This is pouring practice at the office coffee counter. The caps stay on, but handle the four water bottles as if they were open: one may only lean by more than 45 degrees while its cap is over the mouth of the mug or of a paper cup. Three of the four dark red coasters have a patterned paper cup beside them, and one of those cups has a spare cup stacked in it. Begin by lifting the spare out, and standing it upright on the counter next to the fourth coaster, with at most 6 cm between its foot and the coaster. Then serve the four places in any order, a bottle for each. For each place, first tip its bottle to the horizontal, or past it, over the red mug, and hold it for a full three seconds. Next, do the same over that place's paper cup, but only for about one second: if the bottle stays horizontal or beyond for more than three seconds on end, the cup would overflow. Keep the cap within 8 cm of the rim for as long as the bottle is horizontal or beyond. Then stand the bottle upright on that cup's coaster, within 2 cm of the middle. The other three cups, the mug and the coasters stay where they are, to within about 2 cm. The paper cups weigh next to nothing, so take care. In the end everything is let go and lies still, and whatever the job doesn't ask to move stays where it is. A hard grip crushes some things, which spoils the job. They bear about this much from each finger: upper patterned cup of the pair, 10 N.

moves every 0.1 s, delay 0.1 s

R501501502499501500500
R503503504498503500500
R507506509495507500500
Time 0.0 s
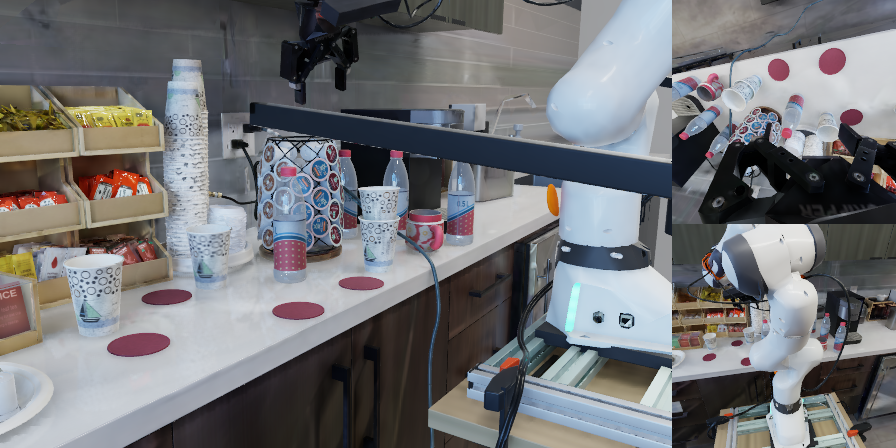C511 R493500526500594535427524436088e606423465

R511510514492512499500
R516515520488517499500
R520518523485521498500
R521519525483523499500
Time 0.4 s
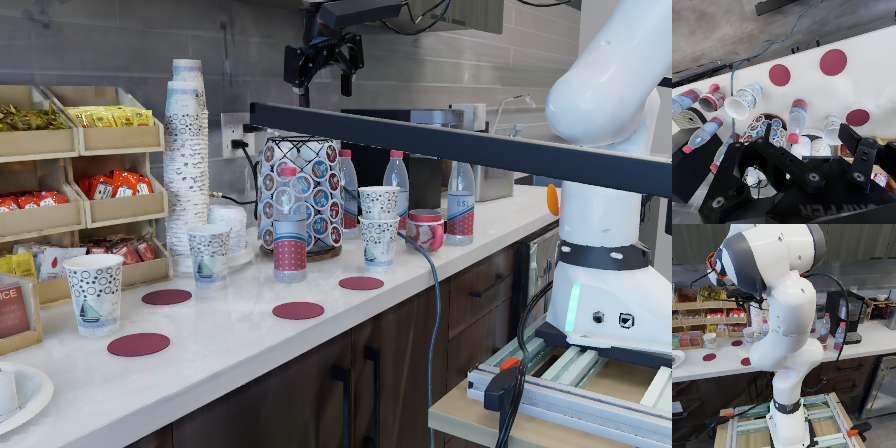C511 R496503530503596529421520442088e604422467

R521519525482524499500
R521518525482524499500
R520518524481524499500
R520517523481523500500
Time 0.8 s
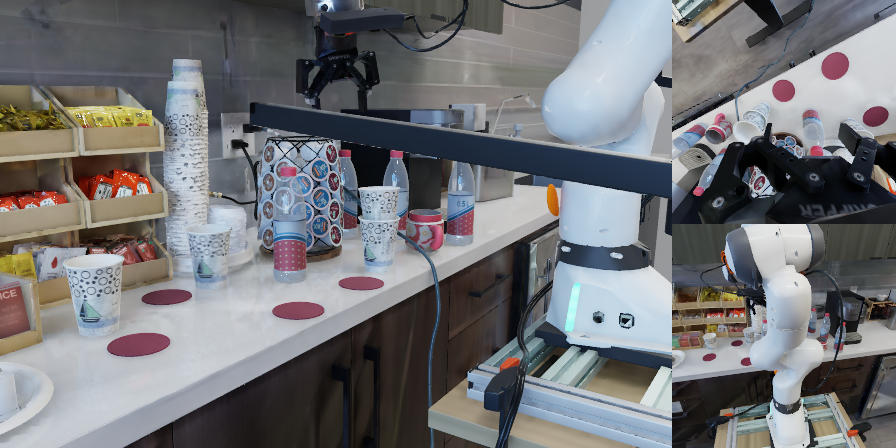C511 R502510539508599512410512459088e600421472

R519517523480523501500
R519517523480523501500
R519517523480523501500
R518518523479523502500
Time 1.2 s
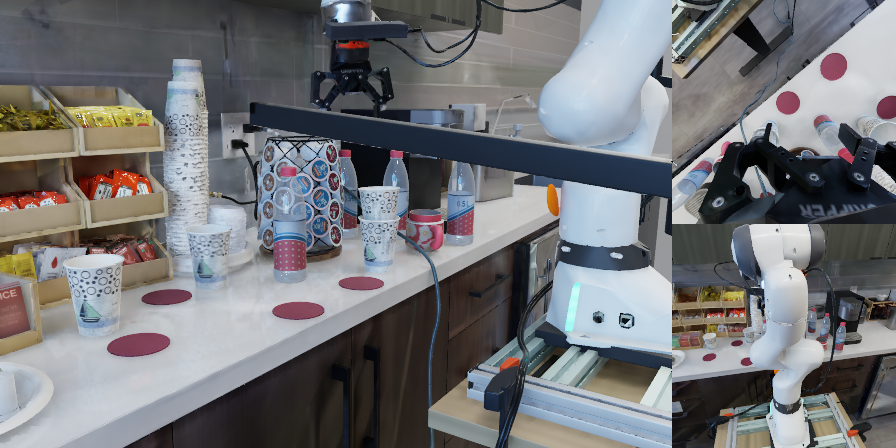C511 R508515547507599492403505478088e595420479

R517518522479522502500
R517518523479522503500
R517518523479521504500
R517518524479520505500
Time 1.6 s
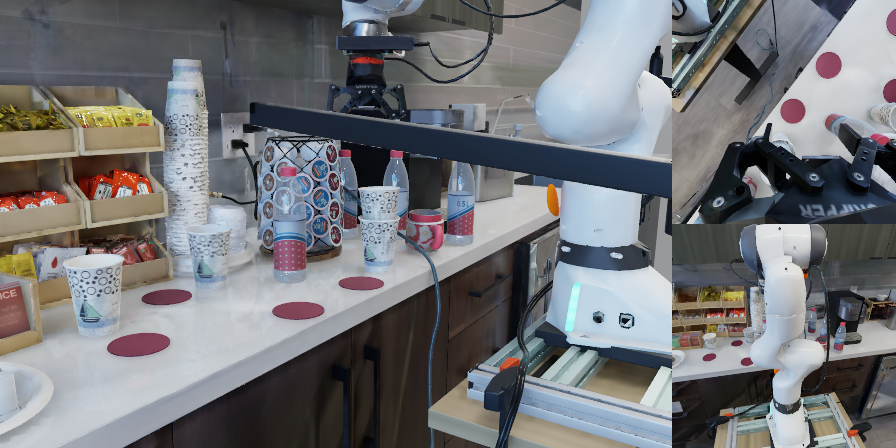C511 R514522555500596473400500500088e591420488

R517517524479520506500
R517517525479519507500
R517517525479519507500
R516517526479518508500
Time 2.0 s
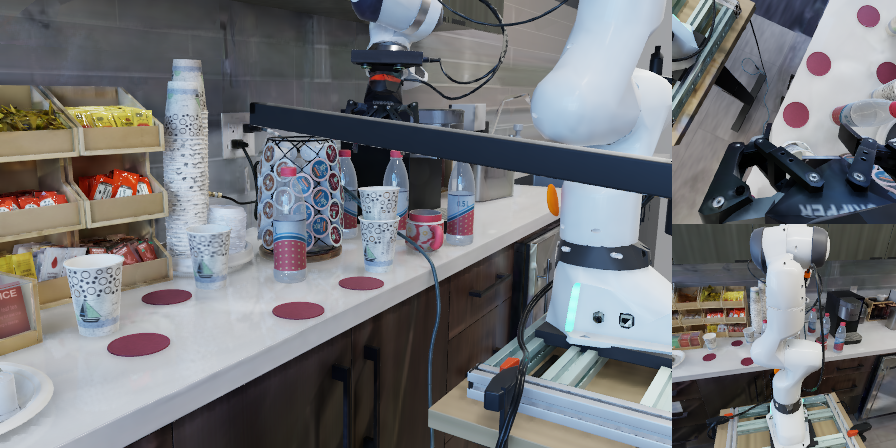C511 R520528562487589457403496522088e588421497

R516517526479518509500
R515517527480518510500
R515517527480519510500
R515517527481519511500
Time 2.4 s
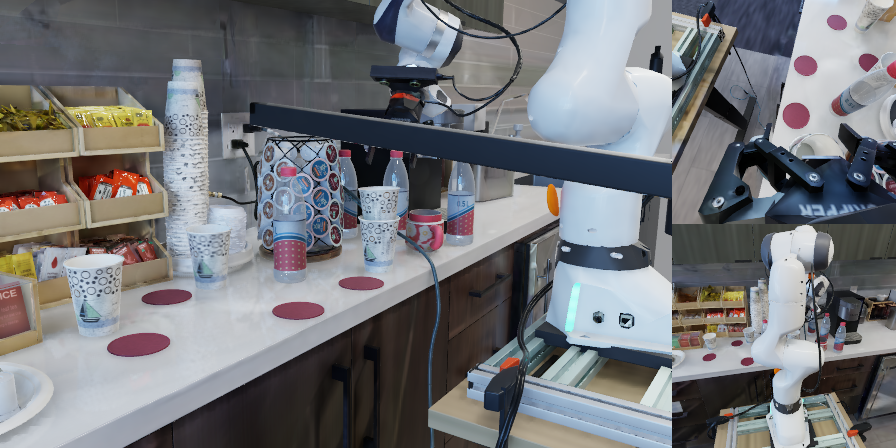C511 R526534570470578445410495542088e585424509

R515517528481519512500
R515518528482519512500
R516518529482519513500
R516518529482519514500
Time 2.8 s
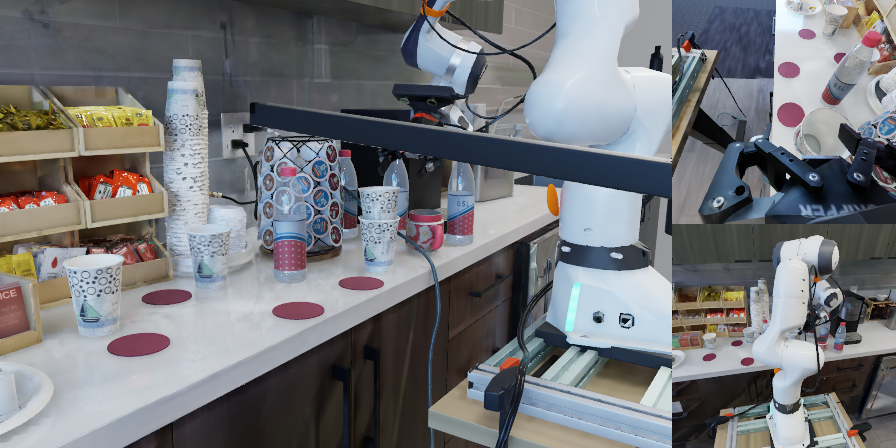C511 R531540578451564441421495561088e584429521

R516518529483519514500
R511512522488513511500
R510510520490512510500
R507506518491511509500
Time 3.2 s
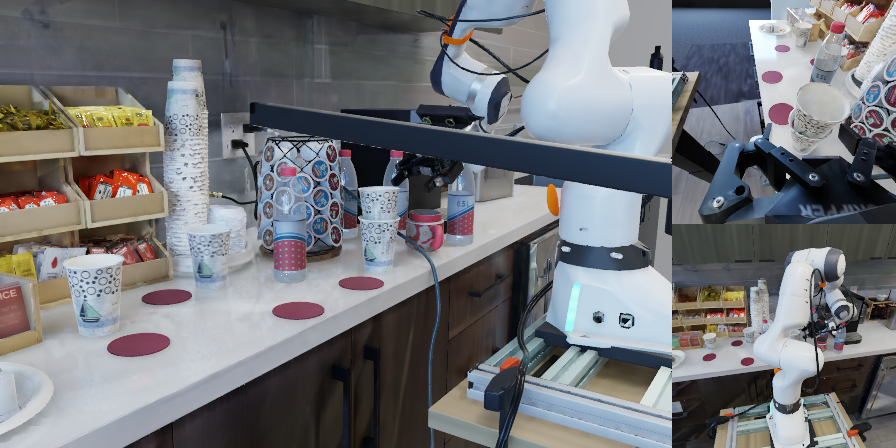C511 R536547586434550444434497575088e585436533

R506504517492511509500
R506502513493508508500
R506502512494507507500
R505501510495507507500
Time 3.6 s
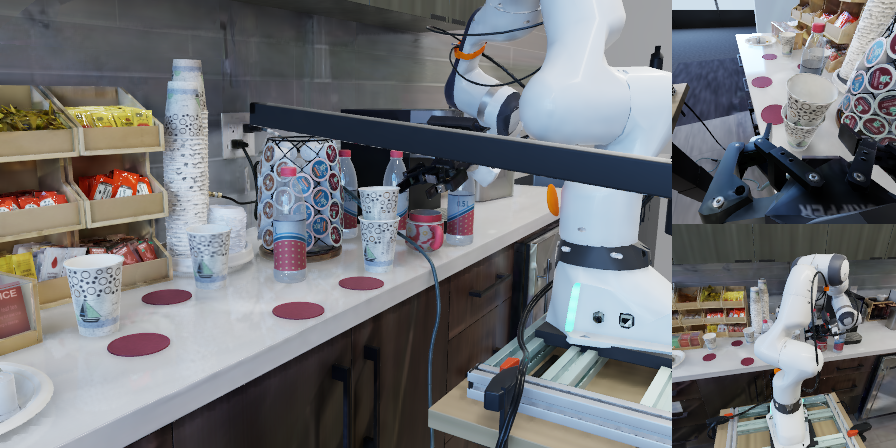C511 R538550590426542447442499581088e587440539

R505500510496506507500
R505500509496506506500
R505499508496506506500
R505499507496505506500
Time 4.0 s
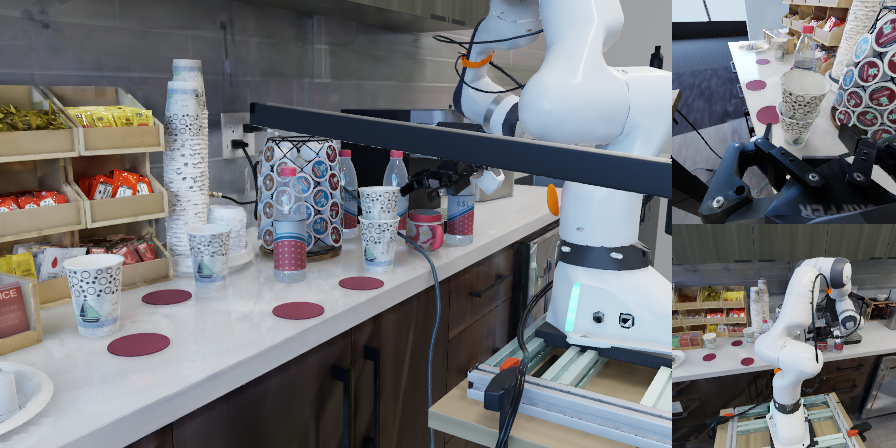C511 R540552593421537450447500585088e588443542

R505499507496505506500
R504498505497504505500
R503497504498503504500
R502496502499502503500
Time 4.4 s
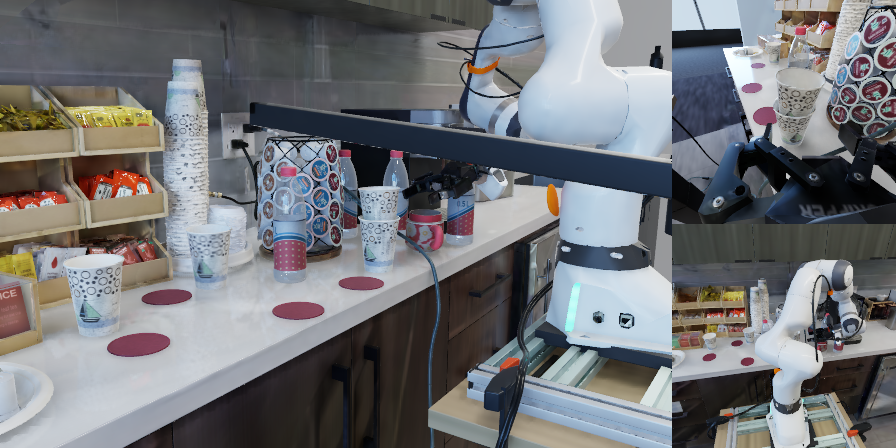C511 R541553594418533453450501587088e589444544

R501494501499501503500
R501494501500501503500
R501495501
R501497500
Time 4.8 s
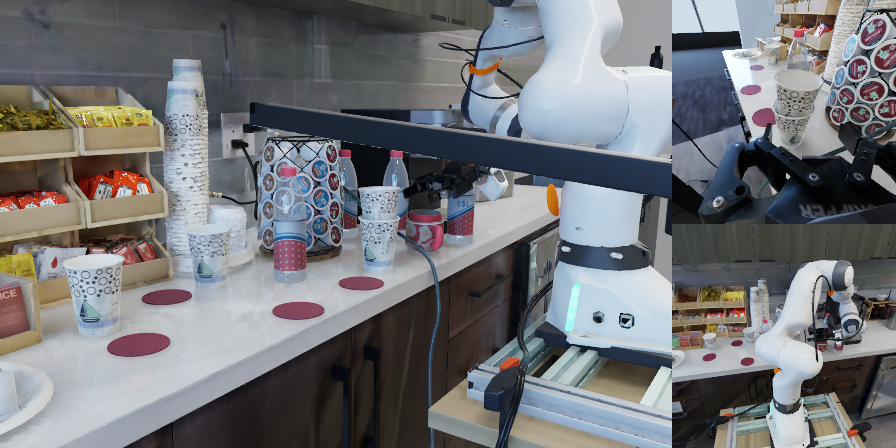C511 R541552595418532453451501587088e589445544

hold
hold
hold
hold
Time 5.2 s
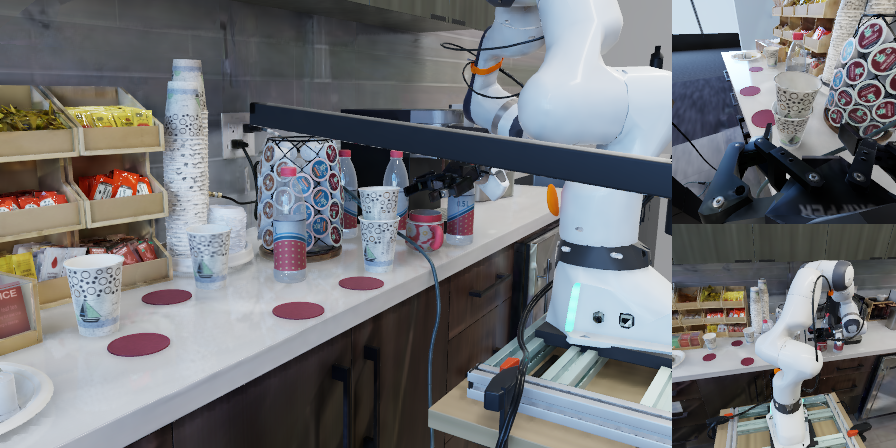C511 R541552595417531454451500587088e590445544

R496502497
R493503495
R483507489
R473510483
R463513477
R457516474
R463514477501500497500
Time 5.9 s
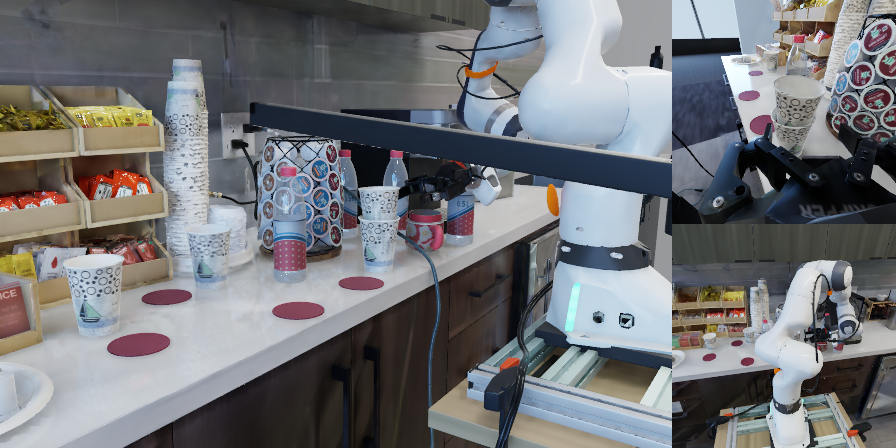C511 R534553591416528453451500587088e588445544

R465511478502500497500
R467508479502501497500
R471505481502502497500
R474503482502501496500
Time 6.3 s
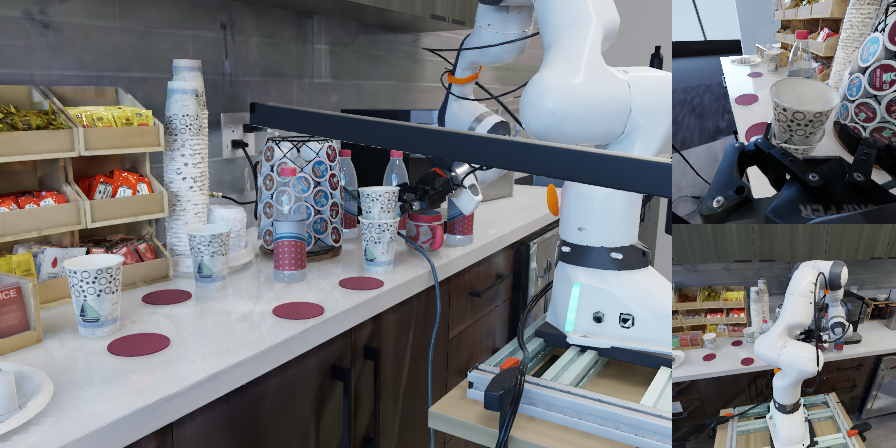C511 R523557586417527452450501587088e584445543

R480501485503501496500
R485499488503501496500
R490499491503502497500
R493499493503502497500
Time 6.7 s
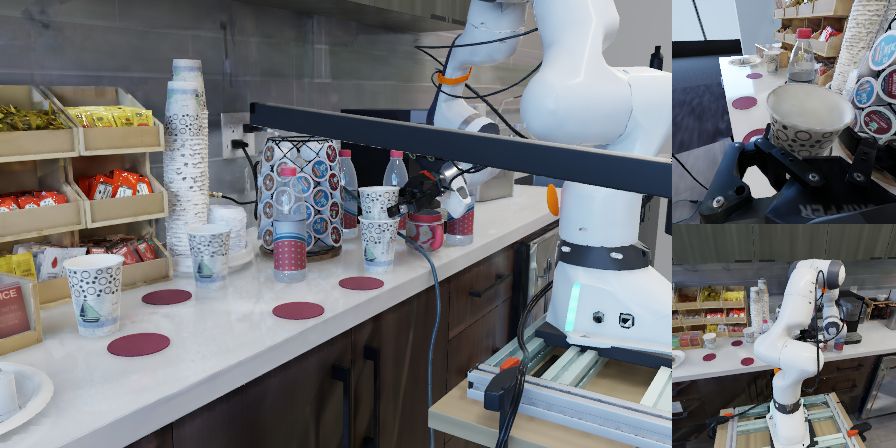C511 R517557582417527452450501587088e582444542

R496500494502502497500
R497500495502501496500
R497500496503501496500
R497500496503501496500
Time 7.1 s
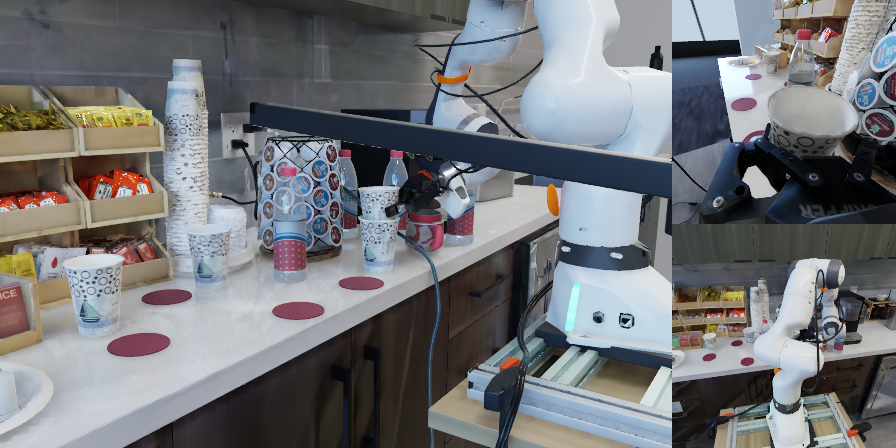C511 R517557581416527452451501587088e582443541

R497500496503501496493
R497500496502501497493
R498499496502501497495
R499499497
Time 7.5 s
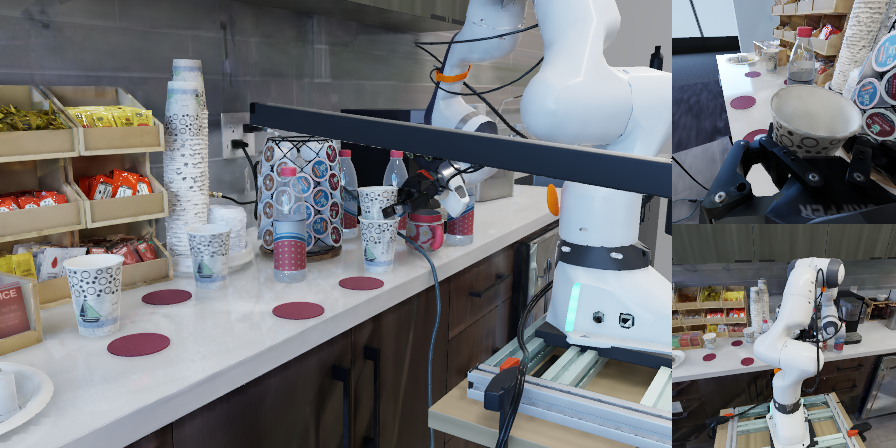C511 R516557581417529453451500587081e581442540

hold
hold
hold
hold
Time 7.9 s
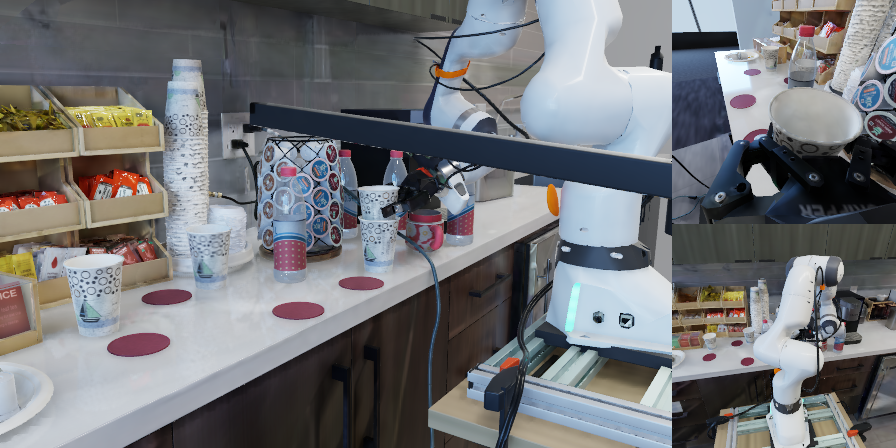C511 R516557580417531454451499587081e581441538

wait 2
R500500502
R500498502
R500494502
R500489502
R500478502
R500469501
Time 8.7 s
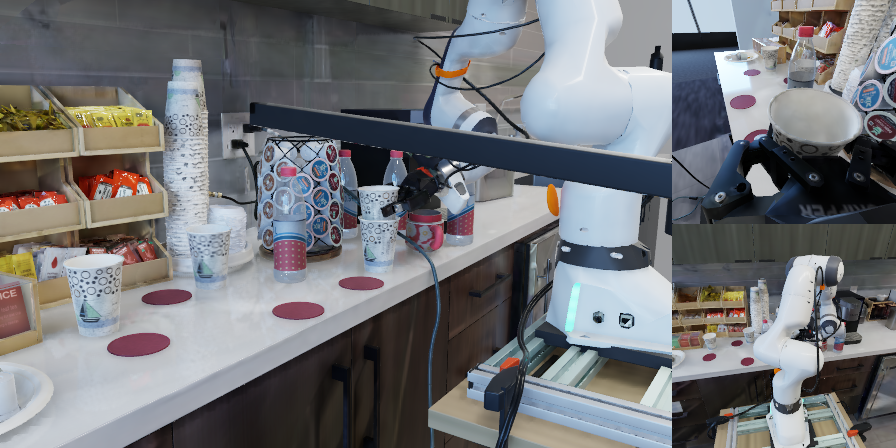C511 R516556580417532454452500588081e582440538

R500457500
R501449497
R503449494
R505452492
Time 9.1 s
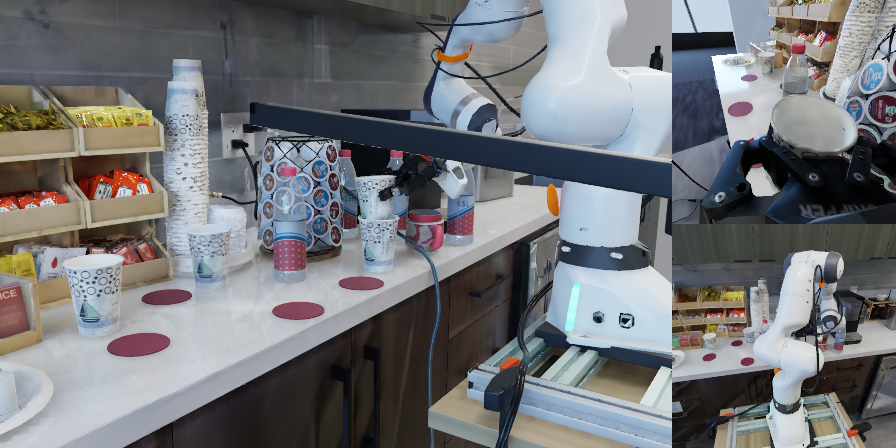C511 R515547583416532456453499588081e583436533

R506464490498497500500
R508474490498497500500
R509485490498497500500
R509492490498496500500
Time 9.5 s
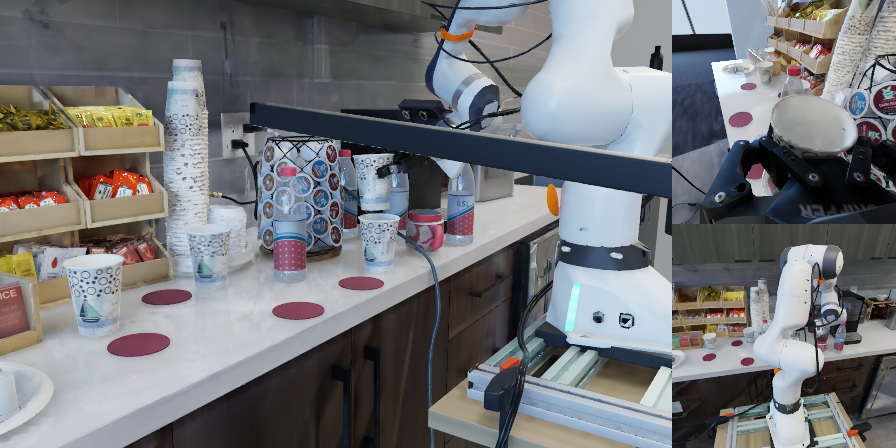C511 R514537583416532457454499589081e585432527

R509496491498496500500
R509496492498496500500
R509496493499496500500
R509496493499496500500
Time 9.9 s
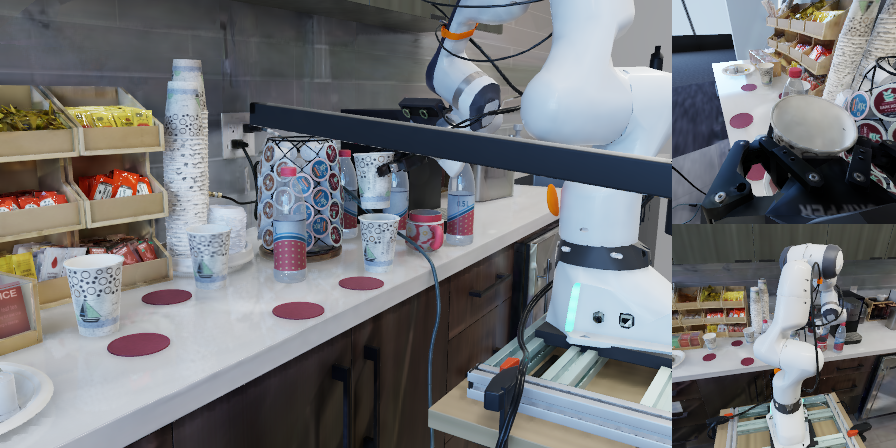C511 R514536582416531456454499589081e585432527

R507496495
R505496498
R502497500
hold
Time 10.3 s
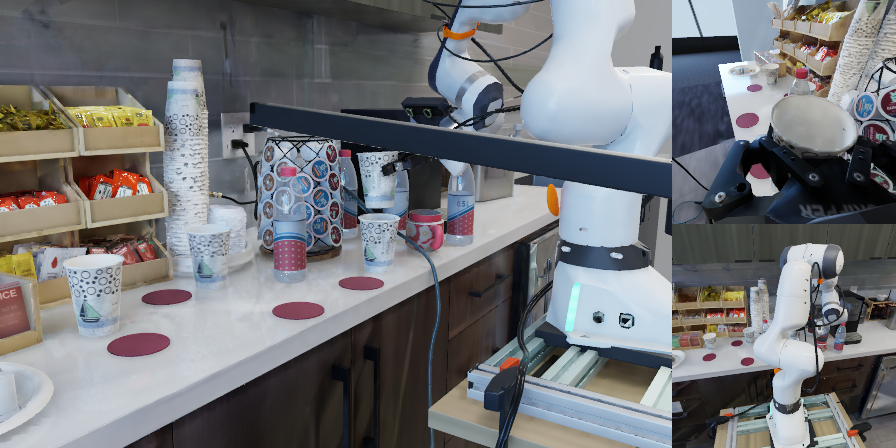C511 R516535580417531454451500587081e585431526

hold
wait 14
R497501496500502500500
R495500491500503500500
R489499479500506500500
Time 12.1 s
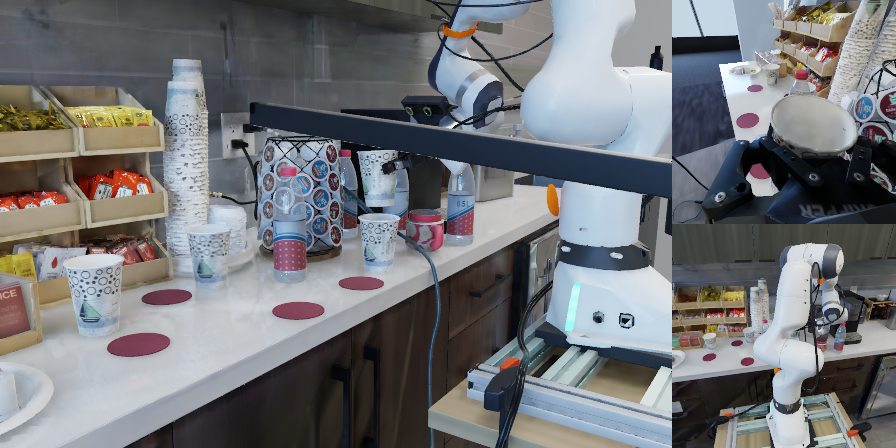C511 R516535580417531453451500587081e585431526

R482499467501509500500
R476499459502511500500
R474500454503512499500
R475501452504511499500
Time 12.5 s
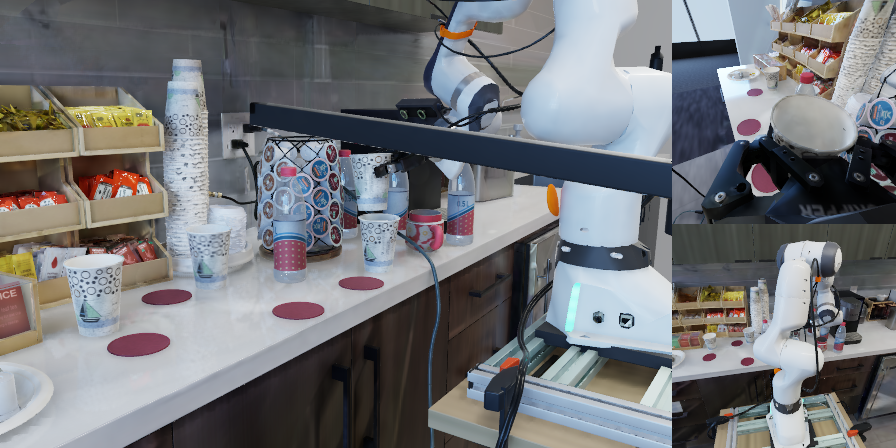C511 R510536573415529455454502589081e585429522

R485500465504509499500
R486503467505508500500
R485506468505508500500
R481510464505508501500
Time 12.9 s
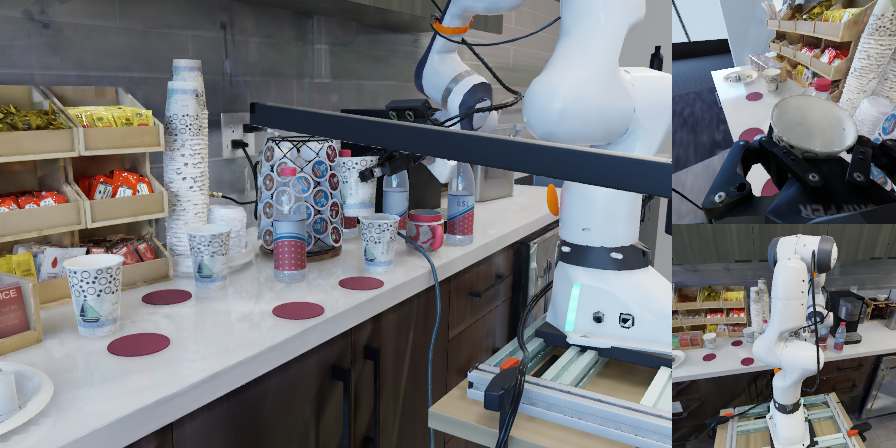C511 R503537562414530460458503591081e585425514

R485510470505506500500
R484510468505506500500
R483510469505506500500
R480511465505506500500
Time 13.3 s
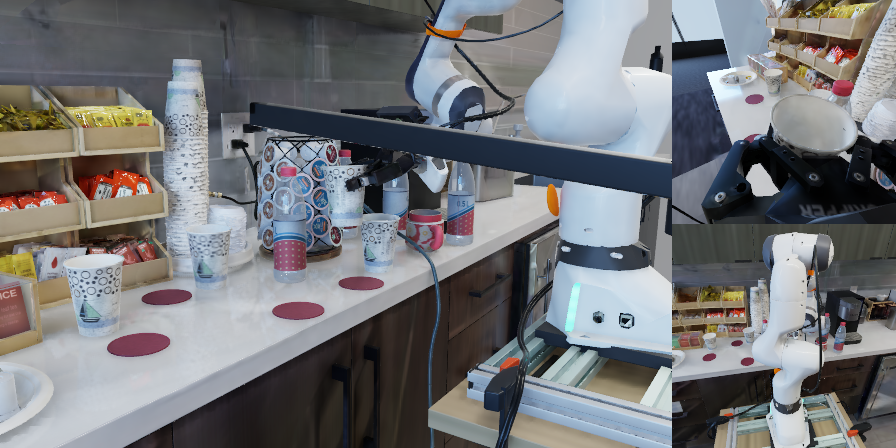C511 R497540552412530462461503592081e583424510

R486510471505505499500
R486510470505505499500
R485510470505506499500
R482512466505507500500
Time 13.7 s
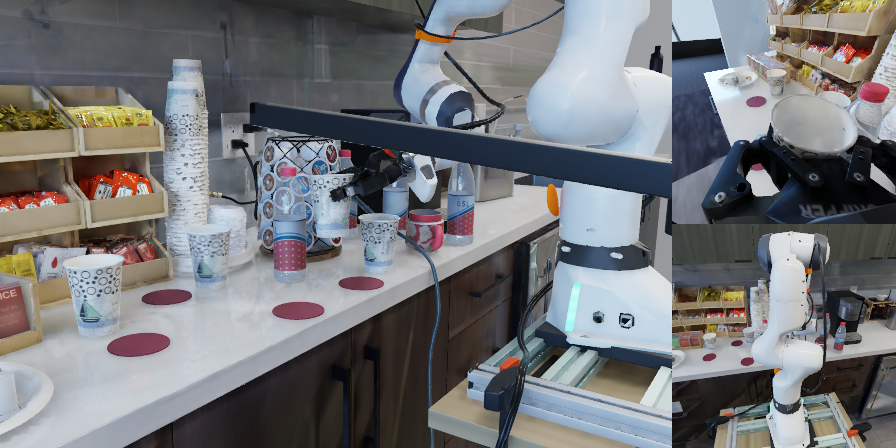C511 R490543543412530464463502593081e581424507

R487510472504505499500
R486512472504505499500
R483513474505506499500
R479516472505506499500
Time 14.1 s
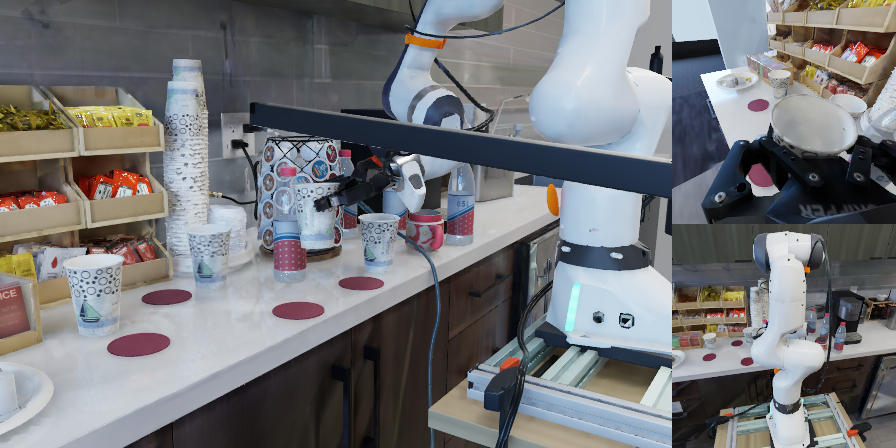C511 R483546533411530466465502594081e579424505

R474521473505506498500
R470526477504506498500
R468529483504506498500
R465532490504506498500
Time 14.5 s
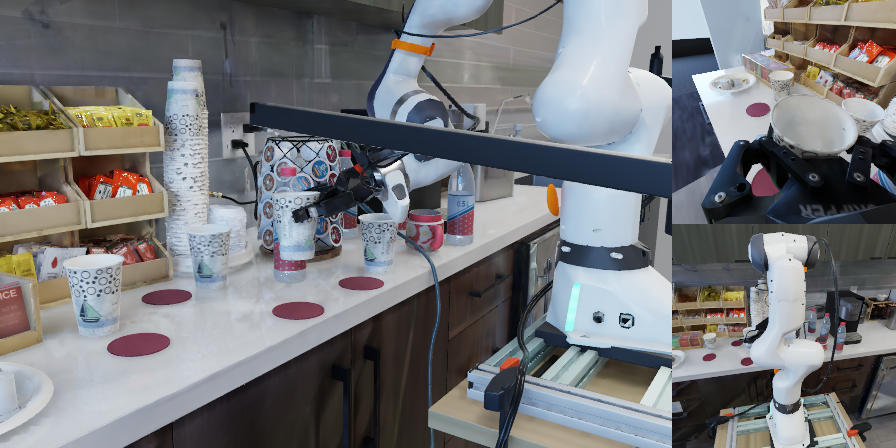C511 R474549524409530470469501595081e575425505

R462535496504507498500
R461536499504507498500
R464538500504506498500
R469538501503505498500
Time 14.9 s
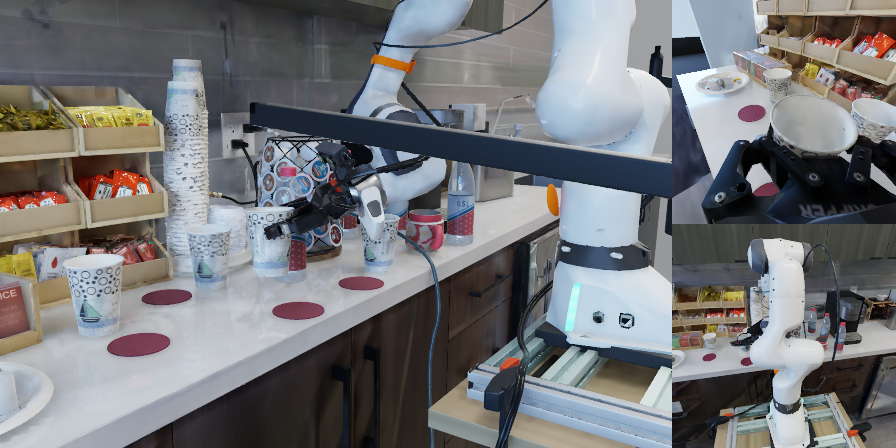C511 R463555521408530474473500596081e567429510

R475535502503504498500
R484529504503504498500
R489527504504503497500
R494524504504503497500
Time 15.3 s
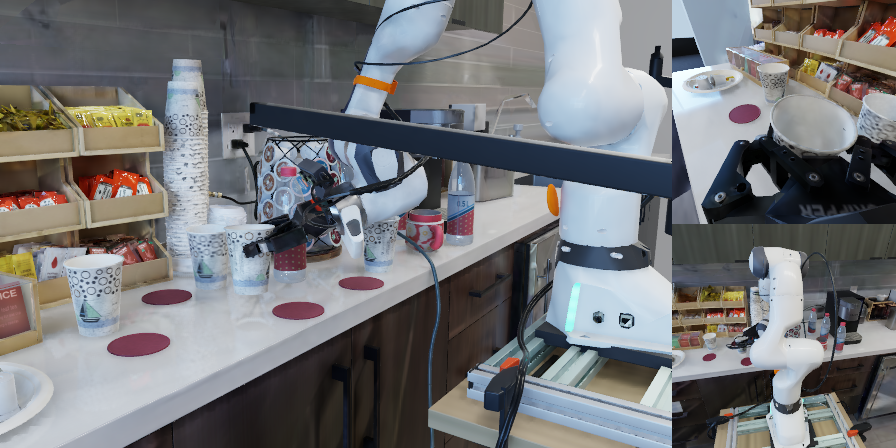C511 R455562520407529476475500597081e559435516

R496522503504503497500
R498520502504503497500
R499517502504502497500
R501517502504502497500
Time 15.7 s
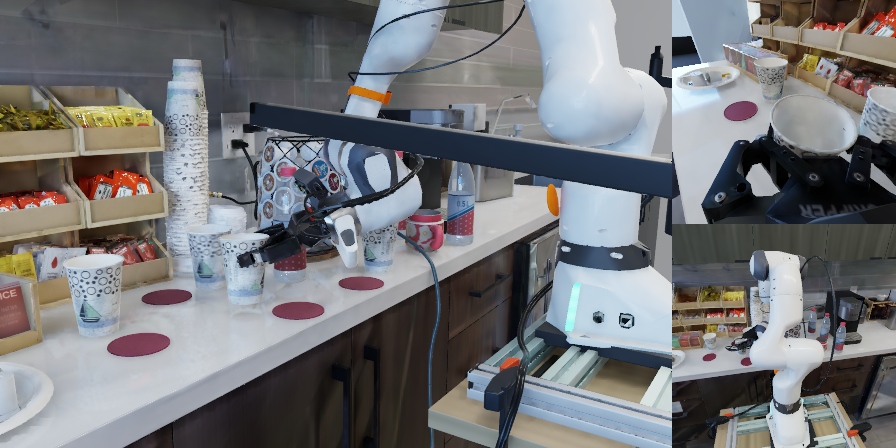C511 R453566520407530477476500597081e556438518

R502517503503502497500
R503516503503502497500
R504515503504502498500
R504514503504502498500
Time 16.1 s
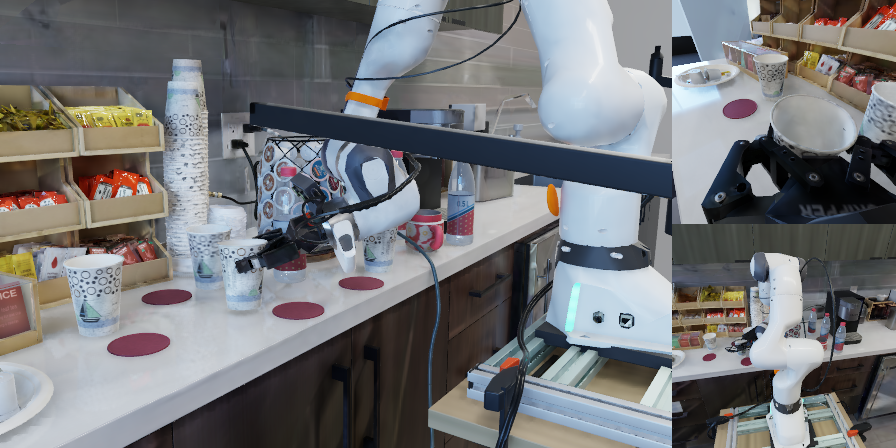C511 R452569520408530476475501597081e555440520

R504512503504502498500
R504510504503502498500
R504508504503503498500
R505507504503503498500
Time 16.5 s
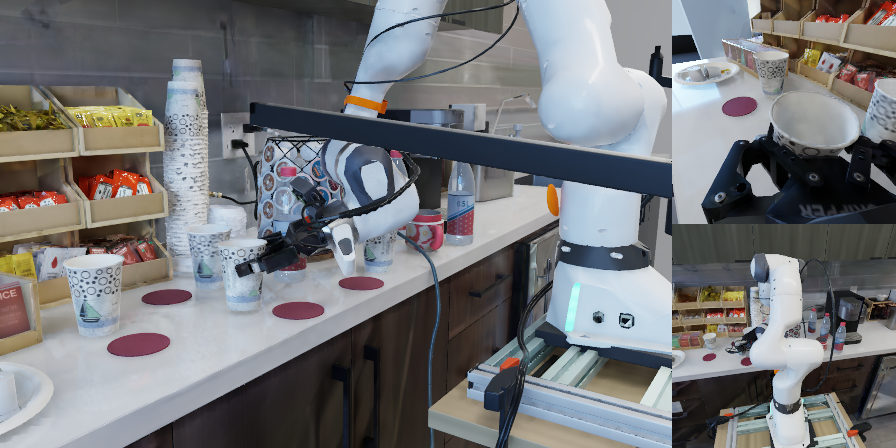C511 R452570520408530476475500597081e554441521

R505507504504502498500
R505507503504502498500
R505507502503502498500
R505505501502501498500
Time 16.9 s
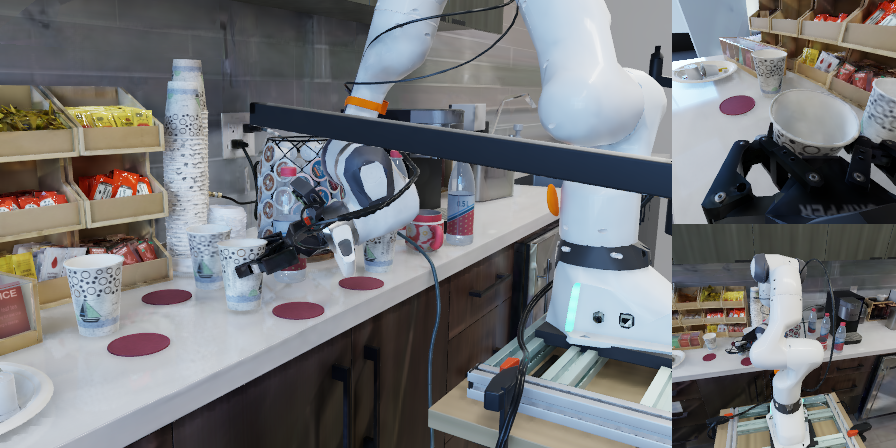C511 R452571521407531478477499597081e554441521

R504503500
R503501500
R502499500
R501499500
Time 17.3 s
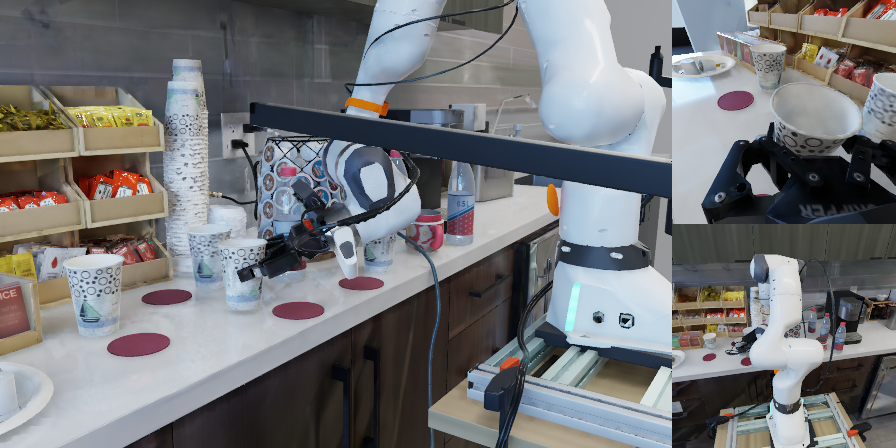C511 R453572521408533479477498597081e553441520

R501498499
R501498499
R500498500
R500498500
R500498500
R500498500
R500498500
R500498500
R500498500
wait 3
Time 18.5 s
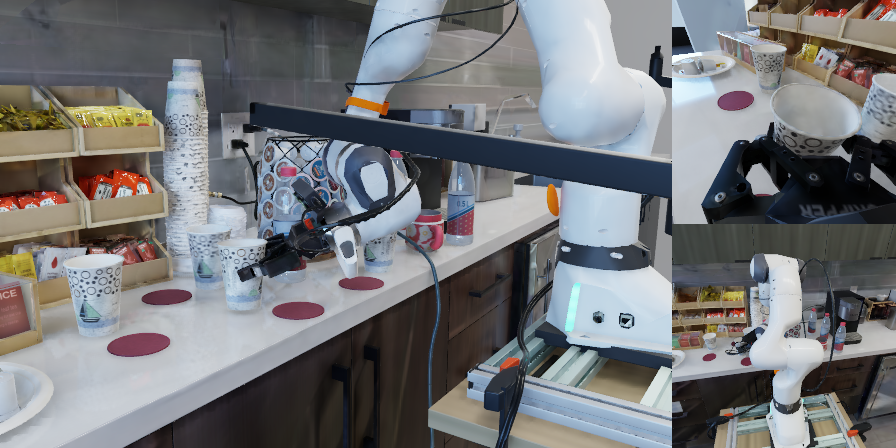C511 R453572521408533479477497597081e553441520

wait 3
R500500500500500500507
R501499500500500500507
R501499500500500500505
hold
R503499501
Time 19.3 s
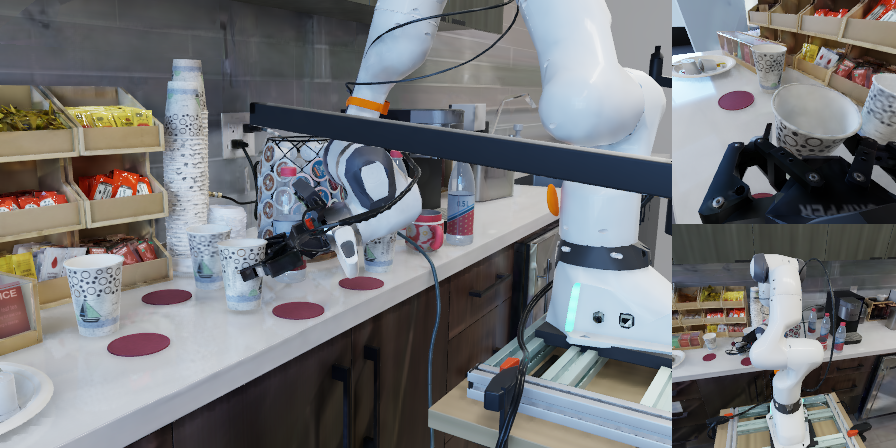C511 R453572521408533479477497597088e554440520

R506499502
R516498504
R525497507
R537494509
R544490511
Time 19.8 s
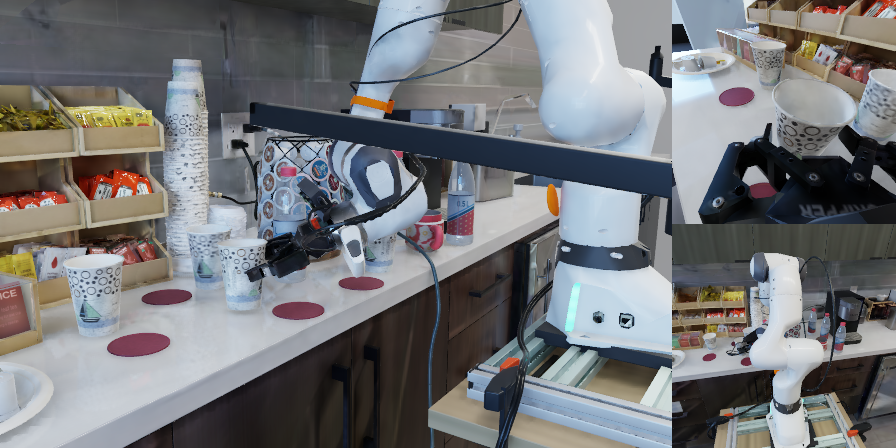C511 R457573522408534480478497597088e555439519

R538489509
R539486510499500503500
R540484510498501503500
R539484509498500503500
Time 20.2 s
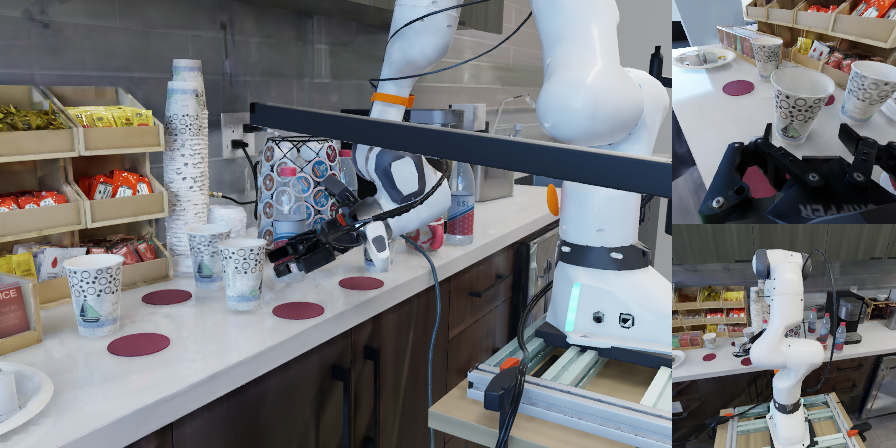C511 R469572526408535482479497598088e560436519

R540481514498502503500
R539478519498503504500
R538477521497504504500
R535475526497505503500
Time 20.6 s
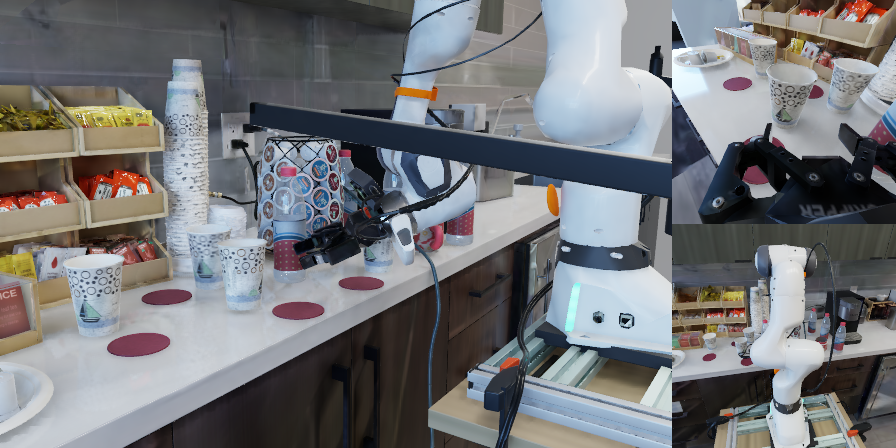C511 R480569531407535485483497598088e566432517

R532474530497506503500
R529472532497506503500
R524472535497507503500
R521472537497508503500
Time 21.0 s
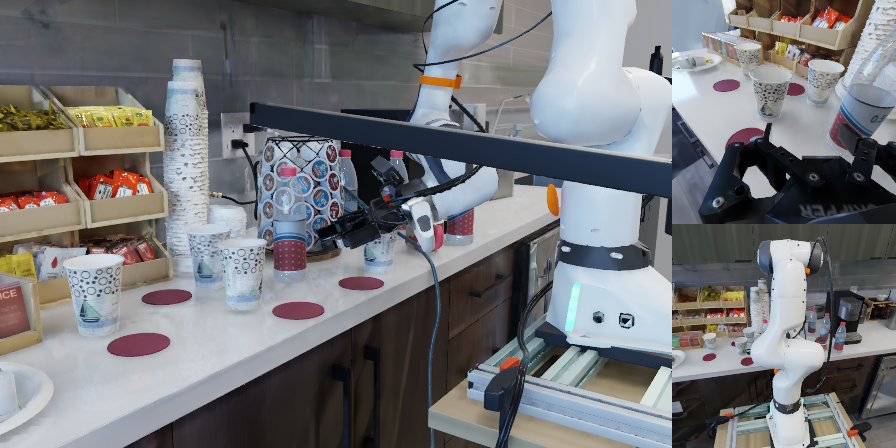C511 R489563540406534492491497600088e573428514

R517475536497508503500
R513480528498506503500
R511484524498505502500
R509487520498504502500
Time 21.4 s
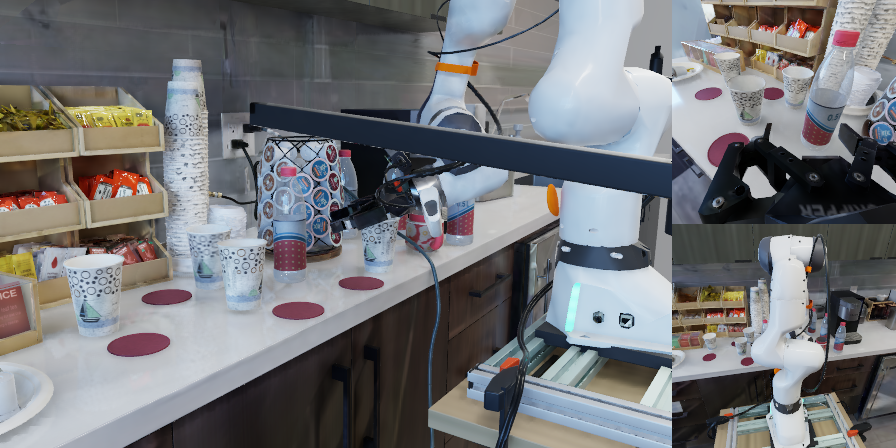C511 R494557551405532501500498600088e578426511

R508489518498504501500
R507491517498504501500
R506493515498503501500
R506494514498503500500
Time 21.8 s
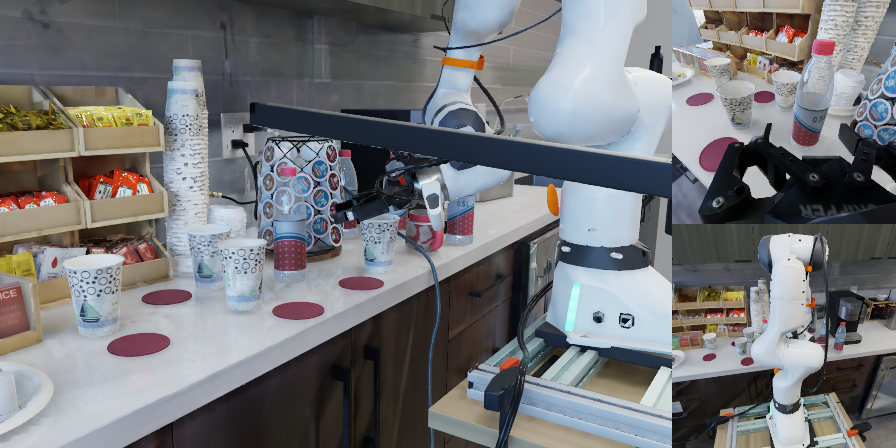C511 R495554556405531505505498600088e580425509

R505496511
R504496511499502500500
R504497512499503500500
R504497513499503500500
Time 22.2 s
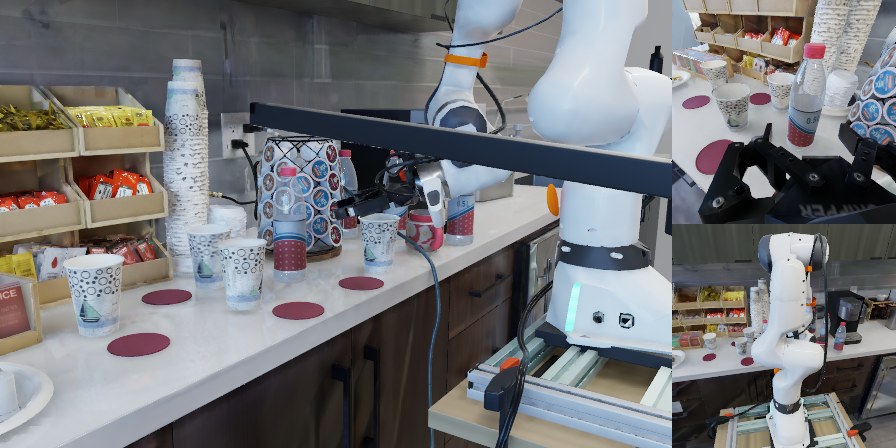C511 R496553558405530507507499600088e581424509

R504497513498503500500
R504498511499503500500
R503498510
R502499508
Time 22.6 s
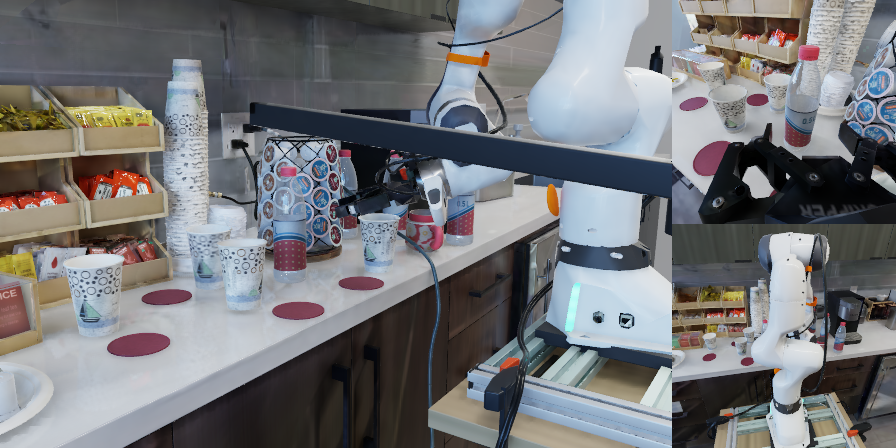C511 R497552559405530508508499600088e581424508

R502500507
R502500507
R502500507
R502500506
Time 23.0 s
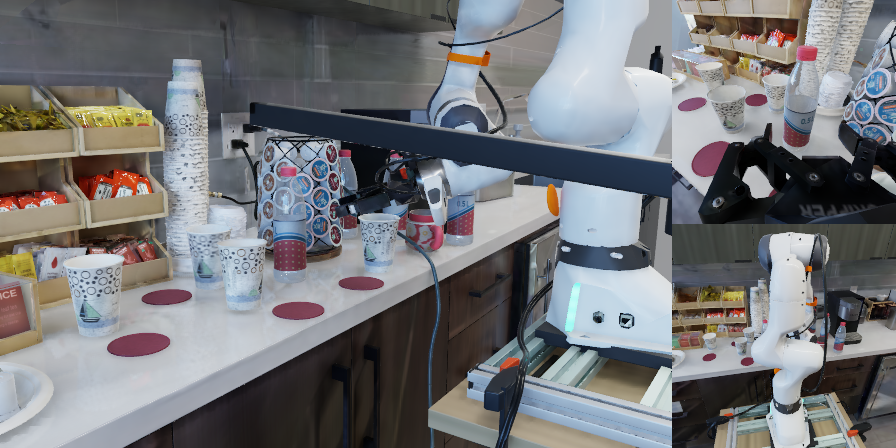C511 R497552560405530509509499600088e581424508

R500500505
R499500502
R497500501
R497500500
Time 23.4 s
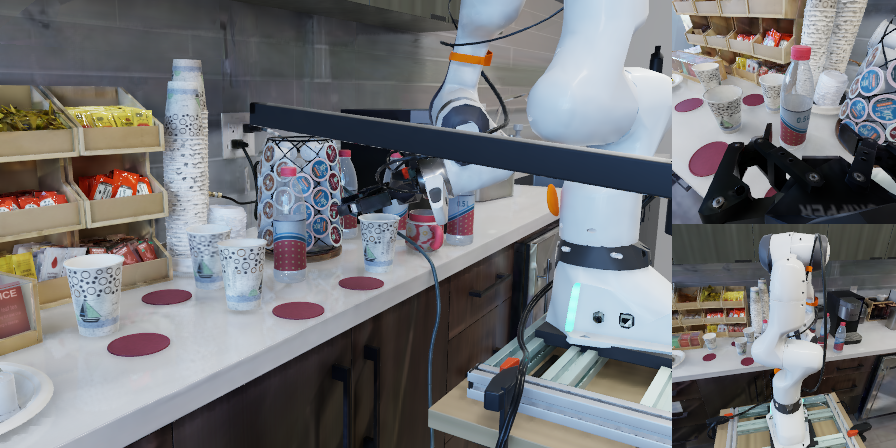C511 R498552561405530510510500599088e581424508

R498501499
hold
hold
hold
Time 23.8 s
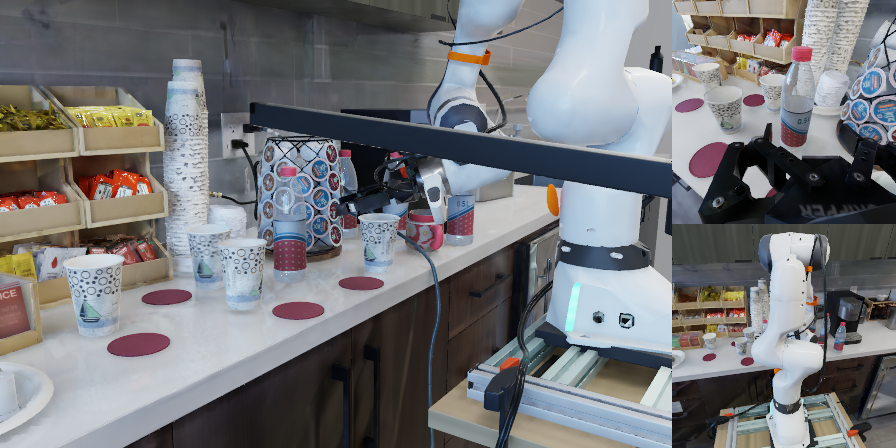C511 R497552561405530510510500600088e581424509

hold
R496503500
R492504501
R480508502
R469512505
R458515505
R451518505
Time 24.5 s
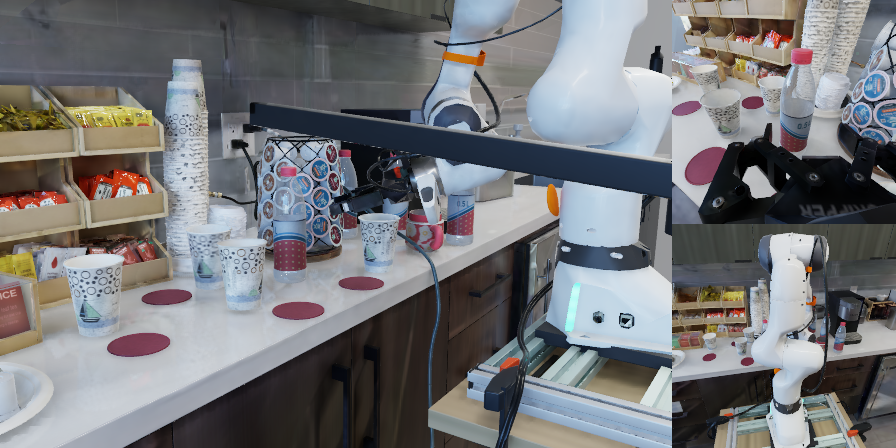C511 R493552562405530510511500599088e580425510

R458517504
R460516504
R462515505
R466512505
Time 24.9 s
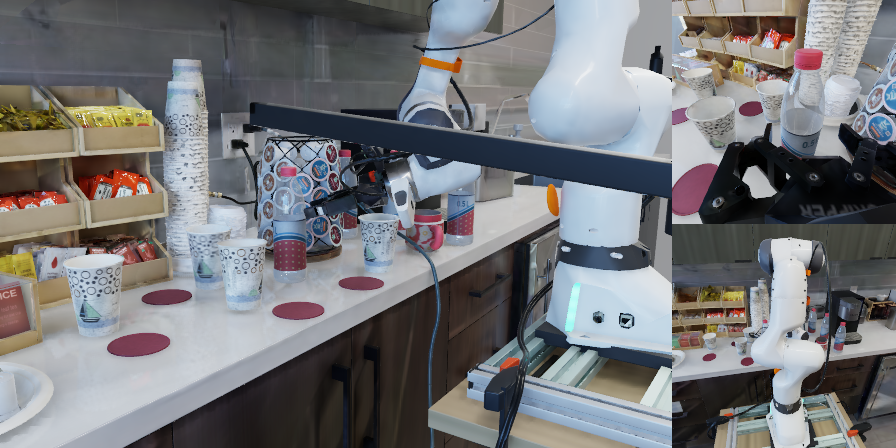C511 R481554563405530509510502599088e574428514

R470511503
R479510502
R486509502
R492509501
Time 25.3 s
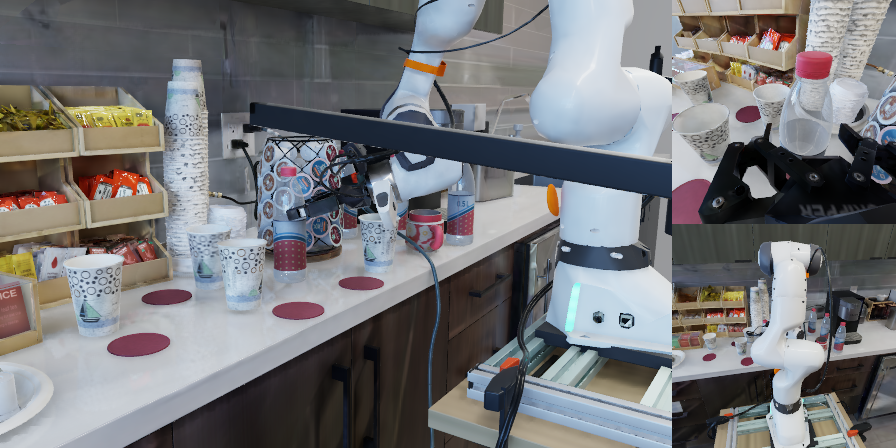C511 R473555564405530509510502599088e571430517

R495508501
R496508500
R497507499
R497507499
R497507499
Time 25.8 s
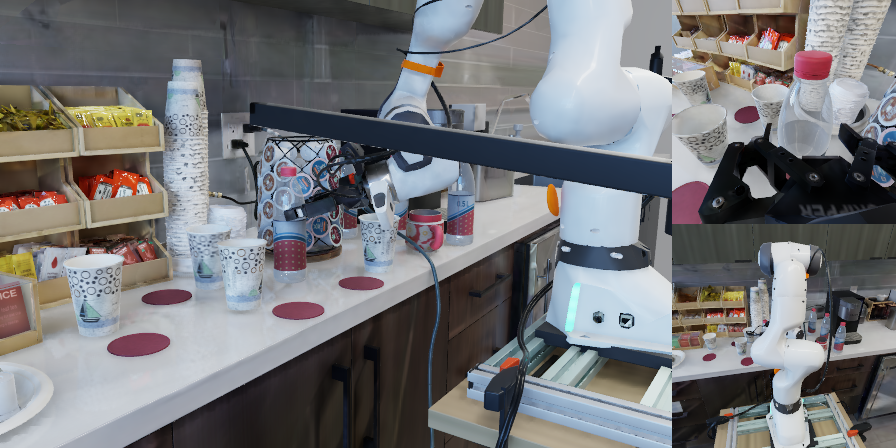C511 R473555564405530509510502599088e570430517

R497507499502499499460
R497505500501499499460
R498503501501500499460
R500501502500500500460
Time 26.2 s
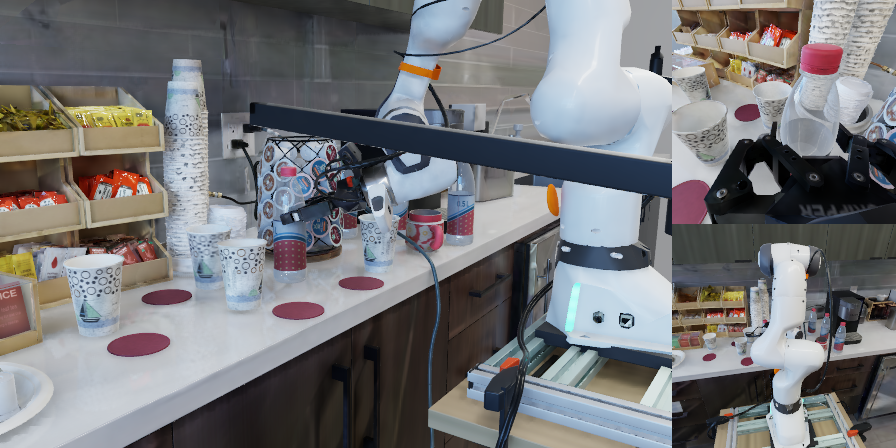C511 R471557564405531509509500600071e569431518

R501500501500500500460
R501500501500500500460
R502496502500500500460
R503493502
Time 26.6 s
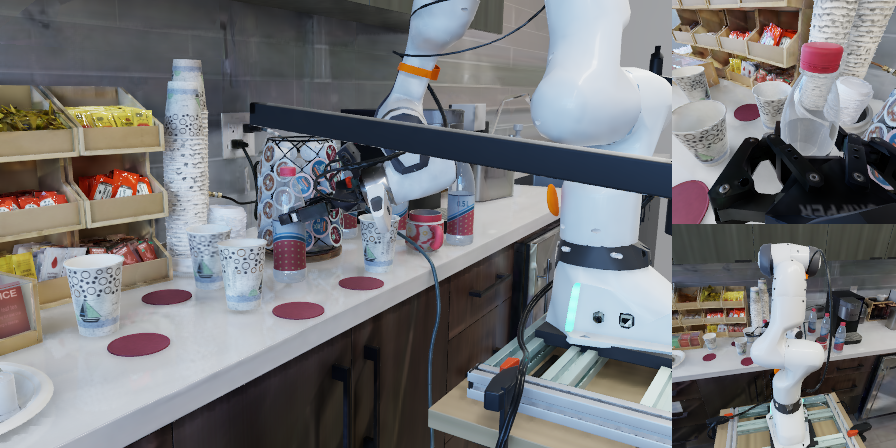C511 R471557564405531509509500600066e569431518

R507480506
R512466509
R518452512
R521439512
R521442508
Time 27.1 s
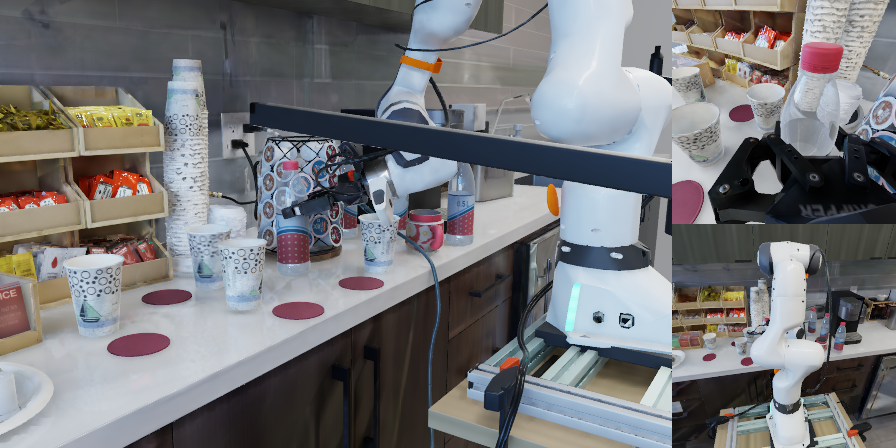C511 R473552568406532510510499599066e571429515

R521450503
R518466496
R514479492
R511487491497498501490
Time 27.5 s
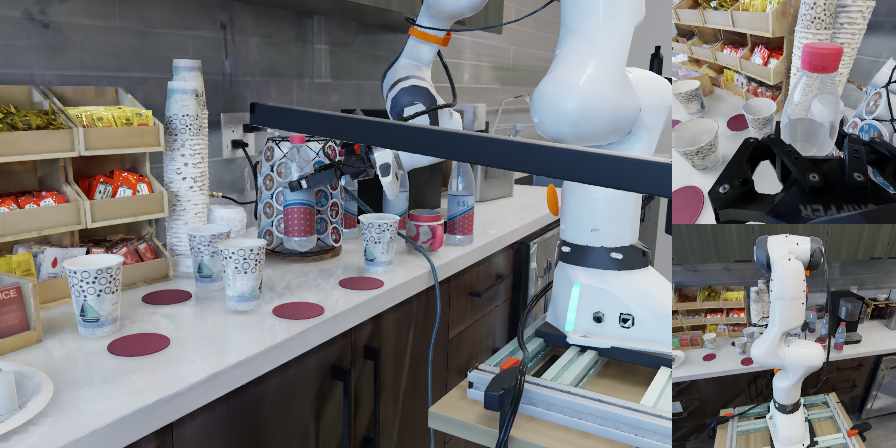C511 R476541572406531511511498599066e577425508

R509490492497498500490
R508490493498498501490
R506488495
R504489496
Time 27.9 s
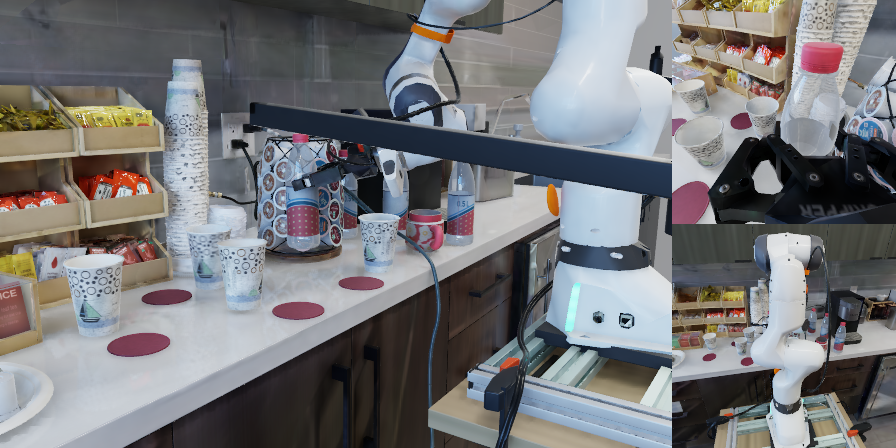C511 R478541570406532510510499600066e578424507

R501492496
R499495496
R498499497
R498501499
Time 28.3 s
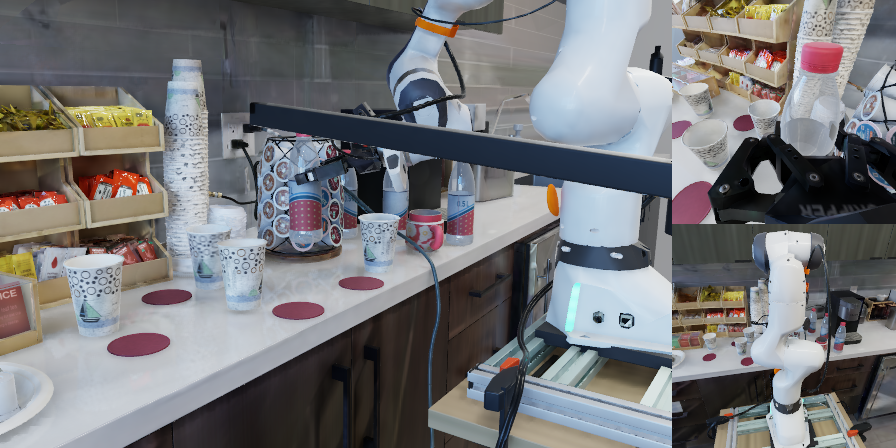C511 R479538569405531509509500600066e580423504

R499502501
R499502502
R499502502
R499502502
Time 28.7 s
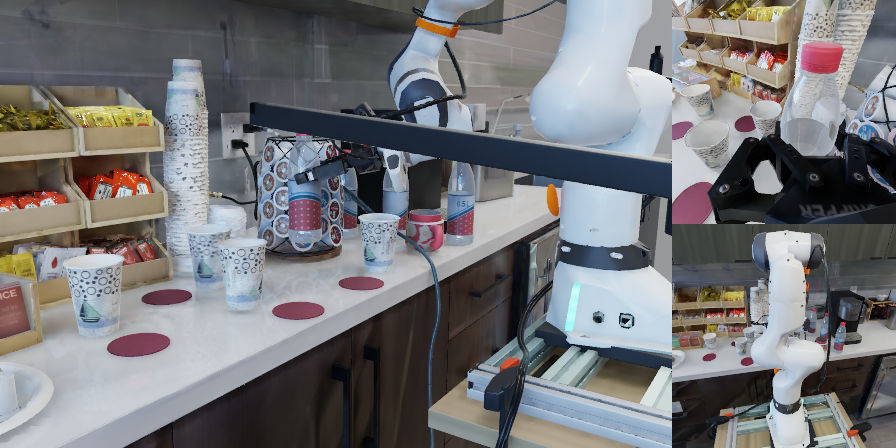C511 R479538569405530509509500600066e580423504

R498503502
R498503502
R498503502
R498502502
R498501502
R498500502
R499500502
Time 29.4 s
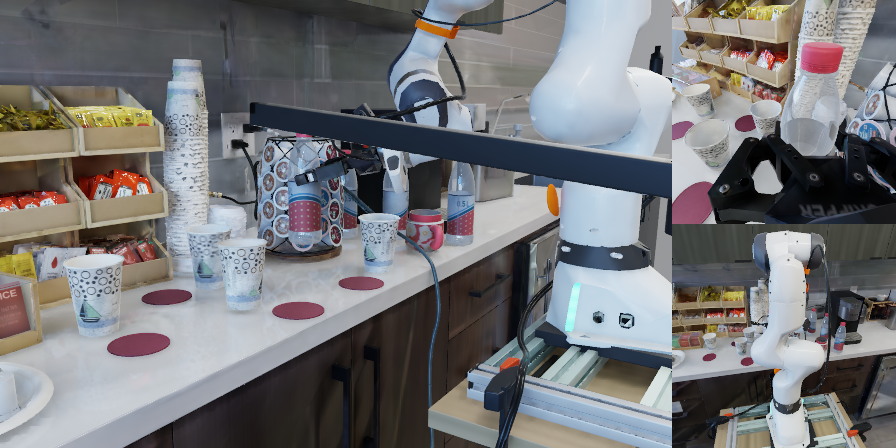C511 R479538569405531509509500600066e580424505

hold
hold
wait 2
R513488510500501499490
R527476519
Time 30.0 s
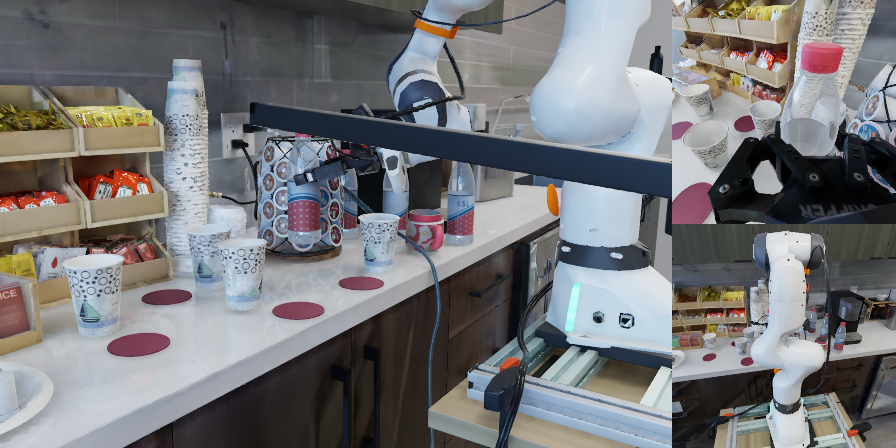C511 R479538569405530509509500600066e580423505

R541463529498502498490
R550451533497503499490
R549450530497504499490
R545454523496504499490
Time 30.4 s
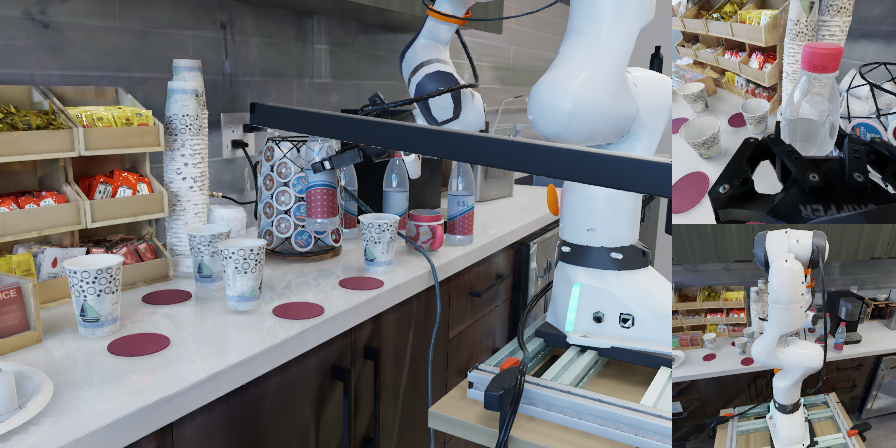C511 R489531579406533510510499600066e584422502

R541462517496503499490
R541472513494504498490
R542479514494505497490
R543483515493505497490
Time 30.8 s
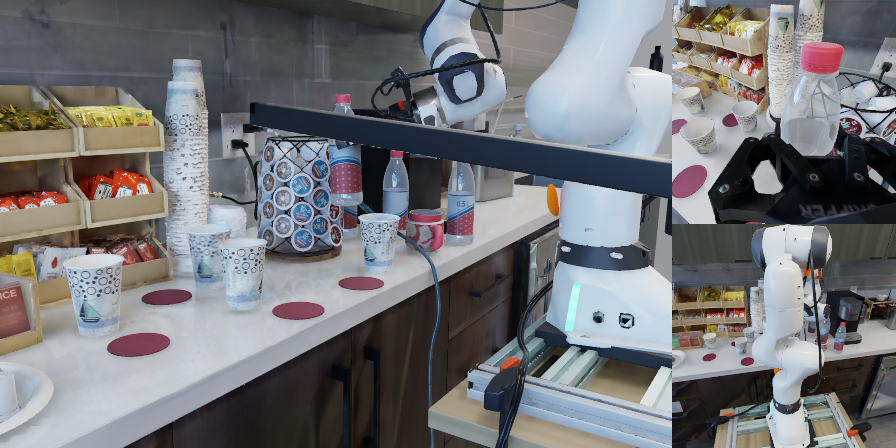C511 R501522588407535512513501599066e590420495

R544489516493506496490
R545493517492507495490
R545496518491507494490
R532496513493506495490
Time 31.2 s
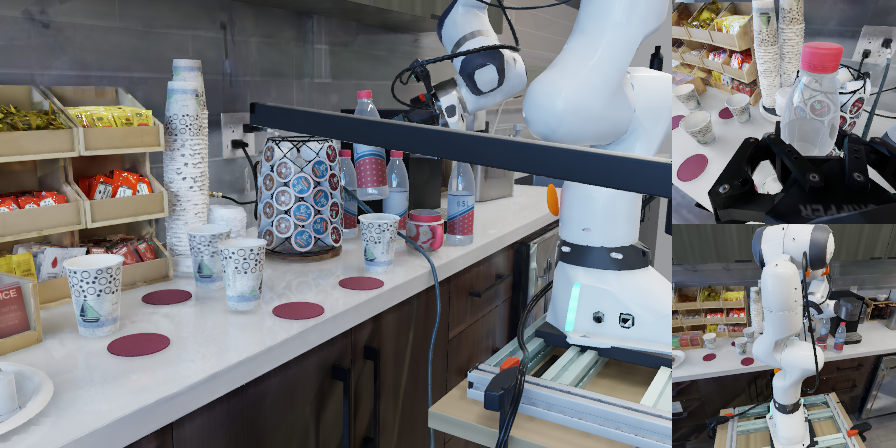C511 R514521594410541515518505598066e593420493

R532498514493506494490
R533501516492507493490
R539504520491508491490
R532502519493507493490
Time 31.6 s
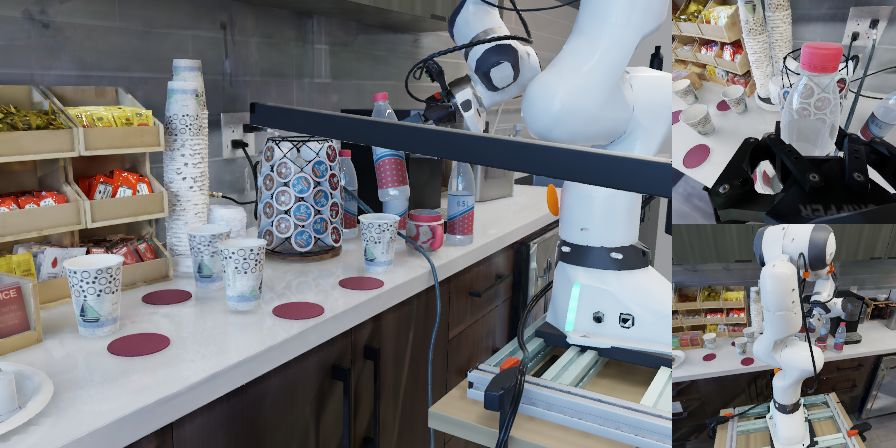C511 R524522597413547515522510597066e594420493

R533505521493507491490
R534509522492507490490
R538514525490508488490
R530511522492507490490
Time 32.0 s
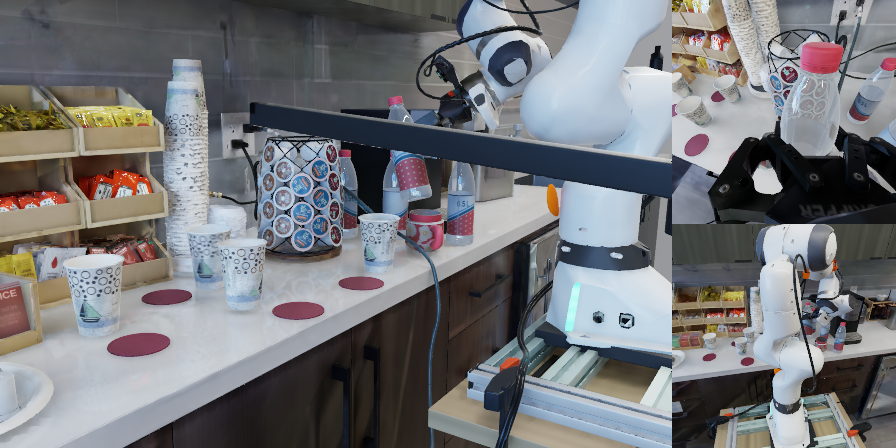C511 R534524602418555516528514595066e595420494

R532512524492508490490
R534513526492508489490
R539514528491508487490
R530510524493507490490
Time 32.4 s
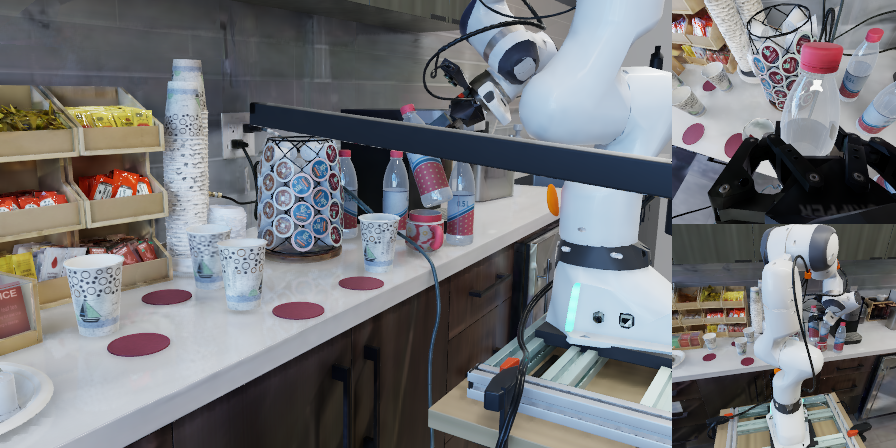C511 R544529606425564515534518592066e595420497

R530513522492507488490
R531518521490507485490
R527517518491507487490
R524522515490507485490
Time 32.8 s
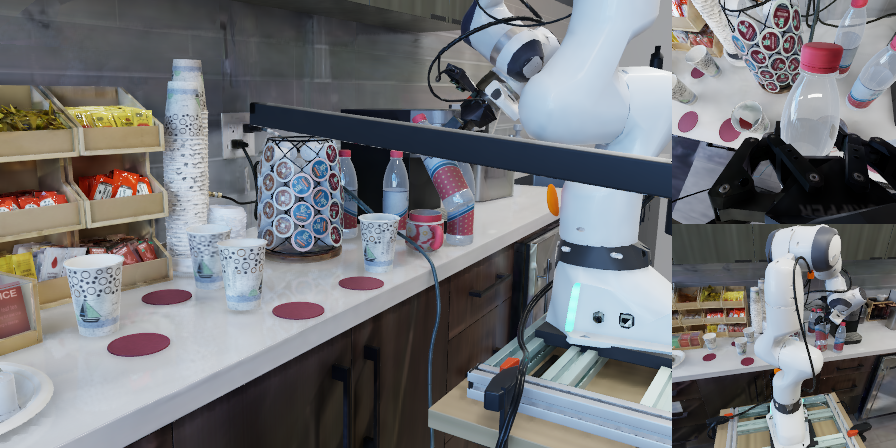C511 R553533610433574511540522589066e594421502

R523527510488507483490
R520532505486506479490
R516534502485506478490
R511532501485506478490
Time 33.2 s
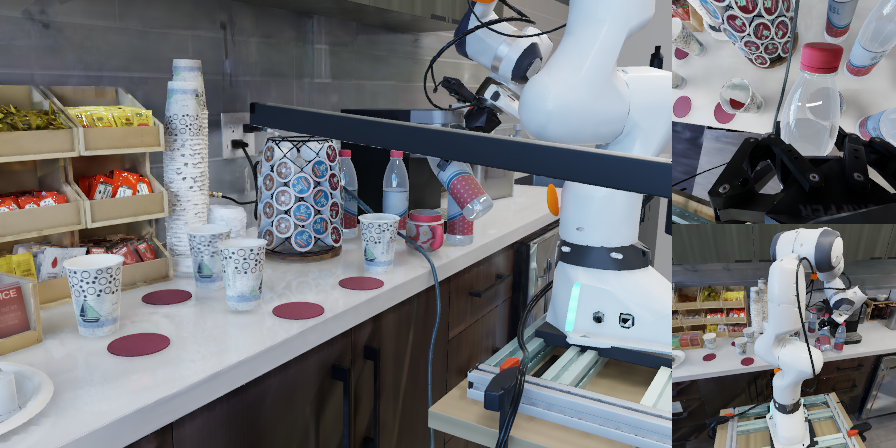C511 R561542610447585502546527584066e593423507

R507530501485505477490
R505526502486505477490
R503522502486504478490
R500513503490504485490
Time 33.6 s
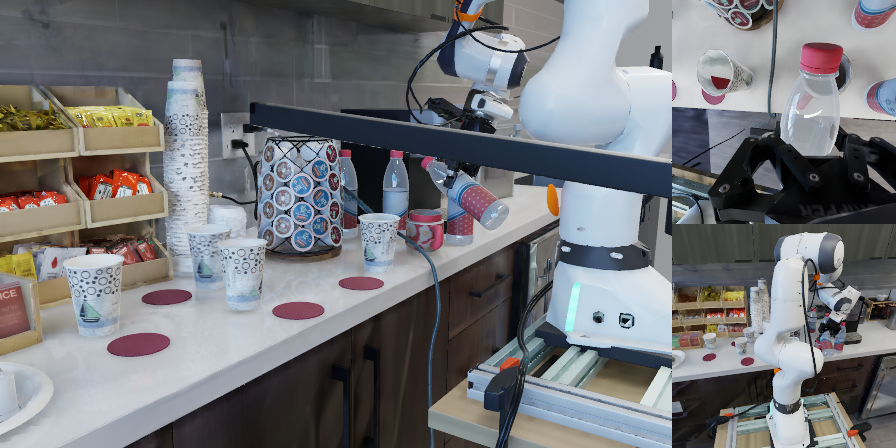C511 R565552607468594489555528578066e591425514

R500509503489503485490
R501507502488503483490
R500503503491502486490
R498500505490502484490
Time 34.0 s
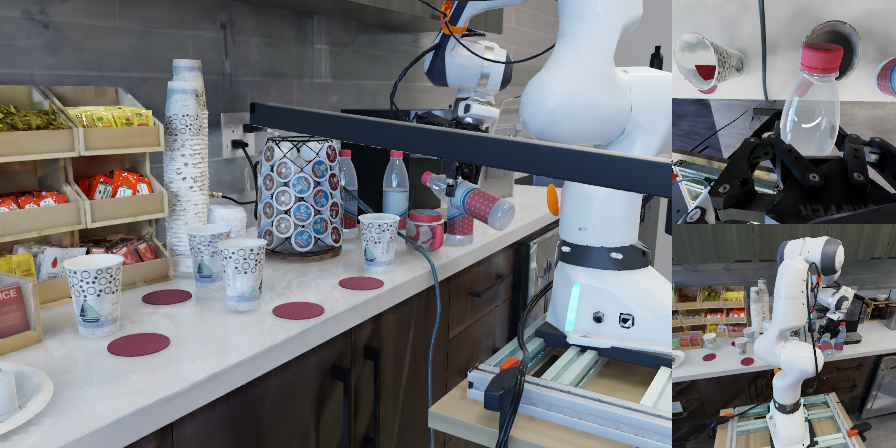C511 R567556606483596477561529574066e588428520

R498498504489502482490
R499493503486502480490
R498489505486501478490
R498489507487501480490
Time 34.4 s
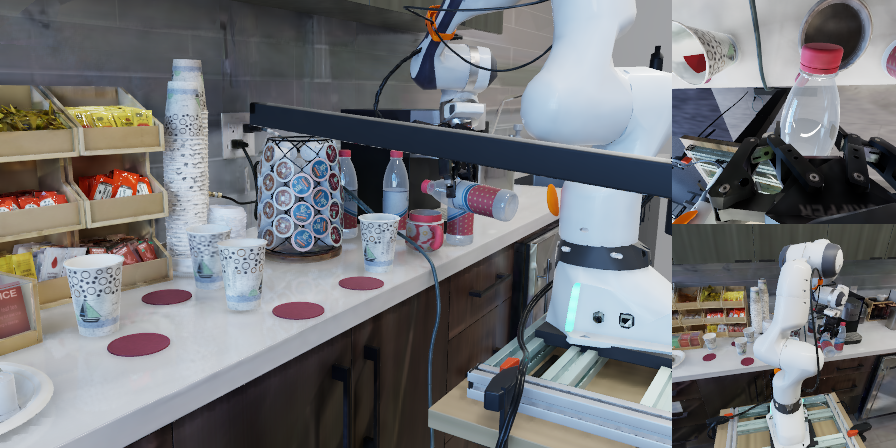C511 R569556604499593464566528570066e585431526

R497489509489501482490
R496492510492501486490
R496494509494500489490
R496496508497500493490
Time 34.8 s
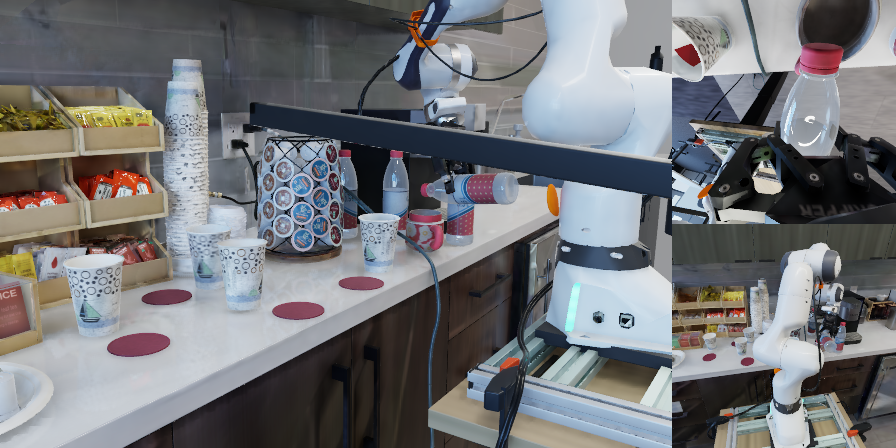C511 R569553604513587453571525566066e581436532

R496497506499500495490
R495497505501500497490
R495496504
R495496503
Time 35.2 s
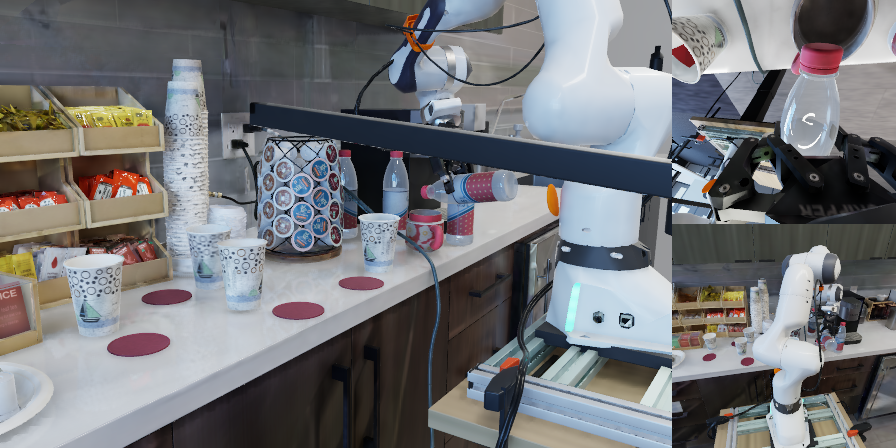C511 R569553605516586451572524565066e579438535

R495496502
R496498501
hold
hold
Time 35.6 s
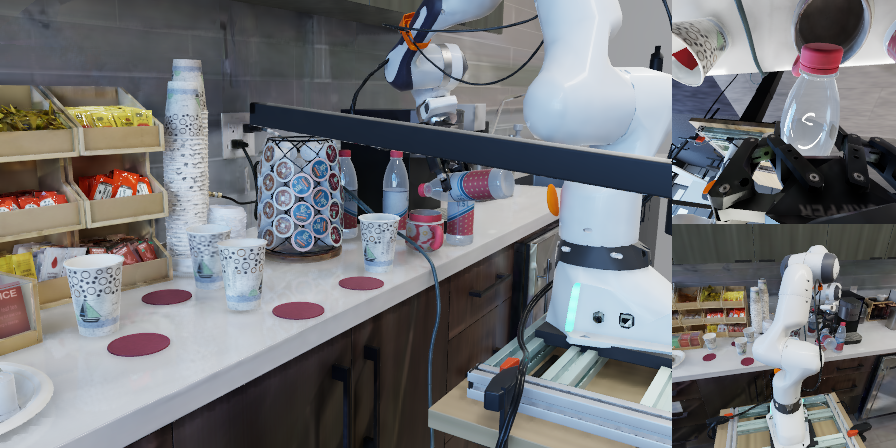C511 R568552606517586452572522566066e578438535

hold
hold
hold
hold
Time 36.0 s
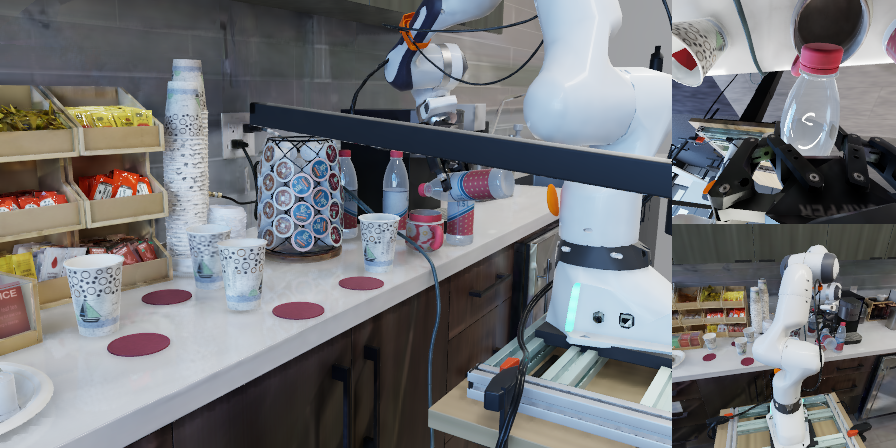C511 R568552606517586452572522566066e578438535

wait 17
R500504501504500506490
R500508503509500511490
R498511505514500517490
R496509503517501522490
R495503501519501524490
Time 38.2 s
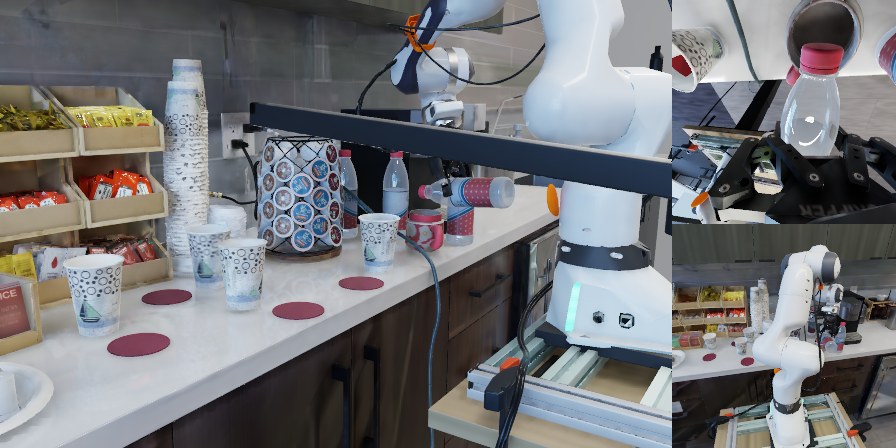C511 R568556609510590458569523568066e580437533

R493497500520501524490
R492489500521500524490
R490483501521500524490
R489476502521500523490
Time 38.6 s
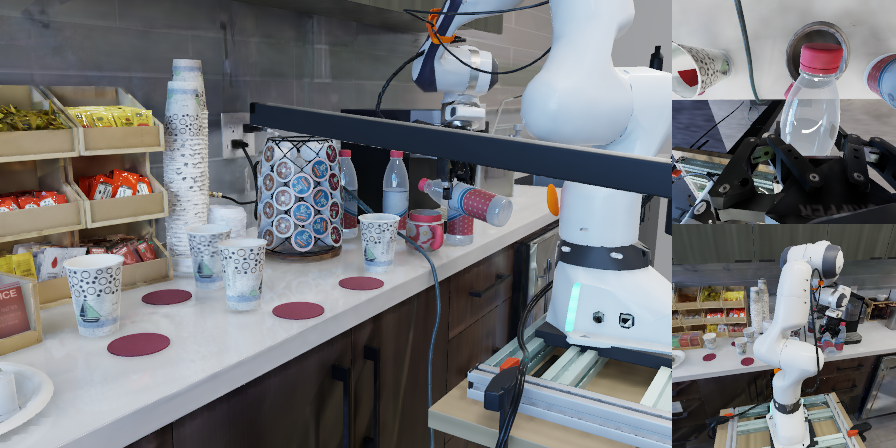C511 R567558611489596475564526573066e586431526

R489472503521500523490
R489467505521500523490
R489463506521500522490
R489459508521501522490
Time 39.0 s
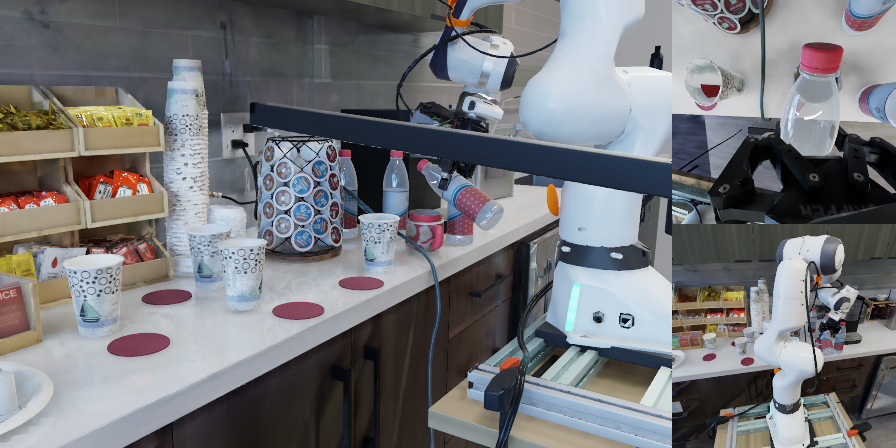C511 R563551613467594493557526578066e590426517

R488456510521501522490
R483456505520499520490
R479457501519498519490
R472463491515496515490
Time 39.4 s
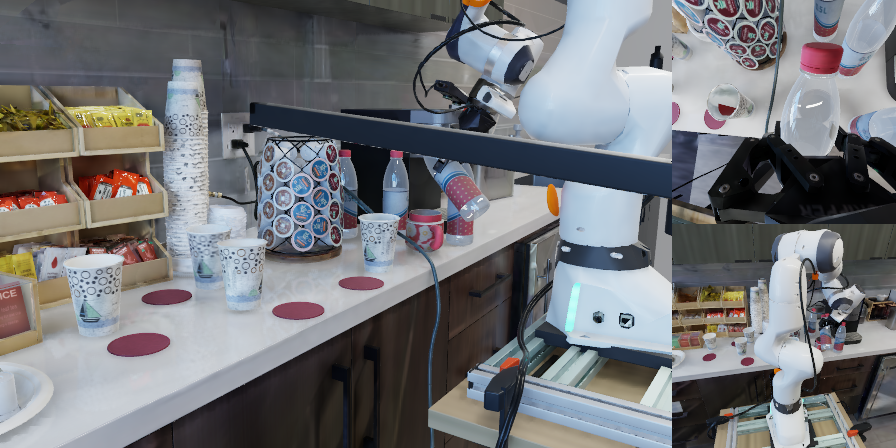C511 R559541615447584508550523584066e592423509

R466469483512495513490
R467476480508495510490
R464480476506494508490
R463482473505493507490
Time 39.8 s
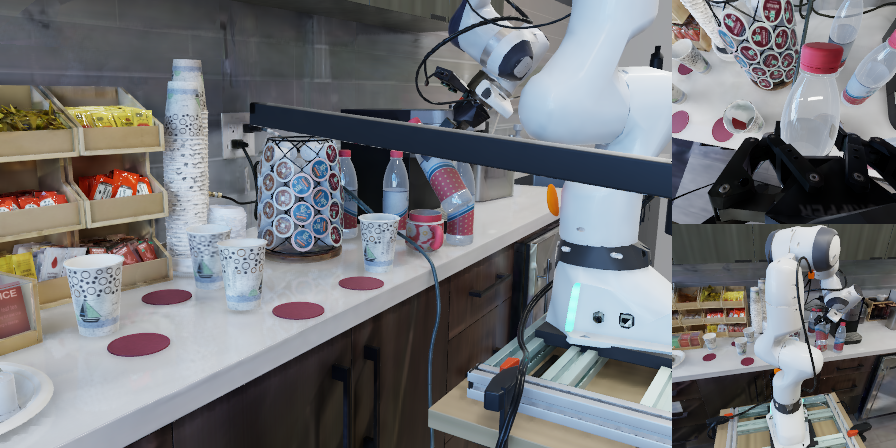C511 R550534612437577513542519589066e593421502

R460482471504492507490
R468483476503494506490
R468483476503494506490
R467483475503494506490
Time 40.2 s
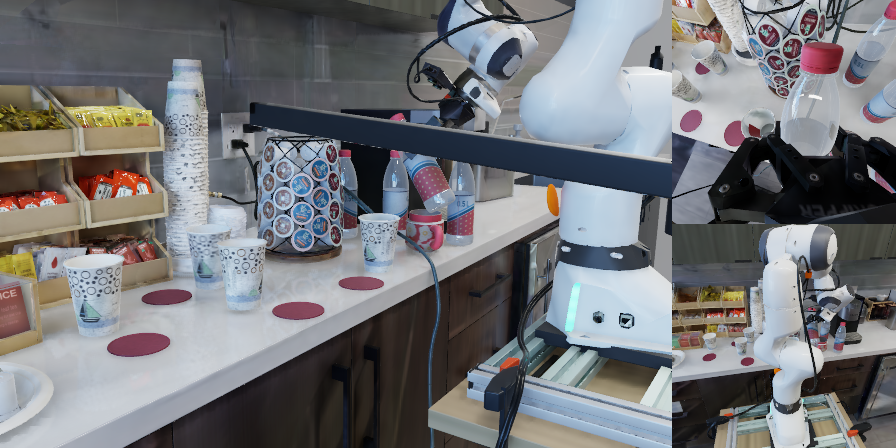C511 R539532604434574510533517593066e593421497

R463482472503493507490
R469483477503495506490
R468483476503494506490
R466482476503494506490
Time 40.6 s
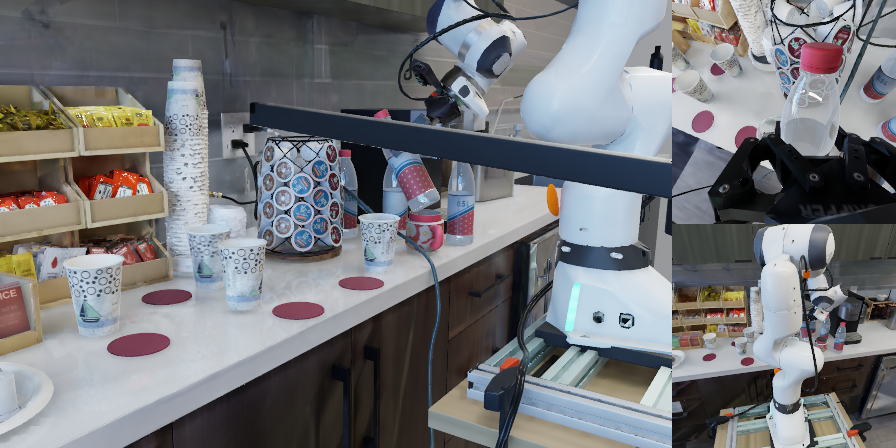C511 R530530597431572506525516596066e592420494

R462482473503492506490
R469483478502494506490
R468483477502494506490
R467483476502494506490
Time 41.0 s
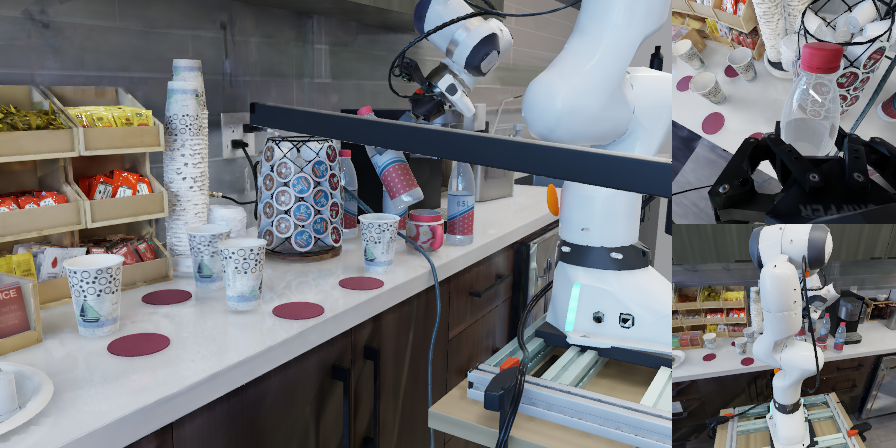C511 R520528590429570501516515598066e592420491

R462482473503493506490
R469484478502494505490
R467484477502494505490
R466484477503494505490
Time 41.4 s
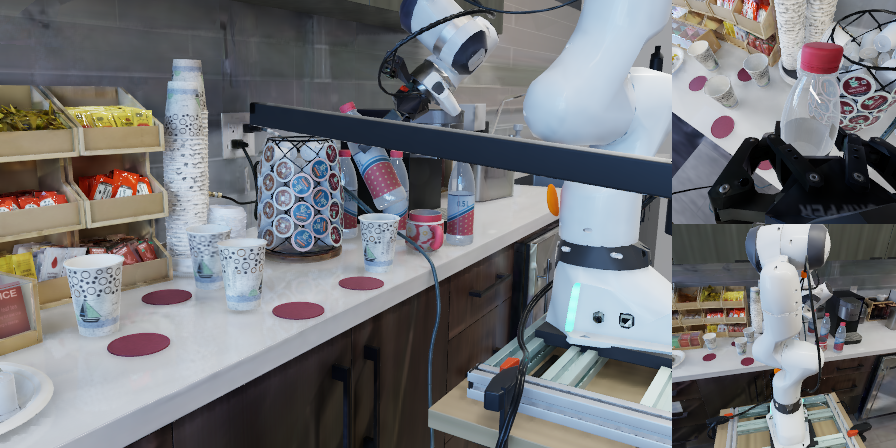C511 R510526582428569496507513599066e592420489

R462484474503493506490
R469486479502495505490
R468487479503495504490
R466487479503495504490
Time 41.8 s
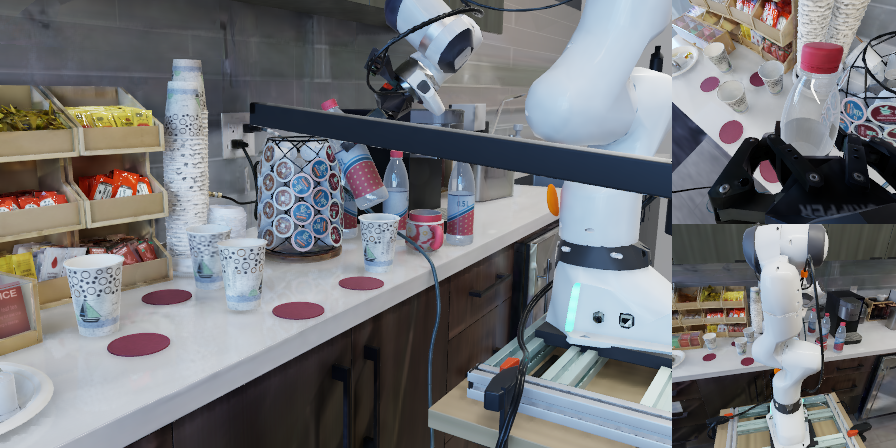C511 R501525575427568491498511599066e591420488

R461487477504494504490
R467488483503496504490
R465487485504496504490
R463487485504495504490
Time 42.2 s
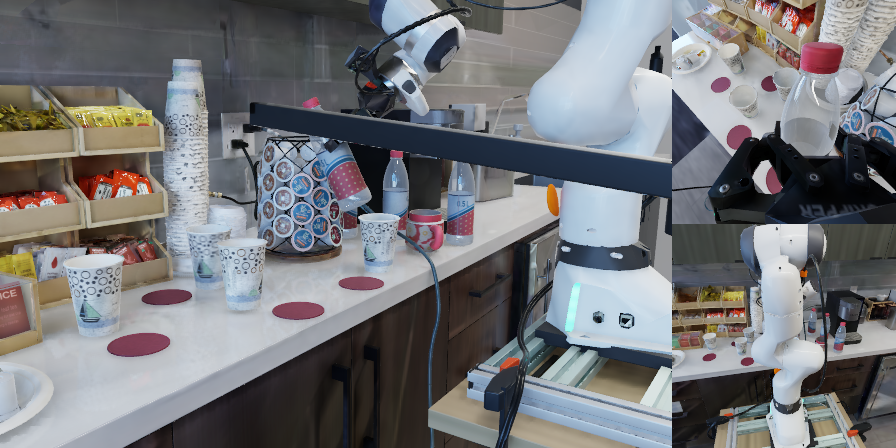C511 R492524566427567486489509599066e590420487

R458487483504494504490
R464489488503496503490
R461490487503496503490
R459492487503495503490
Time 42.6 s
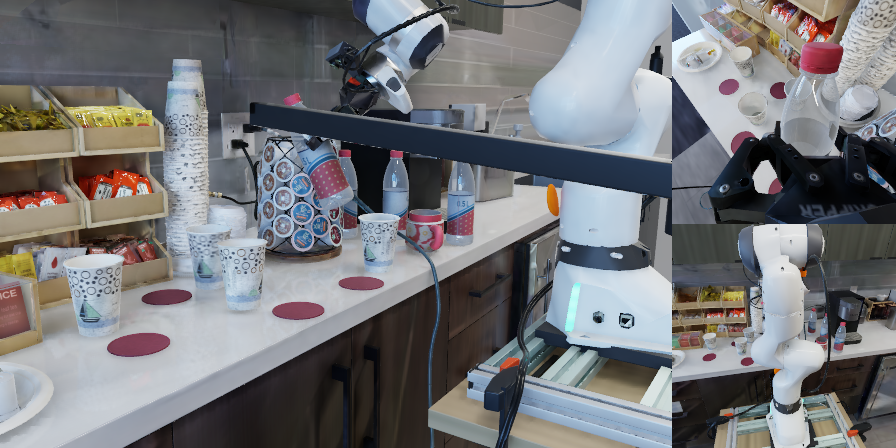C511 R483522559428567482480506598066e589420486

R454492484503494503490
R461493489503496503490
R459493488503496502490
R458493487503496502490
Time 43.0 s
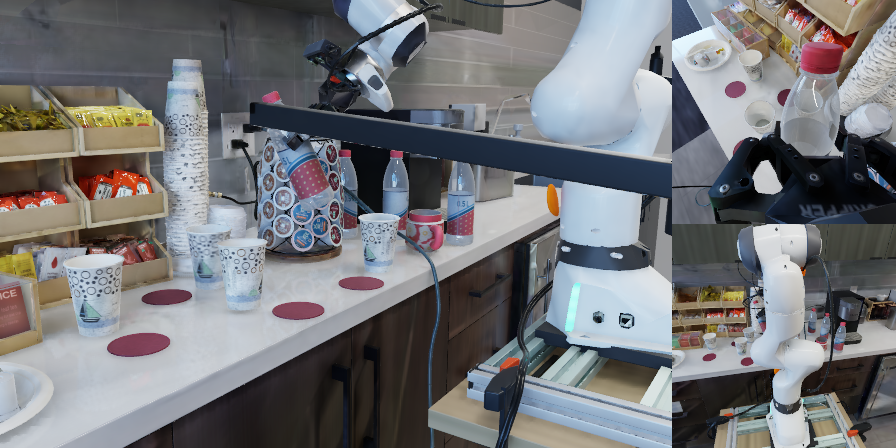C511 R474521552429567478472503596066e587420488

R454492484503494502490
R460493488502496502490
R460496487502496501490
R459499486503495500490
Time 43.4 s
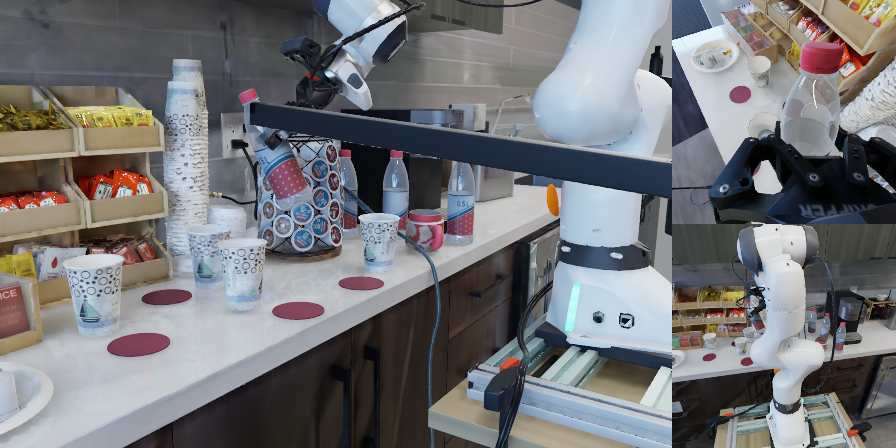C511 R464520545431567475465500594066e584421489

R456501482503494500490
R462500487503496500490
R462502486503496500490
R461504485503496499490
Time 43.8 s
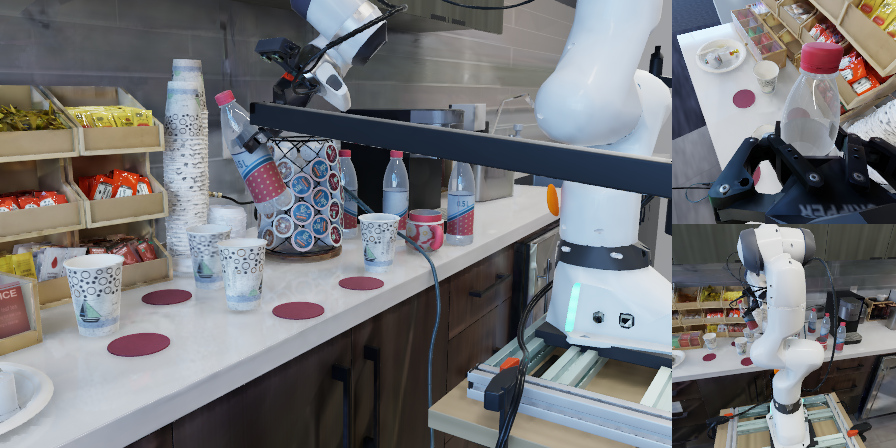C511 R455521537433568472458497591066e580421492

R458506481503495499490
R463505485502497499490
R461506484502498499490
R460507483502498499490
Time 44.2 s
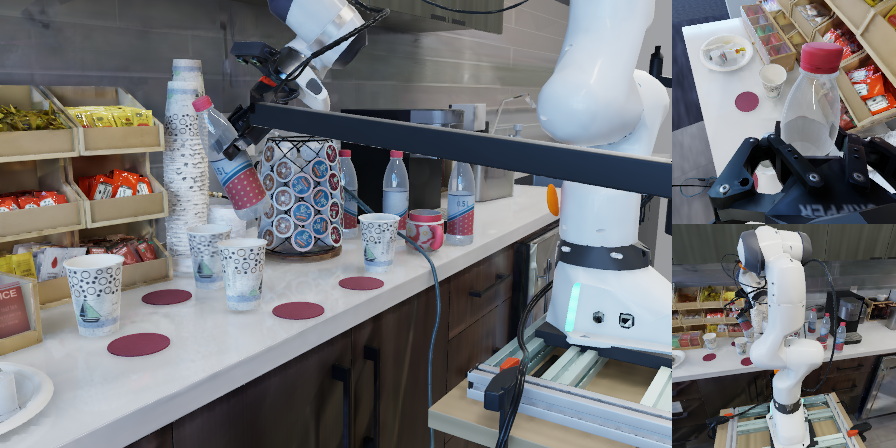C511 R446524530436570469451494587066e575423495

R457508479502497499490
R462506484501498499490
R461507483502498498490
R459508483502498498490
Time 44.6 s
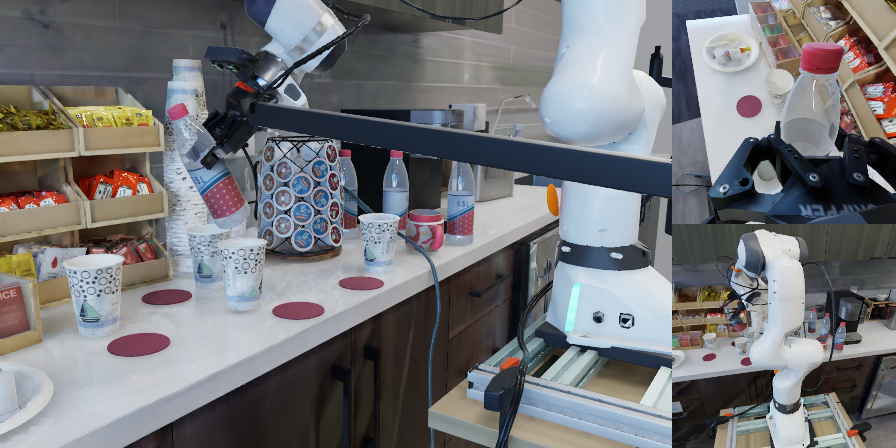C511 R438526522439572467445491583066e570425498

R455508479503497498490
R461506483
R459507482502499499490
R458508481502498499490
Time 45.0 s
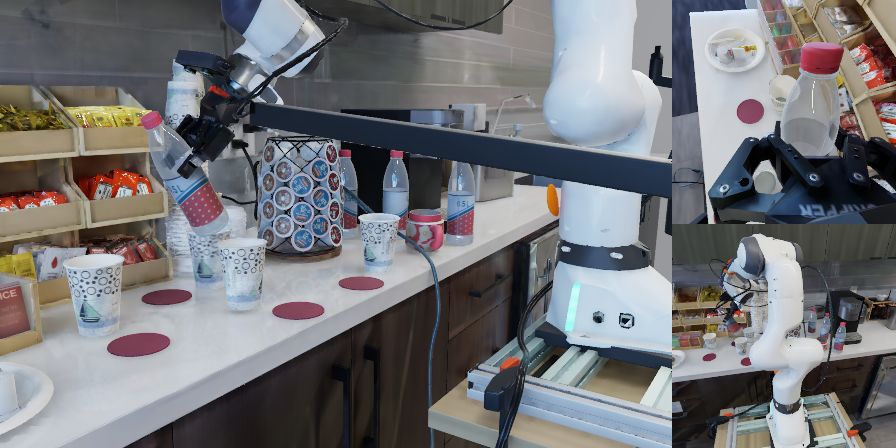C511 R429529515443574466440490579066e564428501

R457509480502498498490
R461507484501499499490
R464507487501500499490
R468506491501501499490
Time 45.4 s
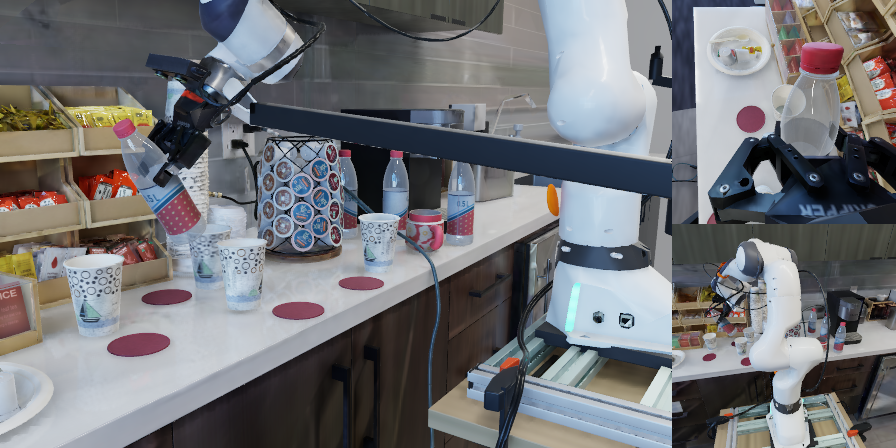C511 R421532507446576464435489575066e557431503

R471505494501501499490
R474504496501502499490
R477503497501502499490
R479503499
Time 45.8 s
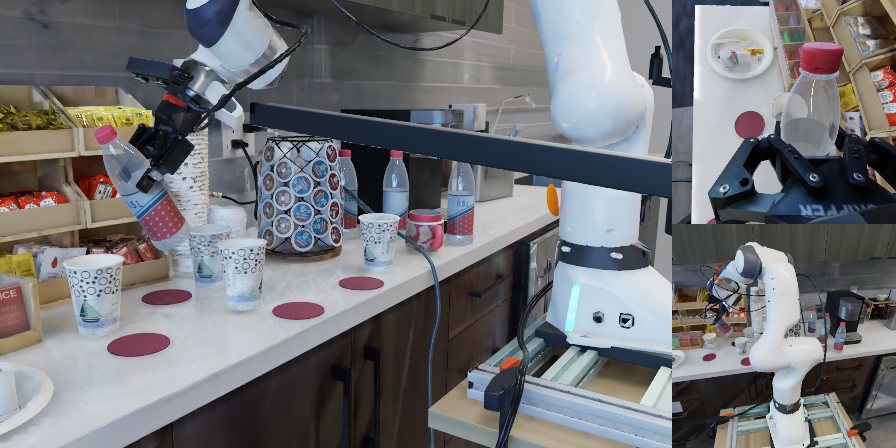C511 R416533503448577464432488572066e553434504

R483502501501503499490
R484502501501503499490
R485502501501503499490
R484502500
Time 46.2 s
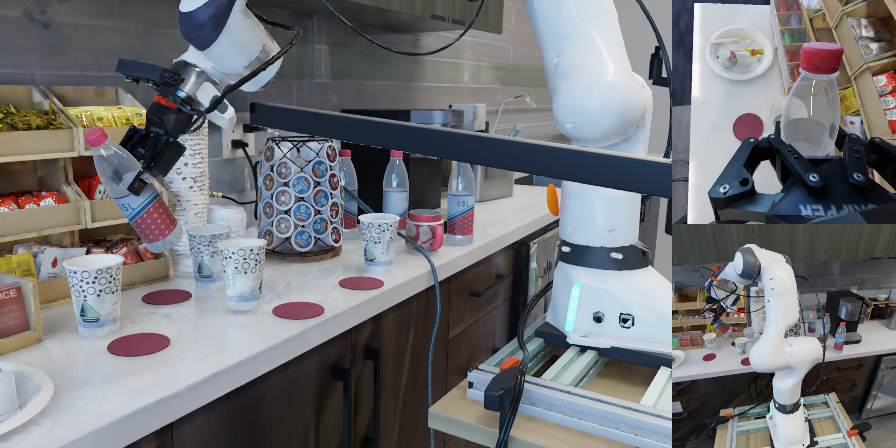C511 R413534502449578464431488571066e551436504

R485502500
R486502502500503499490
R488501503500503499490
R490501505500504499490
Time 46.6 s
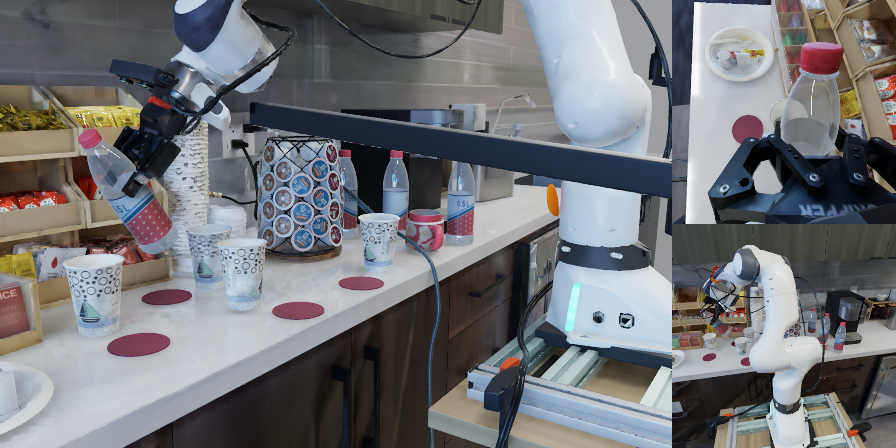C511 R411534500449578464430488571066e549437504

R491501505500504499490
R492500505500504499490
R492500504500503500490
R493500503
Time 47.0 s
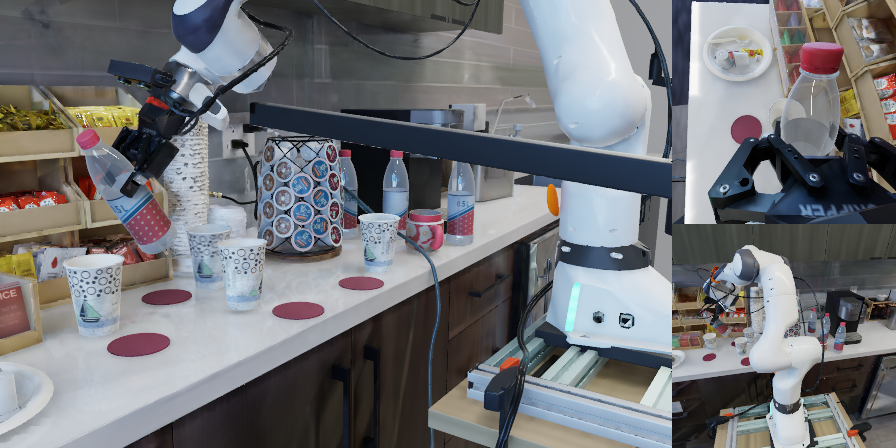C511 R411534501449579464431488572066e549437504

R495501502
R497501502
R498501501
hold
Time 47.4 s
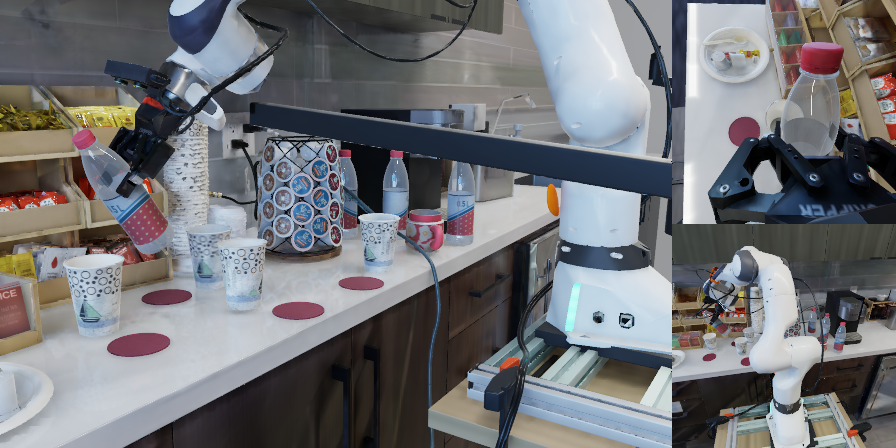C511 R409535501449579465432488573066e548438504

hold
hold
hold
R502502501502500499490
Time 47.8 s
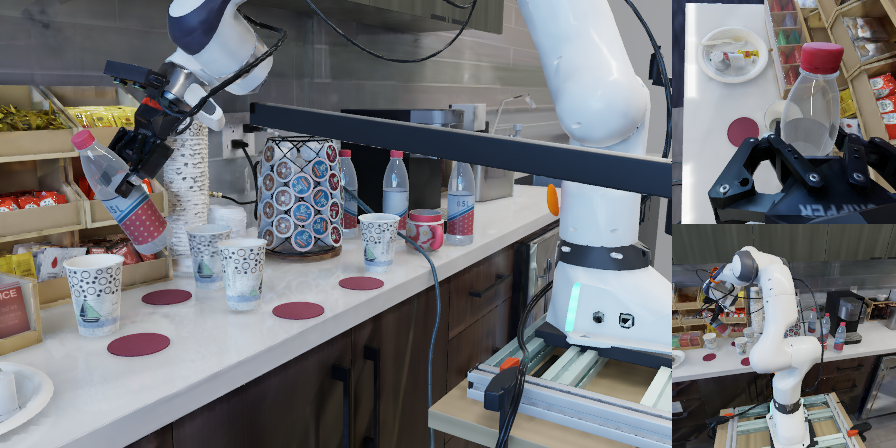C511 R409535502449578465432488573066e548438504

R503505502503500497490
R505512505507500494490
R507517507510500491490
R509524510515500488490
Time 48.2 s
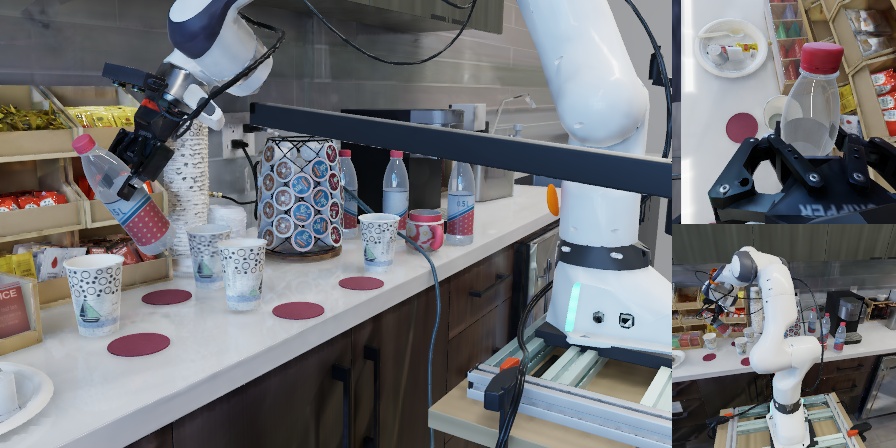C511 R410537503451582469432487572066e547438503

R511529511517499485490
R512530511519499483490
R512529512519499481490
R511524512520500481490
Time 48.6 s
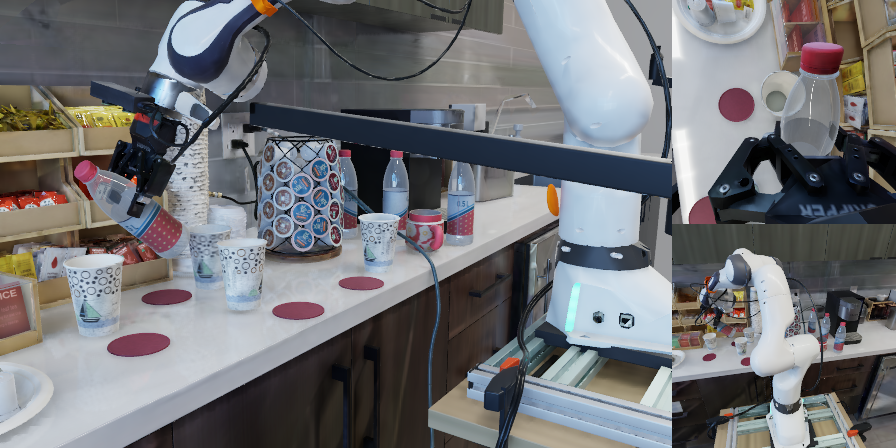C511 R412544506463592486430482569066e544440499

R511521513521500481490
R510516513521500481490
R509514512521500480490
R507508512521500480490
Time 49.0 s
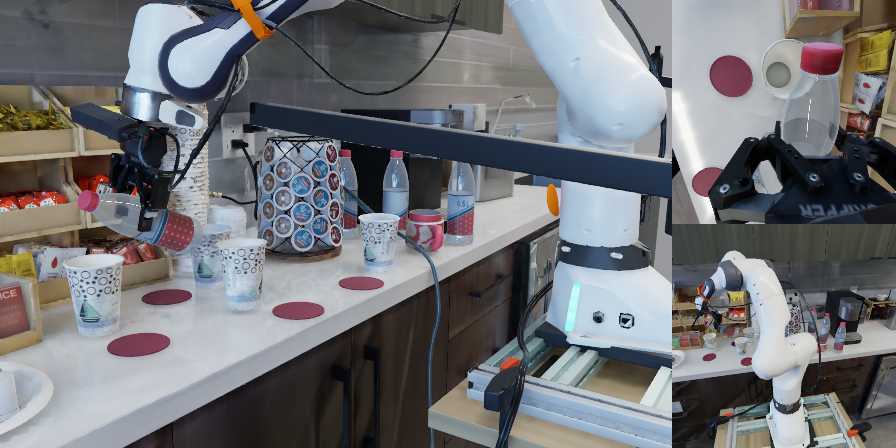C511 R415550509480598506426481565066e539443493

R506503512522500480490
R504497510522500480490
R504493509522500480490
R502492507520500482490
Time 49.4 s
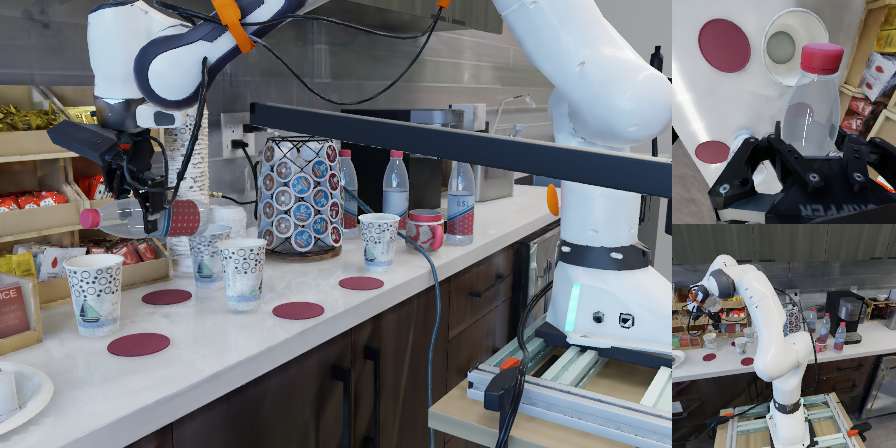C511 R417550511498596528423481561066e533449486

R502492507518500484490
R501496507513501487490
R502498507510501489490
R503501507506500492490
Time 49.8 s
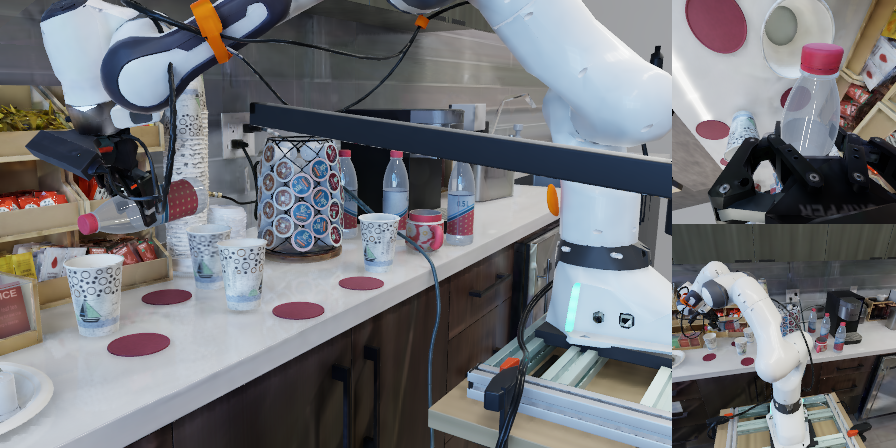C511 R417547511509589544421480558066e528457481

R504502507503500494490
R506502505501500495490
R508501505501500495490
R509501504501500495490
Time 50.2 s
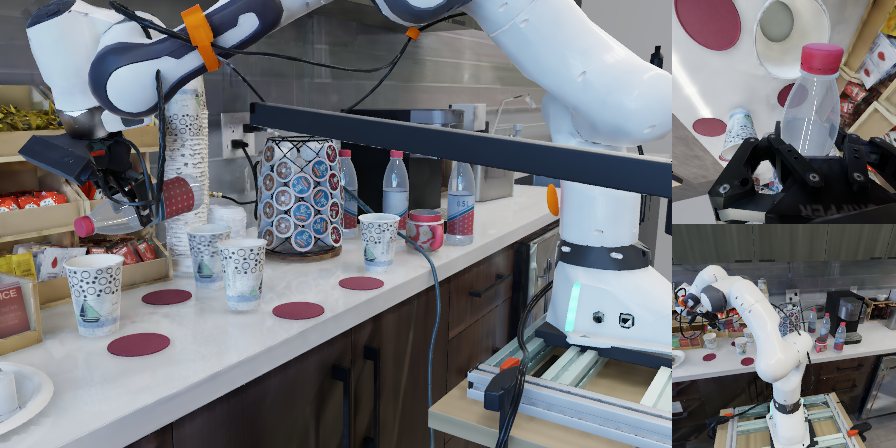C511 R416547512512588547421480557066e525460480

R507501503500499495490
R505503502498499498490
R502504501496498500490
R501506500491498504490
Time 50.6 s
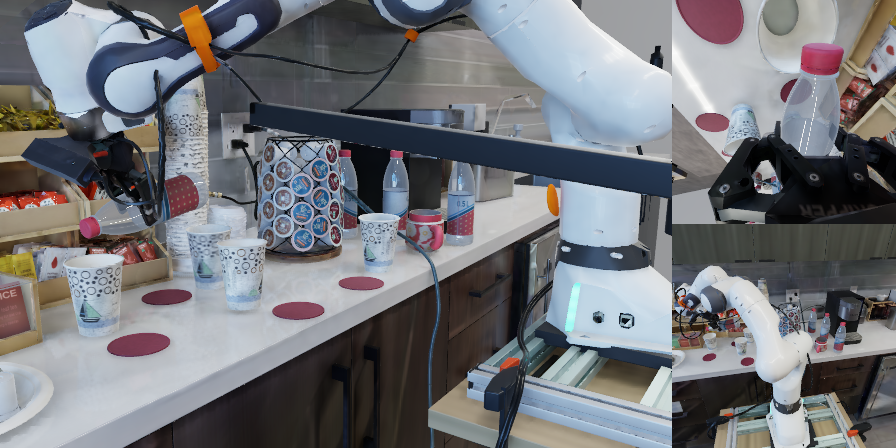C511 R418547513515587547421482558066e525461480

R501509499487498508490
R501513496480499512490
R505514493475499515490
R507509490472499516490
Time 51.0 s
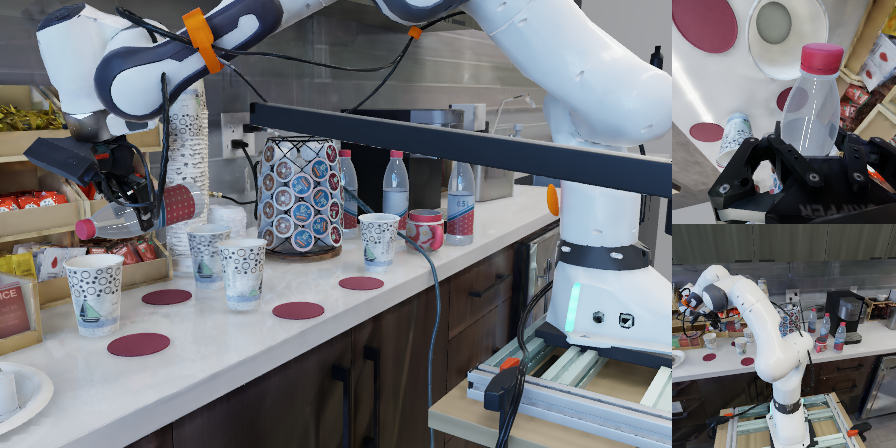C511 R415551514508591540422481559066e526459483

R509503487472499517490
R509494483472499518490
R509488480472499519490
R508482478472499519490
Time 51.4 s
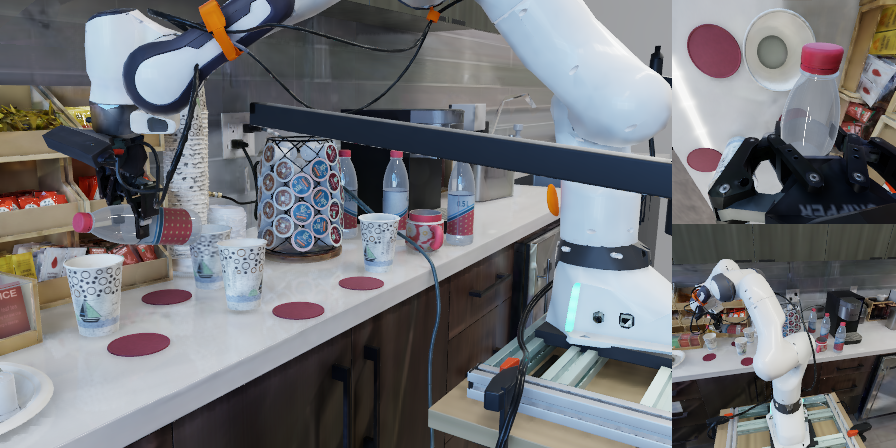C511 R413554513493598517424484563066e531452491

R507477479473499519490
R505472480474499519490
R504468481475500519490
R503464481475500519490
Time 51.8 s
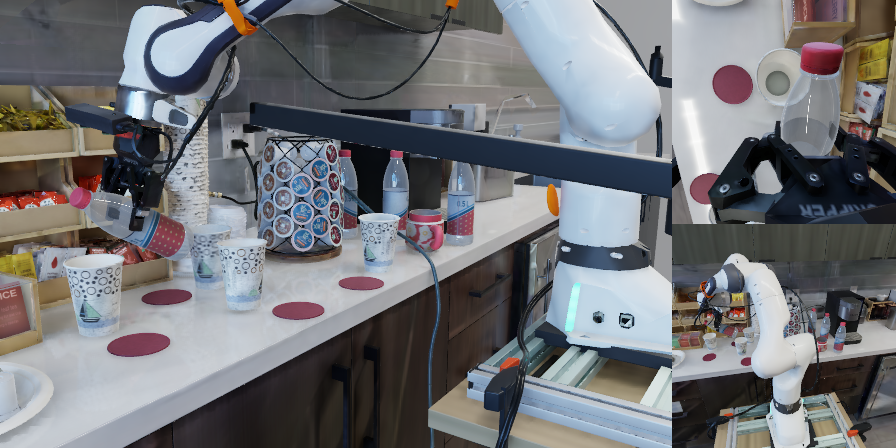C511 R411550508476597490426488566066e537446498

R502461481476501519490
R507465479476500518490
R513470476476499517490
R524481472477497515490
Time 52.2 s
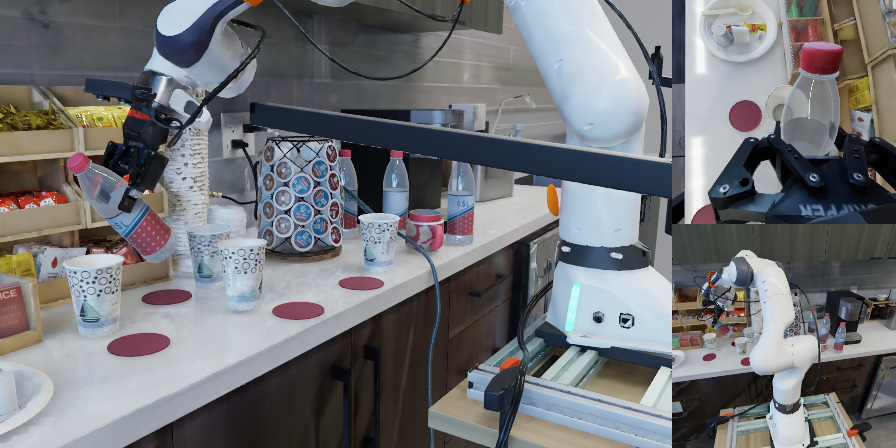C511 R409541502461585465426493566066e543442504

R533491469479496513490
R532496477485497509490
R535502475486497508490
R537503472485497508490
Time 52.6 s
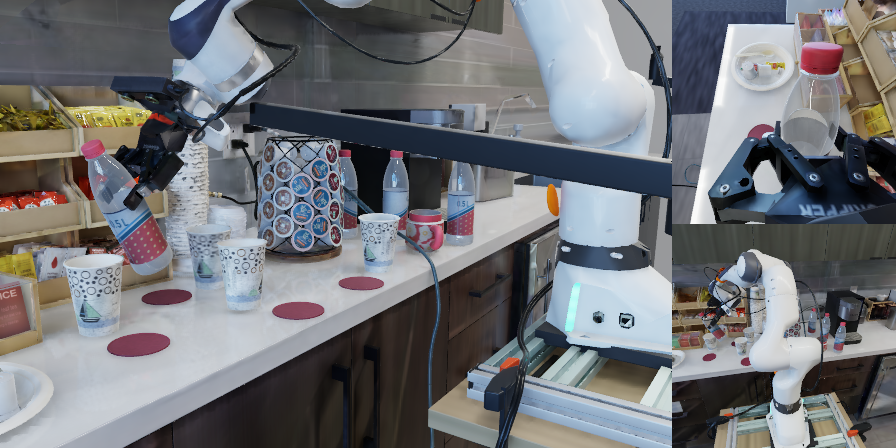C511 R414539493454570445422498563066e547440510

R533501476486498507490
R530505477485500509490
R525507476483502512490
R517513475482505514490
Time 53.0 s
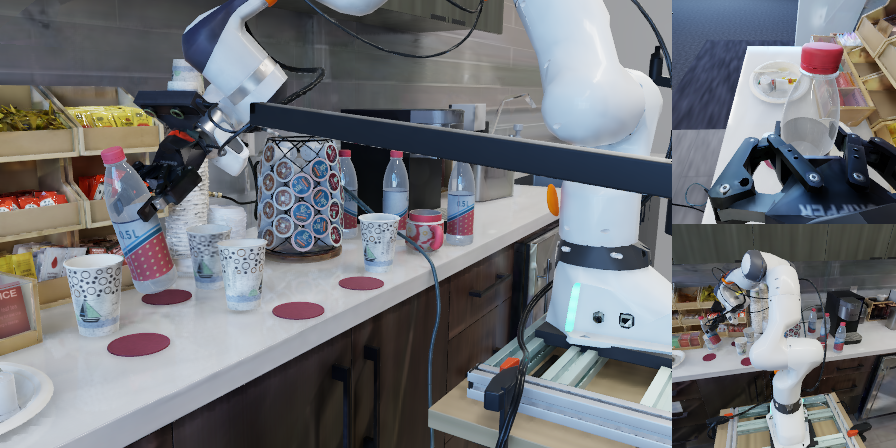C511 R421542484451557434419500559066e549440513

R510519476482507513490
R506516485486506509490
R502516490489505507490
R500512494492505505490
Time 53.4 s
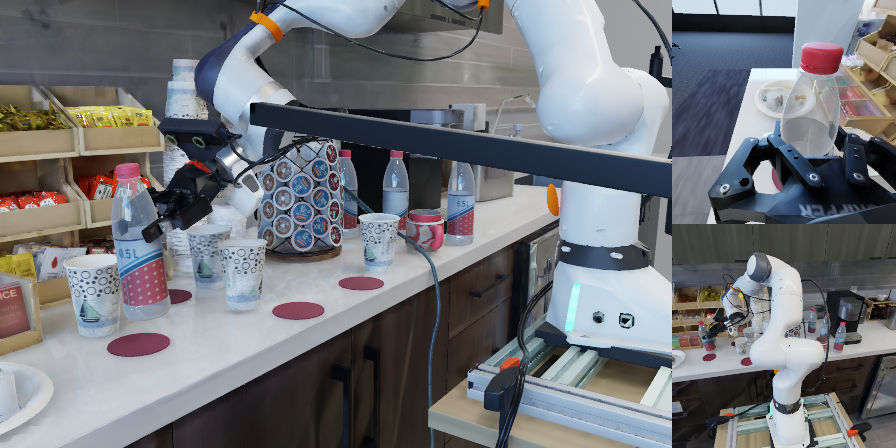C511 R423548476443540428421499562066e548444519

R498509495493505504490
R498505496494505503490
R497504498495504502490
R497503500496504502490
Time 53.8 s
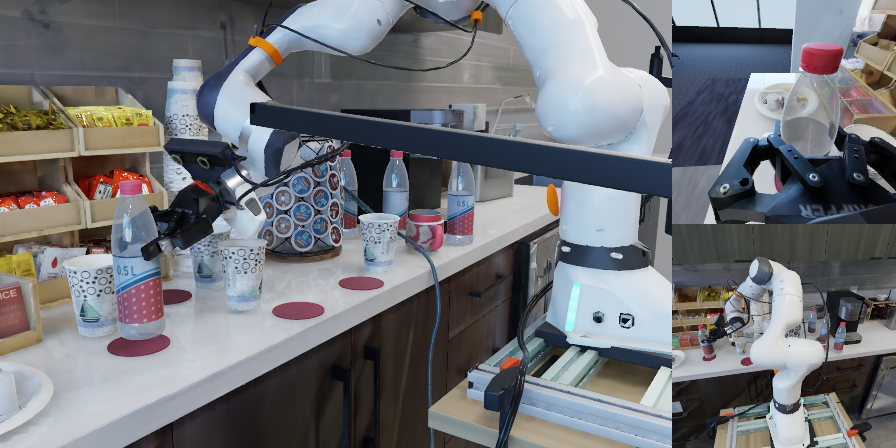C511 R423553474441534427422499563066e545449522

R498503502496504501490
R498503502497504501490
R499502502497504500490
R499502502497504500490
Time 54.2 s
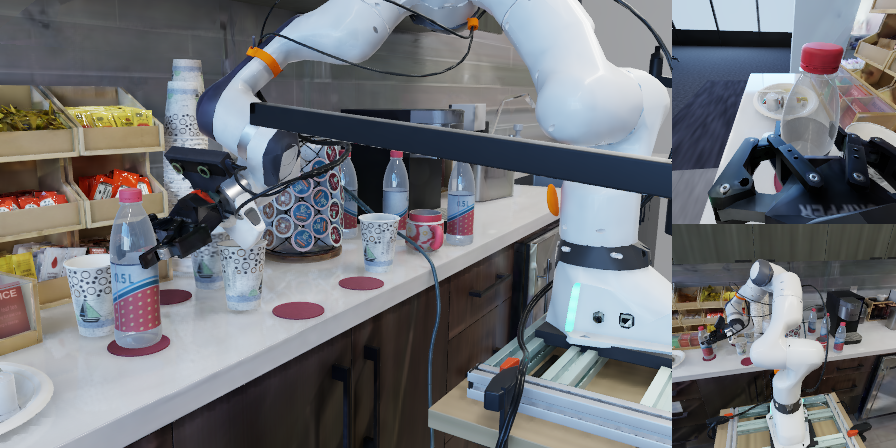C511 R423555473440532427423499563066e544451524

R499501503498503500490
R500500503498503500490
R500500503498503499490
R500500503499503499490
R500500503499503499490
R500500503499503499490
R500500503499503499490
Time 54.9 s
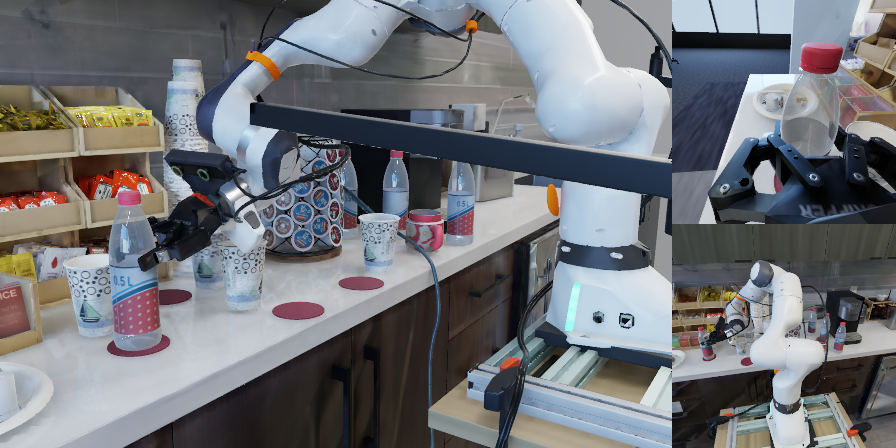C511 R422556473439531427423499564066e544452525

R501500503
R501500502
R502500501
R502500501
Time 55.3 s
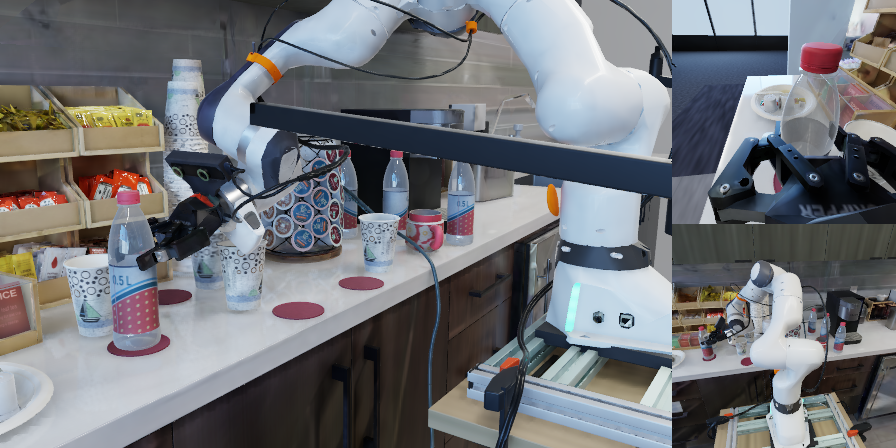C511 R422556474438530428424500565066e544452525

R503500500
R503500500
R503500499
R502500499
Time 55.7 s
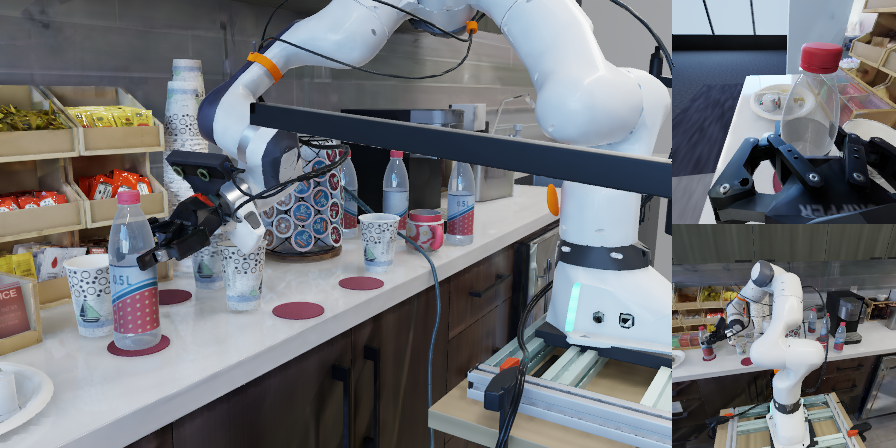C511 R422556474437531428425500566066e544452525

R502500499
R502500499
R502500499
R502500499
R502500499
R502500499
R502500499
R502500500
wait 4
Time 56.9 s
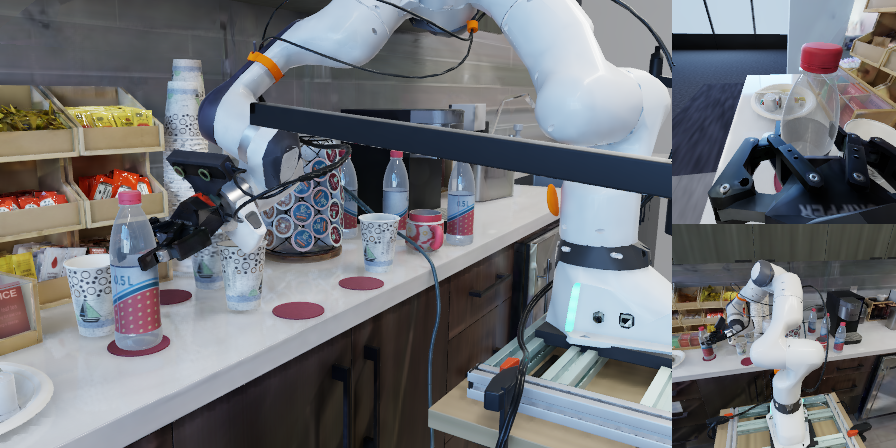C511 R422556474438531428425500566066e544452525

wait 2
R500500501499500500522
R500500501499500500522
R500500501499500500522
R500499501499500500515
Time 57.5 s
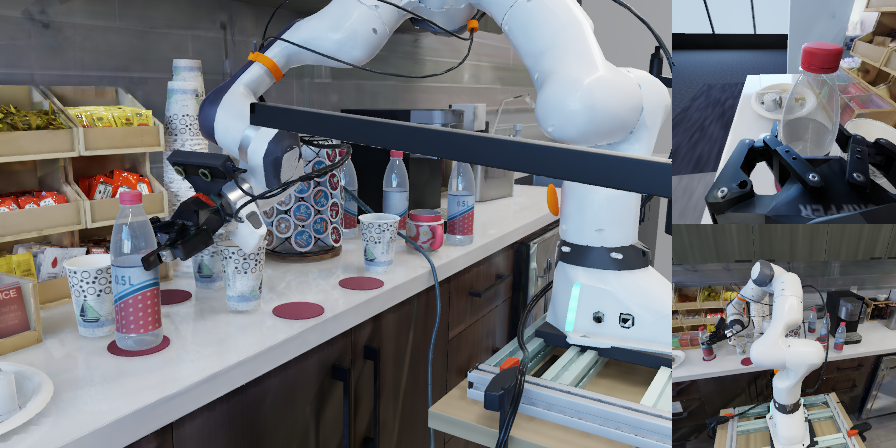C511 R423556474438531428425500566078e544452525

R501498504500500500506
R503497506
R511495513
R519493520
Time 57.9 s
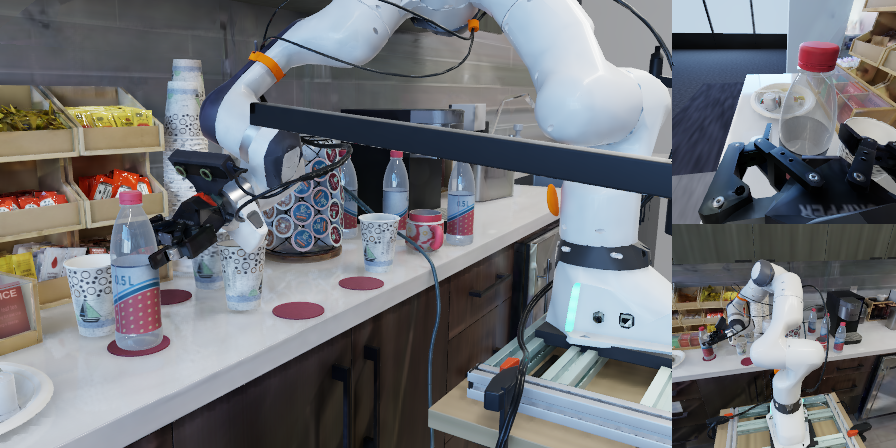C511 R423556475437531429425500566088e545451525

R528491527499500501500
R535491532499501501500
R536492531
R538493530499501502500
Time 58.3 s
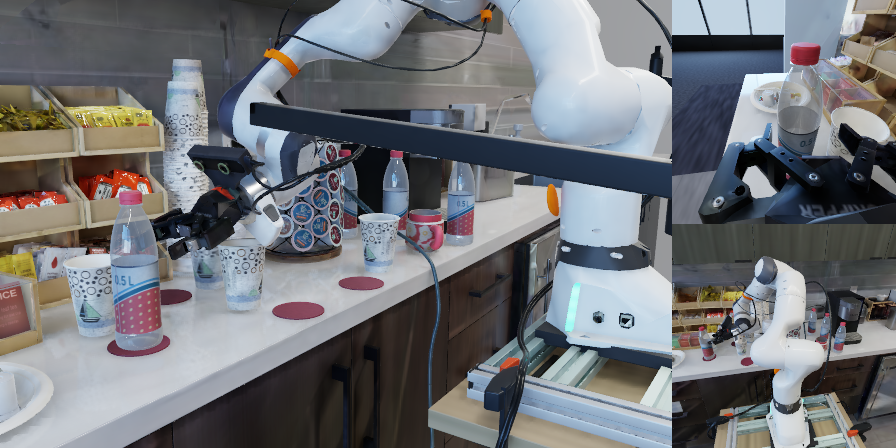C511 R429554483436531430427501568088e550447527

R538494528
R540495528500501503500
R531496520501500503500
R531496520501500503500
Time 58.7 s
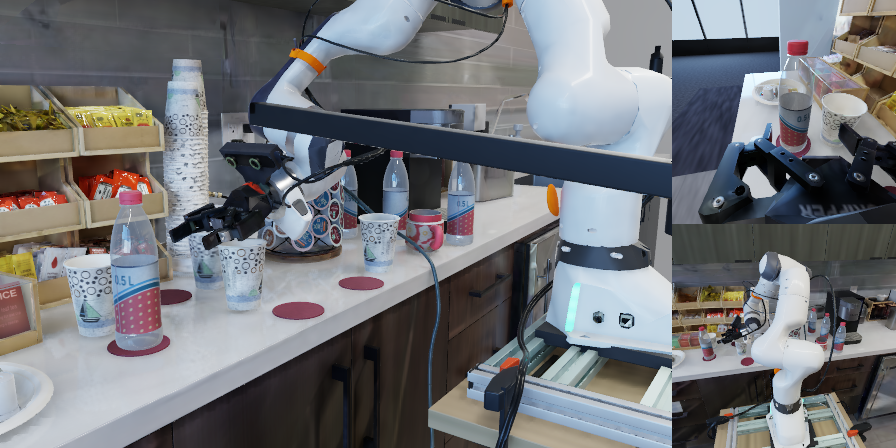C511 R440553493433530432429503571088e557443527

R531495521501501504500
R534494525501501504500
R528494520501501504500
R529494522501501504500
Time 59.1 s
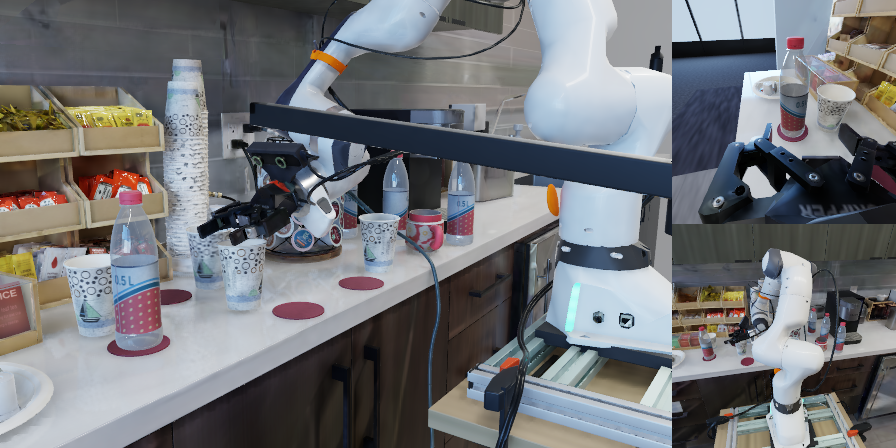C511 R449553501431529434432503573088e563439527

R531494523501500504500
R534494525501500504500
R529495520502499504500
R530495521502500504500
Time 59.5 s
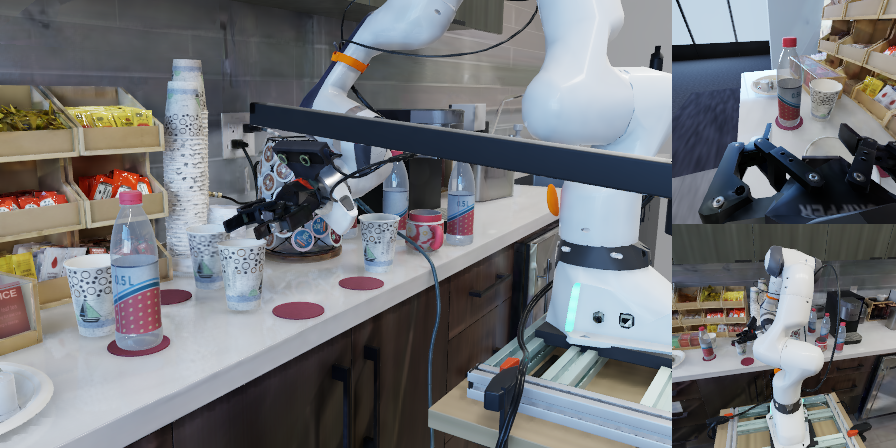C511 R458553509428527437435504576088e568436526

R531495521502499504500
R535495524502499504500
R529495519502499504500
R530495521502499504500
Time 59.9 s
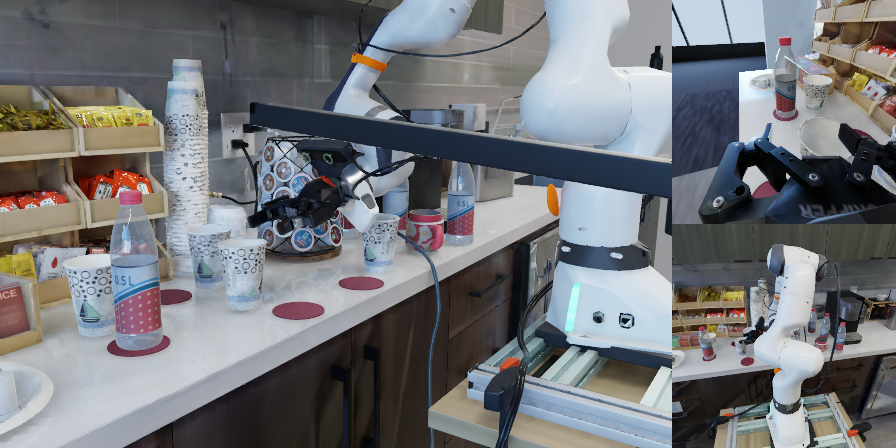C511 R467552517425526439438503578088e572434526

R531495521501499504500
R534495524501499503500
R528496520502499503500
R529496521502500503500
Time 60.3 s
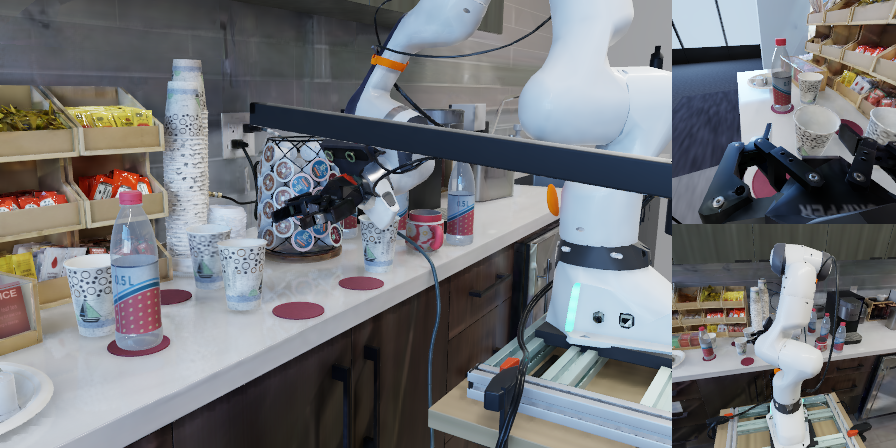C511 R476552525423525442440503580088e576433526

R530496522502501504500
R534497524502501504500
R528497519502500504500
R530498521502501504500
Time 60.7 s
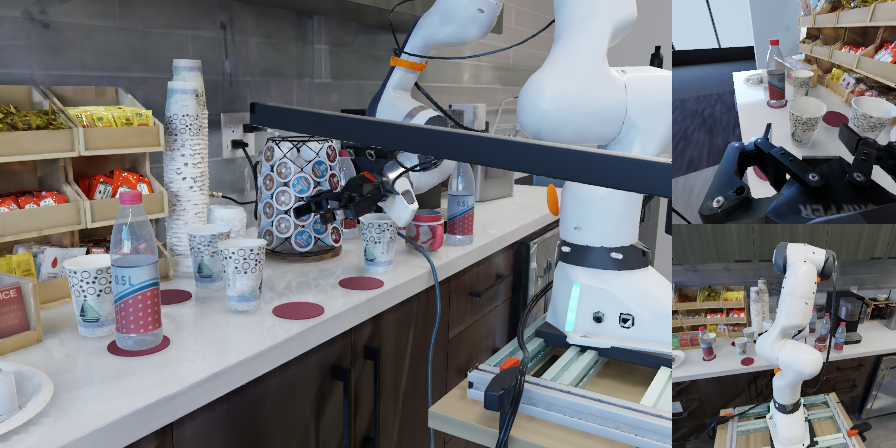C511 R485551533420524446445503583088e580432526

R531498522502502503500
R534499525502503503500
R528498520502502503500
R529499520502502503500
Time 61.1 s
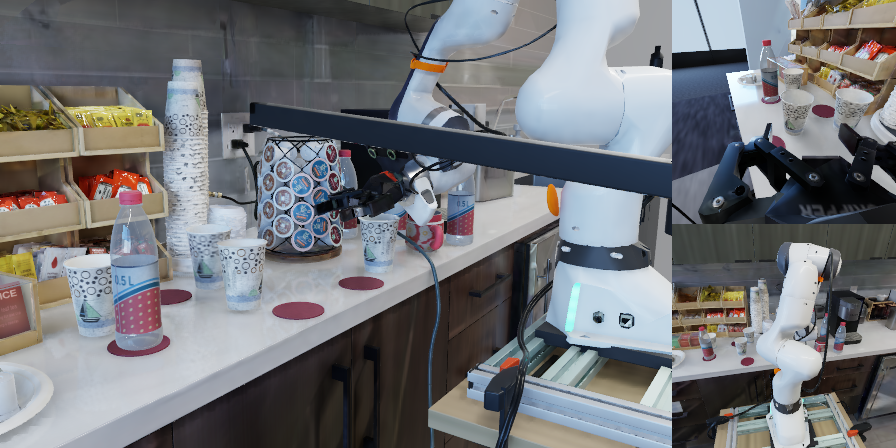C511 R494551541416523451450503587088e584431526

R530499521502502503500
R534500525502503503500
R528500520503502503500
R530500521503502503500
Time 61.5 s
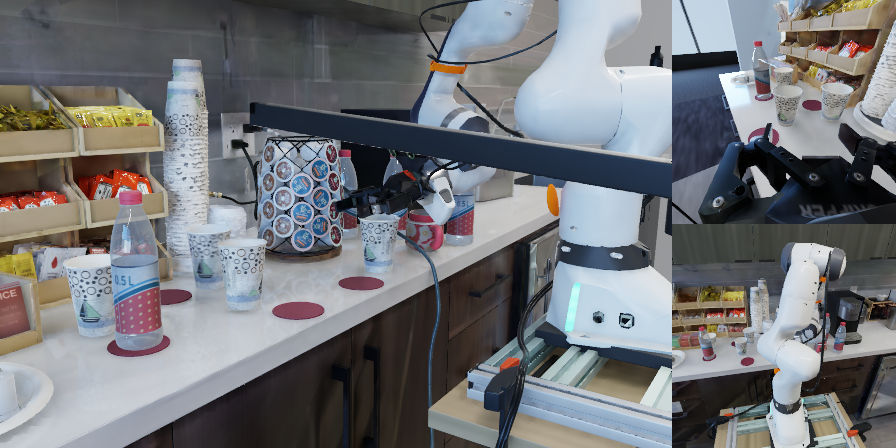C511 R502551549413522456456503590088e588431527

R531500522503502503500
R534501525502503503500
R528501521502502503500
R529501524502502503500
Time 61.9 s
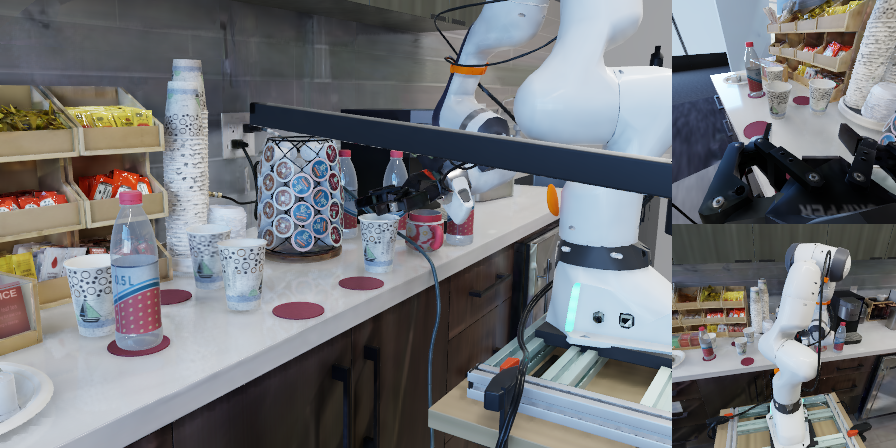C511 R512551557410521463462503593088e591431528

R529502526503502503500
R532503529503503503500
R527504524503502503500
R528505525502502503500
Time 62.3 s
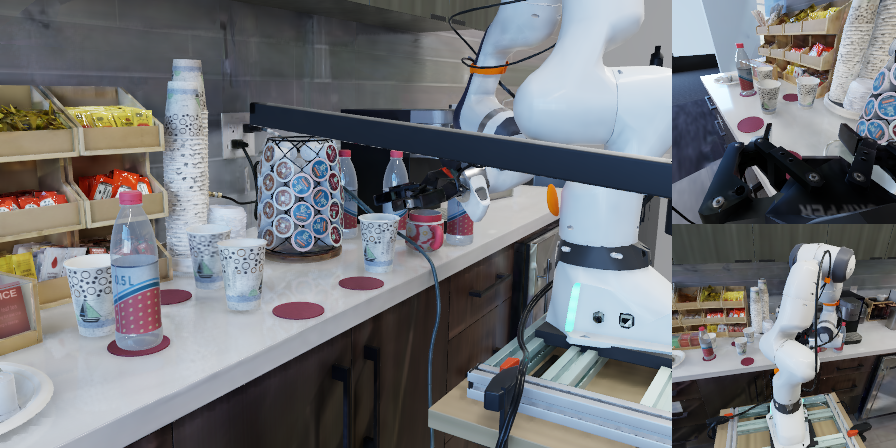C511 R521550564407520470469503595088e595432528

R530506527502502503500
R533507530502503503500
R527508525501502503500
R528509526501502503500
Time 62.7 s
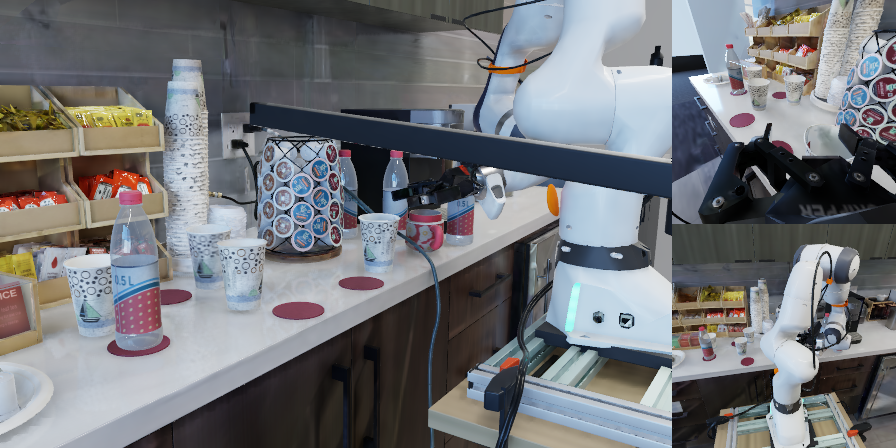C511 R530549572405520477477502597088e598432529

R530510527501503503500
R533511531501504503500
R528510526501502503500
R529511526501503503500
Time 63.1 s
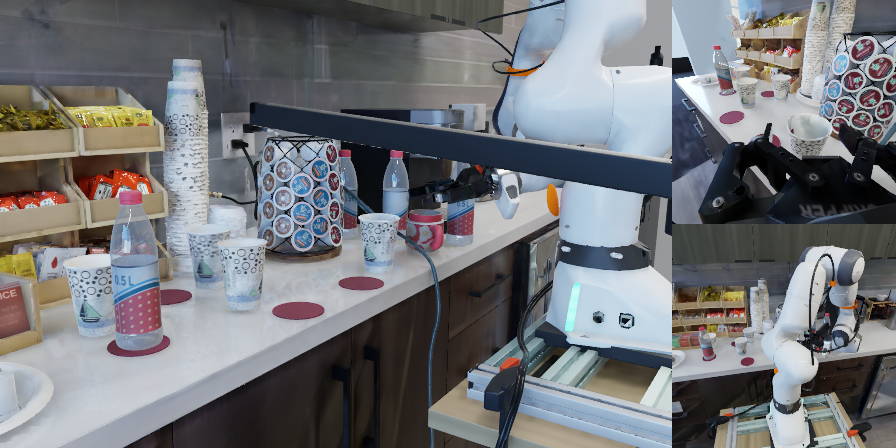C511 R539549580403518484484501599088e602434531

R530512528501504503500
R533512531501506502500
R527512526501505502500
R528512528500507503500
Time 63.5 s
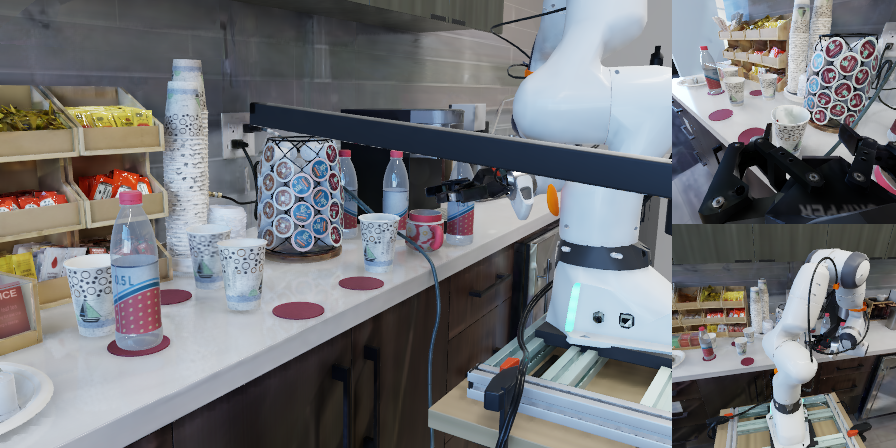C511 R548550588402517492492501600088e606435533

R529512530500508503500
R532512535500511503500
R526511530500509503500
R527511531500509503500
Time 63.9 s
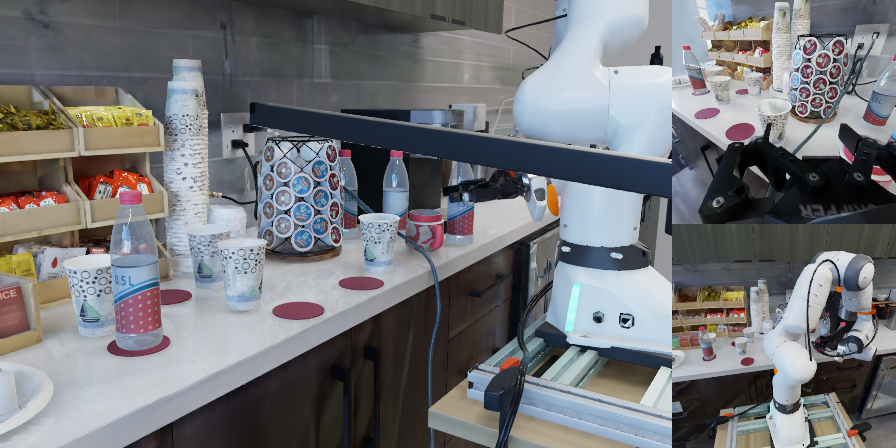C511 R557551596401516503503500600088e610437534

R528512533500510503500
R531513537500512503500
R526512530500509503500
R527513530500509503500
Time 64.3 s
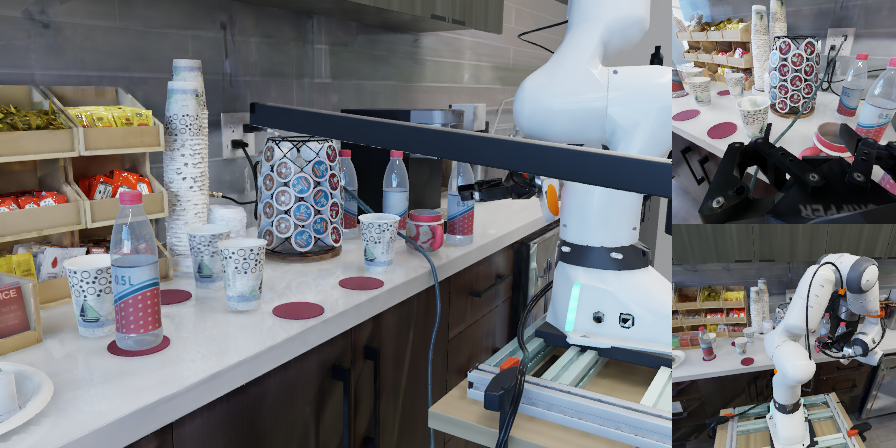C511 R566551604402514515515500599088e613439535

R529513532500510503500
R532514536500512503500
R526514530500509503500
R528515530500509502500
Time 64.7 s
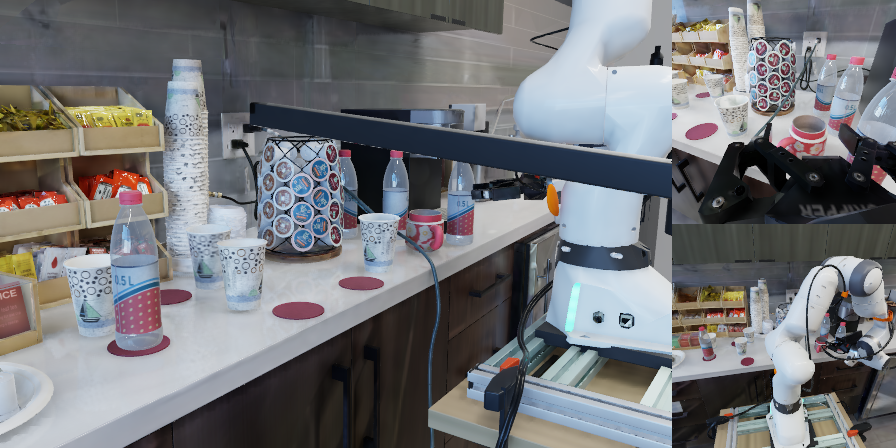C511 R575551612404513527527499596088e616440536

R529515532499510502500
R530515534499511502500
R526516530499509502500
R523517526499508502500
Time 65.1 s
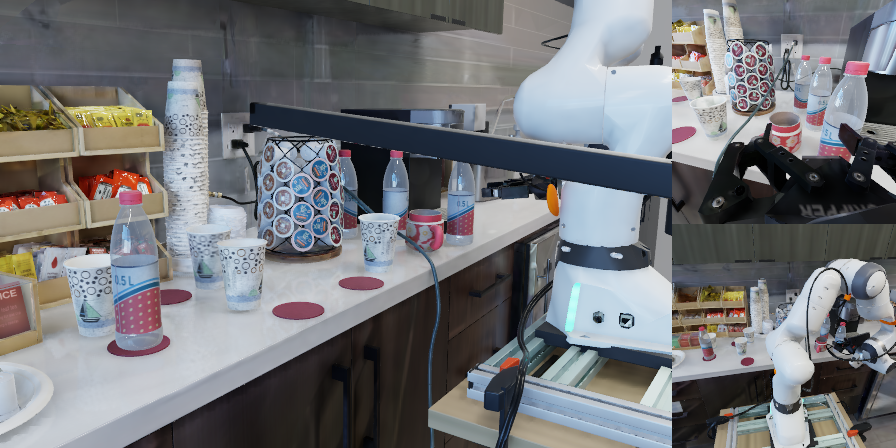C511 R584551620408511538538499593088e619442537

R519518523499506501500
R516518521499505501500
R514518518499504500500
R511518516499504500500
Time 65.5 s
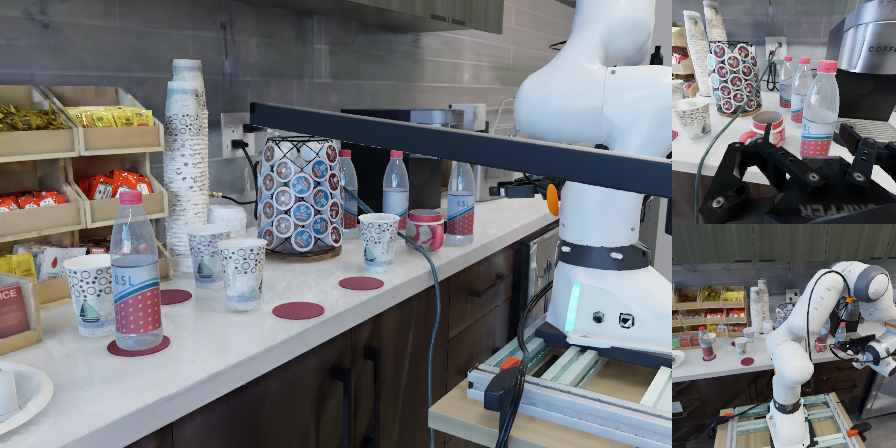C511 R590551626411509545545499589088e621444538

R509518514499503500500
R506518511
R506519511499502499500
R506518511
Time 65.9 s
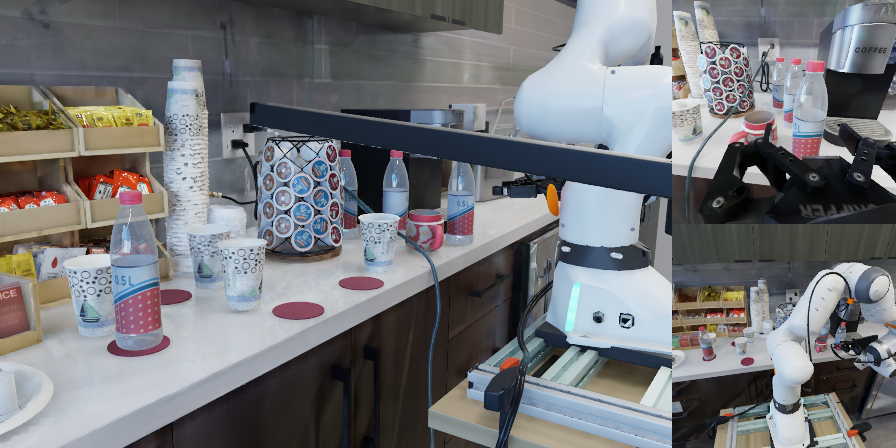C511 R593551628413508548548499588088e622445539

R507519512499502499500
R507519511
R505519509
R503519507
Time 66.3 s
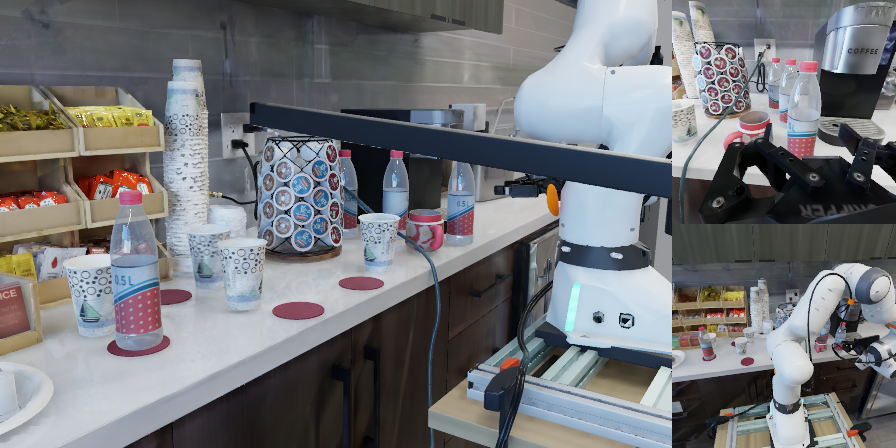C511 R595551630414508550550499587088e622445539

R501519506
R500519506
R500519506
R499517505
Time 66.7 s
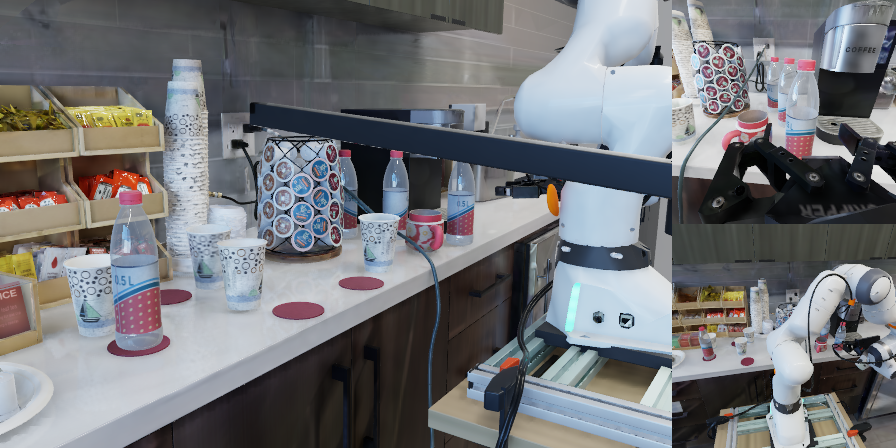C511 R595552630414508550550499586088e623446539

R498513504
R497507503
R497502502
R498498501
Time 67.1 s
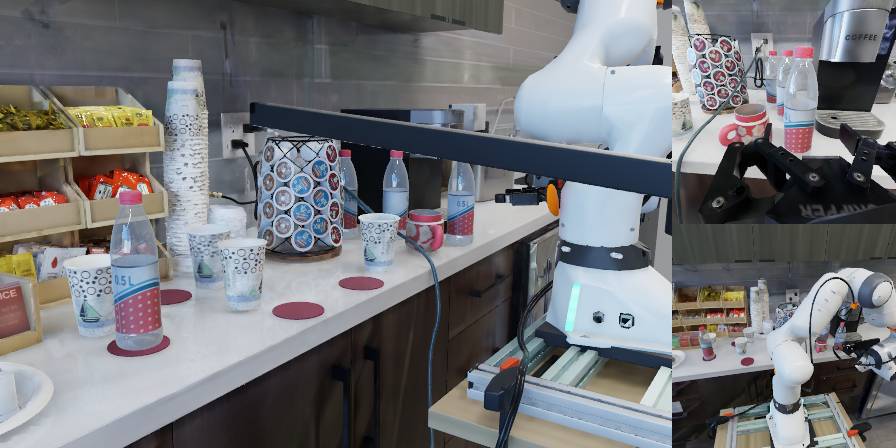C511 R595557632414509550550500587088e624449542

R499497499
R499498498
R499498497
R500498497
R496499500
R493500503
R484502511
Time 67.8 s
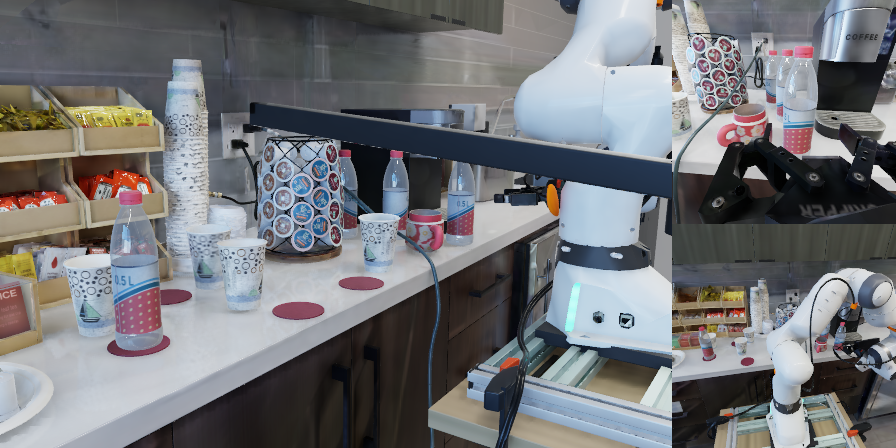C511 R595557632414509550550500587088e623449542

R476503518
R467505525
R462507529
R471508524
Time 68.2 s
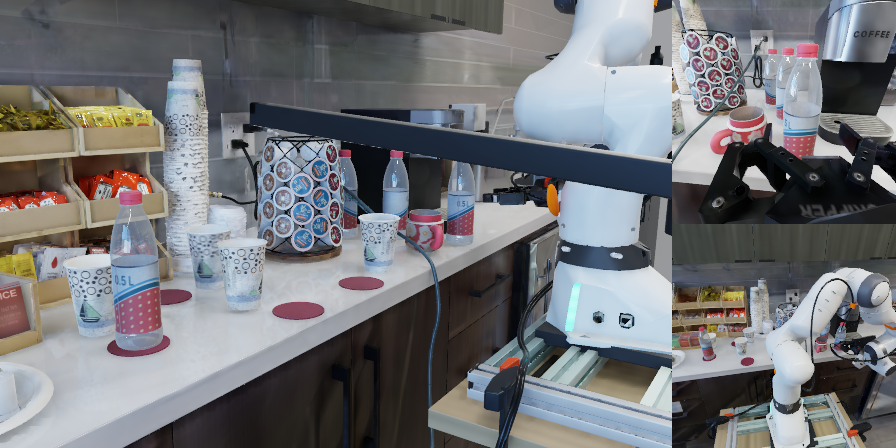C511 R588557637414510550550499587088e621449543

R474508522
R476508521
R480506519499502502500
R482506517
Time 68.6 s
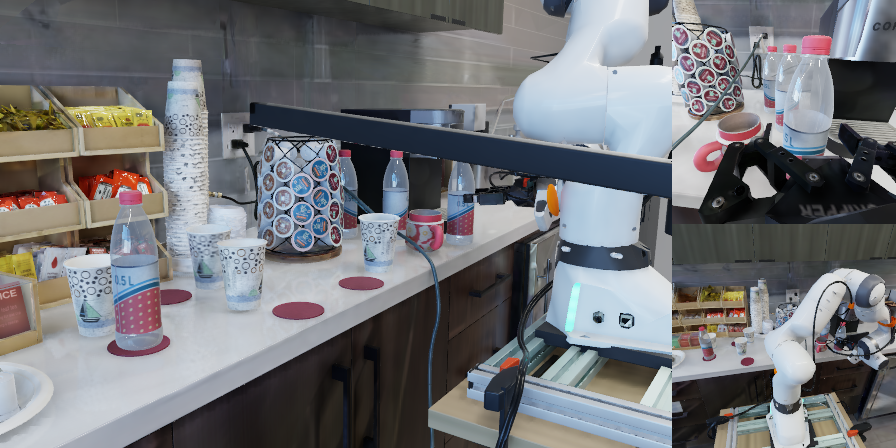C511 R578558642413510549549499587088e617451546

R488505513
R494504510
R499503507
R502503506
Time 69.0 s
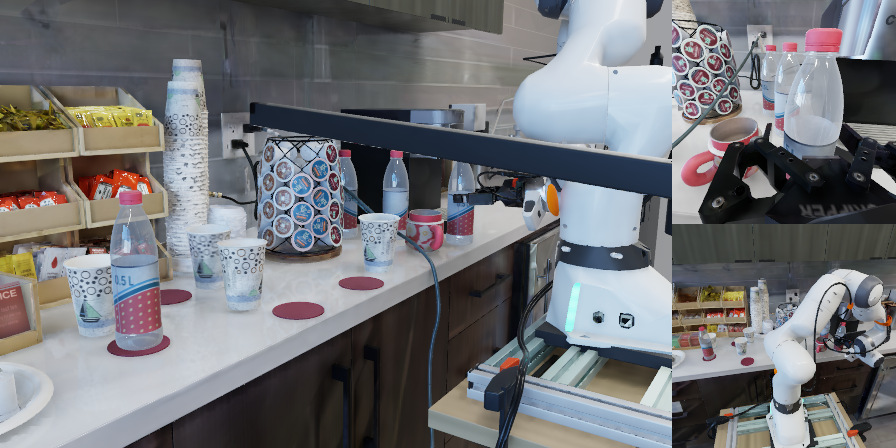C511 R574558645414510549550499587088e615452547

R502503505
R502503505
R502503505
R502503504
R501503503500500501460
R500501502500500501460
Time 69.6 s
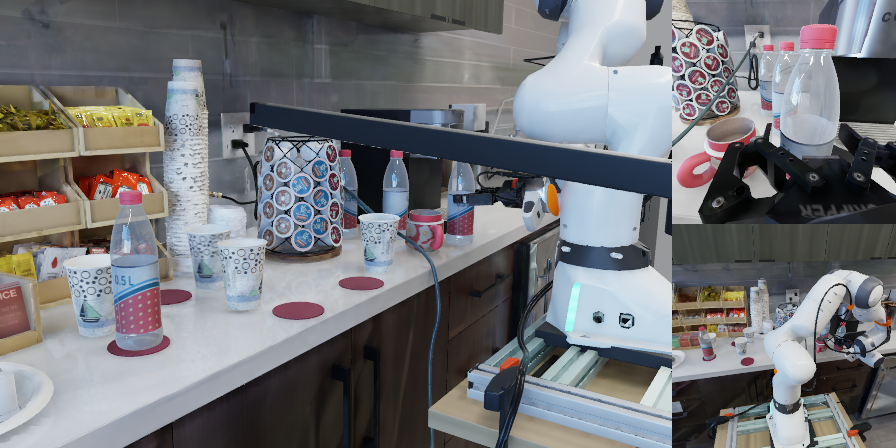C511 R574559646414510550550500586087e616453548

R500499501500500501460
R499498500500500501460
R500498499501500501460
R500498499501500501460
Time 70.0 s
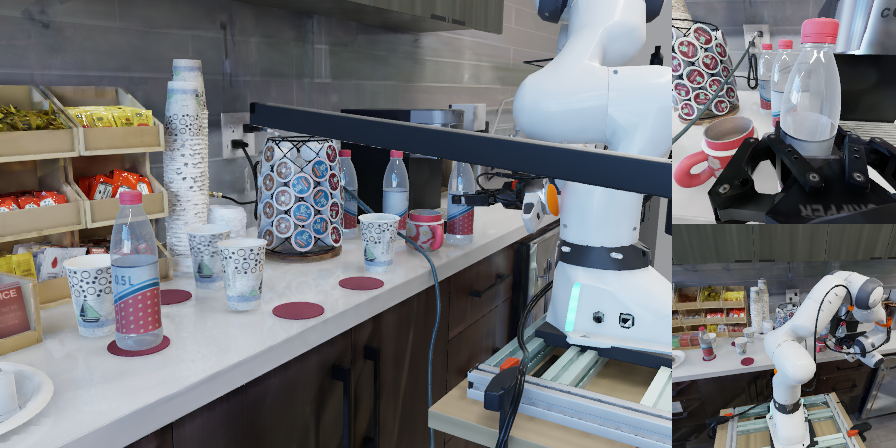C511 R574560647414510550550500586066e616453548

R500495499501500501460
R500493499
R500486496
R500479494
R501472491
R502465488
R502465485
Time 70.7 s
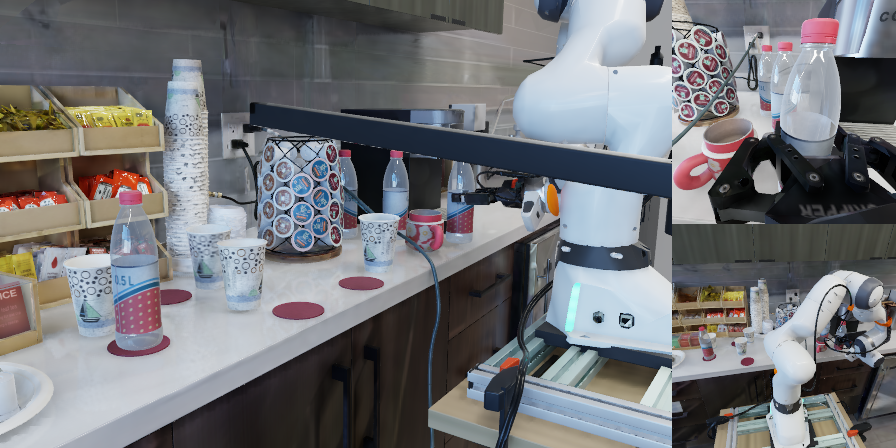C511 R574558647414509550550500586066e616452548

R501467483
R500474484
R500480486
R500485488
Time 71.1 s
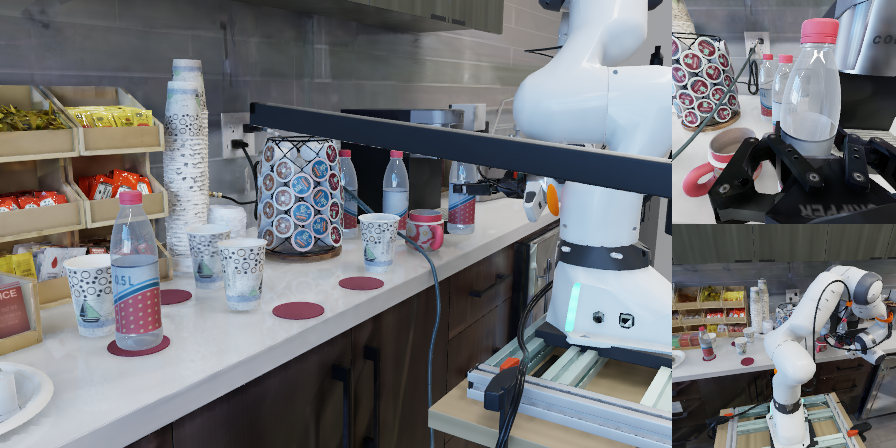C511 R575553646414509551551500586066e615449545

R500487489
R500487490
R500487490
R500487492
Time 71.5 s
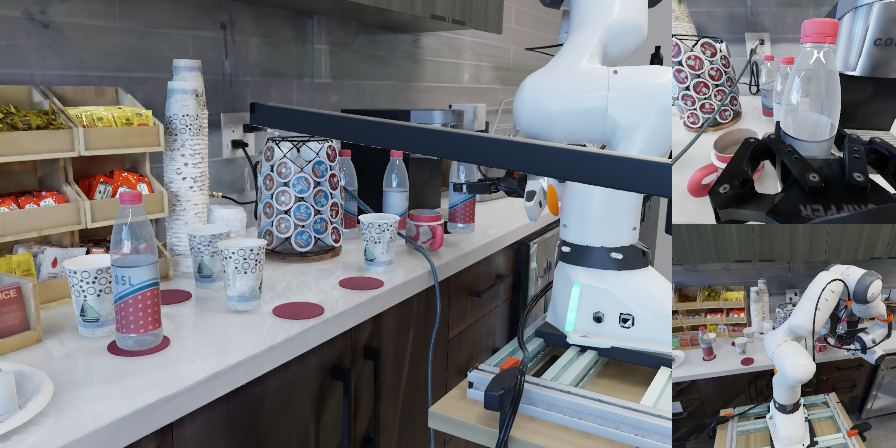C511 R574552644414509551551500586066e615447544

R500490494
R500494496
R499498498
R499502499
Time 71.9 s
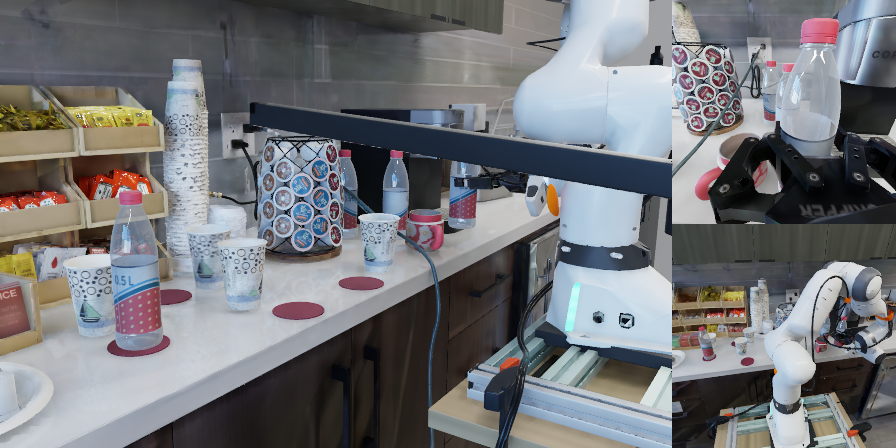C511 R575549643414508551551500586066e614445542

R499503500
R500503501
R500503501
R500503501
R500503501
R500503501
R500503501
R500502502
R500502502
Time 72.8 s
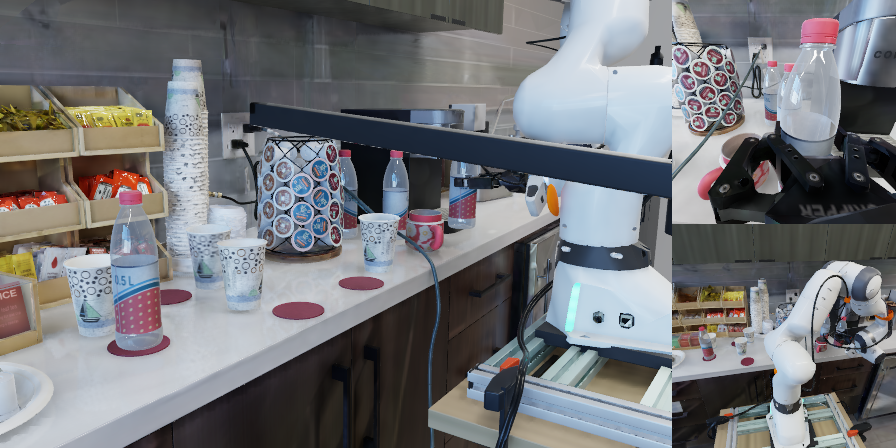C511 R574549642414509551551500586066e614445542

R500501502
R500501502
R500500502
hold
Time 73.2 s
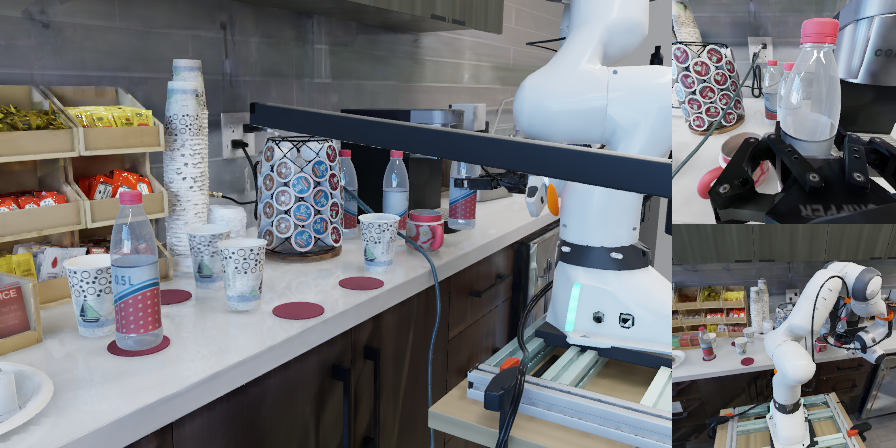C511 R574549642414509550551500586066e614445542

hold
hold
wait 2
R497497485495499495490
R493494471490497490490
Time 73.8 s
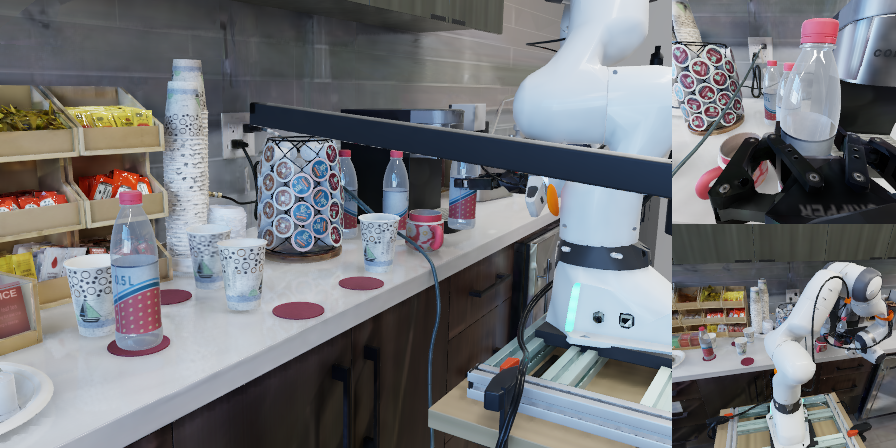C511 R574549643414509550550500586066e614445542

R494493472491498490490
R492489466488498486490
R490488462485498483490
R487491457482498479490
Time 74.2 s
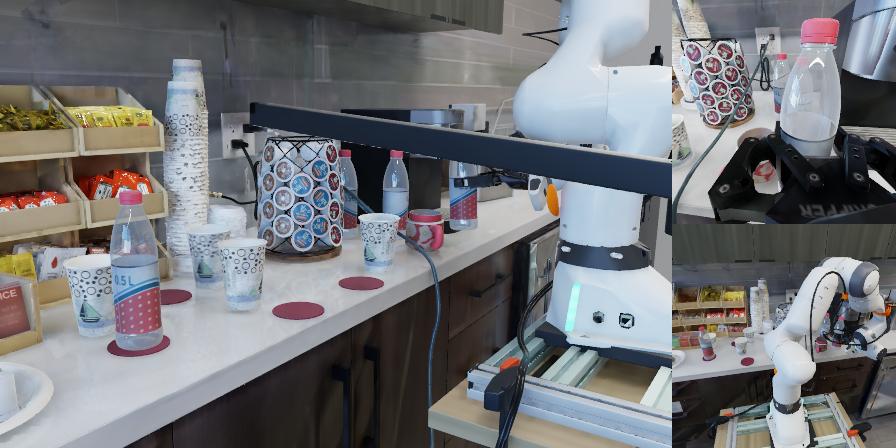C511 R573549636412519545546504589066e612440537

R484491456481498478490
R482492454480498477490
R481494452480498478490
R485499454480499478490
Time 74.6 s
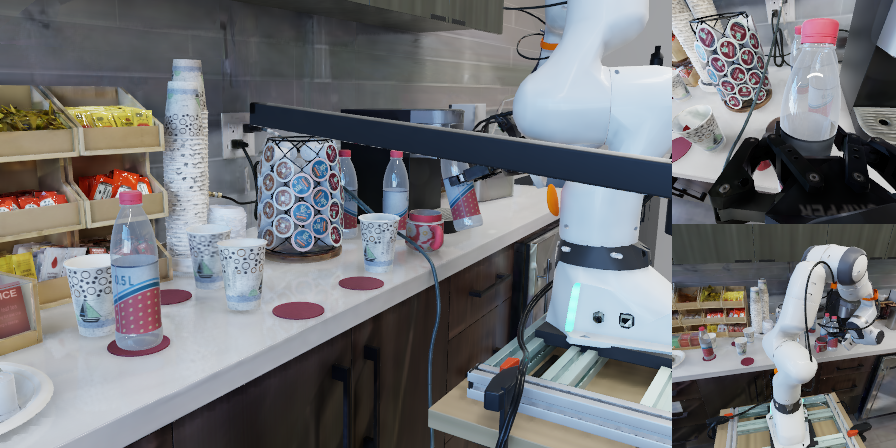C511 R567548626416542534543514589066e604431527

R489503457481499478490
R498509464481499479490
R506513470481500479490
R512516477481500480490
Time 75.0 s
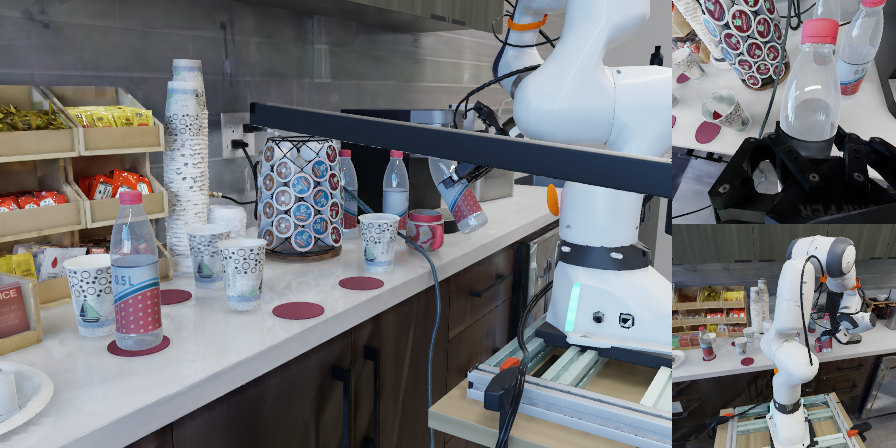C511 R563551614425564518542524588066e598426518

R515517482482500480490
R515515487482500481490
R514512492482500481490
R512509496482500481490
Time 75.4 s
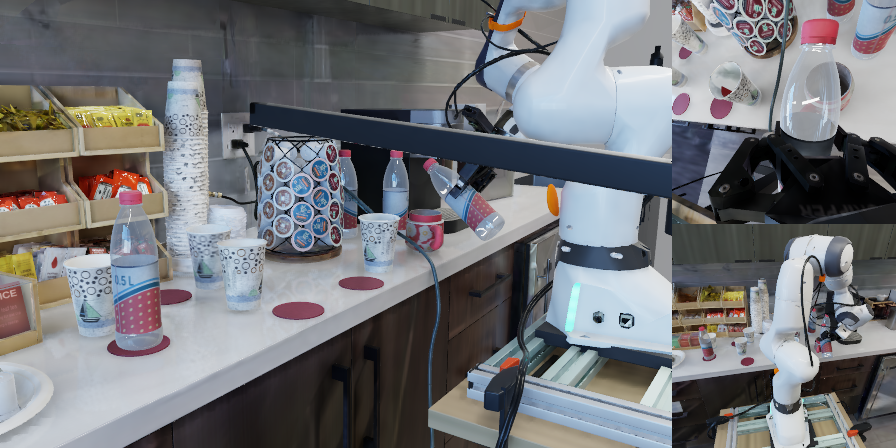C511 R567556607438579500545535582066e597426517

R509508498481500482490
R507504498480500484490
R506501499480500484490
R505496501480500484490
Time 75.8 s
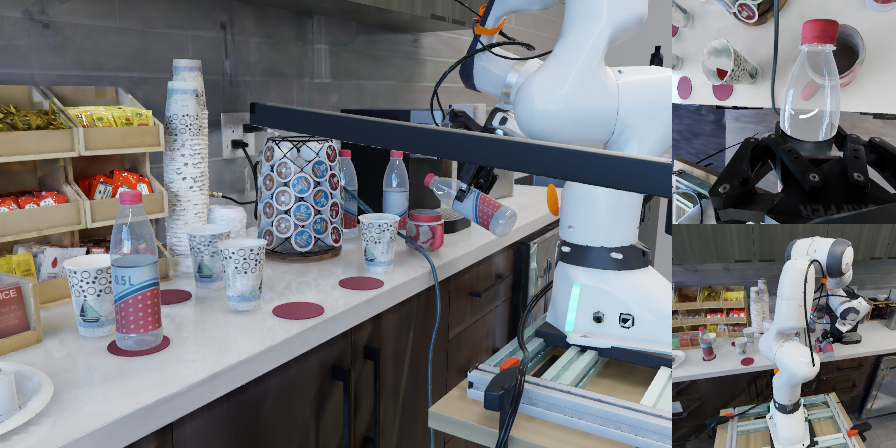C511 R571559603454587482551542575066e596428521

R503492503480500484490
R501487505480500484490
R499485506480500484490
R498485508482500486490
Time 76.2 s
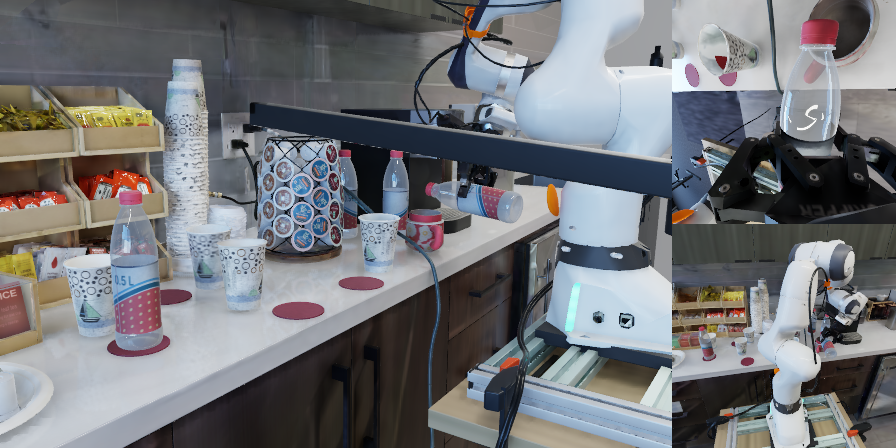C511 R573556601469587462558549565066e595431526

R496487509485500488490
R496491510489500491490
R496494509492499493490
R496496507496499496490
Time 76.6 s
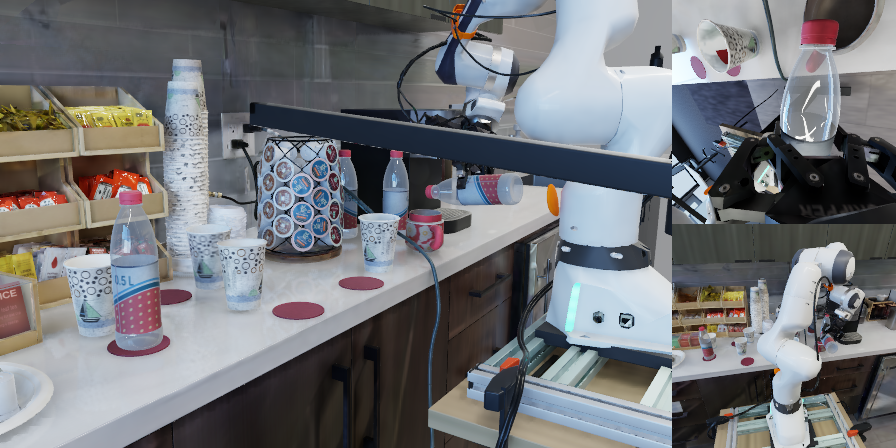C511 R573553601479583449565551556066e593435533

R495497506
R495498505
R495497504
R495497503
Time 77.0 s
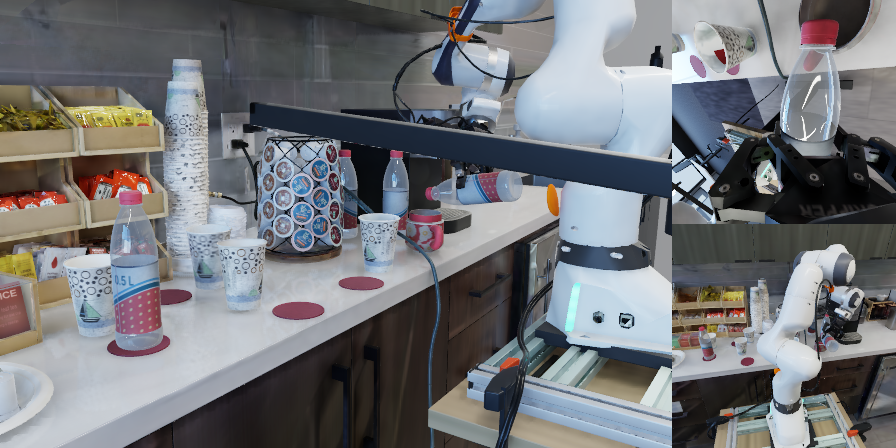C511 R573553602481582446567551555066e593436535

R495497503
R495498502
R495499501
R497500501
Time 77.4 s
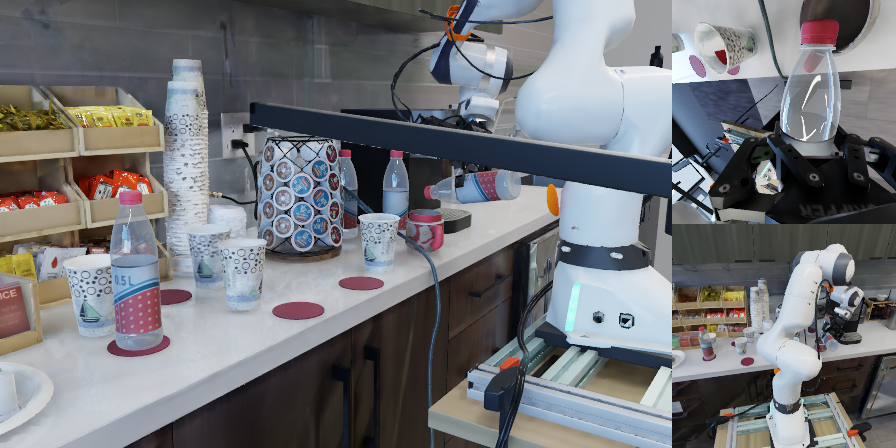C511 R572552603482583447566550556066e592437535

hold
hold
hold
hold
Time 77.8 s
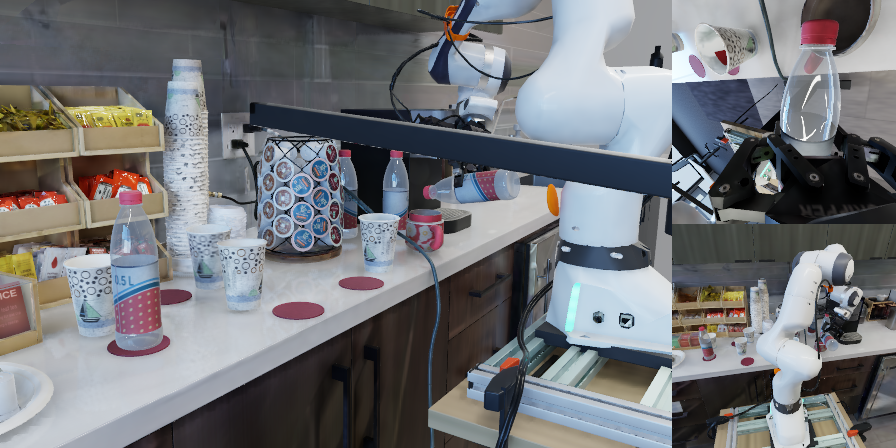C511 R572552603483583447566550556066e592437535

hold
hold
hold
hold
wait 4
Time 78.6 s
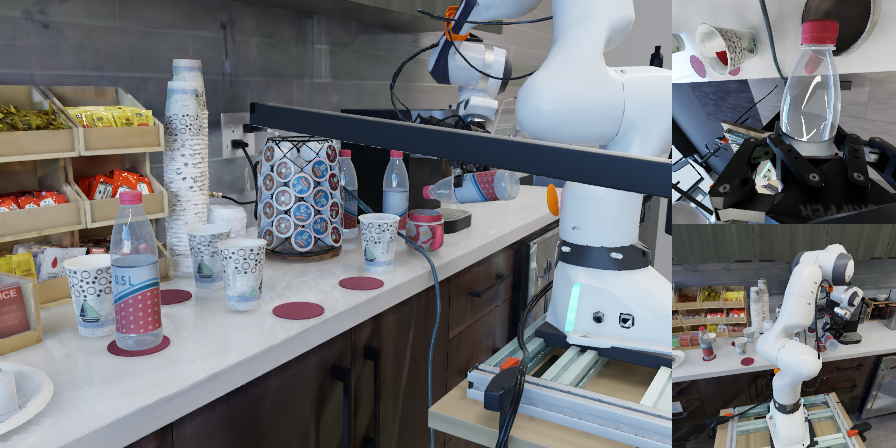C511 R572552603482583447566550556066e592437535

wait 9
R500505499504500506490
R500510499509500512490
R500516499513500517490
R501519498517501519490
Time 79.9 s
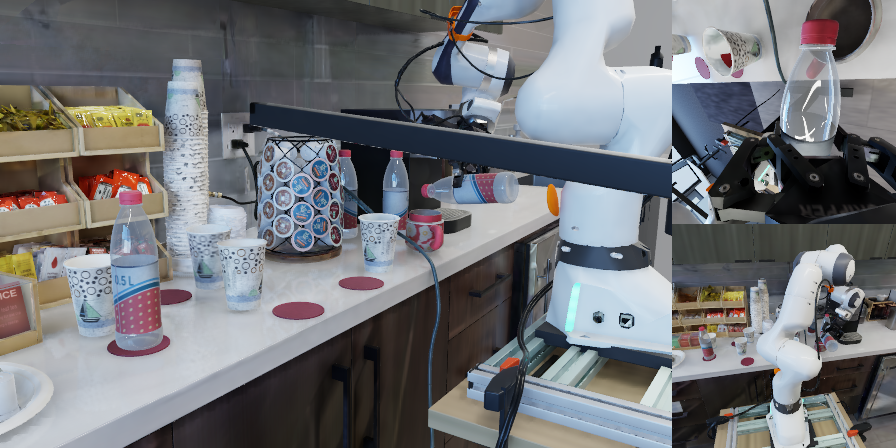C511 R571553604476582449562554558066e593436535

R500515497519501520490
R498510496520501520490
R496503497520500520490
R494498498520500519490
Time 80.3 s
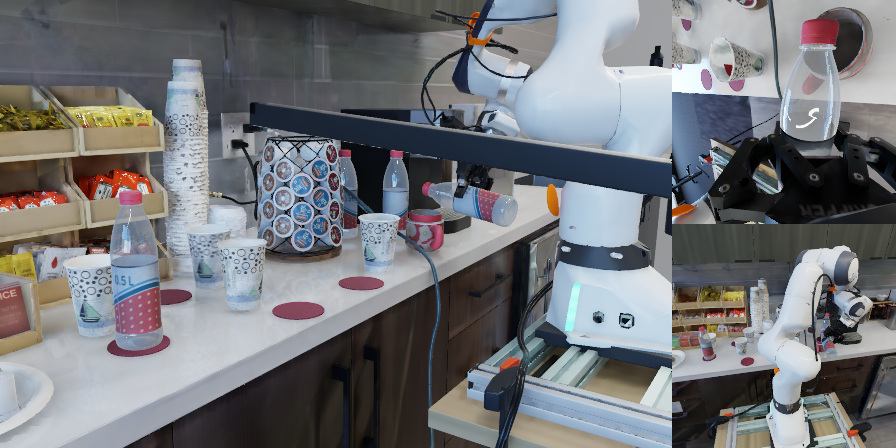C511 R571559606456581462549557566066e596435533

R493494500520500519490
R492491501520500519490
R491488503520500519490
R491486504520500519490
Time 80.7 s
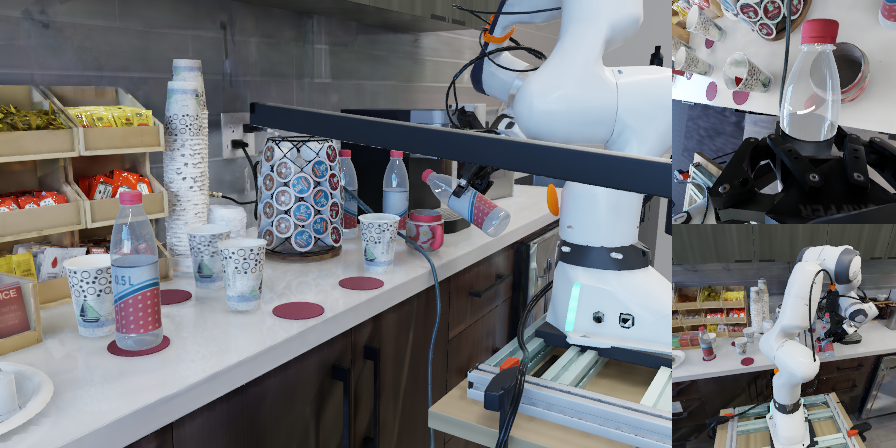C511 R568557608437574476535554576066e599433530

R490482505520500518490
R489479505519500518490
R485477498517499517490
R480475490515497516490
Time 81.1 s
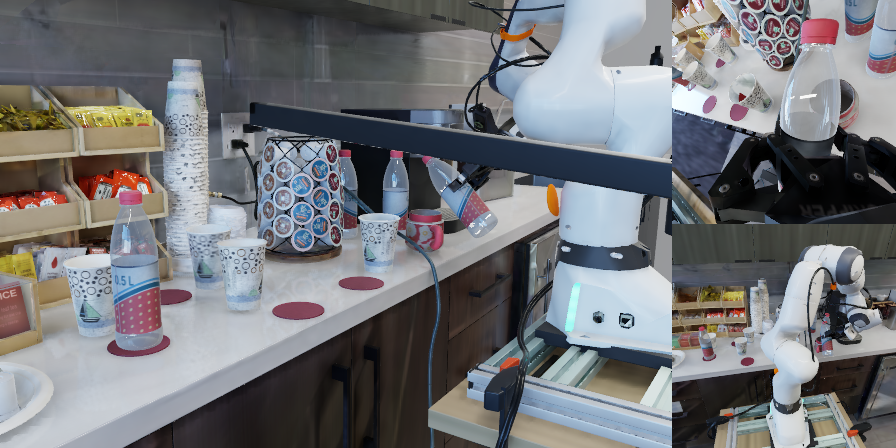C511 R564553612423562490524544586066e602432529

R475478476511496512490
R471481465507495508490
R474485463504496504490
R474488458502496502490
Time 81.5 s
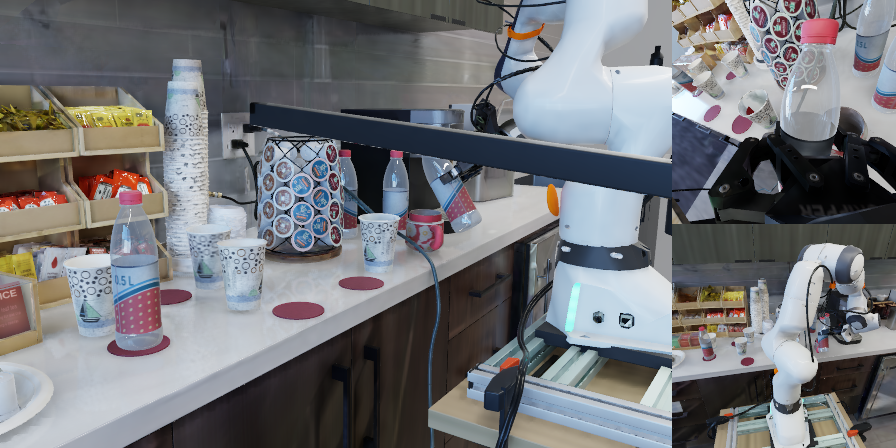C511 R557547609415552493514536592066e602431527

R475489454502496500490
R474491450501495499490
R479493457500496499490
R478493457500496498490
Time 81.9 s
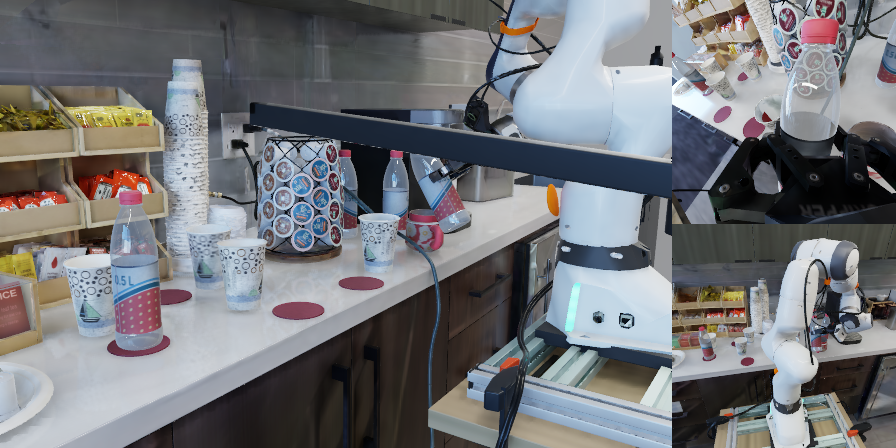C511 R549545599414549489508535593066e599428521

R477493456500496498490
R474492453500496499490
R479493459500497498490
R479493458501497498490
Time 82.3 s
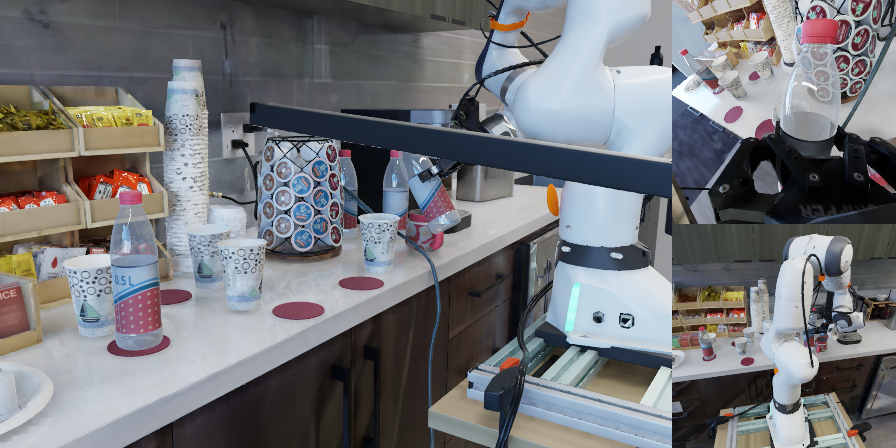C511 R541543590414548484502535594066e596425516

R479493457501496498490
R476494453501496498490
R481495460501497498490
R479496459501496498490
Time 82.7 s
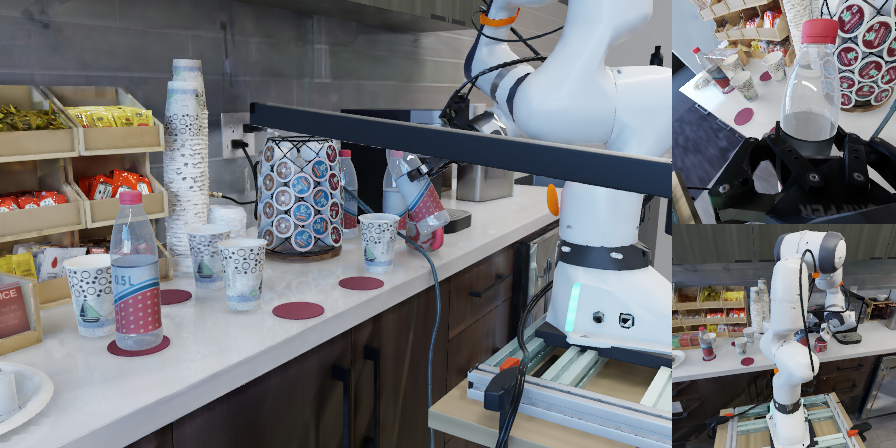C511 R534542580414548480497534594066e594423510

R478497459501496497490
R474497457501495497490
R479498464501496497490
R478500464501496497490
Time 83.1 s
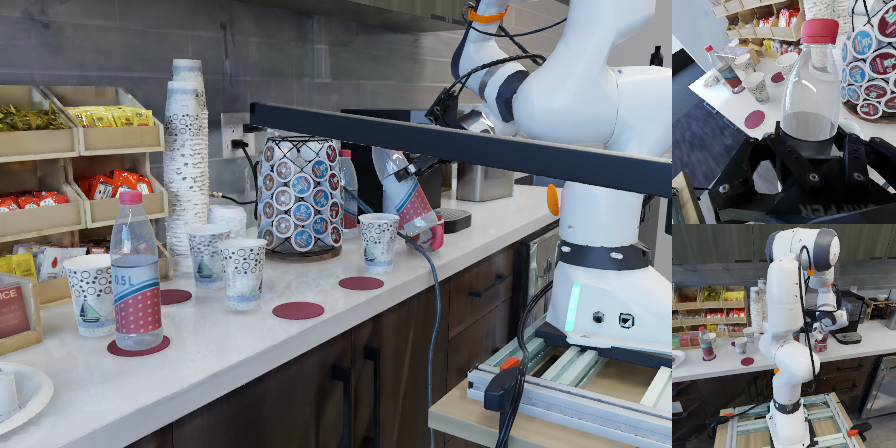C511 R526540570415547475491534594066e591422504

R477501464502496496490
R473503462502495496490
R479504468502496496490
R478505469502496495490
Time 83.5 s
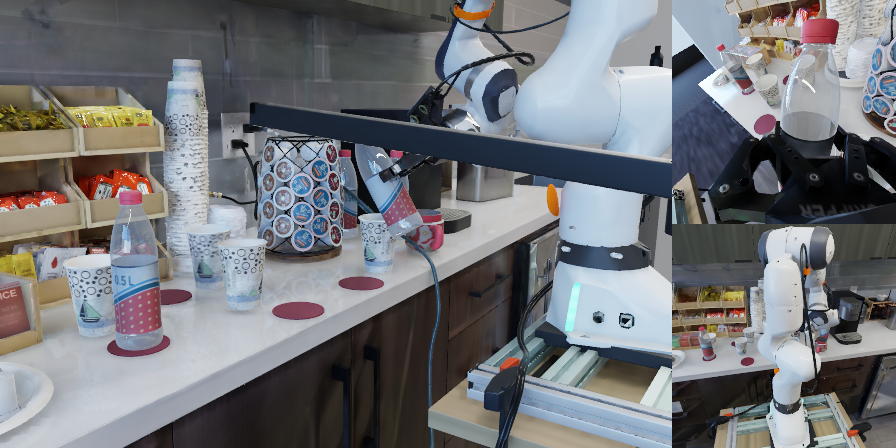C511 R517539561416546470485533593066e589421500

R477506469502495495490
R472507466502495496490
R478507472502496496490
R477507471502495495490
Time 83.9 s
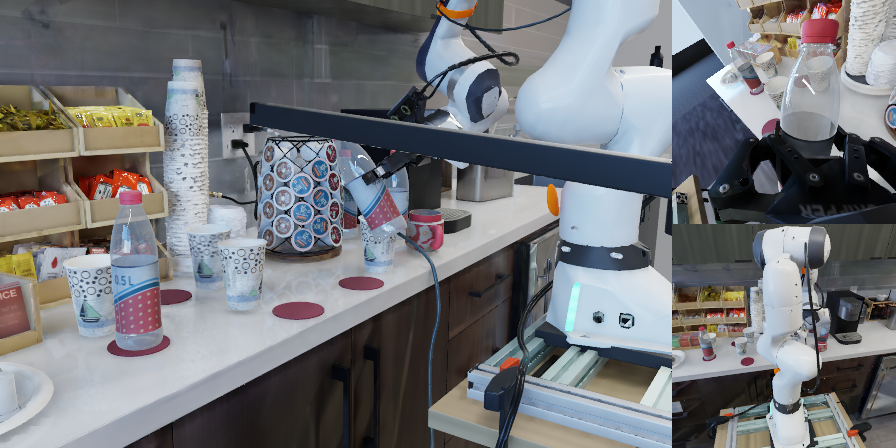C511 R508540553419546464478533592066e587421498

R476507470503495495490
R472507468503494495490
R477506474503496495490
R476506474502495495490
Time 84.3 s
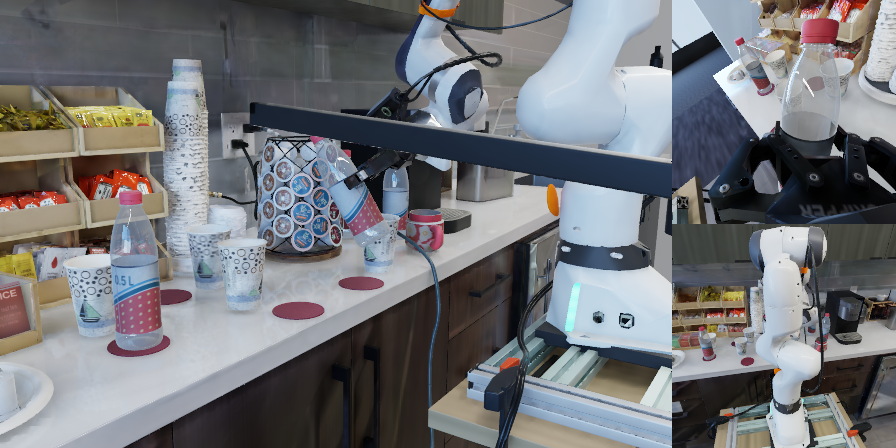C511 R499541544422547459472532590066e585421497

R474506475502495495490
R469506473502494495490
R474506478501495495490
R471507477501495494490
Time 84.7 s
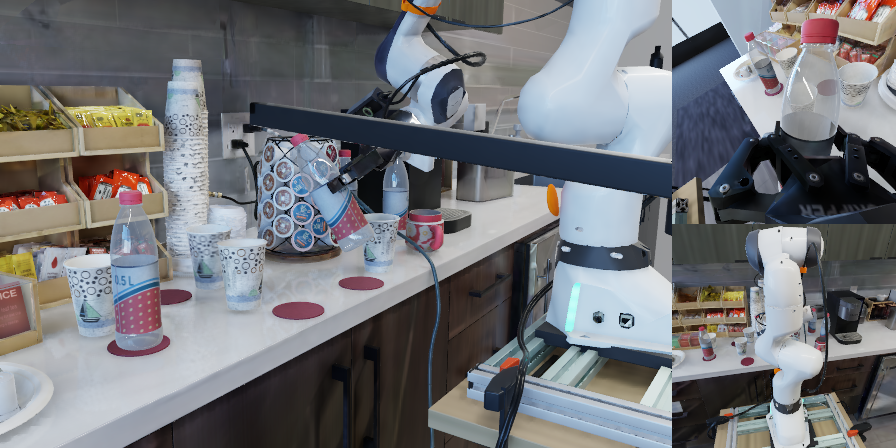C511 R491541536426548454465530589066e583421496

R469508478500494494490
R466509477500494494490
R470509480500495494490
R474509483500496494490
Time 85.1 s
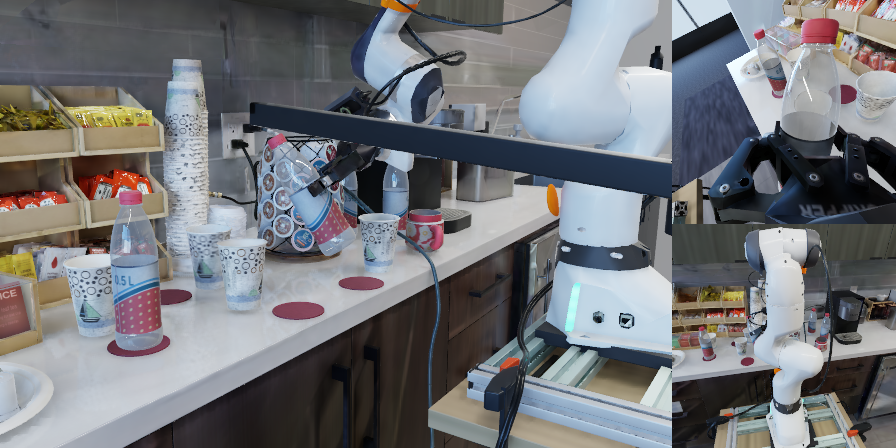C511 R482541528430550449458529586066e581422497

R479508487500497494490
R483508489500498494490
R486508491500498494490
R488508492500498494490
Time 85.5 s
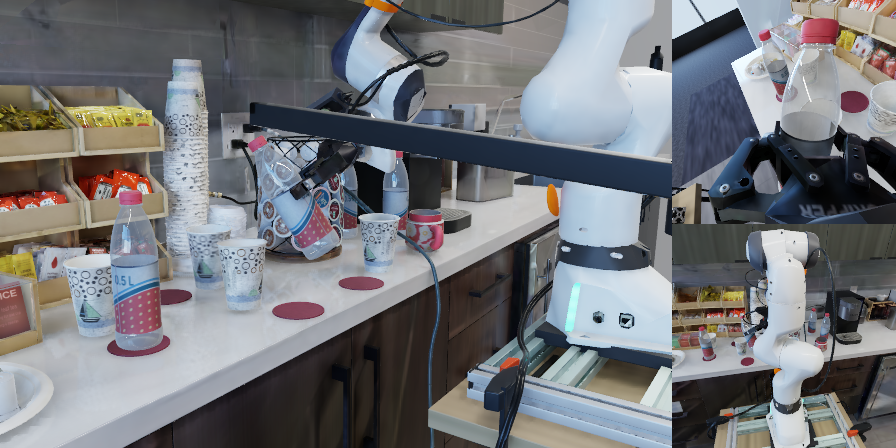C511 R475542523433550446454530584066e579423500

R491508494500498494490
R494508496500499493490
R496508497501499493490
R496508496501499493490
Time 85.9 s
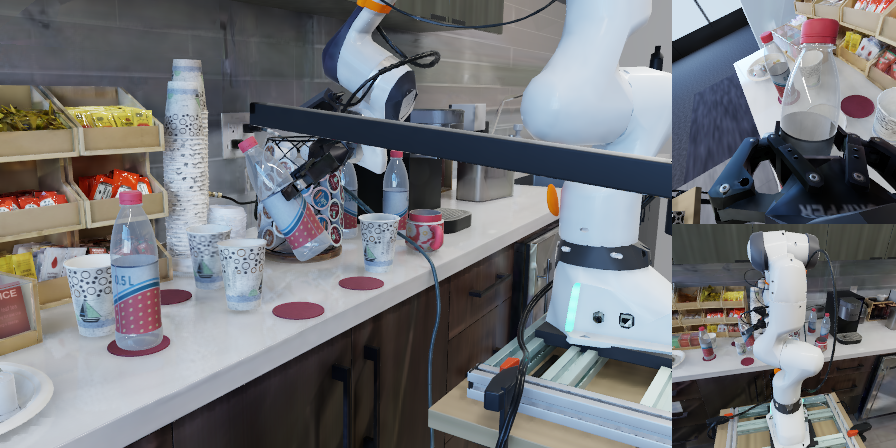C511 R472542521434550444453530583066e577423502

R495508495501498493490
R496508495501498493490
R497508496501499493490
R499508498501500494490
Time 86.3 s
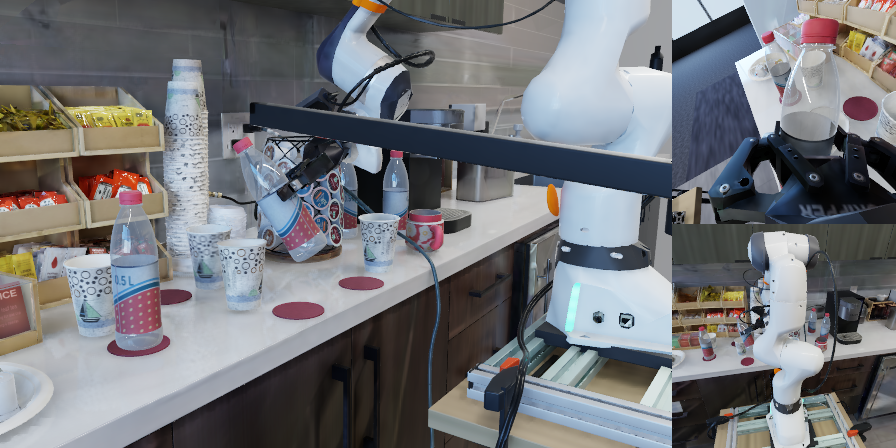C511 R470542520436550443451531582066e577424503

R501508500501500494490
R502508500502500494490
R502508501502500494490
R502507500502500494490
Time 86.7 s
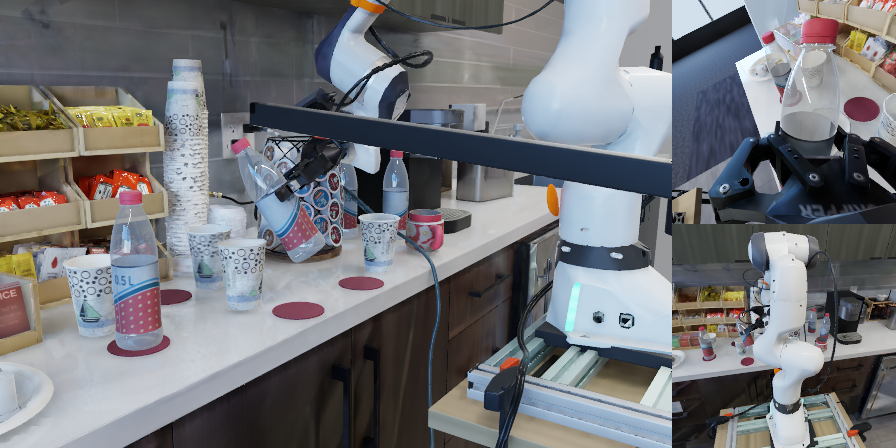C511 R470542520436551442451531582066e576424504

R502506500501500495490
R501503499500500496490
R501502500
hold
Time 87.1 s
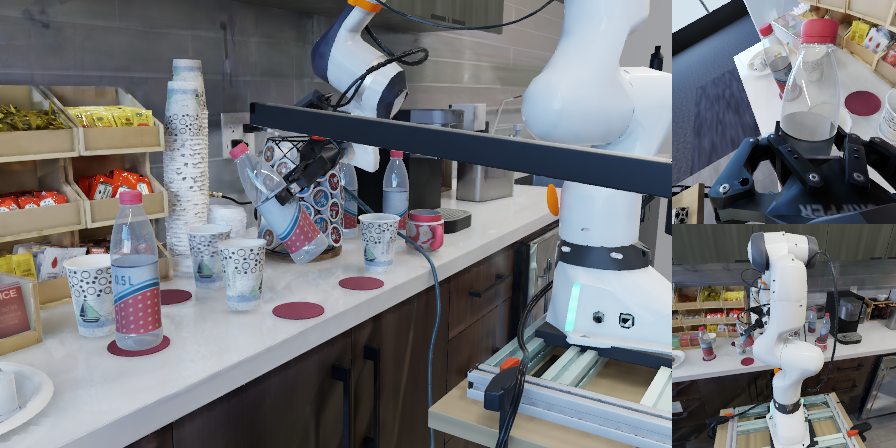C511 R470544519439554443453532582066e576424503

hold
hold
hold
hold
hold
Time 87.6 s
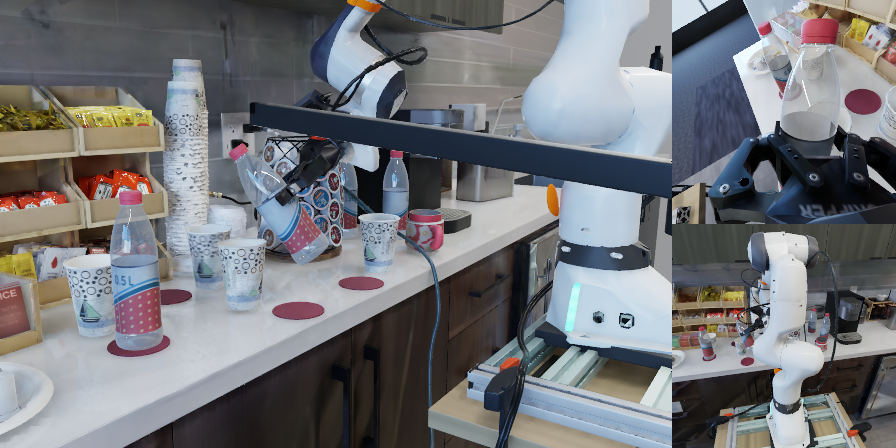C511 R470544520439555443453533582066e576424503

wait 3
R502501499500500499490
R503503500500500497490
R508508500500500492490
R511512500500500487490
R514516500500500480490
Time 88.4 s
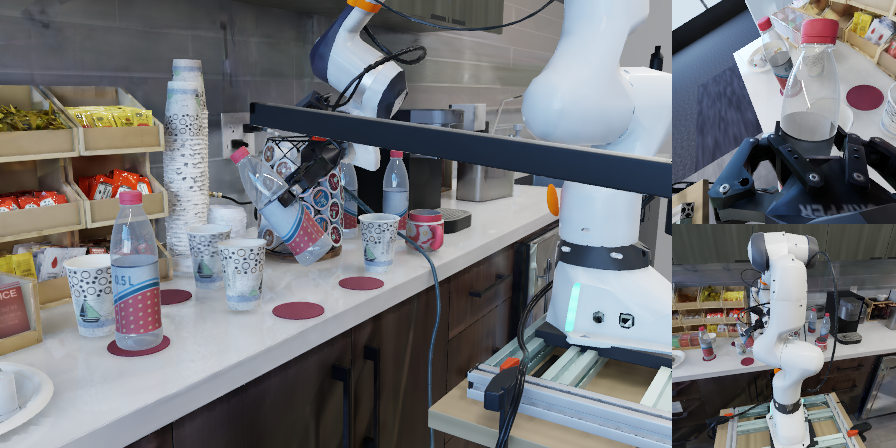C511 R472545520442557442454535582066e576424504

R516518501500500476490
R516517501499500474490
R515516501499500473490
R513512501499501473490
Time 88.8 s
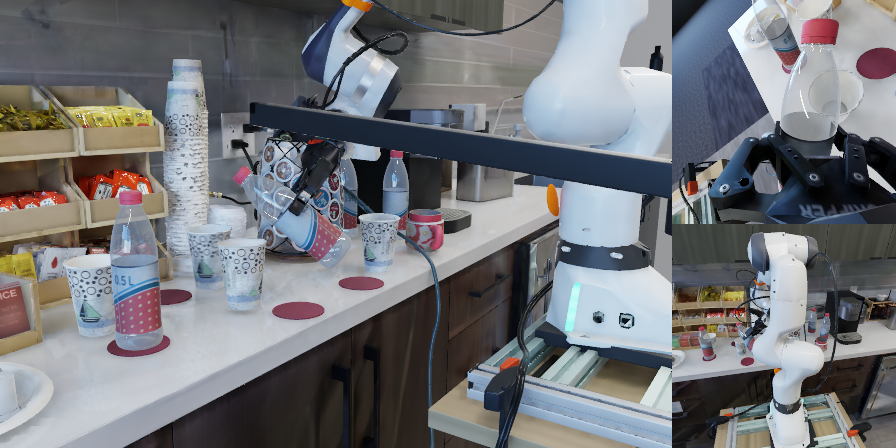C511 R478550519458570441462546581066e575424504

R512509501498501473490
R510504499497501473490
R510499498496500473490
R508494498496500473490
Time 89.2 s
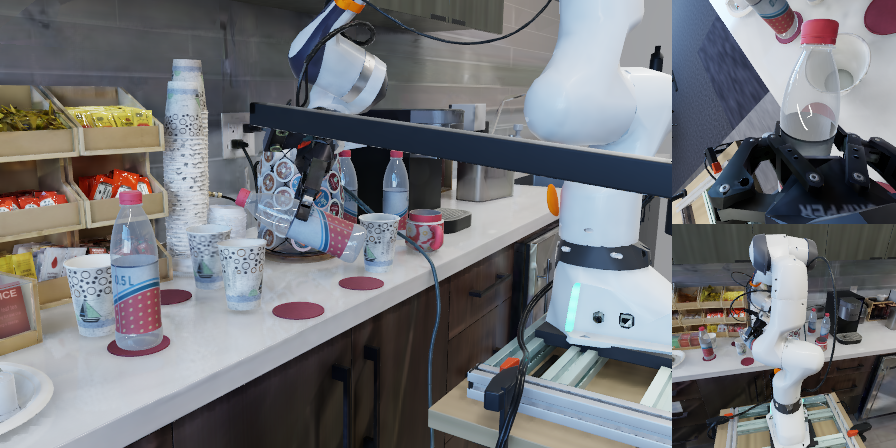C511 R482554520480579442477554581066e573426507

R507490498496500472490
R504485498496500472490
R502482498496500472490
R500482498496501475490
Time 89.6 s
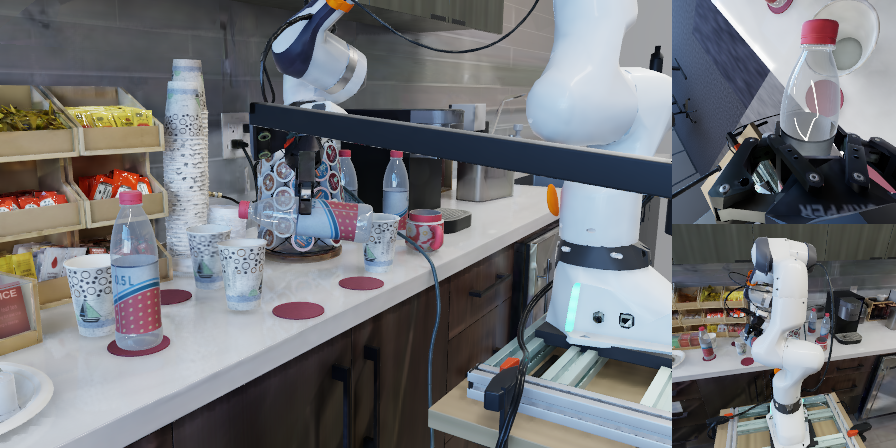C511 R485551520503581441494559580066e570428511

R498484498496501478490
R498488498496500484490
R498491498496500488490
R498494498496499493490
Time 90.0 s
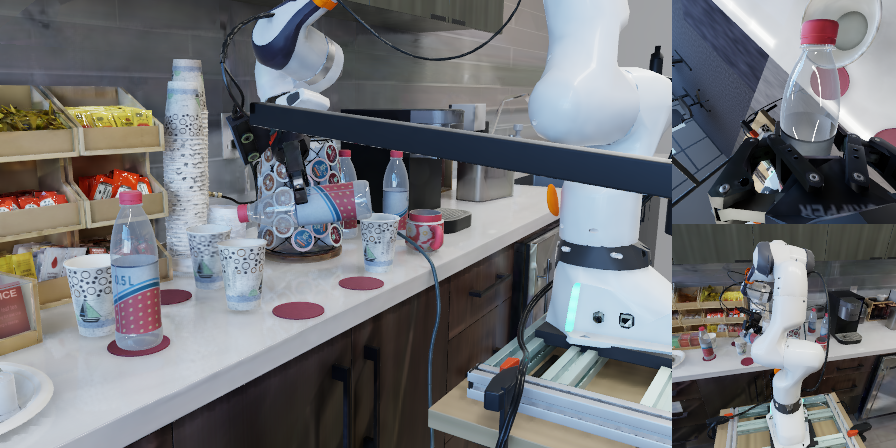C511 R485547520519578440508560580066e565432516

R499495498497499496490
R500496497497499498490
R501495496497499499490
R501495496497499499490
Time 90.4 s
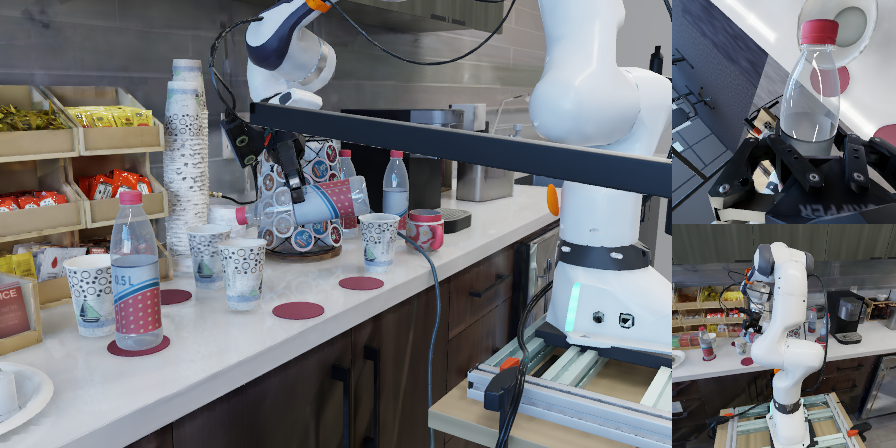C511 R485547521522576439511560579066e563434518

R501495496497499500490
R501498496498499502490
R500500497499499504490
R500505497499499510490
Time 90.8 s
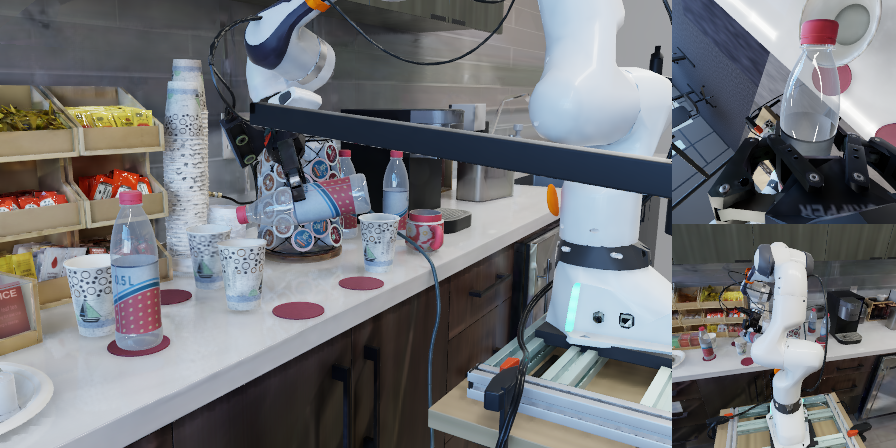C511 R485546520523576439511560579066e563434518

R500509497500499515490
R499514497500500522490
R501516497501501527490
R503514498502501530490
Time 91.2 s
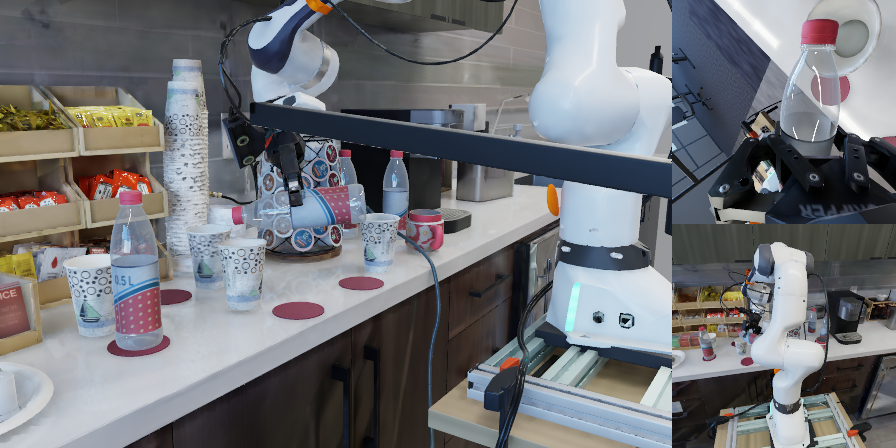C511 R483549520515577438503562578066e564433517

R504512499504501531490
R503508499505502531490
R501504498506502531490
R500500499506502531490
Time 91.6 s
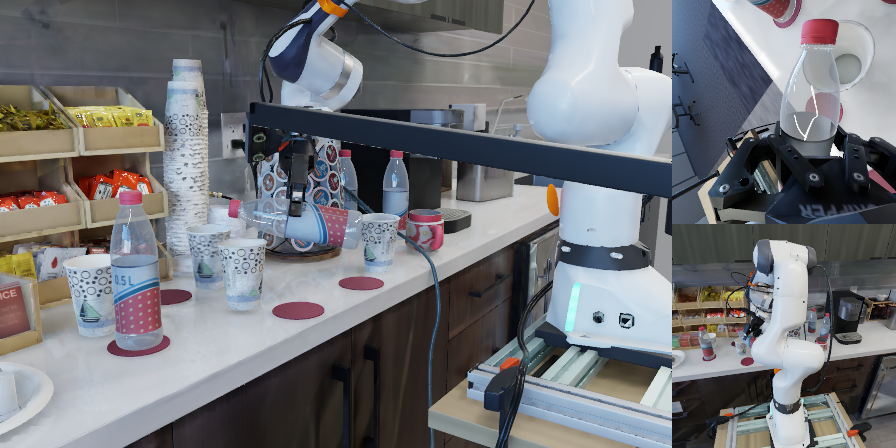C511 R480553520492578438485561578066e569429513

R499498500507503530490
R497494502507503530490
R496492503507504529490
R495488504507504529490
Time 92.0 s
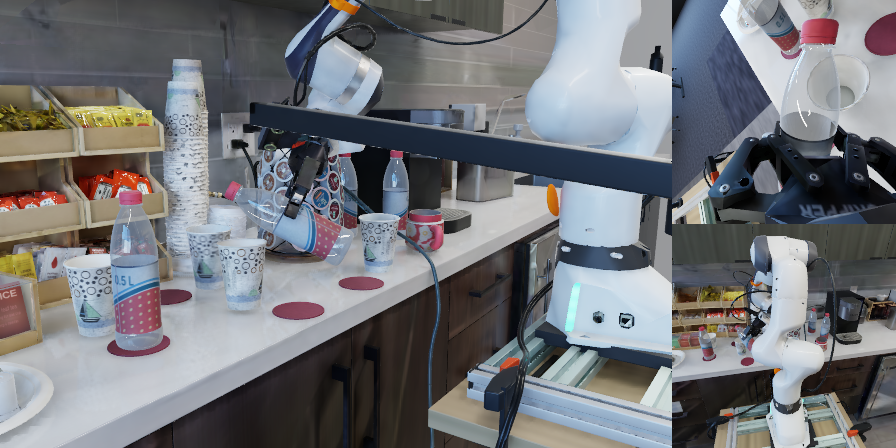C511 R476552519468572439469553579066e572426508

R494485505507504528490
R496485504507505528490
R498486503507505528490
R506492500506505528490
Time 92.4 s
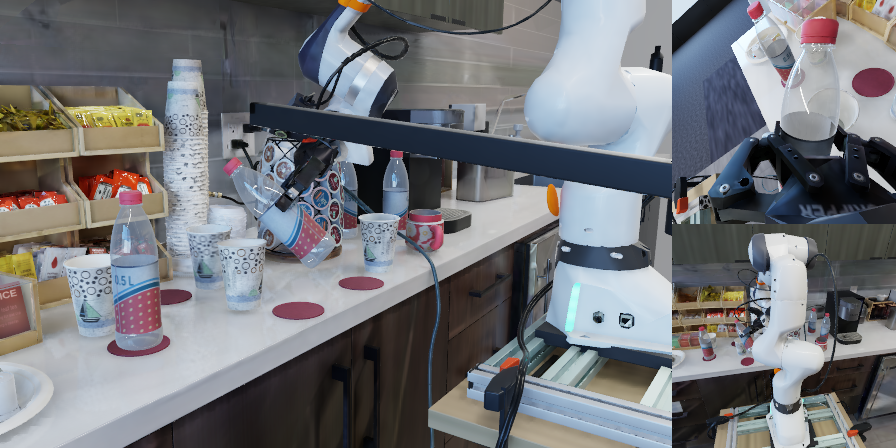C511 R470547519446561442458540581066e574425505

R513496497505504527490
R521502494504504528490
R525505493503504528490
R525508493503506528490
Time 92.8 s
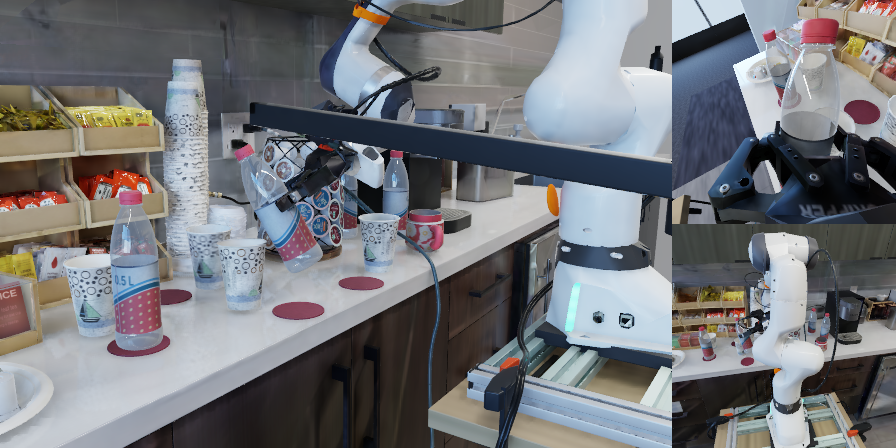C511 R470545517430544445450525583066e575425505

R523511493502507528490
R520514494502508526490
R517517494501508525490
R513521496500507520490
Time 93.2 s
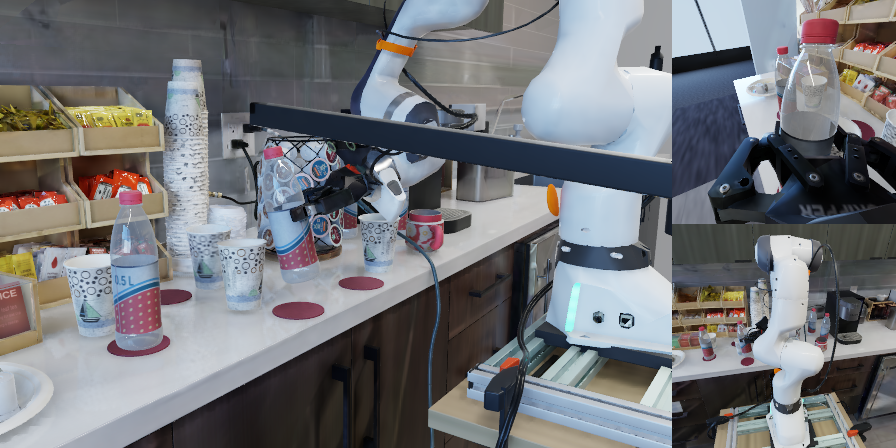C511 R475547514418524448448509585066e575427512

R510522498500507515490
R507521500500506511490
R504514501500505507490
R502510502500504504490
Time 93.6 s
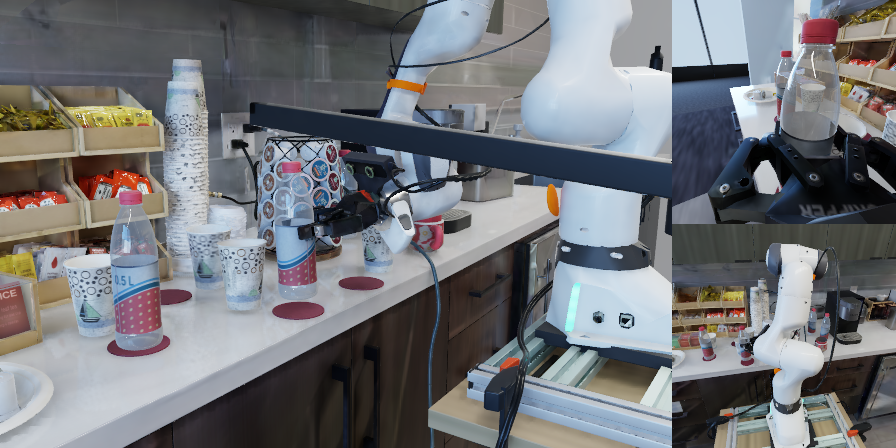C511 R478553512414512450450502587066e573433524

R501508503500504503490
R502508503500504502490
R503509503500503502490
R504508502500503501490
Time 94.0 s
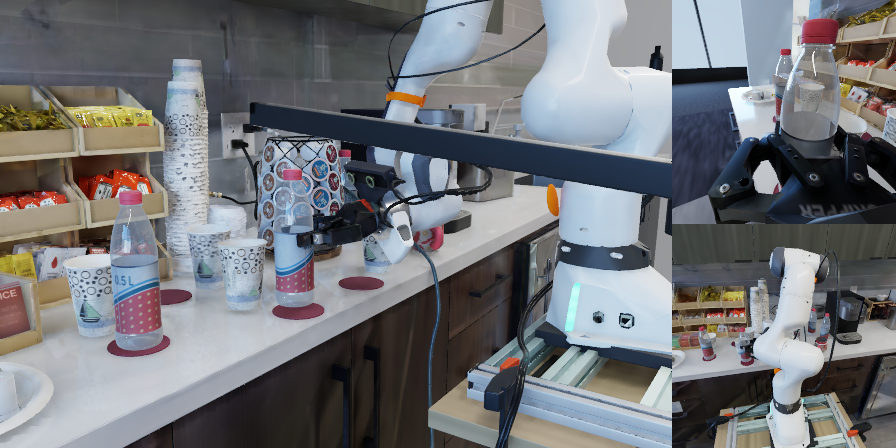C511 R477556512413510451451501587066e572436529

R504507501500503501490
R505507500
R505505500
R505504500
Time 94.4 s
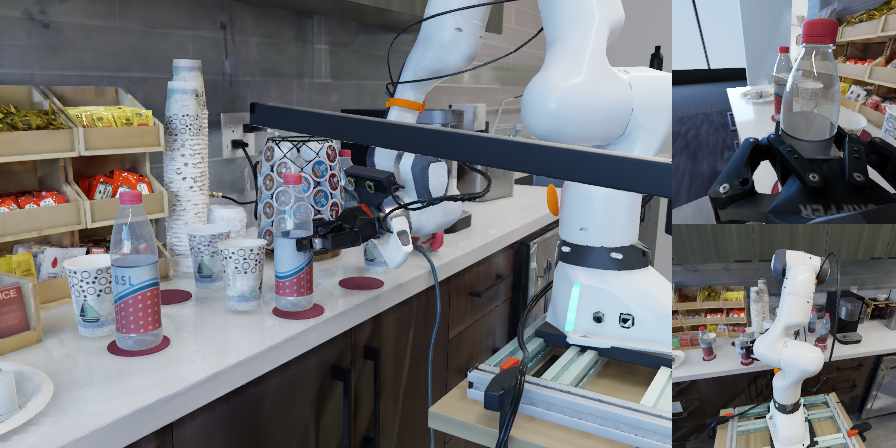C511 R477557513413509452452501587066e571438531

R505502500
R505502499
R506501499
R506501499
R506501499
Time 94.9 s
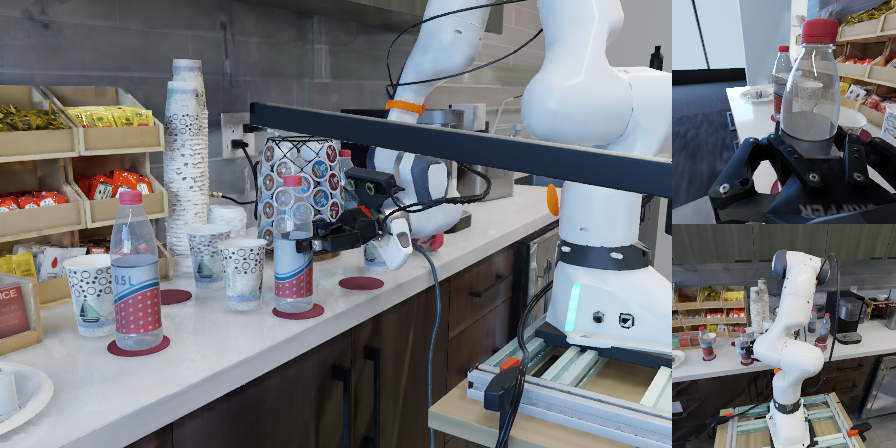C511 R477558513413509452452500588066e571439532

R505501499
R504500500
R502499500
R500498500
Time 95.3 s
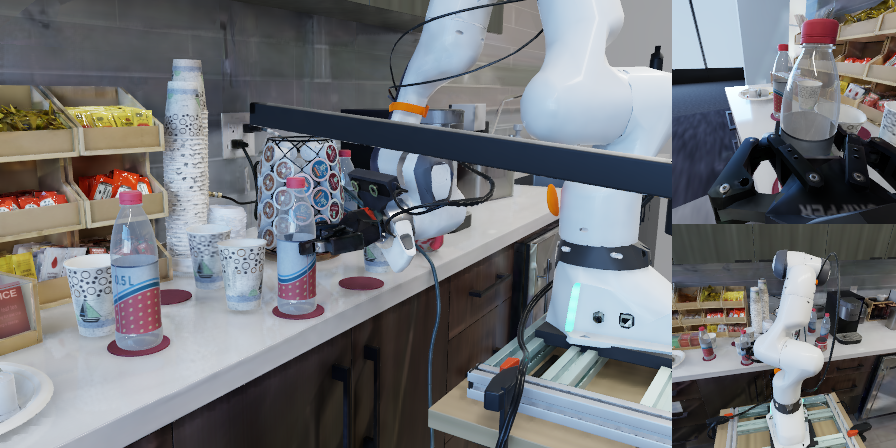C511 R478559513412509453453500588066e572439532

R499498499
R499498499
R499498499
R499498499
hold
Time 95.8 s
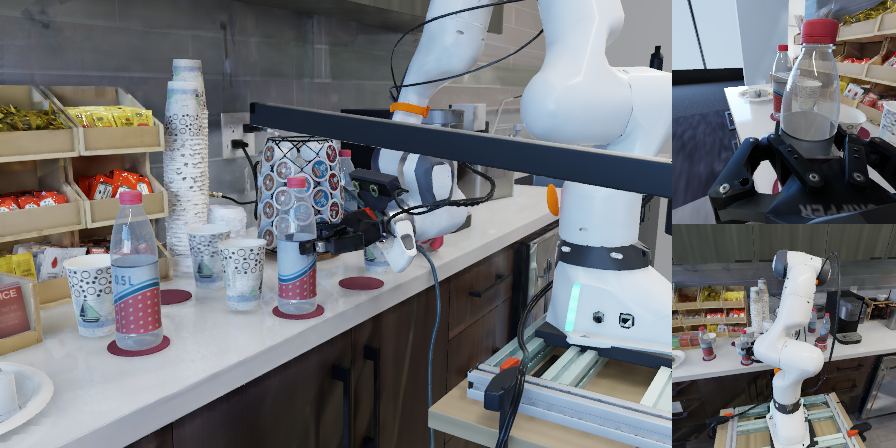C511 R478559513412509454453500589066e572439532

hold
hold
hold
R501499501500500500522
R501499501500500500522
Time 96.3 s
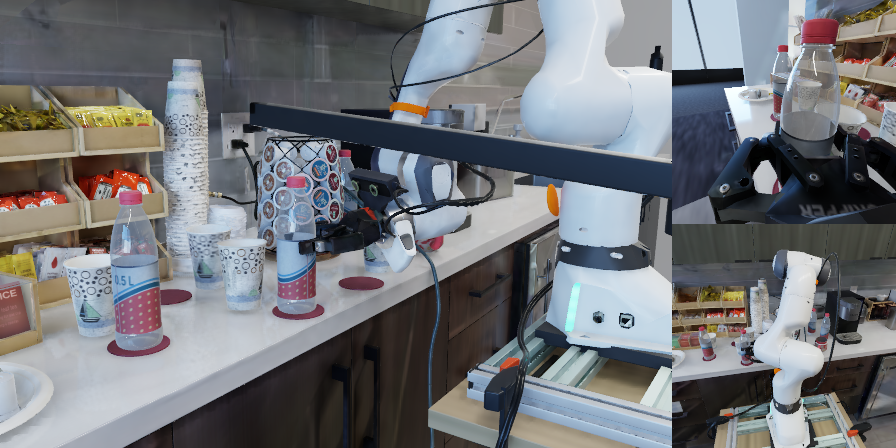C511 R478558512412508454453500588066e572439532

R501499500500500500522
R502501500501500499515
R505502501500500499506
R508501502
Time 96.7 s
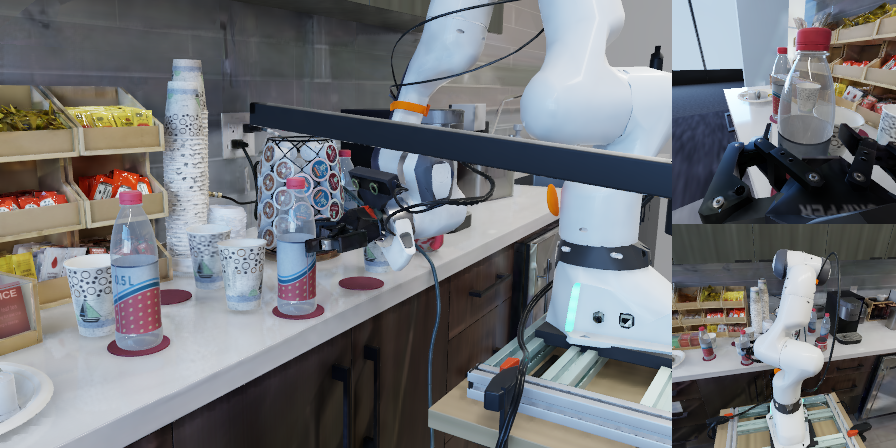C511 R478557513412508454454500589088e572438532

R517499509
R525497516500501498500
R532495525501502498500
R537493532501504497500
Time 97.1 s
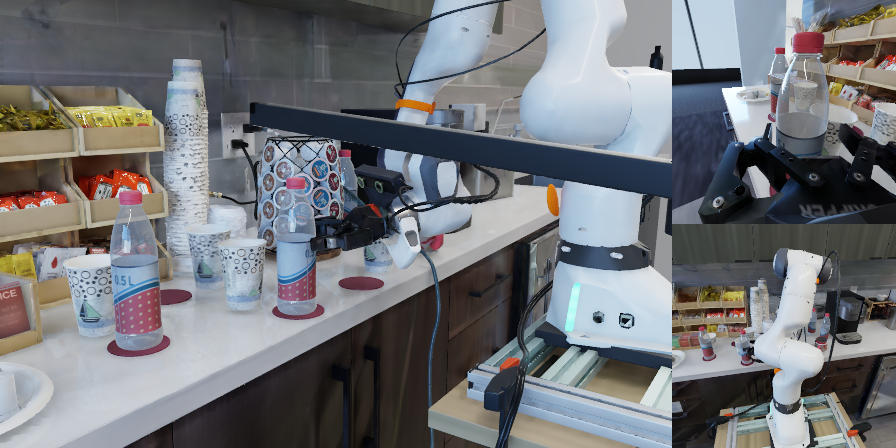C511 R481557516411509456456499590088e574437531

R535493532500504497500
R533493534499505496500
R530493535499506495500
R529494537499507495500
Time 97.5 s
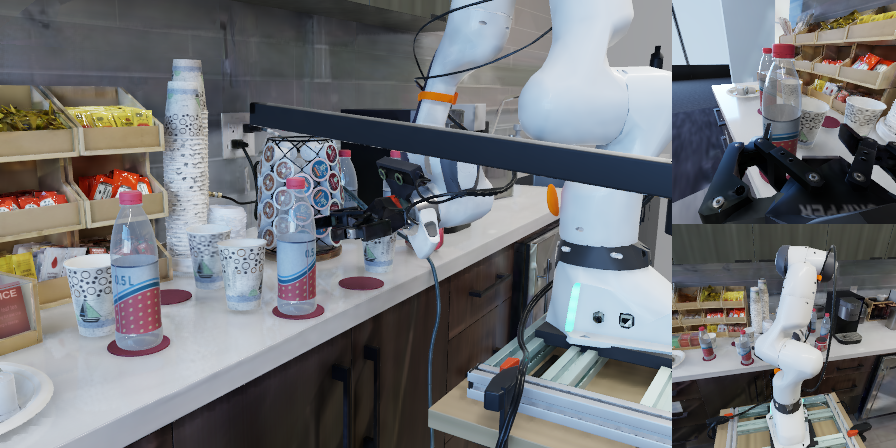C511 R490555527408511463463498593088e580434528

R523495528499505496500
R523495528499505495500
R524496530499506495500
R526496535499507495500
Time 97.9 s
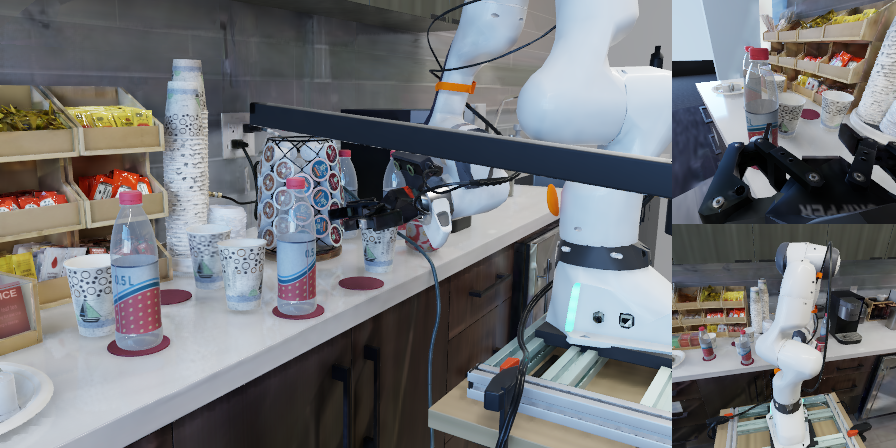C511 R496553538405514472471498596088e583431525

R523498530499506495500
R524499532498506495500
R525499533498507494500
R527500537498508493500
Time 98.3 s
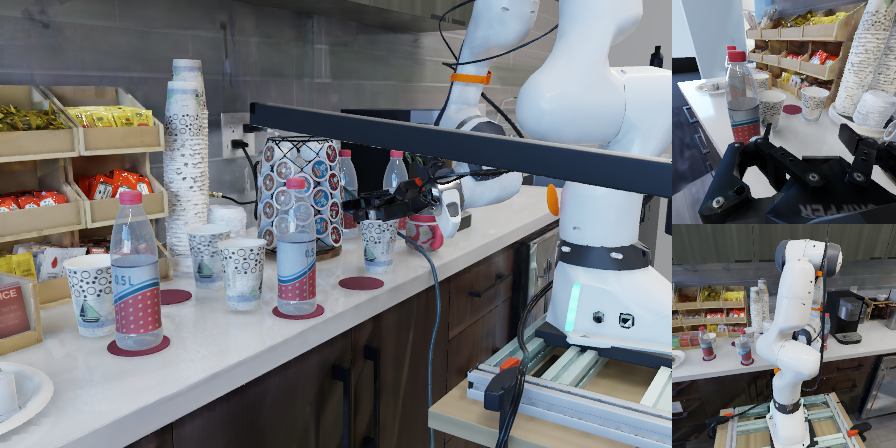C511 R502551548403516481480498598088e586429522

R523501531499506494500
R524503533499507493500
R524505536498508492500
R525506541498509492500
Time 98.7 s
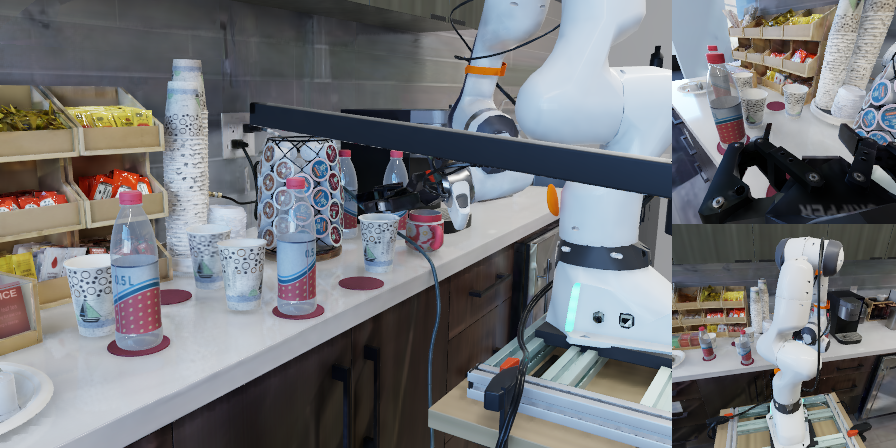C511 R508549558402518490489498599088e588427519

R521506536498508493500
R521507539498509493500
R521508541498510492500
R523509547498512492500
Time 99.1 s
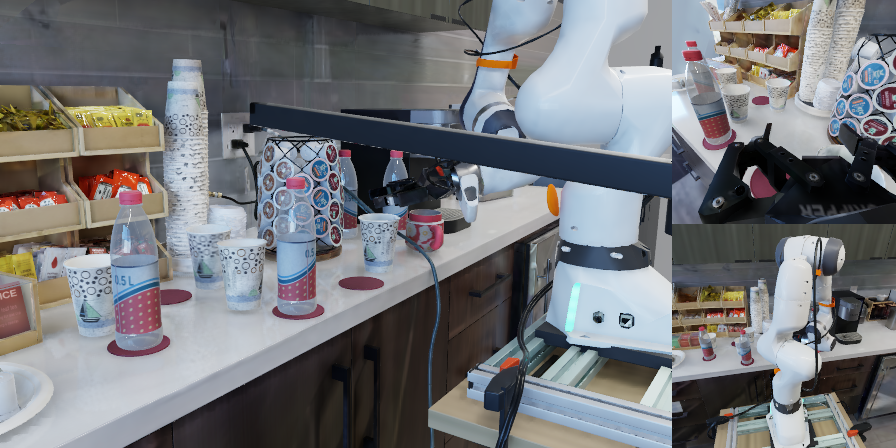C511 R514549568403522499498498600088e590426517

R519508540498511493500
R520508541497511493500
R522510543497512493500
R524510548497514492500
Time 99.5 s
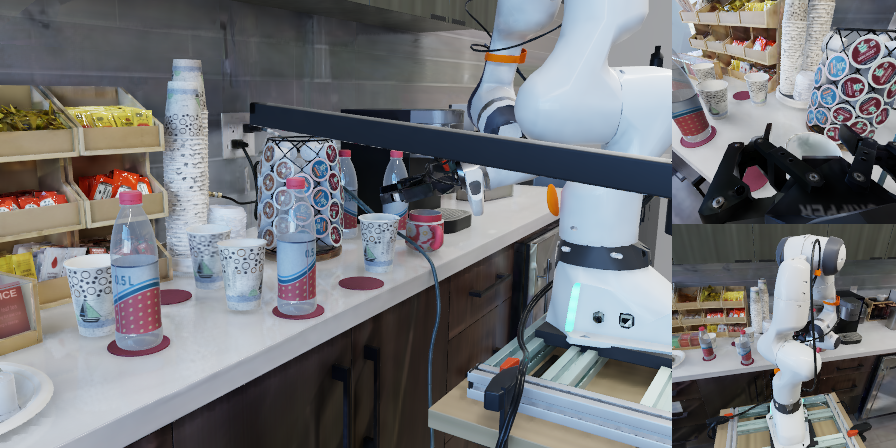C511 R520549579404526509509498600088e591426516

R521510541497512493500
R521510541496512493500
R522510543496512493500
R524511547496514493500
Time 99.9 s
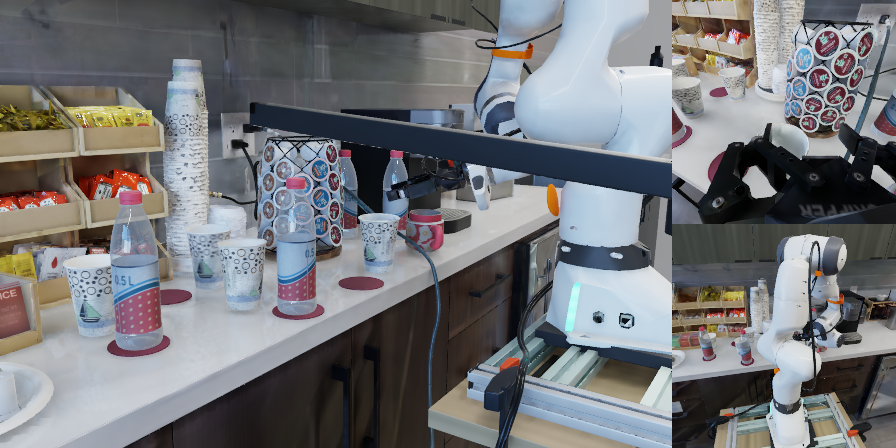C511 R526549590407531520521498598088e592426516

R521511541496511494500
R521512541496512494500
R522514543495512494500
R524516548495514493500
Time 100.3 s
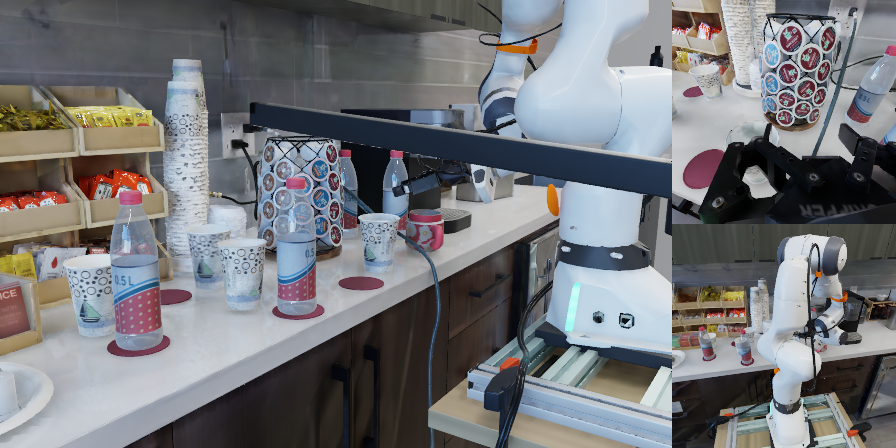C511 R531549601411535531532498595088e592426517

R521517541495511494500
R521519543495512494500
R522522545494512494500
R524524549494514494500
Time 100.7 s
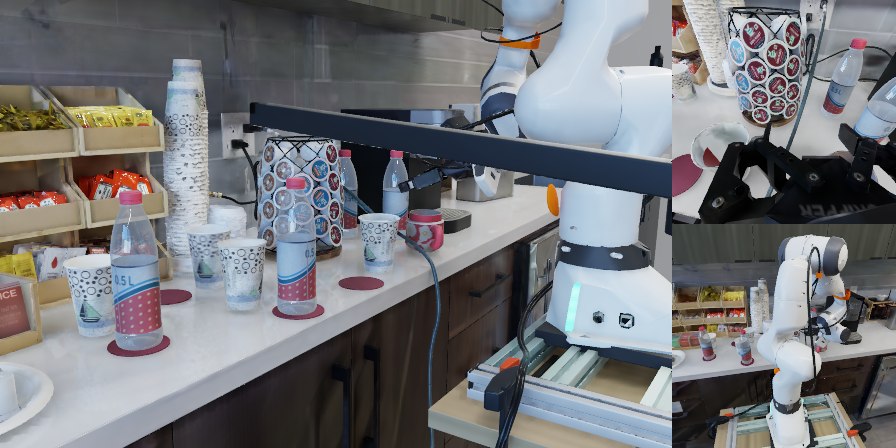C511 R537548612417539541543498590088e592426517

R520523542494511495500
R520524543494512495500
R521525544494512494500
R522525546494513494500
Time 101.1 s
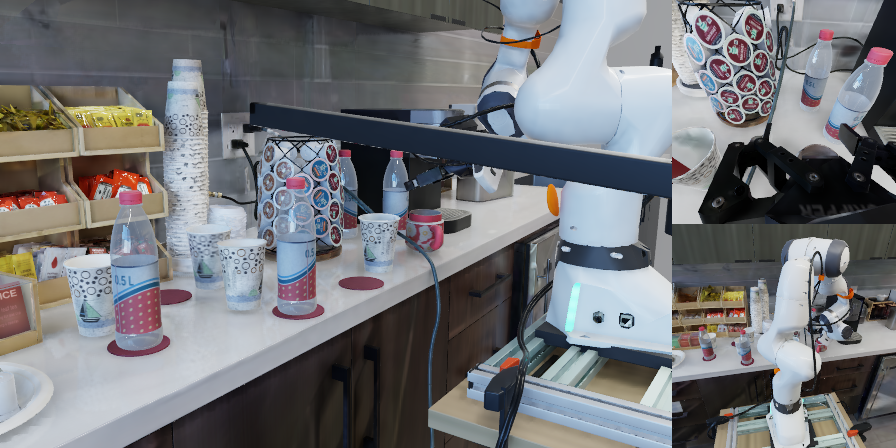C511 R543549623424542549554499584088e592428521

R518524541494511495500
R516524537494510495500
R513524532494509495500
R512524528494508495500
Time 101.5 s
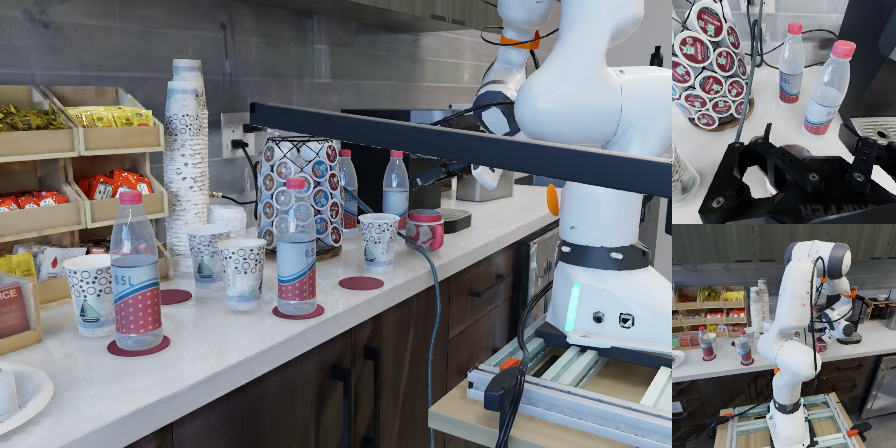C511 R549550634431545556563499578088e592430524

R510523524494506496500
R509523521495505496500
R508523519495505496500
R506523515496504496500
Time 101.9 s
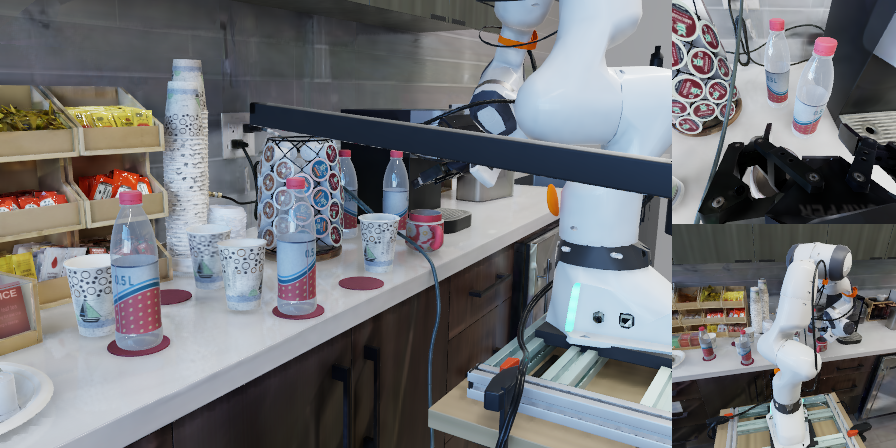C511 R551551639435547559567499574088e592431527

R505522513495504497500
R506522513495503497500
R507522513495504496500
R507522513496504496500
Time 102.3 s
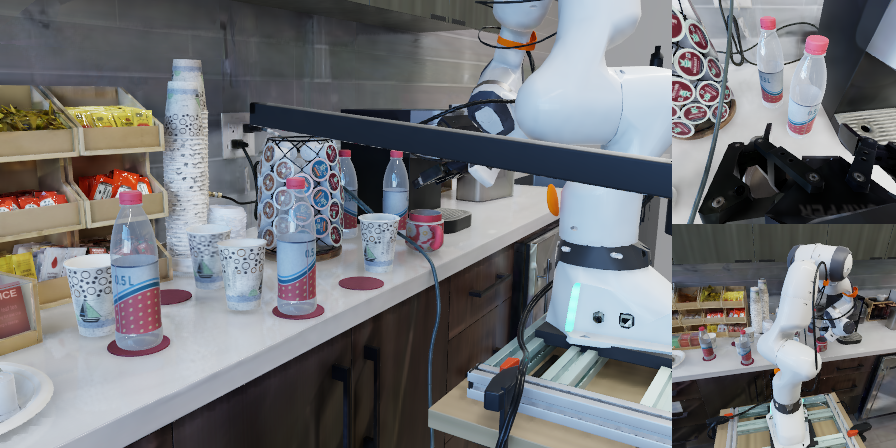C511 R553551642436548561569500572088e592432528

R505521511496503496500
R503521508496502497500
R503521506496501497500
R503521505496501497500
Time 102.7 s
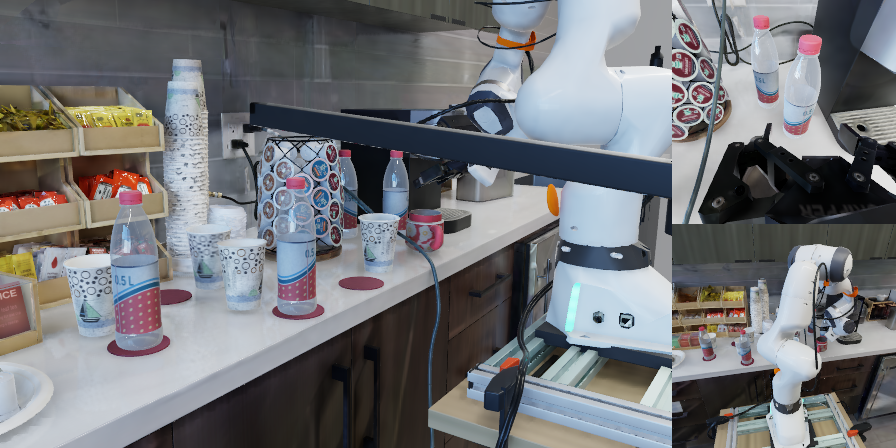C511 R553551643438548562570500571088e592432529

R503521505496501497500
R503521505496501497500
R501519505497501497500
R500514504498500498500
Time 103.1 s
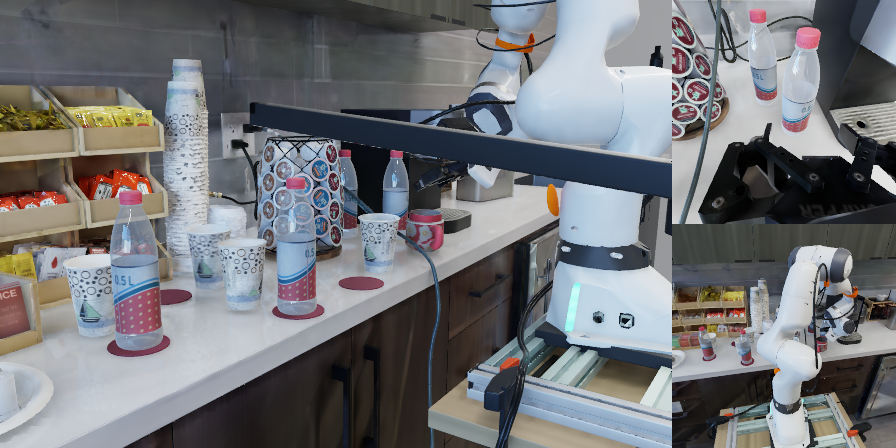C511 R554554644439550561571500571088e592433530

R500507502
hold
R502498500
R501496499
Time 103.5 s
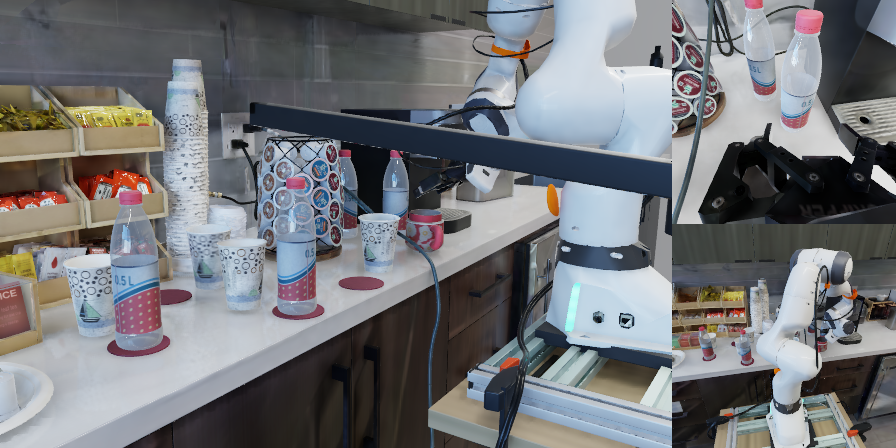C511 R554558645440552561571500570088e591435533

R500496498
R500497497
R500497497
R500497497
R500497497
R500497497
R500498496
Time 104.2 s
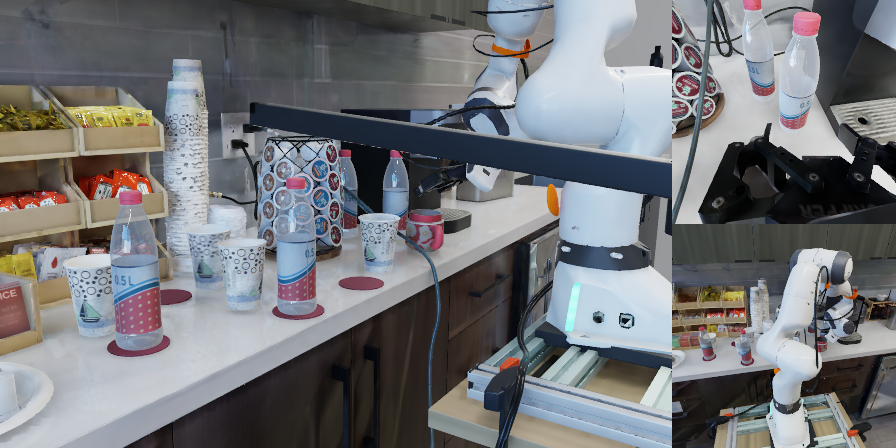C511 R554557646440552561571500570088e591435533

R500499496
R500500496
R500500497
hold
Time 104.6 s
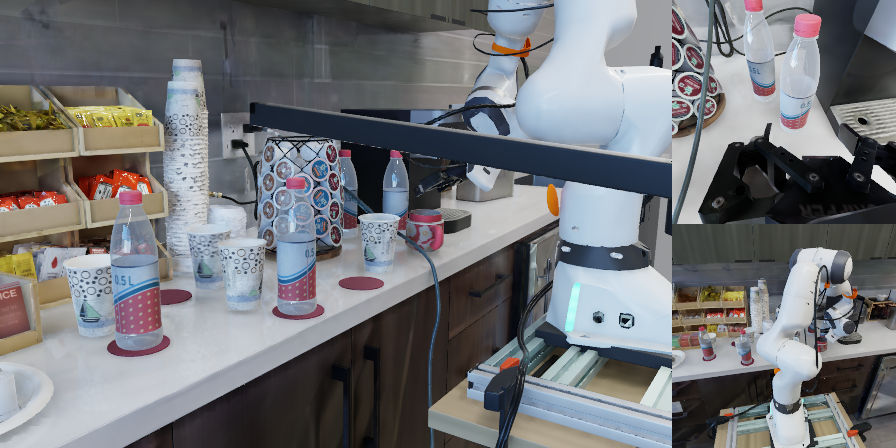C511 R554557645440552561571500571088e591435532

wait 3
R497501504
R494503507
R486505516
R478508525
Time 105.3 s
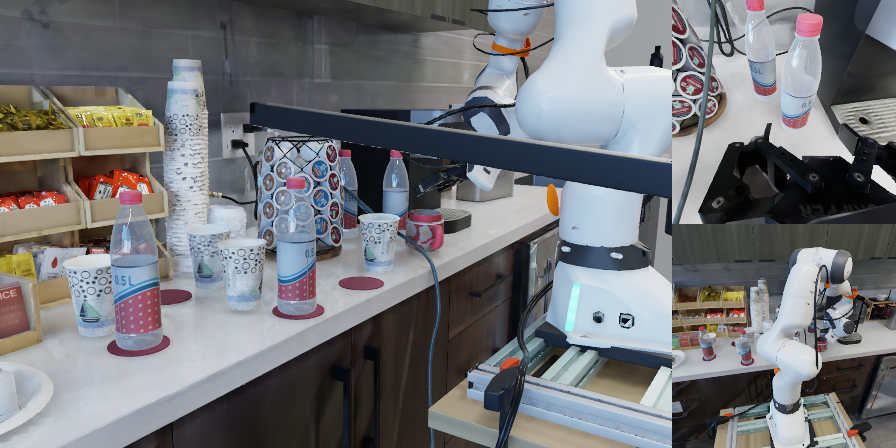C511 R554557645440552560571500571088e591435532

R470512535
R465517542
R471518537
R473518537
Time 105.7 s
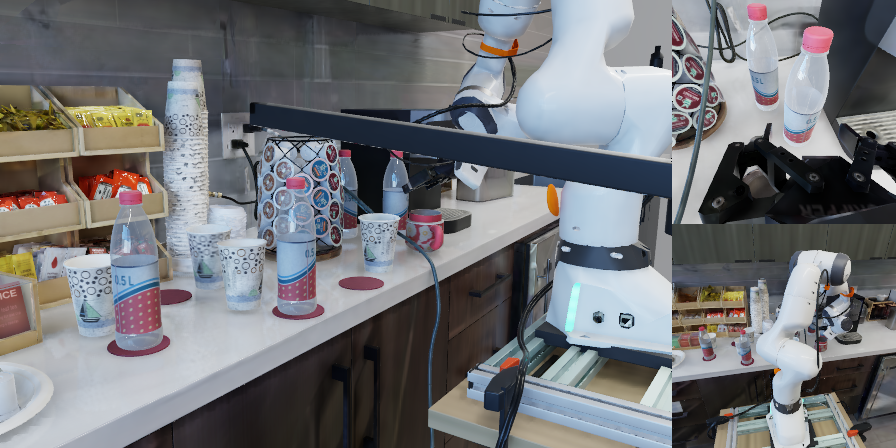C511 R546556650438552560570500572088e589437536

R476517537
R479514534
R481513531
R486512524
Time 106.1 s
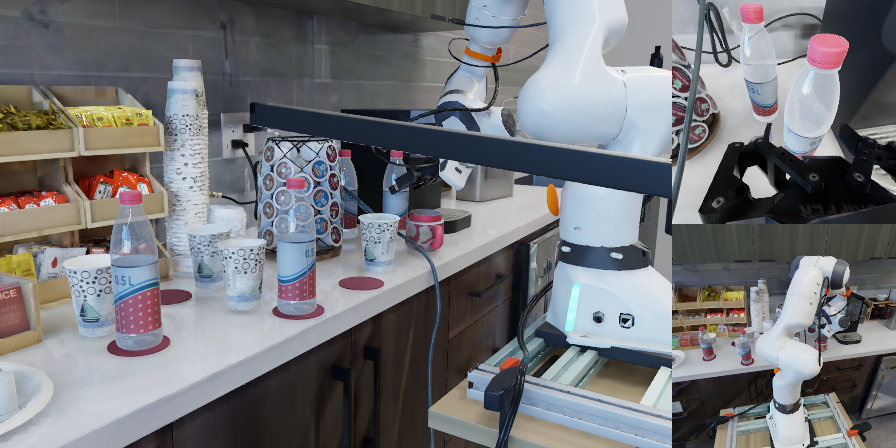C511 R539558658438552560570500572088e586442541

R491512518
R495511514
R497511511
R498511509
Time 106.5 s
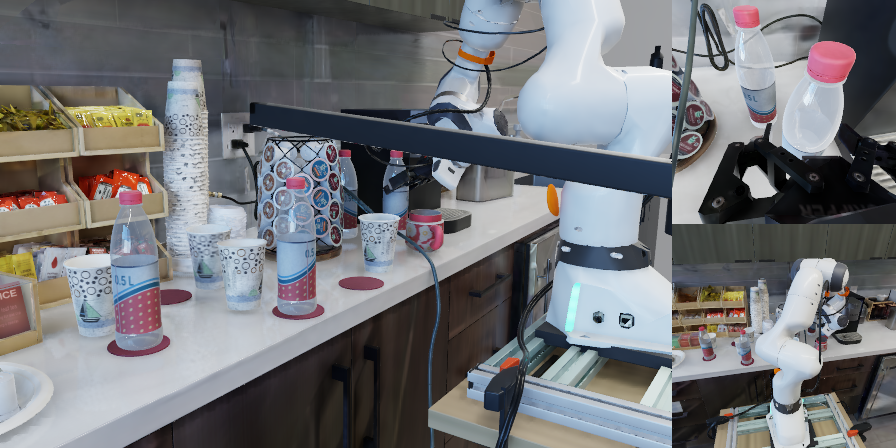C511 R537558661439551560570500571088e585444543

R498511508
R498511507
R498510506
R497508505499501500460
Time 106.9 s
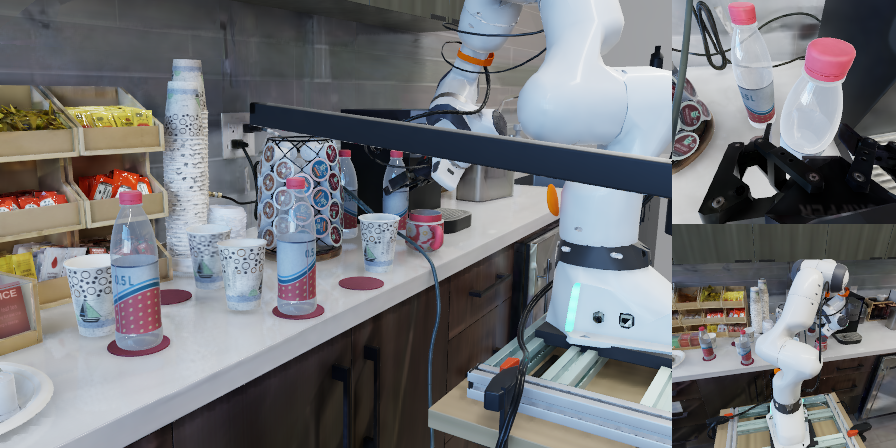C511 R537559662439552560570500571088e584445544

R498504504500501500460
R499500503500501500460
R500498501500501500460
R501497500500501500460
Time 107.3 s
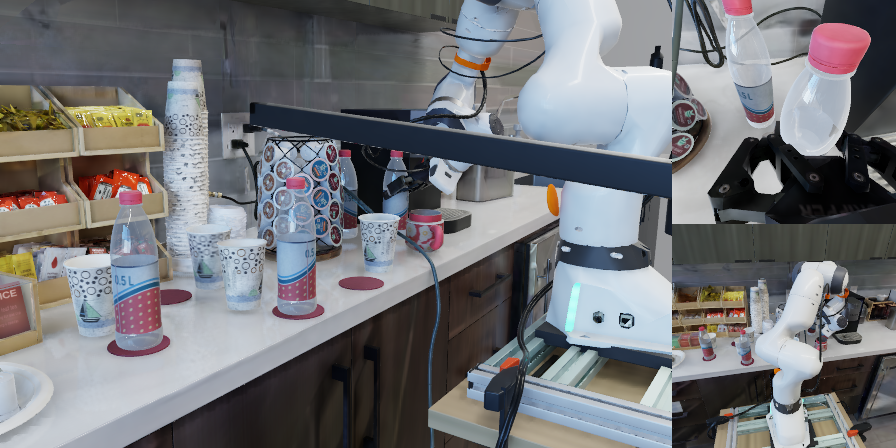C511 R536561663440553560571500571067e584447545

R501497499500500501460
R502495499501500501460
R502492498
R506485494
R510478489
R515470483
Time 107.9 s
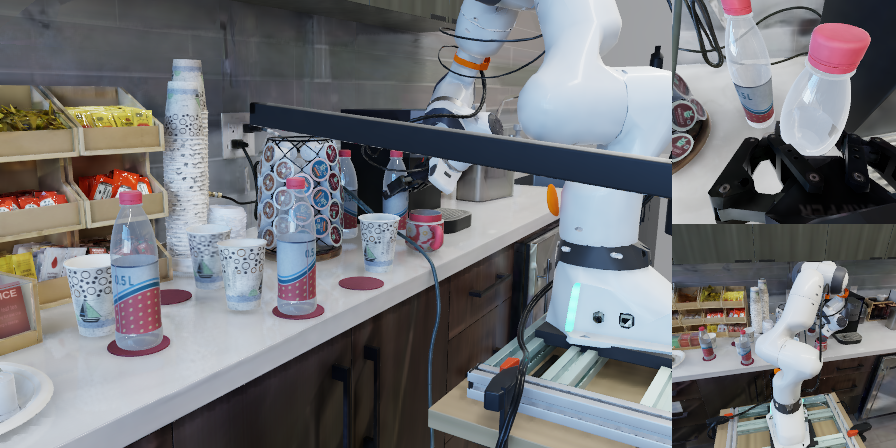C511 R536561663440553560571500571066e584447545

R519464477
R519465475
R517468475
R512476478
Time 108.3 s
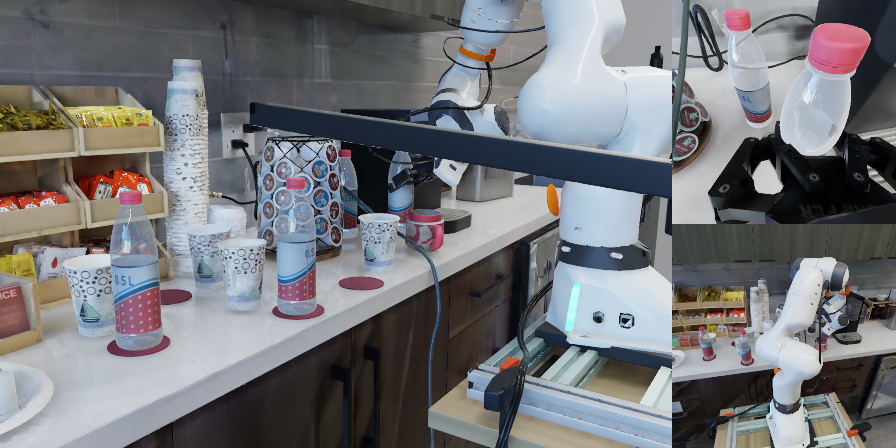C511 R540556661441552561572500569066e585443542

R507483482
R504487485
R503489488
R503489489
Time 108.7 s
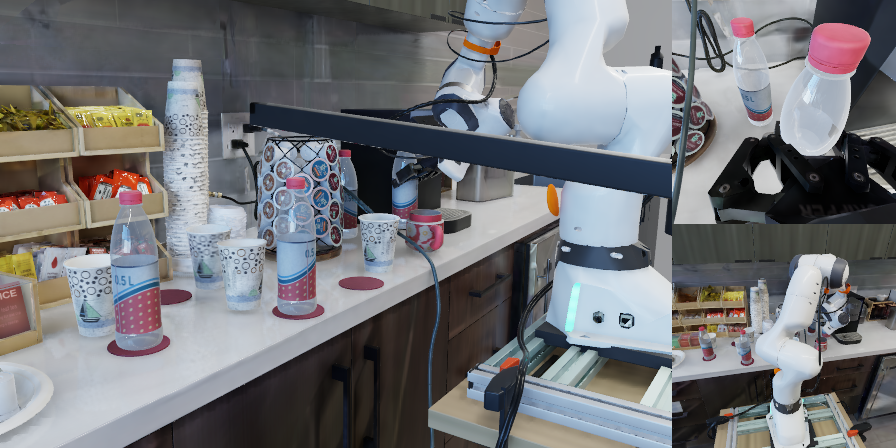C511 R542553659442553562572500569066e586440539

R503488490
R502488492
R501490494
R500494496
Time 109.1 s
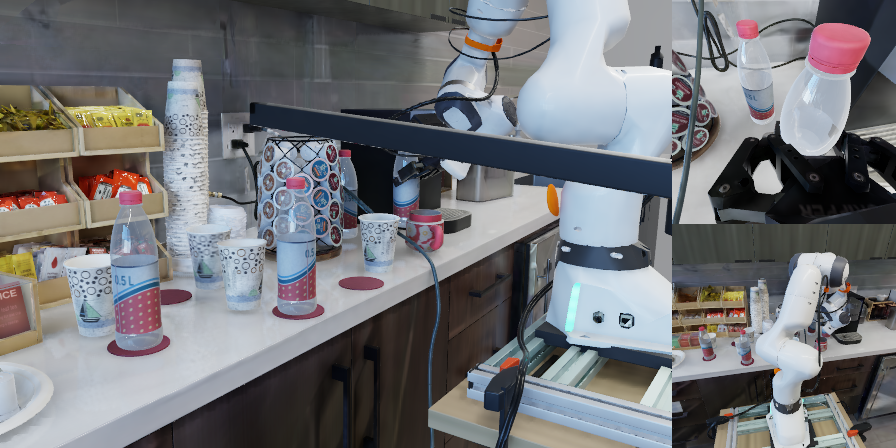C511 R542552657440553561571500570066e587439537

R500498498
hold
R499503502
R499502503
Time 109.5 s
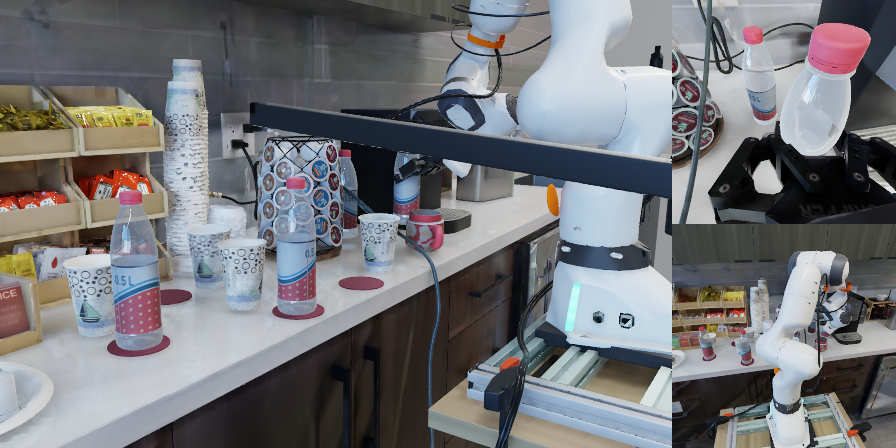C511 R542550656439552560571500571066e587437536

R499502503
R500502503
R500502503
R500502503
R499502503
R499502503
R499502503
R499502503
R499501503
R499501502
hold
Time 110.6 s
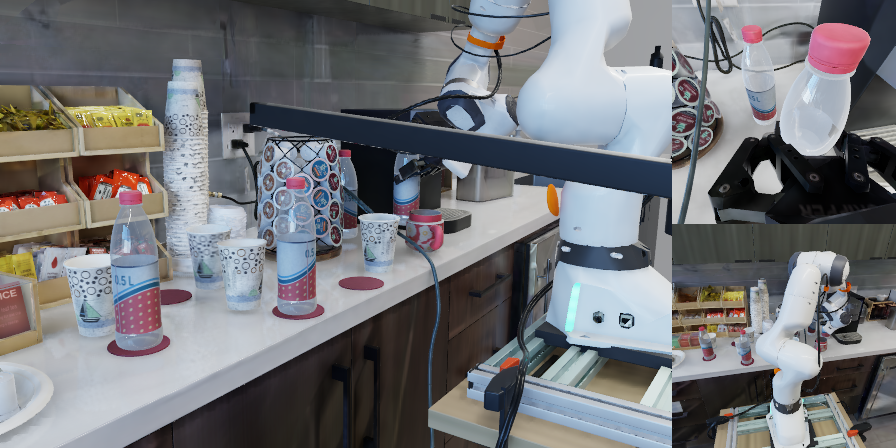C511 R542551656439552560571500571066e587438536

hold
hold
hold
R515499496499496496490
R529498493498492493490
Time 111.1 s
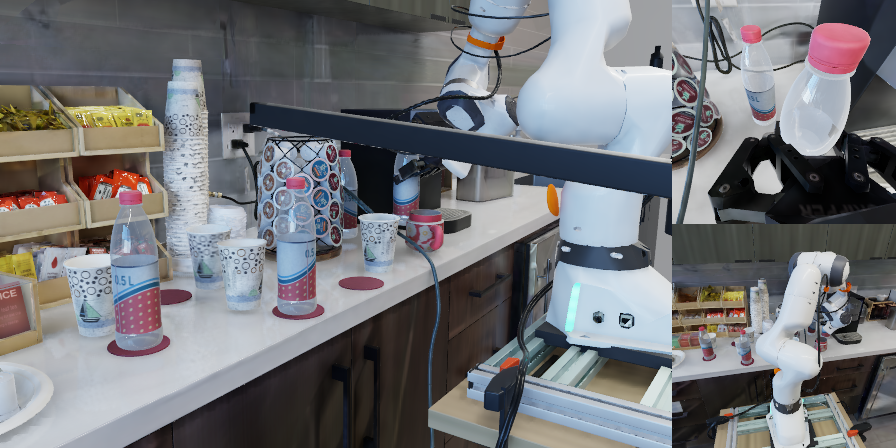C511 R542551657439552560570500571066e587438536

R539497491497490492490
R545494486496488492490
R547491480496487491490
R541490477496488492490
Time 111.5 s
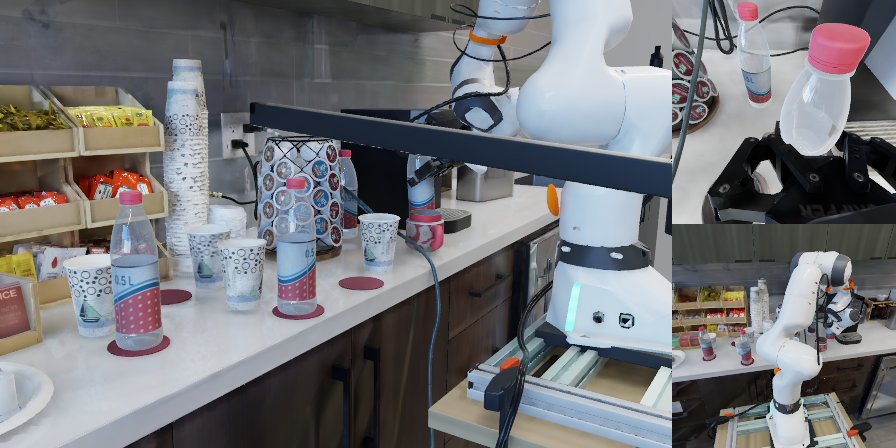C511 R553552656439560552562496578066e589438536

R538489468494486490490
R535489461493485488490
R525489466494488490490
R519488459493489489490
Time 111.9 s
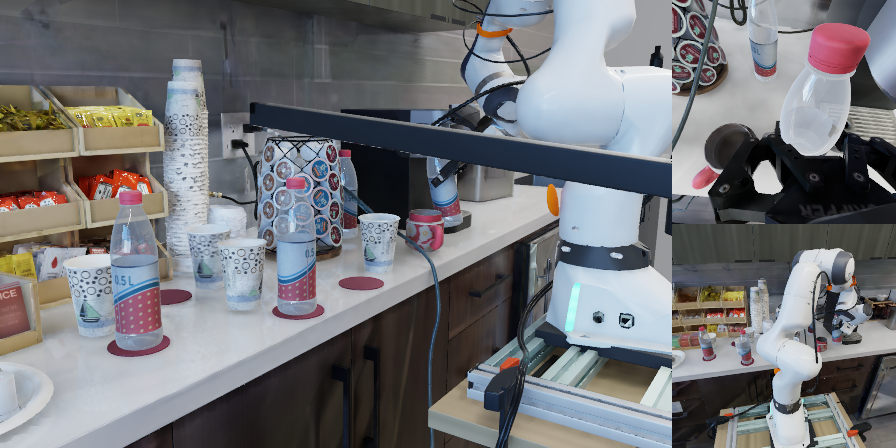C511 R565552651440569539549494587066e593435533

R514489452492488486490
R508491444490487484490
R503490439489487482490
R498490449492491487490
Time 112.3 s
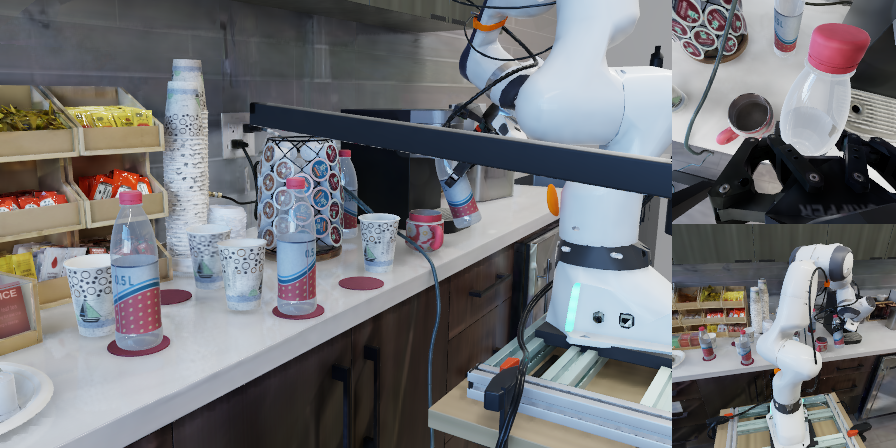C511 R570551640447581525537495593066e593431528

R498493451492492485490
R500496451491493483490
R507503456490493479490
R510506463490494478490
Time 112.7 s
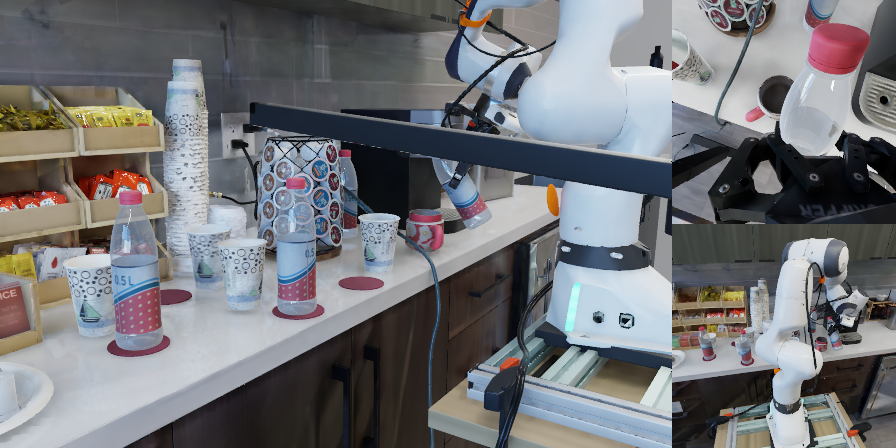C511 R569552628460591512527499596066e591428521

R514510473490495477490
R517513481491496477490
R518512487491497476490
R517512492490497476490
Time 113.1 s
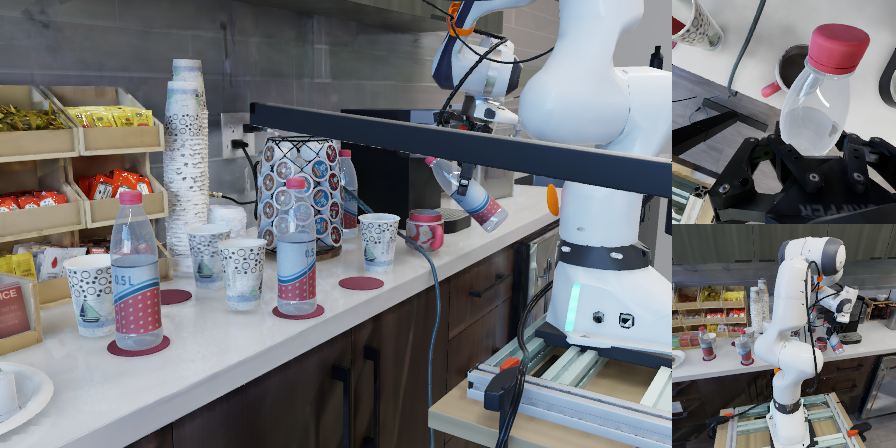C511 R574555620484599500523504597066e589427520

R515510496490497475490
R514508500489497475490
R512505502489498475490
R510502503489498475490
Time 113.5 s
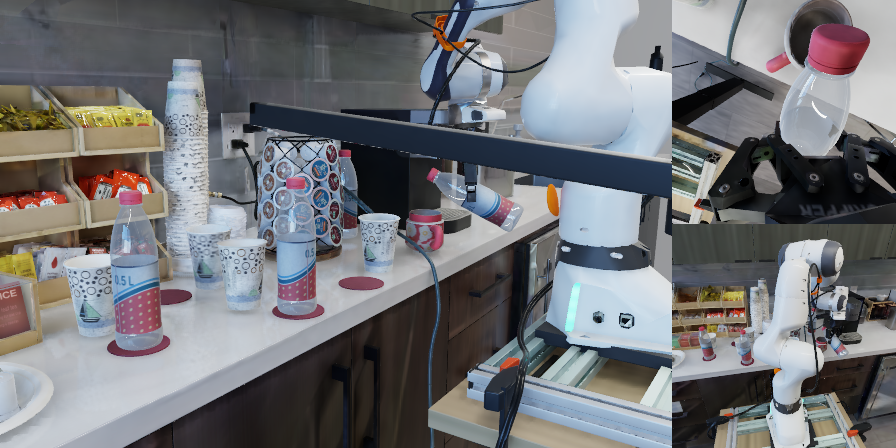C511 R579559616509599488522509597066e586430523

R508497505489498475490
R506492505489498475490
R503487506489498475490
R502484506489498475490
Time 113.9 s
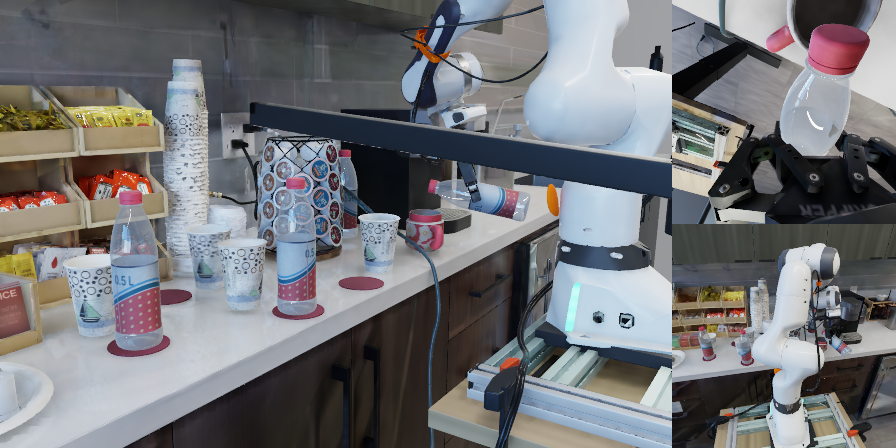C511 R582558615534591477524515596066e580434529

R500484507490498477490
R498485507491499479490
R498489507493499485490
R498493506495499489490
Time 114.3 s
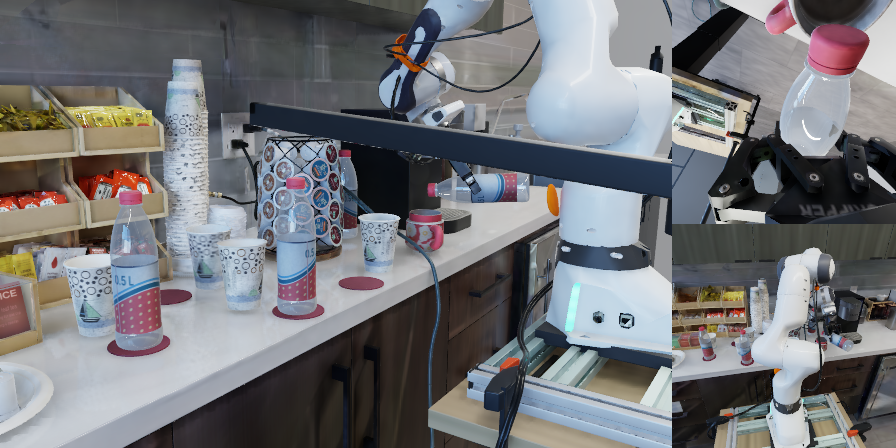C511 R583553615553579469528518594066e574440535

R498496505496498494490
R499497503497498497490
R499498502498498499490
R499498501
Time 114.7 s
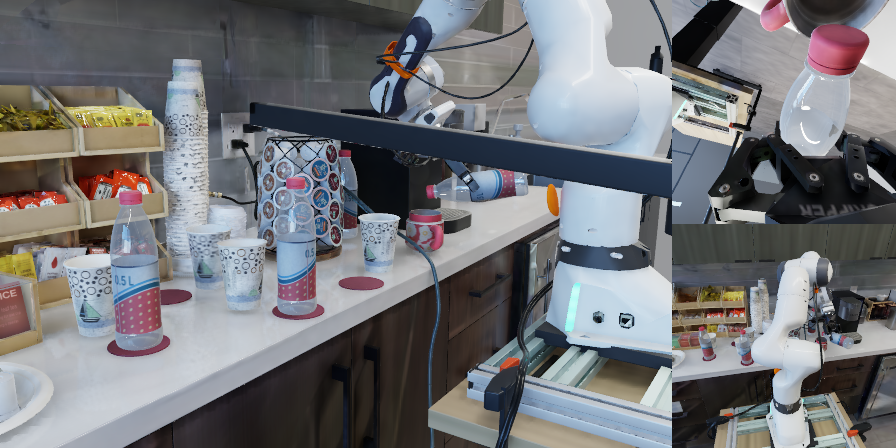C511 R583552616558574467530518594066e571444538

R498498500
R498499499498498500490
R498499499
hold
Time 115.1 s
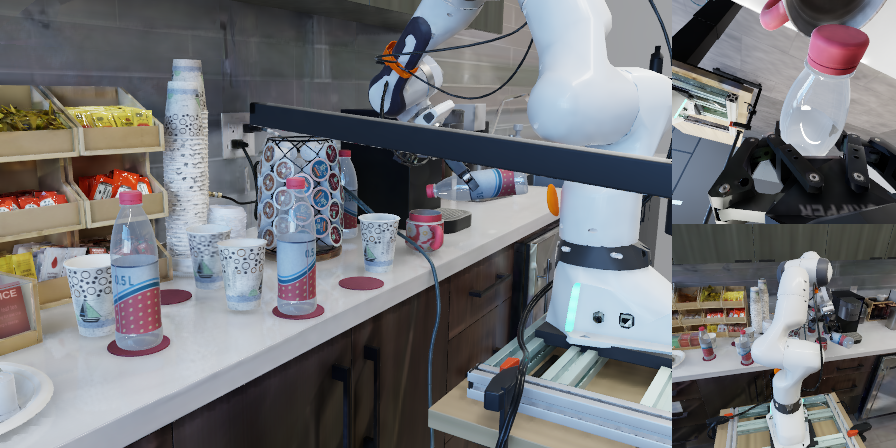C511 R582552617559574467530518594066e571444538

hold
hold
hold
hold
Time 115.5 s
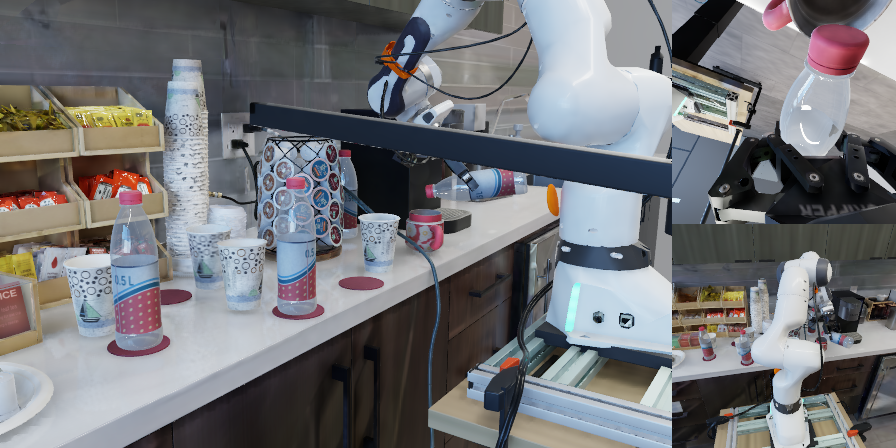C511 R582552616559573467529519594066e570444538

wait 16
R500502500500500502490
R500503500501500503490
R500507500501500509490
R500511500502500514490
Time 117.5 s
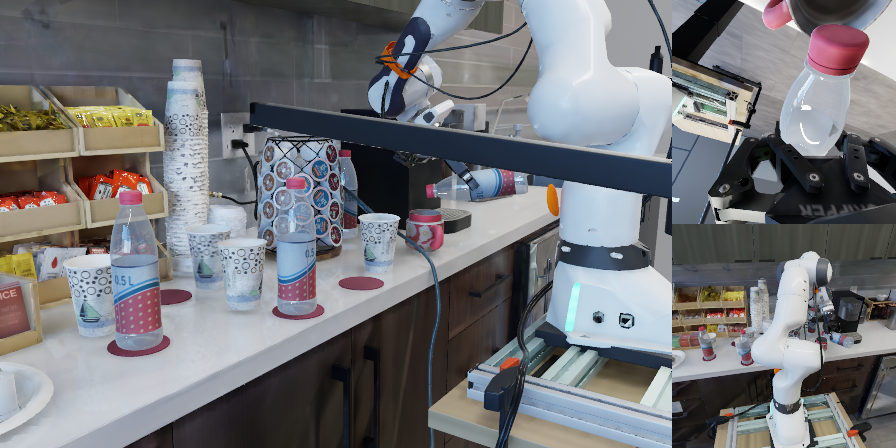C511 R582552617559574467528520594066e571444538

R499517499503501521490
R499519496504501526490
R496516494505501530490
R494512493505500531490
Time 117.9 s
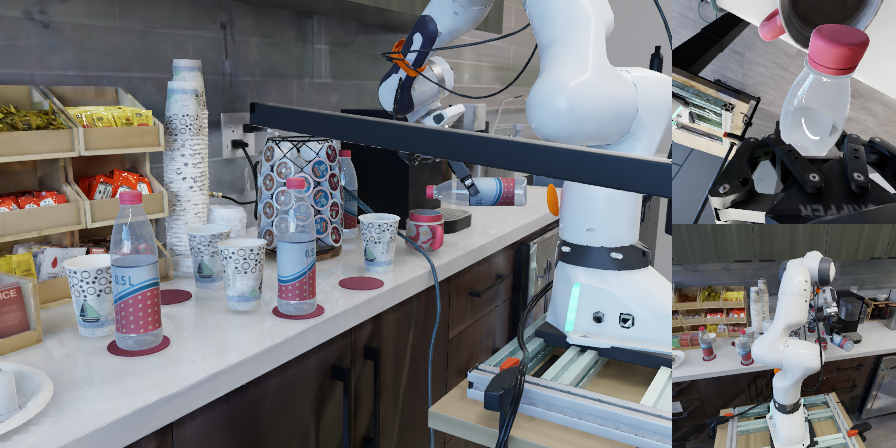C511 R582557619546583468525523594066e574442538

R490506492505500531490
R487501493505500531490
R484496494506500531490
R483493495506499531490
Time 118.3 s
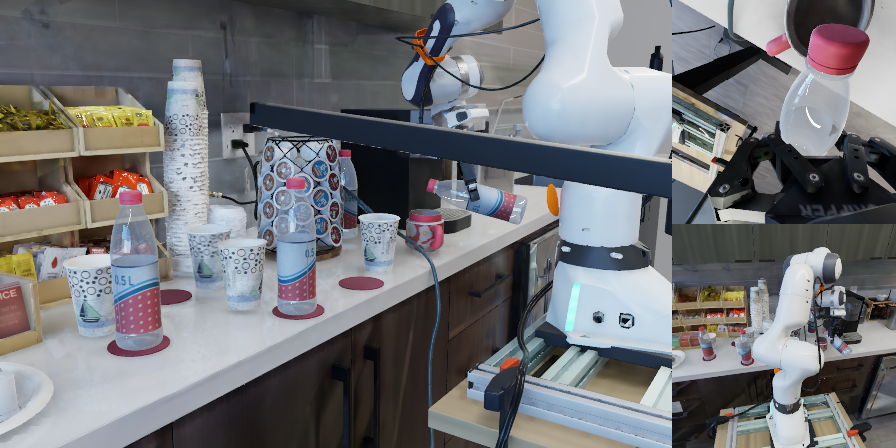C511 R581560619521593470517527595066e581438535

R482489496507499530490
R481486497507499530490
R480482499507500529490
R480479500507500529490
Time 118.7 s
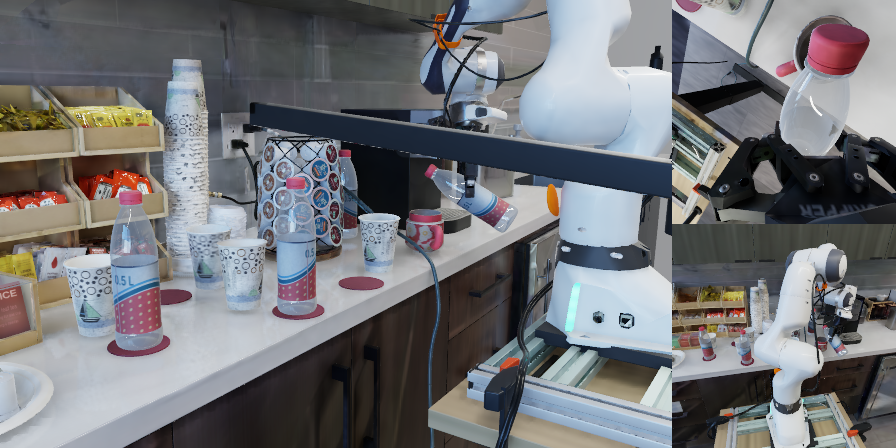C511 R576558619493596473507527596066e587435532

R478477497507500527490
R476476493506500526490
R482482491504500518490
R489487490502501511490
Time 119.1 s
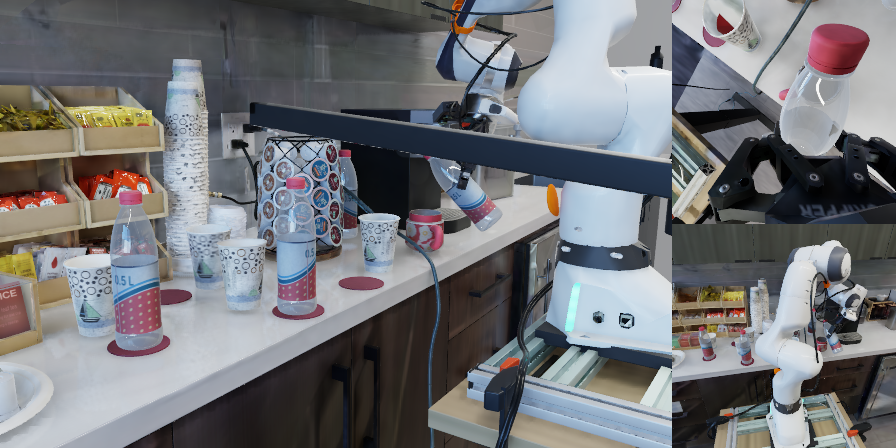C511 R570552620469592477498523597066e591433529

R495492491501502505490
R497494493501503503490
R498494494501503503490
R499494494501503503490
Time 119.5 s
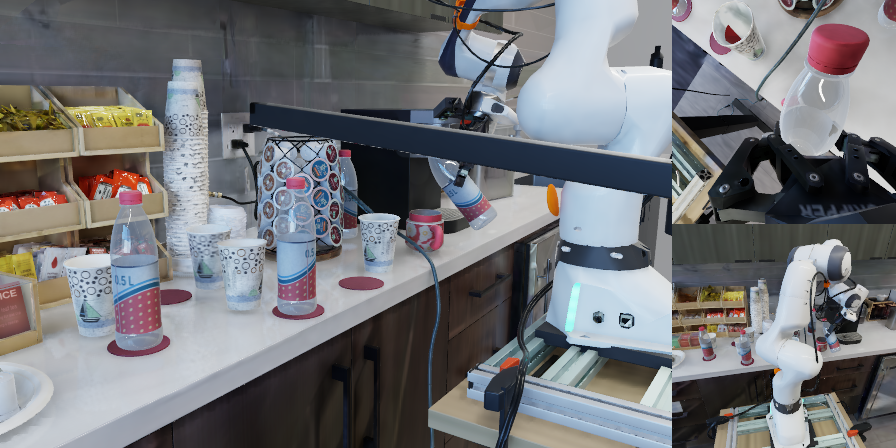C511 R568551619465591478496522597066e591432528

R500495495501503502490
R501496497
hold
hold
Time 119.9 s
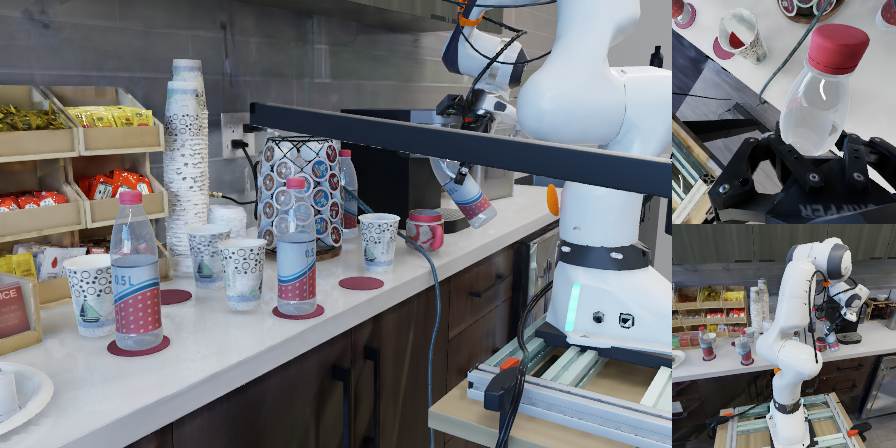C511 R568549617462590479498522597066e592431526

R499502503
R499503503
R500503503
R500502503
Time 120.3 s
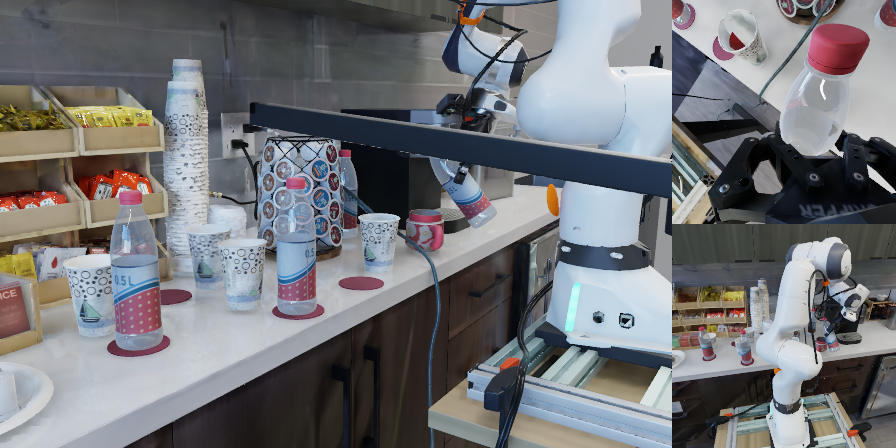C511 R567549617462590480498521598066e592430525

R500502502
R500502502
R500502502
R500502502
R500502502
R500502502
R500501502
hold
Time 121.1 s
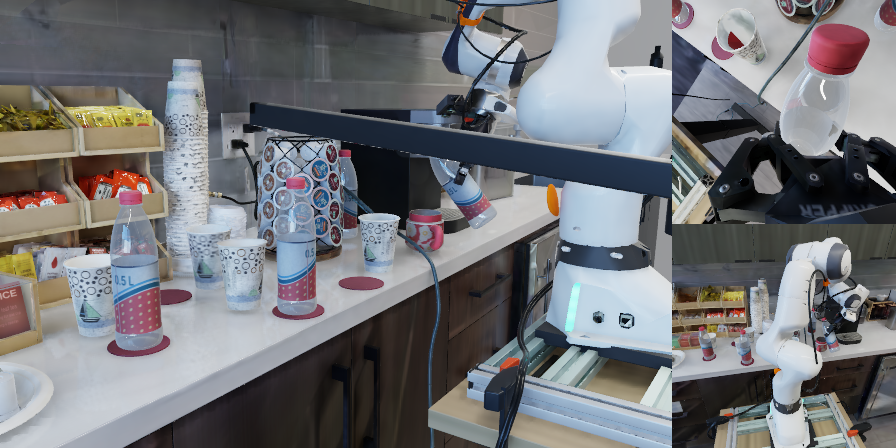C511 R567550617462590480498521598066e592430526

R500499502
R500499502
R500499502
hold
hold
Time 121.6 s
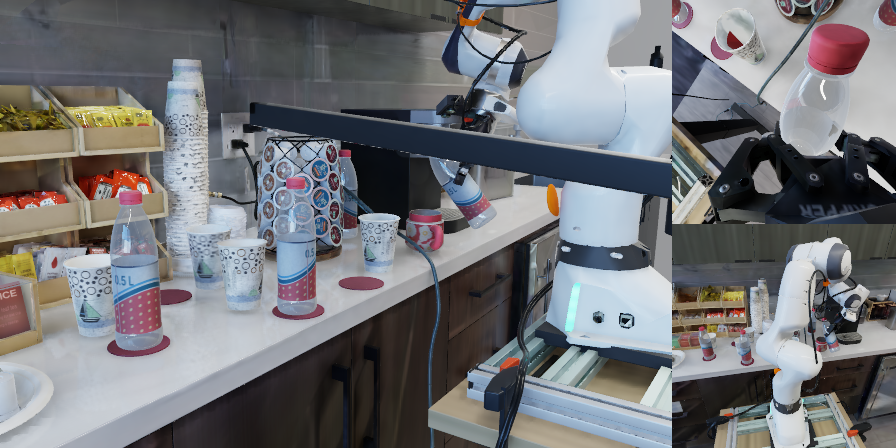C511 R567550617462590480498521598066e592430526

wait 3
R493496492499498503490
R486493485498497506490
R478491473497496507490
R473490462497495506490
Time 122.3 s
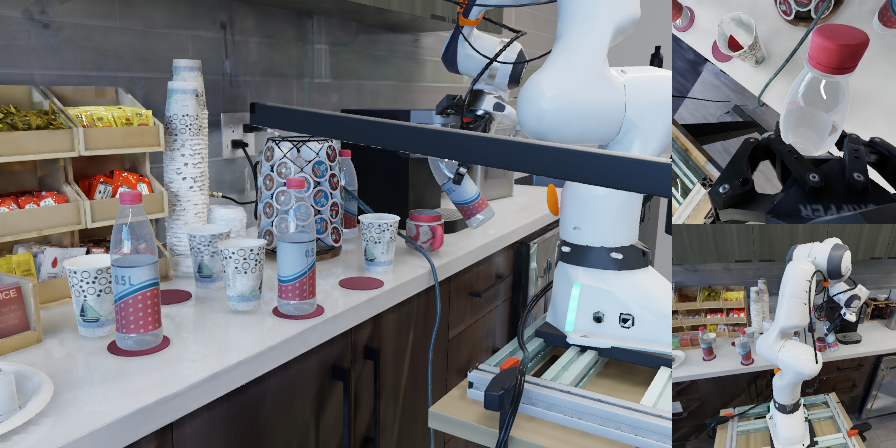C511 R566549617461589479498522598066e592430526

R473489457497494505490
R472488451497494504490
R472487447497494504490
R472488445497495504490
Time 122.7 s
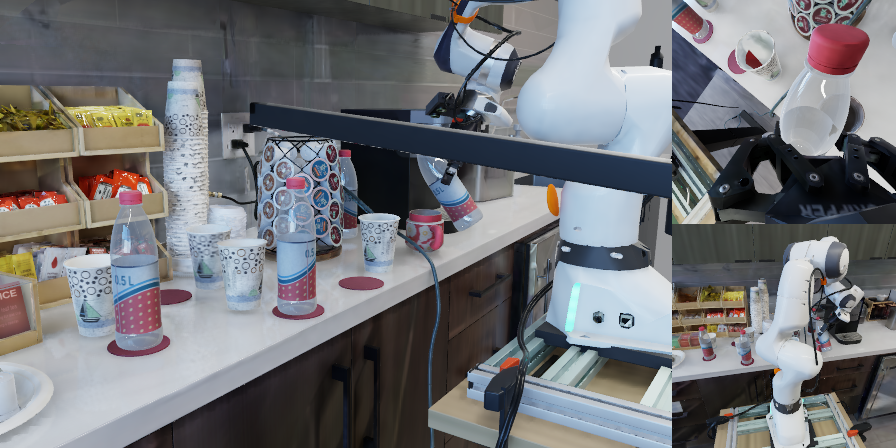C511 R557549609458587474493526596066e591429523

R479489453498496503490
R479490453497496503490
R479490453496496502490
R476490449495495502490
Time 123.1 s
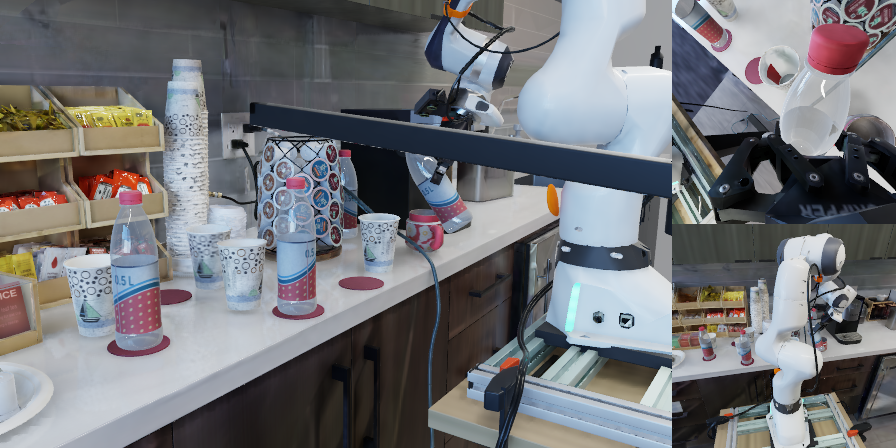C511 R550547598457585469489529595066e590426517

R480491456496496502490
R480492455495496500490
R480492452494496499490
R482493454494496498490
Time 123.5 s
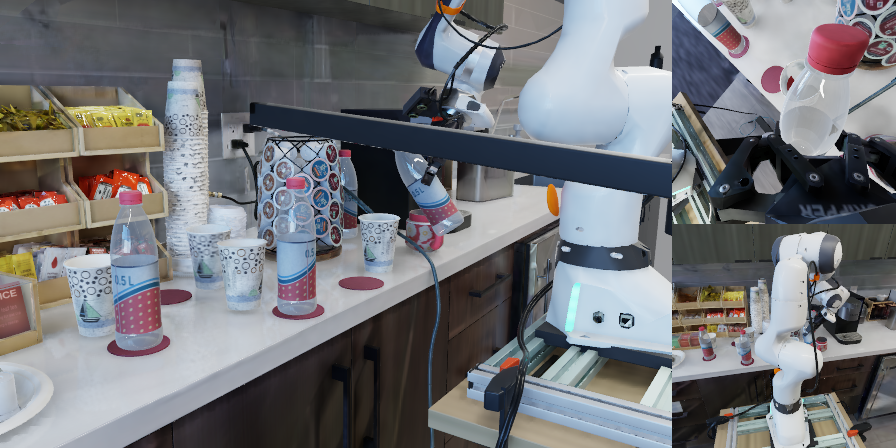C511 R543546588458583463484533593066e589425513

R488497456492497494490
R495502458491497489490
R507508466490497483490
R517513473489497477490
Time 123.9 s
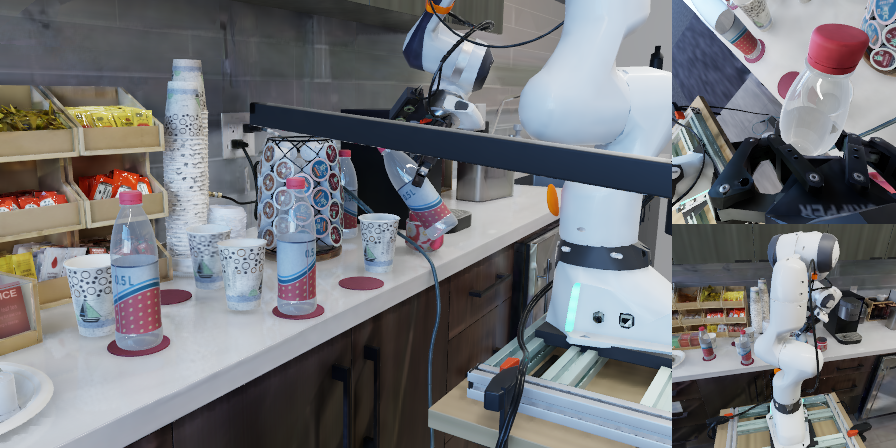C511 R538547577463582456483541590066e588424511

R522515480488497474490
R522515486487497473490
R520512491486497473490
R518509494486497472490
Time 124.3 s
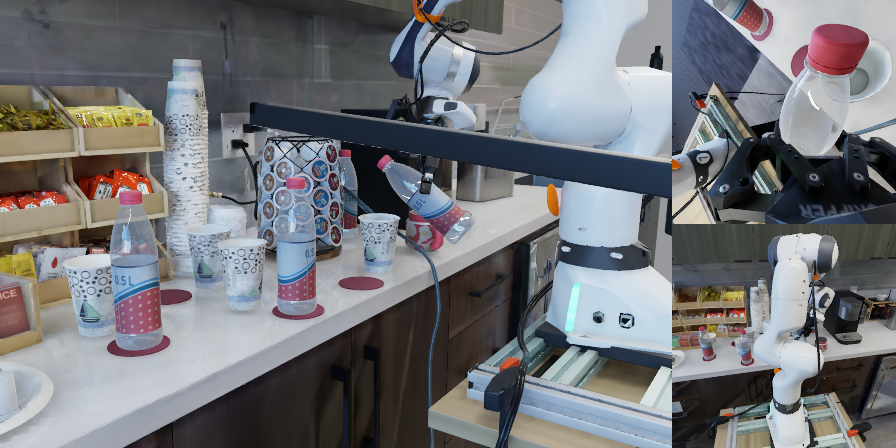C511 R543551571483582446492554584066e585426514

R516505496486497472490
R515501498486497472490
R513496499487497472490
R512491500487497472490
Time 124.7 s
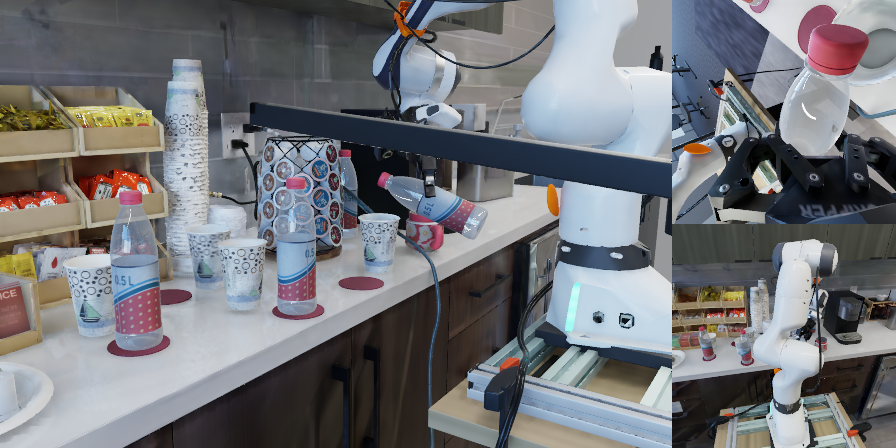C511 R547553569504576435507565576066e581430523

R509486501487498471490
R508482502487498471490
R506482504488498474490
R505483505489498476490
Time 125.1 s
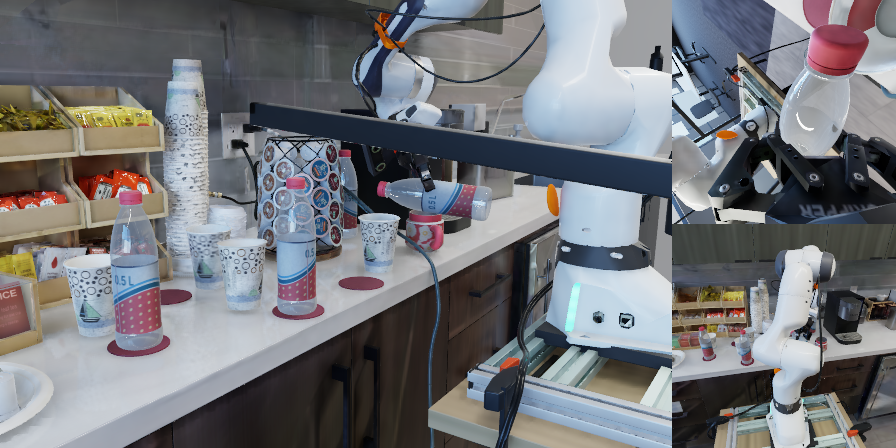C511 R548549567522563426524570567066e576437531

R505487506492498482490
R506490506494498486490
R506493505496498491490
R507493503497498494490
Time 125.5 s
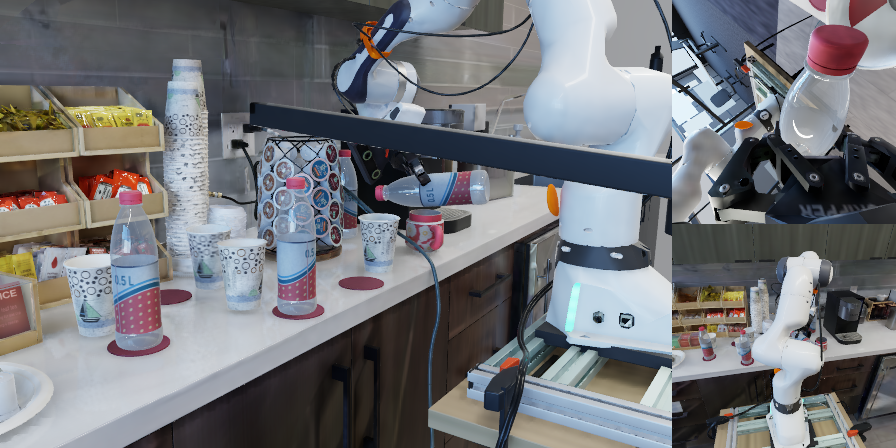C511 R547546568531553421535571561066e572443537

R508494502498498495490
R508494501499497496490
R508495501499497497490
R508495500499497497490
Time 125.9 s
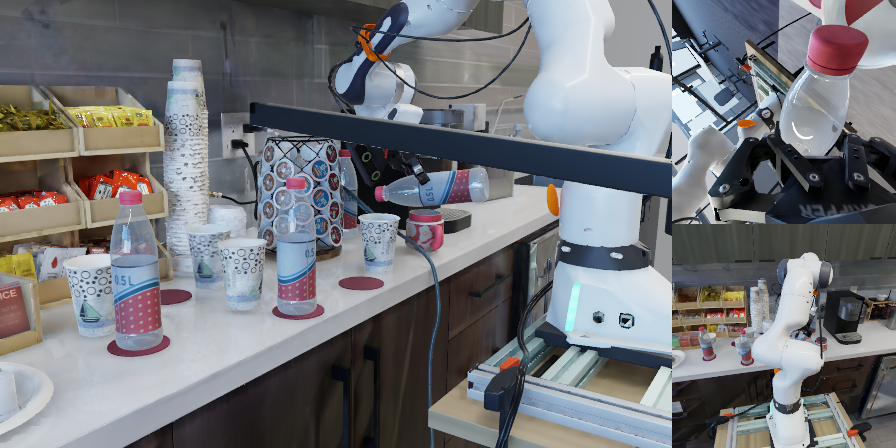C511 R547546569532551420537571560066e571444538

R506497500500498499490
R504500499500499502490
R503505499501499509490
R503510499503499514490
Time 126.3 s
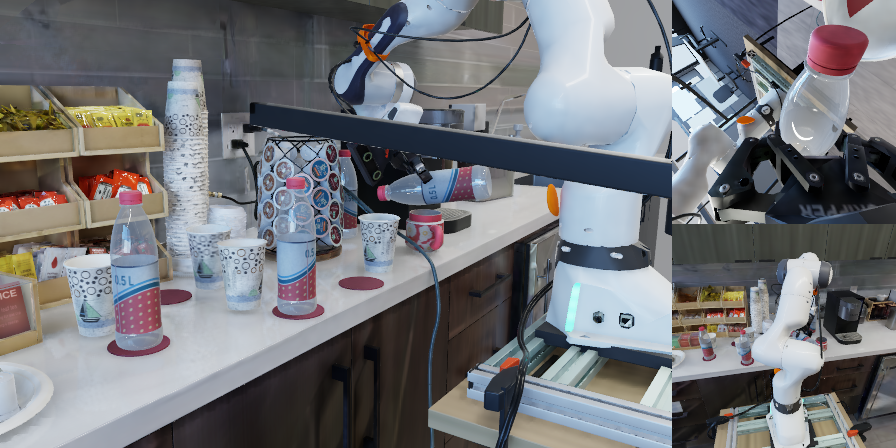C511 R549545569534551421537570561066e571444538

R501515499504500522490
R501518496506501527490
R498516494506502531490
R496512493507502533490
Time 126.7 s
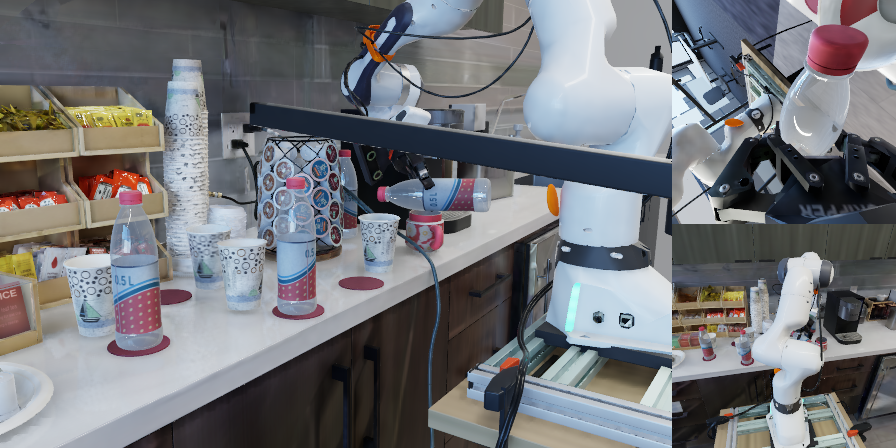C511 R549550571528557423524574563066e573442537

R493506493507501534490
R490502493507501534490
R487498494508500534490
R485495495508500533490
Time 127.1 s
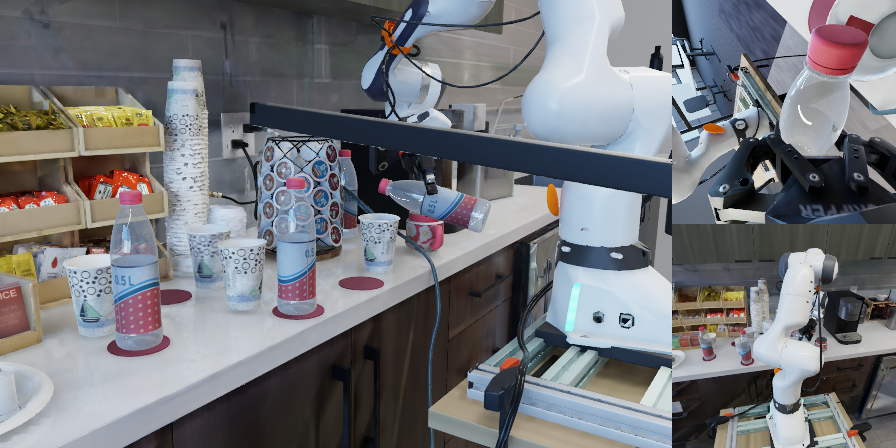C511 R548553571510566425502575566066e578438533

R483491496509500533490
R482488497509500533490
R481483499509499532490
R480480500509499532490
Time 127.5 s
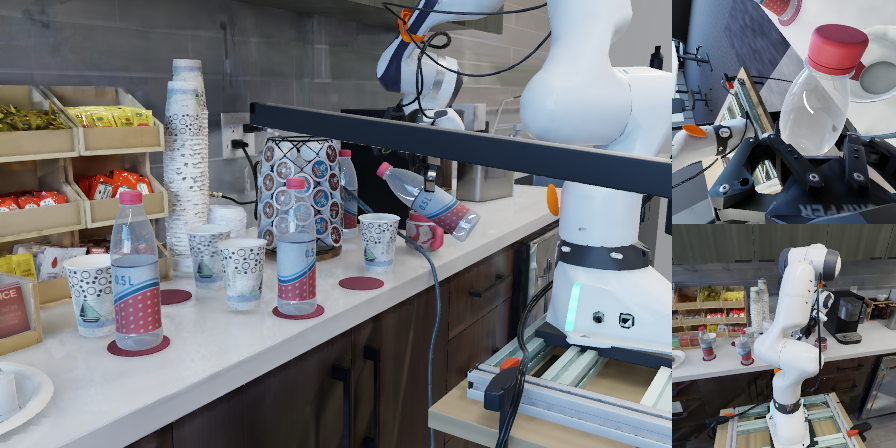C511 R544551572491569429479569569066e582434529

R477481495509499532490
R474483489510498531490
R472489476509497530490
R470495466509496528490
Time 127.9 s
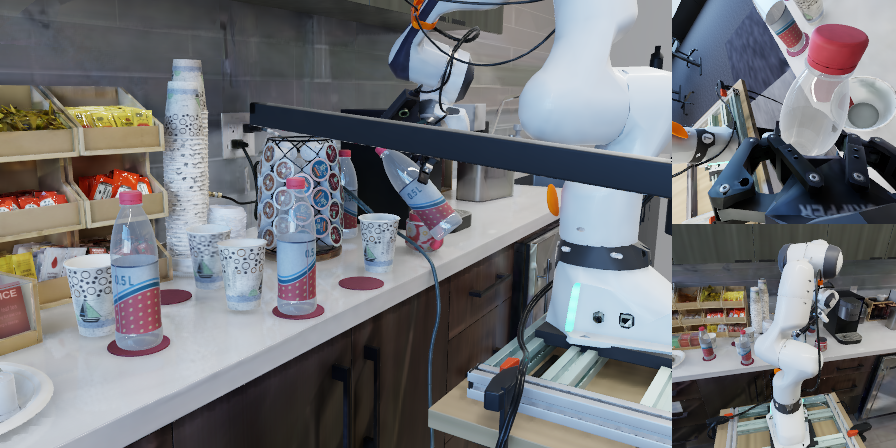C511 R537545571473567431457555571066e585431525

R476498468507498522490
R477502466507498520490
R476504466508498520490
R477505469508498518490
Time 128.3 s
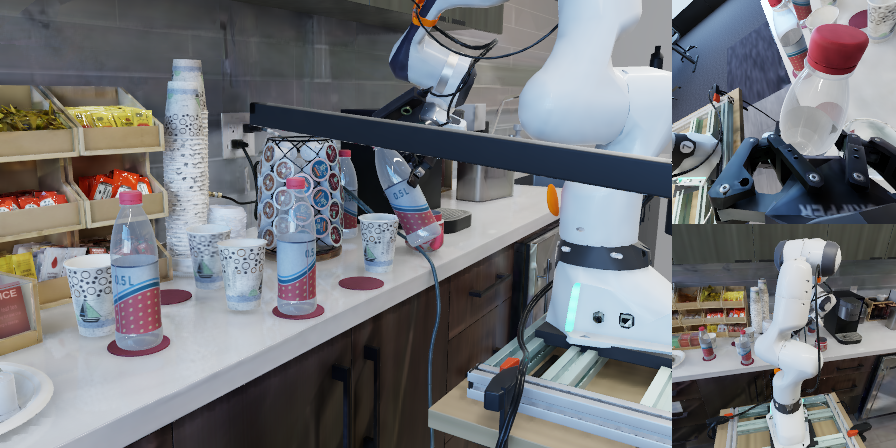C511 R529545562463562431441542569066e585428520

R472508472508497520490
R467510476509496523490
R463515484510496525490
R464518491510497523490
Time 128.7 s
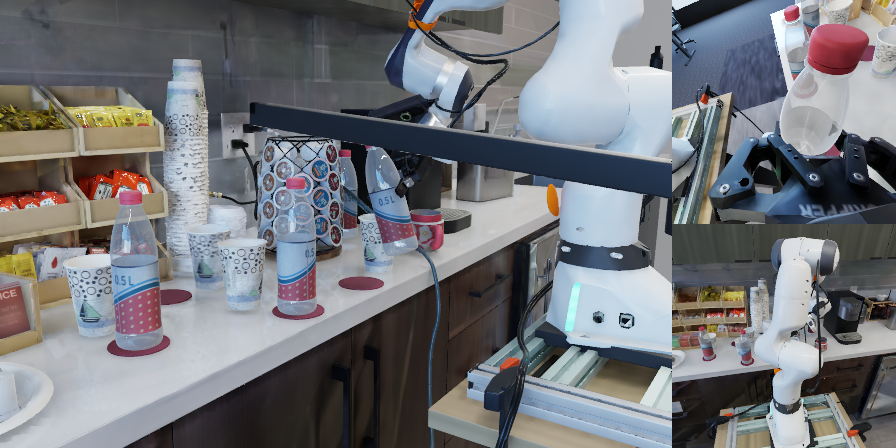C511 R520546554456557431429525566066e584428519

R472518498508499517490
R479520501507500513490
R483521503506501510490
R485520504505502508490
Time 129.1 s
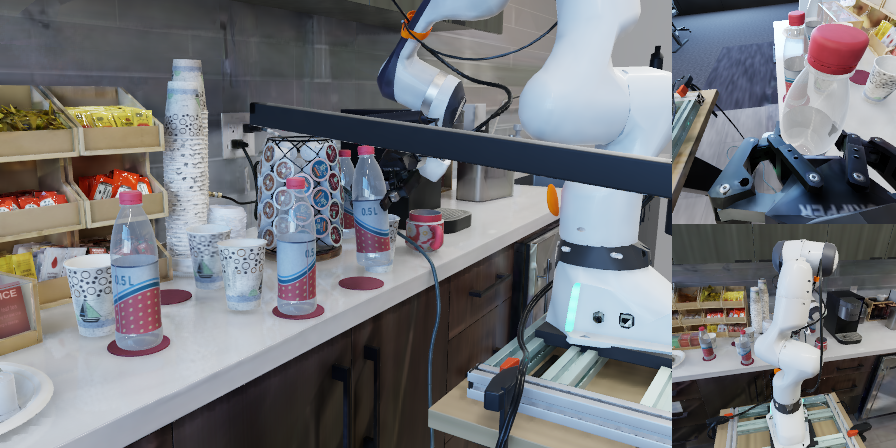C511 R513551551450553431423508563066e583429521

R487516505504502506490
R489514505503503504490
R491513506503503503490
R492512506503504503490
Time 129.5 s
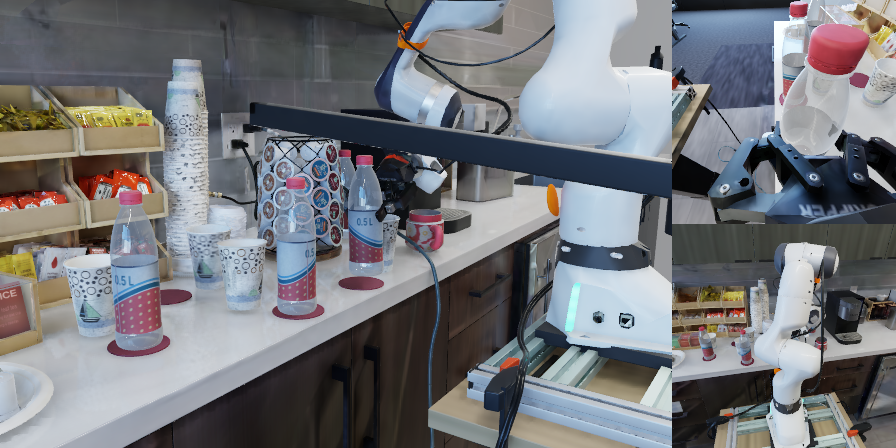C511 R511555550449551431421504562066e582431525

R493513506503504502490
R493511506503504502490
R493510506503504502490
R493509506502504502490
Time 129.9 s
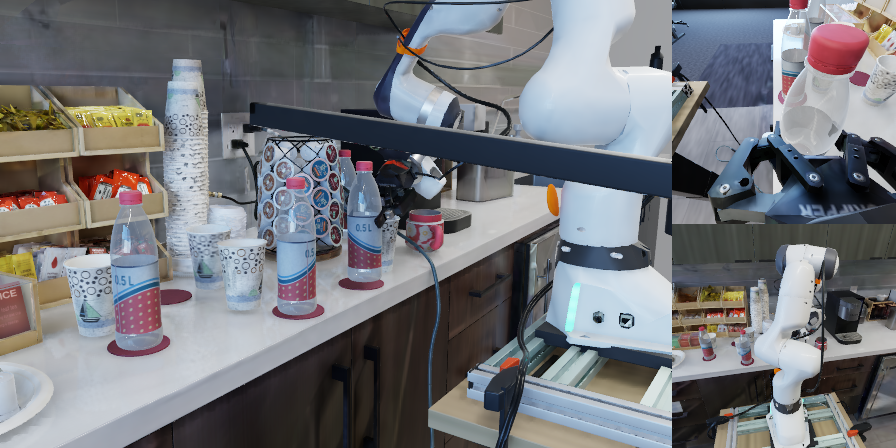C511 R510558551448551432421502562066e581432527

R494507506502504501490
R494506506502504501490
R494504506503504501490
R494503506503504501490
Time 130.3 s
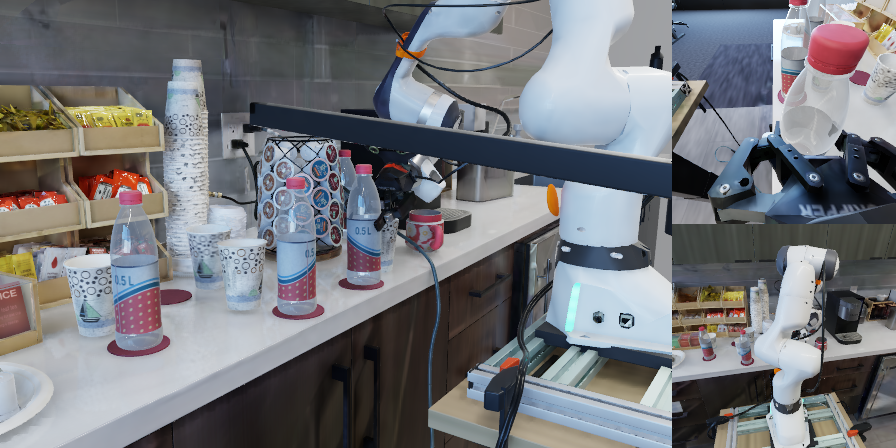C511 R510559551448551431421502562066e581433528

R495503505503504501490
R495502505503504501490
R496502503502503501490
hold
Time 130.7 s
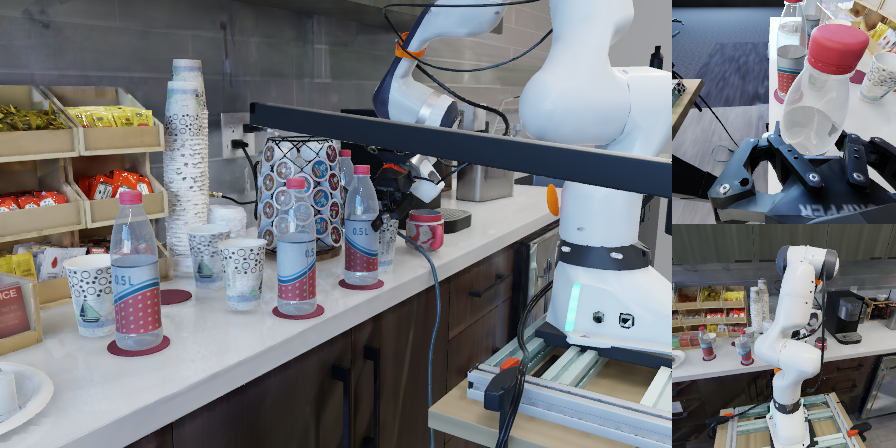C511 R509560552446552433422501563066e581433528

hold
R502500498
R503500499
R502499500
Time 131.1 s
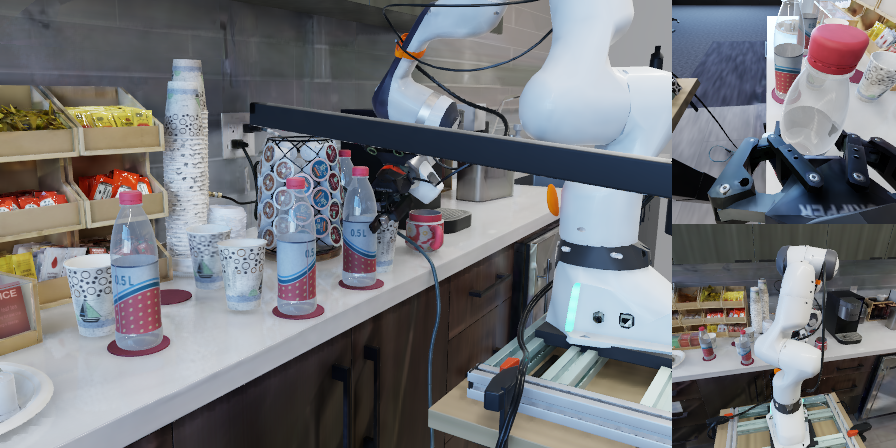C511 R508560552445552434423500564066e581433528

R502499500
R502499500
R502499500
R502499500
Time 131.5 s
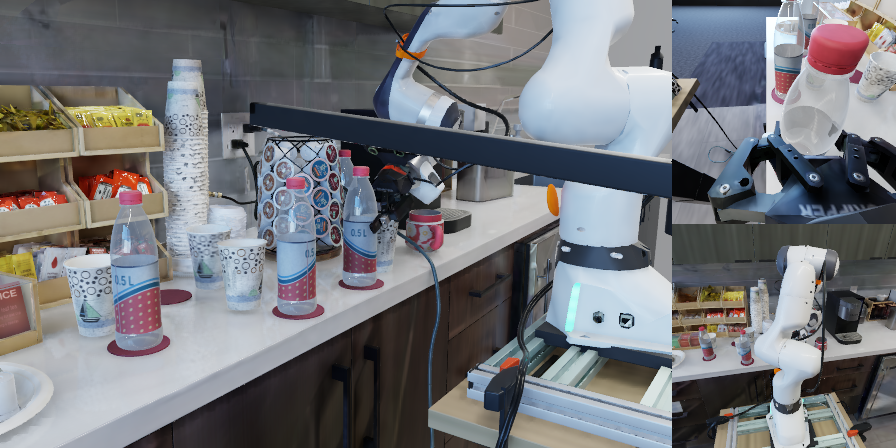C511 R508560552445552434423500564066e581433528

hold
hold
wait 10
R500500499500499499522
R500500499500499499522
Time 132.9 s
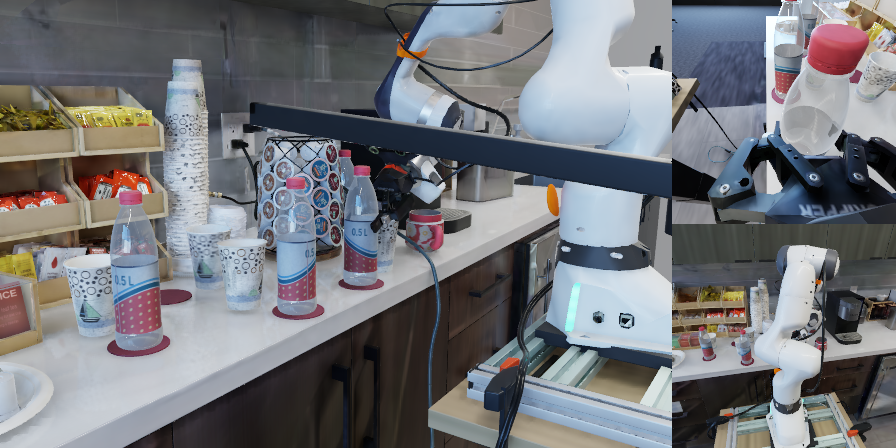C511 R509560552445552435424500565066e581433528

R500499499500499500522
R500500499500500500515
R502499501499500499506
R504499503
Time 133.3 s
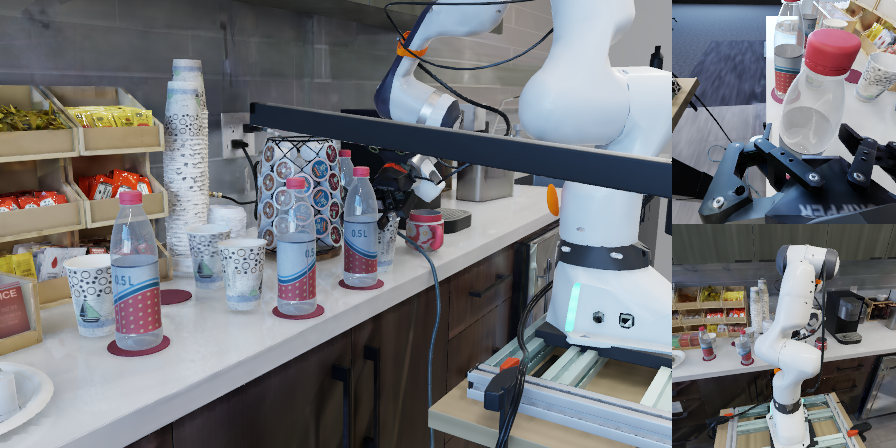C511 R509559553445552435423499564088e581433527

R509495510
R514490518499501500500
R518486531498505500500
R520483541498509500500
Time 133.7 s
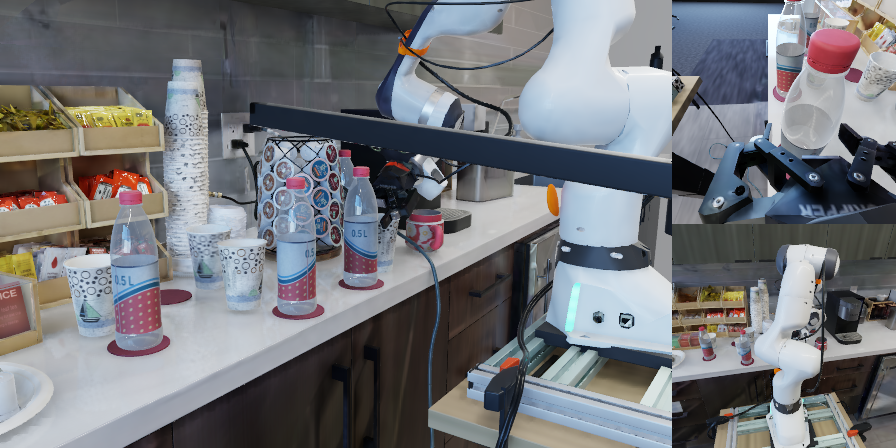C511 R511559554445553435423499564088e582432527

R516486536498508500500
R514489539497512500500
R511491541497514501500
R507493539496515501500
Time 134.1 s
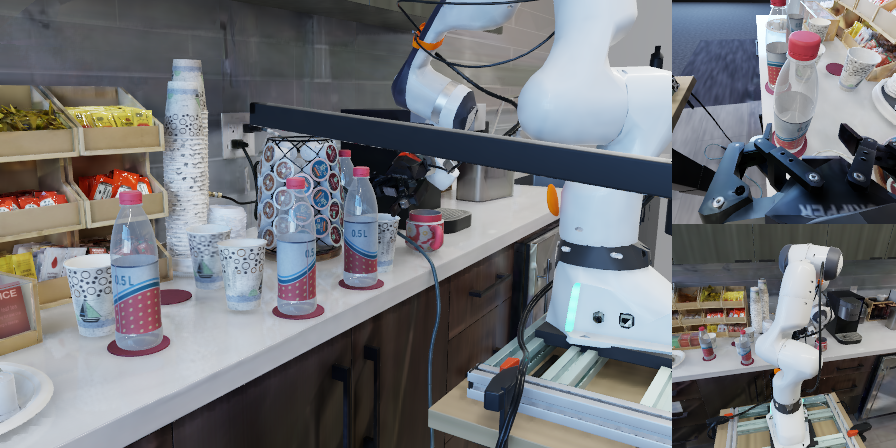C511 R516555565440553440429499570088e585432527

R505492544496518502500
R504492548496520503500
R502494546496520503500
R502496550497521503500
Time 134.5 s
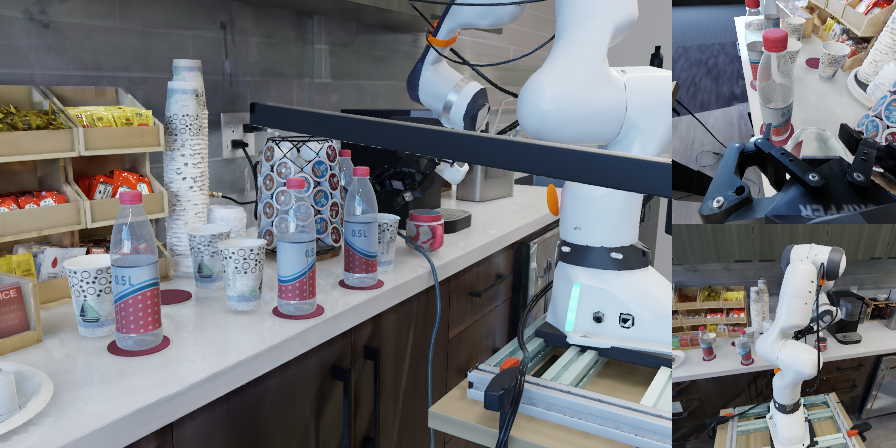C511 R519552575431552449440499580088e587432528

R502499553497522502500
R502501552497521502500
R502504555497521502500
R501507558497522502500
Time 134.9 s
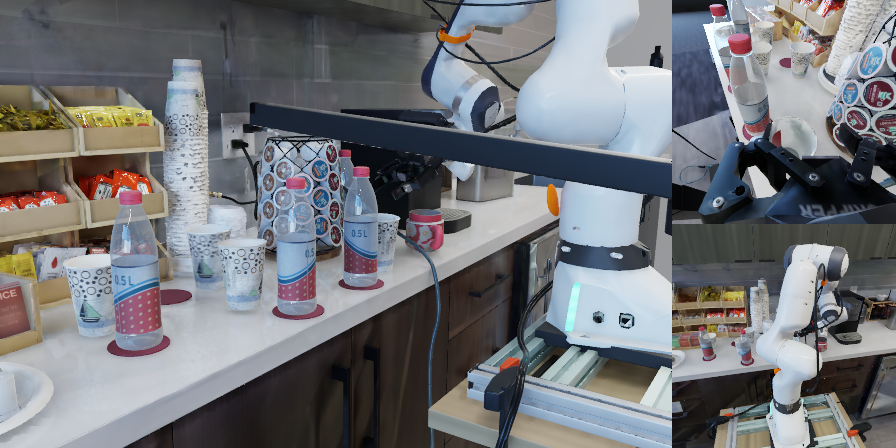C511 R521549587422550462455499589088e589432528

R501509558497521502500
R501510559497521502500
R501511561497522502500
R501511561497522502500
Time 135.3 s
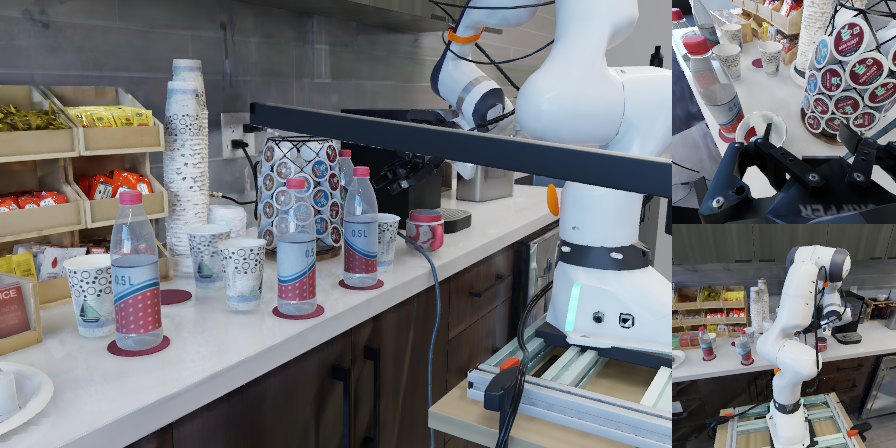C511 R522548601416549476472498596088e590433530

R501512562498522502500
R502513562498522502500
R503514561497521503500
R504515561497521503500
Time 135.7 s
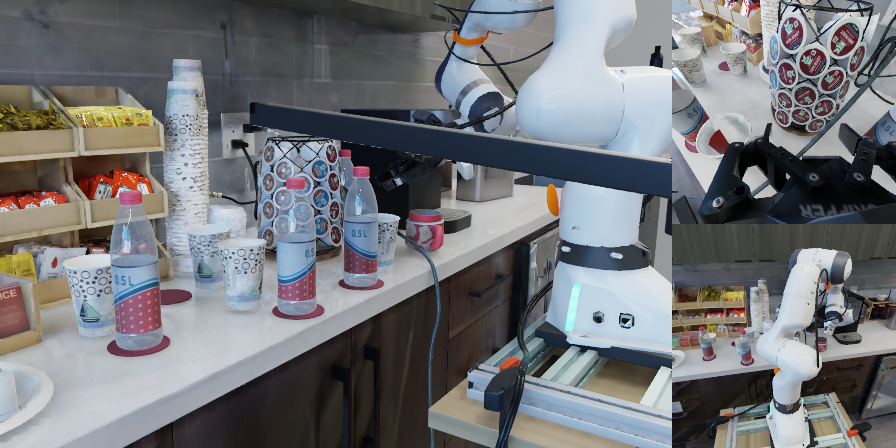C511 R522548616412548493491498600088e590435533

R505517562497522503500
R505518560497521503500
R505519560497522503500
R505519558498521502500
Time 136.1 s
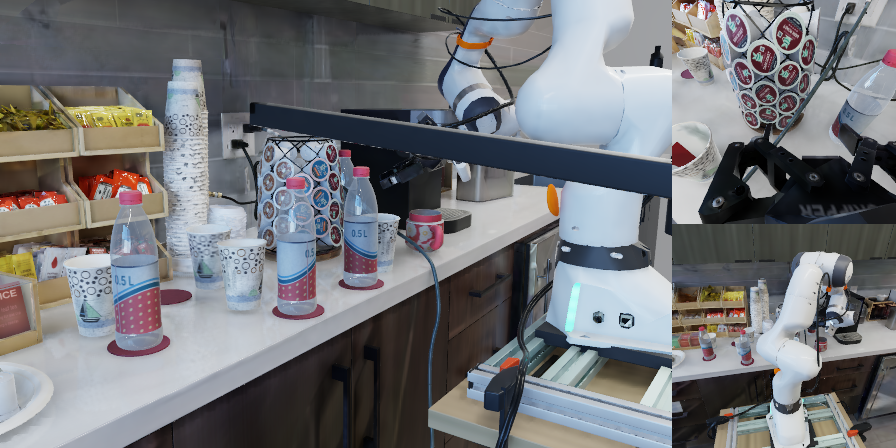C511 R524549631412546509509498600088e590438537

R504520554498519502500
R502519543497515502500
R501518537497513502500
R501518533497512502500
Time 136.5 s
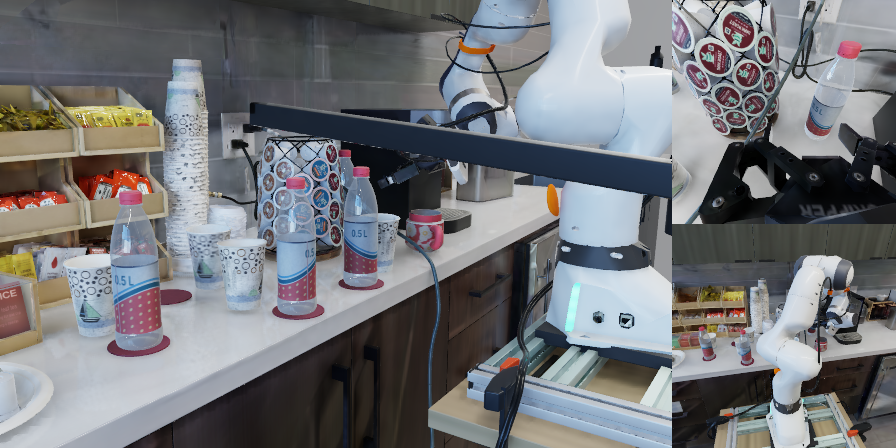C511 R525551643413544523524498597088e590441541

R501518531497512501500
R501518527497511501500
R500517524497509501500
R500517521497508501500
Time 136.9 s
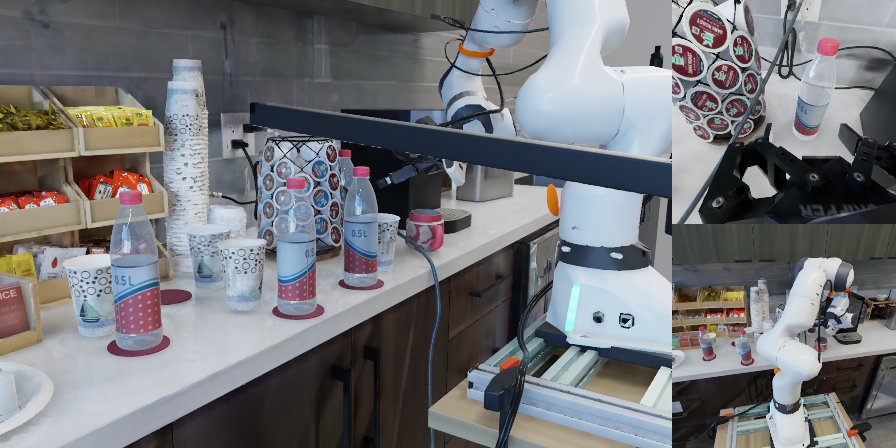C511 R526551649415543529531498595088e589443543

R501517520498508501500
R501517520498508501500
R501518520498508501500
R501518517498507500500
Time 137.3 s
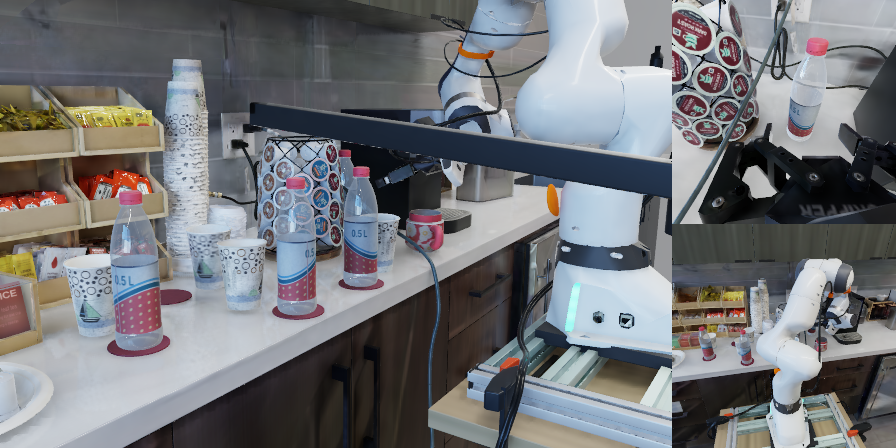C511 R526552652416543533535498594088e589444544

R501517513498506500500
R501517511498505500500
R500516509498504500500
R501516509498504500500
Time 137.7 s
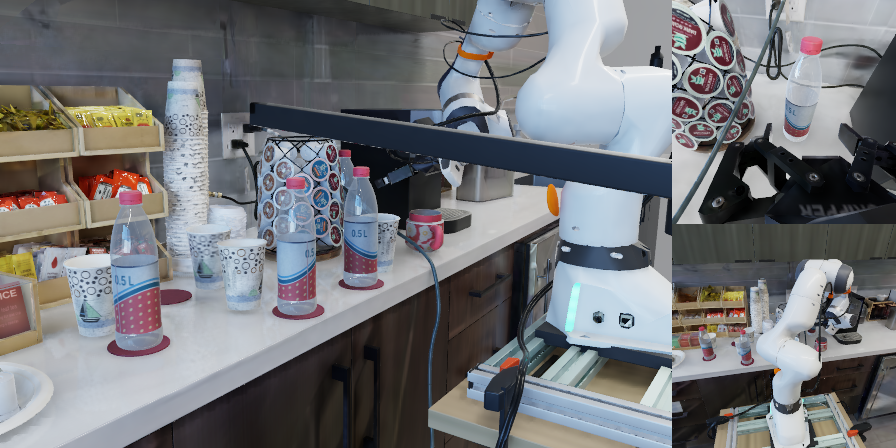C511 R526552654416543534537498593088e589445544

R501516509498504500500
R500515507498503501500
R499511505
R500506503
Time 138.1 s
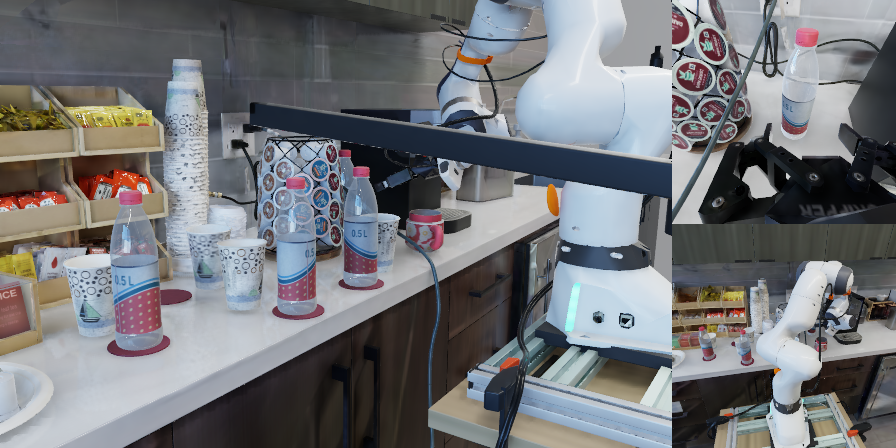C511 R526555655417543536540500592088e589447546

R500500502
R500497501
R501496500
R501497498
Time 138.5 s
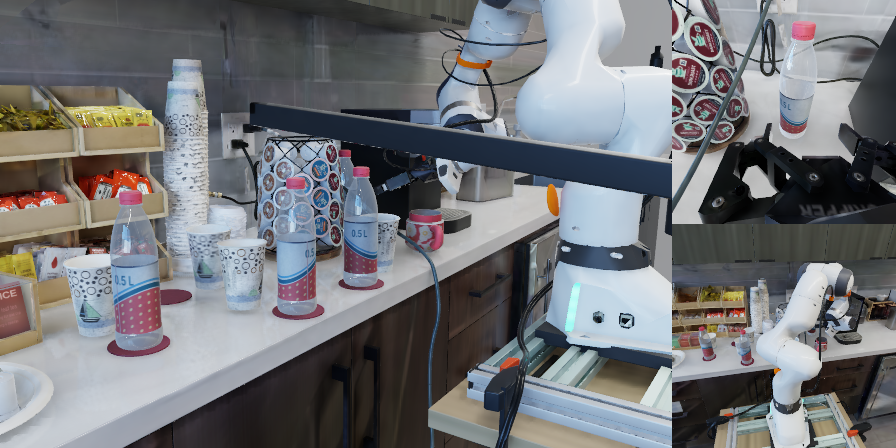C511 R526557656417543536540500591088e588448547

R501498497
R501498497
R501498497
R501498497
R501498497
R501498497
R501498497
R501499497
R501500497
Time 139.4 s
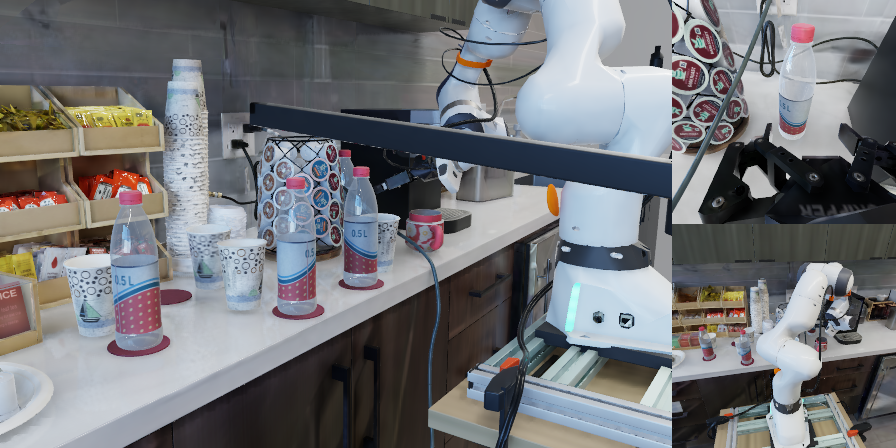C511 R526556657417543536540500591088e588448547

R501500497
hold
hold
hold
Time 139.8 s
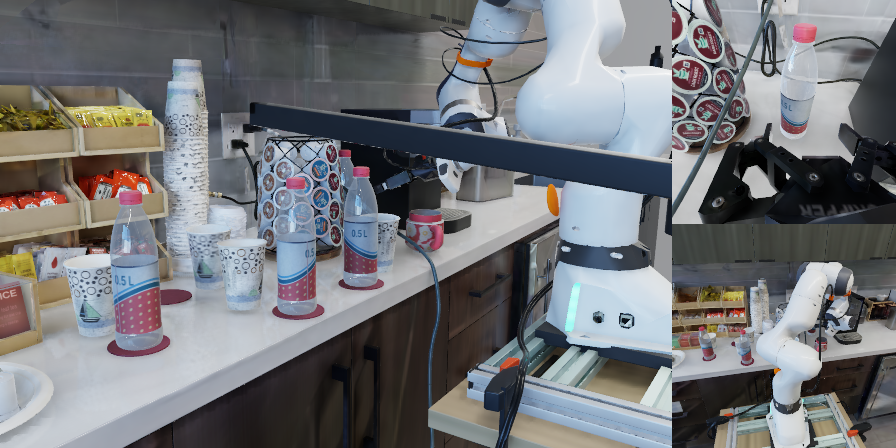C511 R526556656417543536540500592088e588448547

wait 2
R496501503
R492502505
R481505510
R470508515
R459511522
R452514527
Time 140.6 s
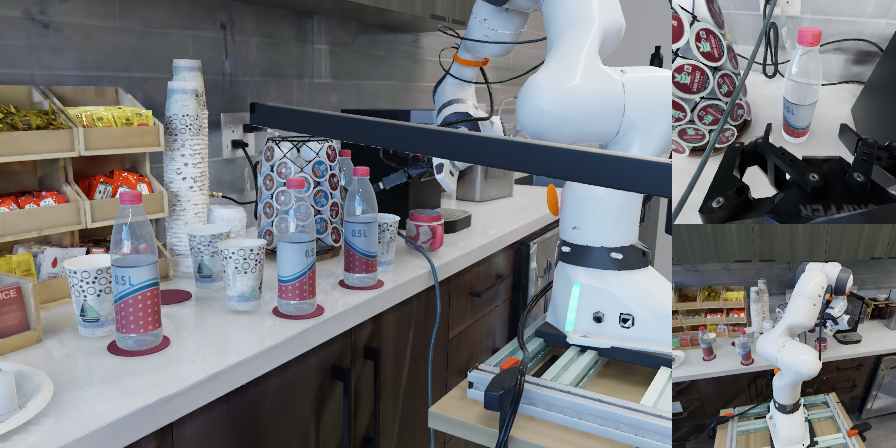C511 R522555656417543536540500592088e587448547

R459515526
R462515527
R464513527
R469511526
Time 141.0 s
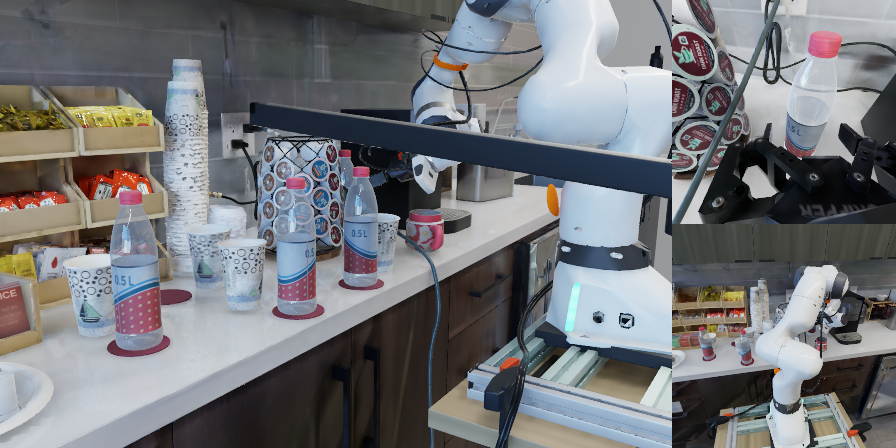C511 R511557660417543535539499592088e583453550

R472510524
R479509520
R485509516
R491509513
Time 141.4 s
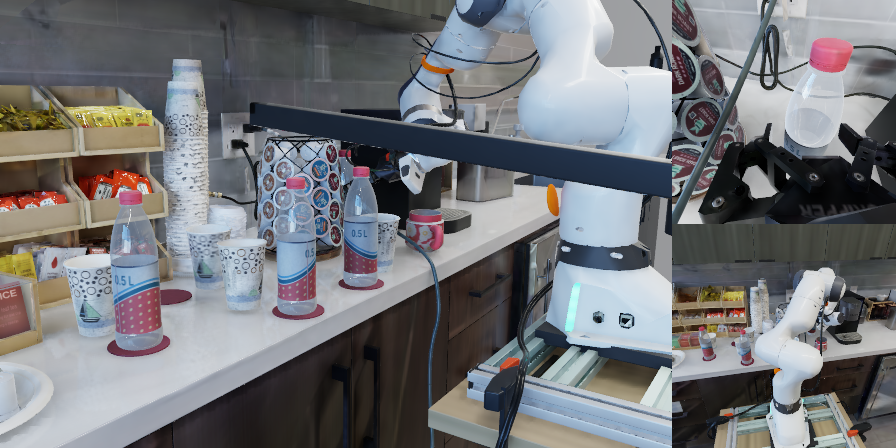C511 R504558664417543536539499592088e580457552

R494508511
R495508509
R495508508
R495508507
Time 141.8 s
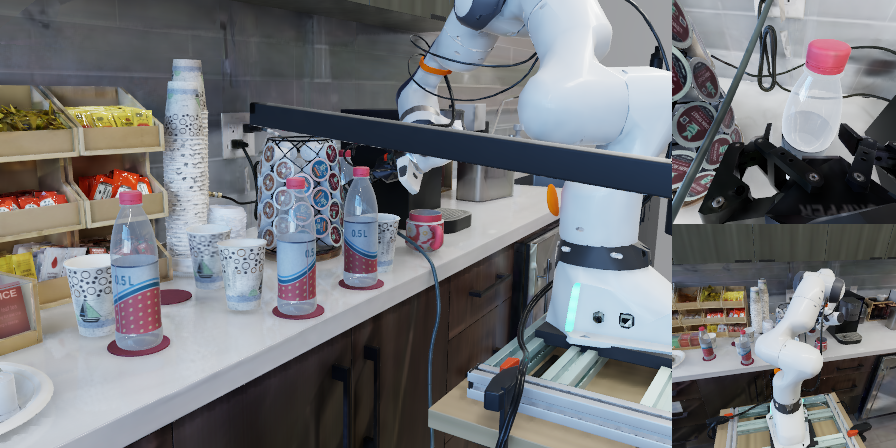C511 R503558665417543536540499592088e579458553

R496506505
R497504503499500499460
R499501501500500499460
R500500500500500499460
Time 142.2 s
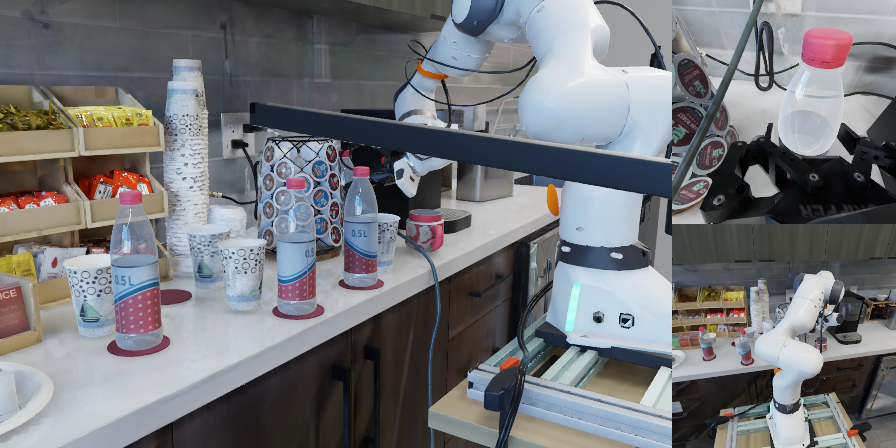C511 R502560667417543537541500591080e578461554

R501499499500500499460
R502499498500499499460
R502499498500499500460
R502497498500499500460
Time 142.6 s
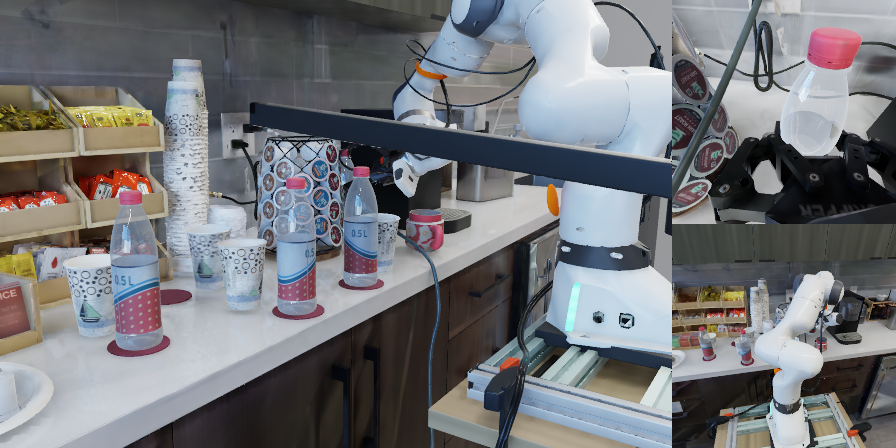C511 R502560667418543537541500591066e578461554

R503494498
R509486496
R515477495
R522468493
R527461489
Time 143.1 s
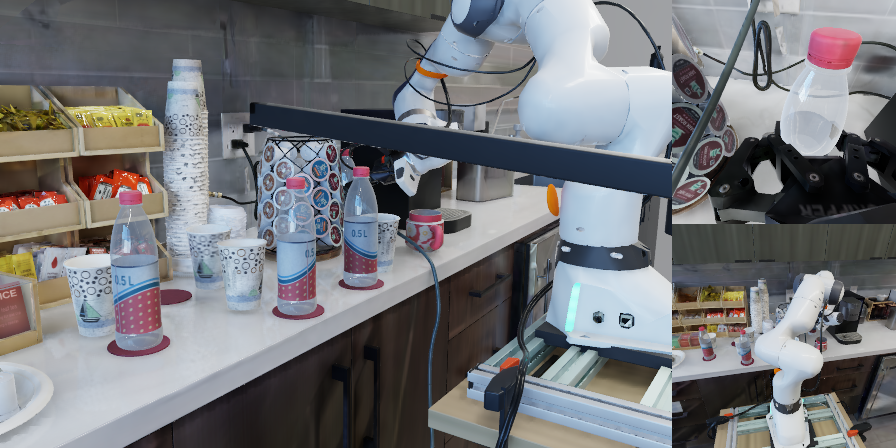C511 R503559668418544537541500591066e579460554

R526462486
R522467483
R514475481499498502490
R508483482499497502490
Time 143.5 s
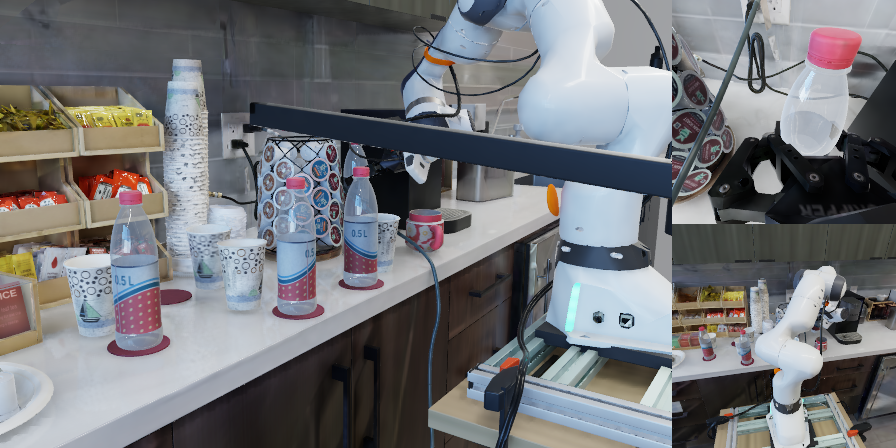C511 R510552669419544539543499590066e581455551

R504487483499497502490
R502488485499497502490
R502488486499497502490
R502487487499497503490
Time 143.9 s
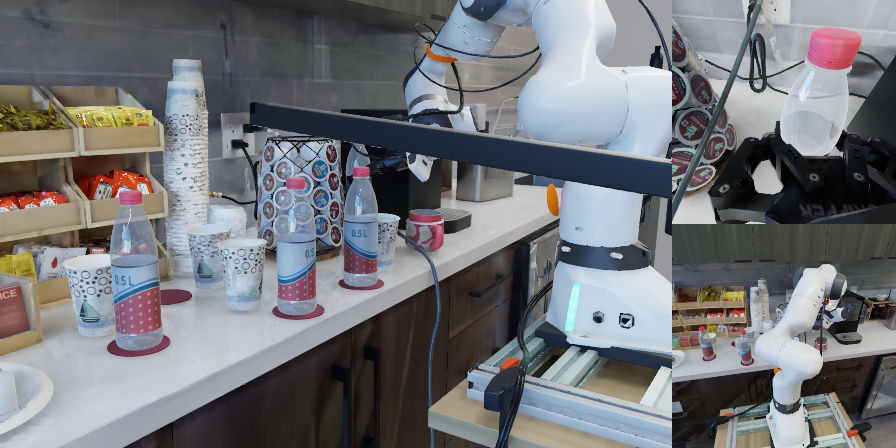C511 R511551668419545538542499591066e582453550

R502488489500498502490
R503491492
R502495495
R500499498
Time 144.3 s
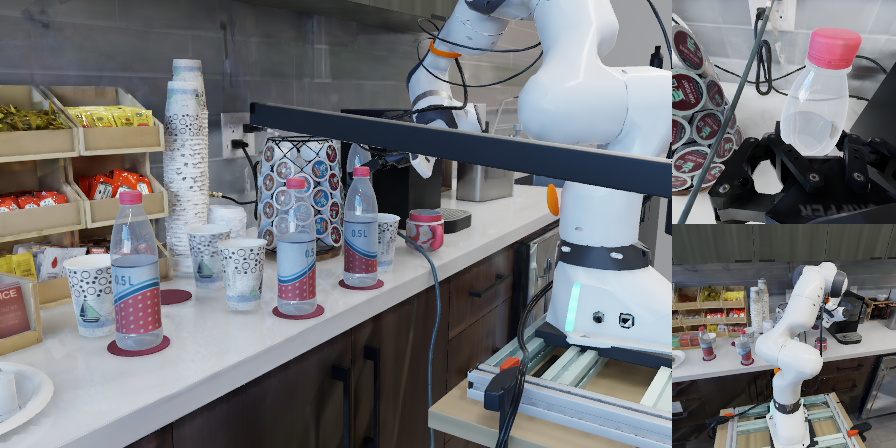C511 R511548665418544537541500591066e582451548

hold
R499502502
R499502503
R499501503
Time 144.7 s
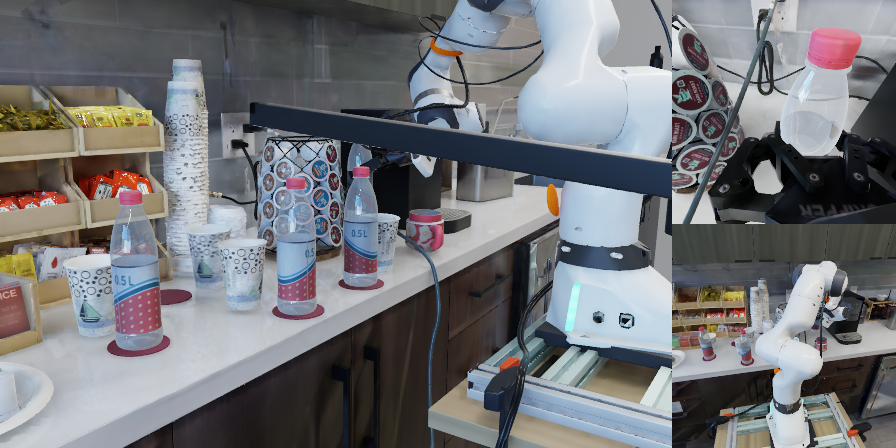C511 R512548664418544536541501591066e583450548

R499501503
R499501503
R499501503
R499501503
R499501503
R499501503
R499501503
R499501503
R499501503
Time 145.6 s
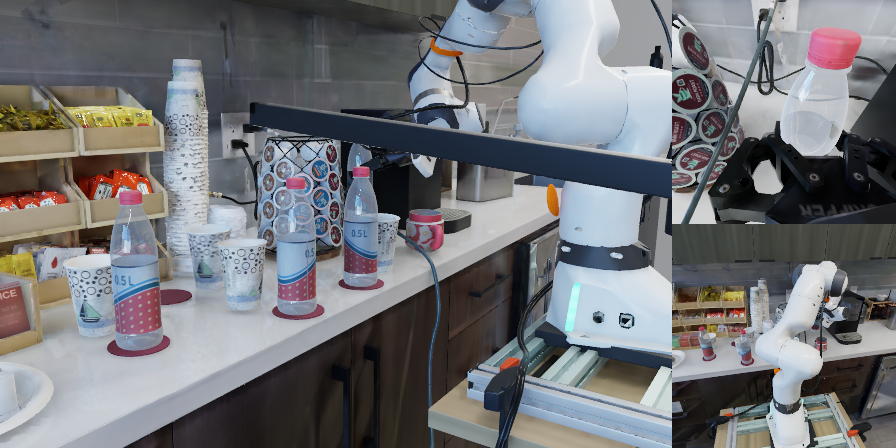C511 R511548664418544536540500592066e583450548

R499501503
R499501502
hold
hold
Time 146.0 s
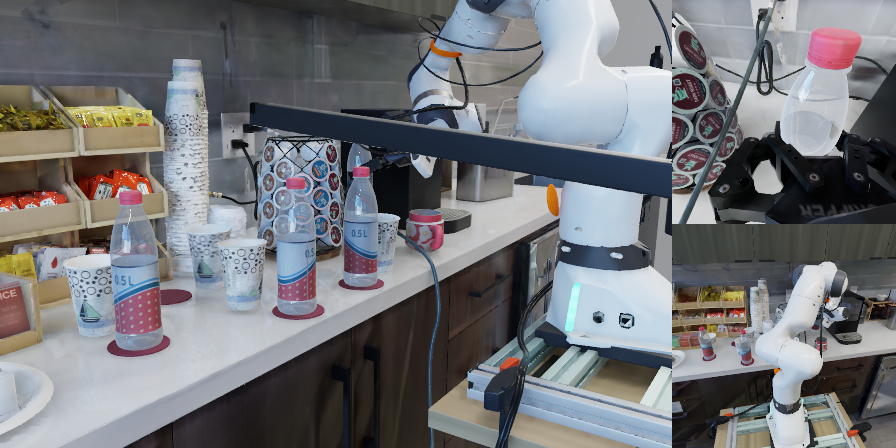C511 R511548665418543536540500592066e583451548

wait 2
R512493493501497496490
R524487486501494492490
R531483481502493490490
R539478473501491488490
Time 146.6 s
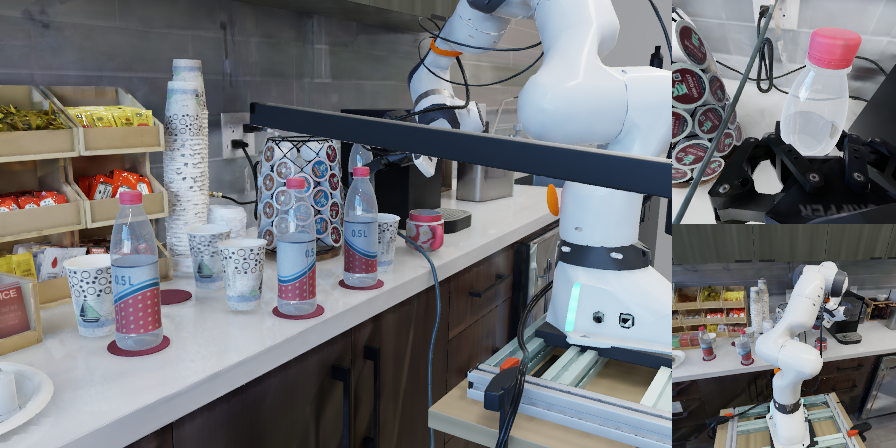C511 R513548665418546535538496592066e583450548

R542476466499490487490
R544475460498490486490
R533480465497493490490
R533482463497493489490
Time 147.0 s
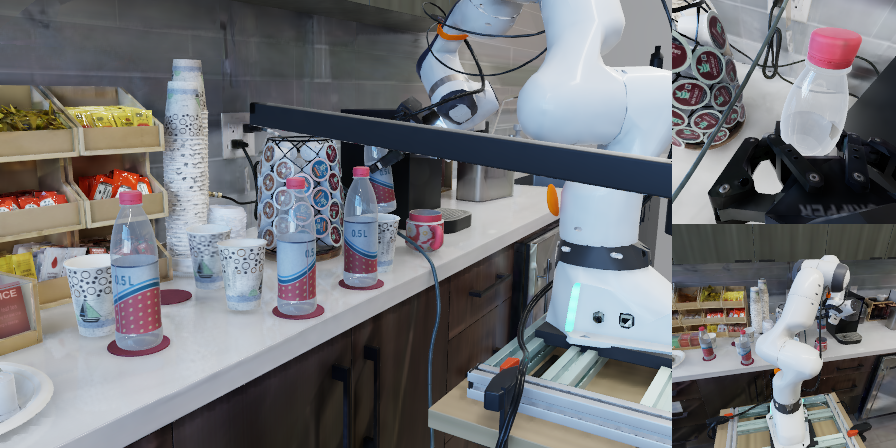C511 R524542661421554530529489595066e586444543

R536485461496492488490
R541485459496491486490
R534486466496493489490
R535487464496494489490
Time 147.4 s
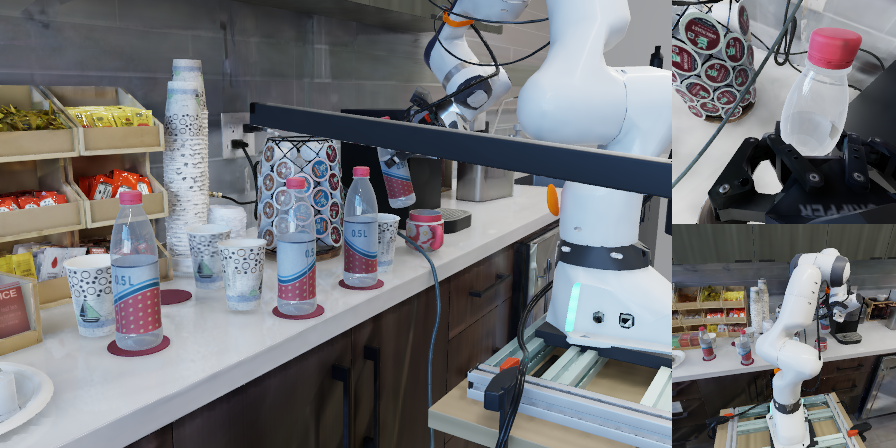C511 R533539654426563524519485597066e588438537

R537489462496493488490
R542491458496492486490
R534492464496494489490
R535493463496494489490
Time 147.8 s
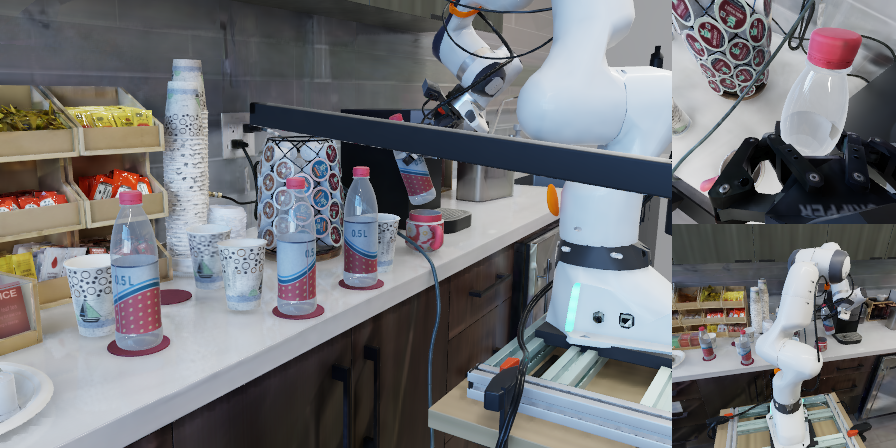C511 R543537648432571518509484598066e589434532

R536496461496494487490
R541498457495493485490
R544502457495493483490
R545505458496493481490
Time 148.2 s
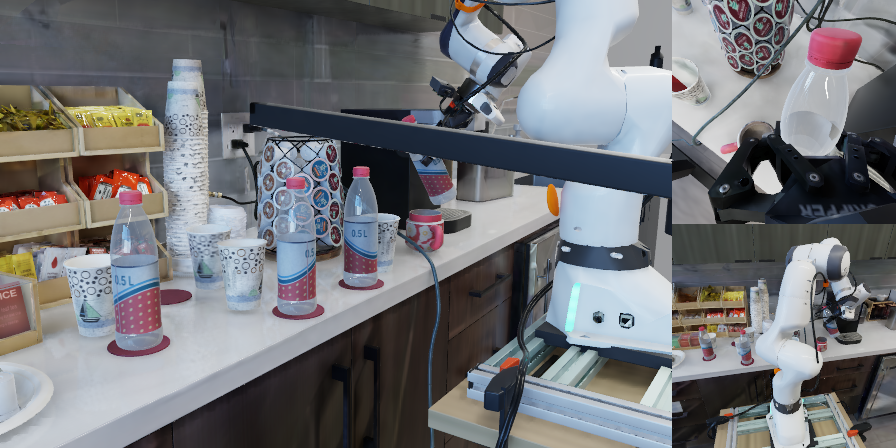C511 R553538640440579511499485599066e591431527

R536505465497495484490
R531511472498497481490
R529517478500498478490
R527524486502499474490
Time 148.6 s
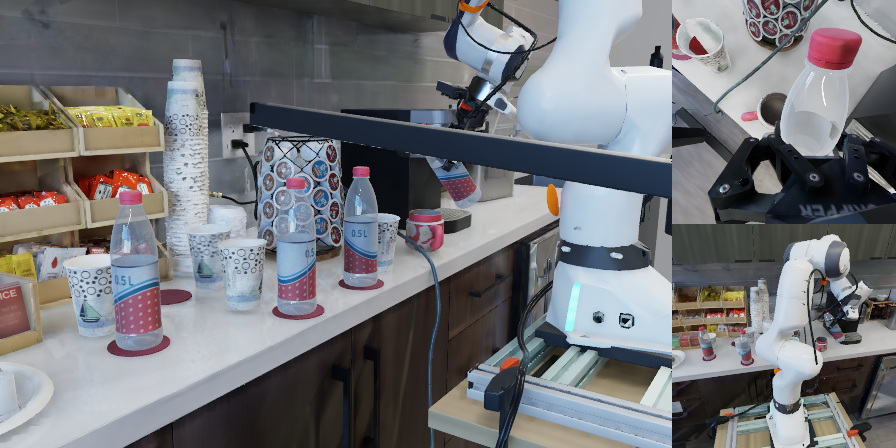C511 R563541633453588505490488599066e592429523

R523527492504499472490
R520526496504500471490
R519525499505500471490
R518522502506500471490
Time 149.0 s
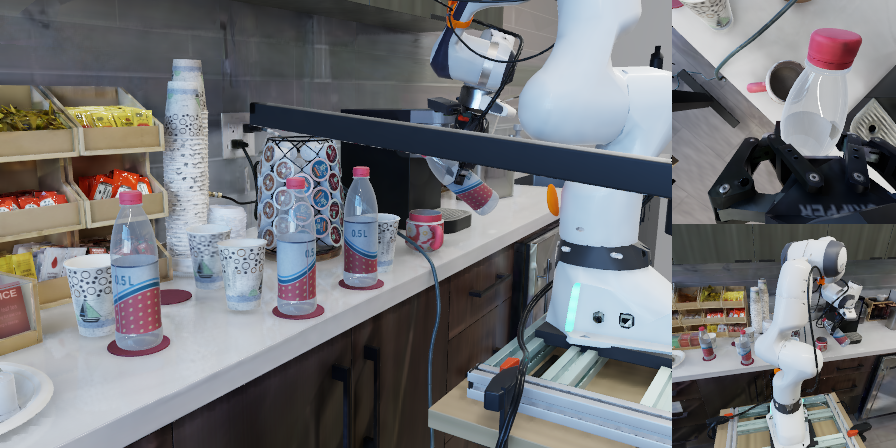C511 R570550630478597505483491598066e589429523

R518520503506500472490
R516515504506501472490
R514511505506501472490
R512504505507501472490
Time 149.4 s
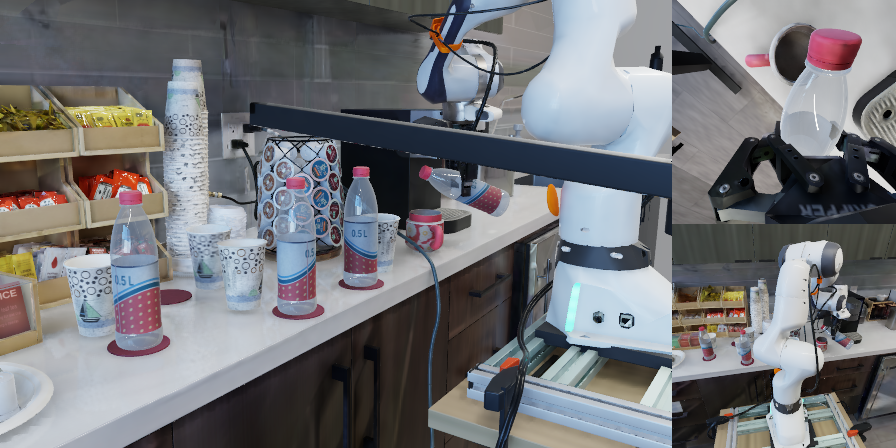C511 R575557630506600508479494598066e585430524

R510497506507500472490
R508489507507500473490
R508483507506501472490
R507480507506501474490
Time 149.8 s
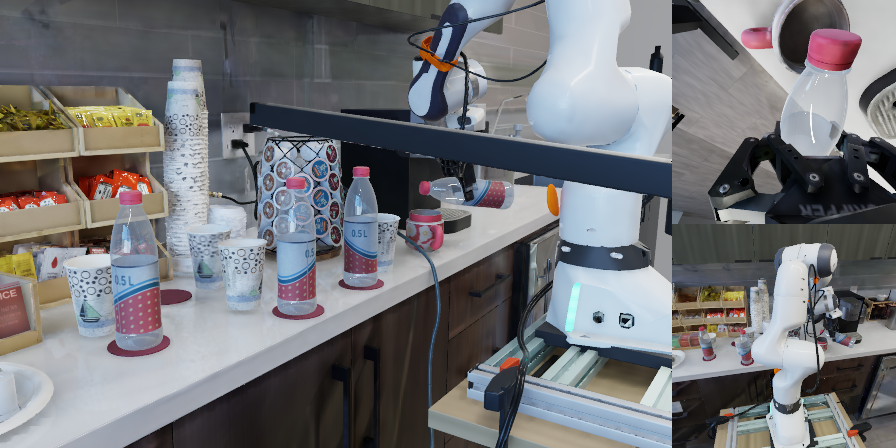C511 R577558630532594512477495597066e580432525

R506480507506501477490
R504483507505501482490
R505486507505501486490
R505489507504501490490
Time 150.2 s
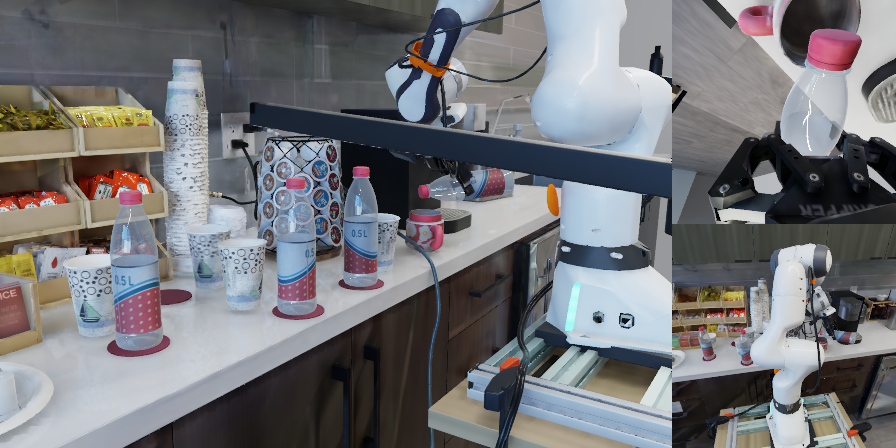C511 R577555630550586515476497597066e575433525

R505490507503500493490
R505491506503500495490
R504491505503500496490
R503491504503500496490
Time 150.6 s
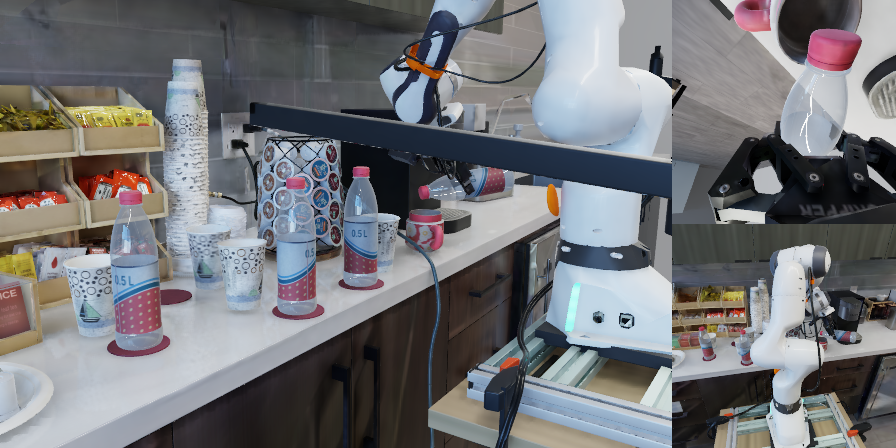C511 R578554631553583515477498597066e574434526

R501493503502500497490
R500495501
R500497500
hold
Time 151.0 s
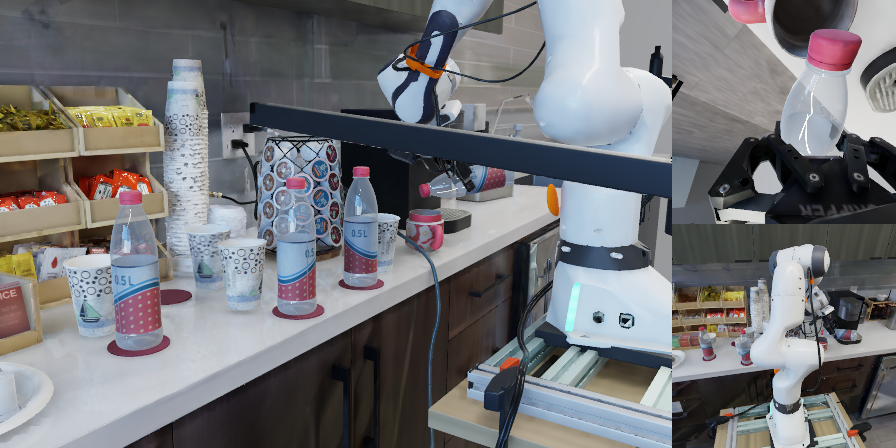C511 R578552632556581517476496597066e573434525

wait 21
R499505499498500507490
R499509499496500514490
R497513500494500521490
R497515501493499526490
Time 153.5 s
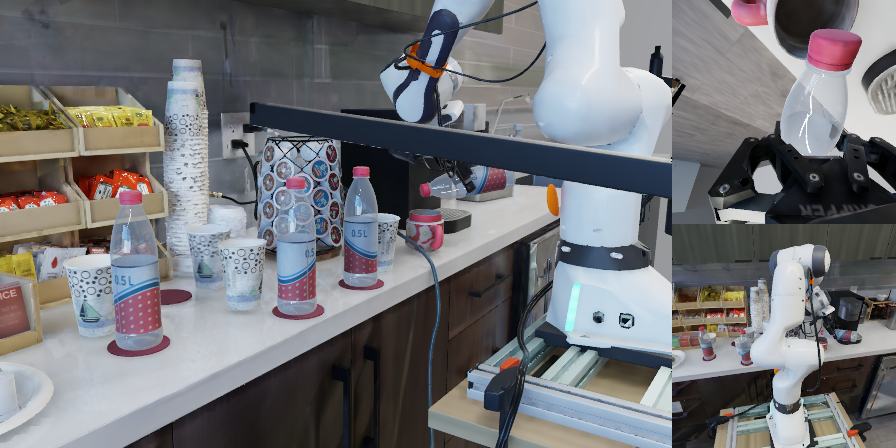C511 R579553631552584514478497597066e575433525

R495512501493499528490
R492509500493499528490
R488502500494499529490
R486496500494498529490
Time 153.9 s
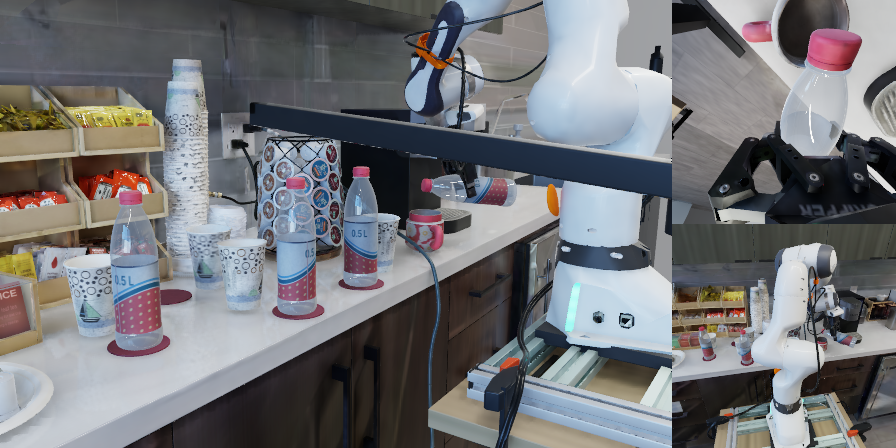C511 R578557630528596506479500598066e580432526

R484488501494498529490
R484483501494498528490
R483477500494499528490
R482474500493499528490
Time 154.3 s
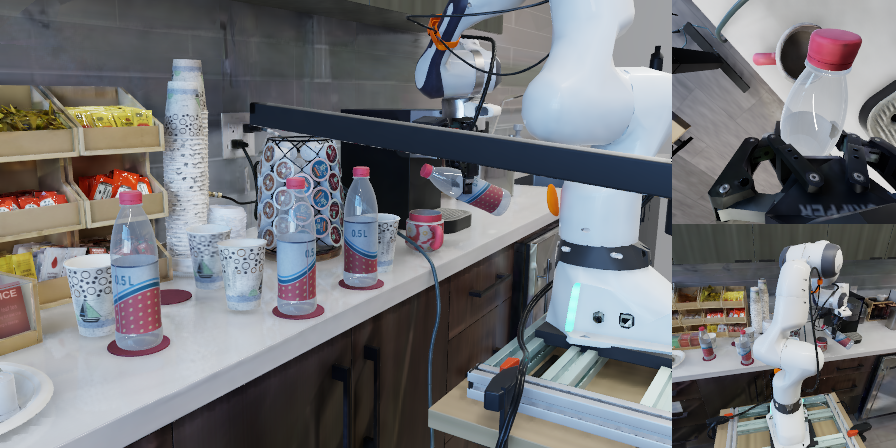C511 R574554629500600499477501597066e585431526

R480469501493499528490
R479466502493499528490
R475465499494499526490
R471465497494499525490
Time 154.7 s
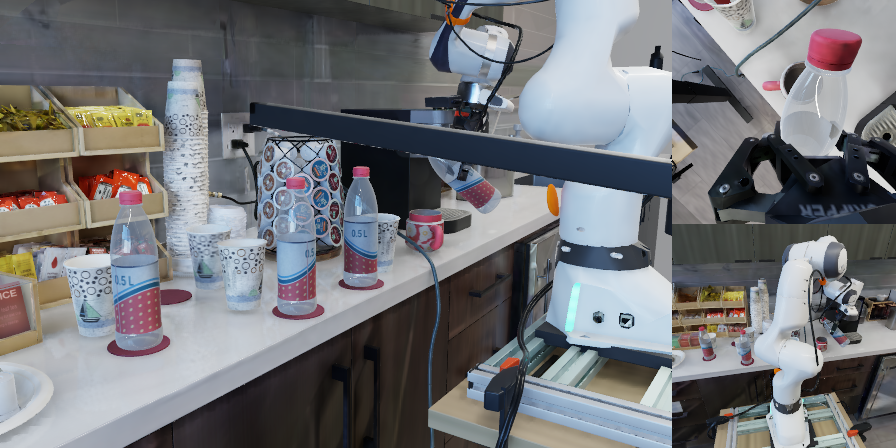C511 R569546627474596492476502597066e590430524

R466469490496500520490
R462474486498500516490
R466480486499501511490
R465485480500501508490
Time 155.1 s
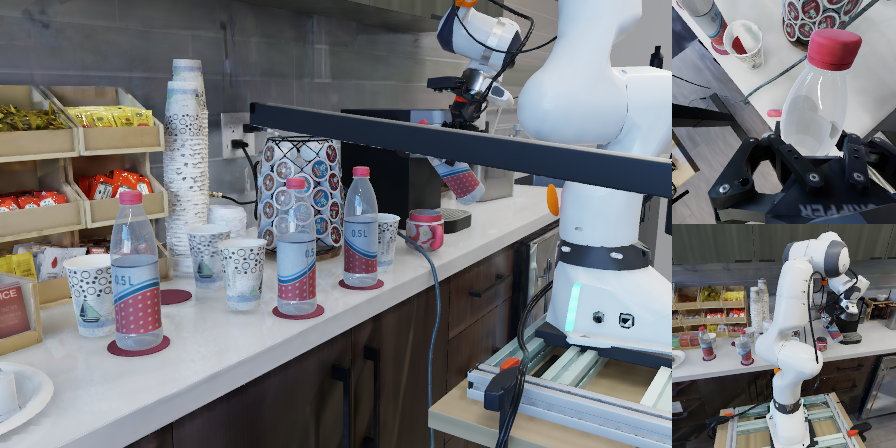C511 R560537623457590487474502597066e591428522

R465488475501502506490
R463489472501502505490
R472492479502503503490
R472492481503505502490
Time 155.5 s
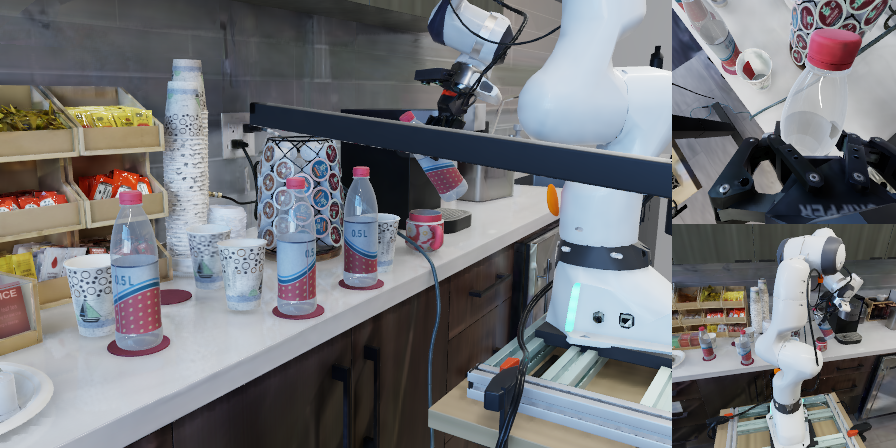C511 R550533616454587485471501596066e590426516

R470492481503506502490
R465491478503507503490
R472493483502506502490
R471492482502506502490
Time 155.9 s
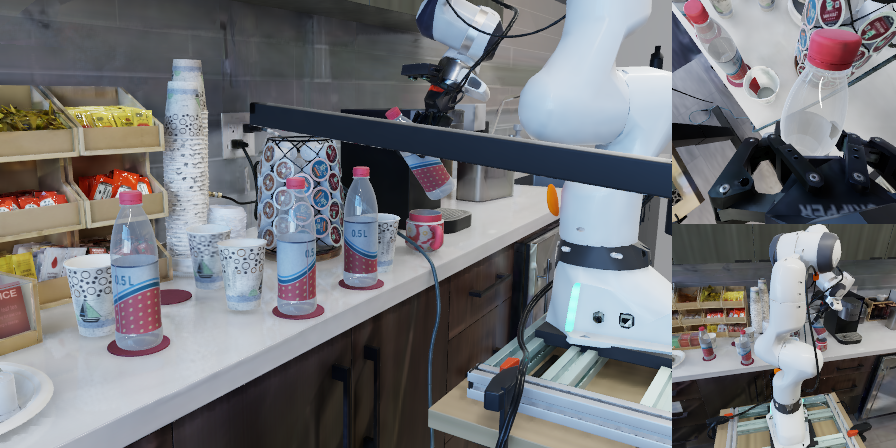C511 R541531608453587486470499595066e590423509

R470491482502507502490
R465490480503507503490
R471492485502507503490
R470491484502507503490
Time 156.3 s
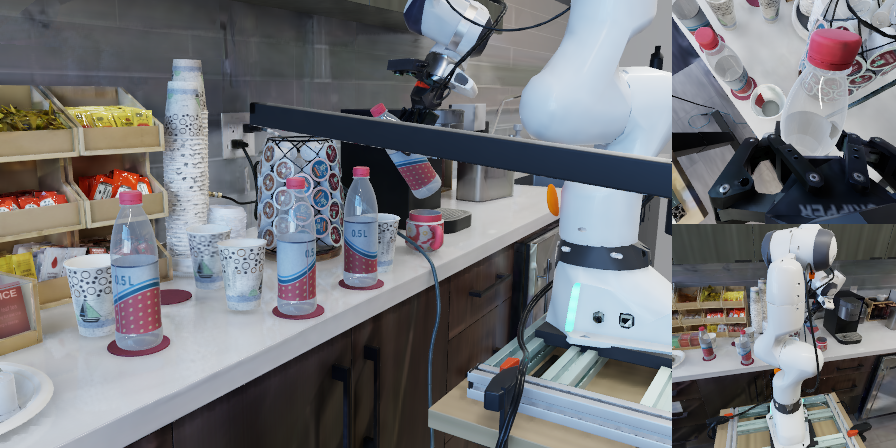C511 R532529601453587487470497595066e589422503

R469491483502507503490
R464490481503506503490
R471491486502506502490
R468492486502506502490
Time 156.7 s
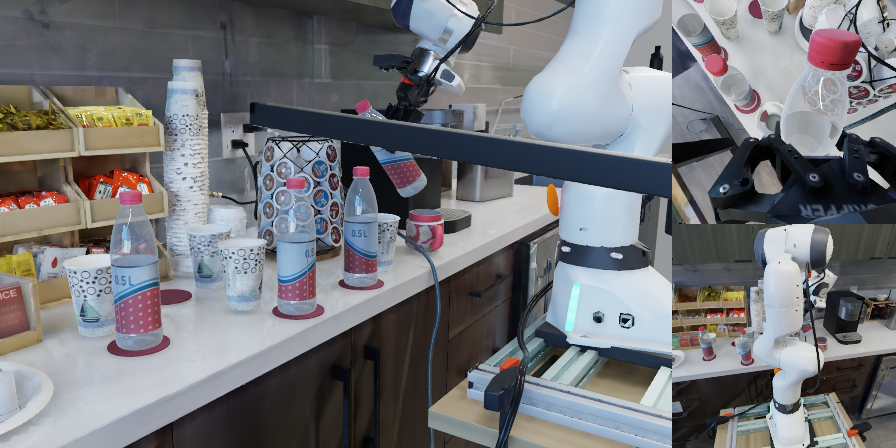C511 R523527594452587489470496595066e589421497

R466492487502506503490
R460492485502506503490
R468494490502506503490
R465494490501505503490
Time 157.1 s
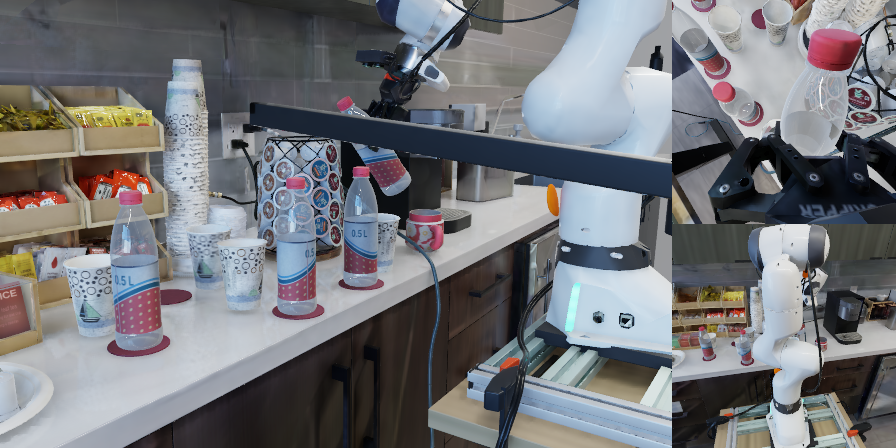C511 R513525587452587490469494595066e589420493

R463495490501505504490
R457495489501505504490
R465496493501505503490
R463497492501504503490
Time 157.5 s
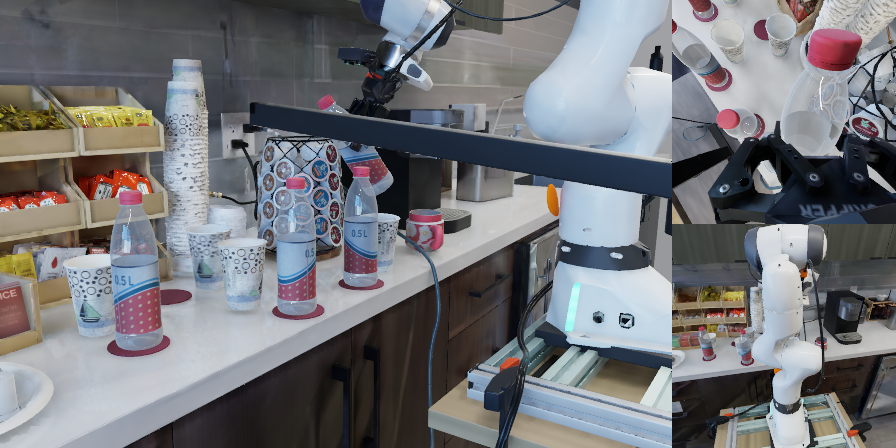C511 R503524581451587491468492595066e588420491

R460497493501504503490
R455498491501504504490
R461498495500505503490
R458501496500504503490
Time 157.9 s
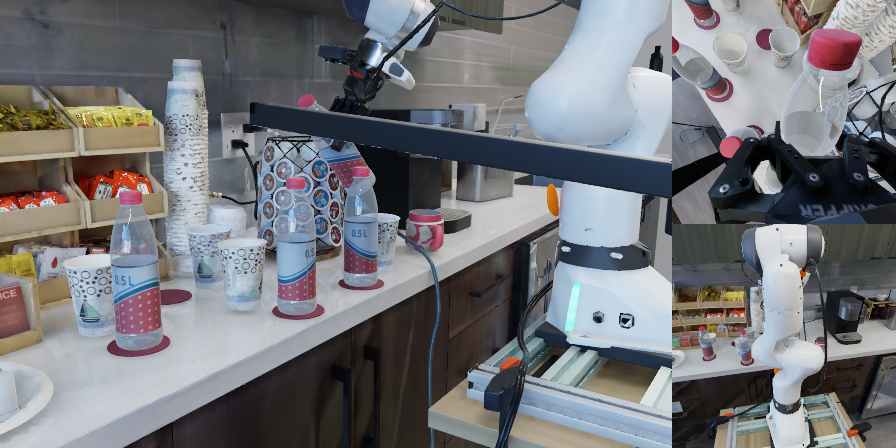C511 R494524576451587492466490594066e587420491

R456502497500504503490
R449504496499503503490
R456503500499503503490
R454504501499503503490
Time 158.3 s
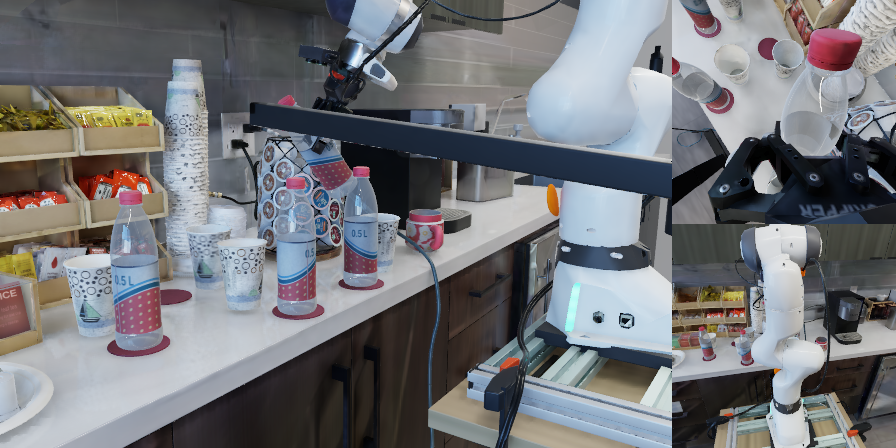C511 R484525570451587492465489593066e585421491

R452506502499503503490
R447507500499502503490
R455507502498502502490
R453508502498502501490
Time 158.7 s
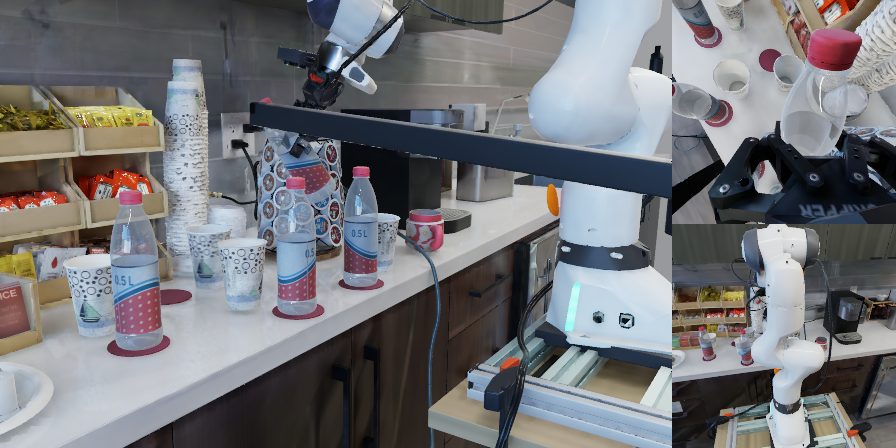C511 R473526566451586491463488592066e581421495

R452509502499502501490
R450509502499502501490
R454508503
R458508504499502502490
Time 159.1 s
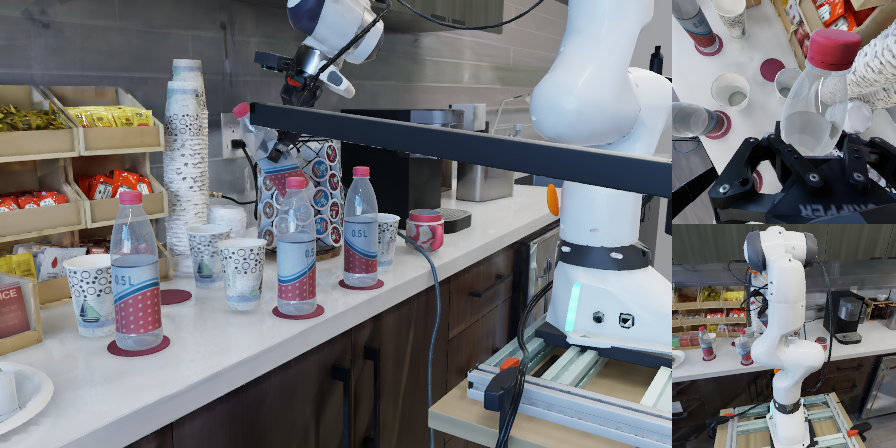C511 R463528562451587489460489591066e577423500

R463507506499503502490
R467506507499503501490
R470506508499503501490
R473505508499504501490
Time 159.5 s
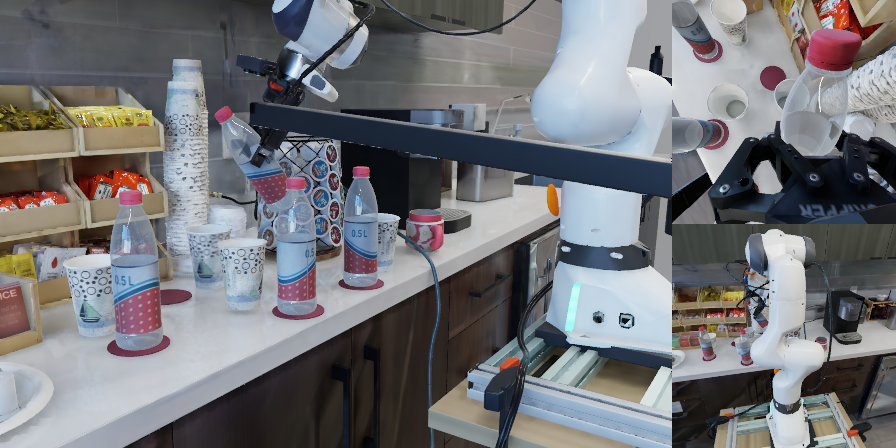C511 R456530560452587488458489590066e573425503

R475505509499504502490
R480504510499504502490
R481504510499504502490
R481503510499504501490
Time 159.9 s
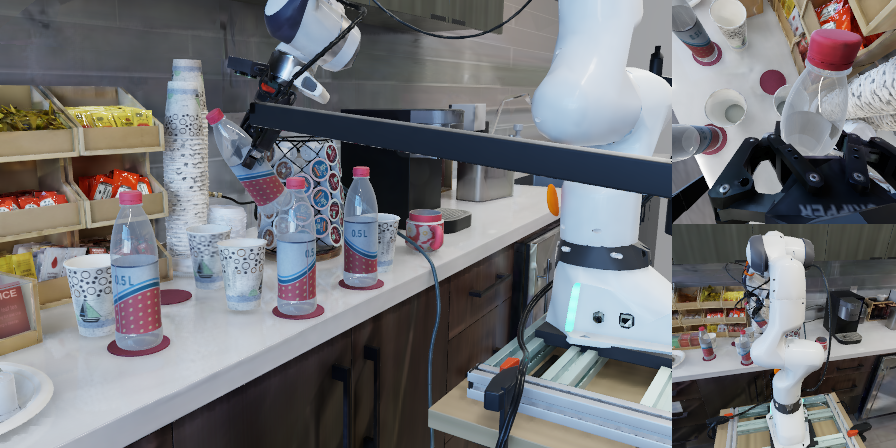C511 R452531559452587488457489589066e571426505

R479504509499504501490
R480504508499504501490
R482504509499505501490
R485503510499505501490
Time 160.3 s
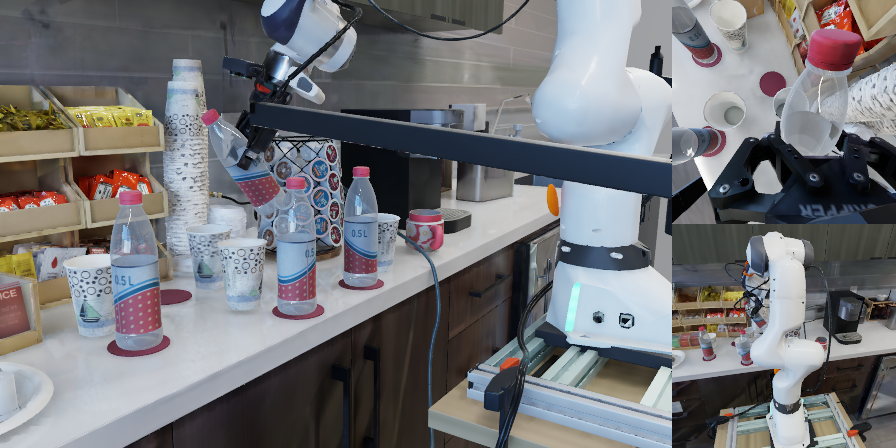C511 R450531558452587487456489589066e570426506

R487503511499505502490
R488502512499505502490
R488502512499505502490
R489502510499504501490
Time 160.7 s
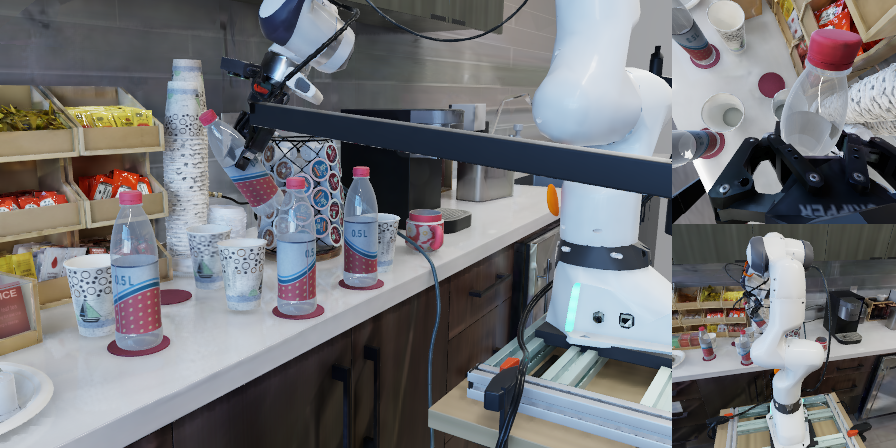C511 R449531559452587488457489590066e570427507

R492502507499503501490
R496502504
R499501502
hold
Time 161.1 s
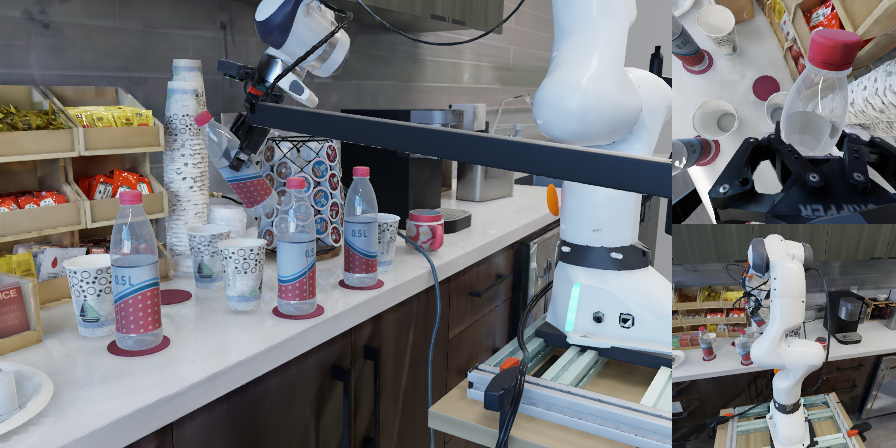C511 R446532561450586489460489591066e568428509

R502498499
R502498499
R503498499
R503499499
R503499499
R503499499
R503499499
R503499499
R503499498
R503499498
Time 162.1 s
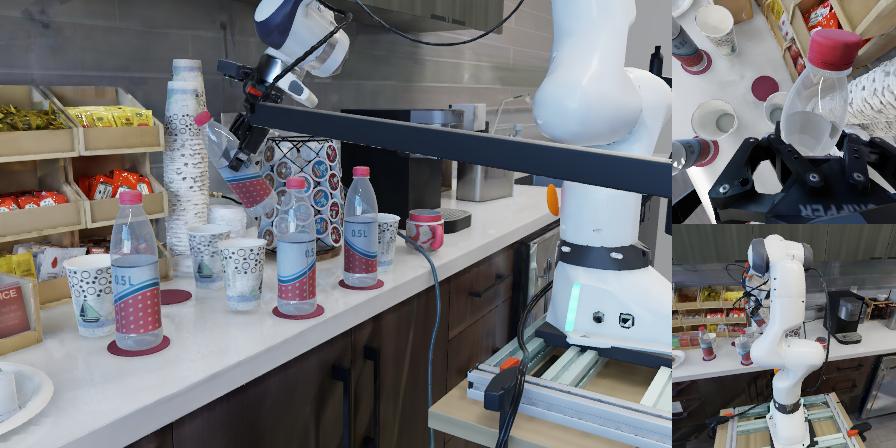C511 R446532561450586489460489591066e568428509

R503500498
R502501498
R502501499
hold
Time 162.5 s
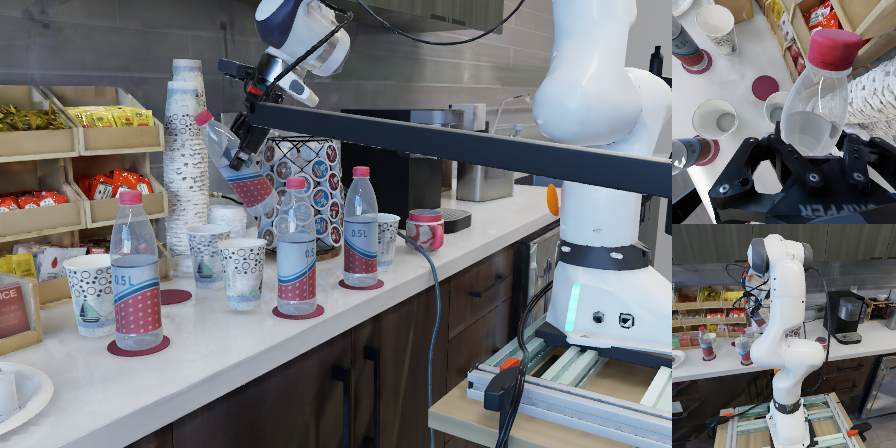C511 R447531561450586489460489591066e568428509

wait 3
R501502501501500498490
R502505502502500497490
R506513504505500492490
R509521506507500489490
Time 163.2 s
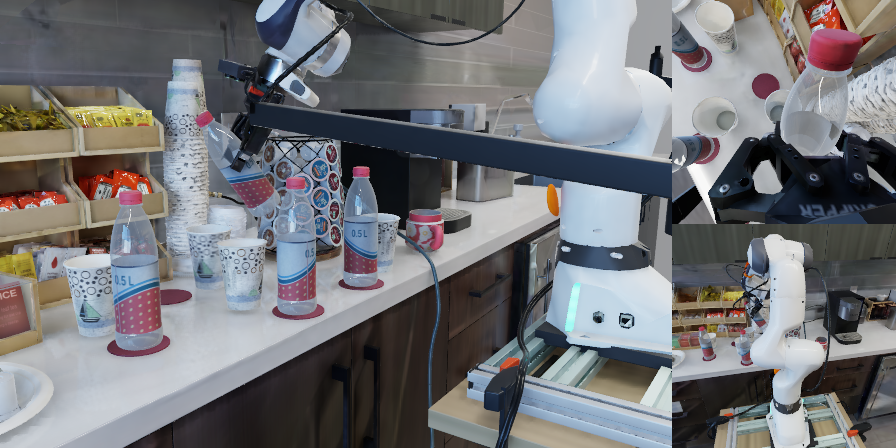C511 R447532561452587490460488591066e568428508

R511529507511501484490
R512536509513501481490
R510538510514501479490
R509538510514501478490
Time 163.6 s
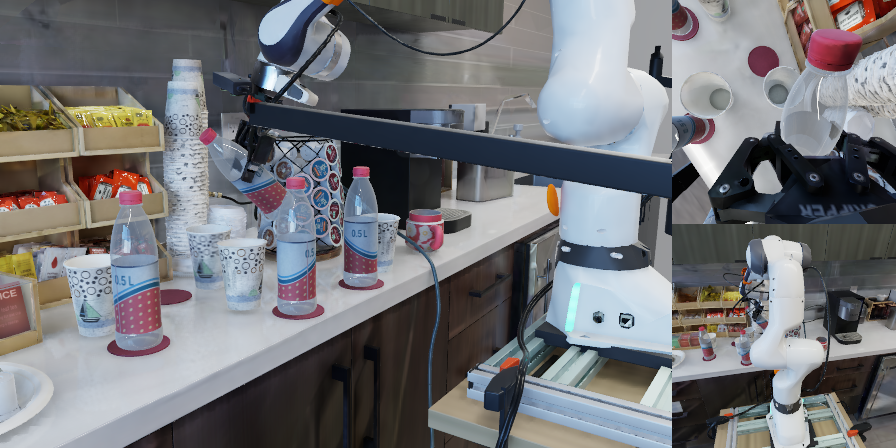C511 R452539564467594501458484589066e566429508

R508534511514501477490
R505530513515501477490
R502524514516501477490
R500520513516500476490
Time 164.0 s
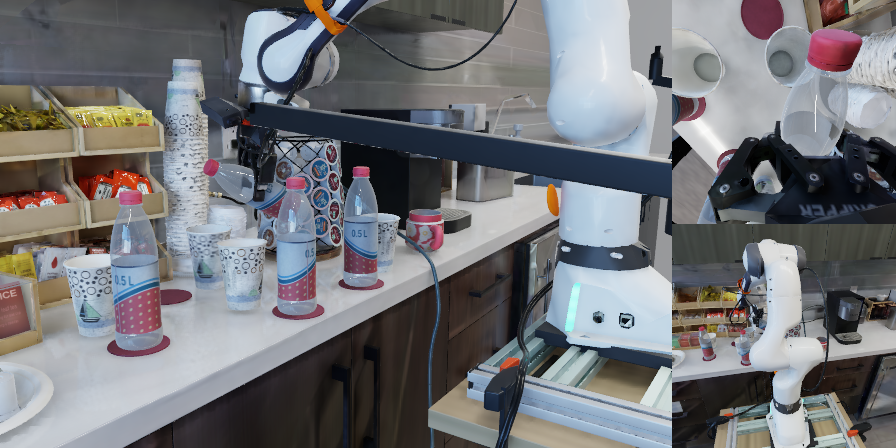C511 R458547565489598516455481587066e561431508

R499514512516500476490
R497509512516500476490
R495502511516500476490
R494497511517500476490
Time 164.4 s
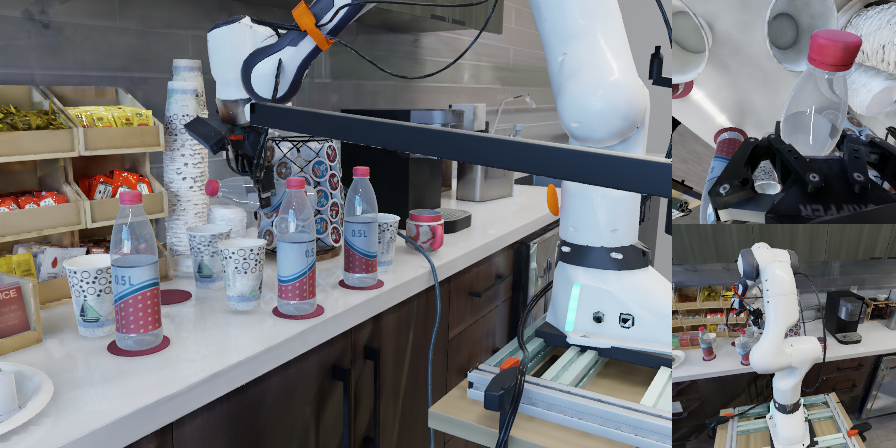C511 R461550567512594531450479584066e553435507

R492495509515500478490
R491495508514499480490
R490499508511499485490
R491502508508499488490
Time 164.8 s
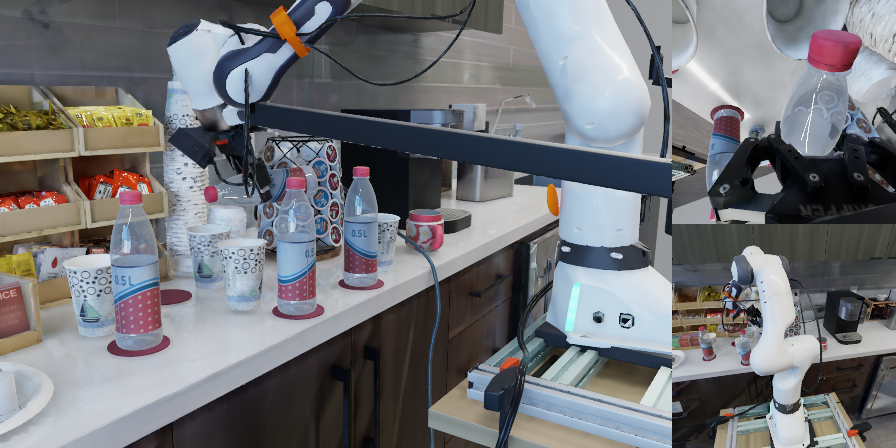C511 R462546567531584544446478581066e546440505

R492505507505499492490
R494506507503499495490
R495507506502499496490
R496507504501499497490
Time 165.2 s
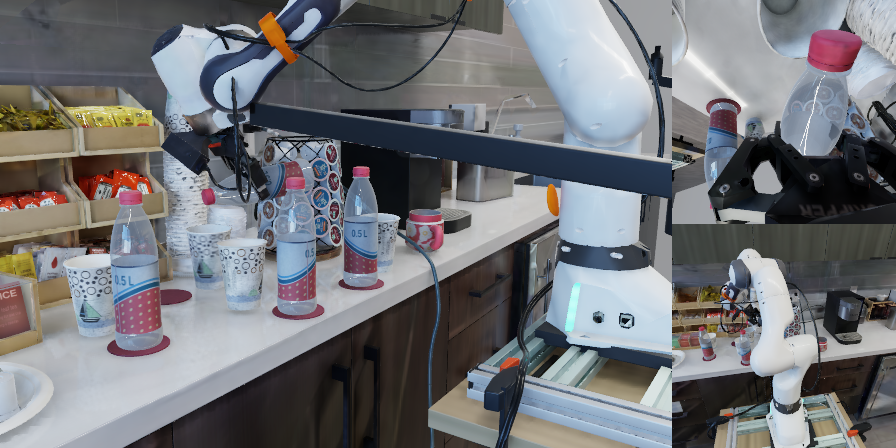C511 R460545568535581547445477580066e542443504

R496507503501499497490
R496507502501499497490
R496508502500499498490
R496508501498499500490
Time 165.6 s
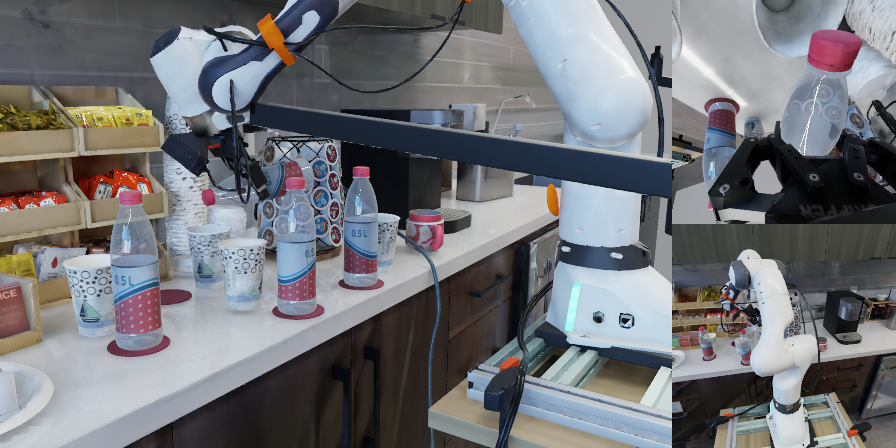C511 R460546569536580548445477580066e541444505

R497509500494499505490
R498509500490499510490
R498512499485499516490
R500515496480499520490
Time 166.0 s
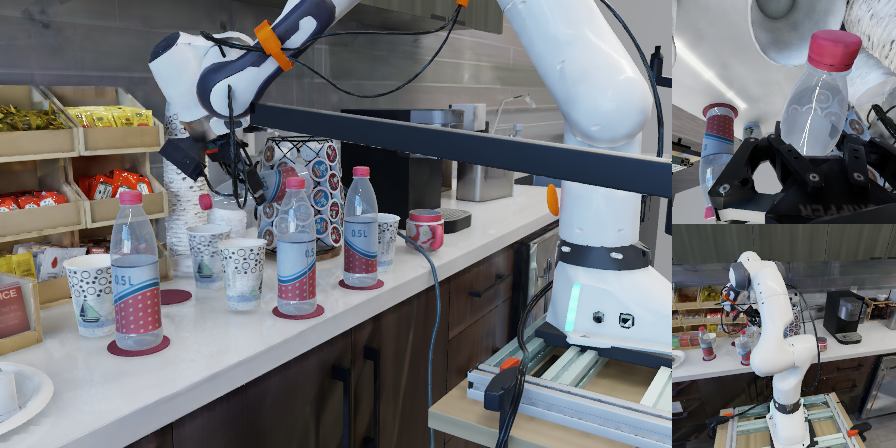C511 R458549570534582546445477581066e541445506

R503510492478499523490
R504503489477498524490
R503493485477498524490
R501485483478497525490
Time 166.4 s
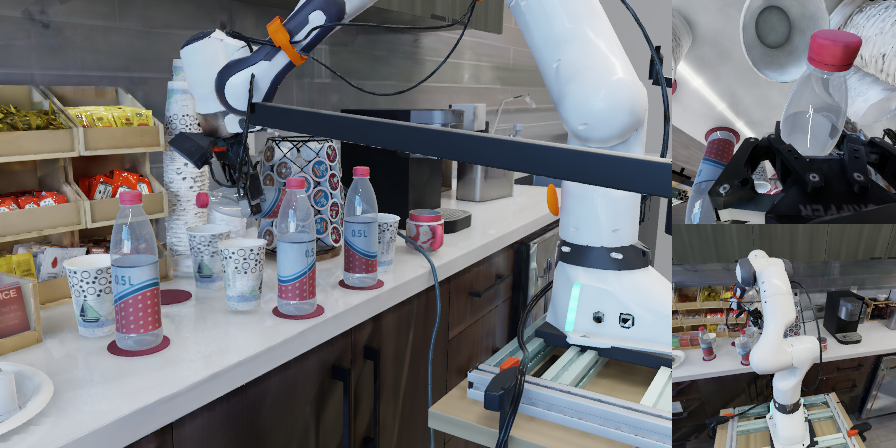C511 R456554571517594529449483584066e546442511

R499477481478497525490
R497473481479497525490
R496468482480497525490
R494465484481497525490
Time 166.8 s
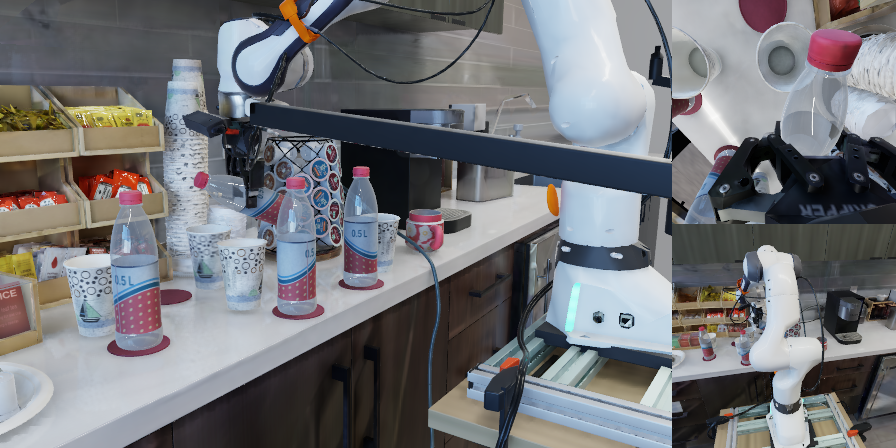C511 R453551567495600507450491586066e554437513

R493460484482498525490
R492457485483498525490
R489457480484498524490
R486459475485498523490
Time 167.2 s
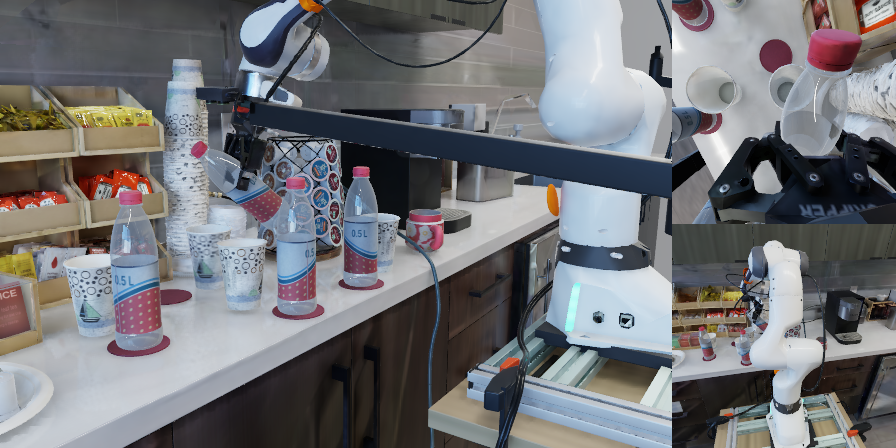C511 R448541563473595486449498586066e560434514

R485466467488499520490
R485472461490499516490
R486478461492499513490
R487481461494500511490
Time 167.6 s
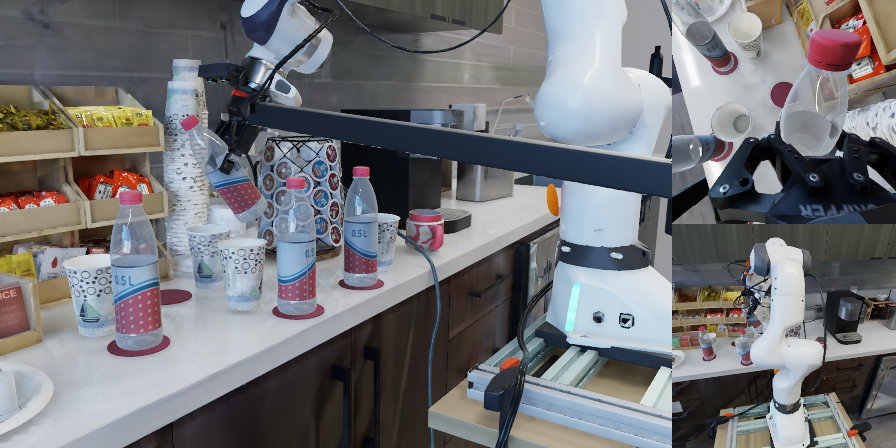C511 R441533553458586471446501584066e563432514

R487483463495501510490
R487484464495501510490
R491486474497502508490
R490487474497502508490
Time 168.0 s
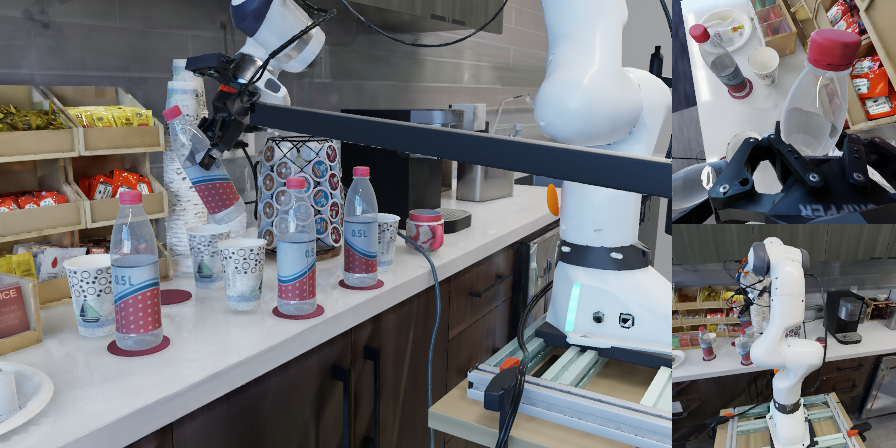C511 R434529539452580463442503581066e563432512

R488487473497503509490
R485487468496503510490
R489490477497503508490
R486500481496503510490
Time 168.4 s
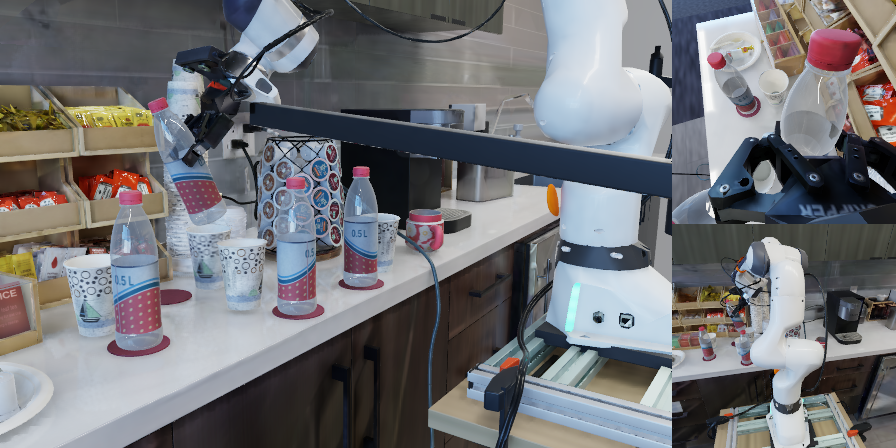C511 R429527528448574457440504580066e562432511

R481509485494503512490
R478523496492503514490
R478536507492503515490
R479539517492504514490
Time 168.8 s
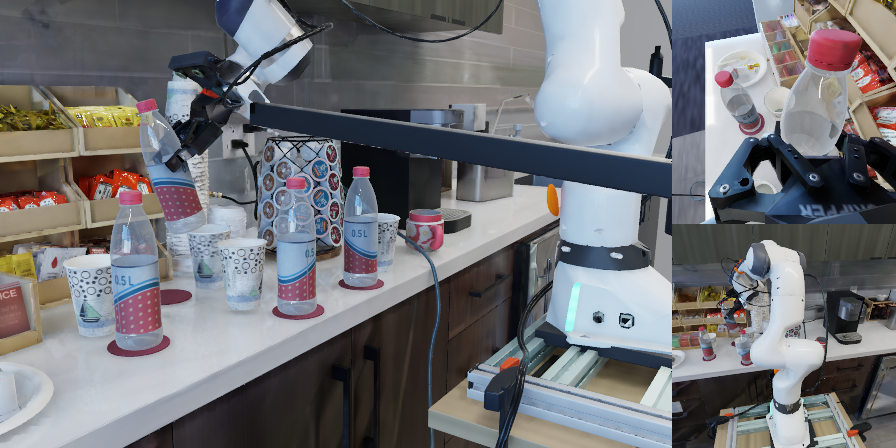C511 R423529521442565452438503578066e559434513

R480539526492505514490
R481538531492505514490
R482535531492505513490e485536537
R486523526494505510490e490526526
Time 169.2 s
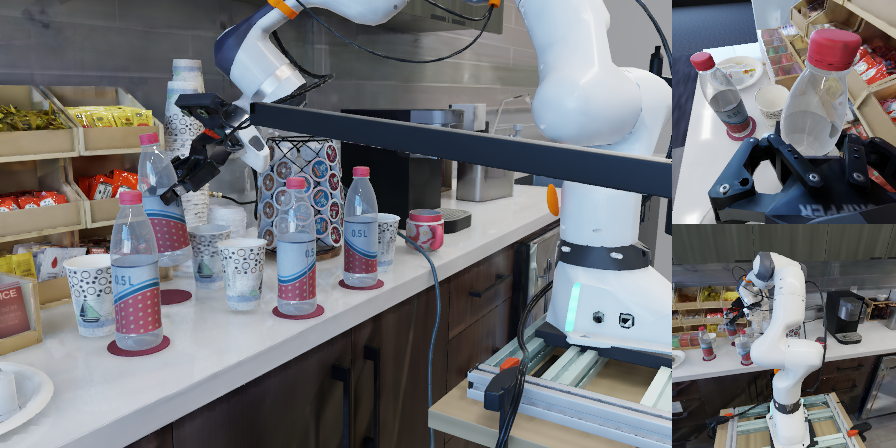C511 R420543524435554447437502578066e553443523

R489518521495505508490
R493513518496504507490
R496511517497504506490
R499510517497503505490
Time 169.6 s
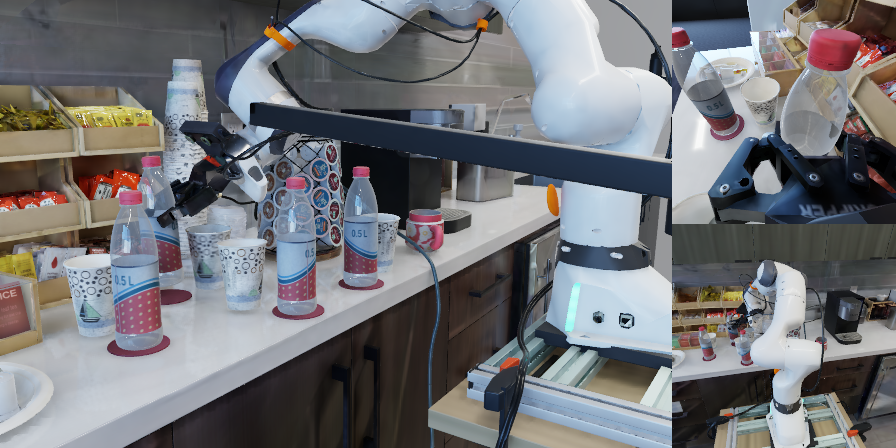C511 R417552528431548446438500579066e550451530

R500506515497503504490
R501504514497504503490
R502502513498504503490
R503502512498504502490
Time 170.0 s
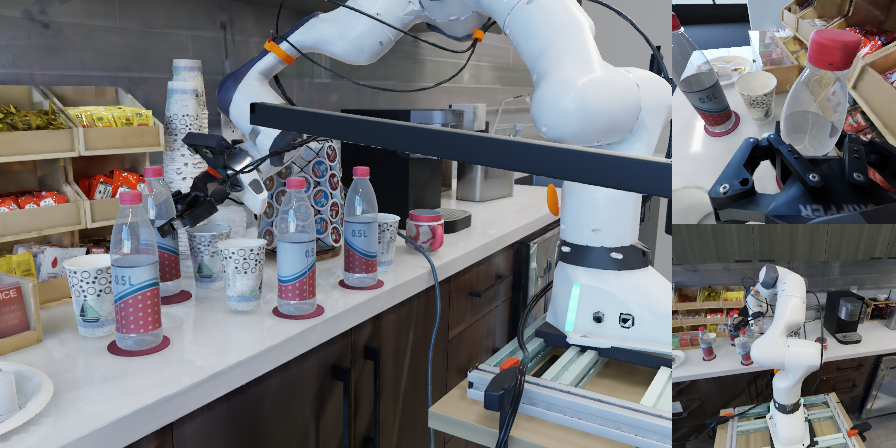C511 R416556529430545445438500579066e549455533

R504502511498504502490
R504502511498504502490
R504501511498504502490
R503501511498503501490
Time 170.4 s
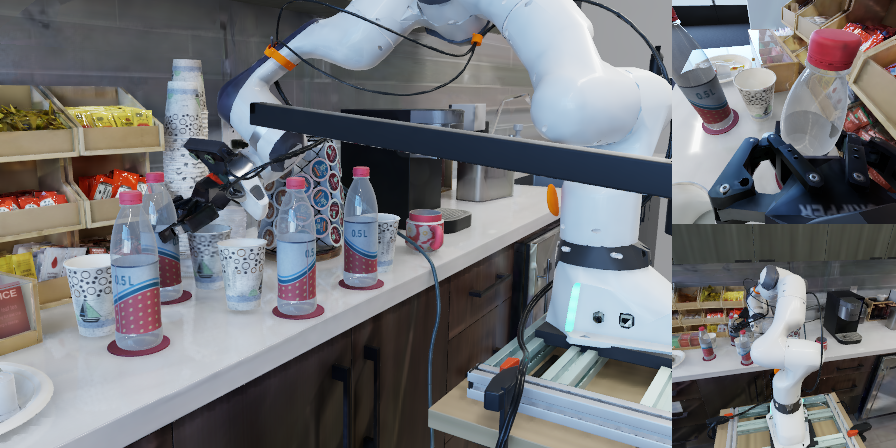C511 R416559530430545445438500579066e548456534

R503500511499503501490
R503500511499504501490
R503500510499504501490
R503500510499504501490
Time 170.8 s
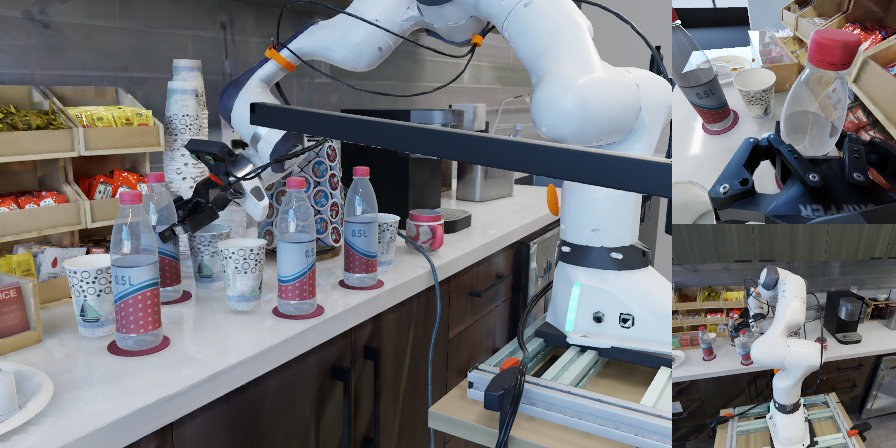C511 R416559530429544444438500579066e548457535

R503500510499504501490
R503500510499504501490
R503500509500503500490
R504500508
R503500505
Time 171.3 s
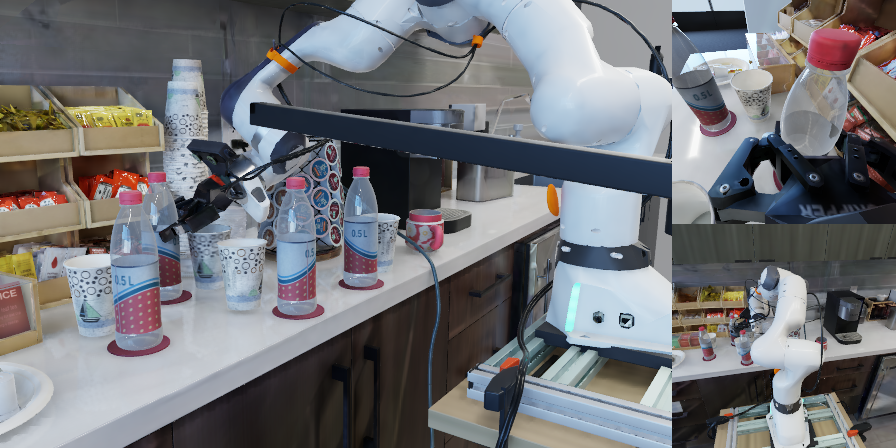C511 R416559531428543445440500580066e549457535

R503500502
R502500500
R502500498
R502500498
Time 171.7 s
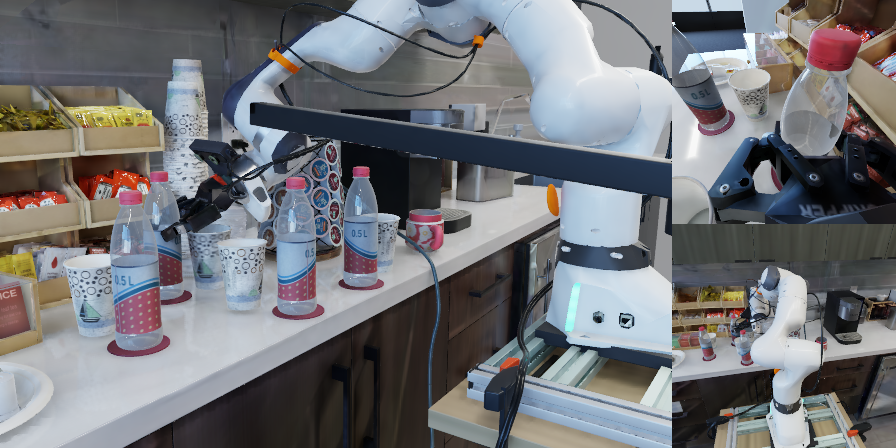C511 R417559533427542446441500580066e549457535

R502500499501500499522
R503500499501500499522
R503500499501500499522
R502499498500500500515
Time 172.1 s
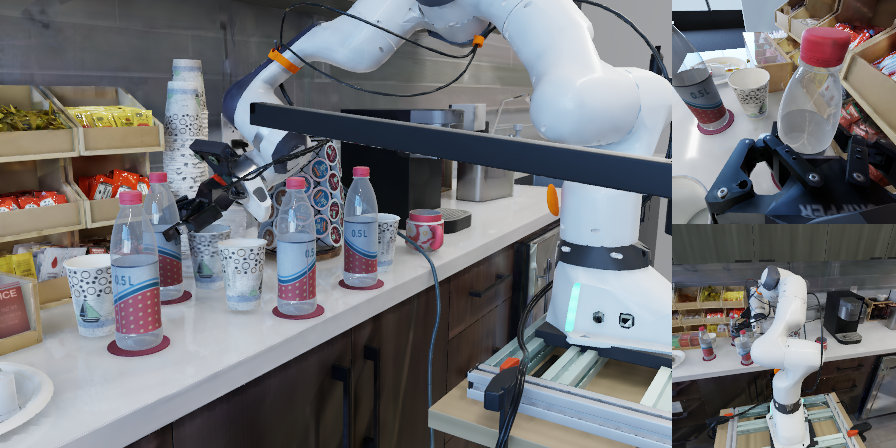C511 R417559533427543447441500581078e549457535

R504497499500500500506
R505496501
R511491507
R517486512
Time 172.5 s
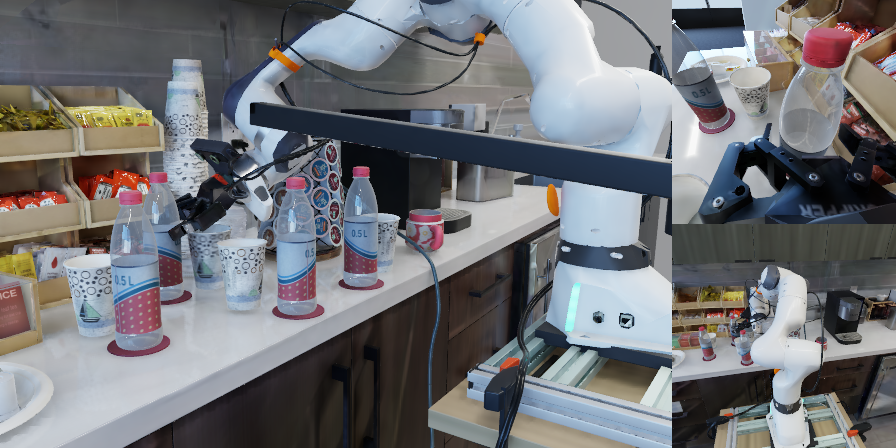C511 R418559533427544447441500581088e550455535

R524475518
R530465520
R530459517498498501500
R529457513497498500500
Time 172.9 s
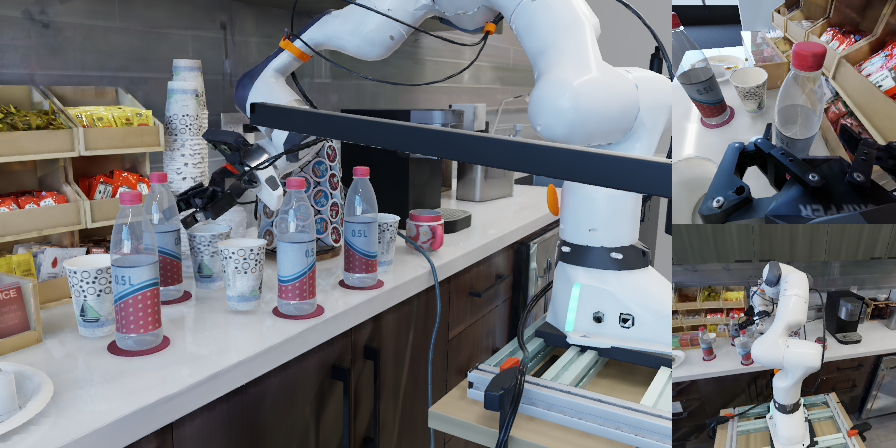C511 R423553539426544449442498582088e554451534

R524465506497498499500
R518473500497497498500
R512484496497497498500
R508492494496497498500
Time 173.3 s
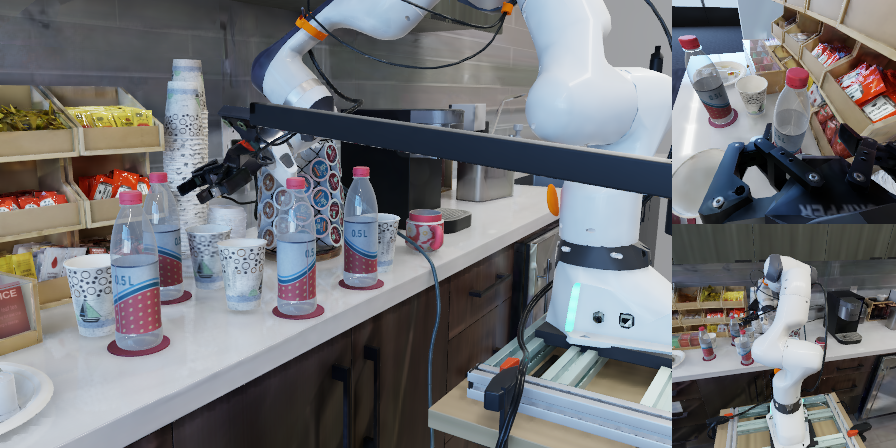C511 R428543544425544450443496582088e560444531

R506497494496497498500
R504498495496497498500
R504498496496497499500
R503497497496497499500
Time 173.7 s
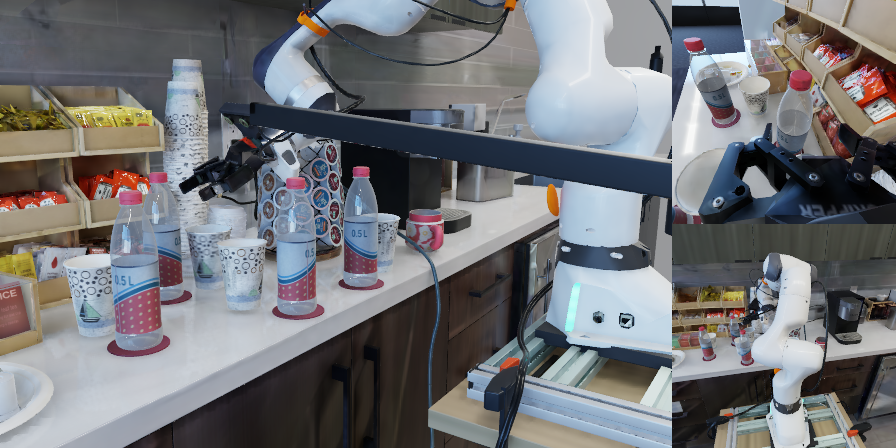C511 R429542543426544449442497582088e560443530

R502497499497498499500
R501498500
hold
R498499501
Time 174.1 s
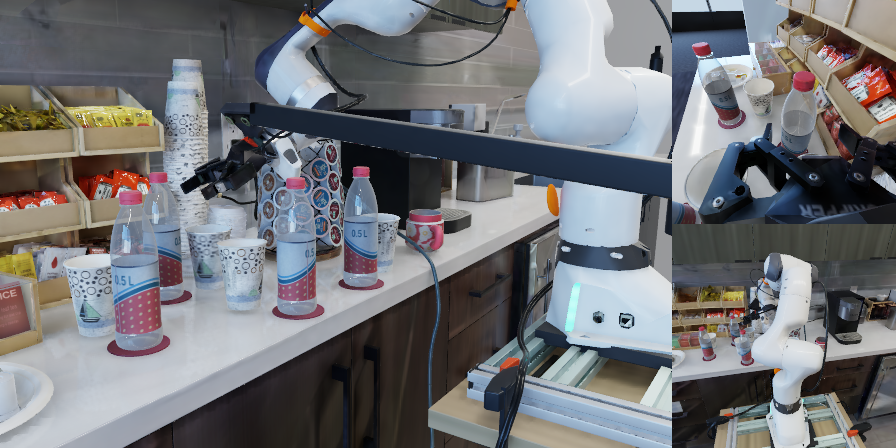C511 R431542542427543447441500581088e561443530

R497499501
R497499501
R498500501
hold
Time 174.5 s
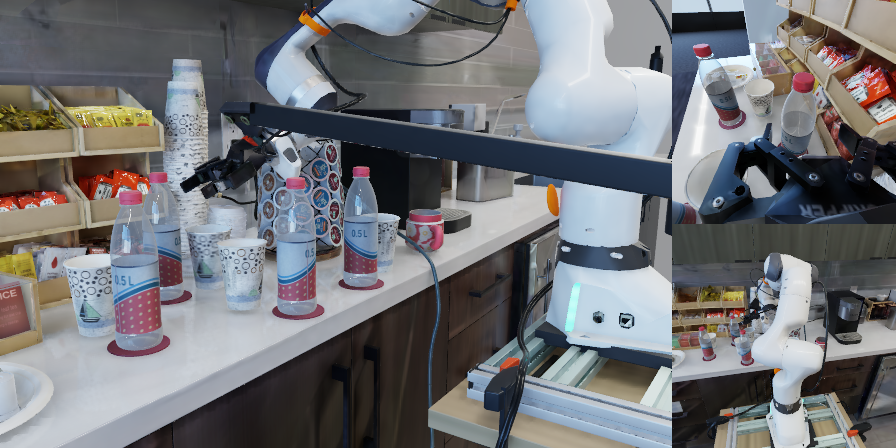C511 R431541542427543446441500581088e561443530

hold
R499502500
hold
hold
hold
R499501500
R499501499
R499501499
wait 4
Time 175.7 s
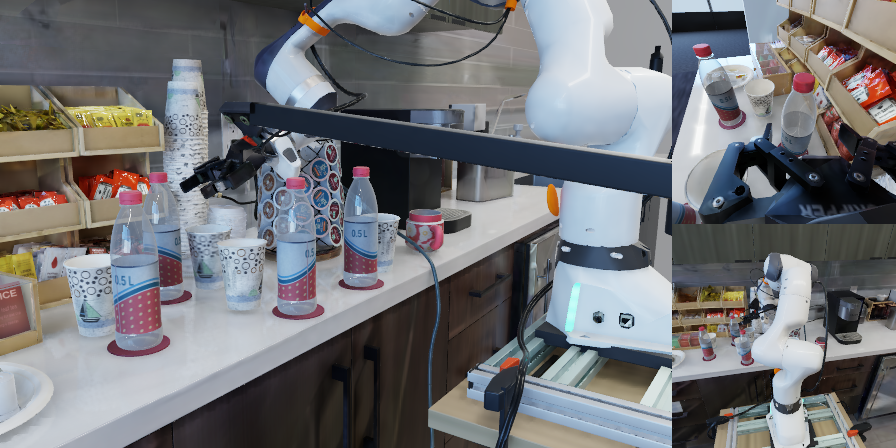C511 R430542542428543446441500580088e561443530

hold
hold
hold
hold
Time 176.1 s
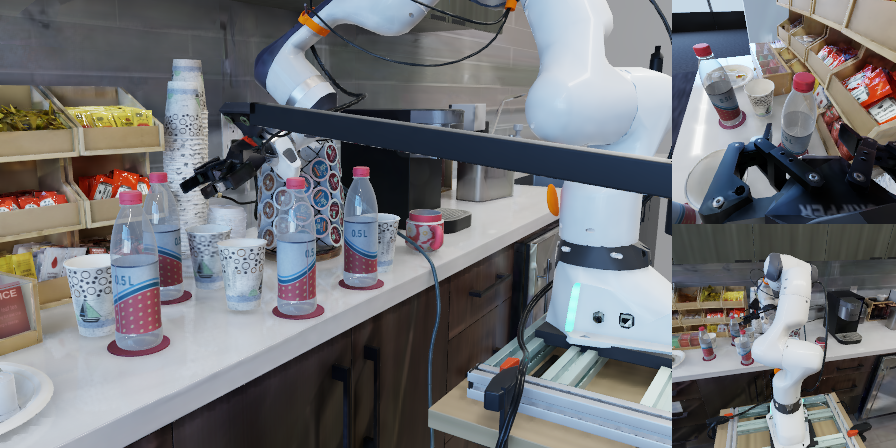C511 R430542542428543446441500580088e561443530

hold
hold
hold
hold
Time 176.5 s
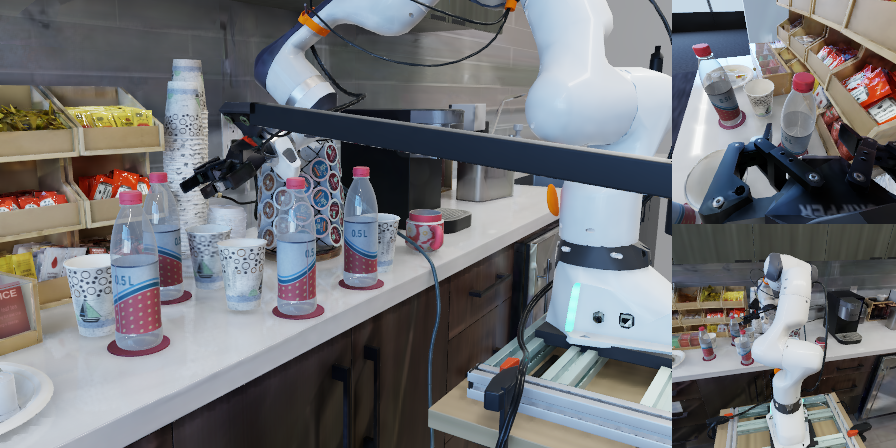C511 R430542542427543446441500581088e561443530

hold
hold
hold
hold
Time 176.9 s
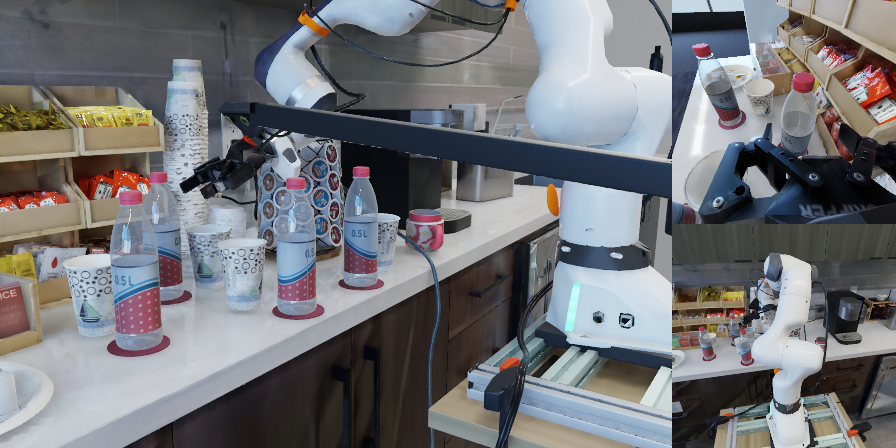C511 R430542542427543446441500581088e561443530

done
